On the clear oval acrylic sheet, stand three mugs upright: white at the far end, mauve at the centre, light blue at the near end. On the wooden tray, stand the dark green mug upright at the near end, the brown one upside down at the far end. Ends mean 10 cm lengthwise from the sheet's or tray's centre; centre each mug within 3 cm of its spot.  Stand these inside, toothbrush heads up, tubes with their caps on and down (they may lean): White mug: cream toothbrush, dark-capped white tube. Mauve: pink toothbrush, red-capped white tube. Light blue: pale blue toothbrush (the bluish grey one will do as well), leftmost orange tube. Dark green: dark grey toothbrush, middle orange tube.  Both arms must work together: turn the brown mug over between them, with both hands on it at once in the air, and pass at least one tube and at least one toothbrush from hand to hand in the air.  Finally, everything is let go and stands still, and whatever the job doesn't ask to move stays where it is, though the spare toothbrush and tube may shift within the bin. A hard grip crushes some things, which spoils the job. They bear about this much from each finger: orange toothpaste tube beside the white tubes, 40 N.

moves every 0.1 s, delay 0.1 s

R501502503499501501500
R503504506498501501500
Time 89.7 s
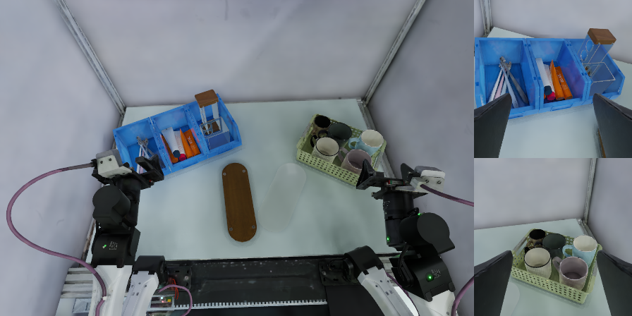C558 R590638332514484598599501486086 L428652345488503599596476512085

R506509514495503502500
R508515522492504504500
R507521531489504506500
R507524536489503508500
R509523537490504509460
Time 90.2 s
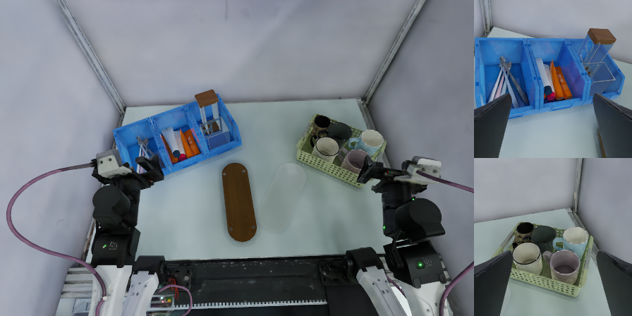C558 R595645340524496597597501476086 L428652345488503599596476513085

R510519536492505510460
R510515537493506510464
R511511537495507509491
R513506536496508509494
R515498536499509509500
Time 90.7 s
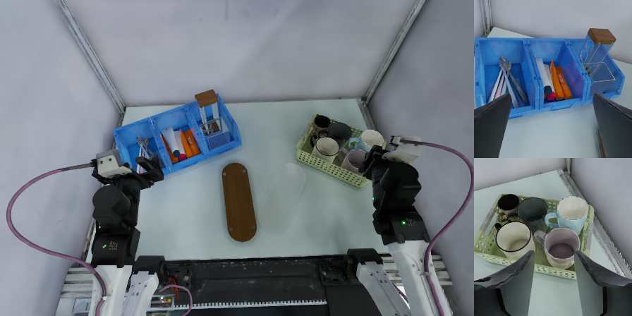C558 R599662353531522592594502467040 L428652345488503599596476513085

R518493536500510509500
R519493537500511508500
R519496537499512508500
R519498537499512507500
R520498537498512507500
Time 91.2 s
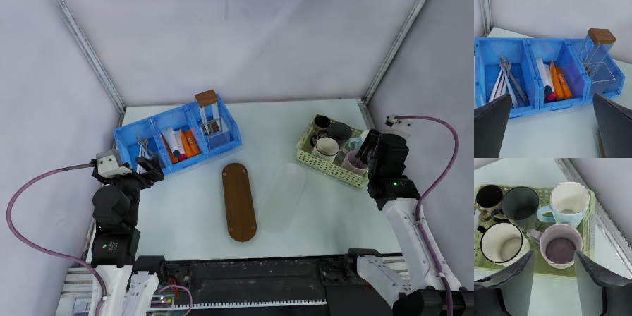C558 R604670367538539584590504457040 L428652345488503599596476513085

R521500536497513507500
R521499535497513507500
R521504534495513506500
R521510532493513507500
R522512532492513506500
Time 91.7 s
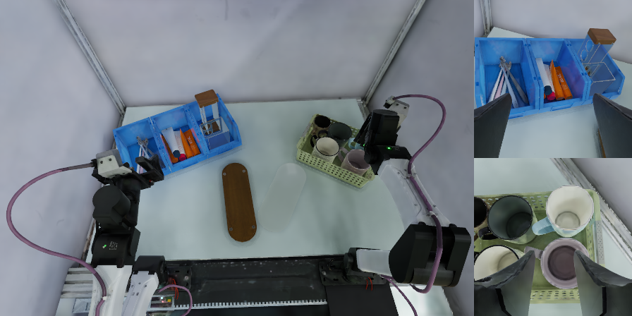C558 R610677382545552573584505445040 L428652345488503599596476513085

R521512531492513507500
R521512531491513506500
R516505519495511504500
R515505516495510504500
R514504512495510503500
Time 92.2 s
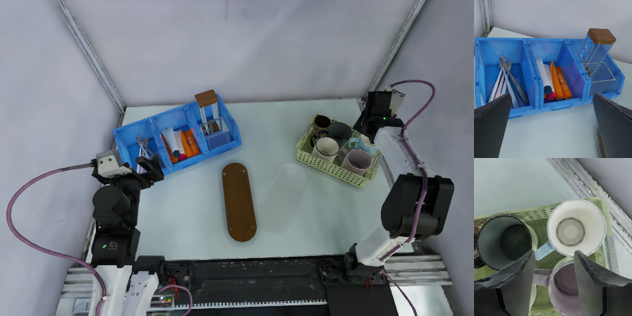C558 R614685393547565560577503436040 L428652345488503599596476513085

R516501518495510503500
R513501512496508502500
R511502507496507502500
R510500504497507501500
R511496508498507501500
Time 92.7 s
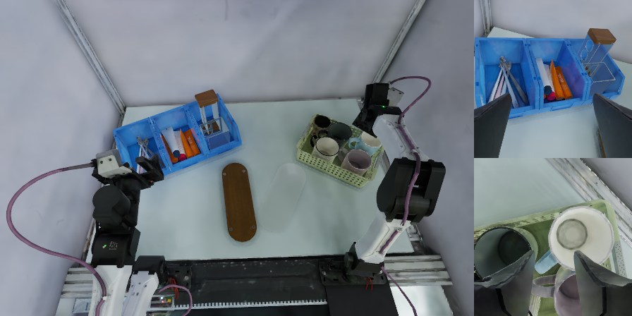C558 R617689399548570552573501432040 L428652345488503599596476513085

R511497508498506500500
R511498506498506500500
R510497504499505500500
R510496504499505500500
R510496505499505499500
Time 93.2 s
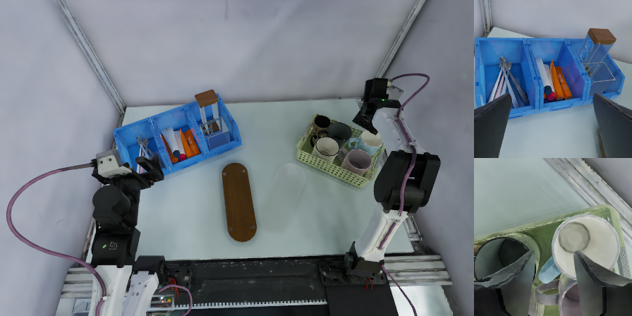C558 R618691401548573548571500430040 L428652345488503599596476513085

R509495506499505499500
R508495503500505499500
R507493501501504499500
R507492499501504498500
R507491500502504498500
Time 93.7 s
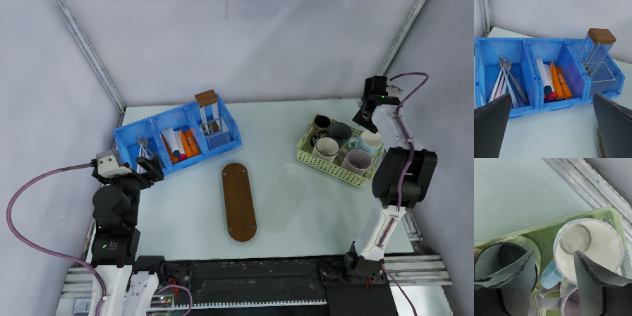C558 R619692403548575546570499429040 L428652345488503599596476513085

R507491500502504498500
R507490500502504498500
R506491501502503498500
R505492501
R503497500
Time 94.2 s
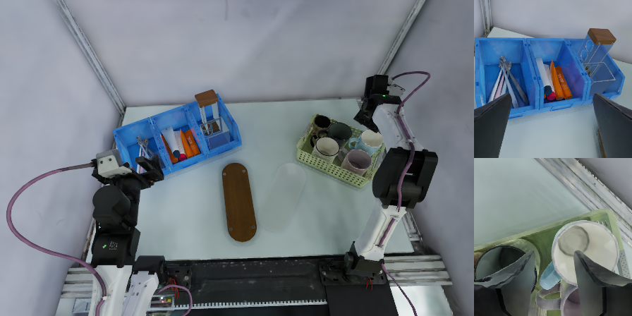C558 R620690403550573546568499427040 L428652345488503599596476513085

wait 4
R500503500
R500506500
R502514500
R503523501
R503532501
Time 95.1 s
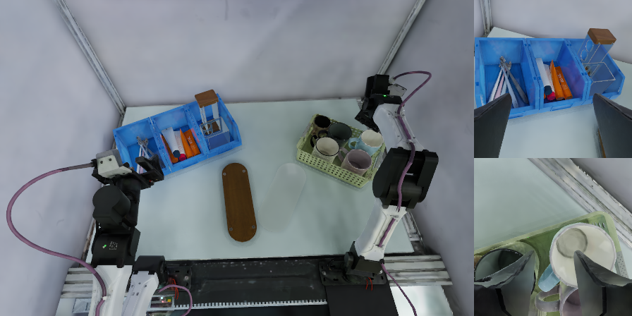C558 R621692402551573545567498426040 L428652345488503599596476513085

R503536503
R502535505
R501533507
R501527507
R500521507
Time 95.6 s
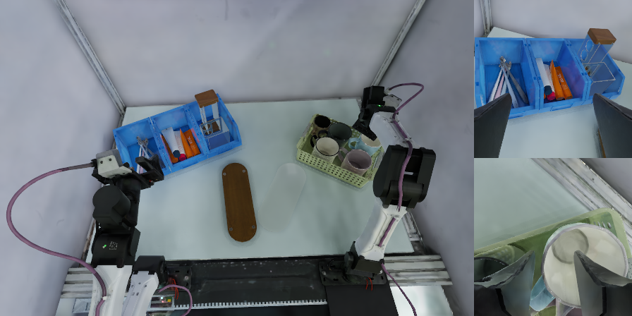C558 R622703402551574544567498425040 L428652345488503599596476513085

R500514505
R499510504
R499509503
R499509502
R499510501
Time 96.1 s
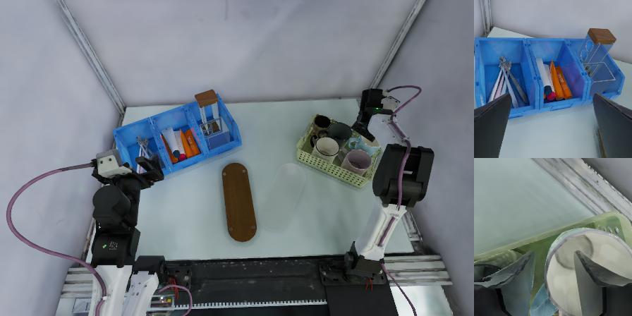C558 R622704403552573545567499425040 L428652345488503599596476513085

R499510501
R499509500
R499507501
R499503501499498501461
R498500501500498501461
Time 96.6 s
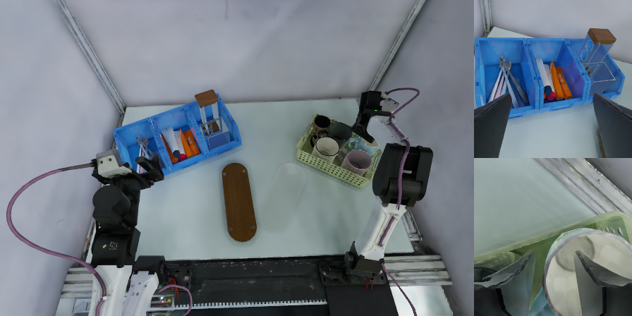C558 R622706403552573545567499425026 L428652345488503599596476513085

R498499500500499501475
R499499499499499500491
R499499499499500500491
R499499499499500500491
R498495499
R498491499
R497478499
R496464499
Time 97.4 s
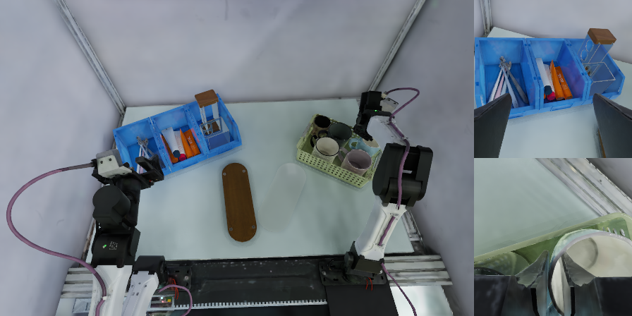C558 R622706403550574545568498426011 L428652345488503599596476513085

R497444500
R498426504503501499491
R499417503504501498491
R499416499503501499490
R497425493
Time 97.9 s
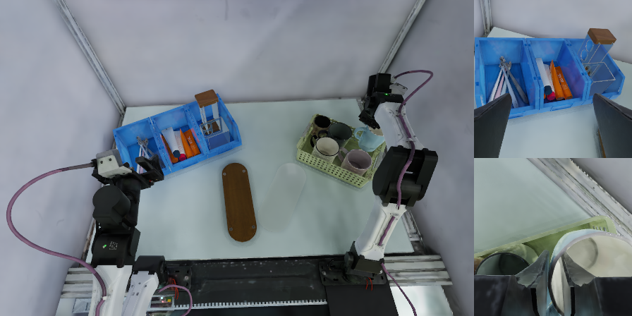C558 R622683405550573547568501427011 L428652345488503599596476513085

R494436488498500500490
R485455481496497500490
R478467474496495500490
R468482469496491499490
R459482468499488499490
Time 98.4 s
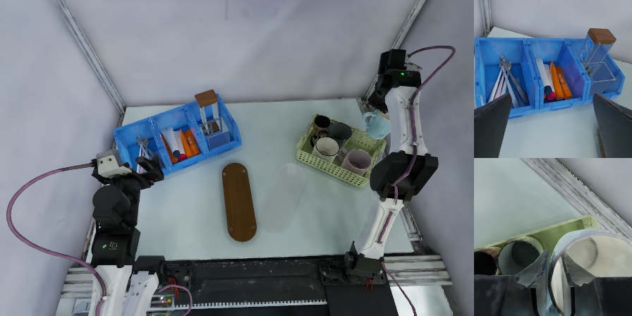C558 R619672402548576544569498428011 L428652345488503599596476513085

R454476467504486498490
R456466474510485497490
R459466479513485497490
R461471482513486497490
R461476483511486498490
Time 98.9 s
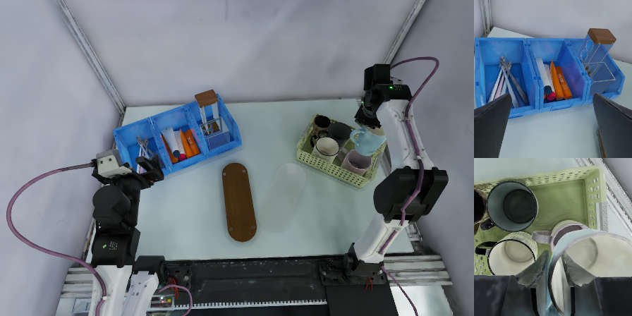C558 R603672386539579548581495442011 L428652345488503599596476513085

R460479483510486498490
R460480483510486499490
R460480481510486499490
R460480481510486499490
R460481481510486499490
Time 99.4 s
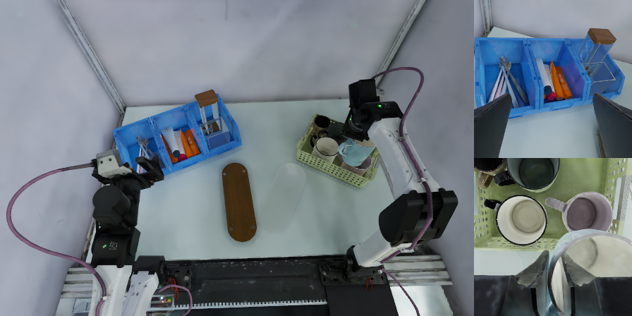C558 R589673376530579554590496456011 L428652345488503599596476513085

R460483481510486500490
R461484480510486500490
R461485480509487500490
R461485480509487500490
R460485480509487501490
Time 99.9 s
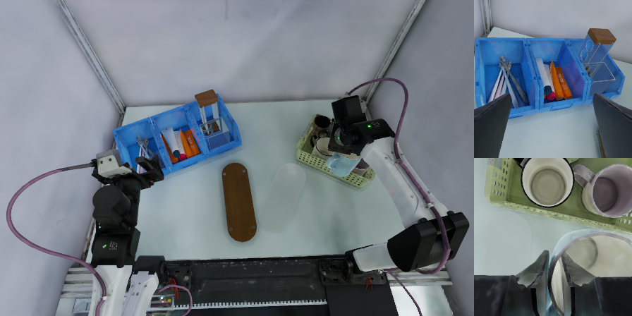C558 R574674365519578560597497474011 L428652345488503599596476513085

R461487479508488501490
R463488479508489501490
R463488478508490501490
R464490477508491501490
R465490477508492501490
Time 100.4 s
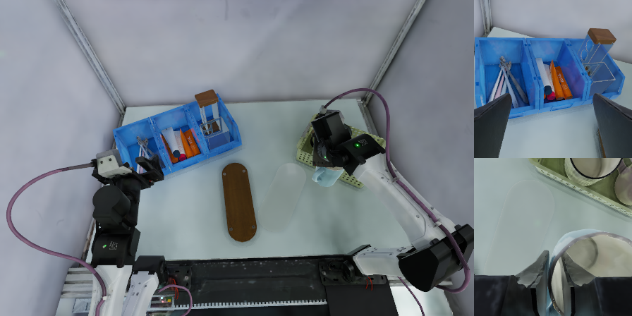C558 R558675355505578563600497495011 L428652345488503599596476513085

R467490477508492502490
R468490477507493502490
R469491477507493502490
R468491477507493501490
R469493476506493501490
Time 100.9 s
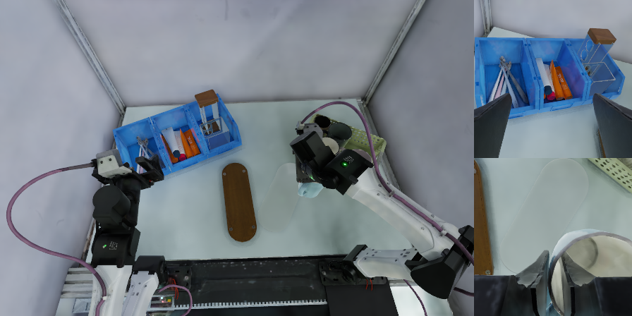C558 R543676344493577564599498513011 L428652345488503599596476513085

R469492477506493501490
R470493477506494502490
R470494477505494501490
R469496477505493501490
R468497478505493500490
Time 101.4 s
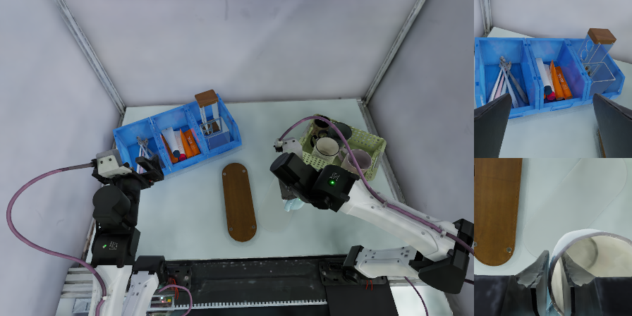C558 R529676332481576562596499529011 L428652345488503599596476513085

R471501481505494501490
R473503485505496502490
R480510492506498503490
R484519498506500503490
R490525503506502504490
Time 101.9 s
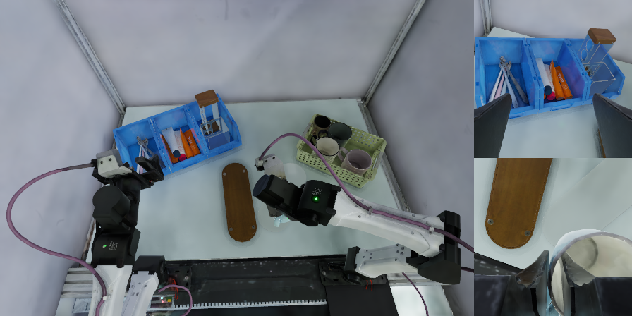C558 R520683323476578559591497541011 L428652345488503599596476513085

R492523506506503504490
R491516508507504506490
R489504508508503507490
R489501508508503507490
R490500508508503506490
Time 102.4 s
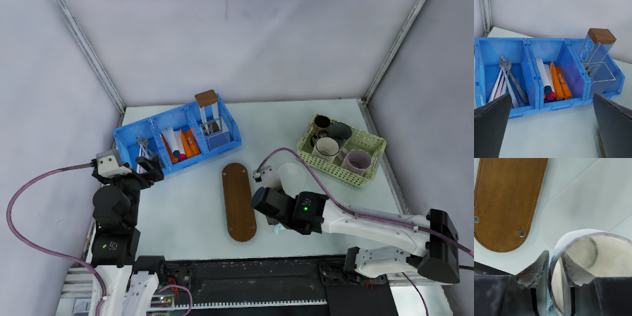C558 R520694323477578558591497541011 L428652345488503599596476513085

R492501508507503505490
R494501507507503505490
R494500507506503504490
R494498507506503504490
R493497507506503504490
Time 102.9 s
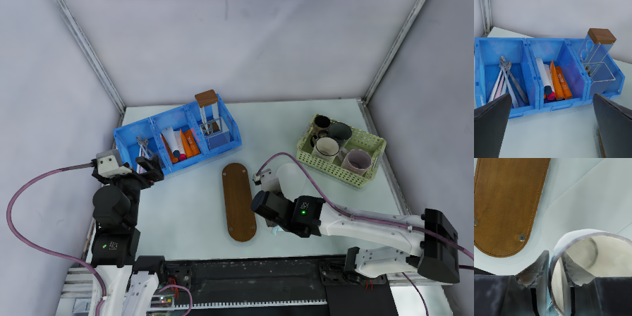C558 R520698323476577559591497541011 L428652345488503599596476513085

R494498507506503504490
R495499506506503504490
R495496506506503504490
R495493506506503504490
R494490507506503504490
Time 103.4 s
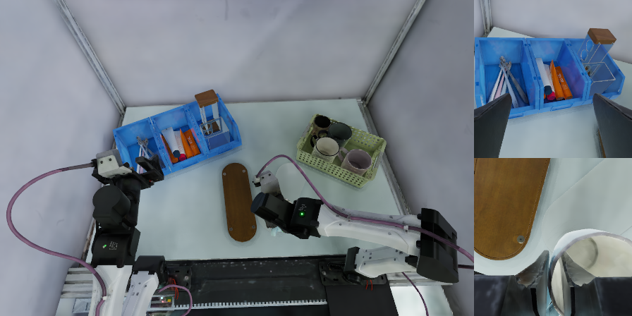C558 R520701323476577559591498541011 L428652345488503599596476513085

R494490506506503504490
R495491506506503503490
R495491506506503503490
R496491506505503503490
R497493505504503503490
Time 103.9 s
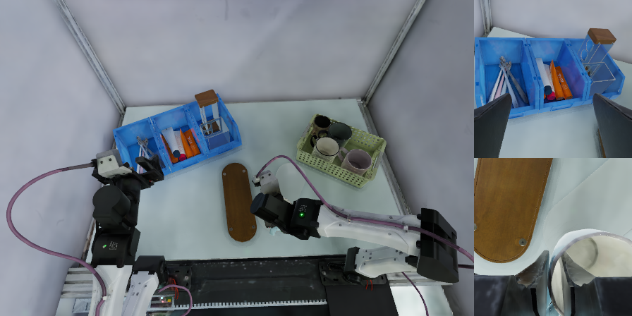C558 R519700324475575561592498540011 L428652345488503599596476513085

R498495503502502502490
R498496501
R499497500
R499497500
R499497500
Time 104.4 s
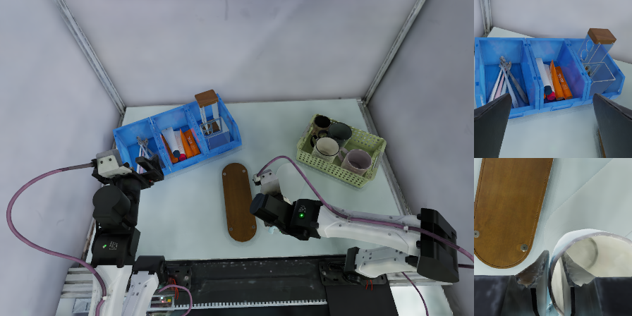C558 R518699325475573563593498538011 L428652345488503599596476513085

R499498500
R499498500
R499497500
R499498500
R499498500
R499498500
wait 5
R501503500
R501505500
R501511501
R501517501
R501522501
R503527500
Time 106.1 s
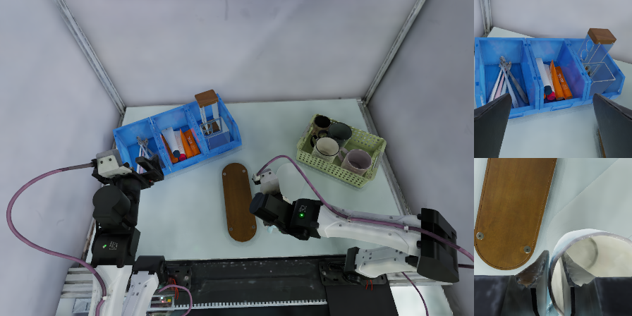C558 R518699325474572564593500538011 L428652345488503599596476513085

R503525500
R502521500
R501517500
R502515500
R503515499499499498516
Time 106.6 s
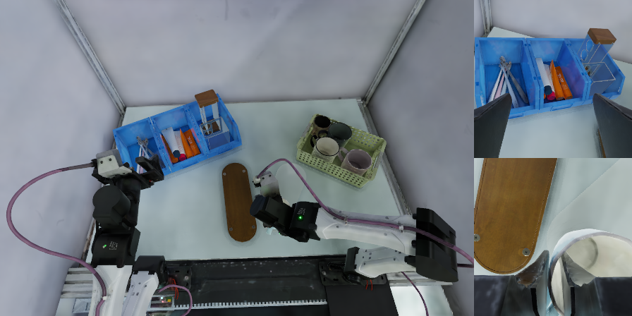C558 R517702325473572564593501538011 L428652345488503599596476513085

R504515499499499497516
R505515499499499497515
R507516498498499496500
R507509497498500495500
R505499498498500497500
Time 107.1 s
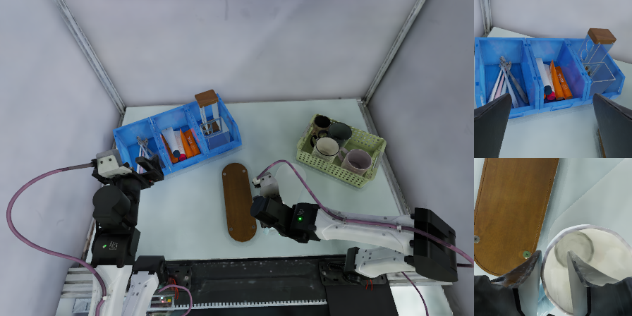C558 R517704325473572564592500538026 L428652345488503599596476513085

R505481499
R506467500
R511458505499501498500
R516457508499502499500
R528470514498504498500
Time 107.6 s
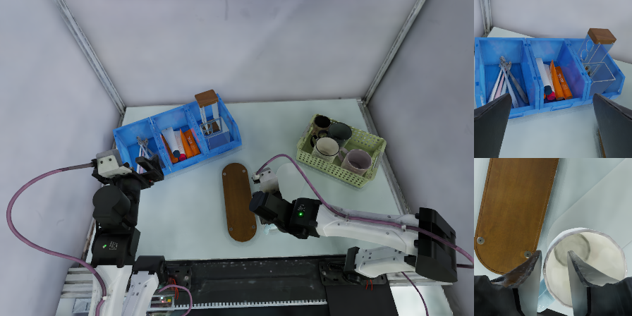C558 R518695328474571565593501537026 L428652345488503599596476513085

R535484517498505497500
R539493519497505497500
R537497520497504498500
R537501519497504498513
R536504519497503498513
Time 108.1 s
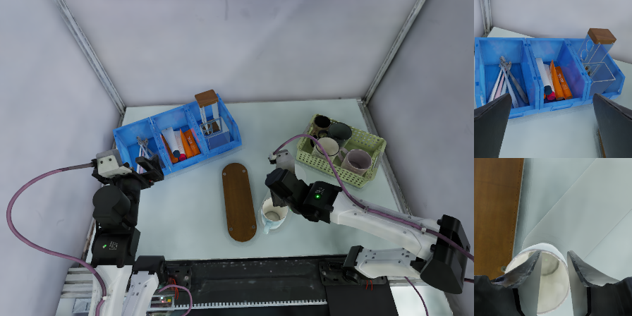C558 R531691339483571568597499525029 L428652345488503599596476513085

R532503519497503499509
R530500522498502501500
R528498523499502502500
R527499524500502502500
R526499524500502502500
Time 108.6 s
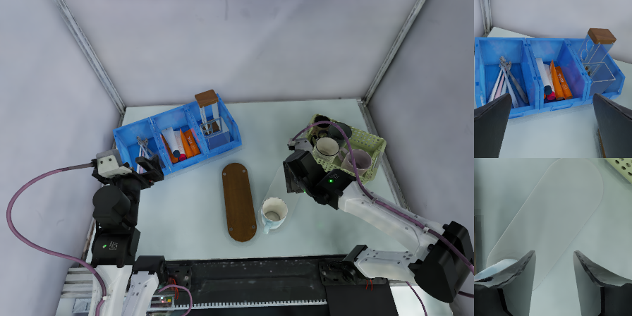C558 R546693350492574567599497515038 L428652345488503599596476513085

R525499524500502502500
R526501526500502502500
R525502527500502502500
R524500528500502502500
R523497529501502503500
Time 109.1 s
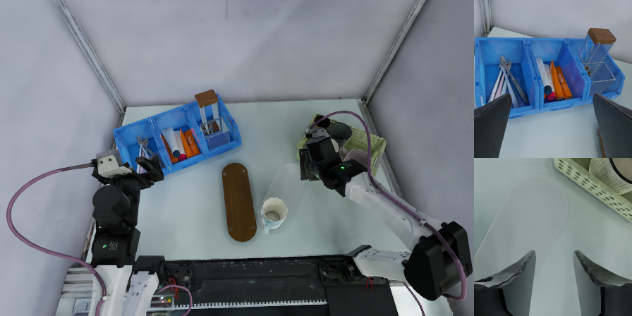C558 R560695360499574567600497505038 L428652345488503599596476513085

R523494531502502503500
R523489534503503504500
R522487536504503503500
R522488537504503503500
R523489536504503503500
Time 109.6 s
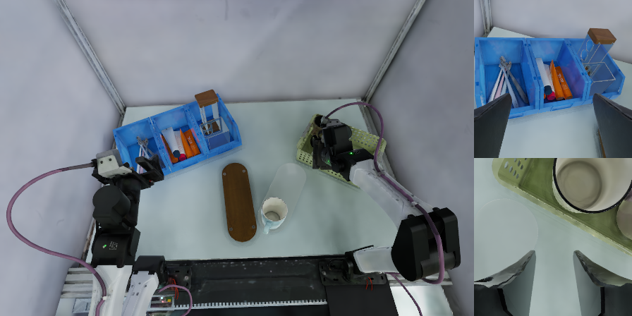C558 R572697371505575565600497496038 L428652345488503599596476513085

R525490536504503503500
R525489536504503503500
R525489536504503503500
R525489537504503503500
R525489536504503502500
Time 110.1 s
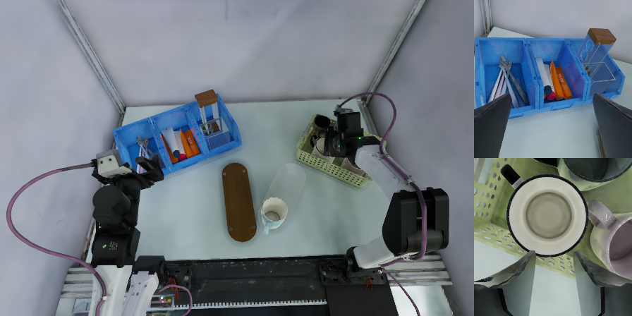C558 R585698383511576565599498487038 L428652345488503599596476513085

R526489536504504502500
R526490536504504502500
R527490536504504502500
R528490536504504502500
R517490526503502502500
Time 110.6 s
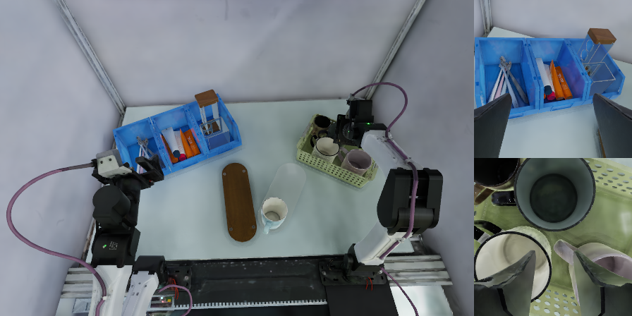C558 R598698395517575564597497478038 L428652345488503599596476513085

R515490524503502502500
R512491521502501502500
R514491522502502502500
R510493514
R508495510
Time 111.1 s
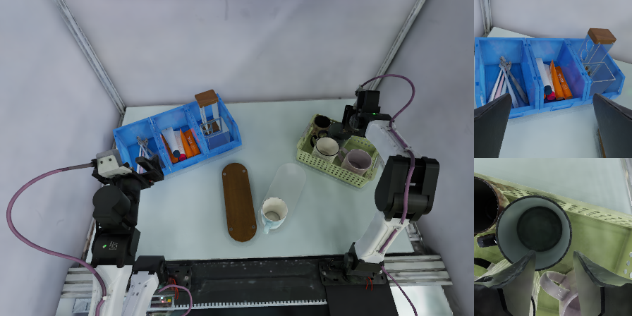C558 R605697404520573565596498473038 L428652345488503599596476513085

R505495508500500502500
R505494510
R505495509500501502500
R504495508
R502494506
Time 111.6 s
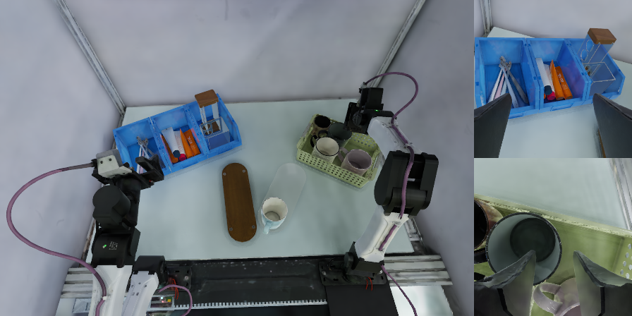C558 R608698407521573565596498471038 L428652345488503599596476513085

R503494505
R504494505500501502500
R503494506
R501495504
R498495502
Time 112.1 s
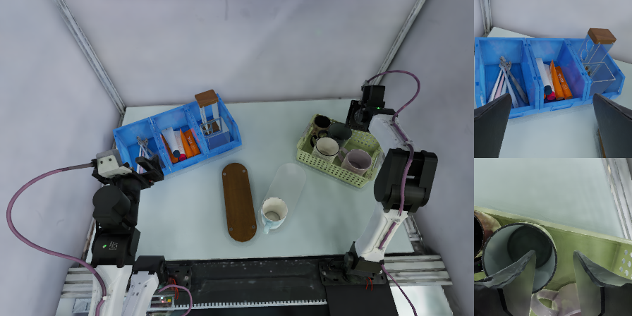C558 R610698409522573565595498470038 L428652345488503599596476513085

R498495501
R498494501
R498494501
R498495501
R498498500
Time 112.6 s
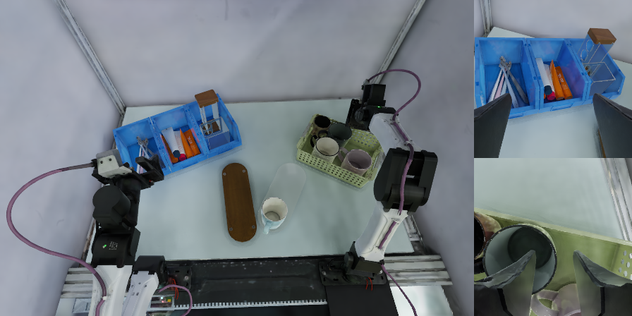C558 R610696409522573565595498470038 L428652345488503599596476513085

R498501499
R498501500
hold
hold
hold
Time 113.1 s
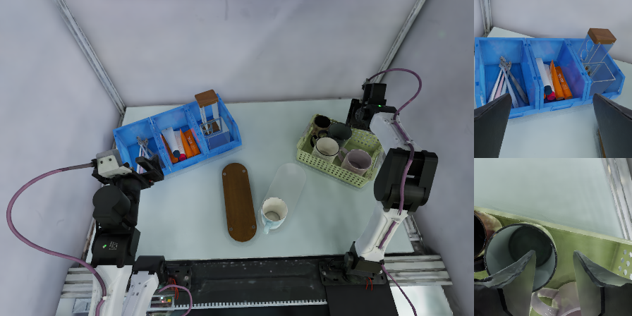C558 R610697409521574564595499470038 L428652345488503599596476513085

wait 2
R499502501
R499505501
R498513502
R498520502
R497530502
R497537501
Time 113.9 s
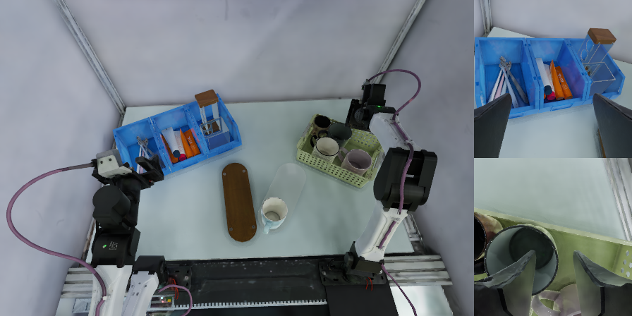C558 R610699409521574564595499469038 L428652345488503599596476513085

R497536502
R498531503
R499522504
R499515504
R499509503
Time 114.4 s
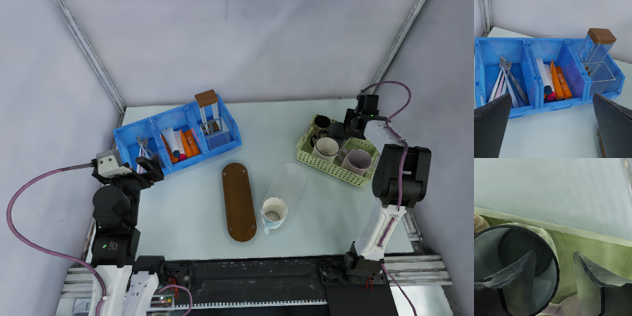C558 R610710409521575563595499469038 L428652345488503599596476513085

R498507502
R498506500
R498507499
R498507498
R497508498
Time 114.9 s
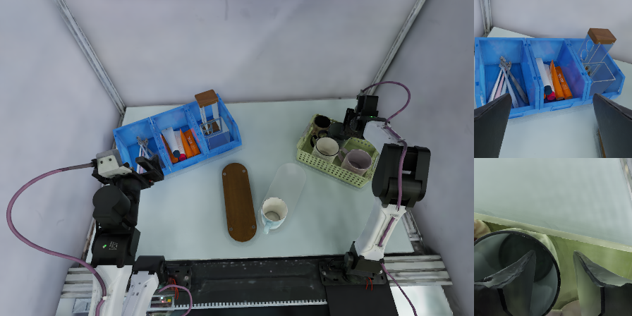C558 R610710410521573565595500469038 L428652345488503599596476513085

R498506498
R498502500
R498499502501500500462
R498499501500500500462
R498499501500500500475
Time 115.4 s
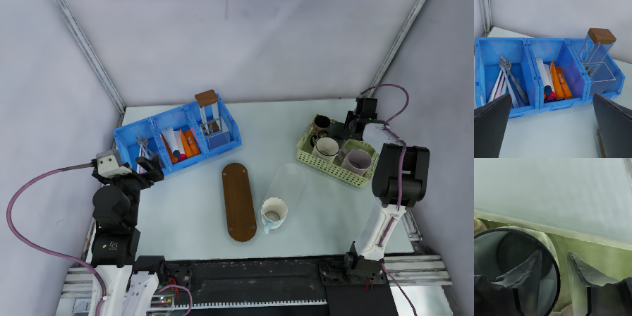C558 R610712409521573565595500469008 L428652345488503599596476513085

R499499500499499500493
R499500500499499500493
R499500500499499500493
R499496499
R500492498
R500480496
R501467494
R501448494
R502428496
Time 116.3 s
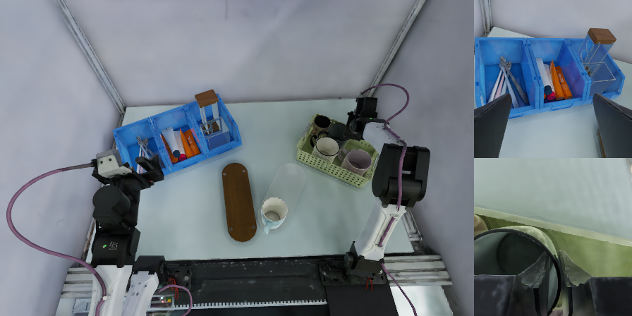C558 R609711407520577560595499469008 L428652345488503599596476513085

R503430501505500499493
R504417504508500498493
R504412501508500498493
R503424499507500498493
R502420499508499498493
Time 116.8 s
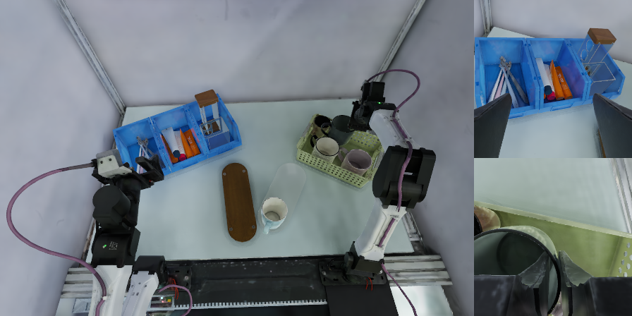C558 R609693409520577560595499469008 L428652345488503599596476513085

R499423494506499499493
R492427489505496499493
R485432488506494499493
R474455481504491499493
R463467475502488499493
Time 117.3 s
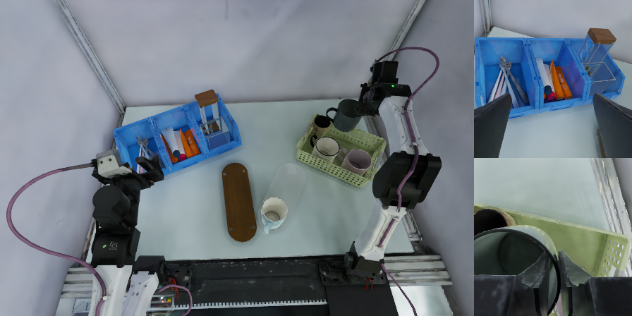C558 R607679407520577561596499471008 L428652345488503599596476513085

R457467474505486499493
R456467473507485500493
R458469475508485500493
R460471479509485500493
R460472482510485500493
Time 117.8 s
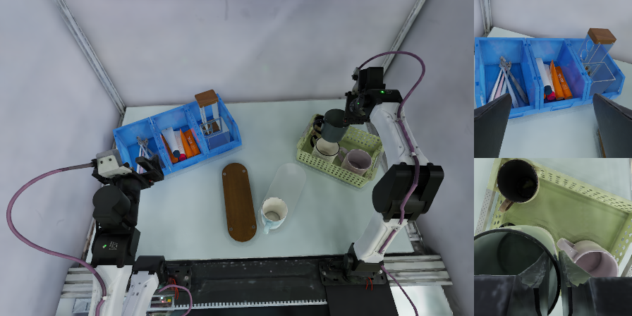C558 R591678396509580560599498487008 L428652345488503599596476513085

R459473484511485500493
R459472485511485501493
R459472486512485501493
R459472486512485501493
R459474486511485502493
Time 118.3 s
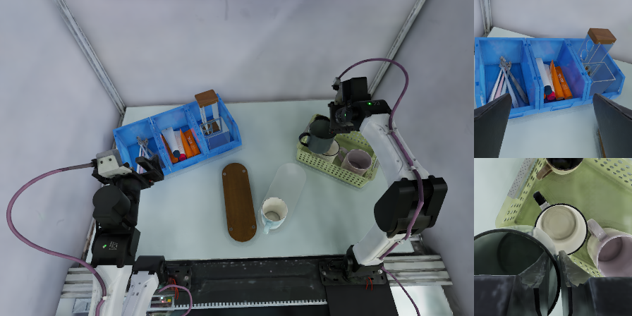C558 R576678387499580560600499504008 L428652345488503599596476513085

R459474485511485502493
R459475486511485502493
R459477485510486502493
R458477485510486503493
R458477485510486503493
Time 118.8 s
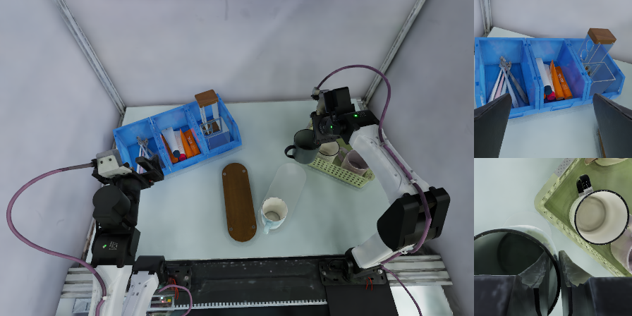C558 R560678378488579560598499521008 L428652345488503599596476513085

R459478484510486504493
R459478484510486504493
R459478484509486504493
R458478484509486505493
R458478484509486505493
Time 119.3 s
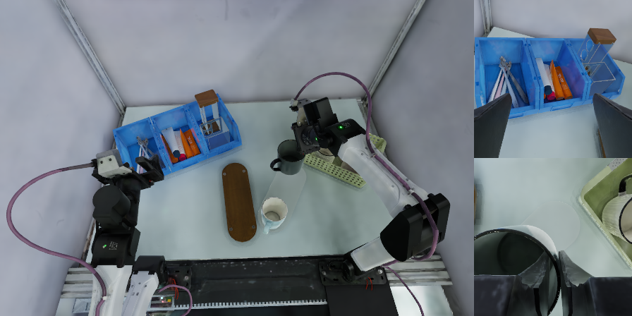C558 R545678369478579557592499538008 L428652345488503599596476513085

R459480483508487505493
R458479483508487505493
R458479484508487506493
R458480484508487506493
R459480485508488506493
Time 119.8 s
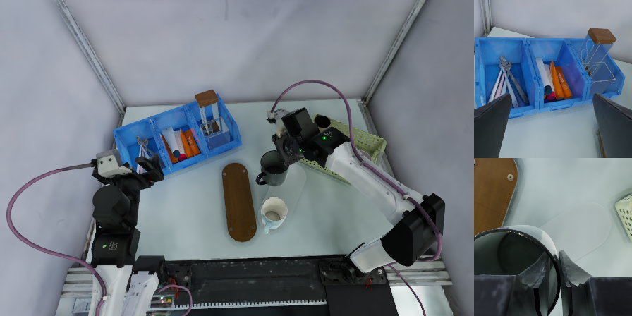C558 R529679360468579552584499554008 L428652345488503599596476513085

R458481485507488506493
R458482485507488506493
R457483486506488506493
R456484488506488506493
R454484489506489507493
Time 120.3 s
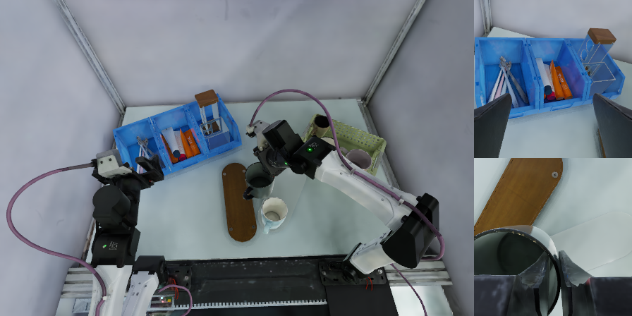C558 R515680350459579546573499568008 L428652345488503599596476513085

R456484489506489508493
R458482489507489509493
R465488488507489509493
R471496485506489509493
R479507482505489508493
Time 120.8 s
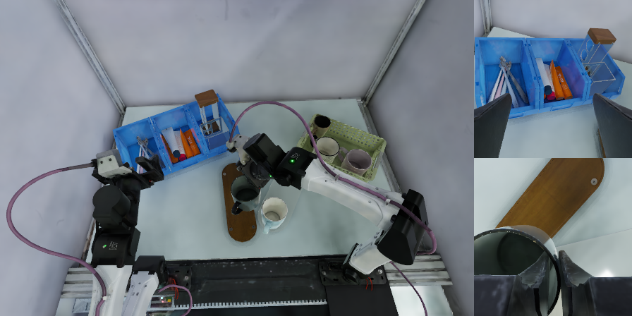C558 R503683342452578540564499577008 L428652345488503599596476513085

R486515477504489507493
R488501485505491508493
R487492488507492511493
R484485492508492513493
R485488490508492513493
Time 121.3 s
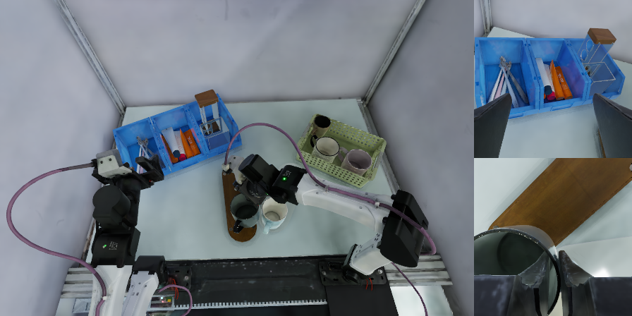C558 R503696334451580534557499582008 L428652345488503599596476513085

R486486492506493511493
R486485494506494510493
R486483497506494510493
R487485496506494510493
R489485496505495509493
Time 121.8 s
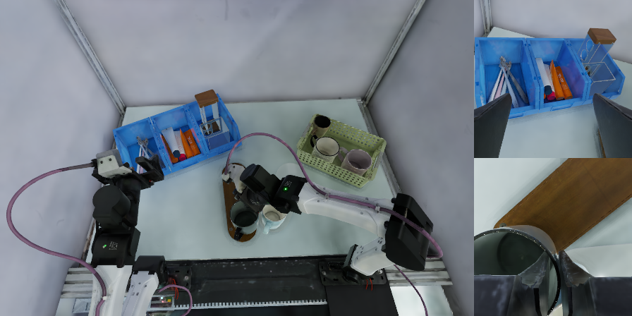C558 R502700329449580532552499585008 L428652345488503599596476513085

R489484496505495510493
R488481498505495510493
R488481498505495510493
R488481498505495510493
R488482498505495509493
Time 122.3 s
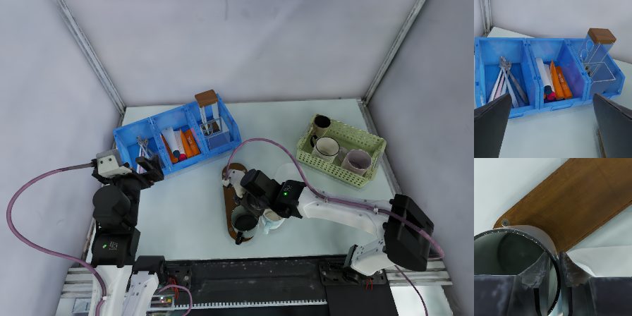C558 R502703328448579531550499587008 L428652345488503599596476513085

R489481499505496509493
R489478500505497509493
R489477502505497509493
R490477502504497509493
R490477503504498509493
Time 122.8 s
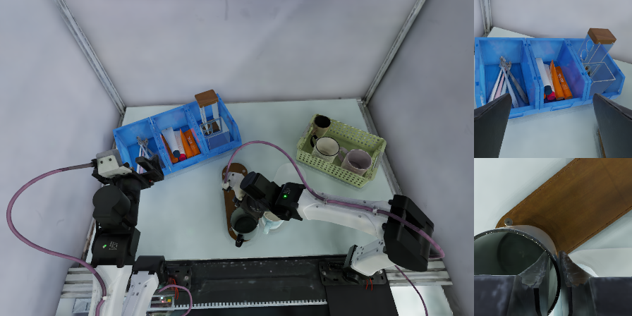C558 R502703326447579530549499587008 L428652345488503599596476513085

R490477503504498509493
R491479503504498508493
R493485502503498506493
R495493502502499503493
R498499501
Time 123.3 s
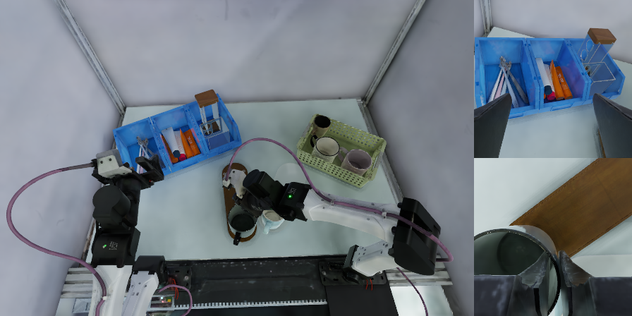C558 R499697327440573532547500588008 L428652345488503599596476513085

hold
R500502501
R500502501
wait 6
R501504501
R501506501
R502512501
R503518501
R505523501
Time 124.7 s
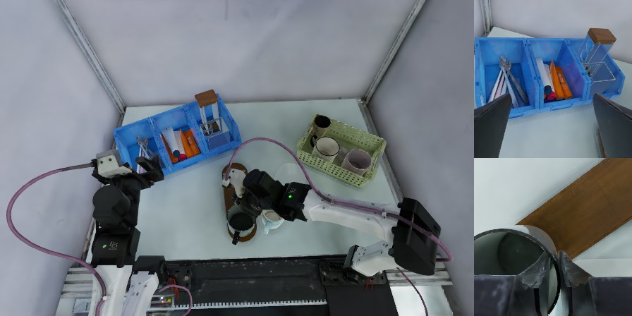C558 R499698327439573533547500588008 L428652345488503599596476513085

R505524501
R503517502
R502511503
R501506503
R502505502
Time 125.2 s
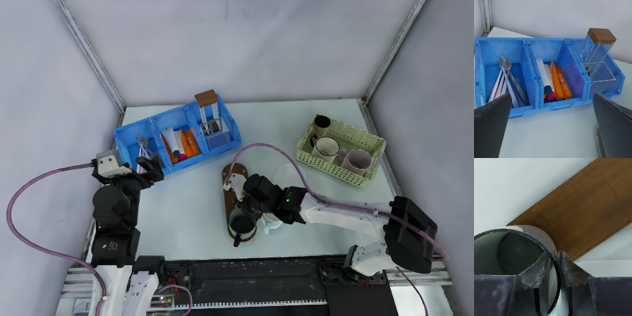C558 R499703327440573532547499588008 L428652345488503599596476513085

R503506501499500500519
R504507500499500499519
R504507500499500499517
R508510498498500496500
R510507497497500495500
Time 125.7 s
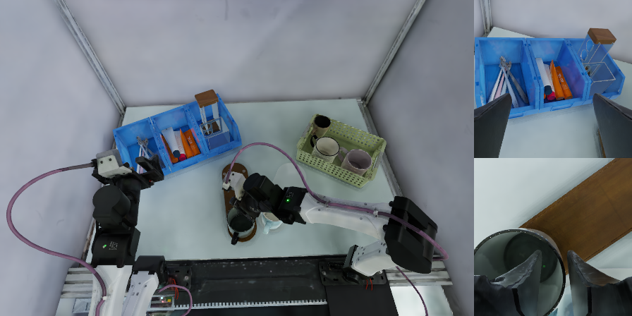C558 R497702328437570533546500589026 L428652345488503599596476513085

R510500497497500495500
R510486498498501496500
R509471499498501496500
R511460505499503498500
R516455511500506499500
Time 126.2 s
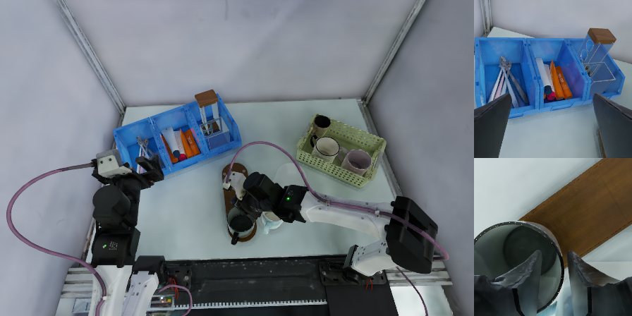C558 R498698328439572532547500588026 L428652345488503599596476513085

R527470517499510498500
R535485521498513496500
R539496525497515496500
R539499527498516496500
R538498527498517498500
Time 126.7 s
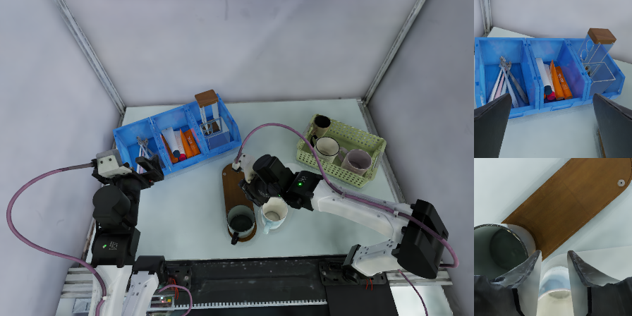C558 R507691338444572540559500581026 L428652345488503599596476513085

R539499526498517498500
R540501526498518498512
R541503526498519497512
R540505525498519497509
R540505525498519497500
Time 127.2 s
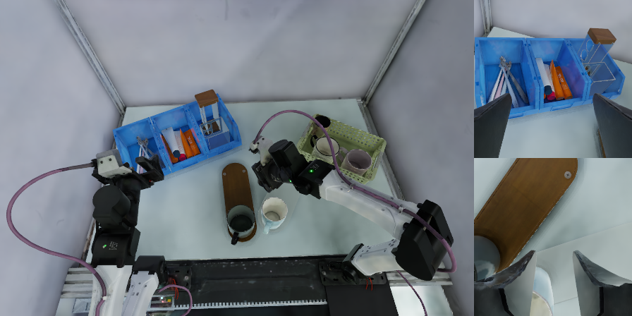C558 R519691351452571551573501568037 L428652345488503599596476513085

R540506526498519498500
R540507527497519498500
R538507528497519498500
R537508530497519498500
R535505531498519498500
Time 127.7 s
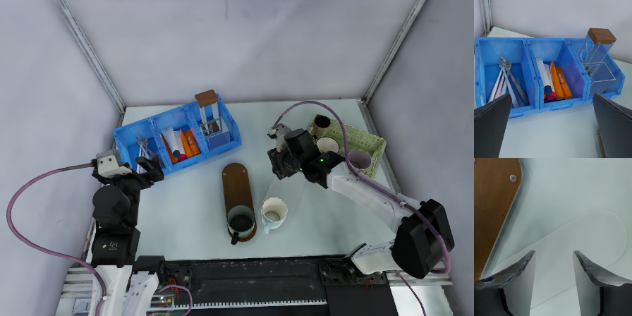C558 R533693362465573558586501551037 L428652345488503599596476513085

R534500534500519499500
R533495536501519500500
R533494536502519500500
R533495537502519500500
R533495536502519500500
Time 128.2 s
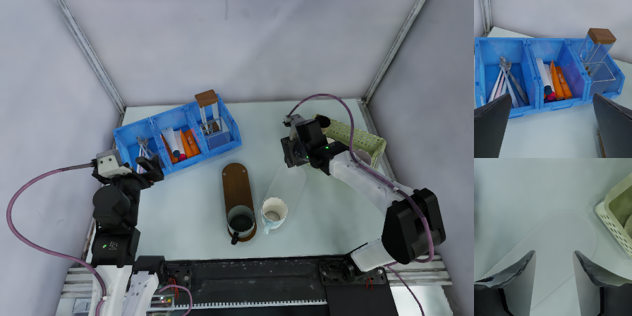C558 R546695374478574563595500532037 L428652345488503599596476513085

R534495537501519500500
R534495537501520500500
R535495536501520499500
R535497534501520499500
R536498532501520499500
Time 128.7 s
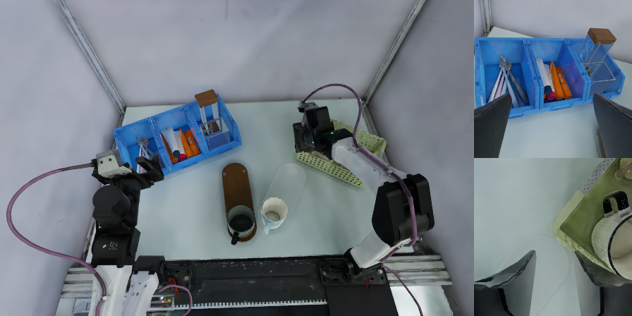C558 R557695388491574567599501512037 L428652345488503599596476513085

R537498532500520499500
R538498533500520499500
R538497532500521499500
R538500529499521499500
R538502526497521499500
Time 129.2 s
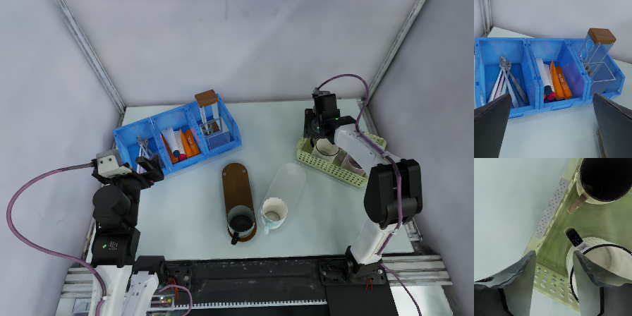C558 R569695402505572569600501492037 L428652345488503599596476513085

R538502526497521499500
R539503525496521499500
R529503513496516498500
R527503510496515498500
R525504507496514498500
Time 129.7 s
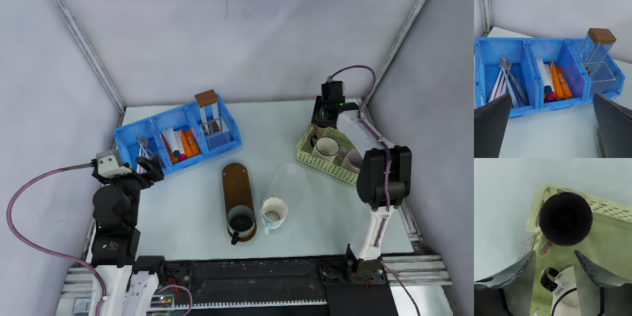C558 R579696413517572567596502474037 L428652345488503599596476513085

R525502511496514498500
R522503506496512498500
R520504502496511498500
R517503500496510498500
R516501502496510499500
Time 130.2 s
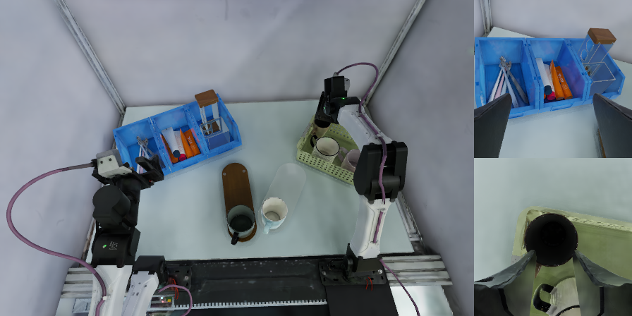C558 R584696419523572565594502465037 L428652345488503599596476513085

R517501503497510499500
R517503500496509498500
R515504497496508498500
R513503498496508498500
R513502499496508498500
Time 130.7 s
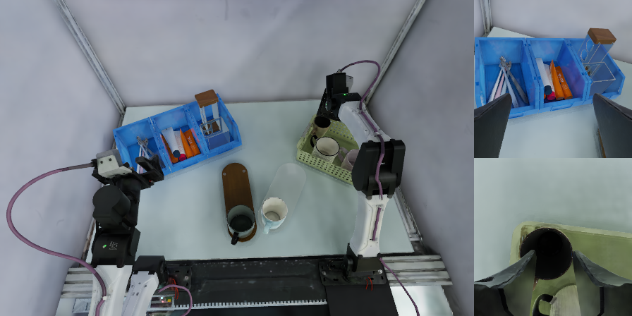C558 R587696422526572564592502460037 L428652345488503599596476513085

R513502499496508498500
R512502496496507498500
R510503493496506498500
R509503493496505498500
R508502493497505498500
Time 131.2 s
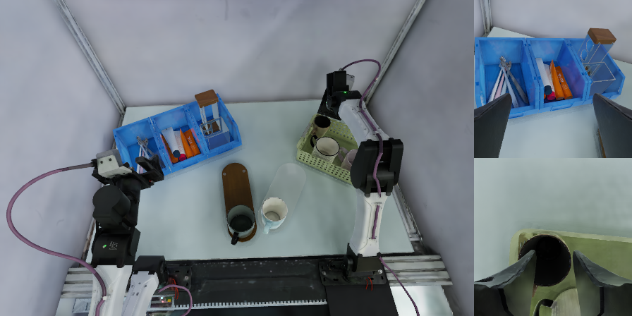C558 R588696423528572563591502458037 L428652345488503599596476513085

R508502493497505498500
R507502494497504498500
R505501496498503499500
R503500498
hold
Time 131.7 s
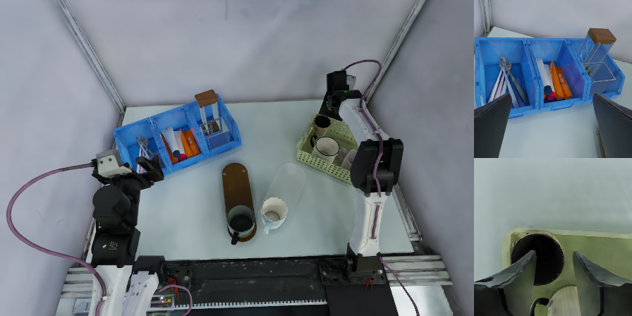C558 R590697422532573560589499454037 L428652345488503599596476513085

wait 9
R499503501
R500505501
R500513501
R501521501
R501531500
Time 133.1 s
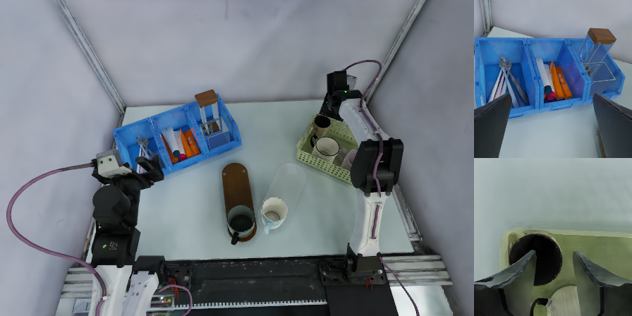C558 R591698422532573560589499454037 L428652345488503599596476513085

R501536500
R501533502
R501530503
R500523503
R500517503
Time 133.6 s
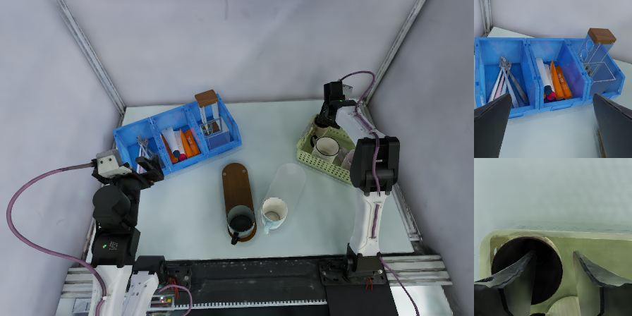C558 R591709421532574559589498454037 L428652345488503599596476513085

R500511502
R500508501
R500508499
R500507498
R500508498
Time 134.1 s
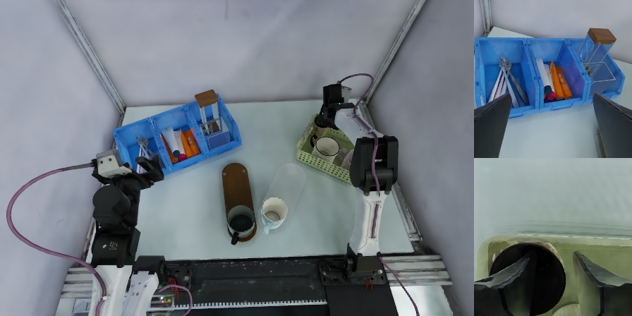C558 R591711422532573560589499454037 L428652345488503599596476513085

R500506498
R500503499
hold
R499500500500499500463
R499499500500499500463
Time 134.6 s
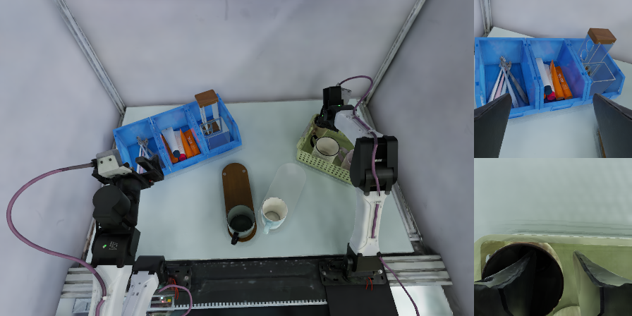C558 R591712422532573560589499453025 L428652345488503599596476513085

R499499500500499500476
R499501498499500500490
R499501498499500499490
R499501498499500499490
R500497497 L504500501499501499500
R501493495 L507500502499503497500
R502480494 L517501505497506494500
R502467492 L526501507495510490500
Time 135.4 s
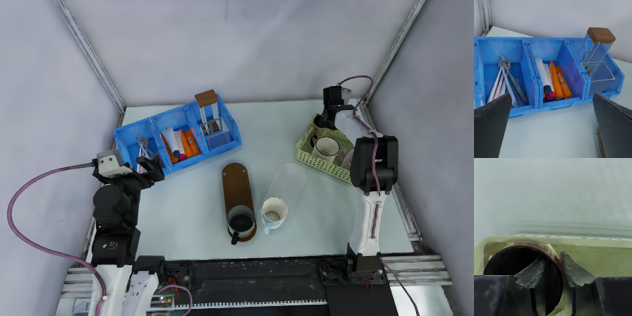C558 R591712422532573561589500454012 L429652345489504599596475512085

R502453492 L534500508494512487500
R502438493 L536497507494513485500
R502428498503500500490 L534496505495512486500
R501421500506500501490 L535496505495512485493
R499422496506500502490 L537496505495513484493
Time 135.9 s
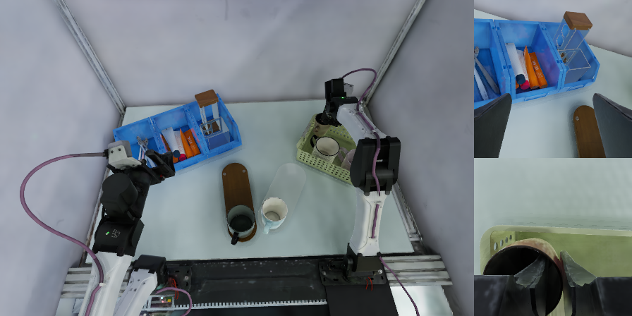C558 R591702421532576557589497454012 L440654350503513599593463501083

R499431493505499502490 L534495505495512485495
R493436488508498506490 L537495506495514484500
R488439483511497510490 L542492506495515482500
R481443476515495516490 L548491507494517480500
R476447473518494520490 L551488508495518479500
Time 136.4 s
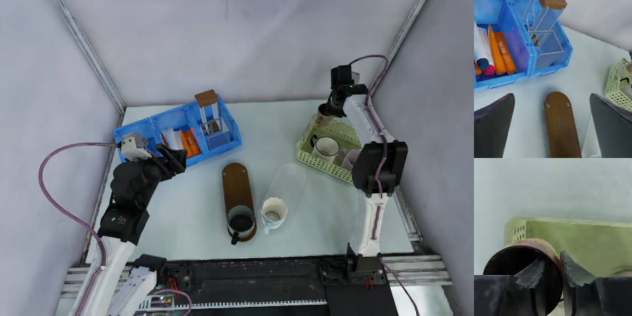C558 R589689416525577559590503457012 L453658353521521595585447493078

R471452476522493524490 L551484509496518478500
R468452484525493526490 L551482509497518477500
R466453489527492527490 L552480508497519476500
R465452491528492528490 L553476508498519476500
R464450490528492528490 L553476508498519476500
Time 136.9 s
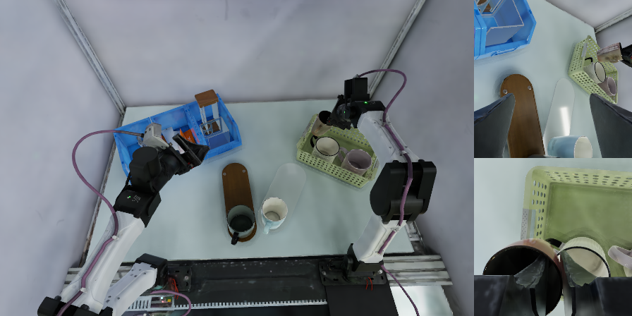C558 R581685401501573568588531465012 L470662359544526586568428487078

R463448490528492528490 L553475507498519476500
R463445490529491528490 L552475507498519476500
R463445489529491528490 L552474507498519476500
R463445487528491529490 L552473507498519476500
R463445486528490529490 L551473506498519476500
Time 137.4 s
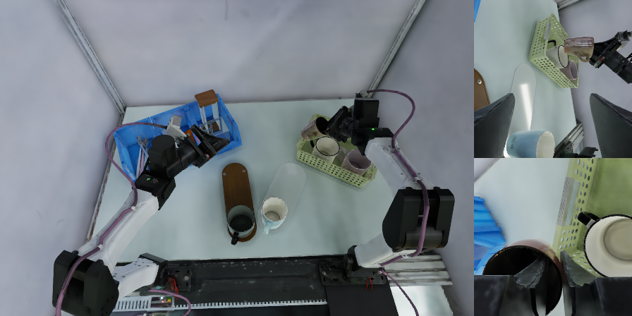C558 R571681391478557579577561479011 L487663364565521573546412485078

R463444484528490529490 L551473505498519476500
R464443483528490529490 L550473505498519475500
R465442481528489528490 L550472504498519475500
R464440480529489528490 L549472504498519475500
R472444487525491521490 L535471500500515481500
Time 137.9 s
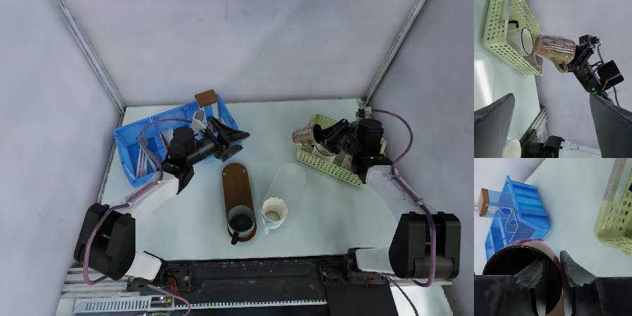C558 R561676382459532585555583495011 L505664370581510558520403489078

R473444487524491520490 L531470499501514482500
R473445486523491519490 L528471498501513483500
R472450482522490518490 L529474499501512484500
R477454485519492514490 L523481497501510488500
R481454487518492513490 L519483496501509490500
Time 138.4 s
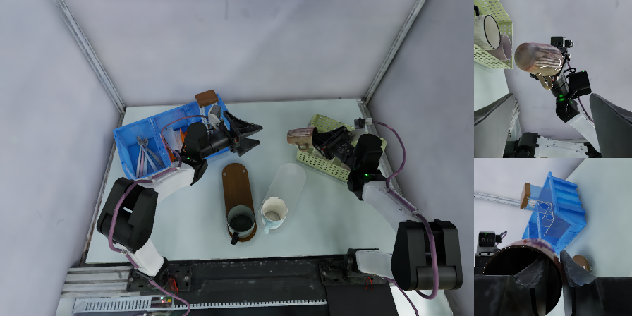C558 R555671377451513586538592508011 L516662372588498548502400492078

R483455488518493512490 L516480497502508490500
R483459486516493511490 L516480498502507490500
R483462486515494510490 L516484497501507492500
R484463487515494509490 L514486496501507493500
R487464488514495508490 L512485496502506494500
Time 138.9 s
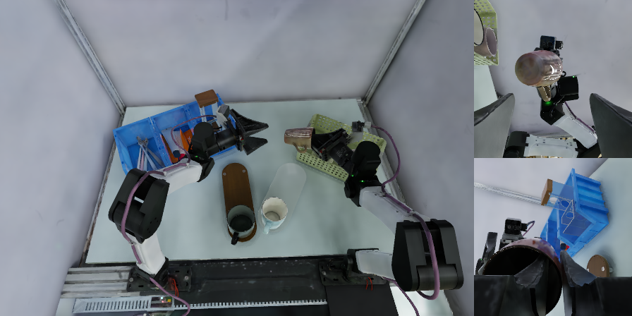C558 R552668375447502585529594516011 L520661373590492543494400494078

R489465489513495508490 L511486497502505494500
R489466489513495508490 L512488497501505494500
R489468489512495507490 L511488497501505494500
R489471490511496506490 L509488496502504495500
R491473492510496505490 L506488495502504496500
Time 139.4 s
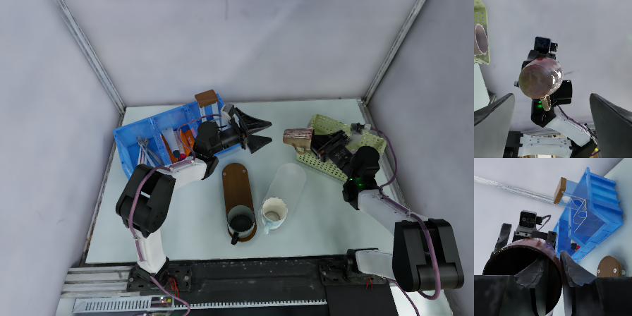C558 R550665373446495584524595521011 L523660374591488540489401495078

R492474493509497504490 L504487495503503497500
R494475494509497503490 L504488495503503498500
R494476494508497503490 L504490496503502498500
R495478495508497503490 L504491497502502498500
R496481495506498502490 L503495497
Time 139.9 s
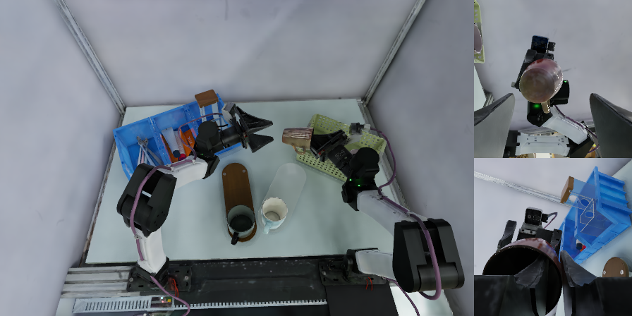C558 R549662372445491583521595525011 L524657373592485538487401494078

R497486497505499501490 L501498499
R498492499
R500496501 L500502501
R501500502 L500502501
R501501502
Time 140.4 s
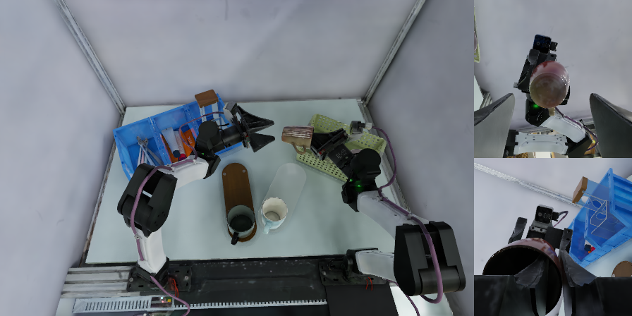C558 R548659371444486581520593530011 L524657373592484536486401493078

R501501502
R501501502
R501501502
R501501502
R501501502
R501501502
R501502502
R501503501
R501504501
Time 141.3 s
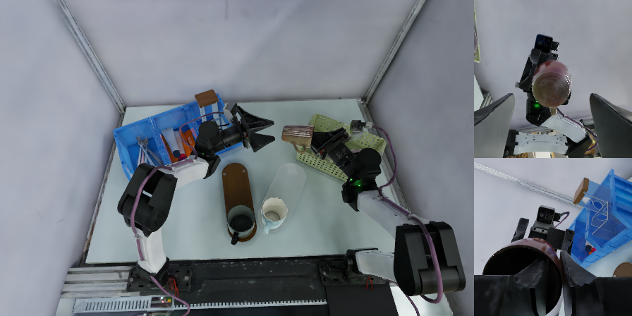C558 R548658371444485581519593530011 L524657373592484536486401493078

R501504501
R501504501
R500503501
R500502501
hold
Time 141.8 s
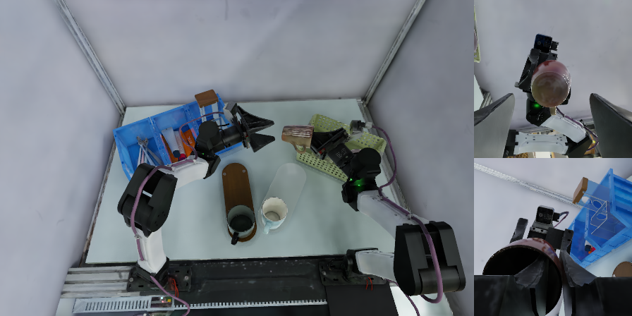C558 R548658371444486581520594529011 L524657373592484536486401493078

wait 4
L502500499
L505500499
L512499496
L518499494501501501500
L525498493
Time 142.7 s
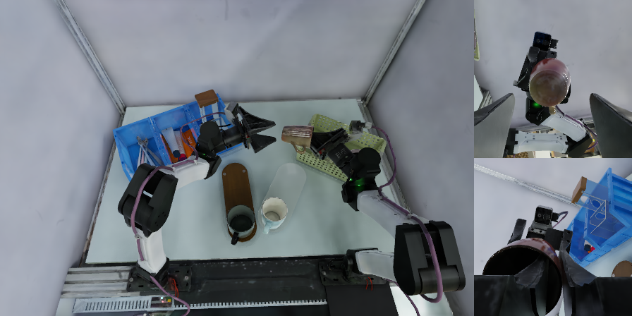C558 R548659371444487582520594529011 L527657370593485534486401494078

L529497495
L528499498502498501500
L526499499502497501500
L519501503502496501500
L512501505502496501500
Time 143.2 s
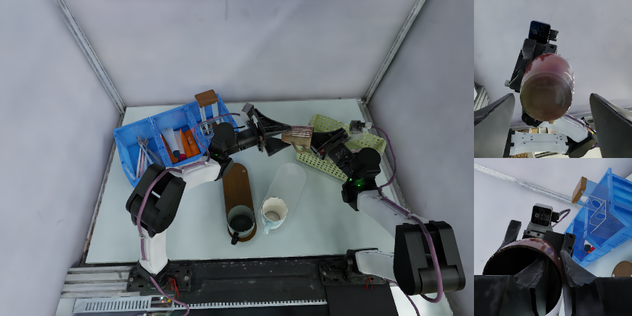C558 R548659371444487581520594529011 L538656366594484531486401494078

L506500506502496501500
L503500507502496501500
L502500507502496501460
L501499506502497500460
L501499506502497500460
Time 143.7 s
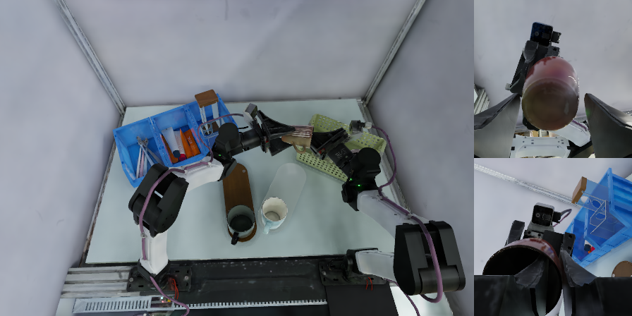C558 R548658371444486581519594529011 L539656367594485532486401494058

L501498505502497500460
L501498505502497500460
L501498505502497500460
R500501499499500500516 L500499505502497500490
R500502499499500500516 L500500504501497500490
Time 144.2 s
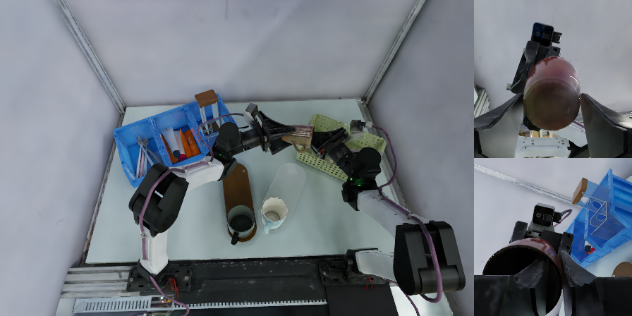C558 R548658372444486582520594529011 L539656367594485532486401493058

R499502499499500500515 L500499504501497500490
R499502499 L499497500
R503501498 L499495498
R506501496 L499496498
R516500493 L497497498501501501490
R523499490 L495499499502501502490
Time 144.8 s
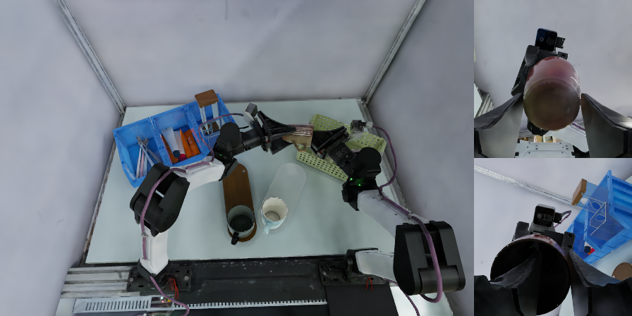C558 R549658372444487582520594529026 L540657368593486534488401492058

R533500489499498497500 L490505500504502508490
R536503489499497495500 L485510500505502513490
R534510492498495489500 L479517498507503519490
R531514495498493484500 L473519498508504523490
R526521499497490479512 L469515496510505523490
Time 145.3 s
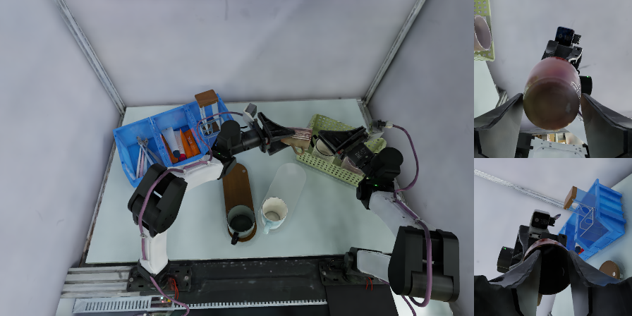C558 R564657371444490582528591531027 L537664370593499536504401488058

R525529502495489476512 L470512491512507523490
R526538504493490475509 L472510489513509523490
R526542504492490474500 L472510489513509523490
R527543502492490474500 L471511489512509524490
R528544502491490474500 L470512489511509524490
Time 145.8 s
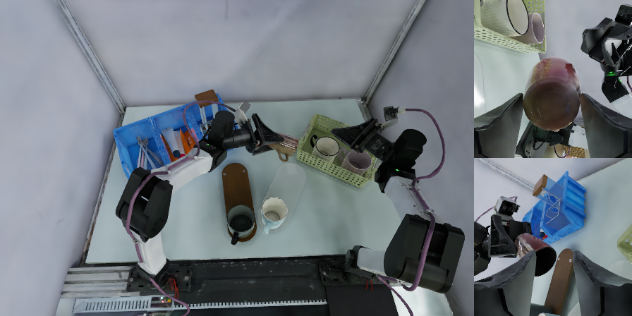C558 R576662375437507577552577536038 L528673371591525534534409477058

R528545500491490475500 L470512489511508523490
R528546497491490475500 L469512491511507523490
R527546495491490475500 L468513492510507523490
R527545494491491476500 L468511494510506523490
R528543494491491476500 L468510494511506523490
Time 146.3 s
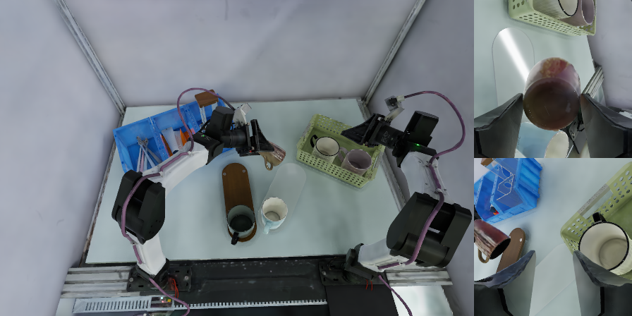C558 R588671381437530572572556540038 L519681370581549532558427465058

R530543494491492475500 L468512494510505523490
R531541494491493475500 L468512494510505523490
R531540493491493475500 L469511495510505522490
R531539493491493475500 L471509495511506522490
R533538495491493474500 L471509496511505522490
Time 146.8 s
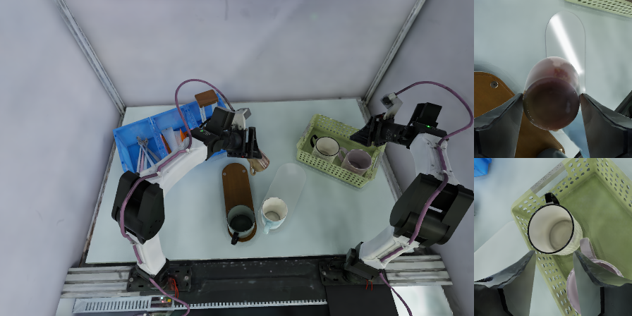C558 R600681384445551566583531546038 L508690370563569536576453456058

R534538495491494475500 L472509496510505522490
R532536495491494476500 L476507495510505521490
R524530492492496483500 L483502494507505514490
R519527491493496486500 L485502495507505513490
R515525491493497490500 L485503495506504512490
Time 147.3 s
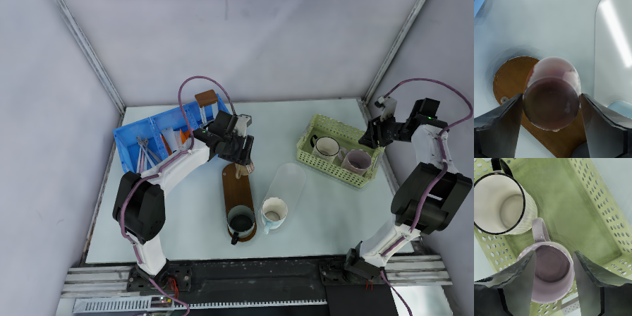C558 R610689387458566562586507551038 L499696371545579541583479449058

R513524492493498491500 L486504494506504512490
R510522493493499495500 L488506492504503510490
R506518492494499497500 L489508491502503508490
R503515493495499499500 L489509490501502507490
R502514493495500500500 L490509490500502506490
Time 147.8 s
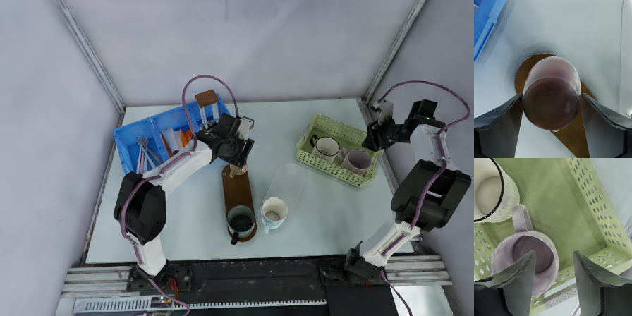C558 R614693387463571560585499553038 L495698372534582546584495446058

R500513493495500501500 L493507490500502504490
R500513493495500502500 L495507490500502503490
R499513493495500502500 L496508490
R499512493496500503500 L498506491
R499511493496500503500 L500502492
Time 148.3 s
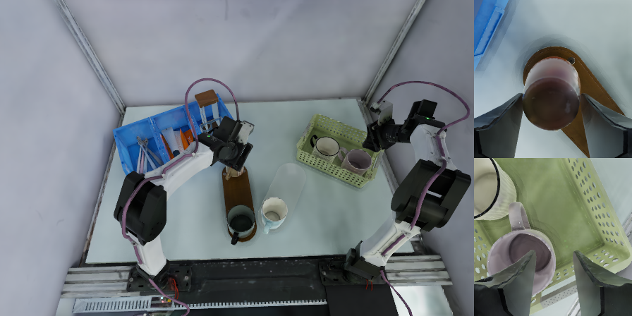C558 R614694387464572560584498554038 L493701371529584546584501445058

R498511493496500503500 L502499493
R498511493496501503500 L503498494500501497490
R498509493496501503500 L503499493499501497490
R497507493497501503500 L503499493499501497490
R497506494497500502500 L502498493499501497490
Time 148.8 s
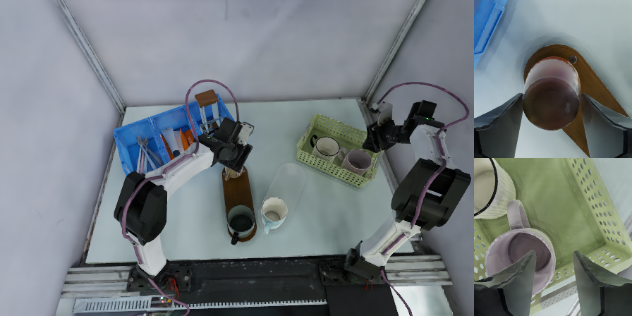C558 R615695386464572559584499554038 L492702371528584546584502445058

R497505495497500502500 L503496495500501497490
R497502497 L503495497500501497490
R498501499 L504496499
L503499499
L501502499
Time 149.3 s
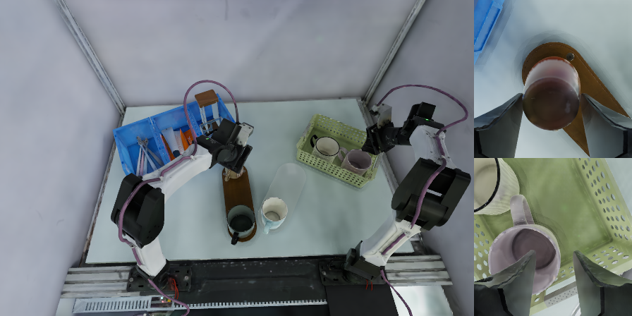C558 R614697385463573557585502553038 L493701370530583547583501444058

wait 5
R499498501
R500498501
R500501501 L499504500
R500504501 L500506500
R500512501 L500511500
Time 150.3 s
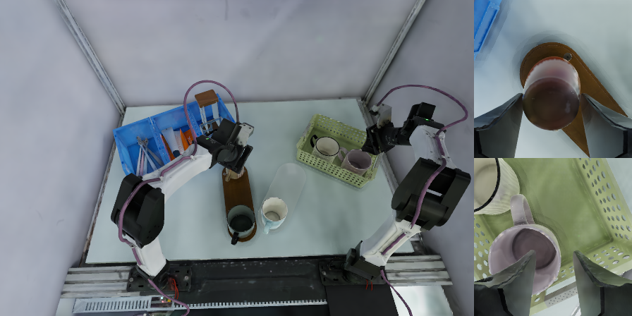C558 R614697385463573557585502553038 L493701370531583546583500444058

R500519500 L500515501
R501528501 L500518501
R502531503 L500518501
R503528506504500499500 L501515502
R504524507505500498500 L501513503
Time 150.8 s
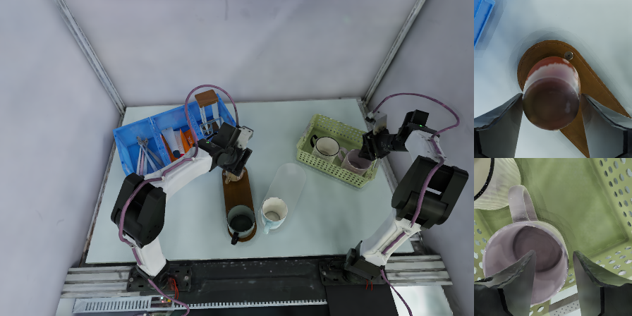C558 R613707382461575554584506553038 L493705369531583546583500444058

R504515508505500498500 L501510503
R504509509505500498500 L501509502
R504503508505500498500 L500510501499499501516
R503501506504500498500 L500509501499499501516
R502501505503500499500 L500509501499499501516
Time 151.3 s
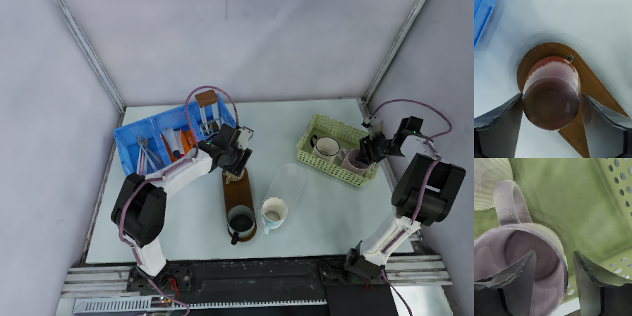C558 R613712383462574555584504553038 L493705370532582548583500444072

R502500504 L499510499
R502500504 L497506498497500503500
R502500504 L497499497497500503500
R501500503 L497481497
L498463498
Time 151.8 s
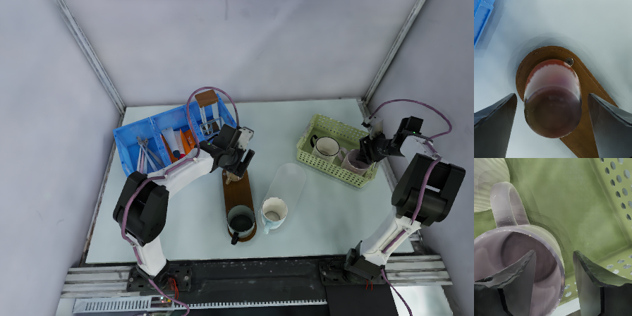C558 R614712384462573557584502553038 L493706370531583547583500444073

R500501501501500500462 L496449500500499501500
R500500500500500500462 L493444500
R500500500500500500475 L490457495
R499499499500500500492 L480464496499495502500
R499499499500500500492 L471469499500492501500
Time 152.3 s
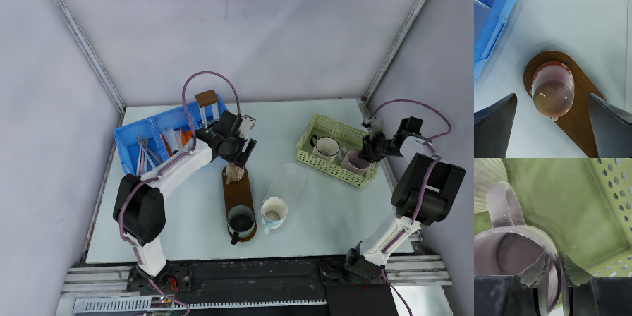C558 R614712385463573557584501554009 L495693372532582547583500445073

R500499499500500500492 L461472504502488500500
L452472511505485500500
R500495499 L448475515506483500500
R499491499 L447483513505482501500
R500478499 L449489513505483501500
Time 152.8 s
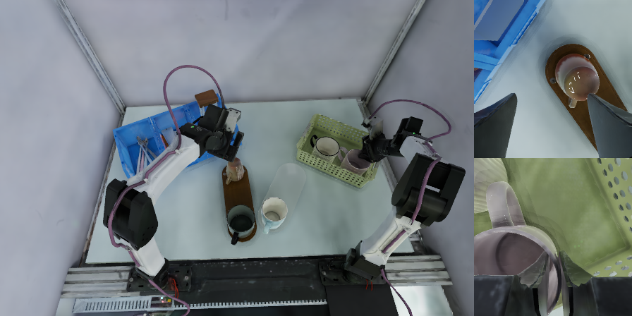C558 R614712385463573557584501554009 L481688375525581553591500457073

R500465499 L450490514505483500500
R500450500 L453487514507484500500
R502437503 L457484515508484500500
R502434504504500498492 L464484513508487500500
R499432499504500498492 L464484513507487500482
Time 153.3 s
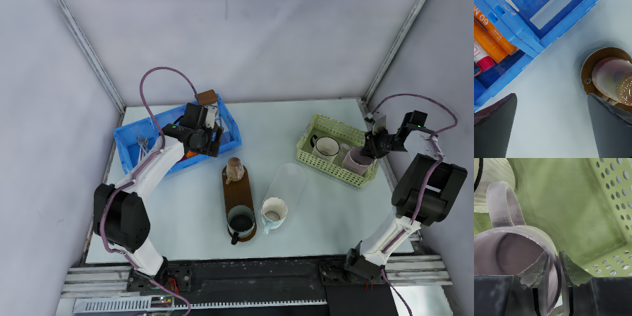C558 R614703385462574555584504553009 L466688379515580559597501474073

R496431495503500499492 L461486513507486500482
R495438494503500499492 L464486511506487500487
R489443489503500499492 L460485511507486500500
R482450482503500499492 L458484513507485500500
R473459474 L453484514508483500500
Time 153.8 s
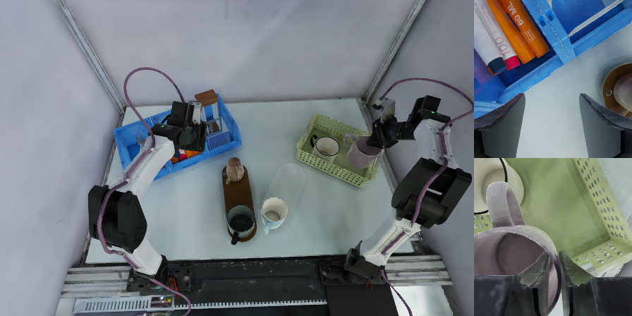C558 R613690383461574555584505553009 L455688383507577563599501488056

R468466470503501498492 L449484515508482501500
R462476467503500499492 L449485515508482501500
R461482468 L450485515508482501500
R465485472503501498492 L450485515508482501500
R467485475504502497492 L450486515507482501500
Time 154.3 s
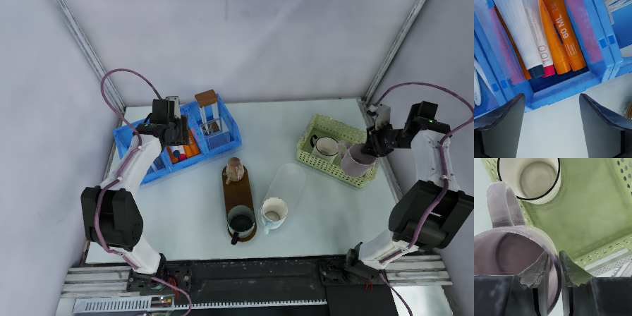C558 R601685370460575553584506554009 L438686388494574567600501508056

R468485477505502497492 L453488515507483501500
R469484477506502497492 L457489515506484501500
R470485477506503497492 L466490514505487501500
R470486477505503497492 L474490512505490501500
R470487478505503498492 L482486510505493502500
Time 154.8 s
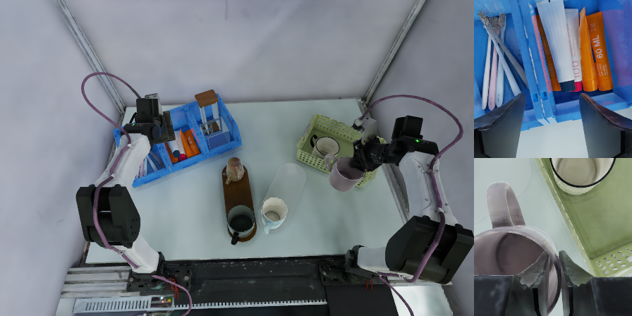C558 R588685357460575553583505555009 L426687391484572568597500523056

R471488478505503498492 L487484508505495502500
R472490479505504498492 L489485507504496502500
R472491481505504498492 L489485506504496502500
R472495489505504499492 L489486506504496502500
R472498497505505499492 L489486506504496502500
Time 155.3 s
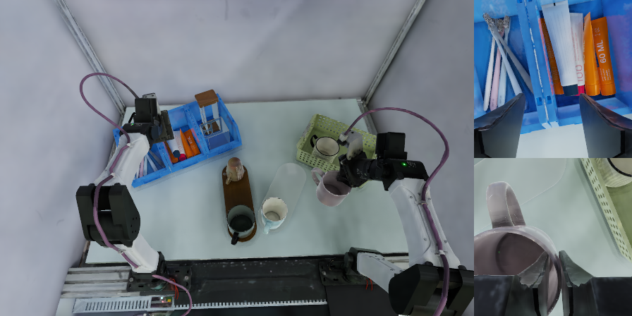C558 R575685345460575552582504557009 L425686391482571568597500525056

R473504510505505499492 L491488505503497502500
R473508520506506499492 L493492503502498501500
R474509529508507499492 L497497501
R474510535509507499492
R473509538510507500492
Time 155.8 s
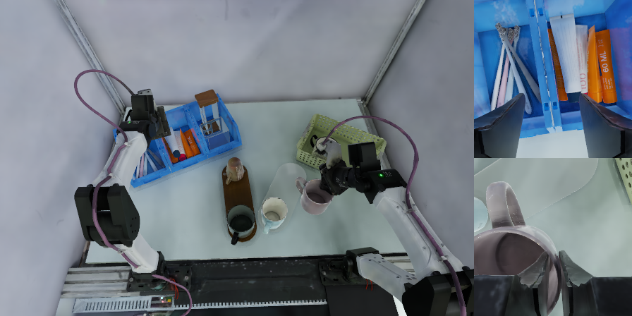C558 R563694344461578548582505558009 L422683393479568570596501528056

R472508539511507500492
R472505539511506501492
R474501537512506501492
R478497535512506502492
R485491530512506502492
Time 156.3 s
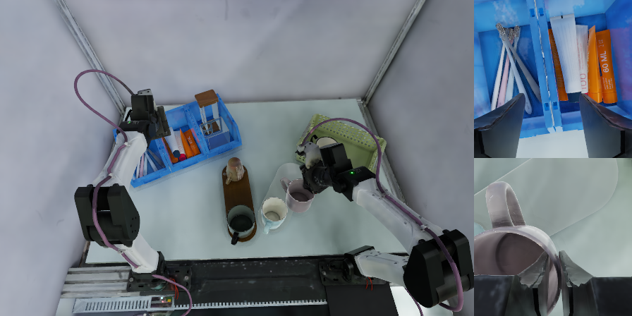C558 R553704350463579548582504557009 L422683393479568570596501528056

R487489528511505502492
R488489526511504502492
R487490524510503502492
R487489523510503502492
R488489522510503502492
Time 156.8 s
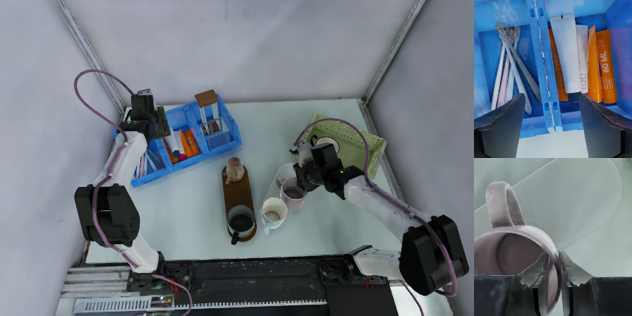C558 R549707353464579550583503555009 L422683393479568570596501528056

R490487521510503502492
R489488520510503502492
R489488520509503502492
R490488520509503502492
R492487519509503502492
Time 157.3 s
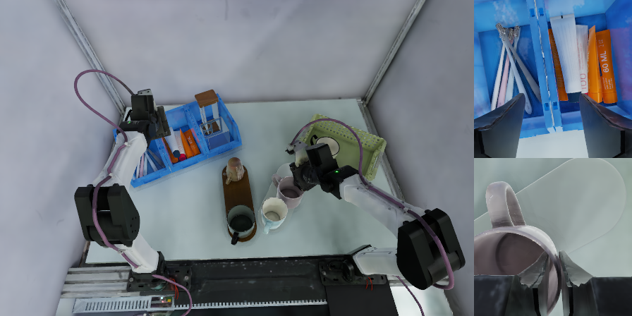C558 R547709354464579550583503555009 L422683393479568570596501528056

R494484518510503502492
R494482518510503502492
R494483517510503502492
R494483516509503502492
R494484515508502502492
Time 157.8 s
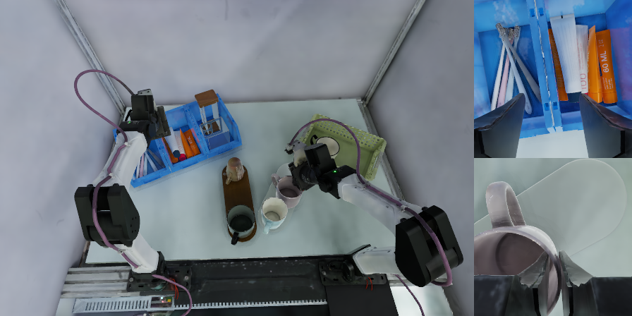C558 R546708355464577552584502554009 L422683393479568570596501528056

R496486513507502502492
R497488510505501501492
R498489507504500501492
R498491505
R498492504
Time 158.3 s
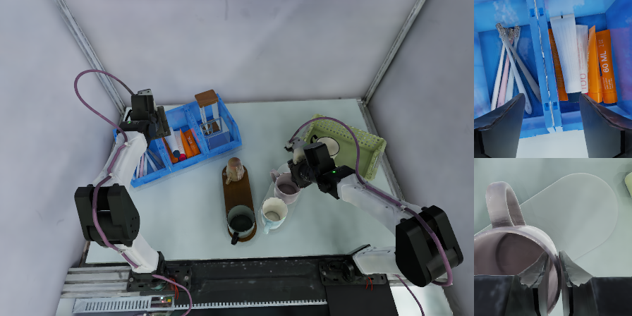C558 R546706358465575556585500553009 L422683393479568570596501528056

R499494502
R499496501
hold
hold
hold
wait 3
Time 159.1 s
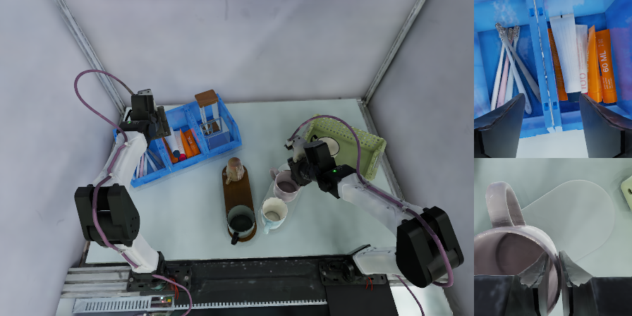C558 R545705359464573558585500553009 L423683393480569570596501528056

hold
R499503498 L501502501498499501500
R498505497 L503503503496498501500
R496511496 L508507508491496503481
R495516495 L510509511488493504481
R496521494 L516514514483490506486
R498527493 L519520511478488507500
R502528493497502499492 L517523508475487509500
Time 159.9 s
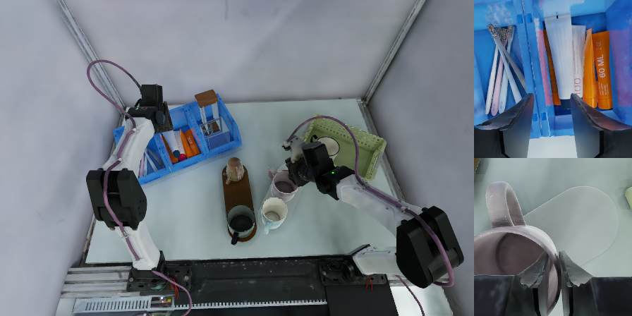C558 R543706358462572558583500555009 L427687402475577559595507531037

R503525495497503499492 L514526502474486510500
R503521496497503499492 L507530492475487509500
R504520496497503498492 L501532484478488509500
R504520495496503498518 L493533476482491508500
R505520494495503498518 L489530476487493507500
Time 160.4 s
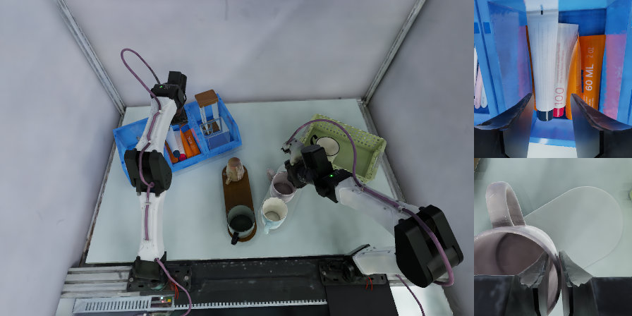C558 R542706359461570560583499555010 L433699408466587536590520538037

R505521493495503498517 L490521481493496506500
R507524490493502497500 L492513488498497505500
R507518488493501496500 L493496498504497503500
R506505491494501496500 L494481504508497503500
R505483495497501497500 L495474506509497503500
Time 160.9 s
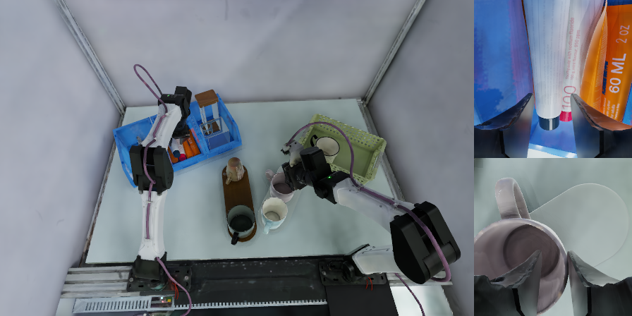C558 R542710358462571559584501554026 L432711402463590524589527536037

R506469496497501498500 L495475503508497503500
R511458502499503499500 L494477501506497503500
R516454506500504499500 L494478501506497503500
R528468510498507498500 L495481500505498503500
R537482513496510498500 L496487499503499502500
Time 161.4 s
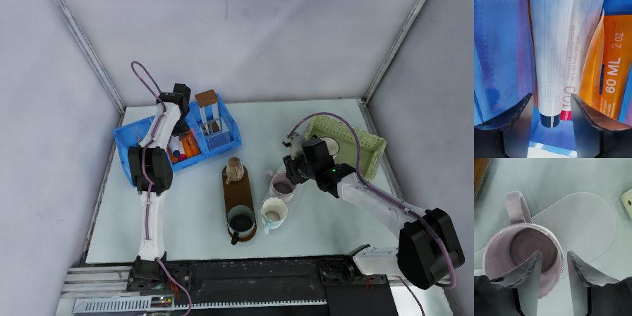C558 R543698361463570561586501551026 L431706403462588529588526539037

R543492515495511498512 L498497499
R543497517496510498512 L500505499
R541497519496509498509 L501509499
R539496521497508498500 L501508499
R538493522498508498500 L501508499
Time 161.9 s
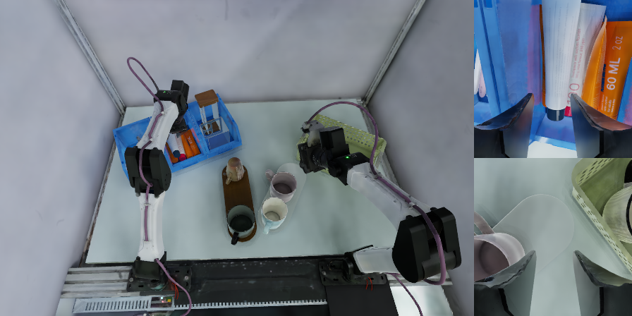C558 R559697370475572565594501535037 L430703403460586531588526540037

R537493522498508498500 L501507499
R538493521498508499500 L501507499
R538493521498508499500 L501507499
R539494521498508499500 L501506500
R539494521498508499500 L501506500
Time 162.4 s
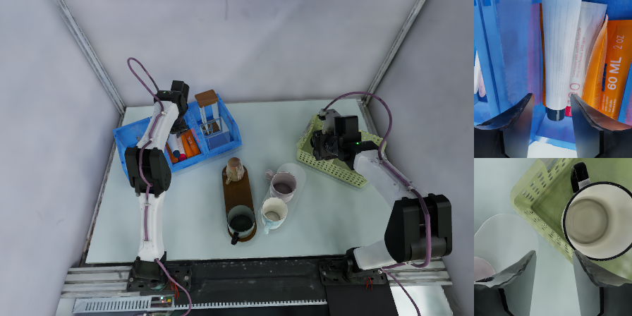C558 R573696381485572568598501520037 L430703403460587530588526540037

R537494520498507499500 L501505500
R533494517498506499500 L501504500
R528494513498505499500
R518495506498503499500
R516495504498502499500
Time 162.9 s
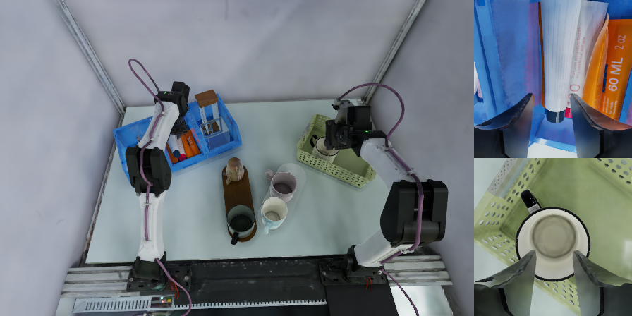C558 R583695389492572569599501510037 L430705402460587529588527540037

R515496503498502499500
R517495504498503499500
R517495504498503499500
R516495503498503499500
R514495501498502499500
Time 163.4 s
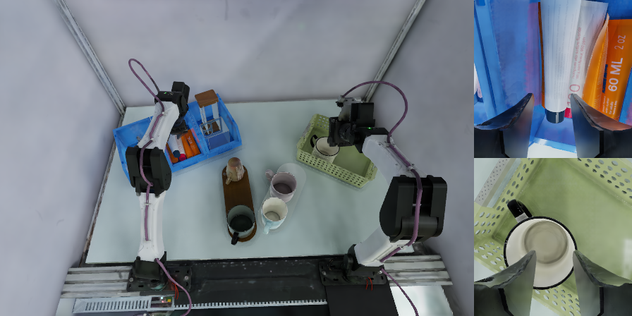C558 R586695392494572569600501507037 L430705403460587529588527540037

R514496501497502499500
R514496501497503499500
R513496501497502499500
R511496499497502499500
R510496497
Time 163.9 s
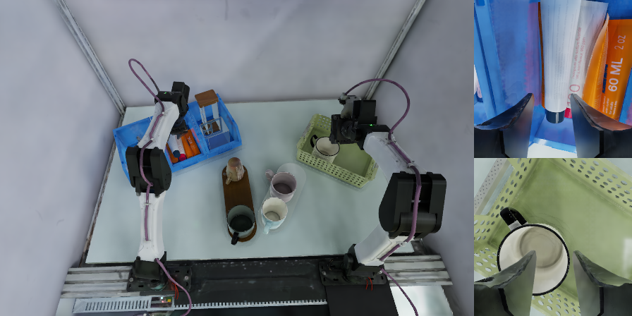C558 R588695394495572569600501506037 L430705403460587529588527540037

R508496496
R508496496
R508497496
R508496496
R508497497
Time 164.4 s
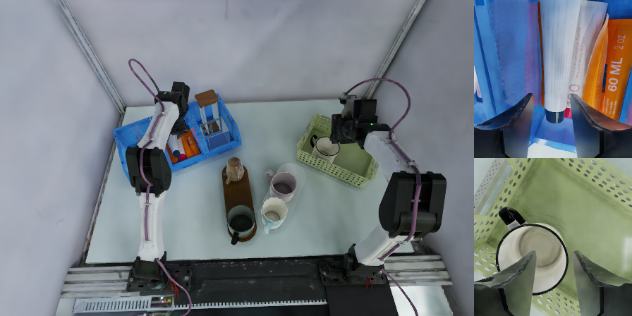C558 R589694393496573569600501505037 L430705403460587529588527540037

R505499497
R502501498
R500501499
R500500500
hold
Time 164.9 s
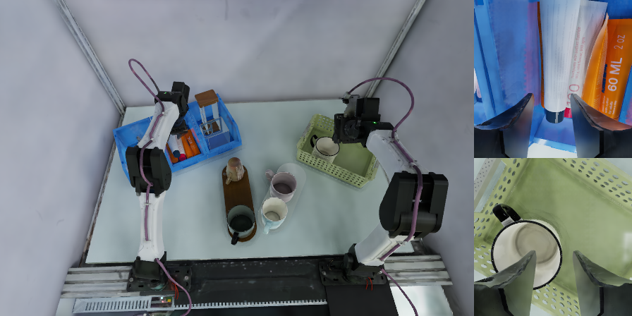C558 R590694392497574567600501504037 L430705403460587529588527540037

hold
hold
R500502502
R500505502
R500512504
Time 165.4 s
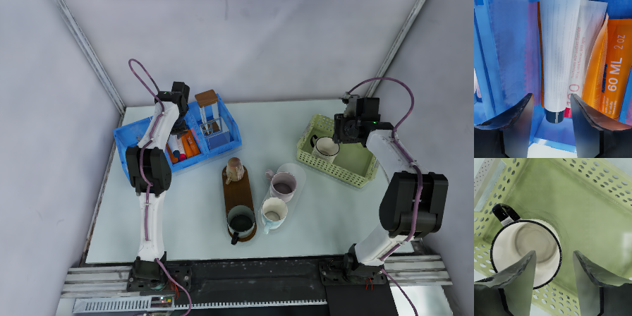C558 R590694392497574567600501504037 L430705403460587529588527540037

R501519505
R501528505
R500535504
R500535502
R500530503
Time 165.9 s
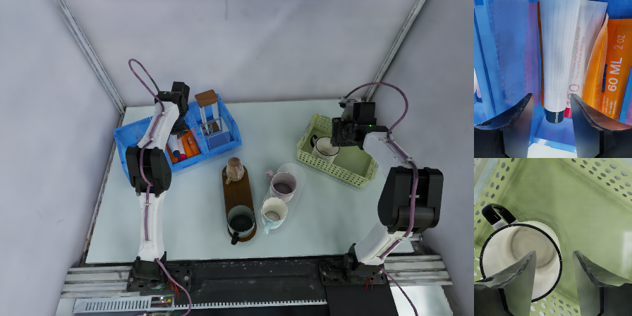C558 R591703393497576565600501504037 L430705403460587529588527540037

R500521504504500500500
R500515504504500500500
R500509503504500500500
R500506502
R500505500
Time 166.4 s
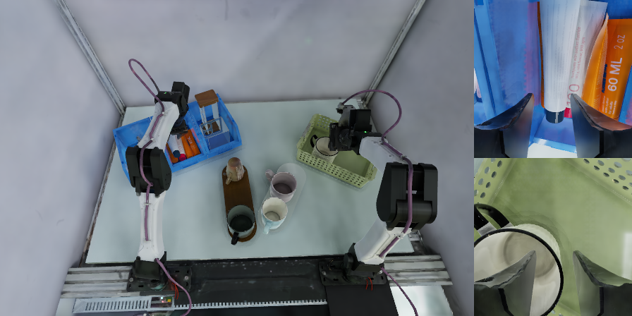C558 R591708394497574567600501504037 L430705403460587529588527540037

R500505499
R500506498
R500507498
R500505498
hold
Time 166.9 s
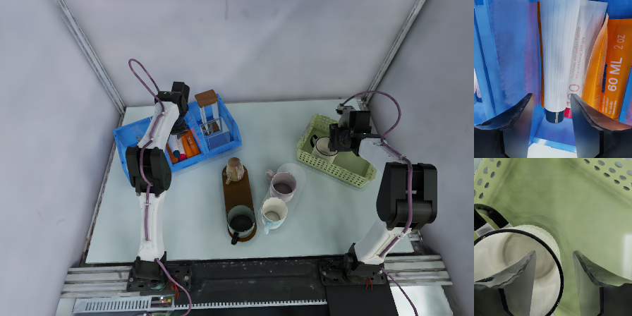C558 R591709394497574567600501504037 L430705403460587529588527540037

R500499501501500500463
R500499501500500500463
R499500500500500500475
R498500499500500500493
R499500499500500500493
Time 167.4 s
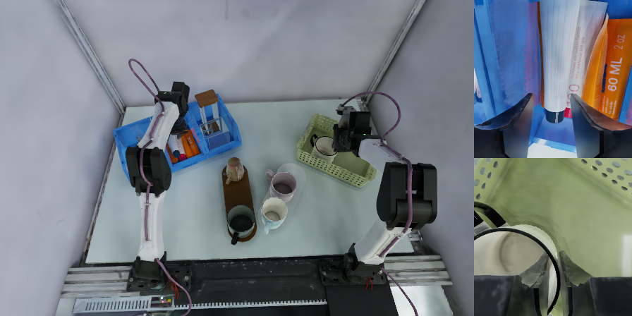C558 R591709394498573568600500504008 L430705403460587529588527540037

R499500499500500500493
R500496500
R500493502
R502481503
R503468505
R503454505
R503440509
R503438510504500500493
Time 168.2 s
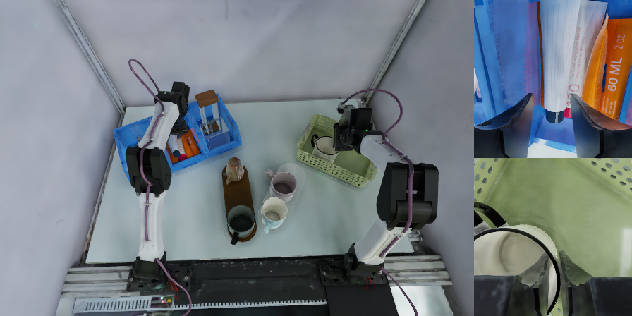C558 R592705394498576564600500504008 L430705403460587529588527540037

R501435506505500500493
R499433502504500501493
R498439499504500501493
R491439496505500501493
R484444492506500500493
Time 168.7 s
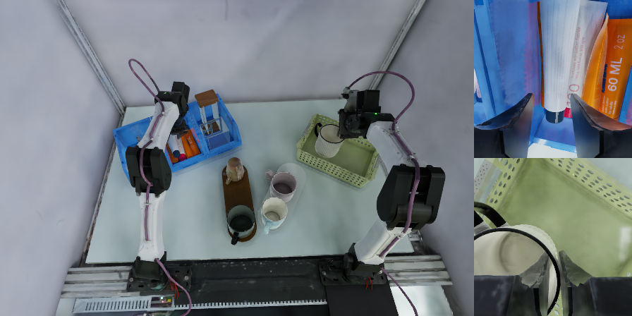C558 R592691396498577564600500504009 L430705403460587529588527540037

R473453486505500500493
R464458484507500501493
R456463484508500502493
R455469482508502502493
R458477480506503502493
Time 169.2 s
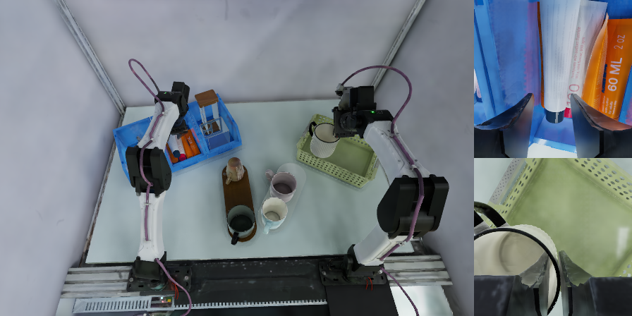C558 R581684389496577564600498508009 L430705403460587529588527540037

R459481481505504502493
R461482482505504503493
R462481482506505503493
R467485484507505503493 L500502501
R471490486507505503493 L500503502
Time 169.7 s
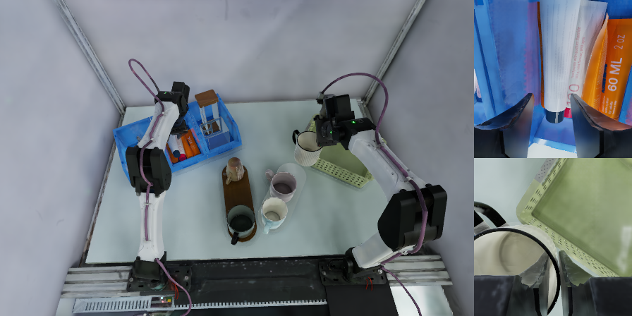C558 R565685381496578563600498509009 L430705403460587529588527540037

R481500492507505503493 L499510502
R488507500508505503493 L498517503500501500500
R493510506510505503493 L497523502
R494506511511505504493 L496519504
R493500514512504504493 L496513506503501500500
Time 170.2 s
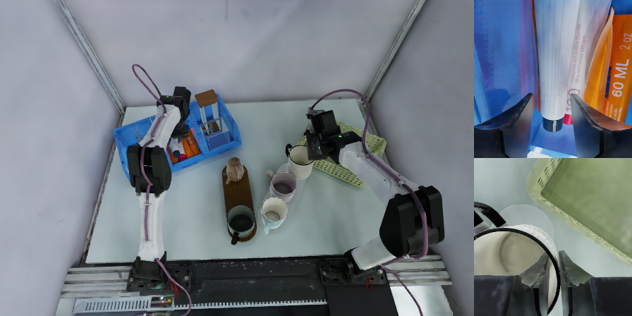C558 R563698374499581559600496507009 L430713401460588526588529538037

R492488517513503505493 L496503508504501499500
R491487517513502504493 L496500507504501499500
R492489515511502504493 L495497506504500499500
R492492513510502504493 L496498506504500499500
R492492512509502503493 L496498506504500499500
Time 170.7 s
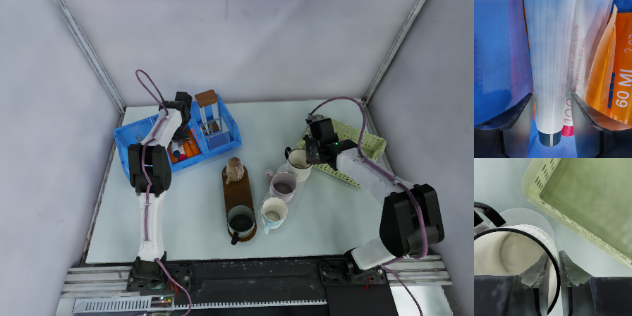C558 R562702375499579562600497506009 L430716401460588527588529537037

R492491513509502503493 L497499506504500499500
R492489513509502503493 L497499505504499499500
R492491513508502503493 L497500505504499499500
R493493512508502503493 L496501505503499499500
R493493512507502503493 L496501505503499499500
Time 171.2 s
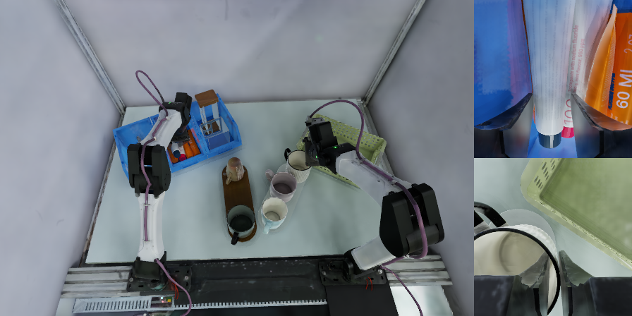C558 R562704375499578563600497506009 L430716401460587528589529536037

R493491512507502503493 L496501505503499499500
R493489512507502503493 L496501505503499499500
R493487512507502503493 L496501505503499499500
R493487511507502503493 L496500505
R493487511507502503493 L496500505
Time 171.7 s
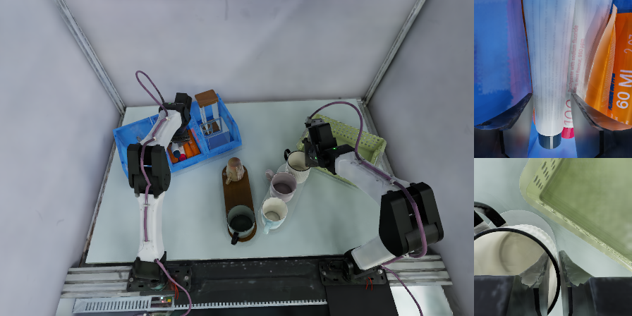C558 R562705375499577564600497506009 L430716401460587529589528536037

R493488510506502503493 L496500505
R495489508505501502493 L497500505
R497491506504501502493 L497500505
R499492505 L497500504
R500493503 L497500504
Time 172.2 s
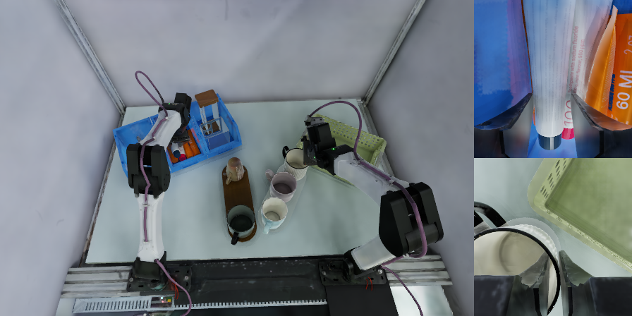C558 R560704377498574567600499504009 L430716402461587529589528537037

R500494502 L498500503
R500495502
R500495501
R500495501 L501500498
R500495501 L501500497
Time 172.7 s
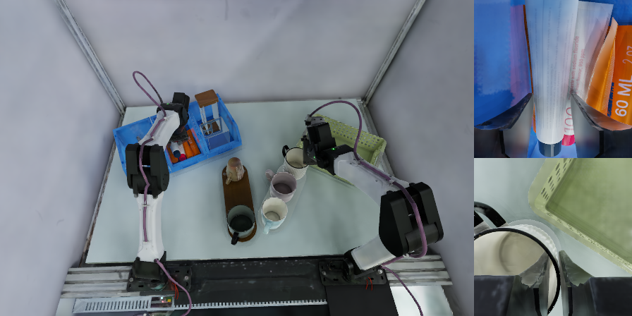C558 R560703378498574567600499504009 L429717403461587532589526538037

R500495501 L501500497
R500495501 L501500497
R500496501 L501500497
R500498501 L501500497
L501500497
L501500497
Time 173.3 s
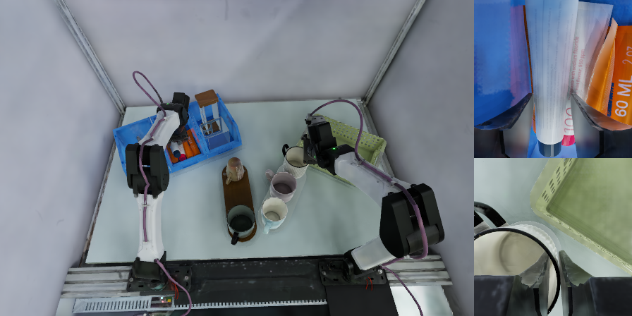C558 R560702378497573568600500504009 L429717403461587532589526538037

L501500497
R500503499 L500500497498500500463
R499505499 L500500497498500500463
R498509498 L500500497498500500470
R497514497 L501500497498500500472
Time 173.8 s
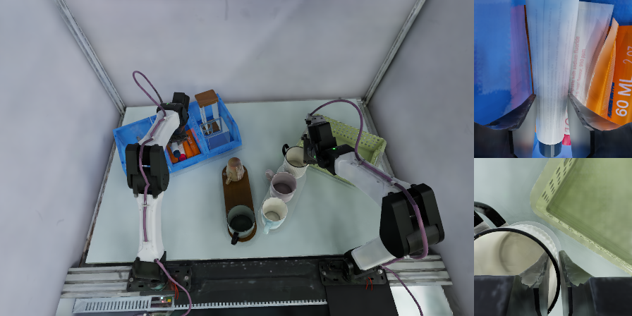C558 R560702378497573568600500504009 L429716403461586531589526538028

R497519495 L501496498499500500472
R497524493 L502492499499500500472
R499526491496500499493 L503479500
R500524492496500499493 L505467502
R500520494496500499493 L507455502
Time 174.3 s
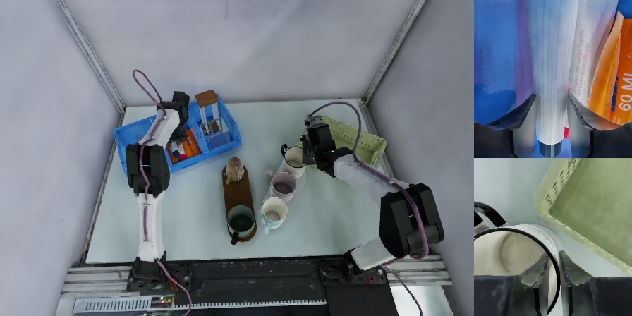C558 R559703379497571570600500504009 L429713402461587528588528537028

R500520493496500499493 L509448498
R500521492495500498493 L509455494
R501521492495500498519 L515460488502503500490
R501521492495500498519 L519464483504505500490
R501520492495500499517 L525471476508509499490
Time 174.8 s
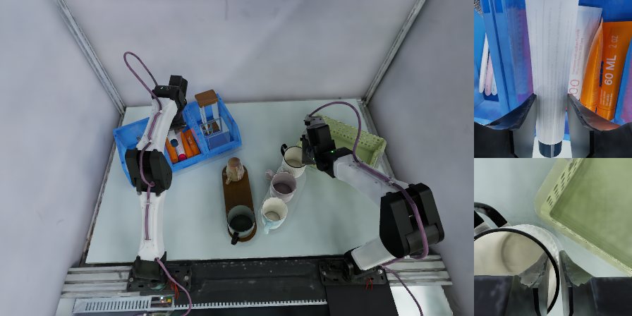C558 R559702380496569572600501504025 L431700402461587530589527537028

R502523488493500498500 L530463475515513498490
R503517487492500497500 L534457481525516495490
R503504490494500498500 L537455493532519493490
R500484493495499499500 L539463498534520493490
R498469495496499500500 L540470500533521493490
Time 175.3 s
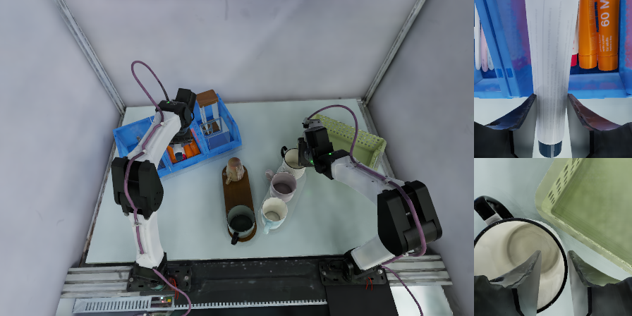C558 R559707378497572569600500504026 L441694385469584544594522524028

R488457498497496504500 L542473500532521493490
R479453498497493508500 L542471500532521492490
R468460495495488512532 L543467499533521492490
R458465494494484516532 L543464497533521491490
R453471493493482518523 L544463496533522491490
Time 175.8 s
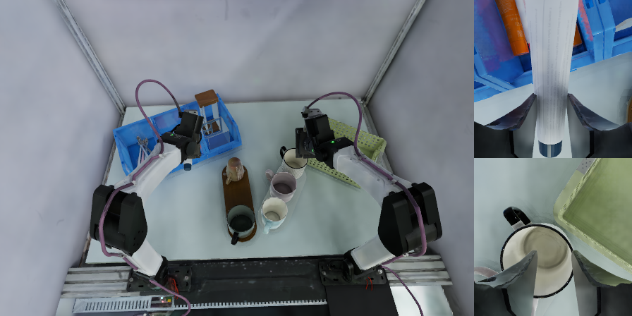C558 R551693381487572568599508511057 L453694376485573567599515505028

R452477492492482518500 L544463495533522491490
R451482492490482518500 L544463493533521491490
R450483492490481519500 L544463492533521491490
R449479493491481520500 L542461493531520490490
R449477493492481520500 L539460494530518490490
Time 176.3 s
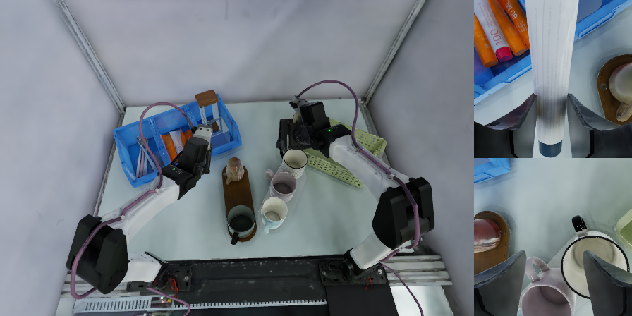C558 R535686382460570559592529528058 L466692368507556583598512484028

R449475493492481520500 L532460499526514490490
R448474492492480520500 L526463501523511491490
R449474492492480520500 L519465505519508492490
R450474491492480520500 L514469506516506493490
R451473491492480520500 L512471506513505493490
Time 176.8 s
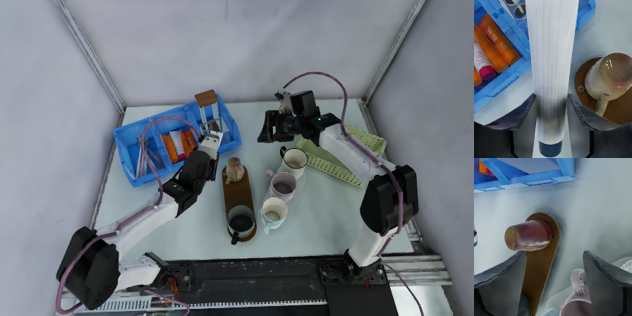C558 R517679383435562545576550541058 L472689366518544588596512475028

R451472491493480520500 L511472505512504494490
R451470491493480521500 L510474504512504494490
R451469492494479521500 L509474504512503494490
R451469493495480521500 L509475505511503494490
R452469495496481520500 L508478506509502494490
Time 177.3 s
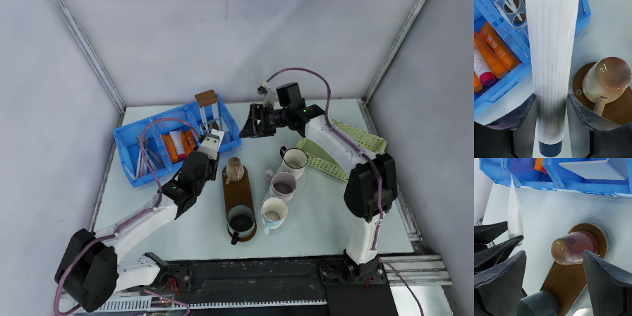C558 R499674383417549526555568549058 L473686366521539590596511473028

R455475494497485517500 L506484506507501495490
R460480495498488513500 L504490504504500497490
R467484495499490510500 L502494503503500498490
R474486497500493507500 L501498501
R480488498501495506500
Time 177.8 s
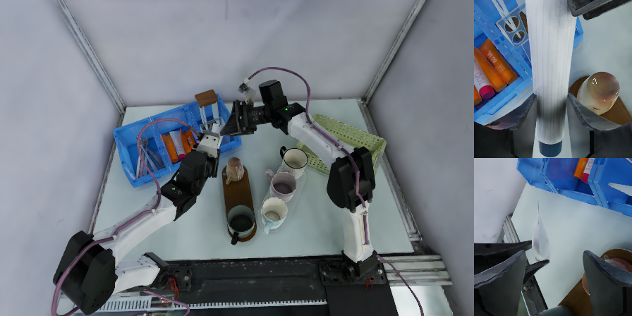C558 R484672383409539514541576551058 L475682367523533592596509472028

R485489498501496504500
R487489498501496504500 L499502499
R489489499501497503500 L499502499
R492491499501497503500 L499502500
R492491499501497502500
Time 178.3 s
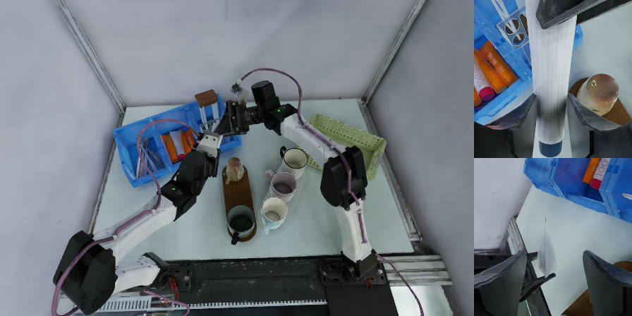C558 R479673383408537513538577551058 L475682367523532592596509473028

R491491500502497502500
R492491500502498502500
R494492498
R497492499
R499492500
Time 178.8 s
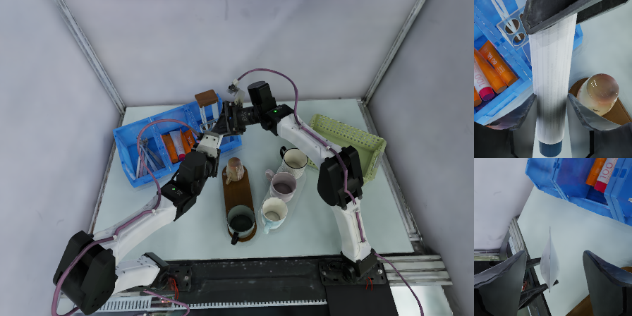C558 R477673383408537512537577551058 L475682367523532592596509473028

R500492500
R500492500
R500492500
R500492500
R500494499
R501498498
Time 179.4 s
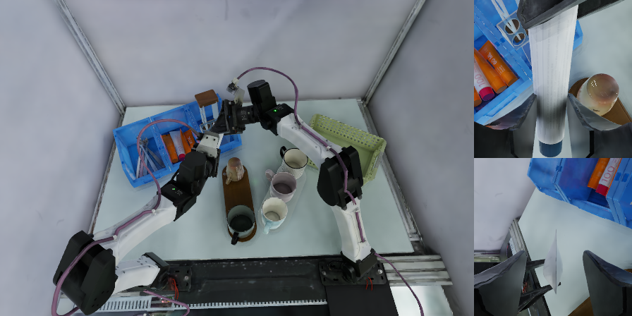C558 R476671383407535513537577553058 L475682367523532592596509473028

R501500498
R501501498
R501501498
R501501498
R501501499
hold
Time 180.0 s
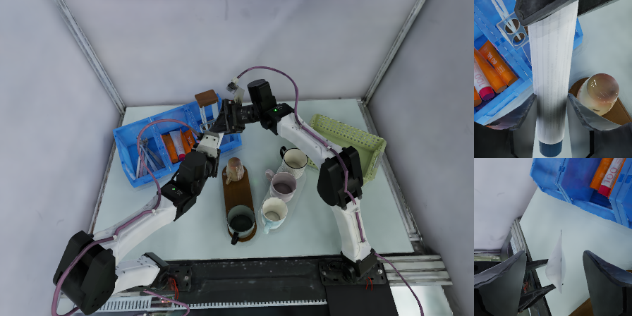C558 R476670383407535512536577553058 L475682367523533592596509472028

hold
hold
hold
hold
R501500501500500500460
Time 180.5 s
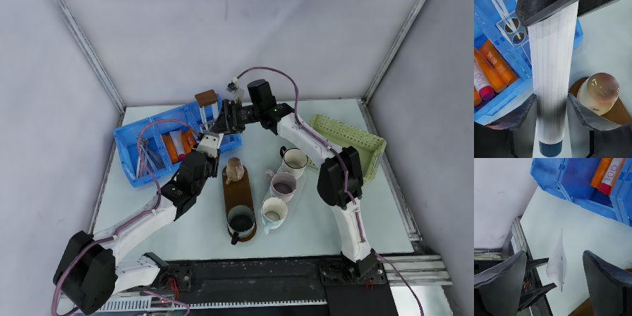C558 R476671382407535511536577552058 L475682367523533592596509472028

R501500501500500500460
R501501501500500500460
R500499499500499500480
R500497499500499500485
R500497499501499500487
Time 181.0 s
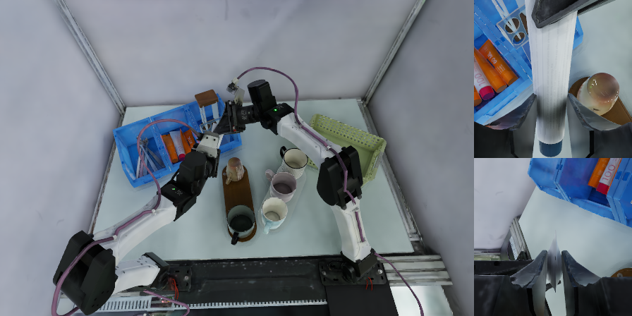C558 R477671383407536511537577552014 L475682367523533592596509473028

R500497499501500501487
R500497499501500501487
R500498499 L500500500499500500536
R500498499 L500500500500500500536
R500498499 L500497497500500500533
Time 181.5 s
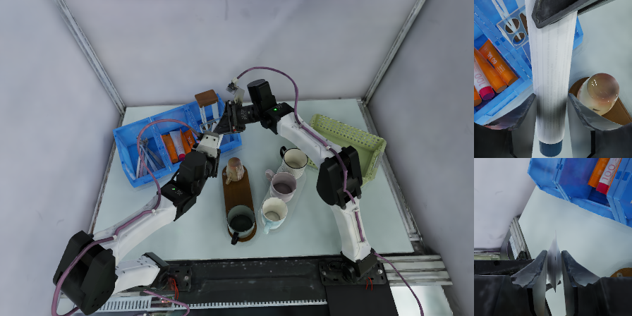C558 R477671383408536511537577552014 L475682367523533592596509473061

R500498499 L499496493
R499496499 L496490486
R499494500 L494484478
R502491500502501500490 L487482475
R506490499503502499490 L481485476
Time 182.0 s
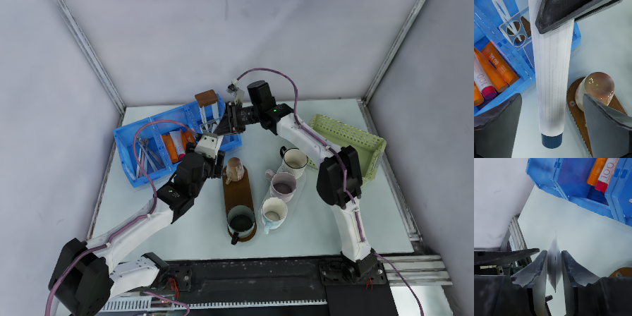C558 R477673383408537511537577552014 L474676363525530592595509471063

R514485498506506495490 L473496489494497502500
R523480497509510491490 L469506500491495502500
R533472497512515487490 L470517515487492502500
R540469497514519485490 L474520524485491500500
R545472498515521482490 L482524529482491499463
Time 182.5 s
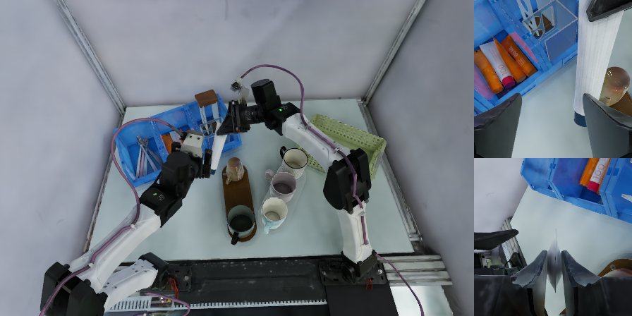C558 R483666381412541522546569556014 L463675365516535592598508480063

R547479500514522480490 L484527531481489497463
R547485502513523479490 L484526531480488496473
R548490502512523478490 L484526531480487495500
R548492500512523478490 L482526531480486495500
R548489498512523478490 L482526530480486495500
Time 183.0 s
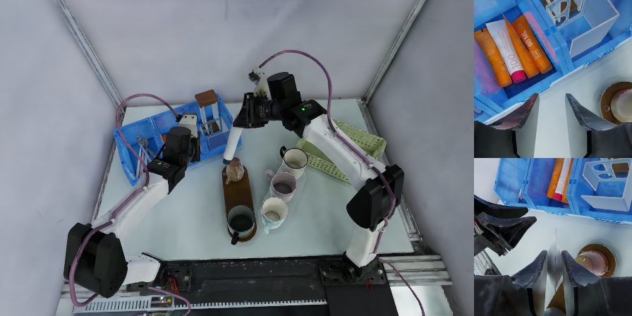C558 R498655381428548550569548554014 L456684379504554584600503494026

R548487497513523478490 L482528528480486495500
R549485498513523478490 L481528527479485496500
R551489499513522478490 L481529526479485496500
R553495499512522479490 L480529525478485496500
R556505499510520480490 L479529523478484496500
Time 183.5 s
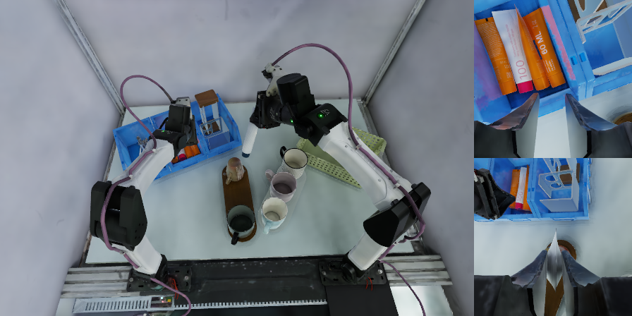C558 R512648378450550571586525544014 L450692395493570571599498511026

R557510498509519482490 L478530522477484496500
R556512499510518484490 L479531519477484496500
R555509502511517486490 L480531516477485497500
R541501507511514490490 L485526503481488497500
R539497510512513491490 L488524496483490498500
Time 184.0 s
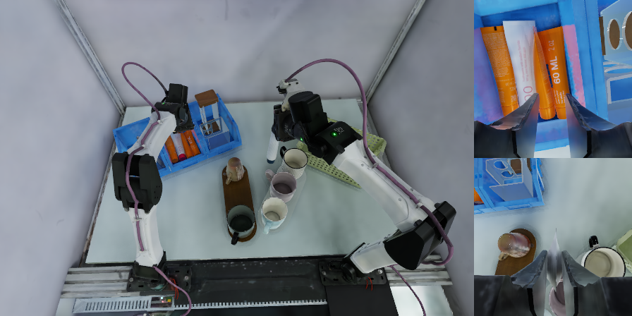C558 R529655374469552579594507533014 L443700410486582556596498528026

R535496511511512492490 L490521490484492498500
R535501508510512492490 L491516496487493498500
R530498508508511493490 L491516495489494499500
R526497509508510494490 L492516490489495499500
R523497509508509495490 L494513488491496499500
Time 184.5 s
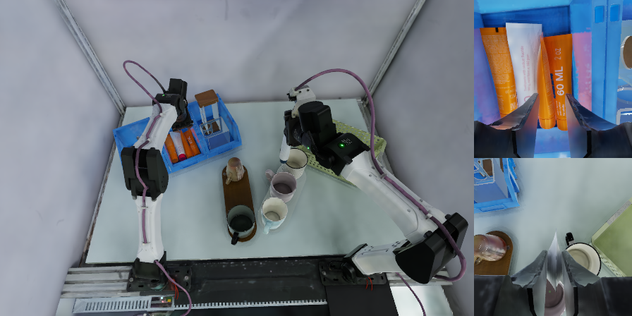C558 R536657374476548585596500527014 L440704411484587547594499534026

R522500508507509495490 L495510490493497499500
R522500508506508495490 L495509491494497499500
R520498508506508496490 L495510492494497499500
R518496508506508497490 L495509492494497499500
R516498508505508497490 L496509492495497499500
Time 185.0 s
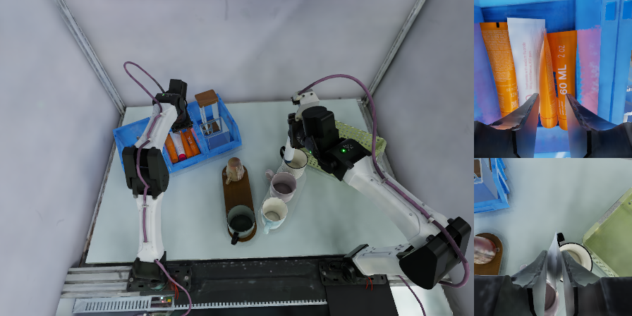C558 R540660374479546586597497525014 L440705411484588545594500535026

R515499508505507497490 L496507492495497499500
R514499508504507497490 L496506492495498500500
R514498507504507497490 L496506492495498500500
R513495507504507497490 L496506492495498500500
R512494507504507497490 L496506493496498500500
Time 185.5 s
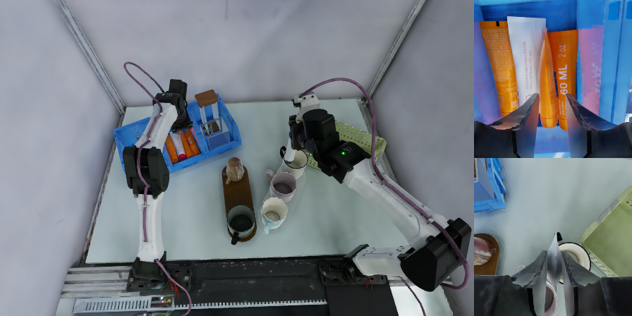C558 R540661374480545587597497524014 L440706410484589543594500535026

R512495507504506497490 L497505495497498500500
R512495507503506497490 L498503497
R511496506503506497490
R509497504502505498490
R505498503501503499490
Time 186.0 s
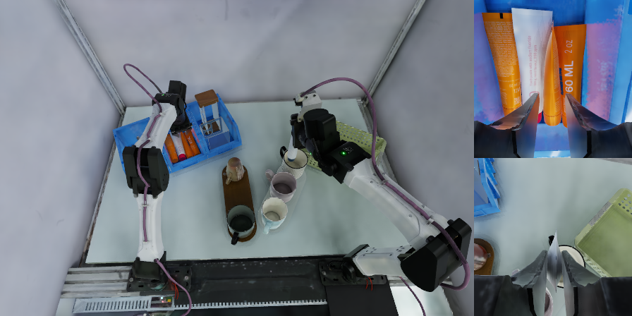C558 R543660376485543589598494520014 L439707409483590540593501537026

R502499502
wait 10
R498504500
R498507500
R498517500
R498528501
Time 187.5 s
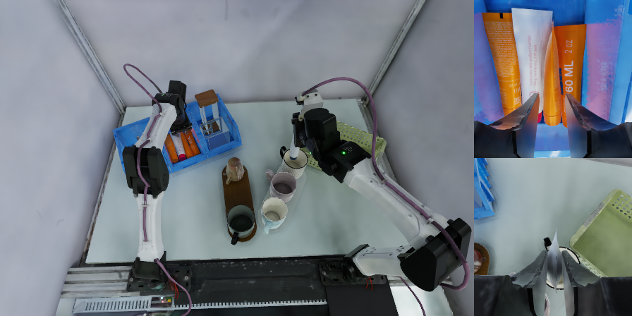C558 R544659376486542590598494518014 L439707409483590540593501537026

R498543501 L500502501
R498550500 L500504502
R498547501 L500509504
R497540502 L499514504
R496530503503499502490 L499517504
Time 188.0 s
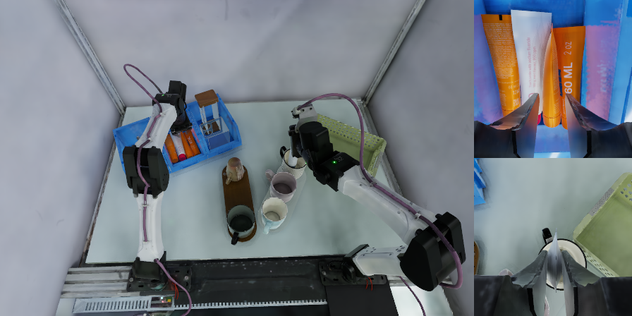C558 R544676376487545588598492518014 L439708410483590541593500537026

R496524503503499502490 L499520503
R497521502503499501490 L499519504
R497520501 L499517503
R498519499 L499515503
R499515498 L499510503
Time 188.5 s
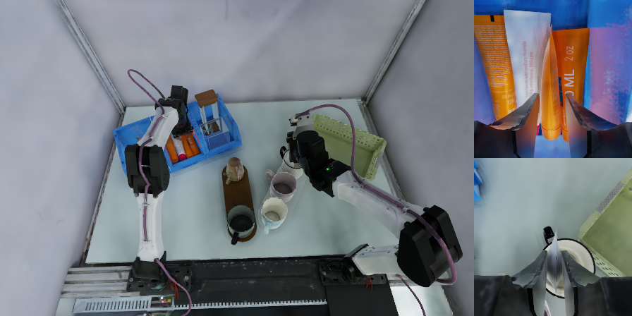C558 R543683377486542590598494518014 L439715410483590540593501537026

R499513498 L499508504
R500514498 L499509503
R500517497 L499512502
R500518496 L498512500
R500517496 L498510501
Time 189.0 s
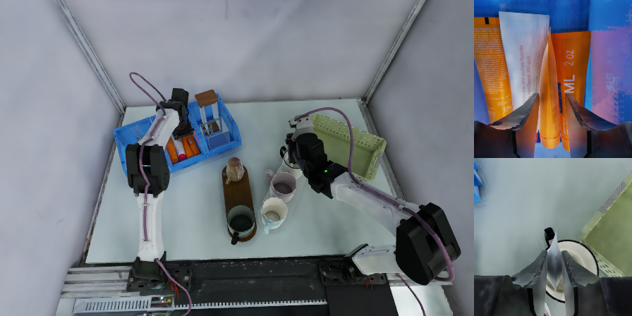C558 R543685378486541590598494518014 L439717410483590541593501537026

R500514496 L499509501
R500513496 L499507501
R501512495 L499506501
R501512495 L499505501
R501512495 L500504501
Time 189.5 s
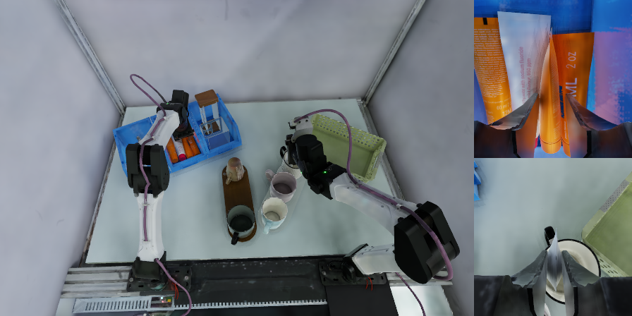C558 R543686378486541590598494518014 L439718410483590541593501537026

R501511495 L500504501
R500510496 L500504501
R500505498 L500504501
L500503501
L500502501
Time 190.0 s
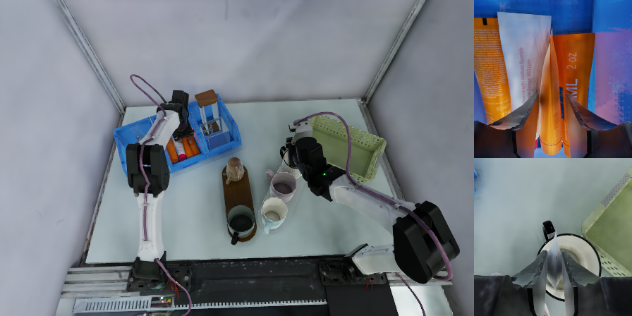C558 R544688377486542590598493518014 L439719410483590540593501538026

hold
hold
L500501501500501499484
L500501501500501499484
L501500501500501499488
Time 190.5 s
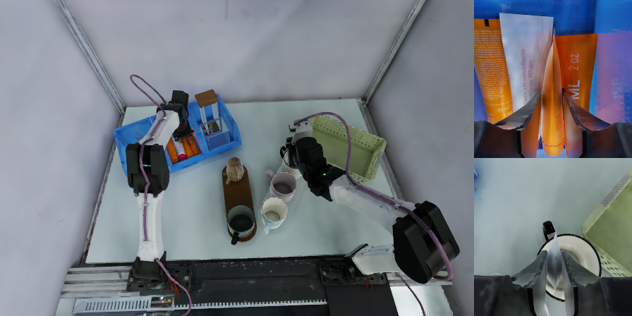C558 R544688377486542590598493518014 L438719410482590540593501538019

L502500500500501499492
L502496500500501499492
L502491500500501499493
R500500500499500500520 L501477500
R500500500499500500520 L501463499
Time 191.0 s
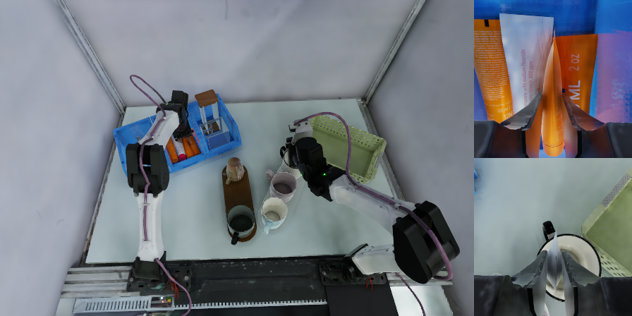C558 R544688377486542590598493518014 L438719410482590540593501537017

R500500500499500500518 L502449497
L502439493
L501442489
R500496498 L503448480498501501490
R500492496 L505454473498502501490
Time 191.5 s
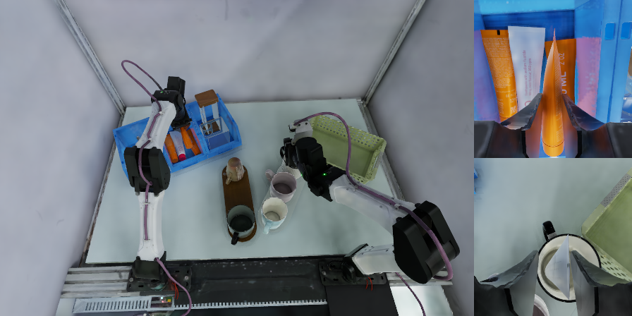C558 R544688377486542590598493518032 L439701414485588545593497537017

R500491496 L505464471497502502490
R500477492 L511458468504505501504
R500463488 L517450464511509500500
R495453485499497503500 L524446460520513500500
R489452483498495504500 L530440471529516498500
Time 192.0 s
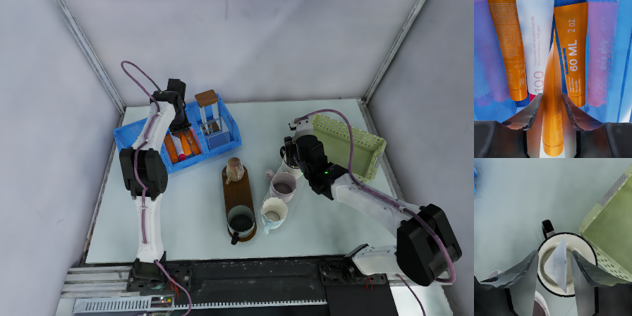C558 R544681376486542590598493519032 L442700399486591539595502532016

R479467485493489505540 L532443480535517497500
R469484486489485506540 L533451485535517497500
R462496488486481507532 L532457484534517497500
R456502490484479508505 L532458483533517497500
R453504491483477509500 L532455482534518496500
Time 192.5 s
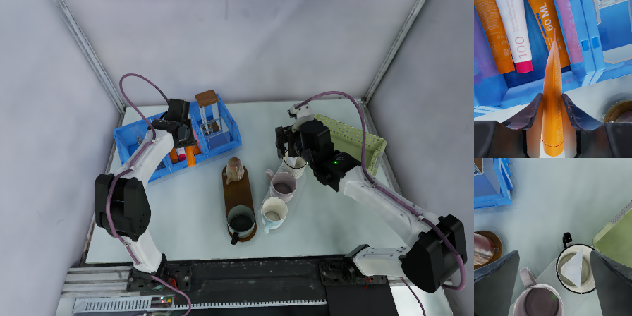C558 R535670374470545584594501534074 L452693386498577564599494511017

R452502491484476510500 L532453482534518496500
R453499491484476511500 L533453481534518496500
R454497491485476512500 L533453480534518496500
R454495491484476512500 L533454478533517495500
R455495490484477512500 L532455476533517495500
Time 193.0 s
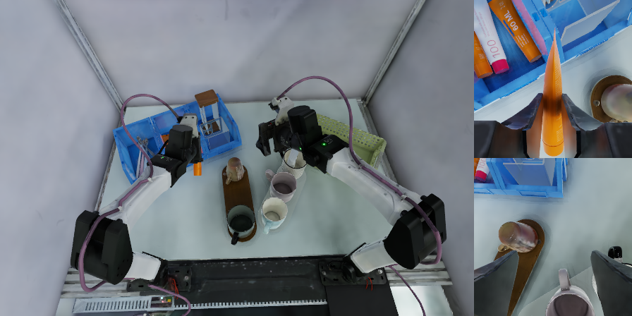C558 R517670374443552564580518557074 L462689374514555582599494487017

R456494490484477511500 L530455478531516495500
R457494489484477511500 L528456479530515495500
R458494489484477511500 L522459486525511495500
R458494488484476511500 L517463490521508495500
R458494487483476511500 L511466496516505495500
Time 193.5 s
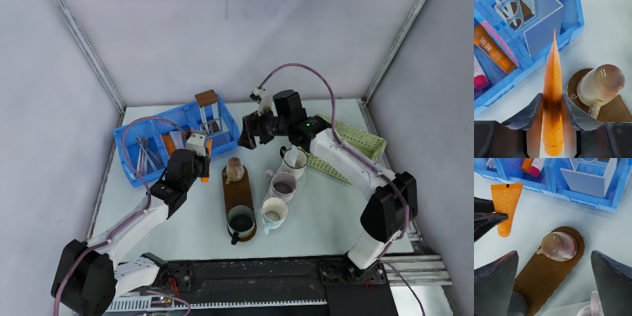C558 R500668375423551539560535572074 L471684366530535589595498469017

R458493485483476511500 L507471499513503495500
R459494484484477510500 L505474499510502496500
R461496483484479509500 L504476498509502496500
R462500482487483506500 L504477498508502496500
R464504480488486504500 L504478498508502496500
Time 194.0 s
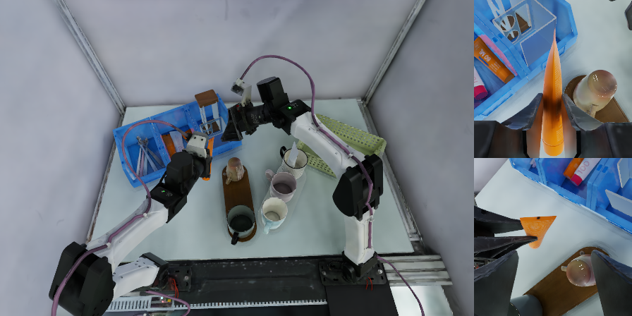C558 R485667378412545515538550578074 L471681366531531590595498468017

R470505479490490503500 L504480498507501497500
R481502482492493502500 L503487499504501498500
R486501485493496501500 L502495499
R487499489495497501500
R485500490495497501500
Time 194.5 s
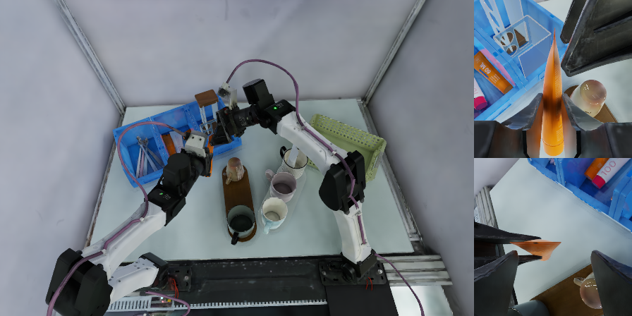C558 R478669375411544507533554578074 L473676366534524591594498466017

R485502489495497501500
R486503490495498500500
R489501491496498501500
R489499493497499501500
R488499493
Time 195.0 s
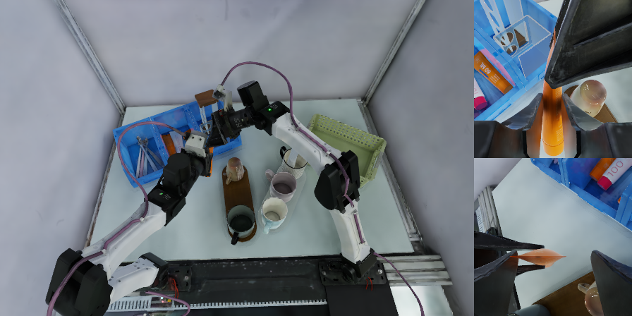C558 R474671374411545504532556577074 L473676366534524591594498466017

R489498494
R490498495
R493496496
R494495497
R495495497
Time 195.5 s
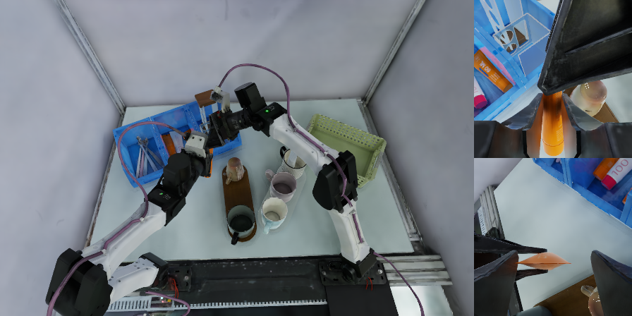C558 R473672373411545503531556576074 L473677366533525591594498466017

R495496497
R495497497 L500498501
R497498497 L500498501
R498500498 L500498501
L500498501
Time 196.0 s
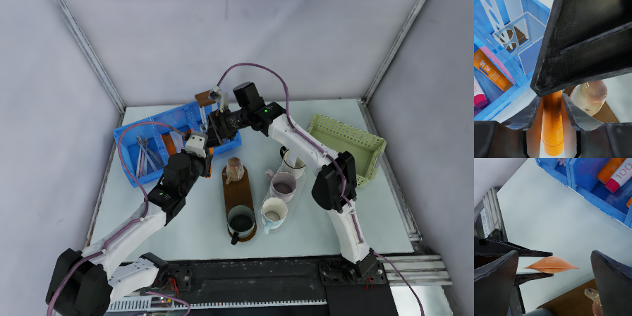C558 R471671372410544503530557576074 L473677366533525591594498466017

L500498501
L500498501
L500498501
hold
hold
hold
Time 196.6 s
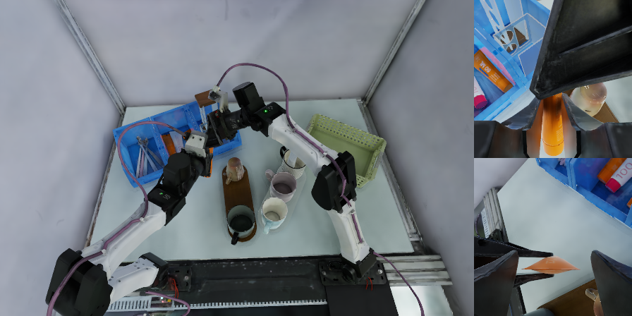C558 R471671372410544503531557576074 L473676366534525591594498466017

hold
R501501500500500500460
R501501500500500500460
R501501500500499500466
R502501501500500499490 L500499500501500500490
R502501501500500499491
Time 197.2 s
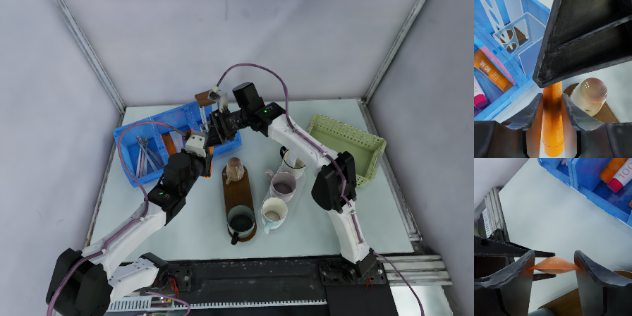C558 R471671372410544502530558576040 L473677366533525591594498466017

R502501501500500499491 L500499500501500499504
R502501501 L500499501501500499536
R502501501 L500499500501500499536
L499498497500500500528
L497499493
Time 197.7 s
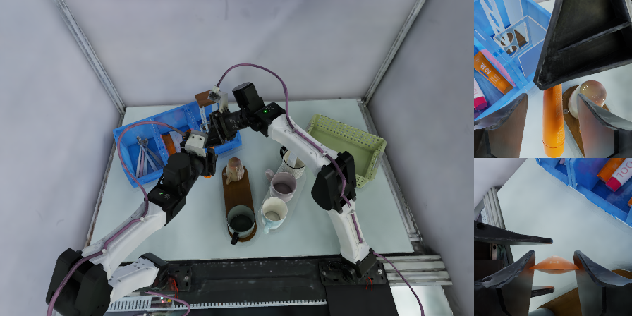C558 R471672372411545503531557576039 L473676366534523591594498466052

R500497500 L493495485
R499495500 L489492477
R499494500 L482495473
R499495500 L478501474496500502500
R501497496501499501490 L473515486491499504500
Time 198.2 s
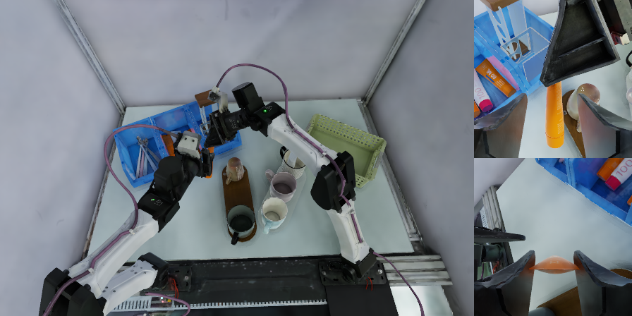C558 R471671372411545503531557576039 L470666360534515593594497466052

R502498492502499500490 L470528498487497506500
R505496483505498499490 L471542512481494508500
R508492474508498499490 L477544519478493508500
R510479465514497500490 L482541524477492507485
R509465458519496501490 L482539526477489506485
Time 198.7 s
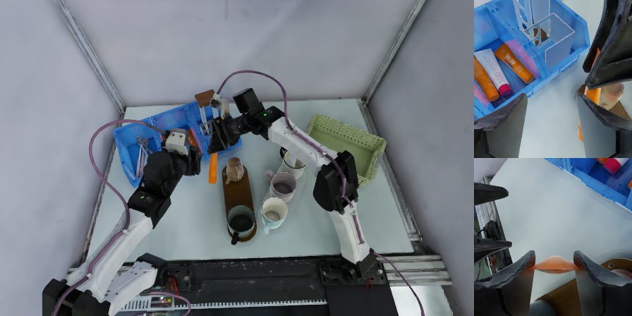C558 R475678367414551501534556575039 L459673366524530592597497475048

R508460456522496502490 L481539526476487506489
R509465457522496502490 L479541526476485506500
R510475460521497500490 L476541525475483506500
R511481462520497499490 L473542524475482506500
R511484463519498498490 L472541522474481506500
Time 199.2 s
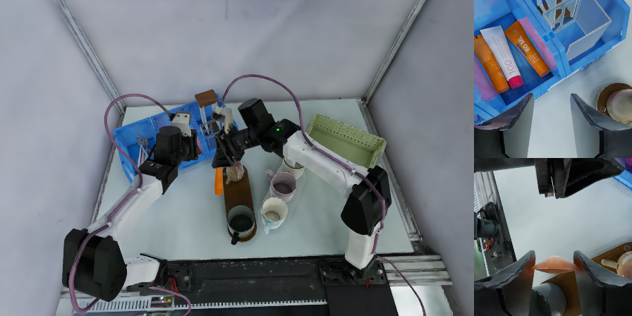C558 R479668350414551505529540587039 L455682380510552585599498489037

R512483462519498498490 L472541521474481506500
R512482462519498499490 L471542519474481507500
R513482462519498499490 L471543517473481507500
R513484462519498499490 L470543514473481507500
R513485464519498498490 L471542512473481507500
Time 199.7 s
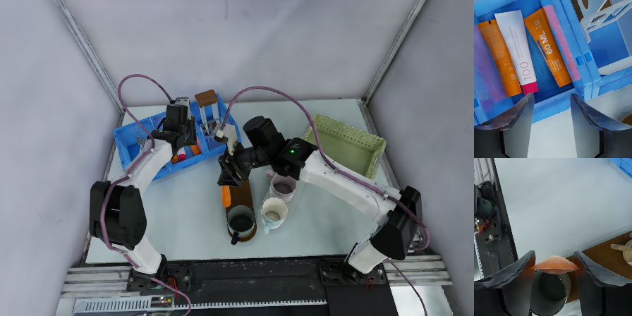C558 R484663333415552510524521595039 L448693395493570571600502508037

R510490476514500499490 L475533500478485506500
R510493480512501499490 L476531496478486506500
R511499483510501498490 L477529492479487506500
R511502482510501497490 L478526498480487506500
R509499485508500498490 L480526492482489506500
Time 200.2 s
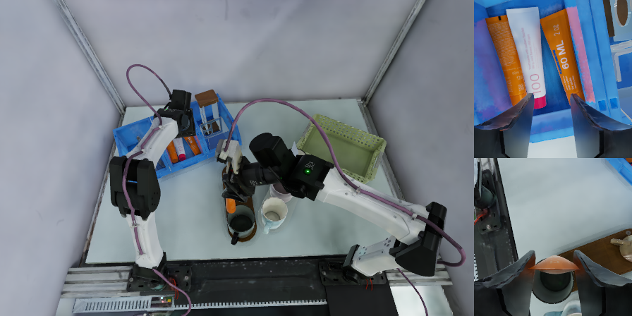C558 R487660323416552514521508597039 L443699404483580557598507520037

R508500489507501499490 L481526486483490506500
R508503492505502499490 L482523483484491506500
R507506491505501498490 L483519486486492505500
R506504491504501499490 L483519488487493505500
R505502492505501500490 L483519486487493505500
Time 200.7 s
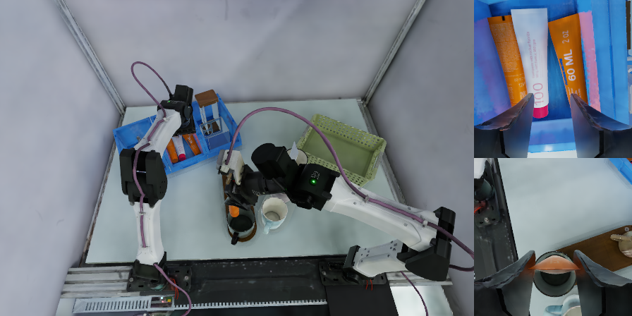C558 R489660320417553516520502598039 L441704406478585548596511525037

R506502494504501500490 L484517485488494505500
R505504495503501501490 L485517485489494505500
R504505497503501501490 L485518484489494504500
R503505497503501501490 L485516485490495504500
R501500498503501502490 L486514484491495504500
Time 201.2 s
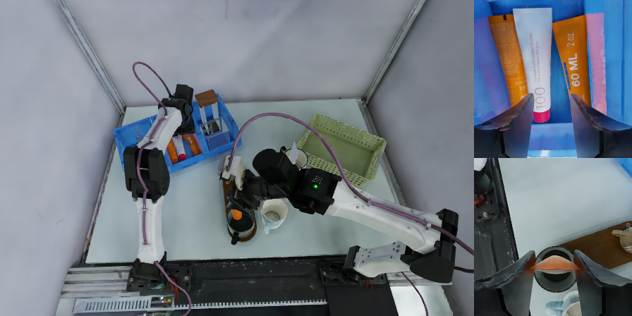C558 R491663318418555517521501598039 L440707407476587544595512527037

R499496499503501503490 L487512484492496504500
R499495499503501503490 L488510484492496504500
R499495499503501504490 L489510484492496504500
R499495499503501504490 L489510484492496504500
R499495499503500503490 L490510485493497504500
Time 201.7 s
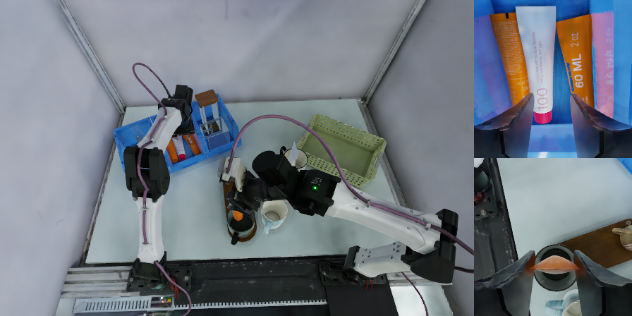C558 R491663318418554518521500598039 L439708406474587542595514529037

R499495501502500503490 L492508489494498503500
R498497501 L495506492496498502500
L498505495497499501500
L500503498
hold
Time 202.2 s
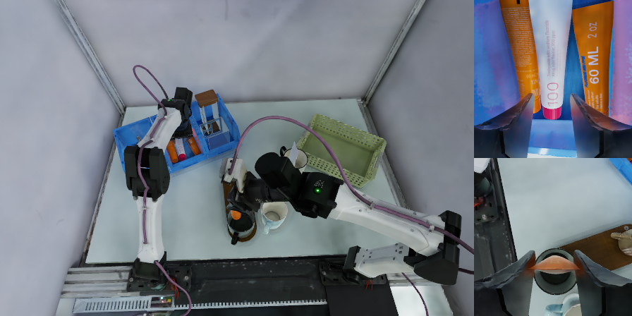C558 R490662318416551518521499598039 L437710403471589536593519530037

L501499501
L501498502
L501498501
L501498501
L501498502
L501499501
L501498501
L501499501
L501499501
R501504501 L501499501
R501508500 L501499501
R501517501 L501500500
R500522501 L502501499
R499528502 L502506495500501502500
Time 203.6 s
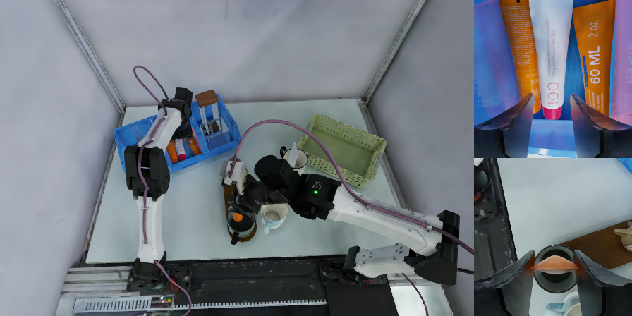C558 R491668317418554518521499598039 L437711403471589536593518530037

R497531503502501502490 L502509492499501503500
R495529504502501503490 L501511492500501503500
R494523504503501504490 L500508495502501503500
R493515504503500505490 L501504498503501502500
R492511503502500505490 L501499501504501502500
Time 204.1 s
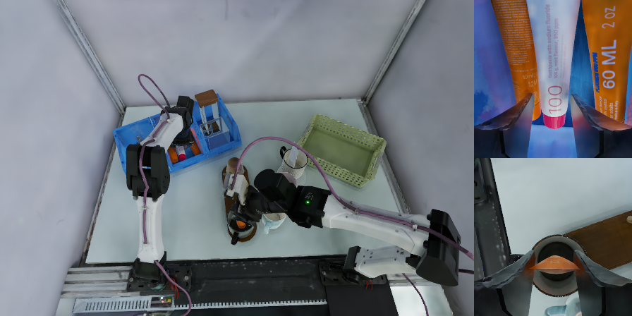C558 R493683317419556518521499598039 L435720398469590531593522530037

R492508502502500505490 L501495503505502501500
R493507502502500504490 L500497502504502501500
R494507502501500503490 L500499501503502502500
R494505501 L500499501502501502500
R494505501 L499501500
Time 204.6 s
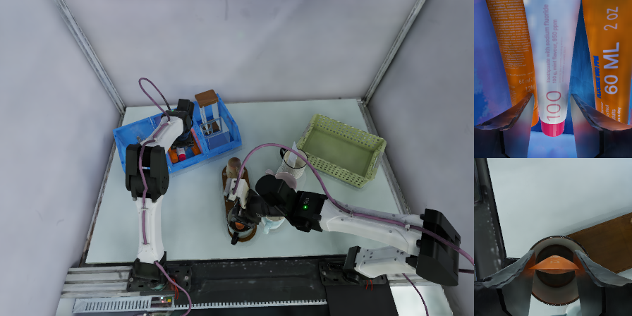C558 R492686317417553519521498598039 L436721399469589534593521530037

R495508501 L498503499
R496510501 L498504498
R496510500 L497504497
R496509501 L497504496
R496507501 L498503496
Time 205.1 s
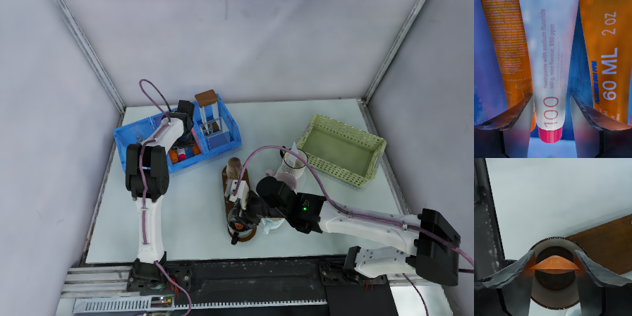C558 R492688318416551519521498598039 L436722400469588536593520531037

R496506501 L498502495
R496505501 L498500495
R496505500 L498500495
R497505500 L498500495
R499504499 L498500495
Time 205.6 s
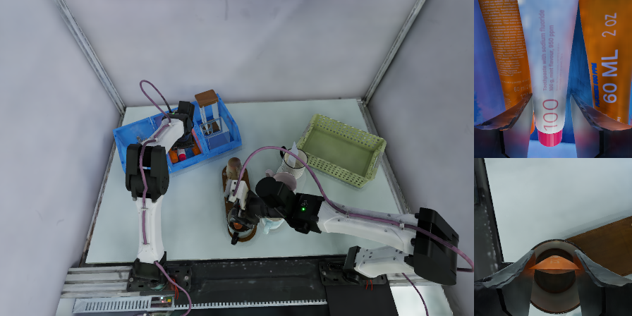C558 R491688318416551519521498598039 L436723400469588536593520531037

R500504499 L498499495
R501504498 L498499495
R501504498 L498499495
R501503498 L498499495
R501503499 L498499495
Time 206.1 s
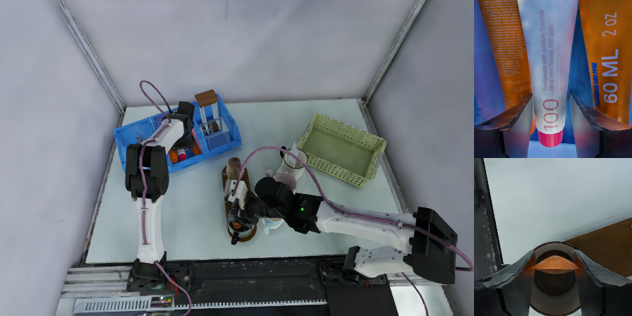C558 R491688318416550520521498598039 L436723400469588537593520530037

R502503499 L498499496
R502503499 L498499496
R502503499 L498499497
R502503499 L498499497
R501503499 L498499498
R501503499 L498499498
R501503499 L498499498
R501503499 L499499498
R501503499 L499499498
R501503499 L499499498
R501503499
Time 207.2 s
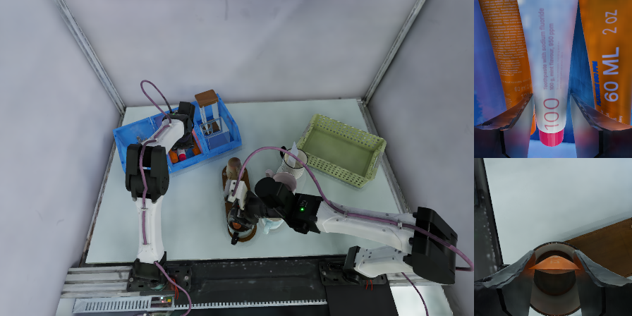C558 R490688318416550520521498598039 L435723400468588536593522529036

R501503499
R501502499
R501502499
R501502499
R502502499
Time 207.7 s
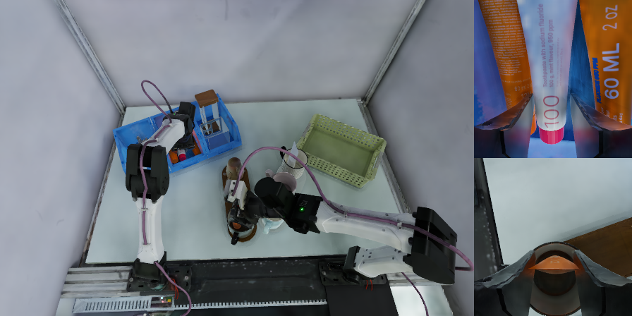C558 R490688318416551520522498598039 L436723399468588535593522529036

R502502499
R502501499
R502502499500500499520 L500499502501500499463
R502501499500500499520 L500499502501500499463
R501501499500500499517 L501500503501500499472
R497492503502500503500 L501500504502500499474
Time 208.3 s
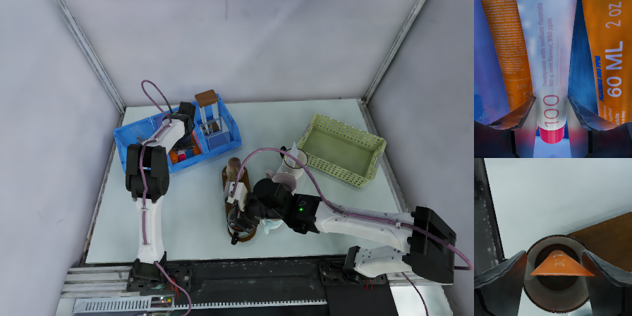C558 R492692317419556518521500598058 L435723398467588535593523529027

R495482505503500506500 L502495504502500499474
R495476505504500506500 L503491504502500499474
R498462504504500506500 L504477504
R500447503504500506500 L506463504
R503428502504500506500 L507444503
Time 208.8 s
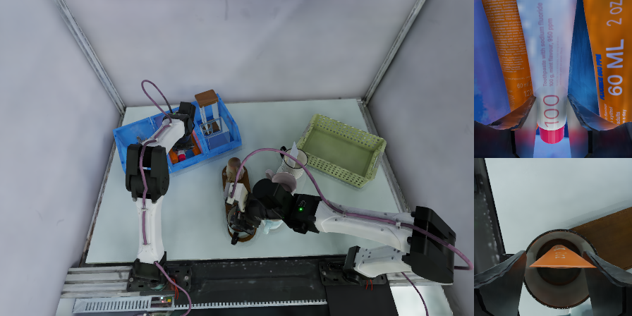C558 R493689317420557518521500598058 L436721398467588533593524528027

R506419502504500506500 L508430503503500498490
R510426503502500504500 L512427499506501498490
R513438505499500502500 L516430495509502497490
R513458513495501502500 L523447485512506495490
R511470522492502503500 L532459482515510494490
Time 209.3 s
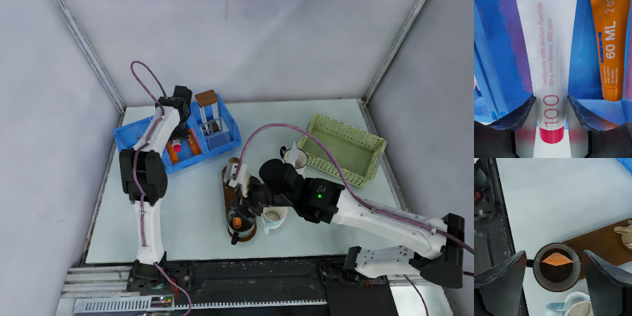C558 R494663318416551519522500597058 L436698394467588535593524528027

R506485531488503504500 L538474480519514492490
R500494536485503506500 L543480487524517490490
R497496538484503508500 L546484495528519488490
R496493539485502510500 L549482501531520487490
R494487539486502512500 L552479504532521485490
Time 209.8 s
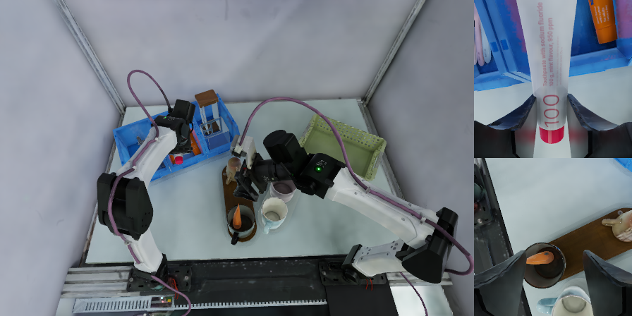C558 R496665333418554517532518593058 L444694376476583551597519515027

R493484540487502513500 L553476505533522485490
R492483540487502514500 L554474503533522484490
R492483542487502514500 L554472502532523485490
R492482543488503514500 L555470500532523484490
R492481544489503515500 L556468498532523484490
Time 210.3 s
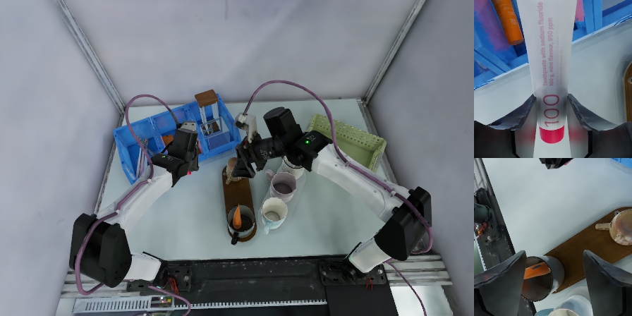C558 R494666349415552513537541583058 L454692366496567574600510497027

R493481544489503515500 L556467496532523484490
R493482544489503514500 L557465494532524484490
R494481542490503513500 L554463495530522485490
R495482539491502512500 L551462495529521485490
R497482528494501511500 L545462500525517486490
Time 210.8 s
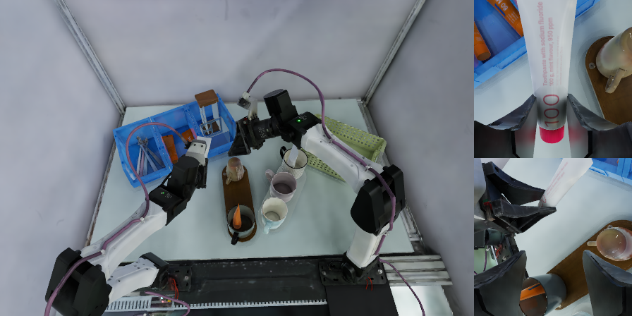C558 R492667365412546511540559570058 L466691357517547586597506477027

R498482520497500510500 L539464503521515487490
R496484511500499508500 L532467508516511488490
R493482509503499507500 L528470509513509490490
R486484509505498506500 L526473509511508490490
R480486509506498506500 L525475508510508491490
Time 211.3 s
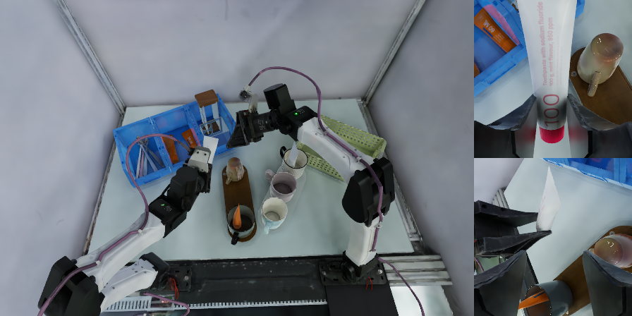C558 R491667369411544510539566564058 L469688356524538589596505472027

R475489510506498505500 L524476508509508491490
R472490507506498505500 L524477507509508492490
R474490508506499504500 L522478507509507492490
R482488509507500504500 L518481507508505493490
R486486510507501504500 L512483508507503494490
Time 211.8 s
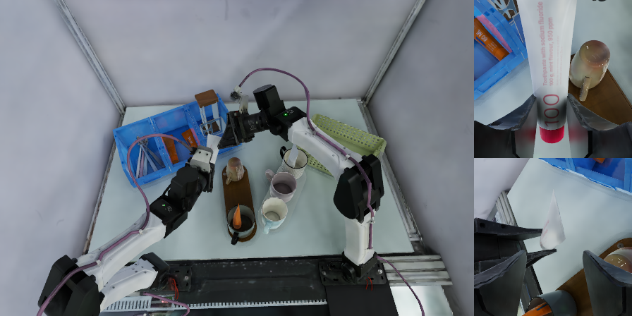C558 R483669369410543507537567564058 L474686356531534589594503467027

R488486511507501504500 L506485507506501495490
R486486510507500505500 L503487505505500496490
R485488509507500505500 L501490504503499498490
R486489508507500504500 L499495502
R487487509507500504500 L498498501
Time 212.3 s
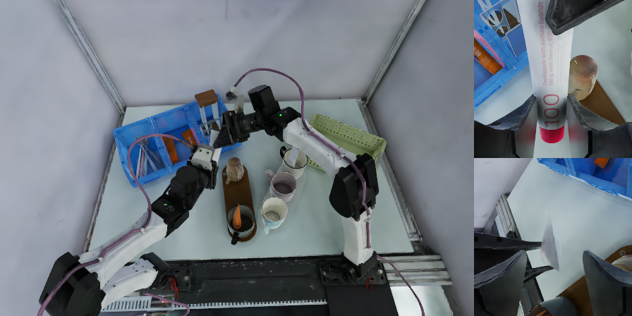C558 R480670369410543508538567564058 L476682358533528590594501465027

R487486509508500504500 L498499501
R490486509507500504500 L499498501
R493487508507500504500 L499498501
R494486508507500504500
R495486508507500504500
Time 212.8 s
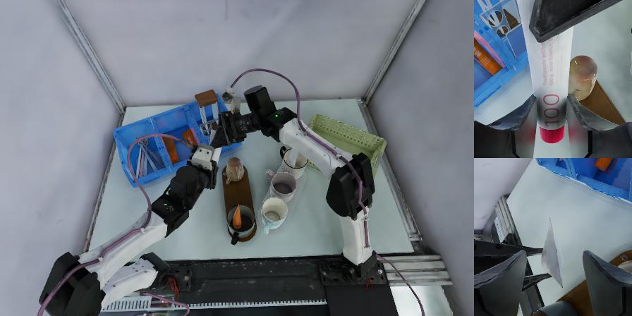C558 R478670370410543508538566564058 L476682358533528590594501465027

R495485508507500504500
R495485507507500504500
R495487506506500504500
R497491504504499503500 L499503499
R498495502503499502500 L499503499
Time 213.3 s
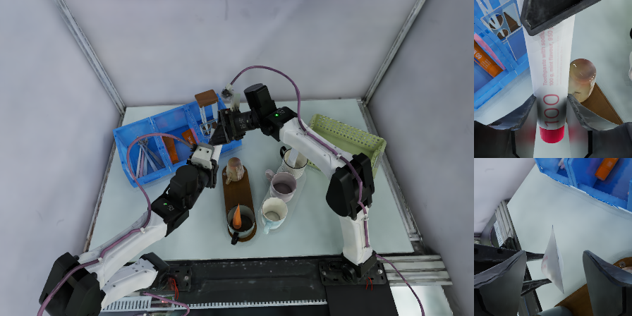C558 R477667371409540511536564567058 L476681358533527590594500465027

R499497501 L499503499
L499502500
R501502499
R501502499
R501502499
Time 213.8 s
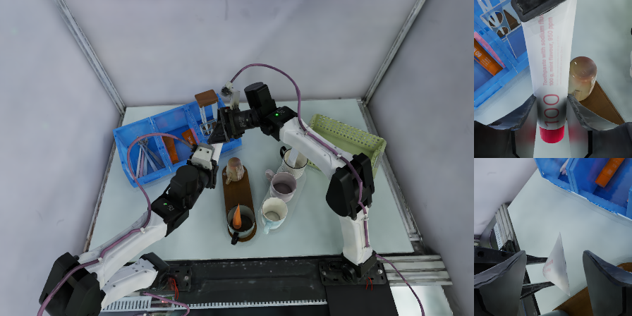C558 R476666372408539511535564569058 L476682358533528590594501465027

R501502499
R501502499
R501502499
R501502499
R501502499
R501502499499500499460
R501502499499500499460
R501502499499500499460
R500501498499500500480
R500499497499500500485
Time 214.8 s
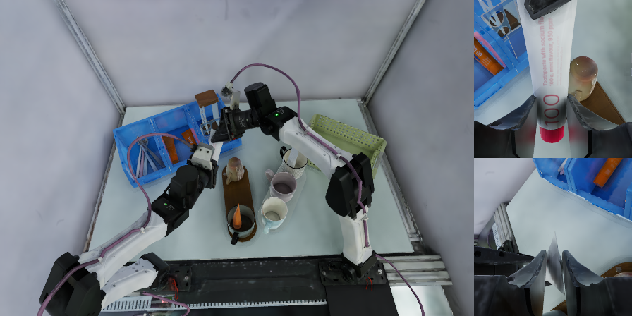C558 R476667373409539511535563569014 L476682358533528590594501466027

R500499497498500500487
R500499497498500500487
R500499497498500500488
R500499497 L500500500500501499536
R500499497 L500500500500501499536
R500499497498500500489 L499498496500501499533
R499497499500500501489 L499497493
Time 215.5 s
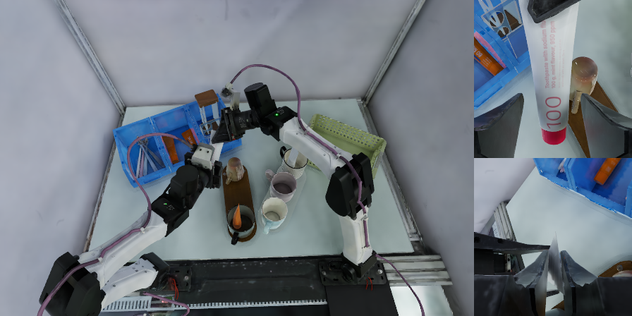C558 R477667372409540510536564568012 L476682358533528590594501466062

R499496500501500501490 L495492485
R499496501 L492490477
R500496501 L485491472
R500497501 L482495471496500503500
R502494500503501500490 L474504480494500504500
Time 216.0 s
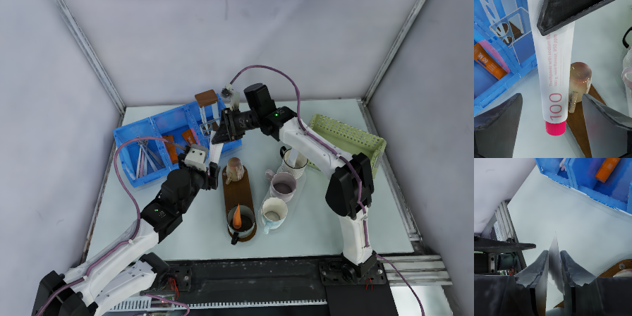C558 R477667372409540510536565567011 L473673353534521592594499465062

R504492498504502499490 L469510489493500505500
R510485493506505497490 L467518501491498506500
R516478489509509494490 L467523510490498507500
R524467485513513491490 L476528517487496509500
R529459483516515490490 L482530522485495510500
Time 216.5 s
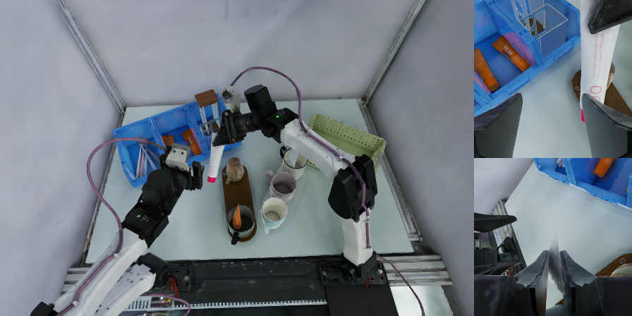C558 R479665368411543515541562567011 L459672354525525593597500474062

R533459484518517488490 L487532526483492511472
R535466486517518486490 L485534528482488512472
R536475488515519484490 L481534528482485512480
R537480490514520482490 L477530528483482512500
R539481490514520482490 L474531528483480513500
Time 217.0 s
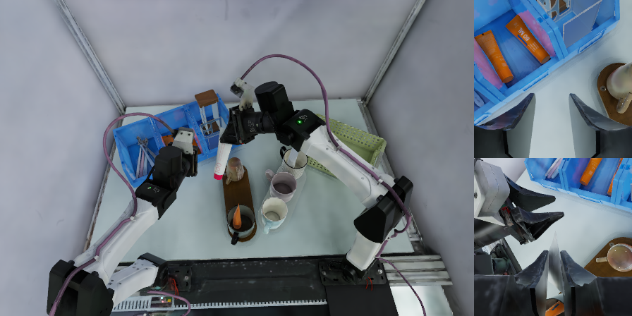C558 R487648359419547537557544569011 L456681368510545589598508485034

R540478490515521482490 L473532527483479513500
R541472491516521483490 L472533526482479513500
R542465491518521484490 L470533525482478512500
R545467494518520485490 L470533523482477512500
R548473496518520486490 L470533521481477513500
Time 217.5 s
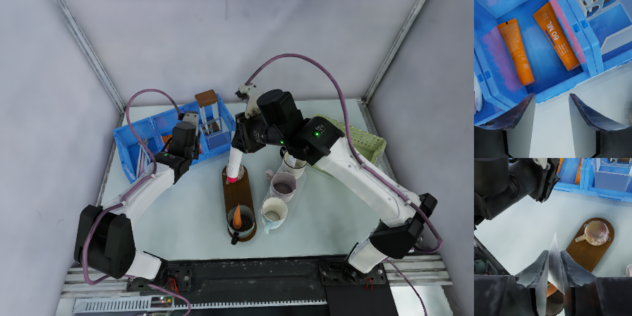C558 R496640351435552555574524563011 L450689383485559579598521504034

R552488502516519486490 L470533519481477513500
R554500506515518487490 L469533518480477513500
R555515509512517487490 L467533515480477514500
R552519512512515488490 L467532513479477514500
R548515516514514490490 L467533508479478514500
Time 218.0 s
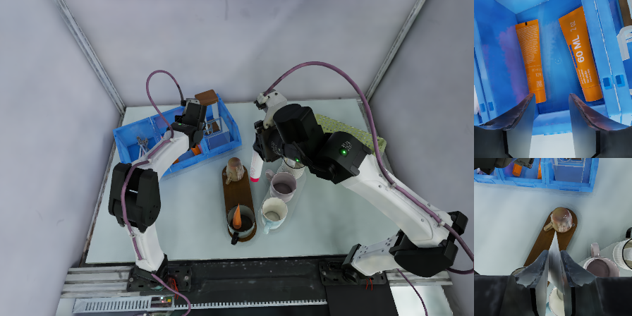C558 R513643348451553569584507554011 L444698399461567563592533521034

R547511518516514492490 L467534503479479514500
R545511519516514493490 L467534493481483512500
R542512519515513494490 L467533485483486511500
R532515518513511495490 L473527478486490508500
R523515518512509497490 L479521479489493507500
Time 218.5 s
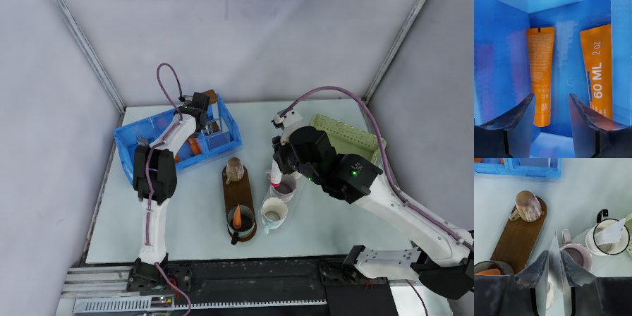C558 R526654348461551577588496547011 L436708405446571545584545530033

R516513517510508498490 L484514481492495505500
R512509517509507498490 L487510483494496505500
R511503517509507499490 L487510483494496505500
R511501516509507499490 L487510483494496505500
R511500514508507499490 L488510484494496504500
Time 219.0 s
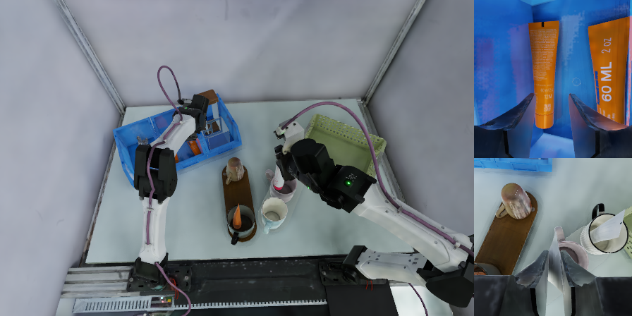C558 R527662349462549578588494546011 L435709404445571544583546531033

R512499514508507499490 L488509484494496504500
R512497514508507499490 L488509484494496504500
R512498513507506499490 L489509485494497504500
R512499513507506498490 L491506487495498503500
R512499513507506498490 L495503491496499502500
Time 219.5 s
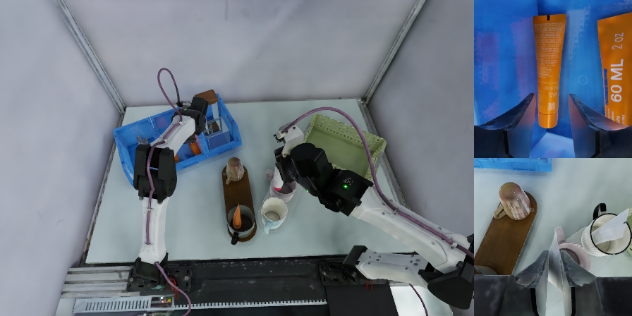C558 R527665349462548579589495546011 L433712401442571539581549531033

R511497512506506498490 L498500496
R511495512506506498490 L500498499
R511492512506506498490 L501498501
R511492512506506498490 L502497502
R511492512506506498490 L501498503
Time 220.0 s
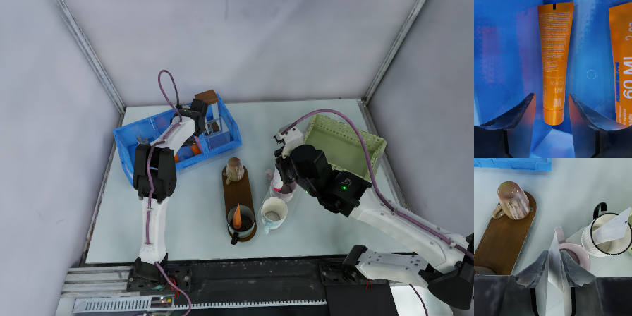C558 R527666349462548579589494546011 L432712400441571537580551530033

R511493512506506498490 L501498503
R510493510506506498490 L502498503
R508495507504505498490 L502498503
R505498504502503499490 L501498503
R503500501 L501498503
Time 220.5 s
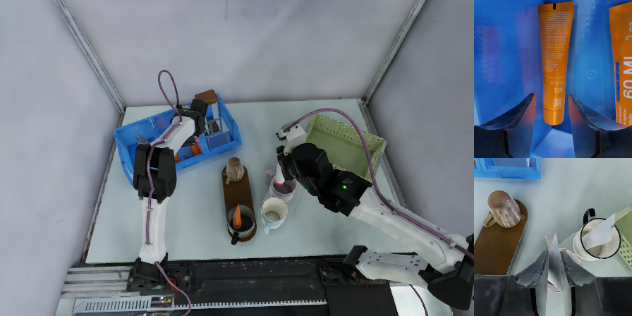C558 R530664353467544583591491541011 L432712400441571537580551530033

L501498502
R500502499 L501499501
R500502499
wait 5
R498504499 L500503500
R498507499 L498506499
R498517499 L495513498
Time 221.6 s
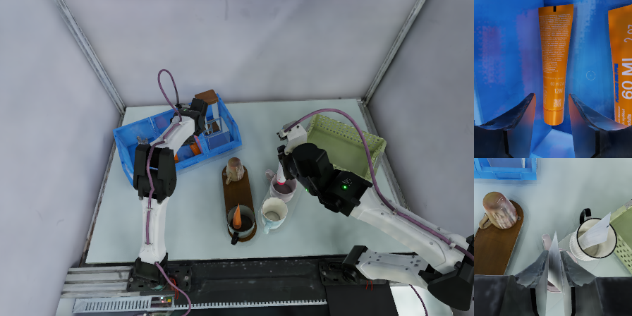C558 R531665353468544584591490540011 L432712400441571538581551531033

R498523500 L492520496
R497531500 L489524494
R496533501 L489522495500501500500
R495532502502499503490 L491516498
R494530503503499503490 L493511499
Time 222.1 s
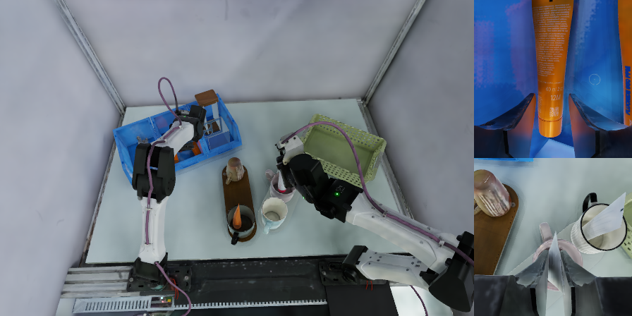C558 R532680352470548582591488540011 L429720398440571536580552530033

R493525504503499504490 L495506501502502499500
R492521504503499504490 L495506500502502498500
R492515504503499504490 L495507499
R492513504502499503490 L495508498
R493508503 L496507498
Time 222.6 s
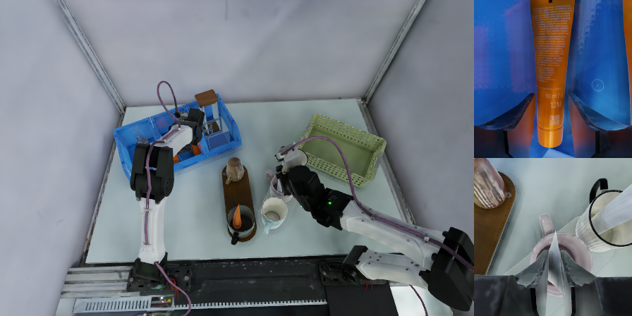C558 R532689352468545583591490540011 L428721399440570539580552530033

R493506503 L497508496
R494504502 L497507496499500498466
R495504501 L497507495498500498466
R496504501 L498507495498500498474
R496504501 L498506495498500499476
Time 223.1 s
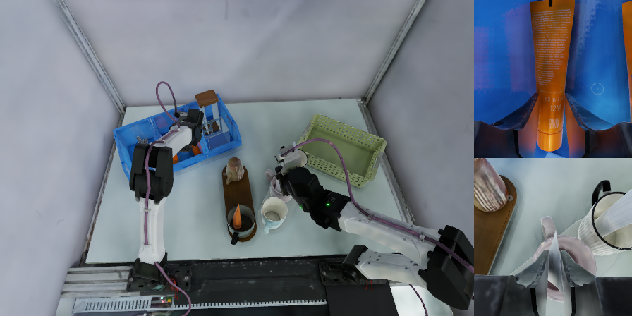C558 R531690352468543584591491540011 L428721399441570540580551531024

R496504500 L500503496497500498477
R496505500 L502500498497499497477
R497504500 L507494501496498494490
R497502500 L512488504495497491490
R498500500 L516486507497497487490
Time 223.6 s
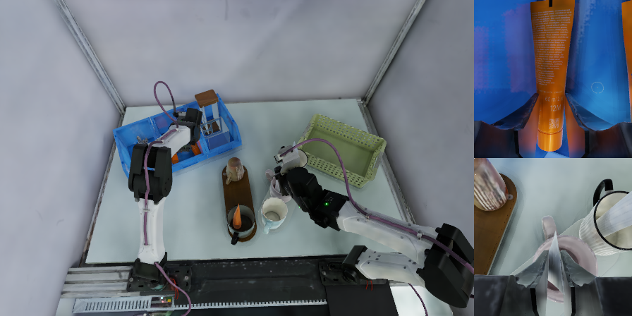C558 R531691352468544584591490540011 L428720399444574538583547530024

L519486508500497485490
L518493505503498481490
L517497505506499478490
L514498506508499477490
L514496508511500478490
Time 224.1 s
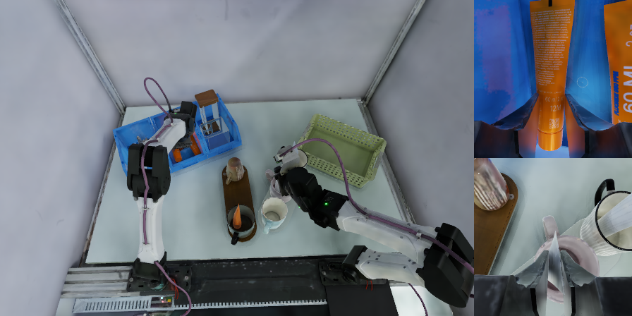C558 R531691352467544583591491541011 L431721400459583537590529533024

L514499508509500481490
L515503508508501485490
L515504508506501490490
L515503507504502493490
L515503507503501494516
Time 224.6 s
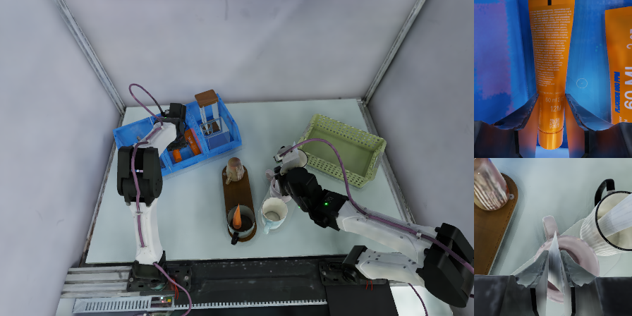C558 R531691352467544583591491541011 L430721400469585543592515537024

L515502506503501495516
L515502506503501495515
L512501506502501497500
L510502505502501498500
L509502505
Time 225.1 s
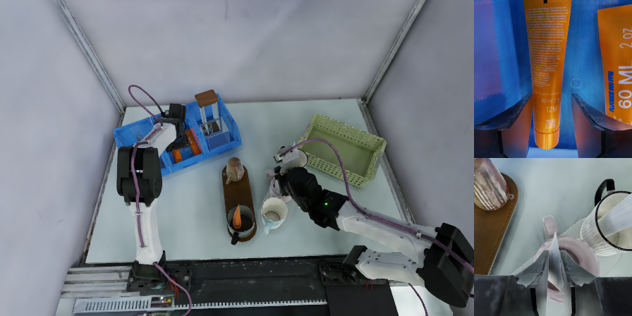C558 R531691352467544583591491541011 L431722401472586543592512536039

L506504504
L505507504
L504509504
L504510504
L504509504
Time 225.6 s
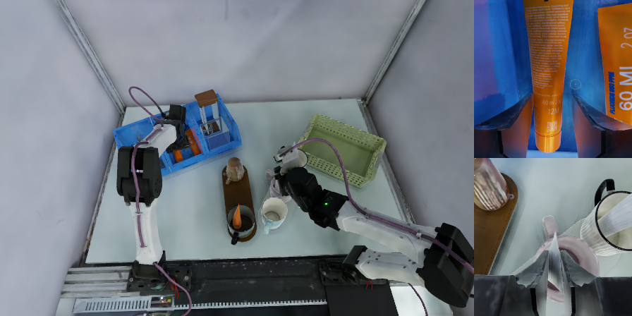C558 R531691352467544583591491541011 L432723401472585544592511537039

L505508504
L505508503
L505508502
L504508502
L504508501
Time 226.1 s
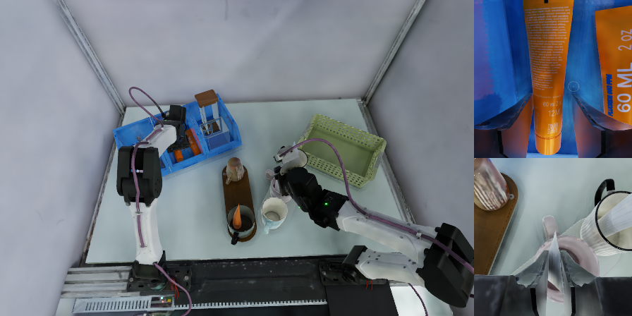C558 R531691352467544583591491541011 L432723401473585545593510537039

L503508501
L502508500
L502508499
L501508499
L501508498
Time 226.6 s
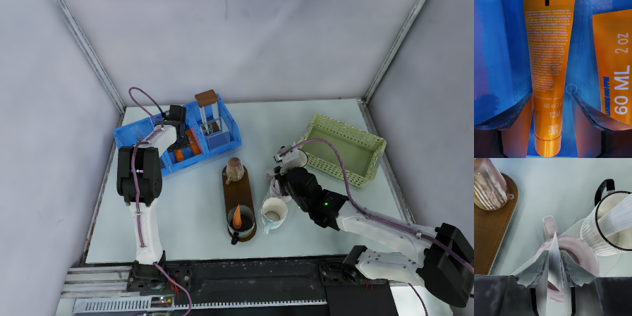C558 R531691352467544583591491541011 L432723402473584547593509537038

L501508498
L501508498
L501508497
L501508497
L501508497
L501508497
L501507497
L501507497498500500461
L501507497498500500461
L500507496497500500473
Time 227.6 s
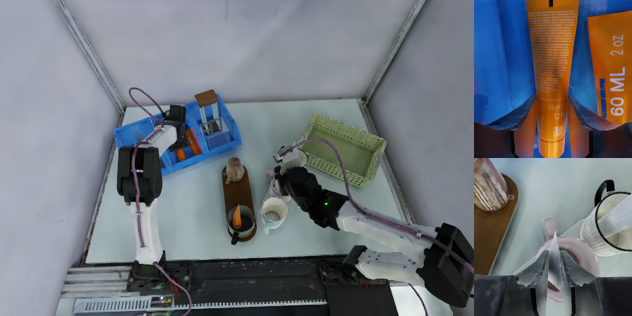C558 R530691353467544583591491541011 L433724403474584548593508536026

L499506495497500501475
L499502495497500501476
L499498495497500501476
R500500499500500500520 L500484495497500501490
R500500499500500500520 L500471495497500501490
R500500500500500500518 L501457493497500501490
R501502500 L502443493
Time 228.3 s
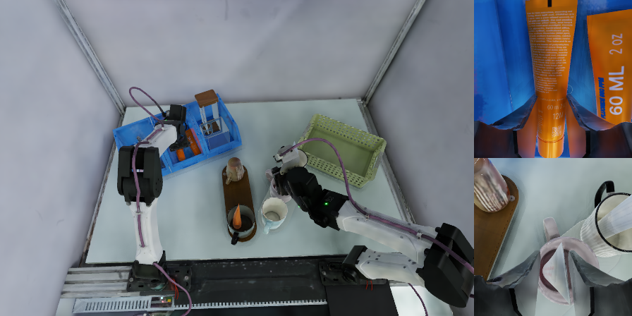C558 R530690353467544584591491541030 L433723401475586544593509536025

R502503499 L502436497
R502499497 L505427496505501501490
R503494495 L507423491507502500490
R503494496 L506430491507502500490
R504494496 L505431496509502500490
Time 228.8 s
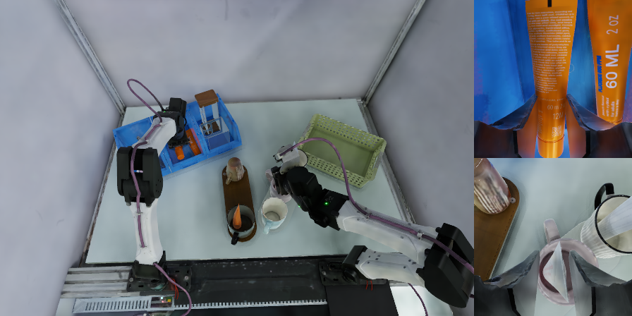C558 R530688353466543584591492541030 L435714398475589539593511534025

R505486491 L507431493514505499490
R506477486497500498500 L511432485517508498490
R501468486495497500500 L517435476521513496490
R495468487493495503500 L522437476526517495490
R484485494487491505528 L524441482529520494490
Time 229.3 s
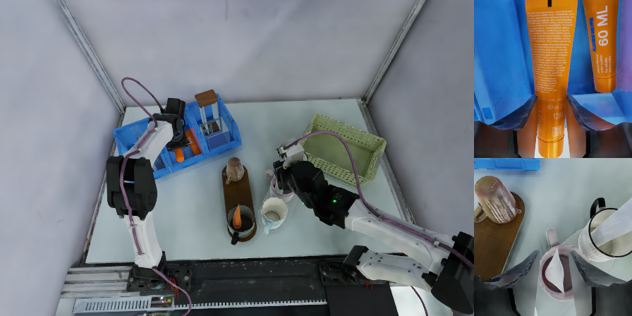C558 R529674352463539585591495542030 L439705388482586547596505528025

R475503499482487506528 L524446486531521494490
R467514505478484508521 L525447489532521494490
R462518506477482510500 L526447489533521493490
R458515505477481513500 L527445489533521493490
R456509504478480515500 L527443489533521493490
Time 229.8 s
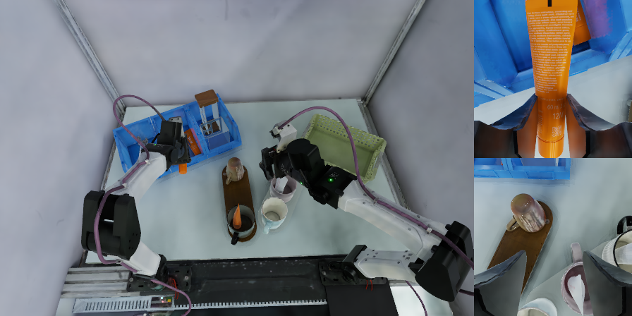C558 R518673357448548571584512553058 L447701375501575566600493507025

R455506504478479516500 L527443488533521493490
R455505504478479516500 L528444486533522493490
R455504503478479517500 L528446484533522493490
R455503502478479517500 L529446483533522493490
R456502502478479517500 L527447485532520493490
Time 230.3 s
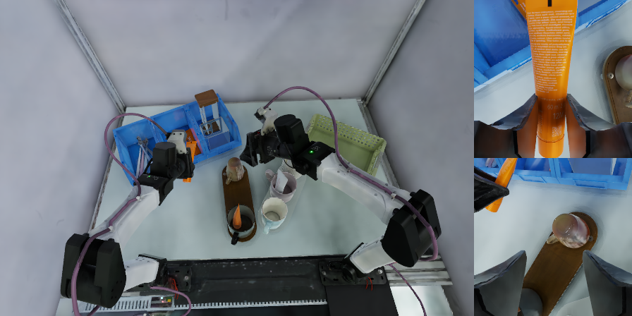C558 R501674364427549547567539563058 L455696364523557579597486482025

R456499503478479517500 L526447486531519493490
R457498503478479518500 L520450492527515495490
R458498503478479518500 L516453497524512496490
R459498501479481516500 L511457502520508497490
R459496502481482515500 L508461504517505498490
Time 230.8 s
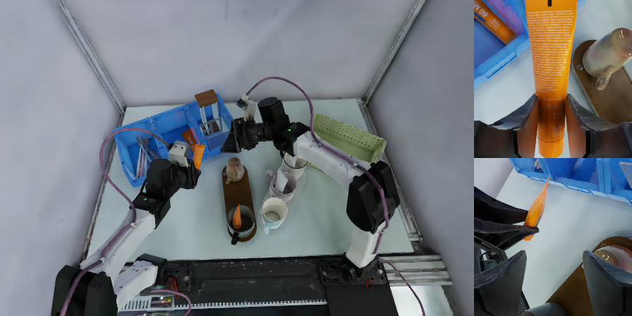C558 R484674371411541520544564563058 L461692359538541583592484465025

R461494499485486512500 L506463505515504499490
R465494497489489509500 L505464505514503499490
R471495494491491506500 L504464505514503499490
R478497490493493504500 L503465505514502499490
R480499488494494502500 L503467505513502499490
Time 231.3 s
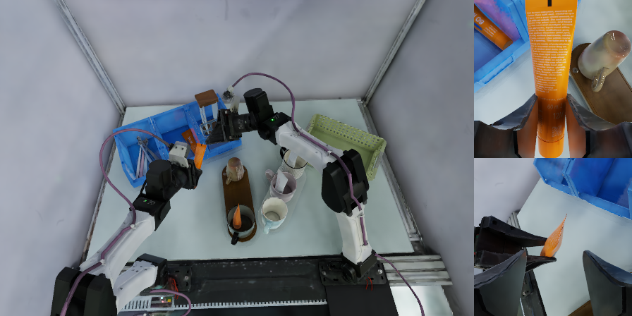C558 R472671375406533509531574559058 L461689359540537584592486463025

R483503488495495500500 L502475505509501499490
R483503491496495500500 L501486504505501500490
R484506491495496499500 L501493503
R487510490494496498500 L500495502
R490511490493497497500 L500496502
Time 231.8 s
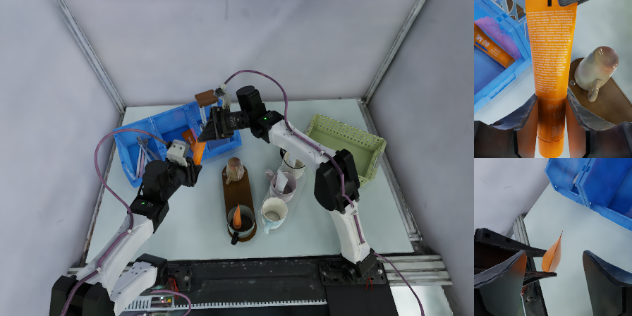C558 R466669375405530507528574561058 L462683360541530586591489460025

R490512491493497497500 L500498501
R490511491493498497500
R490511491494498497500
R493512490494498497500 L500502500
R495512490494498497500 L500502500
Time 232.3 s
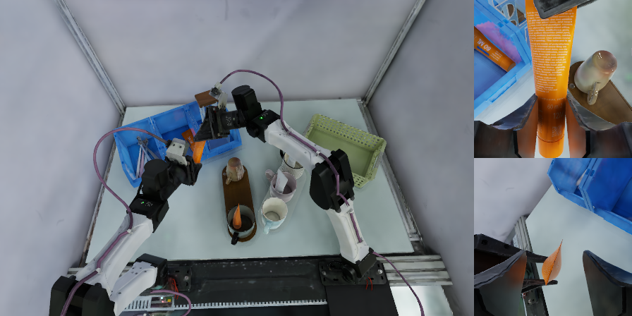C558 R463669375405530506527575561058 L462682360542529586591489460025

R497512491494498497500 L500502500
R498512492494498497500 L500502500
R498512492494498497500 L499502500
R498512491494498497500 L499502500
R498510492495498497500
R498507493496498498500
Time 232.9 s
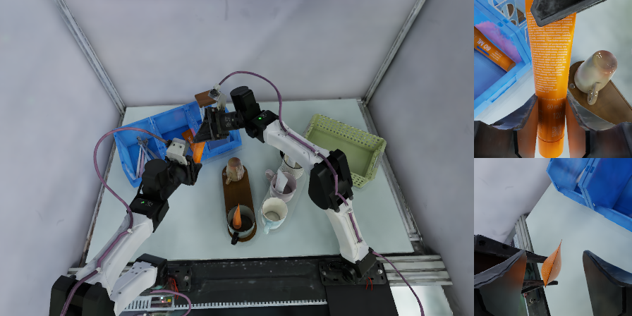C558 R463671375405532505529576558058 L462682360541529586591489460025

R499503495
R500500497
R501498499
R500497499
R500497500
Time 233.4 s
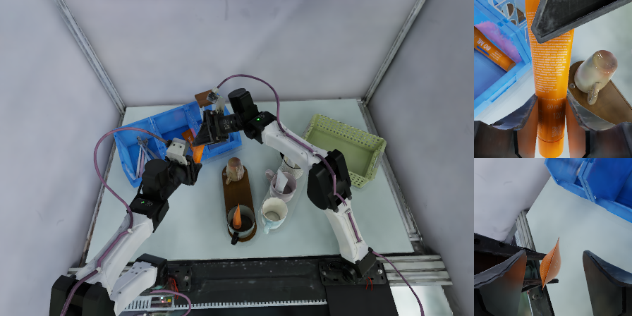C558 R463673373406533503529577557058 L462682360541529586591489460025

R500498500
R500498501
R500498501
R500498501
R500498501
hold
R501499501501501500460
R501498501501501500460
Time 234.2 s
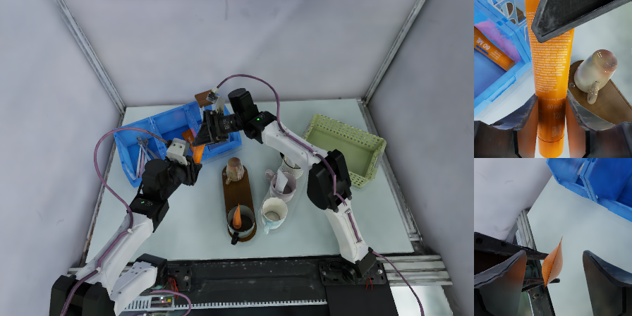C558 R463672373406533502529577557048 L462683360542530586591489460025

R500499501501501500460
R500499501501501500481
R501499501501501500485
R501499501501501500486
R501499501501501500486
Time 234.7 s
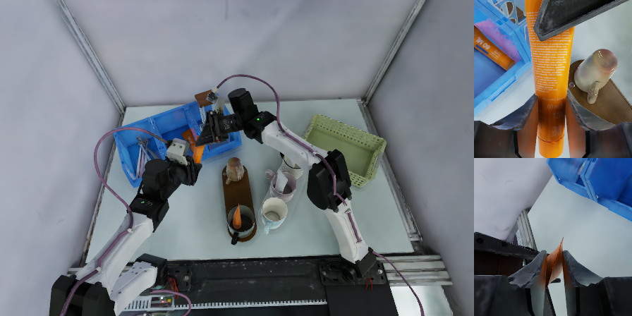C558 R463672373406533502529578556015 L462683360542530586591489460025

R501499501501501500486
L500499500500500500536
L500500500500500500536
L499497497500500500533
R500495500501500501490 L497498494
R500494499501499501491 L493493487
R500494499501499501492 L489489480
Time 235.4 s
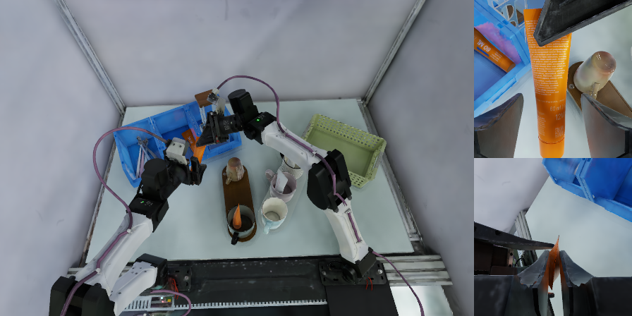C558 R463674373406534504530577556009 L462681359542529586591489459060

R502493497502500500492 L482488478
R504491495503501499492 L476491480497499501500
R511485489506504497492 L471502490494498501500
R517479484509506494492 L469513497491497501500
R522472478512508492492 L469522506487494499500
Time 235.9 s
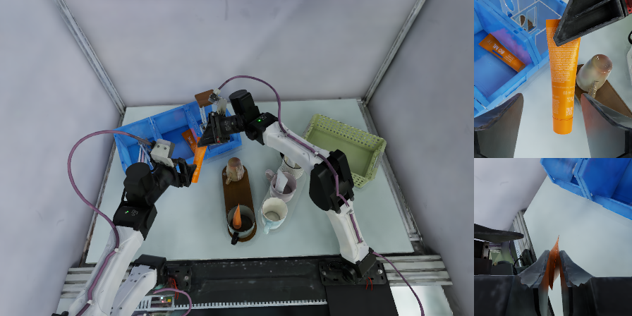C558 R466673372407537507534575556009 L453673355539526589592488463060

R524468476515510490492 L471526510484491498500
R527473474514511487492 L473526514483488496460
R529481475513513485492 L473526515482485495460
R531488477512513484492 L470525515481482494467
R532494478511514483492 L467525516480479493493
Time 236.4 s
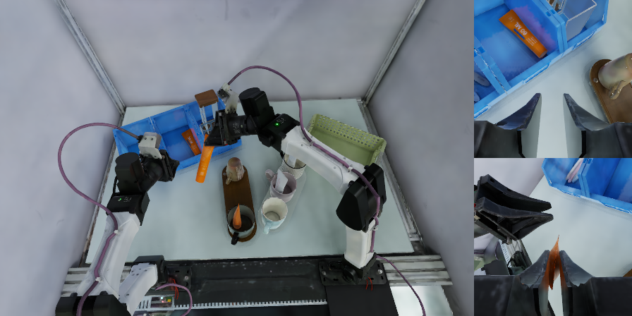C558 R475656362412540526547559566009 L442680361529539587595479478019

R533494479511515482492 L465526516480477493500
R533492480511515482492 L464528515480476494500
R534491480512515482492 L464529513479476494500
R536492480512516482492 L463529513479476494500
R537494480511516481492 L462528512479475494500
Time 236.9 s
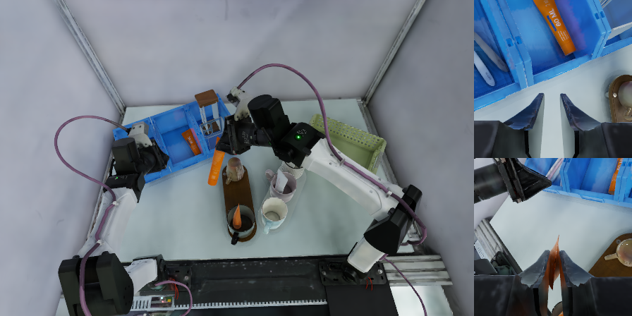C558 R485646352423545546563540566009 L431686370512555583595470507015

R538494481511517481493 L463528511479475494500
R538498482511516481493 L464529509479475494500
R540500482511516482493 L464529509478475494500
R542506481510515483493 L464530507478475494500
R544513480509514484493 L464530506477475494500
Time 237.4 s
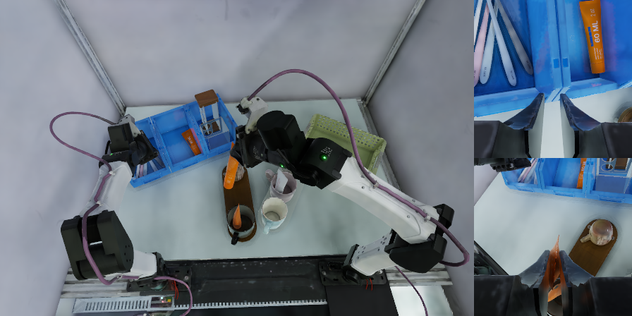C558 R497639341437545563576521561009 L419693378497570571587467537015

R544517479508514484493 L465531504478476494500
R543519479508513485493 L467531504478477495500
R541518479508513486493 L473535504481480496500
R541518479508513486493 L479537505483483497500
R538521483508513487493 L486541506486488498500
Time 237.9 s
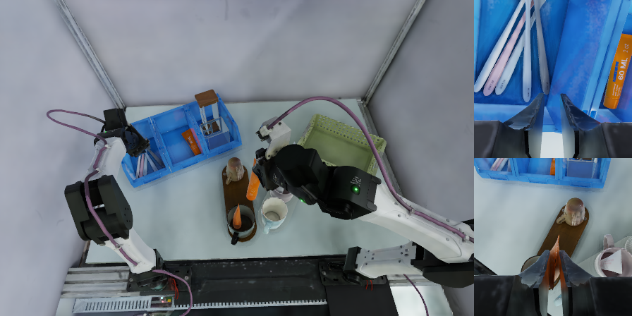C558 R511642330447544573583506556009 L408701387488582556574469560015

R535524486507513488493 L490541509489491499500
R526523495504512490493 L492531504492493500500
R519527500503511491493 L494527504494495501500
R513529503502509493493 L494520506497496502500
R510532502502508493493 L494517509498496502500
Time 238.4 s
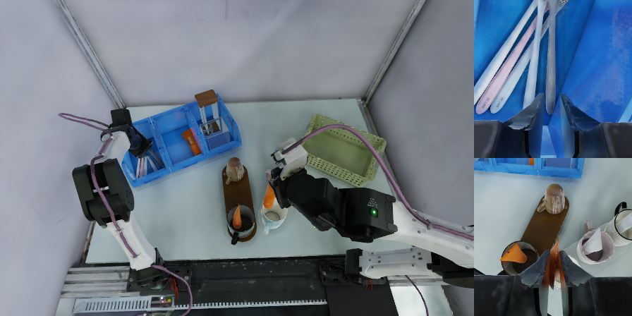C558 R520648325456543579587497550008 L407712391488587549570472566015

R505526502502506496493 L494516506498496502500
R501518504502506499493 L494514502498497502500
R500515505502505500493 L495510500498497502500
R499513505502505499493 L495509499498497502500
R499512505502504499493 L495510498497497502500
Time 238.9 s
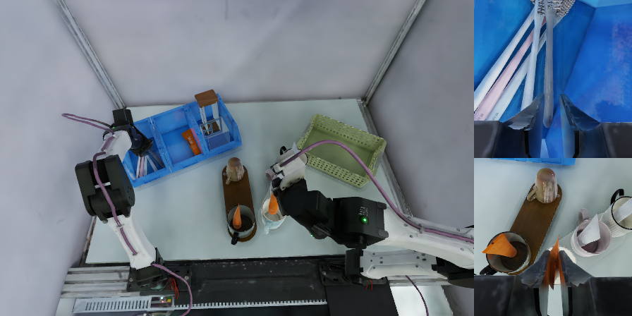C558 R521656324458544580587494549008 L406714394488586549569472566015

R499510505502504499493 L496510498497497502500
R500511504502504499493 L496509497497497502500
R500511504502504498493 L496508496497497502500
R500511504501504498493 L496507496497497502500
R500509504501504498493 L496507496497497502500
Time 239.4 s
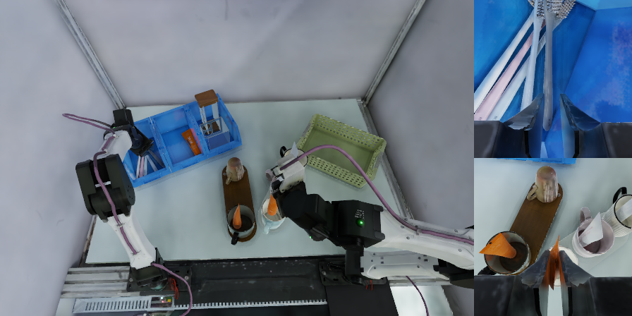C558 R521659324458543580587495548008 L406715394487586549569472567015

R500506504501504498493 L497507496497498502500
R500505504501504498493 L498505496
R500505504501504498493 L499503497
R501505504501504498493 L501502497
R500505504501503497493 L501502497
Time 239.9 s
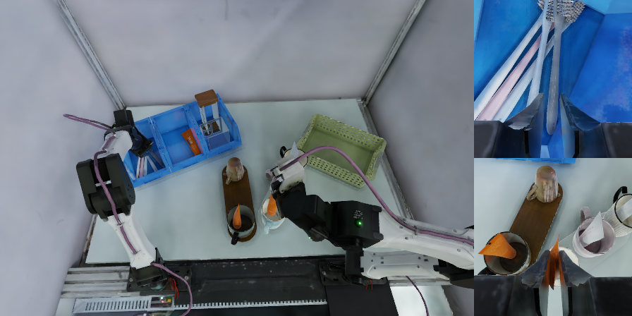C558 R521659324459542581588495547008 L405716394484587547568475569015

R500505503501502497493 L502501498
R499505501 L502501498
R500503500 L502501498
L502501498
L502501498
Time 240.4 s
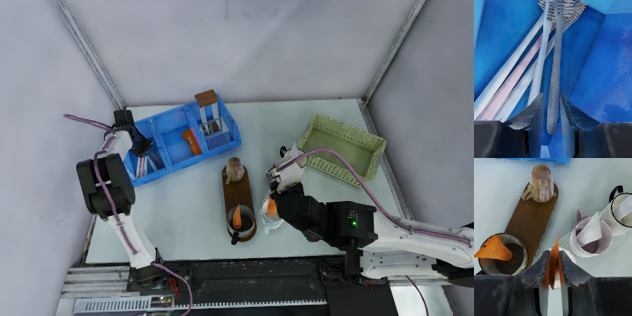C558 R521661325462543582589492545008 L405716393484587547568475569015

L502501499
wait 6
R500503500
R500506500
R500515500
R500521500
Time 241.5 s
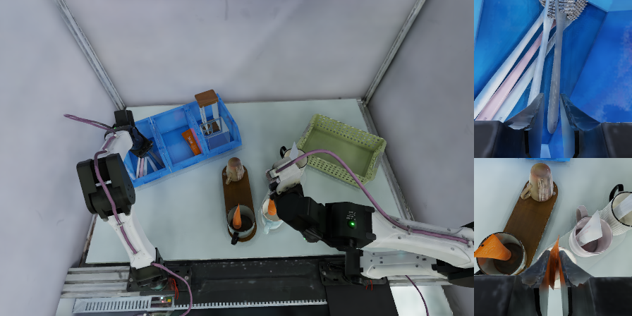C558 R521663325462543582589492545008 L405717393485587546568475569015

R500529500 L500500501
R499531500 L500501502501501500500
R498532501501500504493 L500503504501502500500
R496531501501500505493 L500504507501503500500
R495518501501500505493 L500503507501503500500
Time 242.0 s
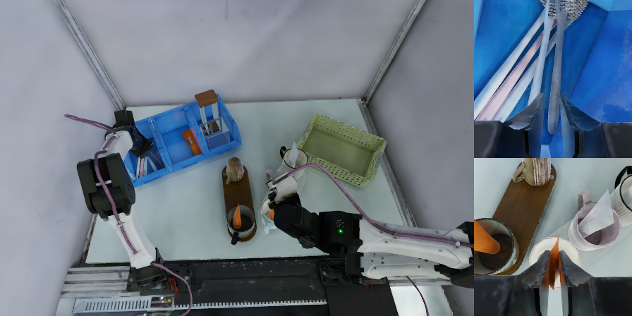C558 R523679325464545581588489546008 L405718393485588546568476569015

R494514501501500505493 L500504509502503500500
R493511501501500506493 L500502509503504501500
R495516501501500505493 L500501510503504501500
R497517500500500503493 L500502510503504501500
R496512501501500503493 L500504510503503501500
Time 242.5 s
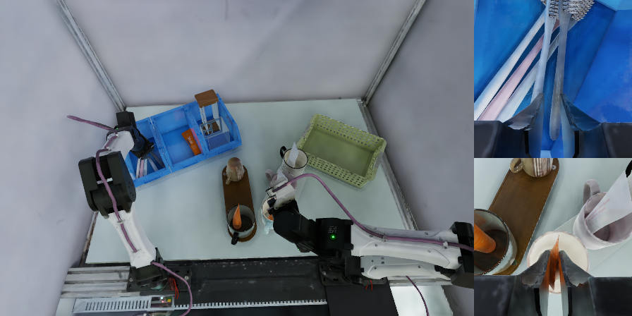C558 R523688325463544582589490545008 L405720394486588545569476569015

R495509501501500503493 L501506509503502501500
R495508501 L501507509503502501500
R496506500 L501508508503502501500
R497505500 L500509507502502501500
R497506500 L499509505
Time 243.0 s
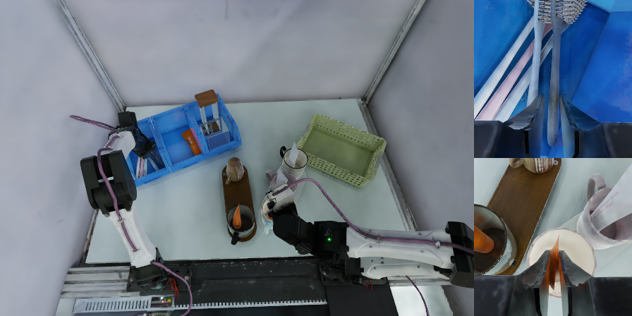C558 R522691325462543582589492546008 L406722395487588546570475567015

R498507500 L499507504
R498507500 L500506504
R498505500 L500505504503501501500
R499504500 L500504503
R499504499 L500504502
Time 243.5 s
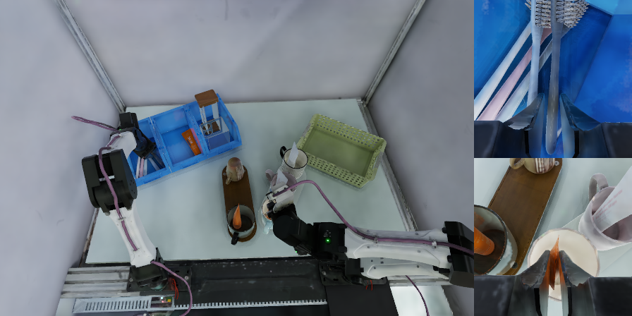C558 R522692325462542583589493545008 L406724396487587547570475567015

R500504499 L500505500
R500505499 L500505500
R500504499 L500504499
R500504498 L500503499
R500504498 L500503498
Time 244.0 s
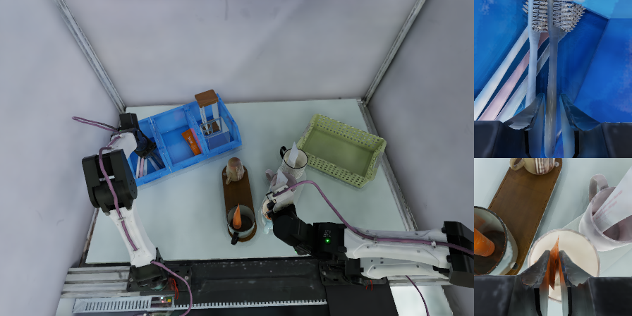C558 R522692326462541583589493545008 L406724397486586548570474567015

R500504498 L501503497
R500504498 L501503497
R500504498 L501503497
R500504498 L501503497
R500504499 L501503497
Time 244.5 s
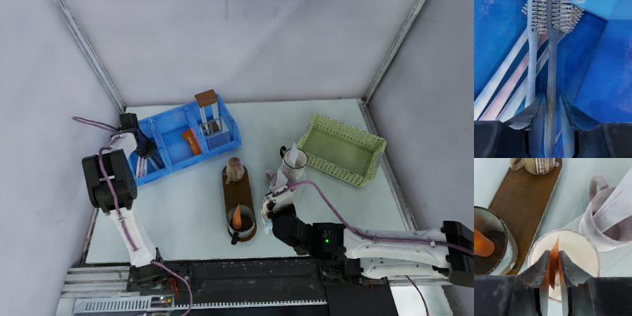C558 R522692325462541583589493545008 L406724397486586549570474566015

R500503499 L501503497
R500503499 L501503497
R501503499 L501503497
R501502499 L501503497
R500502499 L501503497
R501503499 L501503497
R501503499 L501503497
R501502499 L501503497
R501502499 L501503497
R501502499 L501503497
R501502499 L501503497
R501502499 L501503497498501500485
R501502499 L501503497498501500485
R501502499 L501502497498501500491
R501502499 L501502497498501500491
R501502499499500500520 L500498496498500500491
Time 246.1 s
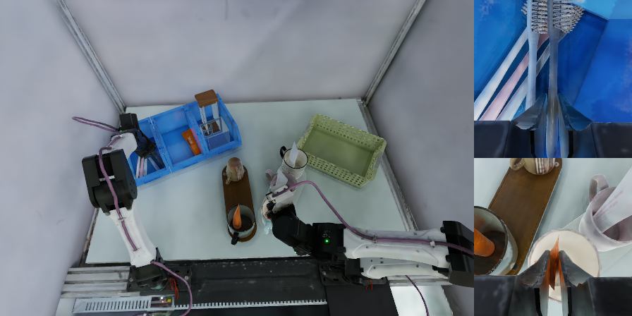C558 R522692325462541583589493545008 L406724397486586549570474566010

R501502499499500499520 L499493496
R501502499499500499518 L498479495
R500494503 L497465493
R498484504503502504500 L497451493
R498480503504502505500 L497436496
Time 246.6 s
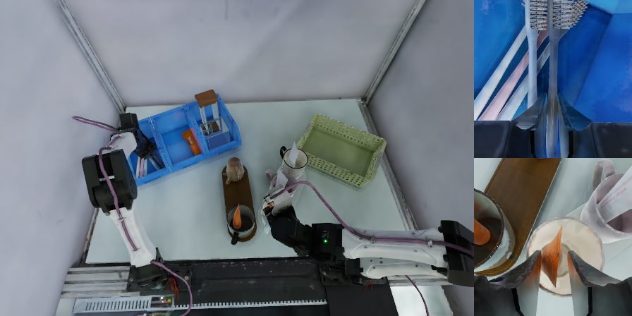C558 R523696324462547580588491547027 L406723395487589544571477567010

R498478502504502505500 L496427501505500500491
R499464498503502505500 L496415500510500502491
R500452495503502505500 L498410496513500503491
R499454497504502505500 L498427495512499502491
R499454502504501506500 L504432493516502504491
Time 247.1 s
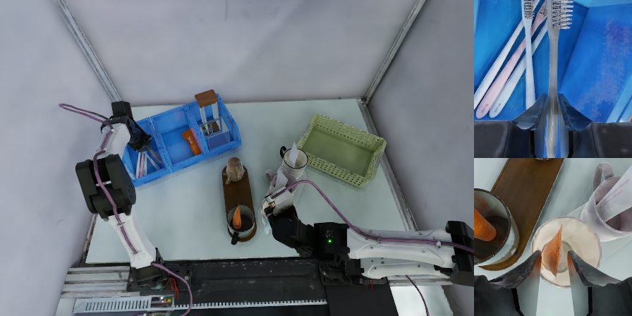C558 R522688321459546579587493549027 L406704393486587548572475565010

R499459506502500505500 L510438492519504505491
R491460516501496507532 L522448487521509507491
R481460524500492510532 L530452489525513509491
R475467533499488512523 L535457493527516510491
R466468534499484514500 L536460496528517510491
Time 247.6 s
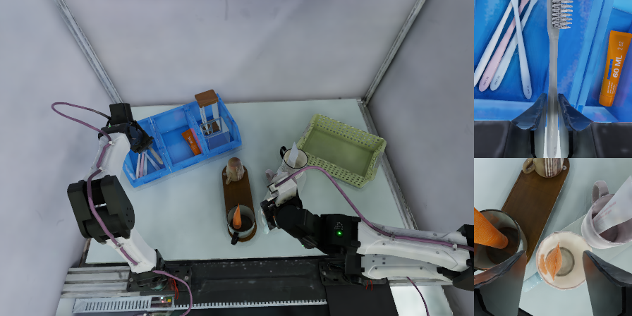C558 R521682326456548576586499550058 L416695385488578561580472552010

R457466534500481516500 L536461499529517510491
R453462534501479518500 L536460500530517510491
R452458534502478519500 L536459499530518510491
R453455536504479520500 L537458499531518510491
R453454536504479520500 L537457498531518509491
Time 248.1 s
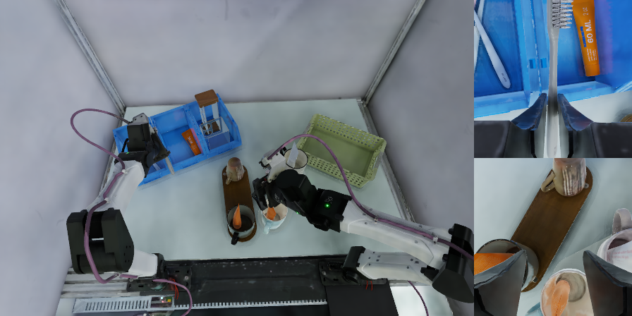C558 R511681338440551562577515562058 L432693378497563578593474525010

R454455536505479520500 L538458498530518509491
R456454536505479520500 L539457497530517508491
R458454537506480520500 L540457496530517508491
R459453536506480520500 L540458494530517508491
R459452537507480520500 L539458493530517508491
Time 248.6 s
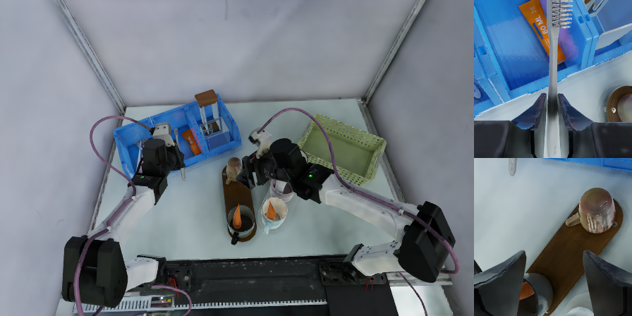C558 R498677351423546545562533572058 L449690372513545589598482494010

R461453537507480520500 L538458493530517507491
R463454537507481520500 L538457493530516507491
R463456534506482519500 L535457493528515505491
R463458532506484518500 L533458494527513504491
R463463526506487515500 L522460498523509502491
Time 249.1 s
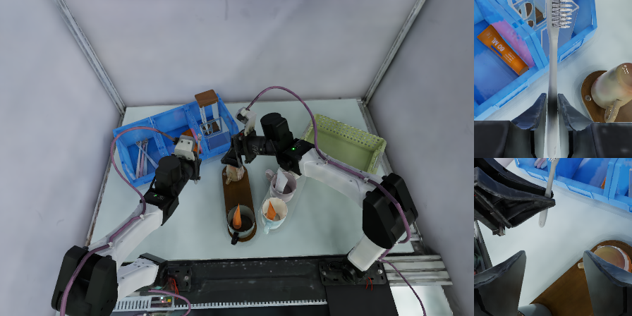C558 R484673363410535527542545579058 L465687367532528591595498468010

R466467520507490513500 L514462501519505500491
R471471516508493511500 L507464503516502499491
R475472513508496509500 L503467503513501497491
R478473511509497508500 L501471503511500497491
R479473508509498508500 L498473504510499496491
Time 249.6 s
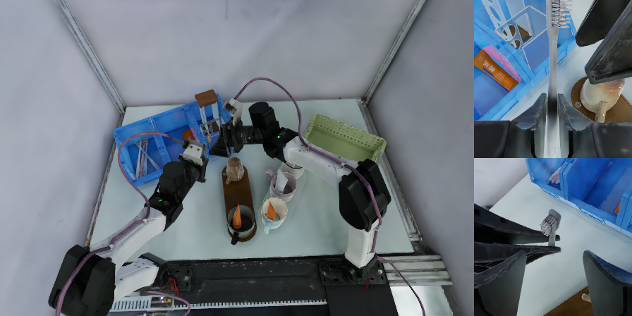C558 R476672369407530521534549580058 L469684366537521591592505461010

R481474506509498507500 L499474504509499496491
R482475507509499507500 L499474503509499496491
R485475509510499507500 L499474503508499495491
R485475509510500506500 L499477503508499496491
R485476510510500506500 L499483503505499497491
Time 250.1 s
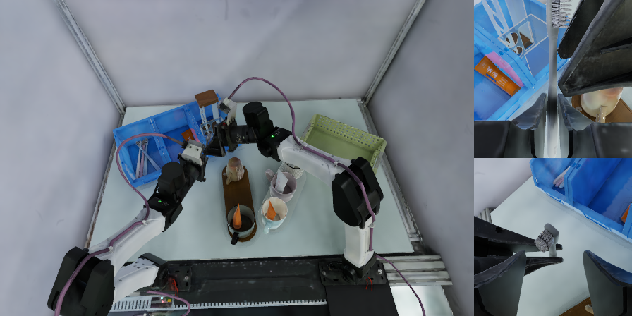C558 R472672369406530519532550580058 L469680366537515592592505462010

R485475510510500506500 L499491503503499498491
R488476509509500506500 L499497502
R491477508509501506500 L499498502
R493477507509501506500 L499499501
R493477507509501506500 L499499501
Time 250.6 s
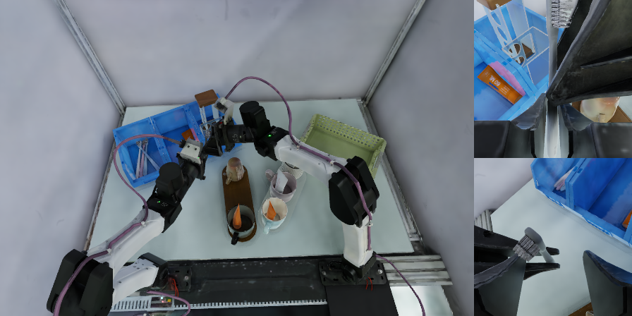C558 R470672369406529519532549581058 L469677366537512592592505462010

R493477507509501506500
R494478506508500505500
R495481506507500504500
R497487504505500503500
R499496502
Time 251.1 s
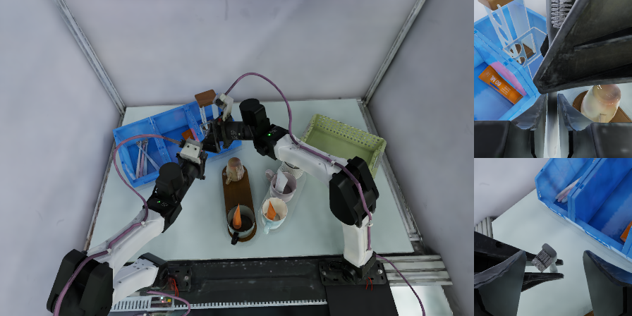C558 R468666371405522521529545584058 L469677367537512592592505462010

R500503500
R501505500
R501505499
R501505499
R501505499
R501505499
R501505499
R501505499
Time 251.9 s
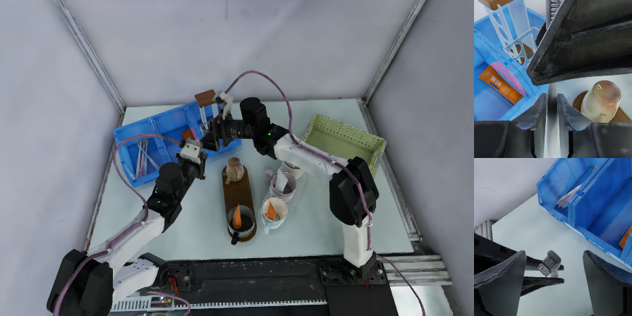C558 R467665371405521521529544585058 L469677367537512592592505462010

R501505499
R501505499
R501505499
R501504499
R501503500
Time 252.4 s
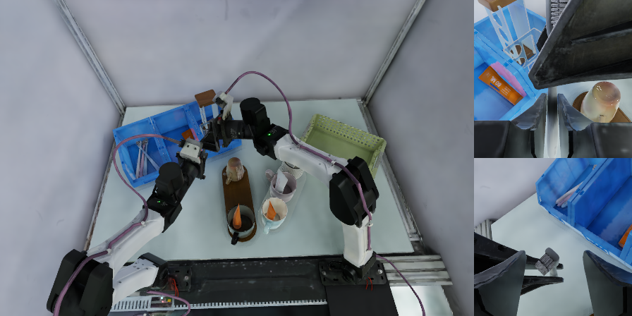C558 R468666371405522521529544585058 L469677367537511592593505462010

hold
hold
R501501500499500499460
R501501500499500499460
R500501500499500500460
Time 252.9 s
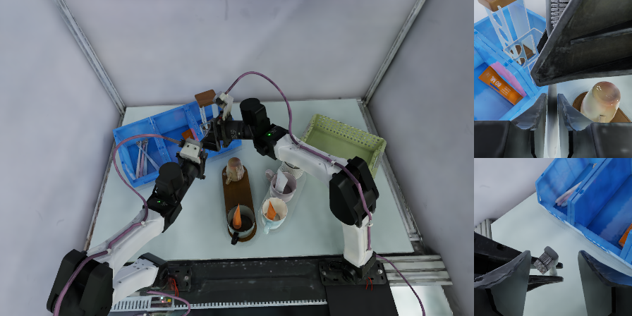C558 R468666370405522520528545585020 L469677367537512592593505462010

R501499502500501500480
R501499503500501500485
R502499503500501500487
R501499503500501500487
R501499502500501500487
R500499502 L500499501500500500536
L500499501500500500536
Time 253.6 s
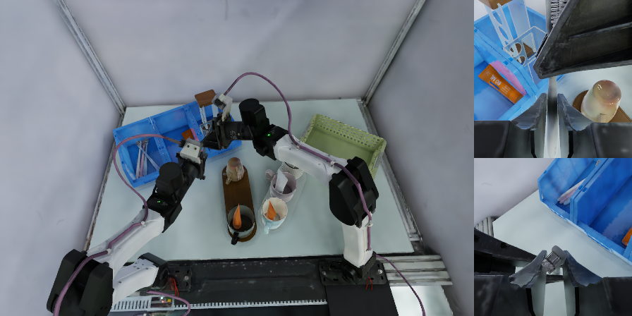C558 R467666370405523520528545585015 L469677367537512592593505463013

L499498497500500500532
R500496500 L498499493
R499494499 L493497484
R499493499 L489496476
R501491496501500501490 L482498473
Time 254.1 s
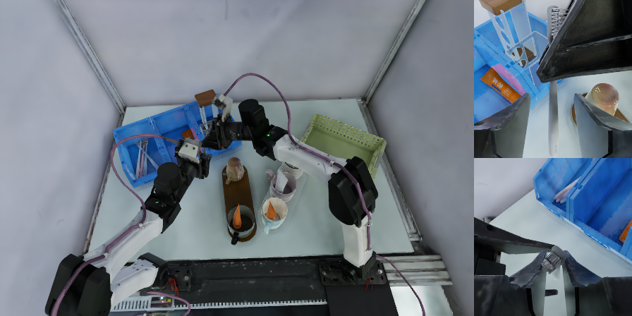C558 R467668371405524521531545584015 L468672365537508593593505463045

R503489495501502500490 L476507474495500502500
R509484489500505498490 L470523486490498503500
R515477483500509496490 L466533496485497504500
R522467474500512494490 L467541506480494503500
R524461466500514493490 L469541510477493501500
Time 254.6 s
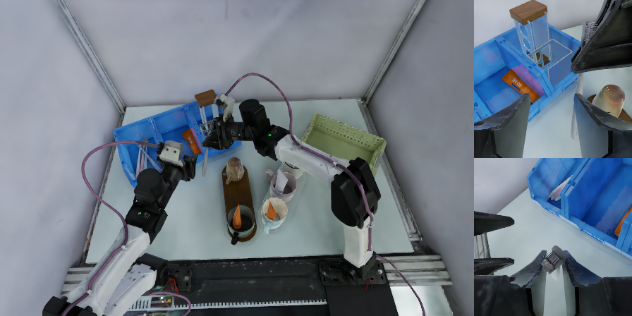C558 R471666370408528528538545581015 L455669361530509595595504470045

R526461464500516492490 L471535514476490499474
R528469466498517491490 L470529515476488498474
R530479468495518489490 L470528515475486497481
R531485470494519488490 L467530514474485497500
R532484470494520488490 L465532513474483497500
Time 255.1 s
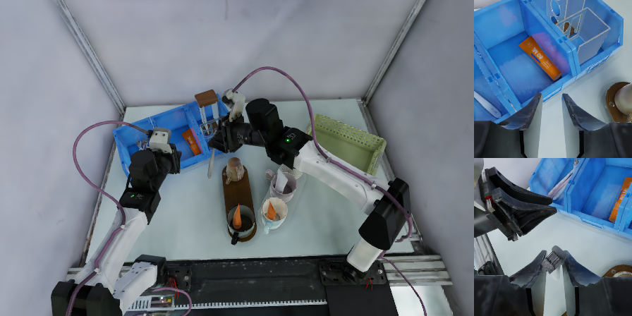C558 R479651357417536543555538574015 L444676369516532593599495485019

R532476470495520490490 L463533512473482497500
R534470469497520492490 L463533511473481497500
R536470469498520493490 L462532510473481497500
R538477467498518493490 L461532509473480498500
R539482466497517493490 L461532507473480498500
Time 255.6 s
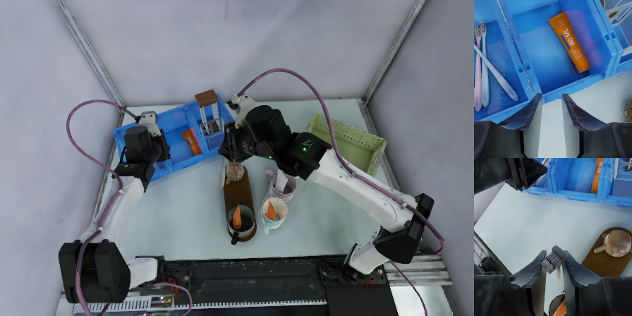C558 R488643346431546556572532561015 L430682377498556583599489509019

R541487466497516493490 L462531506473480498500
R541488465498516494490 L462531504473480498500
R538494468499515495490 L461531502472480498500
R536499472499514496490 L461531501472480498500
R529513481499511497490 L463532499472481498500
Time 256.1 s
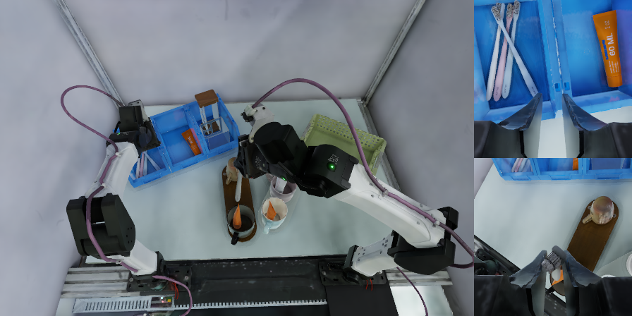C558 R499639333443552564581527551015 L416689386484575564594491534019

R523528488499510497490 L466534496473482497500
R515543494499507497490 L473539490476485498500
R506544498500505500490 L479543486479488498500
R500534501501504503490 L487546482483492499500
R497520503503503506490 L493543483488495500500
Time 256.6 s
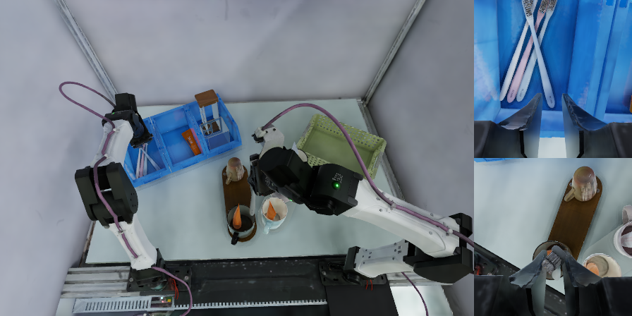C558 R507656330452559565587520546015 L407700390478587544586496550019

R495509503504503508490 L495538486492496501500
R496501502504503508490 L496530486494497501500
R497498502503503507490 L496529489495498501500
R497496501503502506490 L496527490495498501500
R498499501502502505490 L496528490495498501500
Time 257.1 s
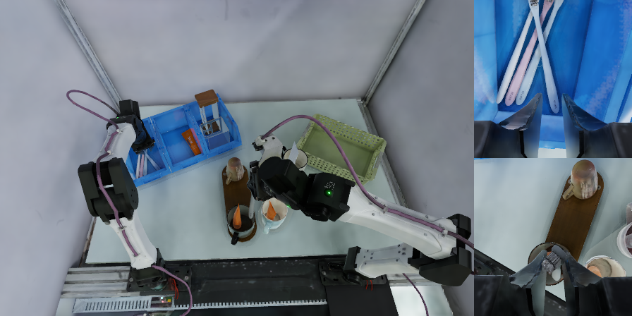C558 R506660330451556566586523545015 L407707389478588542586497552019

R499500500502502504490 L496529489494498501500
R499500500502502504490 L496528488494498501500
R500499500502502504490 L496525488494499501500
R500499500502502504490 L496524487494499501500
R500497499502502503490 L496524487494499501500
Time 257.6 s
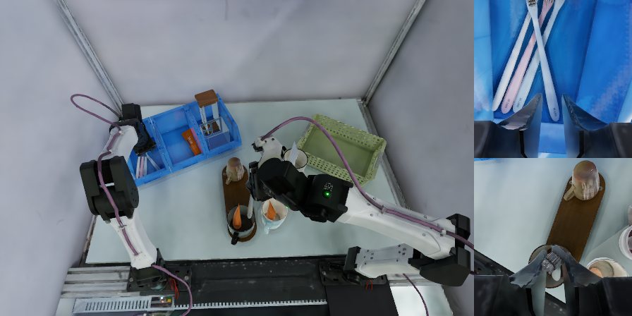C558 R505661331450556566586523545015 L407711389477588542585497552019

R500496499502502503490 L496525486494499501500
R501496499502502503490 L496523486494499501500
R501496499501502503490 L496520486494499501500
R501497500501502503490 L496517487494499501500
L496517486494499501500
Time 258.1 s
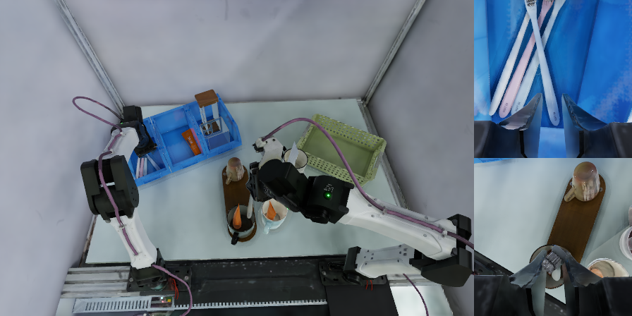C558 R505660330450554567586524545015 L407713389477588542585497552019

L496517486494499500500
L497515487494499500500
L497510491496499500500
L499504495
L500501496
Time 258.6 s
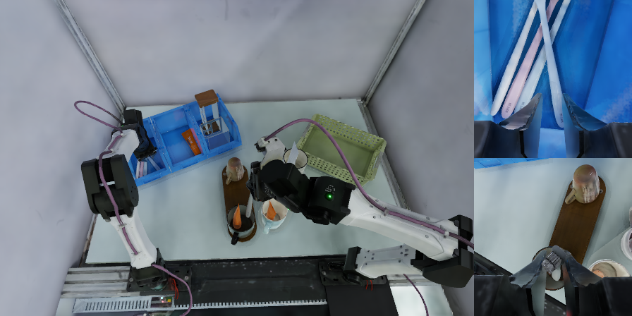C558 R505660331450553568586525544015 L406717386477590538585500553019

L501499498
L501499499
L501499499
L501499499
hold
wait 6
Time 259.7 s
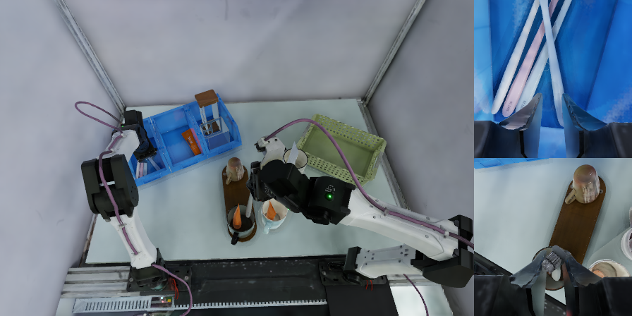C558 R505660330450554568586525544015 L406717386477590537585500553019

hold
R500504500
R500508500
R500517500 L501499501501498499500
R499522500 L501499501501497498500
R498528500 L501500501502496498500
R497529501502500504490 L502500501502495497500
R496528501502500505490 L502501501503495496500
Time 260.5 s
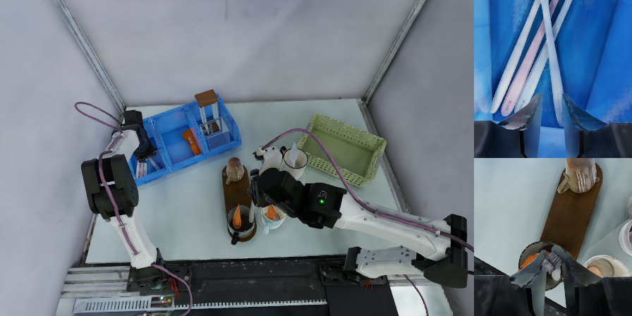C558 R507673330453557567588522543015 L406718386477590536583499555019

R495527502502500505490 L502501501503494496500
R495514502503499505490 L501500502503495497500
R495512502503499504490 L501498504505495497500
R496511502502499503490 L501498505505496497500
R497508502502500503490 L500498505505496497500
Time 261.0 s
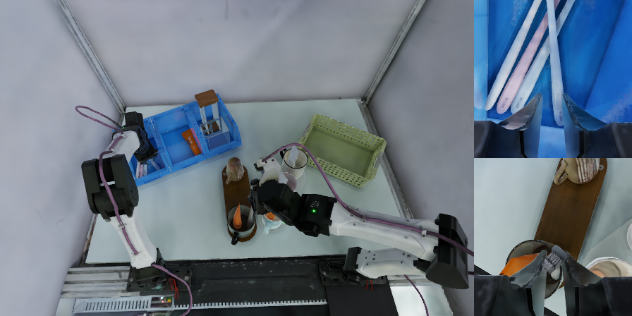C558 R506684330451556567587524543015 L407720384477591534580498560019

R497507502 L500498508506497497500
R498507502 L500499509506497497500
R499506502 L500504508506498497500
R499504502 L500505508505498497500
R500503502 L501507508505499498500
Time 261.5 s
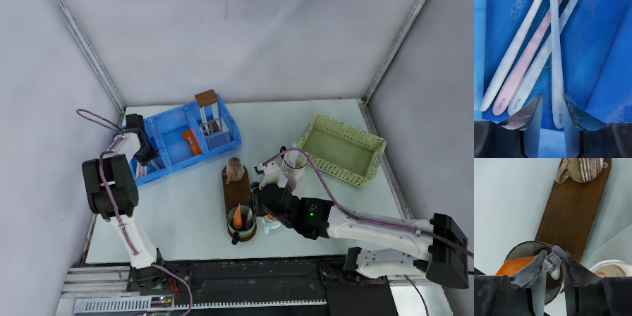C558 R506687330450554567586526543015 L407722384477591535579496562019

R500502502 L501506509505499498500
R500502502 L501509509504499498500
R501502501 L501510508504499498500
R501502501 L501511506503499498500
R501502501 L501512505
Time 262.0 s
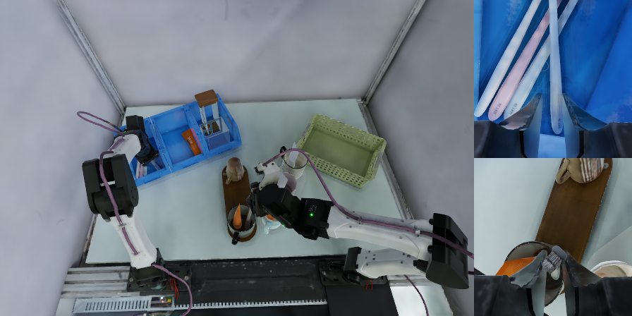C558 R506687330449554568586526544015 L407722385478590538578493562019

R501502501 L500511504
R501502501 L500510503
R501502501 L500508504
R501502501 L500507505
R501502501 L500507505
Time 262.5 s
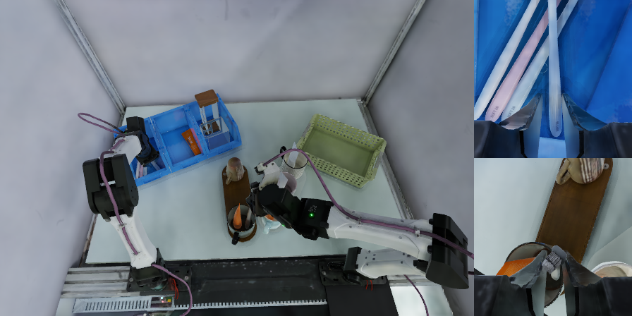C558 R505687330449553568586527544015 L407723385478590538578493562019

R501502501 L500507504
R501502501 L500504502
R501502500 L500503502
R501502500 L500503501
R502502500 L500503500
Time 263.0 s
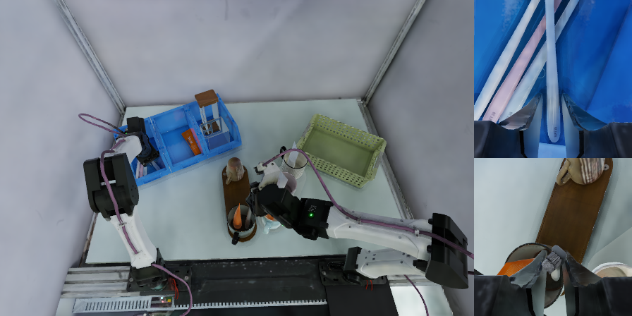C558 R505687330449553568586526544015 L407724386478589539578492562019

R502501500 L500503500
R502502500 L500503500
R502501500 L500503500
R502501500 L500503500
R502501500 L500503499
R501501500 L500503499
L500503500
R501501500 L500503499500500500481
L500503499500500500481
L500503499499500500489
L501503499499501500489
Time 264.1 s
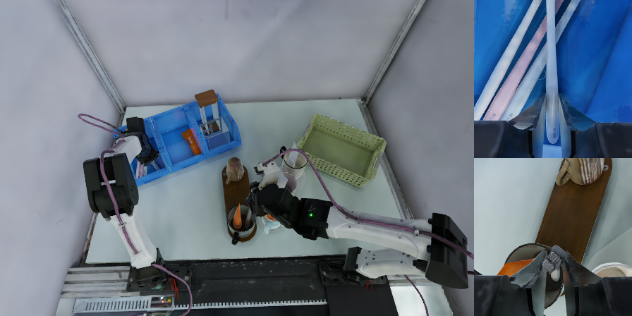C558 R505687330449553568586526544015 L407724386478589539578492563012

L501498498499501500489
L501494498
L500480498
L500467497
R501501499500500499520 L500452496
R501501499500500499520 L500439497
R501501499500500499518 L500433498
R496494499500499504500 L502428495503501501490
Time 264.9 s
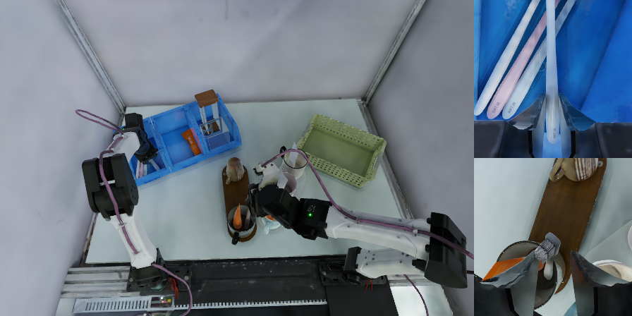C558 R507689330453556568588521543033 L407717386479591536578493563012

R493490500501499506500 L505426491503501501490
R493490500501499506500 L506433489503501501490
R495486497501499506500 L514438486506504502490
R497482495501499506500 L521442482508507503490
R502472489500499506500 L531450481513511504490
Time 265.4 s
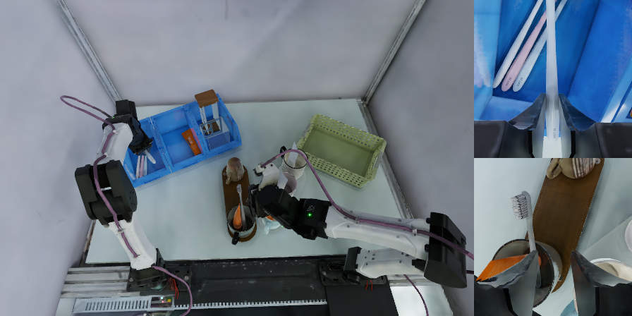C558 R507688330452555568587521544033 L408701385478589540578491562012

R506465483500499505500 L541459480516515505490
R507462486499497505500 L546469482519518507490
R505461492499496505500 L545470490523520508490
R499472508498493506525 L543469497526520508490
R492482518497489506525 L541466500528520508490
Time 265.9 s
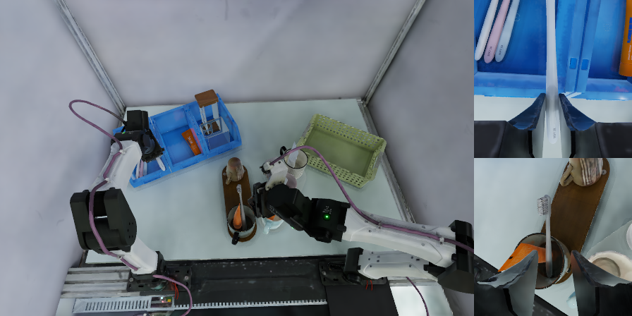C558 R508675326445551567584527548040 L425697375484582556588487545012

R486489529497485507519 L541464502529519508490
R476488532498481510500 L542464501529519508490
R468483533499478513500 L542464501529519508490
R465477533501476515500 L541464500529518508490
R464473533502476516500 L539463500530517508490
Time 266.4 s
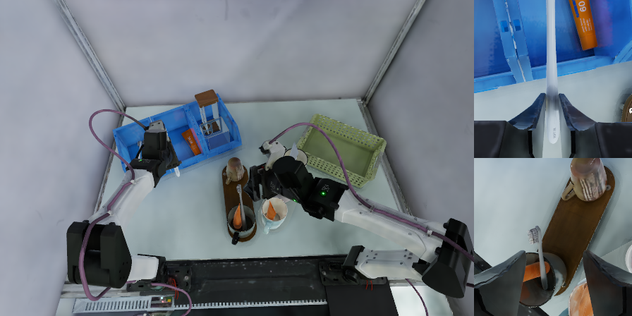C558 R506677341436553556577535554058 L441695371496565576597484518012

R465471533503476516500 L539462499530517508490
R466472532503476516500 L540461498530517508490
R468473532503476516500 L540460498531516507490
R469473532503476516500 L541460497531516507490
R471473532503476516500 L540461497531516506490
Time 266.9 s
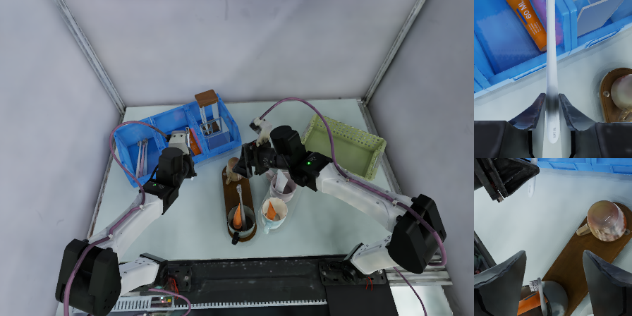C558 R496673355420544540559546567058 L457693367512545588599491491012

R472474532503476516500 L537460498529514505490
R474475531503477516500 L534459498528513504490
R473477528503478515500 L526459500524509502490
R473479525503479513500 L519462501521506501490
R470483517503483511500 L510466503516503500490
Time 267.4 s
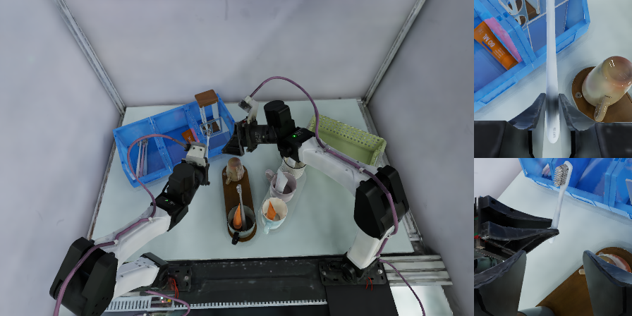C558 R485670370408532522537554576058 L470689365527527592596500472012

R472487511503486509500 L505471503513501500490
R476491505502490507500 L502475502510500500490
R479491503502493505500 L502478501508500500490
R480491499502494505500 L502480501507500500490
R480491496501495504500 L502480501507500500490
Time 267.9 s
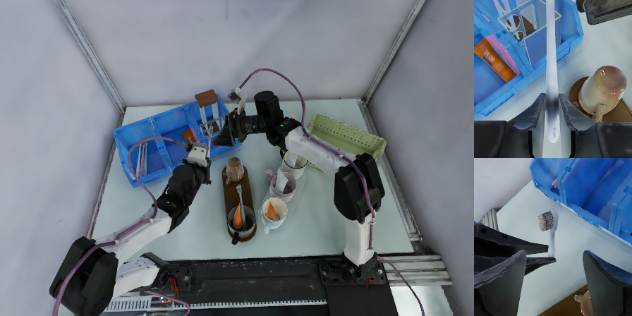C558 R478669375405527516529554579058 L470687365528522593596502471012

R482493496501495504500 L502481501506500499490
R484493499500496504500 L501483501505499499490
R487494500500497503500 L500488501503499499490
R488494500500498503500 L500494501
R487494499500498503500 L501496502
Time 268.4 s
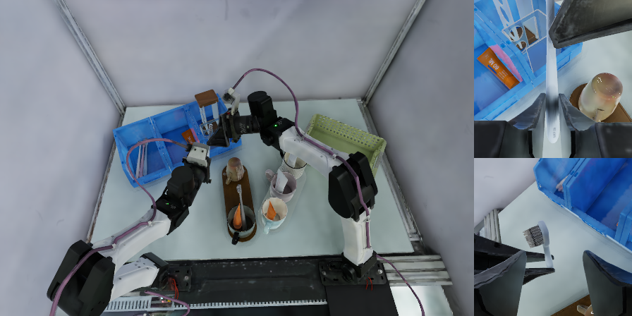C558 R474669375405526514526554580058 L471683365527518595596504472012

R487494499500498503500 L501497502
R489494500500498503500 L501497501
R492494500500498503500 L501497501
R494493500500498503500 L501498501
R495492500500499503500
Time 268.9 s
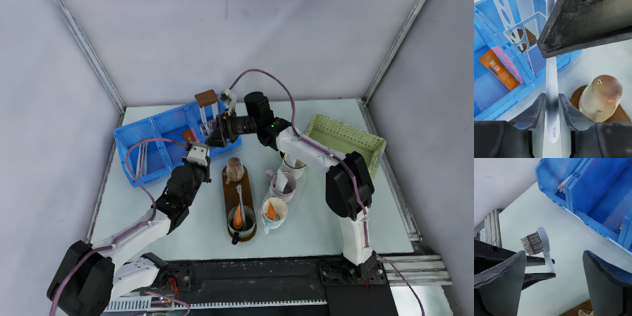C558 R472670374404527513526554580058 L471682365527517595596504472012

R495493500500499503500
R495493500500499503500 L500502500
R495493500500498503500 L500502500
R496495499 L500502500
R498497498 L500502500
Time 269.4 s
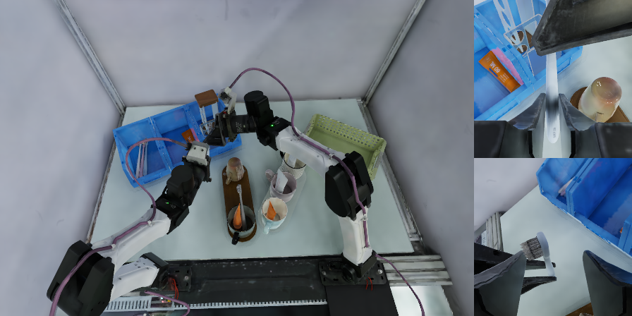C558 R471668375404524513525554580058 L471681366527516595596504472012

R499500496 L500502500
R500500497 L500502500
R500501497 L500502499
R500502498 L500503499
L500503499
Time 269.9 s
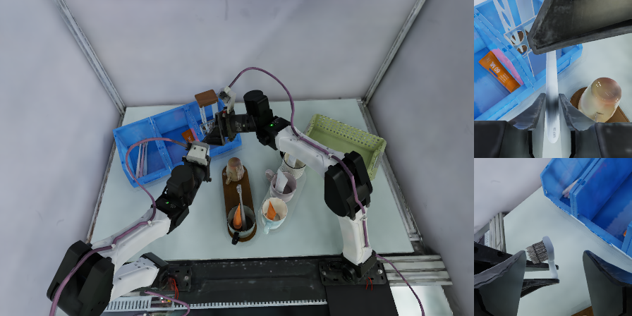C558 R470668375403523512523555580058 L471681366527516595596504472012

L500502499
L500502499
L500502500
hold
hold
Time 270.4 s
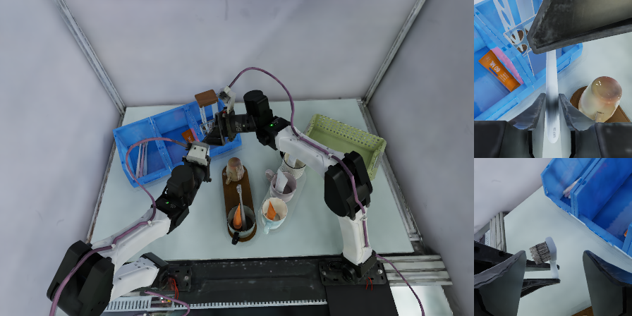C558 R470668374403523511523555581058 L471682366527517595596504472012

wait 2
R501501500500501499460
R501501500500501499460
R501501500500501499460
R501501501500501499480
R502501502500501499485
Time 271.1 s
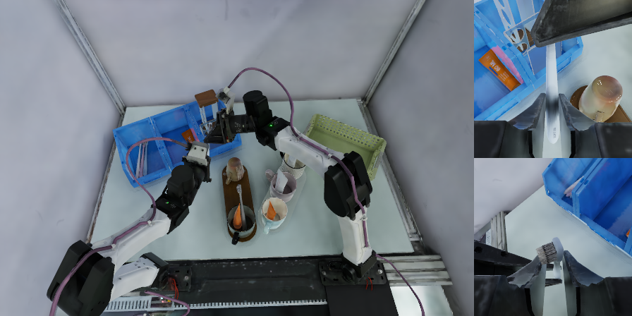C558 R470668374403523511522554581013 L471682365527517595596504472012

R502501502499501499488
R502501501499501499489
R502501501499501500489
R502501501 L500499500501500500536
R502500501 L500499500501500500536
R502500501 L499498497501500500532
L498497494
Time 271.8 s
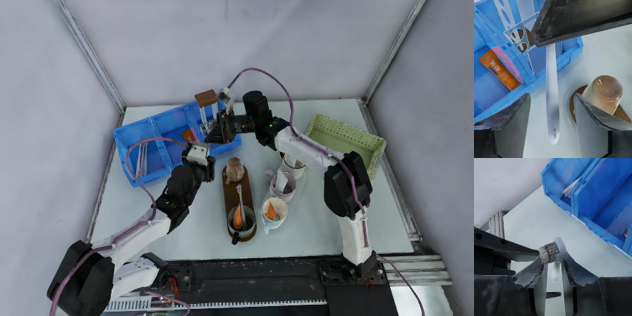C558 R470668374404524511523554581013 L471682365527517595596504472047

L495493485
L493490476
R503497499501501499490 L486491471
R506494498 L480499471497500502500
R513487494502503497490 L470514482492498505500
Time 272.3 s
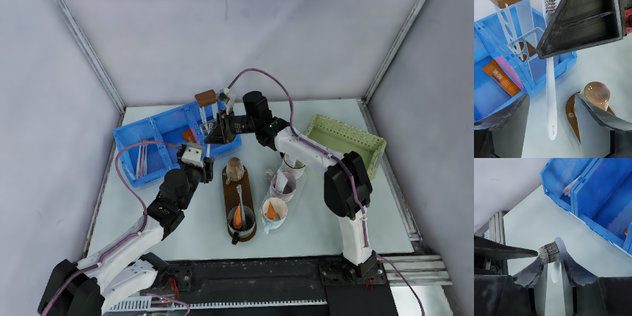C558 R470669374404525512524555580013 L469672360529509595596502471047

R520478491504505496490 L465524493489497507500
R528465487507507494490 L461532506485495508500
R533455486510508494490 L464533512482496509500
R537455487511509492490 L468528517481496509468
R539463488510509491490 L470521520482496509468
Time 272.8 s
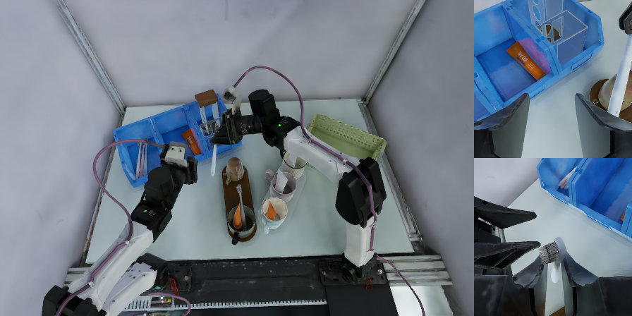C558 R478660369407530520533551579013 L454677362518523596598503481038

R540471489508510489490 L470520520482496509477
R540477490507510488490 L469521519481495509500
R540478489506510488490 L467522519480495509500
R540475489507510488490 L467521519480494509500
R540470488508510489490 L466521518480494509500
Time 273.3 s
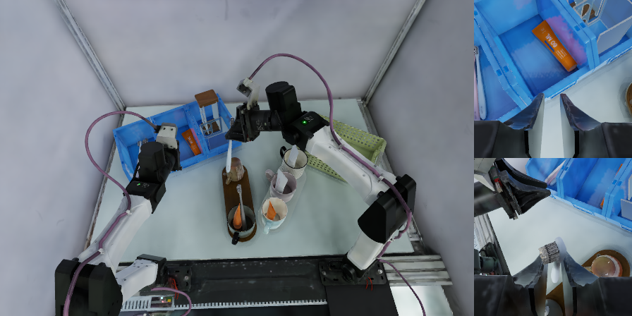C558 R492650364414539532548542577013 L441681373506543590599507490015

R540464488509510489490 L466522516480494509500
R539462488510509490490 L465521516480493509500
R540463487510509490490 L463521515480493509500
R538475483509509491490 L462520515480492509500
R536486479507508491490 L461520514480491509500
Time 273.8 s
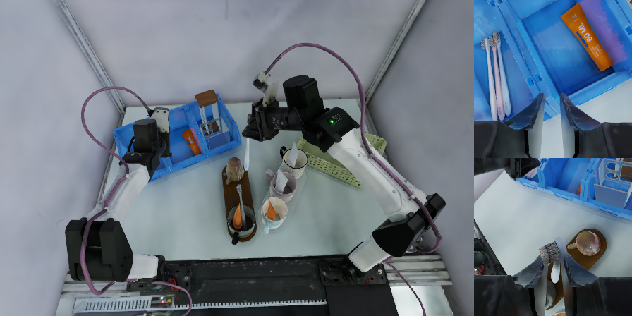C558 R505640359423546544560530574012 L429686383495561579599512497015

R533499474507507492490 L460520513479491510500
R530511470506506492490 L459520512479491510500
R526520469505506492490 L458521510478490510500
R521518469506505493490 L457521509478490510500
R519516471507504494490 L459522507478491510500
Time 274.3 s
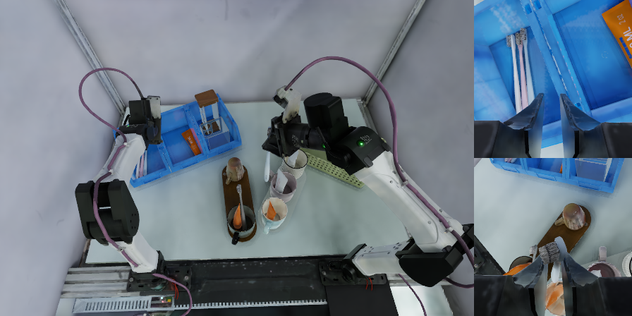C558 R517645347431551552569522569012 L416691395481574565598520506015

R519515473508505495490 L460524504479492509500
R517516477508505496490 L464530500482493508500
R514517482508505497490 L466534497485495507500
R508518492507504499490 L469538496488497505500
R502519499506503500490 L471539499492499504500
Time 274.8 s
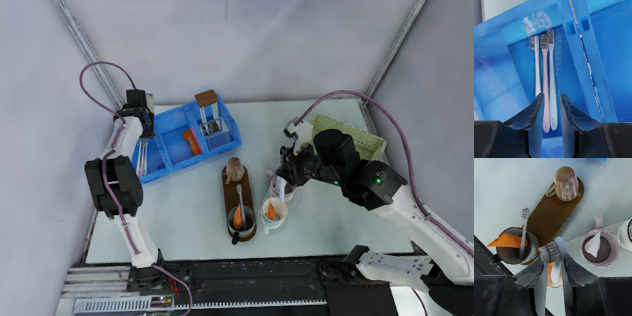C558 R526655335438554556573513567012 L404701400473582551596526510015

R497512505505502502490 L473535502495499503500
R494504507505501503490 L477530505498500503500
R492496507506501504490 L482527505498501503500
R493491507506501505490 L488520502498501502500
R493490506505500504490 L490519500498501502500
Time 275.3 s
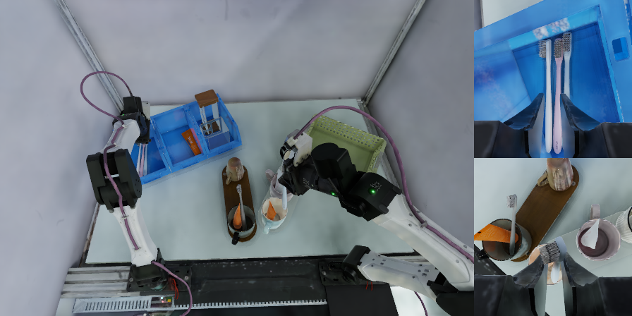C558 R527662335440555558574511566012 L397711402470582548595528510015

R493489505505500504490 L490518499
R493490505504500503490 L490518498
R494490505504500503490 L490520496497501501500
R494491504504500503490 L491520495496501500500
R494492504503500503490 L493519494496501500500
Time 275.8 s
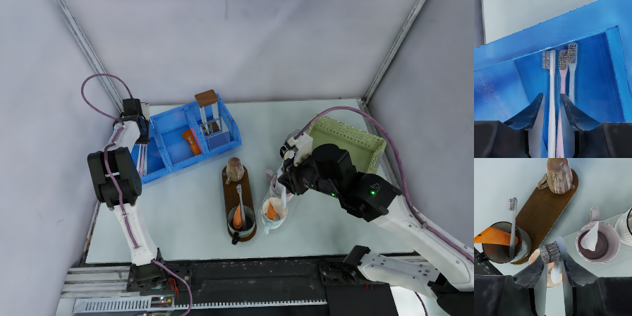C558 R526661335439553559574511566012 L394714404469581550595529511015

R496494503502500502490 L494519494496501500500
R498496502 L494518494496502500500
R499498501 L495516494496502500500
L495514493496501500500
L496513493496501500500
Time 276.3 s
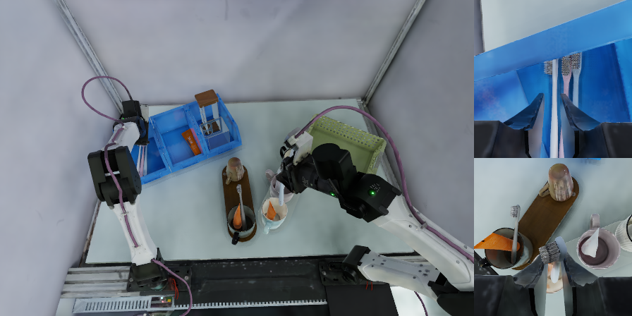C558 R526660336438551560574511566012 L393717405469582549595529511015

L497511493496501500500
L497510493497501500500
R500498500 L497509493497501500500
R500498500 L497509493497501500500
R500498500 L498509493496501500500
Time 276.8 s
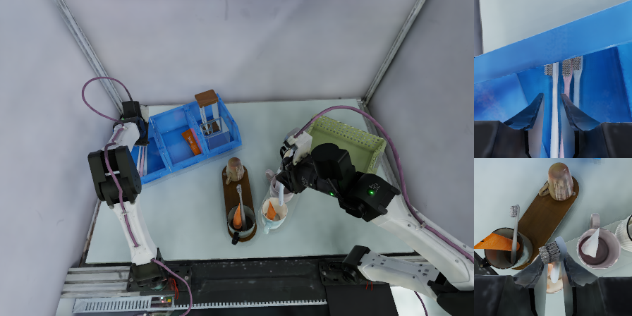C558 R525660336438551560574511566012 L392717405469582549595530510015

L499508493497501500500
L500507495
L501505496
hold
hold
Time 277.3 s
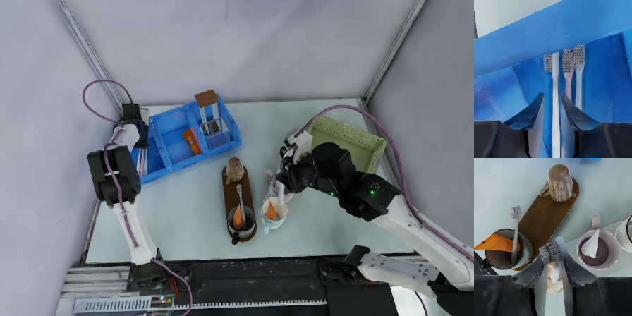C558 R525659336438550560574512566012 L392720403470583547595530509015

hold
R500504499 L500500500
R500507499 L500501499
R500517499 L500503499
R500527499 L500504499
R501539499
R501542499
R499541500
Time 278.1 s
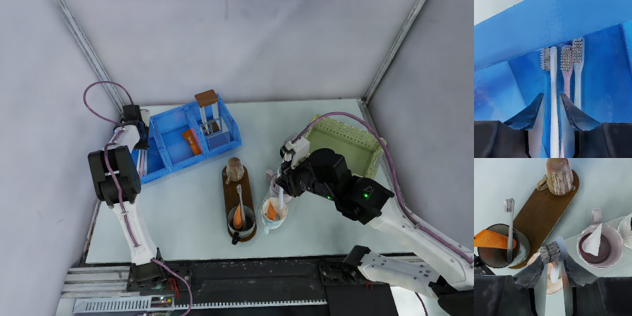C558 R526669335439553559574511566012 L392721402470583546595530508015

R498540501503500502490
R498538502503500503490
R498537502503500503490 L499501500
R498531503503500503490 L499503500
R498527503503500503490 L498506500
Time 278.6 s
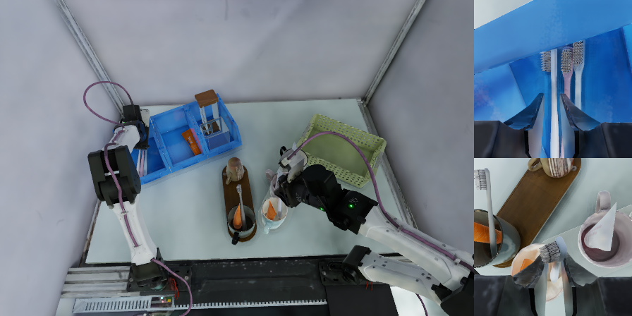C558 R526686335440554559574511566012 L392721402470583547595530509015

R498520503503500503490 L498508499
R498517502503500503490 L497509498
R499513501 L498509495
R500511501 L499507492
R500509500 L501504488
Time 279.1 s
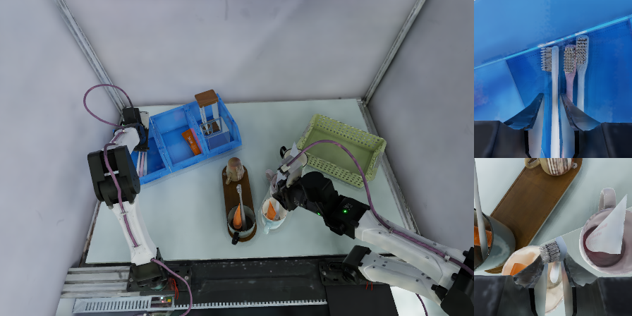C558 R525690336438550560574511566012 L391723402469582548595530509015

R501509499 L501504483
R502510498 L502504480497501499500
R502511498 L502504481495501499500
R503511498 L502504479494501499500
R502510498 L503504478494500499500
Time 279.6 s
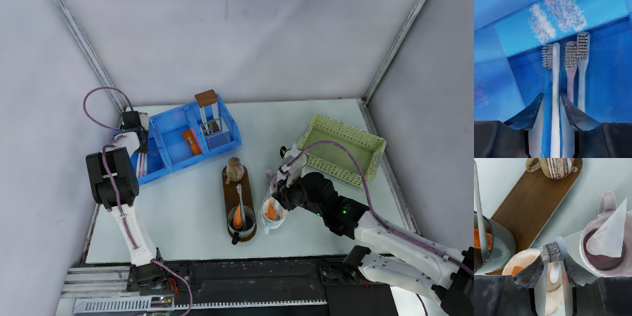C558 R525691336438550560574511567012 L391723401469580552595530510015

R501505499 L503504476494500499500
L503504477493500499500
L503504479493500499500
L502503480494500499500
L502503480494500499500
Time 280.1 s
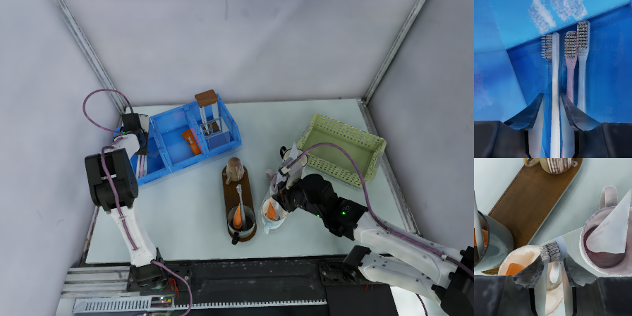C558 R526692336438550560574511567012 L392723398469580552595531510015

L502503481494500498500
L502503484494500498500
L502503485494500498500
L502503485494500499500
L502503485494500499500
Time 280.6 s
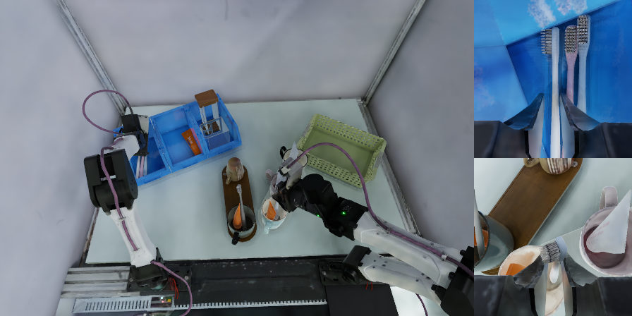C558 R526692336438550560574512566012 L392723397469580552595530510015

L502503485494500499500
L502503487494500499500
L502503491496500499500
L502502495
L501502497
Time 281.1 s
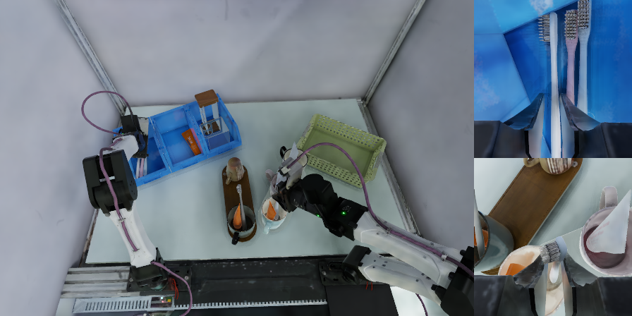C558 R526692336438550560574512566012 L392723394470582548595530508015

L501502498
L501502499
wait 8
L501502500499500500485
L500501500499500500485
L499501500499499501492
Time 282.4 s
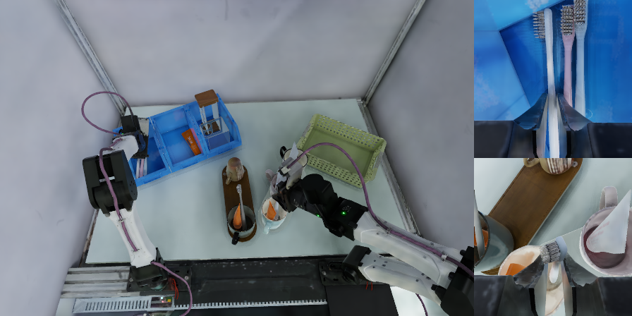C558 R526692336438550560574512566012 L393724394471583548595529508007

L499500501500499501493
R500500500500500500520 L500496502500499501493
R500500500500500500520 L501491502500499501493
R500500500500500500518 L503477502
L504463502
R501496499 L503449502
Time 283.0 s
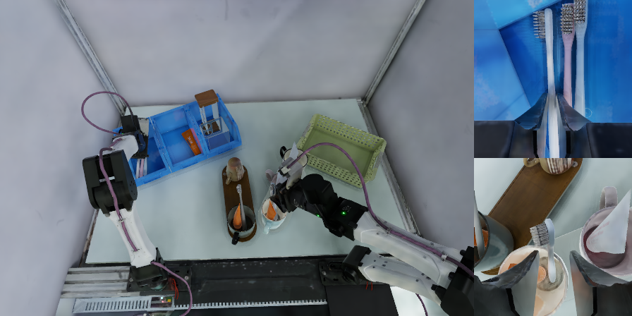C558 R526692336438550560574512566031 L393723392472585545596528508007

R501493499 L502436504503500502493
R502490498 L501428510506500503493
R503474497 L500414513509501504493
R502472498 L499427515510501505493
R502458497 L501423512510501504493
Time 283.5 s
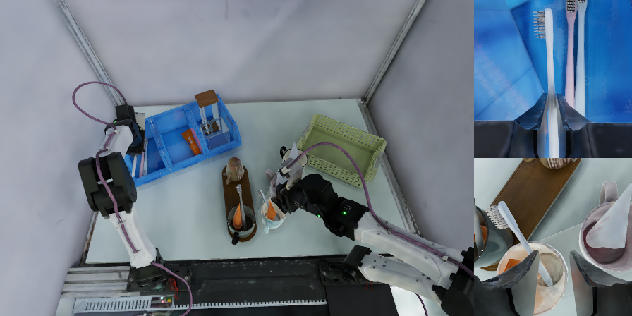C558 R526690335438551560574511566031 L394709390473588540596526507007

R505450494 L507425507510502503493
R509440491 L513421506512504502493
R507438493 L524426506516509500493
R506446494498500501500 L534435506519513497493
R500470502495499502500 L543448509521517494493
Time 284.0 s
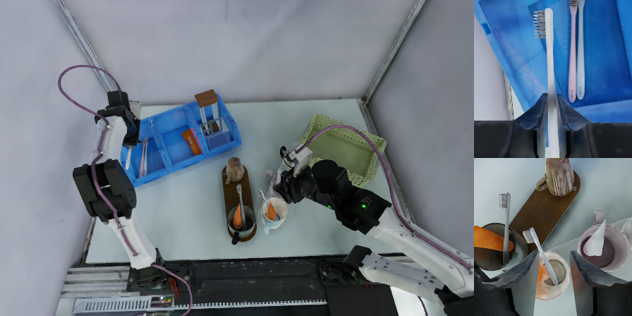C558 R526666335436545562573512567031 L398692387475586544597526505007

R493487510493498503500 L550463510522521491493
R483500520492498507527 L553471515524523489493
R475505526492497510527 L555470521527524489493
R469499530495496514520 L555464525530524488493
R466492533498496518500 L556459527532524488493
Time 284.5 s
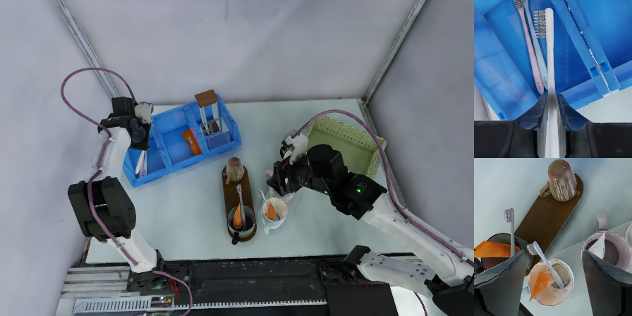C558 R521670342436552556574521564058 L415691382498584555598512486007

R464485534501496520500 L557457527532524488493
R463483535501496521500 L557457526532525488493
R463484536501495520500 L559457525532525487493
R464483537501496520500 L559457523532525487493
R464479538502496521500 L559455522533525486493
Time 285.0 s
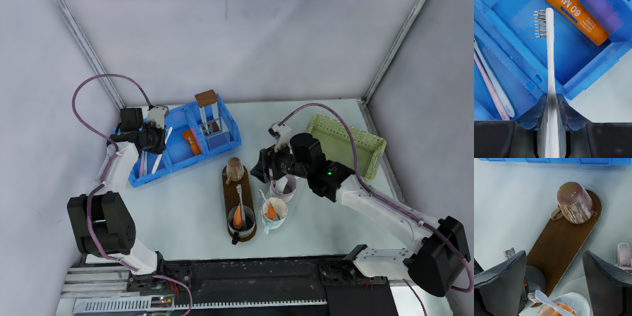C558 R510676353428546552569537562058 L433691383524571566594500465007

R464477538503496522500 L560452521533525486493
R464477538503496522500 L560451519534526486493
R465478538502496521500 L561449518534526486493
R465477538502496521500 L558449516533524486493
R466477538502496520500 L554448515531522486493
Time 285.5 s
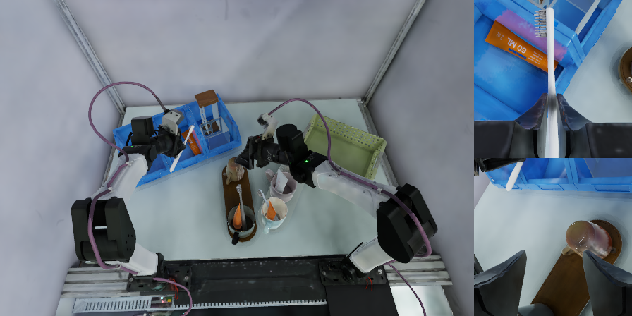C558 R497679366420535549560553560058 L451690384551553568582495443007

R468478538502496520500 L543449514528518488493
R469479537502496520500 L534452513525514490493
R469480537502497520500 L524457512521510493493
R470481537502497519500 L518462510518507494493
R469478536502497518500 L514465509515506496493
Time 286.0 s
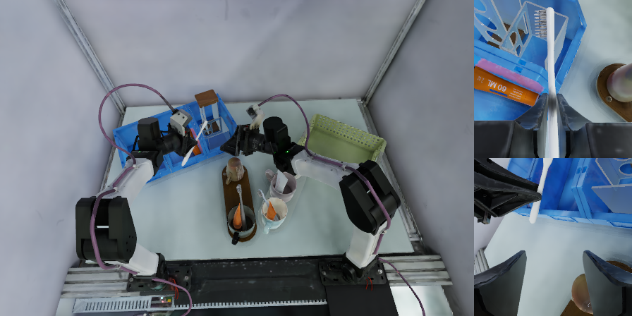C558 R484682379415524547549566557058 L459685386563539568574498433007

R469476535502497517500 L512467509514505496493
R470472530503497514500 L512468508513505497493
R473471524503497510500 L511468509513504497493
R477472517504497507500 L510470509513504497493
R485476510503497505500 L507472509512502498493
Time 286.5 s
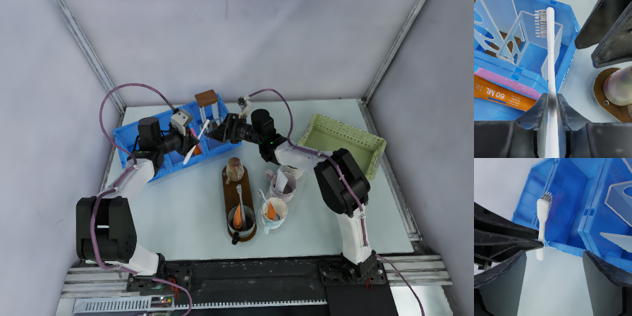C558 R473678391412512547540572557058 L462683386566535567572499430007

R486483505502497503500 L503476508510501498493
R486490503 L501481507507500499493
R485492503 L500485505505500500493
R486493502 L499491503
R489492502 L499497501
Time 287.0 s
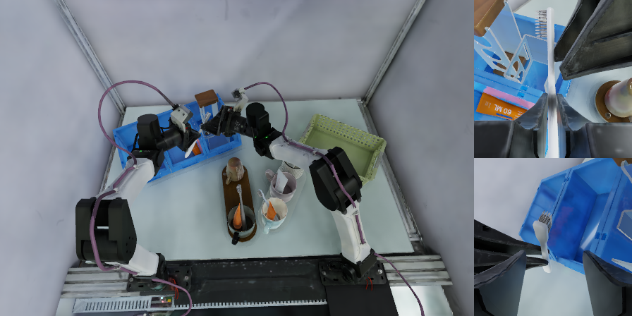C558 R468675394412509546538572558058 L463677389567528569571504429007

R491492502 L499502499
R491492503 L499504499
R491492503 L499504499
R491494502 L499504499
R493495500 L499504499
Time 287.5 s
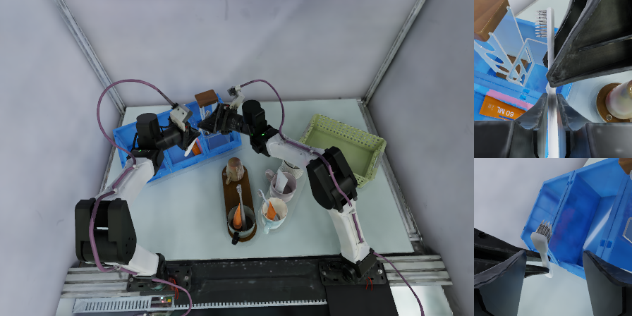C558 R466673395411509545537572558058 L463676389567528569571504429007

R495495499 L499504499
R497495500 L499504499
R497494500 L499504500
R497493500 L499504500
R497493500 L499503500
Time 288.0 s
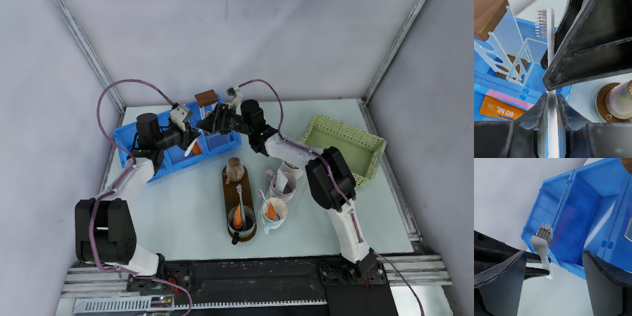C558 R465674395411510545537572558058 L463677388567528569571504429007

R498494500 L499503500
R498497499 L499502500
hold
hold
hold
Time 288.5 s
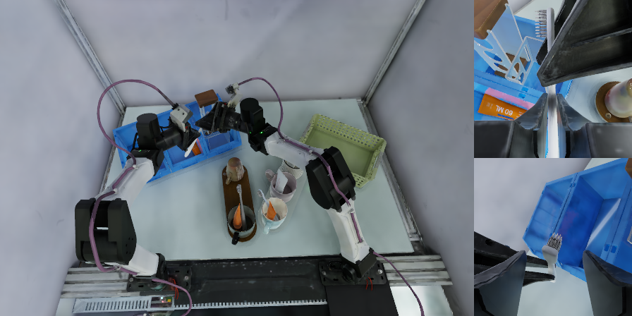C558 R465672395411509545537572559058 L463677388567529568571504429007

hold
hold
hold
R500499500500500500460
R501499500500500500460
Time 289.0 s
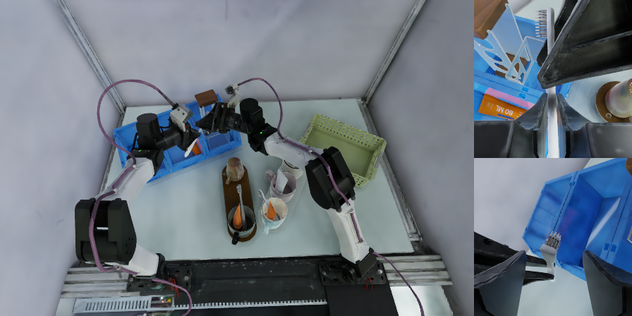C558 R465672395411509545537572558048 L463677388567529569571504429007

R500499500500500500460
R500499500500500500481
R501499500500500500486
R502500501500501500492
R502500501500501500492
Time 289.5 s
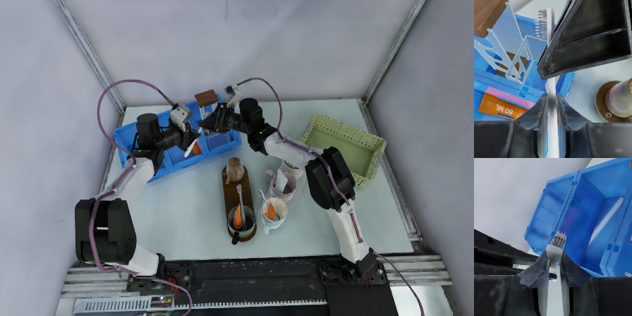C558 R464672394410509544536572559009 L462677388567529569571504430007

R502500501500501500492
R502501501 L500500501500500499536
R502501501 L500500500500500499536
L498498498500500499531
L496496496
L490490490
L485485484
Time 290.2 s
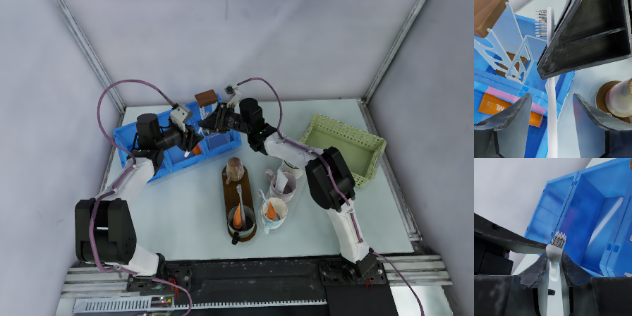C558 R464672395411509544536572559009 L462677388567529569571504430042

R504499500500501499492 L478481483
R508497500500501498492 L473483484
R517490499501502495492 L471493494496500501500
R525483497501503492492 L471498503494498502500
R535473495503504489492 L470504510491494503500
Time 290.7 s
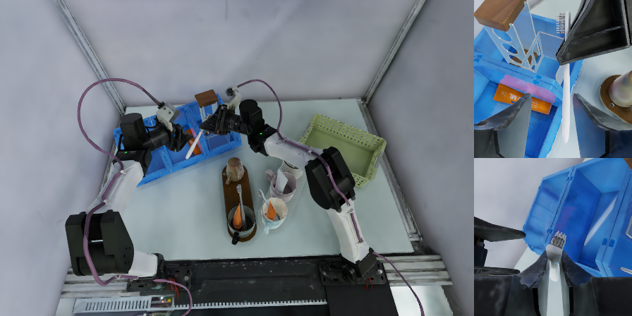C558 R466676394411515544540573556009 L452670386563529572574506433042

R544461496505505487492 L468513514488490504500
R548459496505505486492 L464526514483486506473
R549465495504505484492 L460530514481482507474
R548474494502504483492 L457530513480479509481
R547477493501504482492 L455529513480478509500
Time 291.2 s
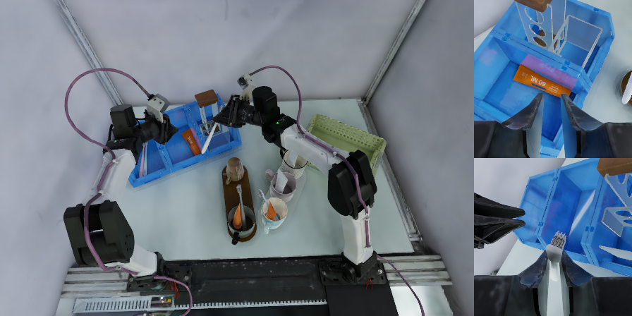C558 R481664393417526550554564555009 L440673392550541576583502444016

R546473493502504483492 L454530512480477509500
R547467492503504483492 L453531512479476509500
R548464491504504484492 L453531510479475509500
R548463491504504484492 L453530510479475509500
R549466490503504483492 L453529508479474508500
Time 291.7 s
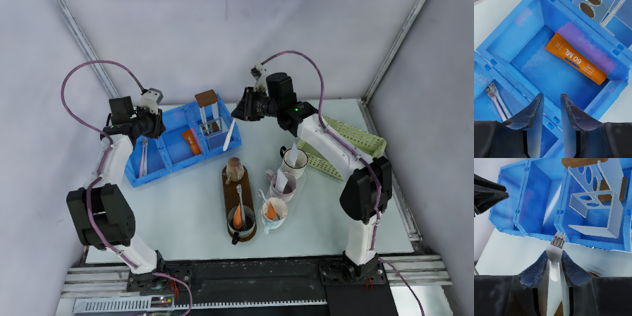C558 R497657393427540555568552552009 L426681398525561575594504465016

R549469489503504483492 L452529507479474508500
R550472488502504483492 L452529506479474508500
R551474487501504483492 L452529505479474508500
R552474487502503485492 L453529503480474508500
R553477486502502486492 L454530501480474508500
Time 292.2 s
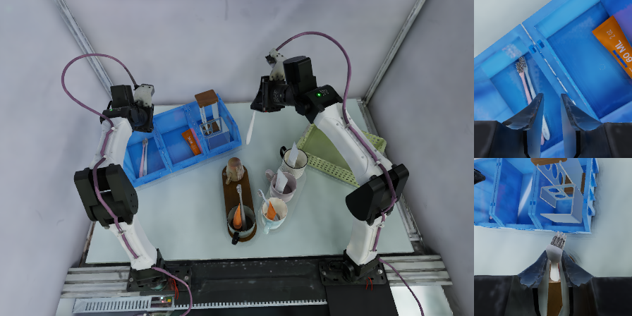C558 R513647393439550561579538548009 L411688405500576565599510488016

R553484485501502487492 L459534497482477506500
R553484485501501488492 L463537495484480505500
R552481485502501489492 L470544490487485503500
R551478485503500490492 L476546490490489502500
R550478484503500490492 L481548491494492501500
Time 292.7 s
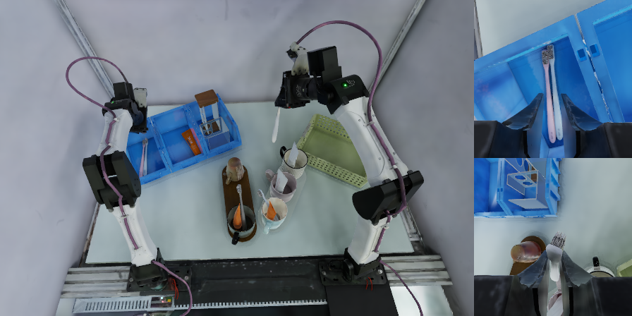C558 R532646392449559563586527544009 L400700406484584552599516504016

R549479484503500491492 L484553493496494501500
R544485484502499491492 L485553496498495501500
R539491484502499492492 L485548499499496501500
R527502485502498494492 L486536501500496501500
R518513486502497496492 L488527502501496501500
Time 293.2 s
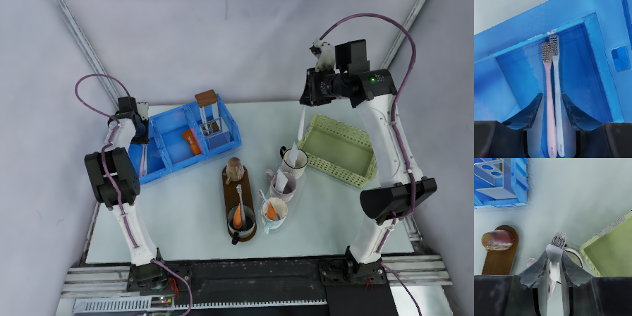C558 R549644391458563566590518540009 L398715403483586548599516506016

R508523490503496498492 L490518501500497501500
R503520499505496500492 L492514499
R499514505507497501492 L492513497498497500500
R498500507509497502492 L493513495498497500500
R498496506509497502492 L493513495498497500500
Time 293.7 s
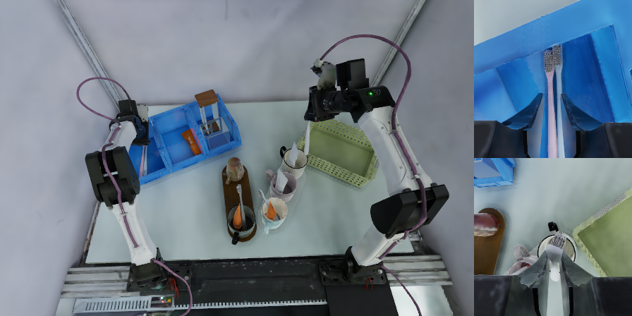C558 R552658387460568562590517540009 L397717405482585550598516507016

R498494505509497502492 L494512495498498500500
R498495503508497502492 L496510495498498500500
R498497502507497502492 L498505497
R498496502506497501492
R498494502506497501492
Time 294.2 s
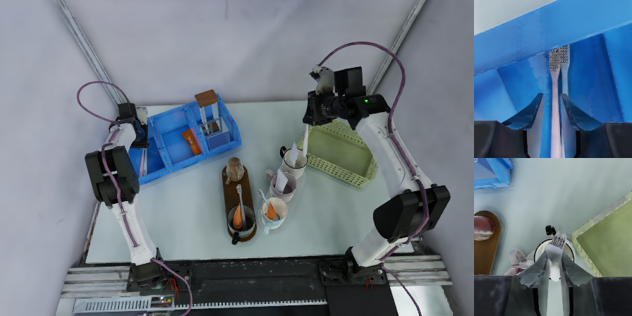C558 R552662387460566563590516540009 L395720403481586548598517509016

R498493502506497501492
R498495501505497502492
R499495501505497501492
R499492501505497501492
R498490501505497502492
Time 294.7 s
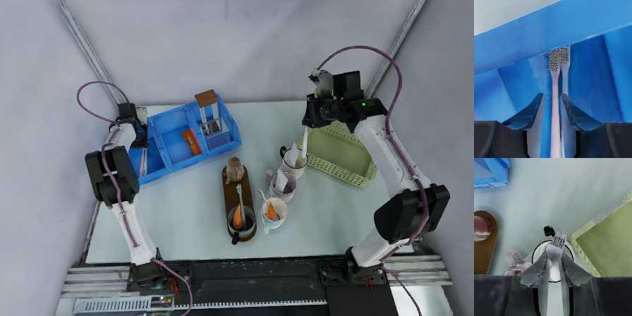C558 R552664388460566564590516541009 L395720403481586548598516509016

R499488500505497502492
R499489500505497502492
R499488499505497502492
R499488499504497501492
R498489499504498501492
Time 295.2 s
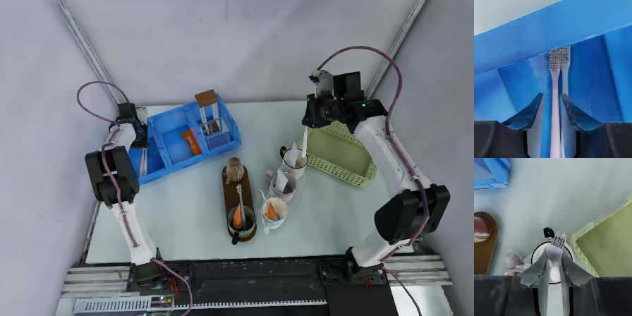C558 R552663388459564565590515542009 L395720403481586548598516509016

R498493500503498501492
R498495501
hold
hold
hold
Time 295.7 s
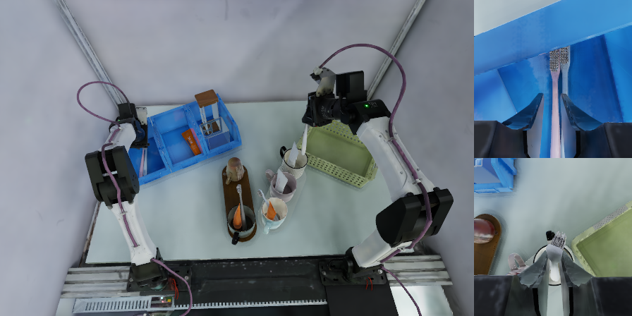C558 R551661388457562566588515544009 L395720403481586548598516509016

hold
hold
R501502500
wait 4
R500505500 L500501500
R500509500 L499502500
R501519500 L499503499
R500527500 L498505499
R500533500 L498505499
R500534502 L498503501
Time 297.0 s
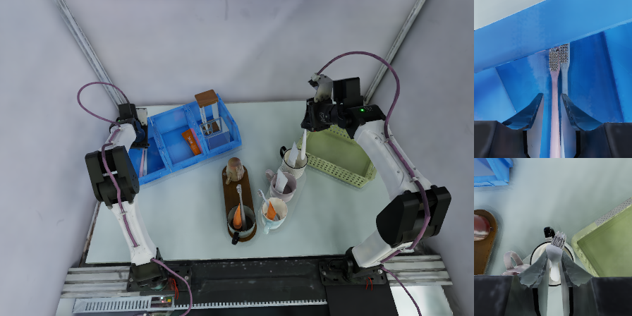C558 R552671387457565563589516543009 L395721403481586548598516509016

R500534504504500500492 L498501501
R499532506505500500492 L498501501
R499528507505501501492 L498502501
R499524507506501501492 L498503501
R499516507506500501492 L497506500
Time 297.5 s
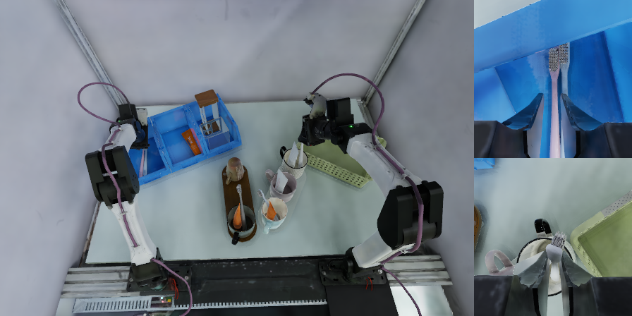C558 R552687386457565563589517543009 L395721403481586548598516509016

R499512506505501501492 L497509500
R499505506504501500492 L497511498
R499503505503500500492 L498512498
R500501504 L499512494
R500502502 L500511489
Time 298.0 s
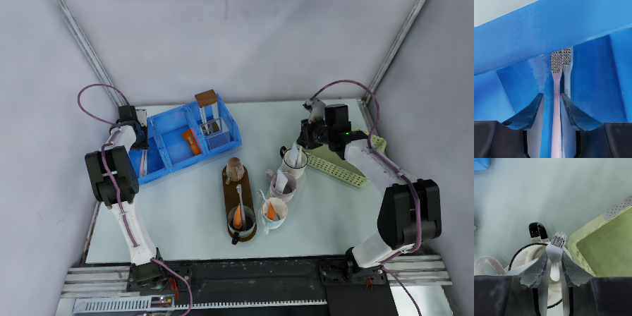C558 R552690387457562565589515544009 L394722403480585549598517510016

R500504501 L501510483
R500504500 L502510480497501500500
R500504500 L502510476495501499500
R500505500 L501506482495501499500
R500504500 L501505481495501499500
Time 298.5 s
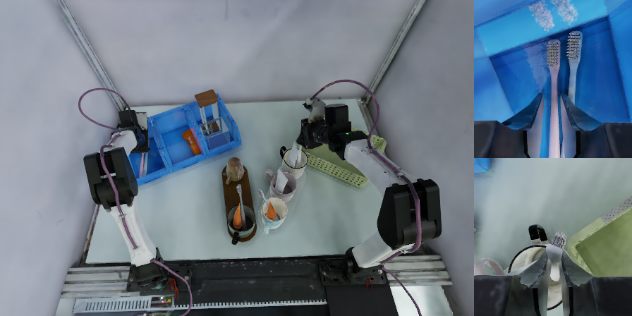C558 R552690388457562566589515544009 L395723400480583552598517511016

R500504500 L502505481495501499500
R500503500 L502505478495501499500
R500503500 L502505479494501499500
R500503500 L502504481495501499500
R500502500 L502504483495501499500
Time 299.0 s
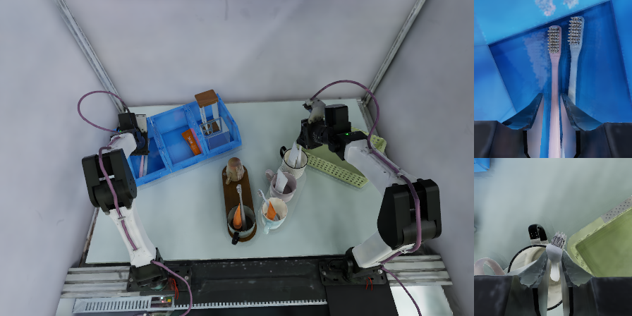C558 R552690387457562566588515544009 L395723397480583552598517511016

L502504484495501499500
L502504486495502499500
L501504487495502499500
L501504487495501499500
L501504488495501499500
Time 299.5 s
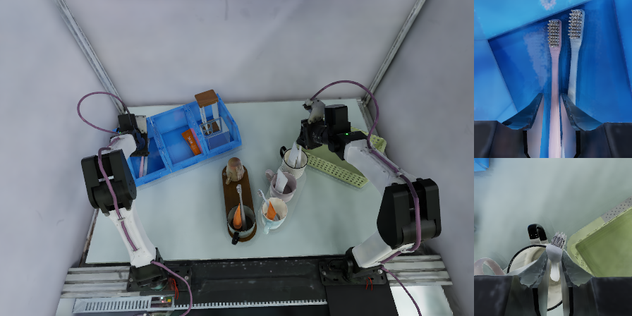C558 R552690387457562565589515544009 L395723396480583551598517511016

L502504490496501499500
L502504492496501499500
L502503494497501500500
L501503496
L501503498
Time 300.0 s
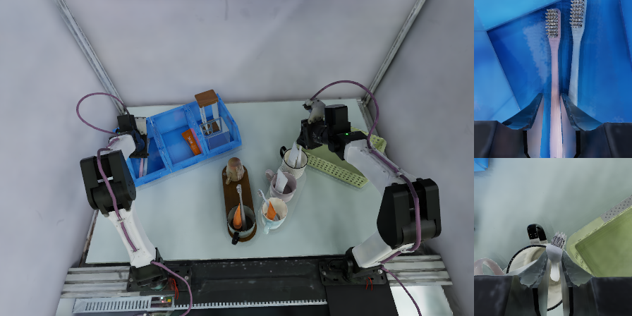C558 R552690388457562566589515544009 L395724394480585549598517510016

L501503499
L501502499
L501502499
L501502499
L501502499
L501502499
L501502499
L501502499
L501502499
L501502499
R500500500500500500520 L501502499499500499484
R500500500500500500520 L501502499499500499484
R500500500500500500518 L500501500500500500491
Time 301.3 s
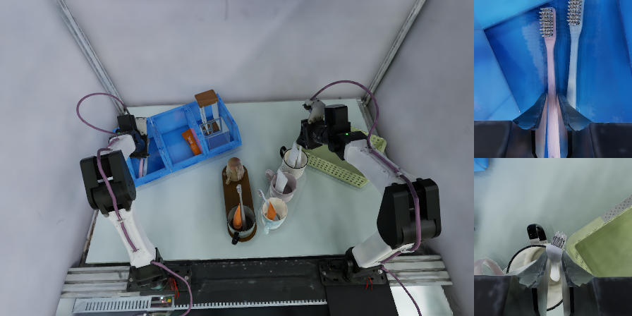C558 R552690388457562566589515544027 L395724394481585549598517509008

L500501501500500500492
R501495499 L500497501500500500492
R501490498 L501492501
R503475495 L502479500
R504460493 L503465500
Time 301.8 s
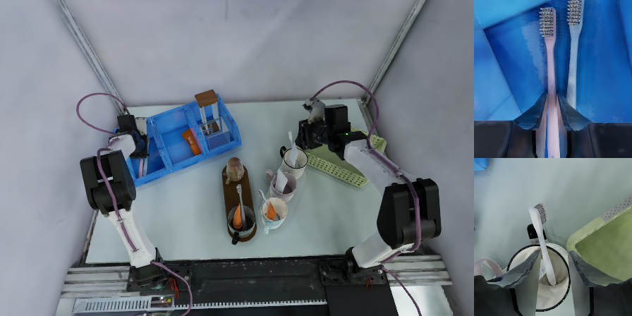C558 R552691387457563565589515544028 L395724393481586548598517509008

R504442492 L504447498
R504431489502500502500 L504429500504500501492
R496438486501499504500 L507420504510501501492
R495459486499499504500 L506429509513501502492
R488472484497497505500 L511434509514503501492
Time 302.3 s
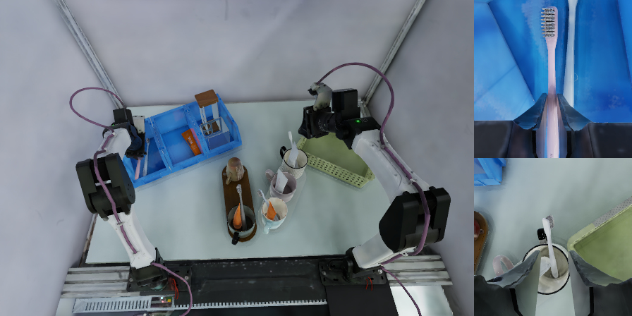C558 R552671387457560567589514544028 L397711387483590541599515508008

R476485486495496509530 L522445510517506499492
R463485490496494512530 L531449510520510497492
R451488493497493515522 L540451511525513496492
R445491495497492517500 L544453514528515495492
R445491499498492518500 L545455520531517495492
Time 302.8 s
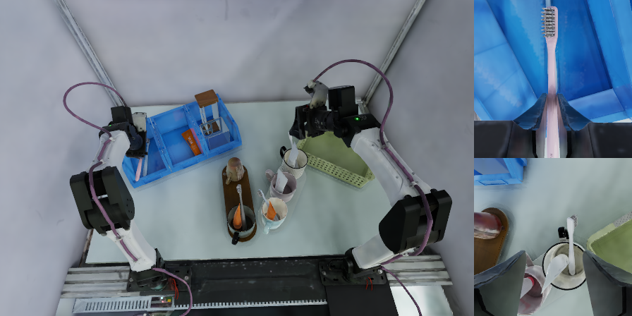C558 R543670383449560561585524548058 L407703380491587548599511500008

R446490502499493519500 L545455524532517495492
R445490502499493519500 L545453525533518494492
R444491501499492519500 L546451525533518494492
R444493500499492519500 L556448526535521492492
R459493500499494515500 L552449530532520492492
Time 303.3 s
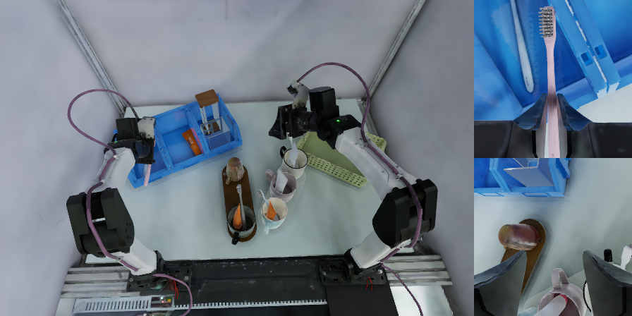C558 R525670384435552555575539553058 L417701376499579561599508491008

R474493499499496511500 L544450533528518493492
R472493499499496511500 L542449531529517493492
R462494498499494513500 L538452523529515494492
R451496498498492516500 L546451517531517493492
R445498497498491517500 L551446515532519492492
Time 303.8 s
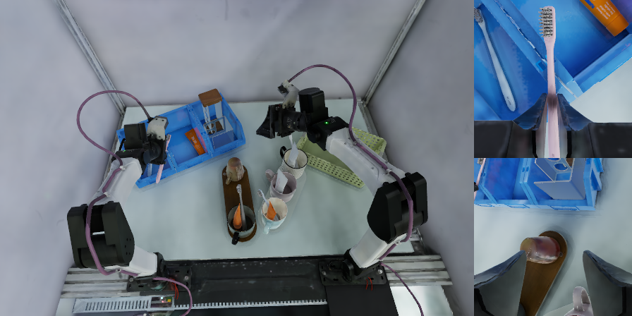C558 R514671384427545551568547556058 L431696377517568571597503475008

R446496497498491518500 L553446515533520491492
R447493497498492518500 L551445515533519491492
R447491497498492518500 L551443514534518491492
R446490497498491518500 L549442514533517491492
R446488498499491519500 L546442514532516491492
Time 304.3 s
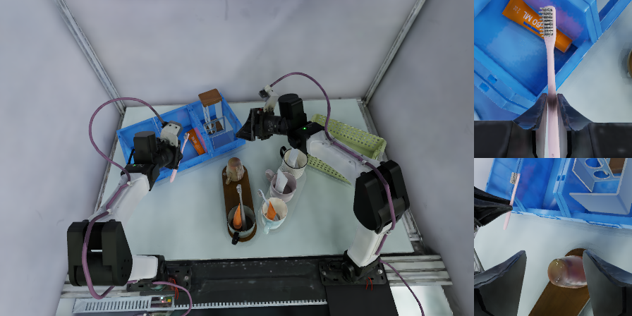C558 R497675384417536543556560558058 L448692375537552577590502456008

R446483499500491519500 L536444515529512492492
R446477499502491520500 L528447514525509492492
R446473500502492520500 L520451514522506493492
R447473500502492519500 L515454513519505494492
R451475502502494515500 L512457512518504495492
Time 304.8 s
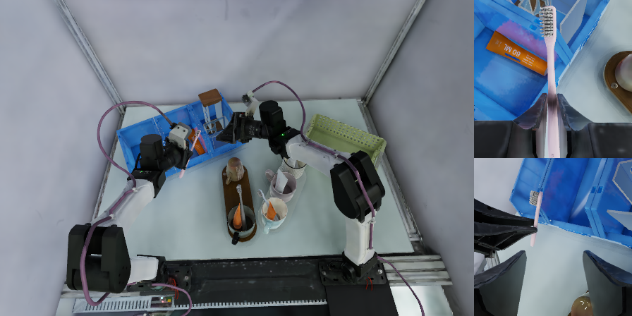C558 R479677384409523535541570559058 L455688377545542579586505448008

R457477503502495512500 L511459511516503495492
R464479503502496510500 L511459511516503495492
R475480502502497508500 L511460511516503495492
R480483502502498506500 L510462511515503495492
R482484502501499504500 L506468511513502496492
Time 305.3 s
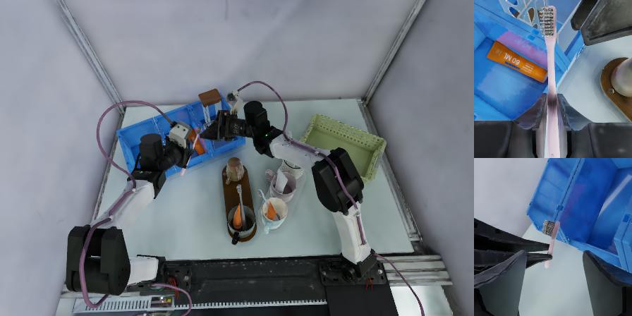C558 R467676386407516532533572561058 L457684377548536580584506447008

R481484502502499504500 L503476510510500498492
R481487500501499503500 L501483508508500499492
R483491499 L500487506505499500492
R487493499 L499491505504499500492
R488494500 L499494503
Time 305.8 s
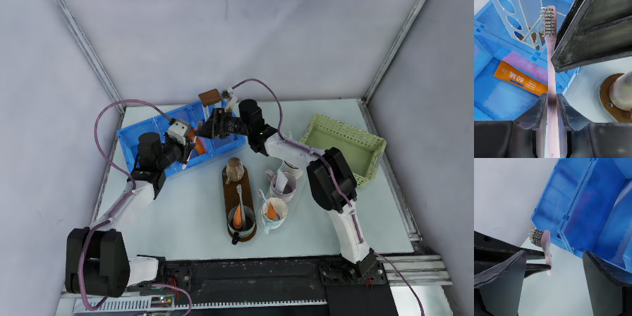C558 R463674387406513531530571563058 L458679379549529582584508446008

R487494500 L499496502
R487494500 L499498502
R489494498
R492495497
R494494497 L498501500
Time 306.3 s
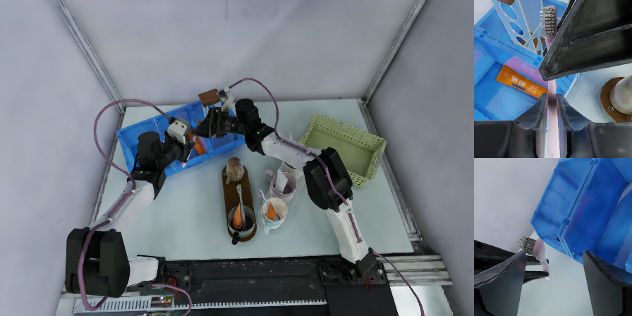C558 R461674388406513531531571563058 L458678380550528582584509446008

R494493497 L499502500
R494493497 L499502500
R495494497 L499502499
R496496498 L499502499
hold
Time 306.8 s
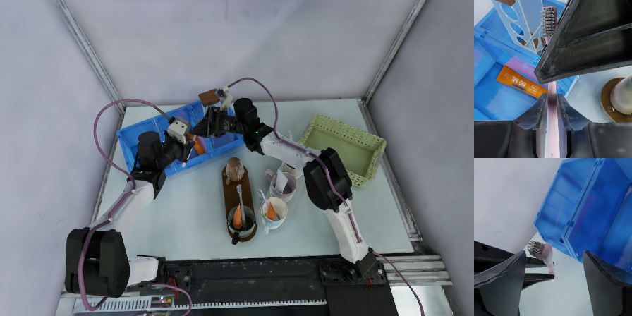C558 R459672387406512531530572563058 L458678380549528582584509447008

hold
hold
L500502499
L500502499
L500502500
R501500500500500500460 L500502499
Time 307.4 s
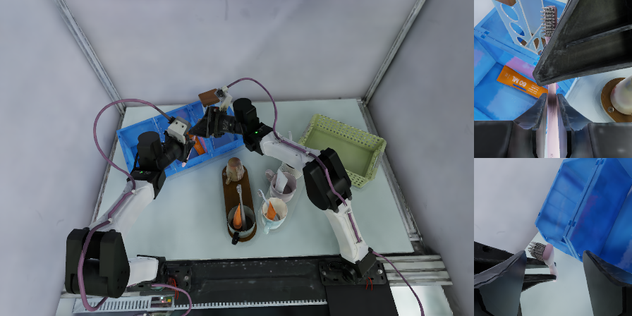C558 R459673387406513531530573562058 L458678380549527583584509447008

R501500500500500500460 L500502499
R501500500500500500460 L500502499
R502501502500501500480
R504501504500501500485
R502500502500501501491
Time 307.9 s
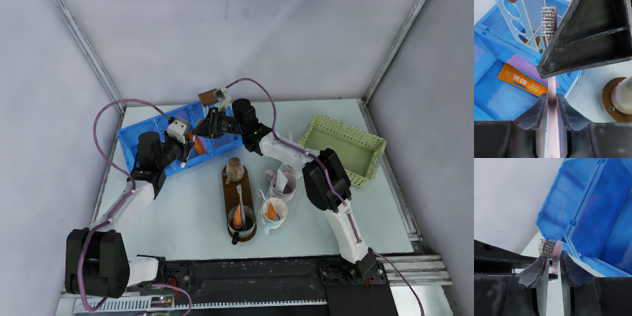C558 R458673386406513531530573562007 L457678380548528583585509448008

R501499500500500501495
R501499500501500501495
R501499499501499501495 L501501500500502500536
L501501500500502500536
L500500497500502500531
L497498496
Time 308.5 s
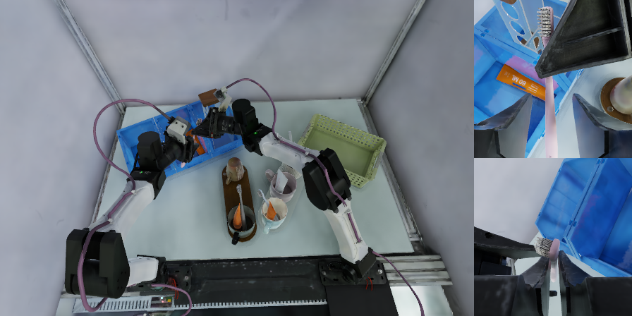C558 R458673386406513531530573562007 L458678379549528582584509447043

L492494489
R501498500 L488490483
R504496500500500499495 L483488475498499501540
R507495499501500498495 L479491470497498501540
R515491498501501495495 L478496467494499501530
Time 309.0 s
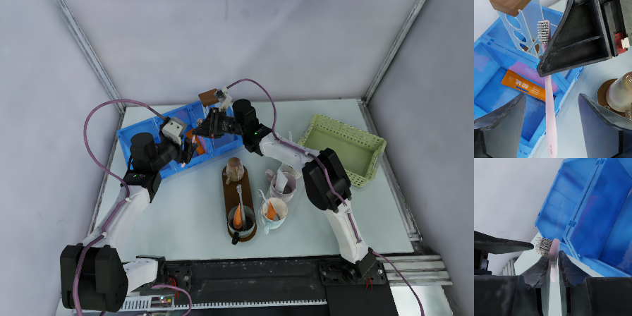C558 R459673387406512531530573562007 L456669374550523583584512446082

R523486496502501492495 L479500466493499501500
R533477493504501489495 L481506468492500501500
R539466491507501487495 L484508470491500500500
R542463489508501486495 L488511477491500500500
R543467488507501485495 L491512482492500500500
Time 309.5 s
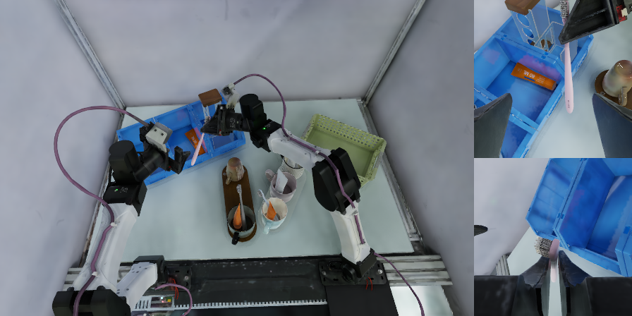C558 R469668388408520535539568563007 L449663363549523584584512447084

R543477487505501483495 L495513489492500500500
R543484488504501482495 L496513494494500500500
R543485489504502481495 L496511497495499500500
R544480489505502482495 L496509498496499500500
R544472489506502482495 L496509499496498500500
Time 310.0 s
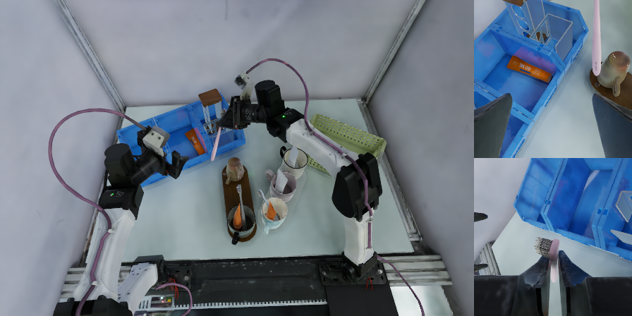C558 R484663386414534538551557565007 L449664361551525583583511446084

R546467488507502483495 L496509499496498500500
R546466488507502483495 L496508499496498500500
R547471487506502483495 L496507500497499500500
R547475484505502483495 L497505500
R547479481504501483495 L499503501
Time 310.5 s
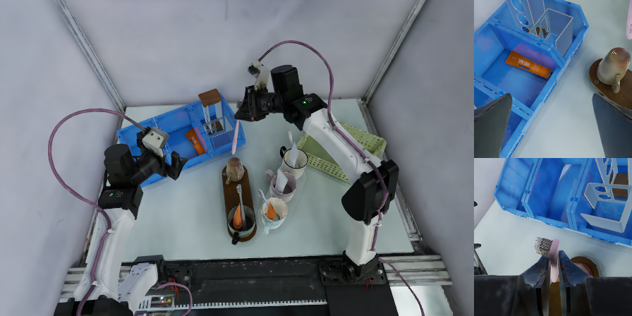C558 R499652387421544544561543566007 L448665361549527583584509447084

R546482475504501484495 L501503501
R545482471504500485495 L501502501
R544484466504500487495
R544487464504500488495
R543493464502500488495
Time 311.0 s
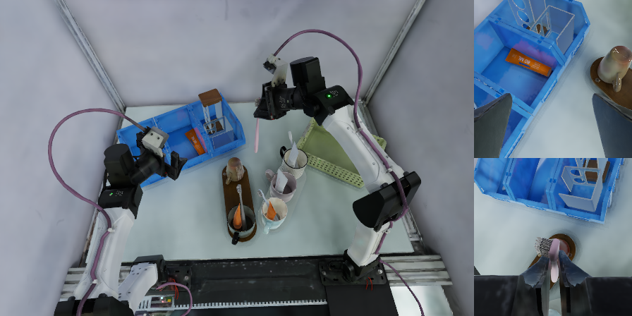C558 R514646380428551548567531567007 L448666361549528582584508447084

R542497465502500488495
R541499466501500488495
R541502466501500488495
R537506468500500489495
R532511471500500490495
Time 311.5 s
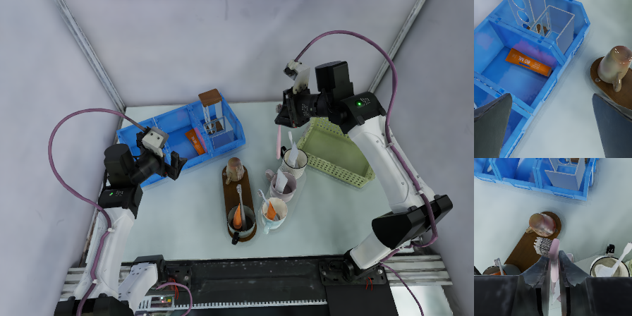C558 R528643371434555552571522567007 L448666361549528582584508447084

R523524477499499491495
R516533484499499493495
R509537490500499495495
R505531498503499497495
R503520502505499498495
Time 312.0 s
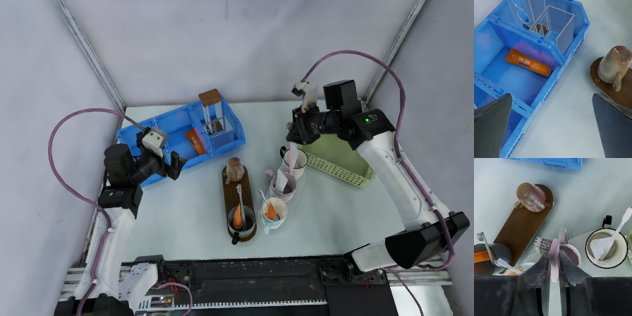C558 R535657364439562548573521565007 L448666361550528582584508446084

R502506504507499499495
R501502503506499499495
R502503502506499499495
R502505500505499498495
R502506500504499498495
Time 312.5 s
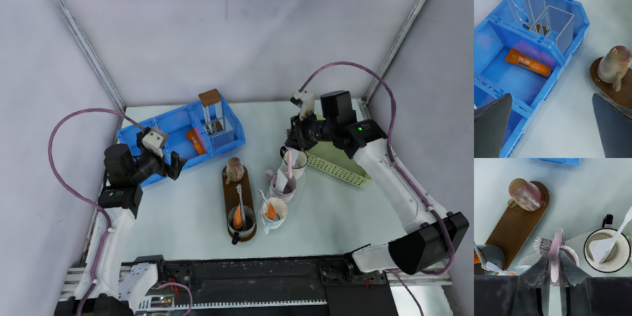C558 R534663365438561550573520566007 L448666361550528582584508446084

R502504500504499498495
R502502500504499499495
R502502499503499499495
R502502499503499499495
R502501499503499499495
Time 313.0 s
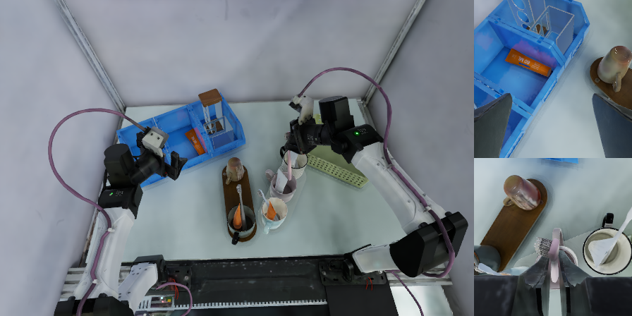C558 R534666365438561550573519566007 L448666361550528582584509446084

R502499498503499498495
R502497498503499498495
R502495498503499498495
R502495498503499499495
R502496498502499498495
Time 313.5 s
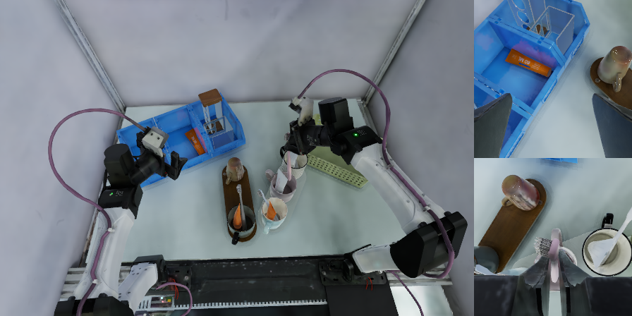C558 R535667365438560551573519566007 L448666361550528582584509446084

R501497498
R501499498
hold
hold
hold
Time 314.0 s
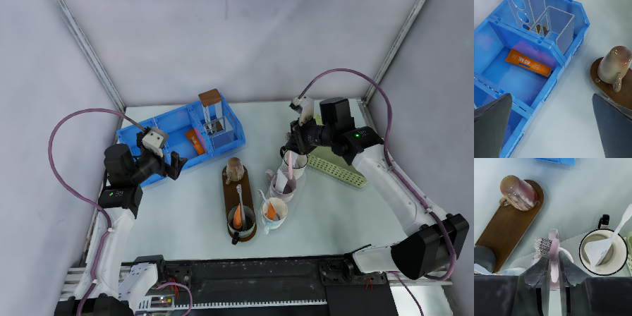C558 R535666365439560552573516567007 L448666361550528582584509446084

hold
hold
hold
hold
R500498500
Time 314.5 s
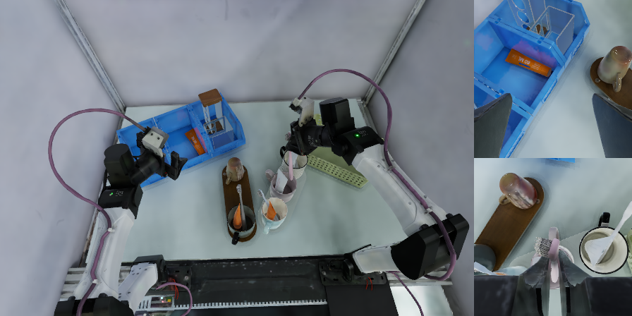C558 R535667365439561551573517567007 L448666361550528582584509446084

R500497501
R499497501
R499497501
R499498501
hold
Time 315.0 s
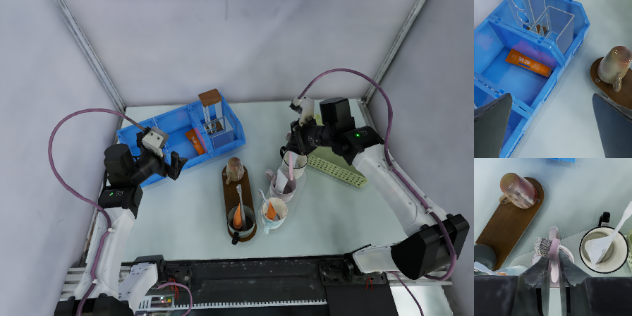C558 R535666365439561551573516567007 L448666361550528582584509446084

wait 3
R500504500
R500507500
R499517500
R499526500
R500539500
R500543502
R499543504
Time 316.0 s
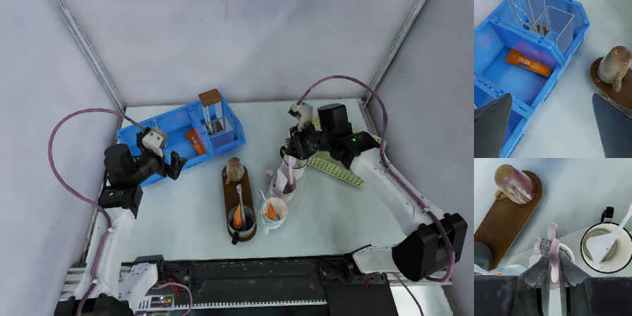C558 R536675363440563550573517566006 L448666361550528582584509446084

R498540505504500502495
R497534506505500502495
R497530506505500502495
R497521507505500502495
R498517506504500502495
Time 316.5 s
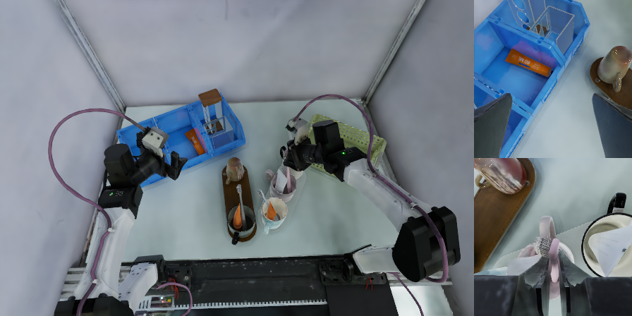C558 R536688363440562550573517566006 L448666361550528582584509446084

R498514505
R498514503
R498513501
R499513500
R500513499498500500520
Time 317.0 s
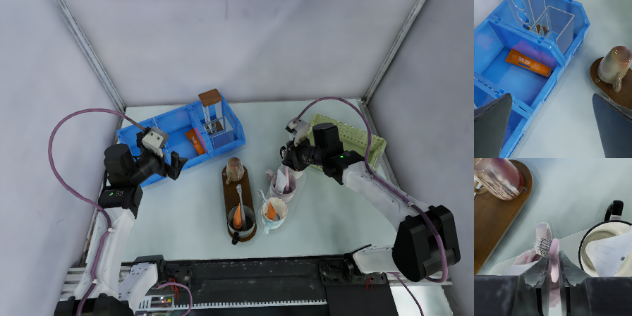C558 R535689365439559553573515567006 L448666361550528582584509446084

R500513499498500500520
R500513498498500500518
R500513498
R501504498
R502493498
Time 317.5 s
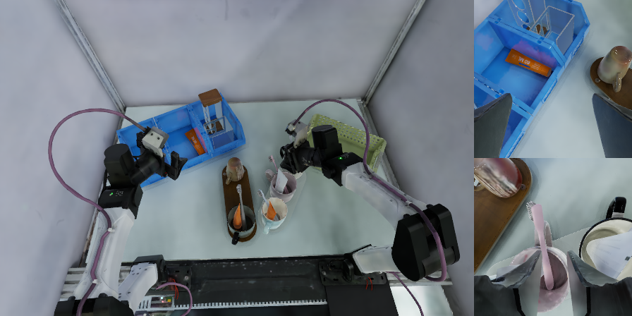C558 R536692364439560552573516567025 L448666361550528582584509446084

R504475495
R506460492
R512444487
R517436482
R524445473500499500540
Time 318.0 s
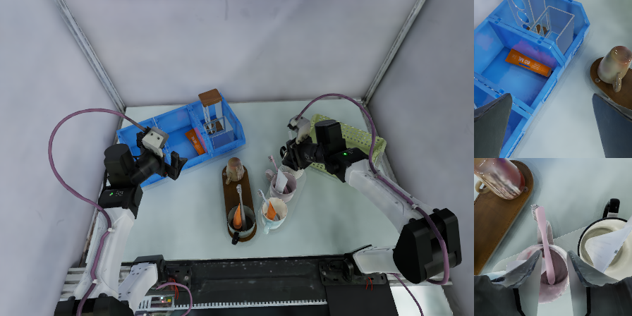C558 R538680364439559554573516566025 L448666361550528582584509446084

R527459466498498499540
R528473463496497499540
R525481464496497499522
R520483468497496499518
R511486475498496499508
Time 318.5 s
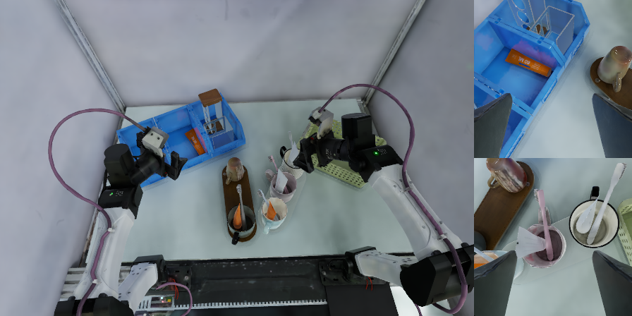C558 R549670356440559555575516564084 L448666361550528582584509446084

R509486479498495500500
R508487481499496500500
R509486482499497500500
R507485482500497500500
R505484483501496501500
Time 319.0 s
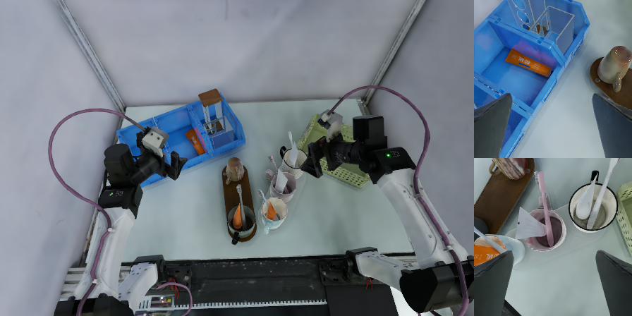C558 R553668352440561553574517565084 L448666361550528582584509446084

R504486485501497501500
R504487486501497501500
R504486486501497501500
R504486486501497501500
R502487488501497500500
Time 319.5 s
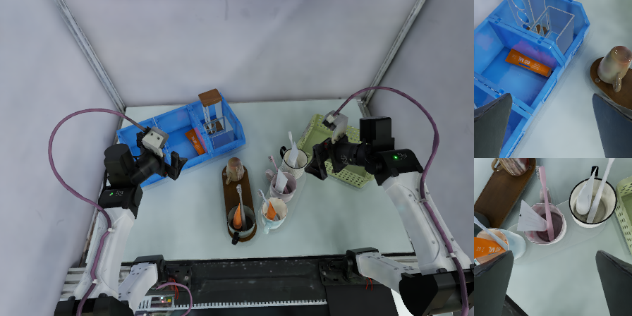C558 R555666350440560553574517565084 L448666361550528582584509446084

R500488489501497500500
R499489490501497500500
R499490491501497501500
R498490492501497501500
R498489492501497501500
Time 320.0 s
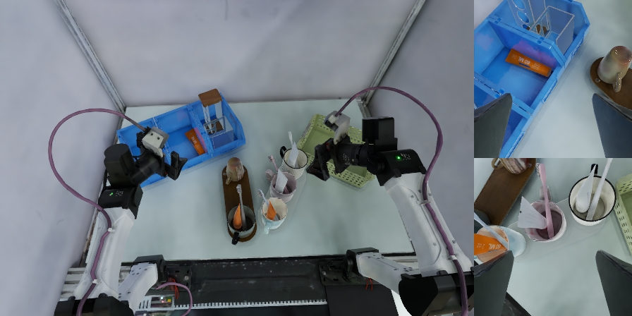C558 R555666350440560552574517566084 L448666361550528582584509446084

R499490493
R499494495
R500499497
R500502499
hold
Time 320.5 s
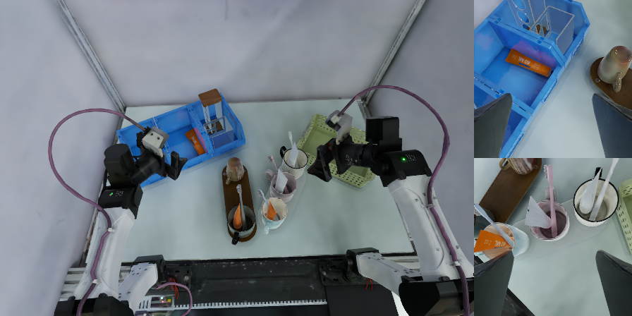C558 R555663348438559551572517568084 L448666361550528582584509446084

hold
hold
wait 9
L498501502499498500500
L497502504498496500500
L492506510495491500500
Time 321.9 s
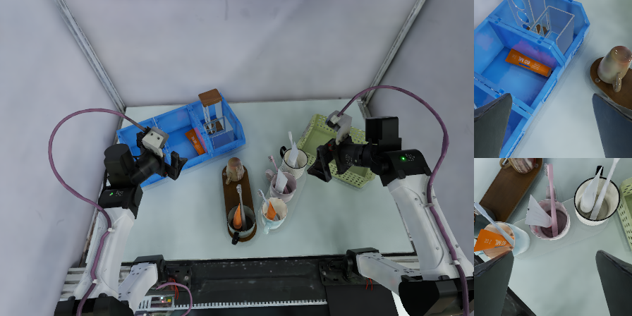C558 R555663348438560551572517567085 L448666361549528582584508447084

L487509515492486500500
L483510521489482499500
L480508525488478499500
L477505527487475499500
L476505527487474499500
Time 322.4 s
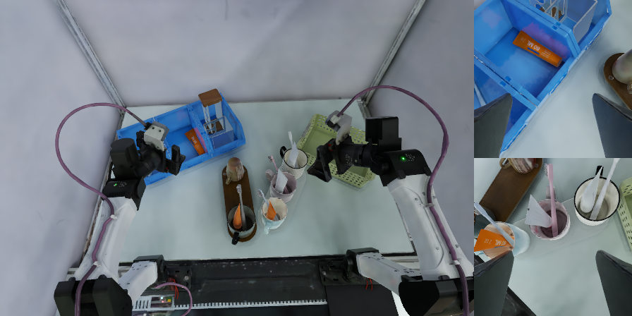C558 R555663348438560551572517567085 L442673368535539585592503461084

L475507525486473498500
L474508524486473498500
L475509524486473499500
L475508524486473499500
L476509523486473499500
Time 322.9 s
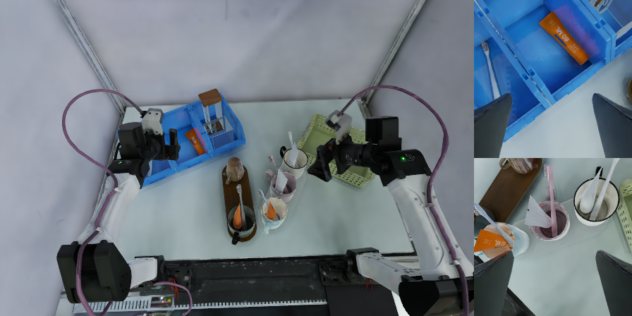C558 R555663348438559551572517568085 L434679378512554583599497487084

L475509522486472499500
L475509520486472500500
L476509520486472500500
L476510518486473500500
L476510517485473500500
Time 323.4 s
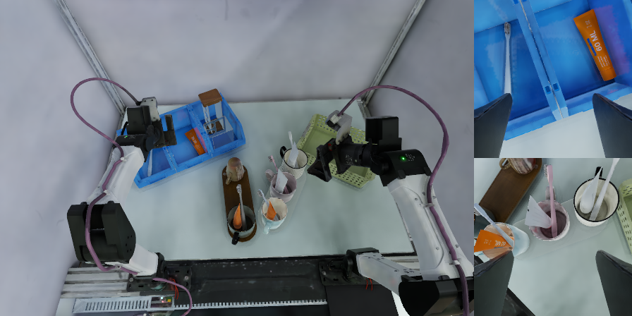C558 R555663348438559551572517568085 L426684388491568573599496516084

L478514514486475500500
L478516512488477501500
L480523507491482501500
L482526506493486501500
L485526507497490502500
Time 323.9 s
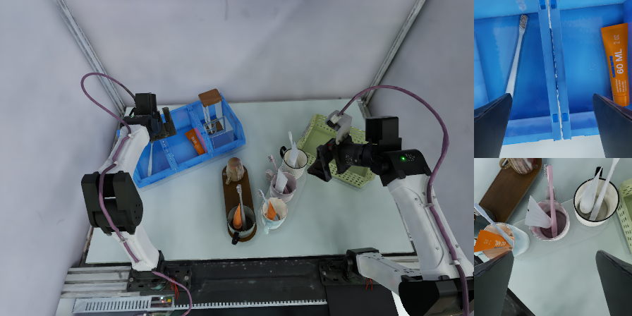C558 R555663348438559551572517568085 L422694394479578559594499535084

L484524509499492502500
L485514509501493502500
L482512508502494502500
L481512507502495502500
L483509504501495502500
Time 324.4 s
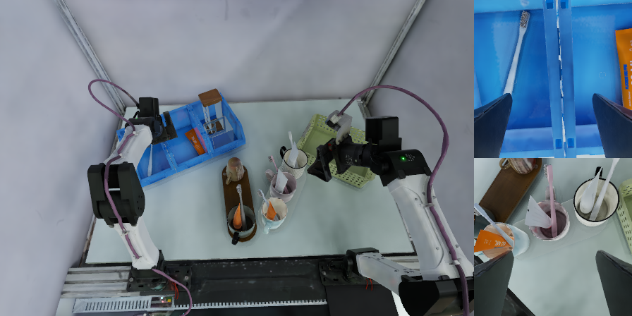C558 R555663348438559551572517568085 L420701397477579557592499538084

L481507503501496502500
L482503503500497502500
L484501502500498502500
L484501501
L485500502
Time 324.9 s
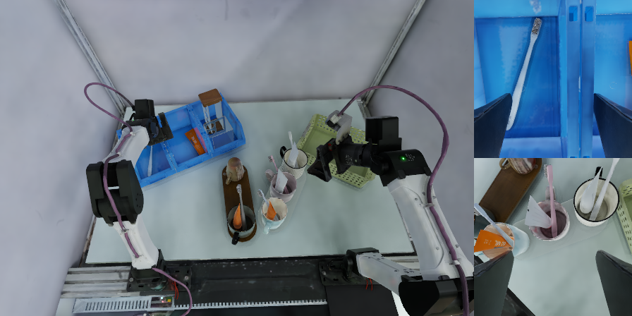C558 R555663348438559551572517568085 L415704397475579556591499541084

L486498503
L485498503
L483497503501498502500
L483497503501498503500
L482496503501497504500
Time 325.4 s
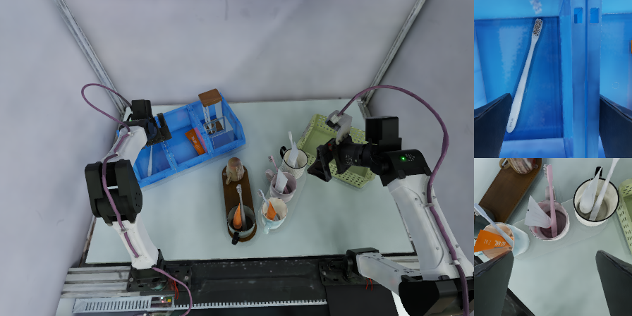C558 R555663348438559551572517567085 L414704397478579557592497539084

L481496502501497504500
L481496502501496504500
L481496502501496504500
L481496502501496504500
L481496502501496505500
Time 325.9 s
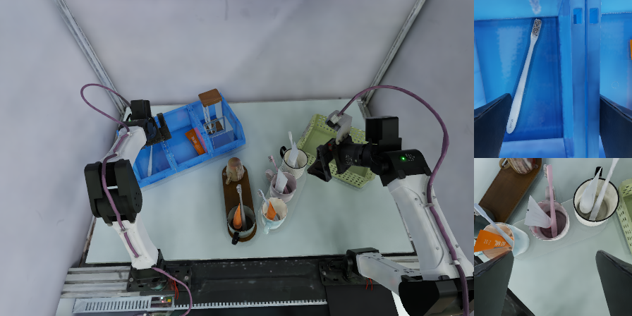C558 R555663348438559551572517567085 L414704398479579557592497538085

L481496502501496505500
L482496502501496505500
L483496501500496504500
L487496501500497504500
L491497500500497503500
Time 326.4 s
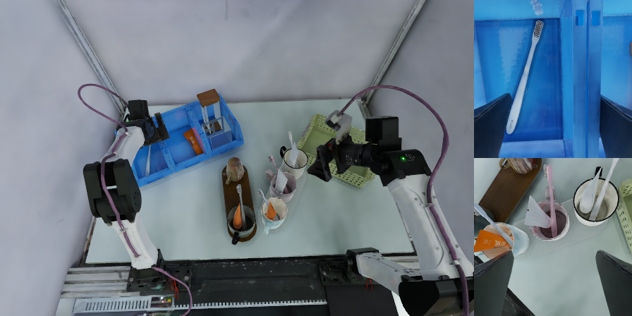C558 R555663348438559551572517567085 L411704398477579557592498540085

L496497499500498503500
L499498499
L500498499
L501498499
L501499499
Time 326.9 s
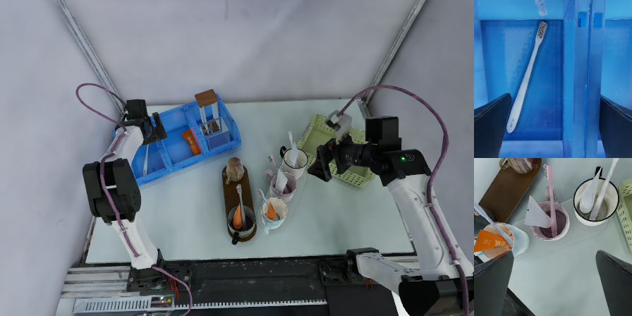C558 R555663348438559551572517567085 L409704398474578557591500541085

L502499499
L502499499
L502499499
L502499499
L502499499
L502499499
L502499499
L502499499
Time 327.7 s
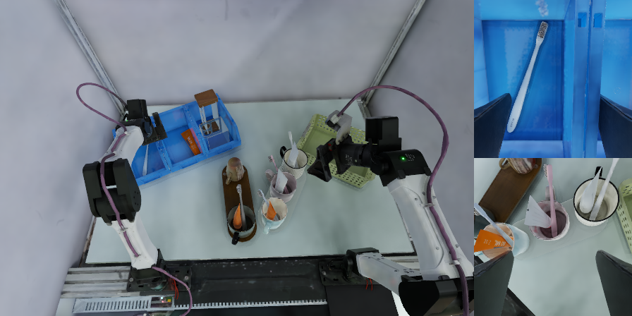C558 R555663348438559551572517567085 L409704398473578557591501542085

L502499499
L503497500
L505496500
L508485499
L512475498
L516460494
L519449489501501497500
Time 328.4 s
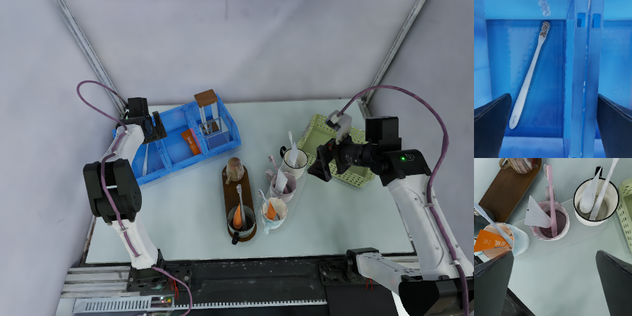C558 R555663348438559551572517567085 L409700398470578555590504543085

L522446481501502496500
L525445473501503495500
L530455467501503494500
L534467463499504494500
L534477465498504493500
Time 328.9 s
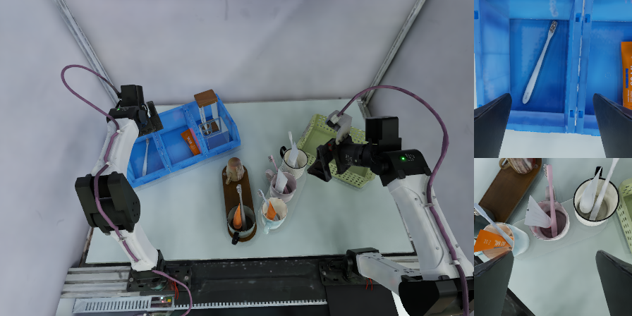C558 R555663348438559551572517567085 L412680390466575557589505545085

L532484466497504493500
L527494473496504493500
L524501478496504493500
L521508486496504493500
L520511490496504493500
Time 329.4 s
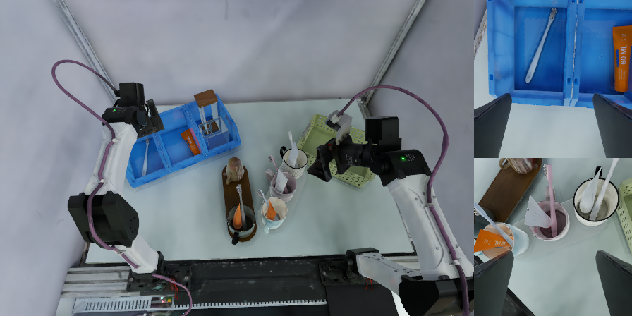C558 R555663348438559551572517567085 L416672382466575557589505546085

L519511494497505493500
L519510495498505493500
L519509496498505493500
L519508497498505493500
L518505498499505493500
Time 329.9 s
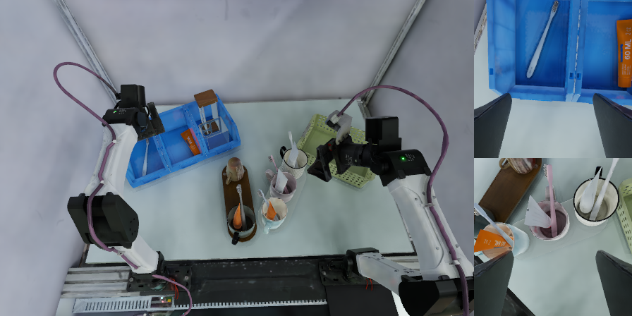C558 R555663348438559551572517567085 L417673381467576556589506545085

L515504499499505494500
L511503499499503495500
L507502500500502497500
L504501500
hold
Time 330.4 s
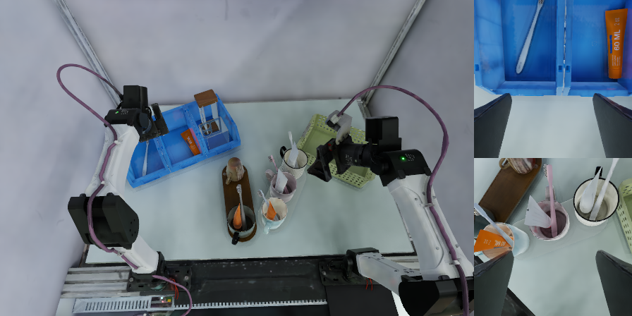C558 R555663348438559551572517567085 L421675380473578556591501542085

hold
L499499501
L498499501
L499499501
L499499501
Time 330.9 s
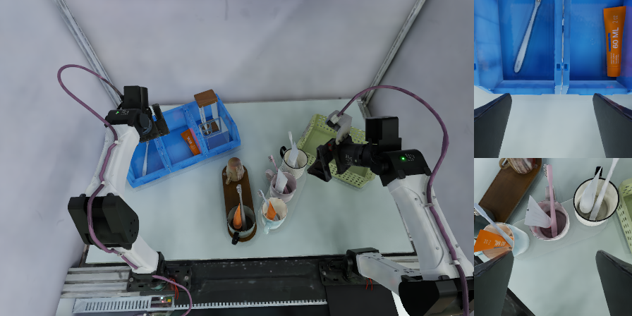C558 R555663348438559551572517567085 L421675380473578556591501542085

L499499501
L499499502
L499499502
L499499501
L499499501
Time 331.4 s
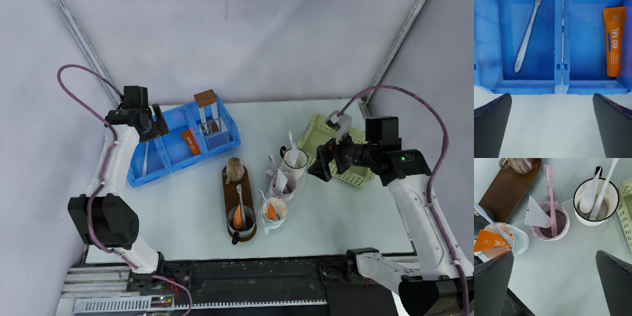C558 R555663348438559551572517567085 L421675380473578556591501542085

L499499501
L499499501
L499499501
hold
hold
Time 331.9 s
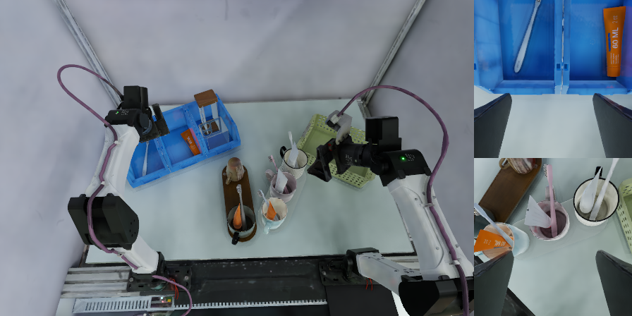C558 R555663348438559551572517567085 L421675380473578556591501542085

done
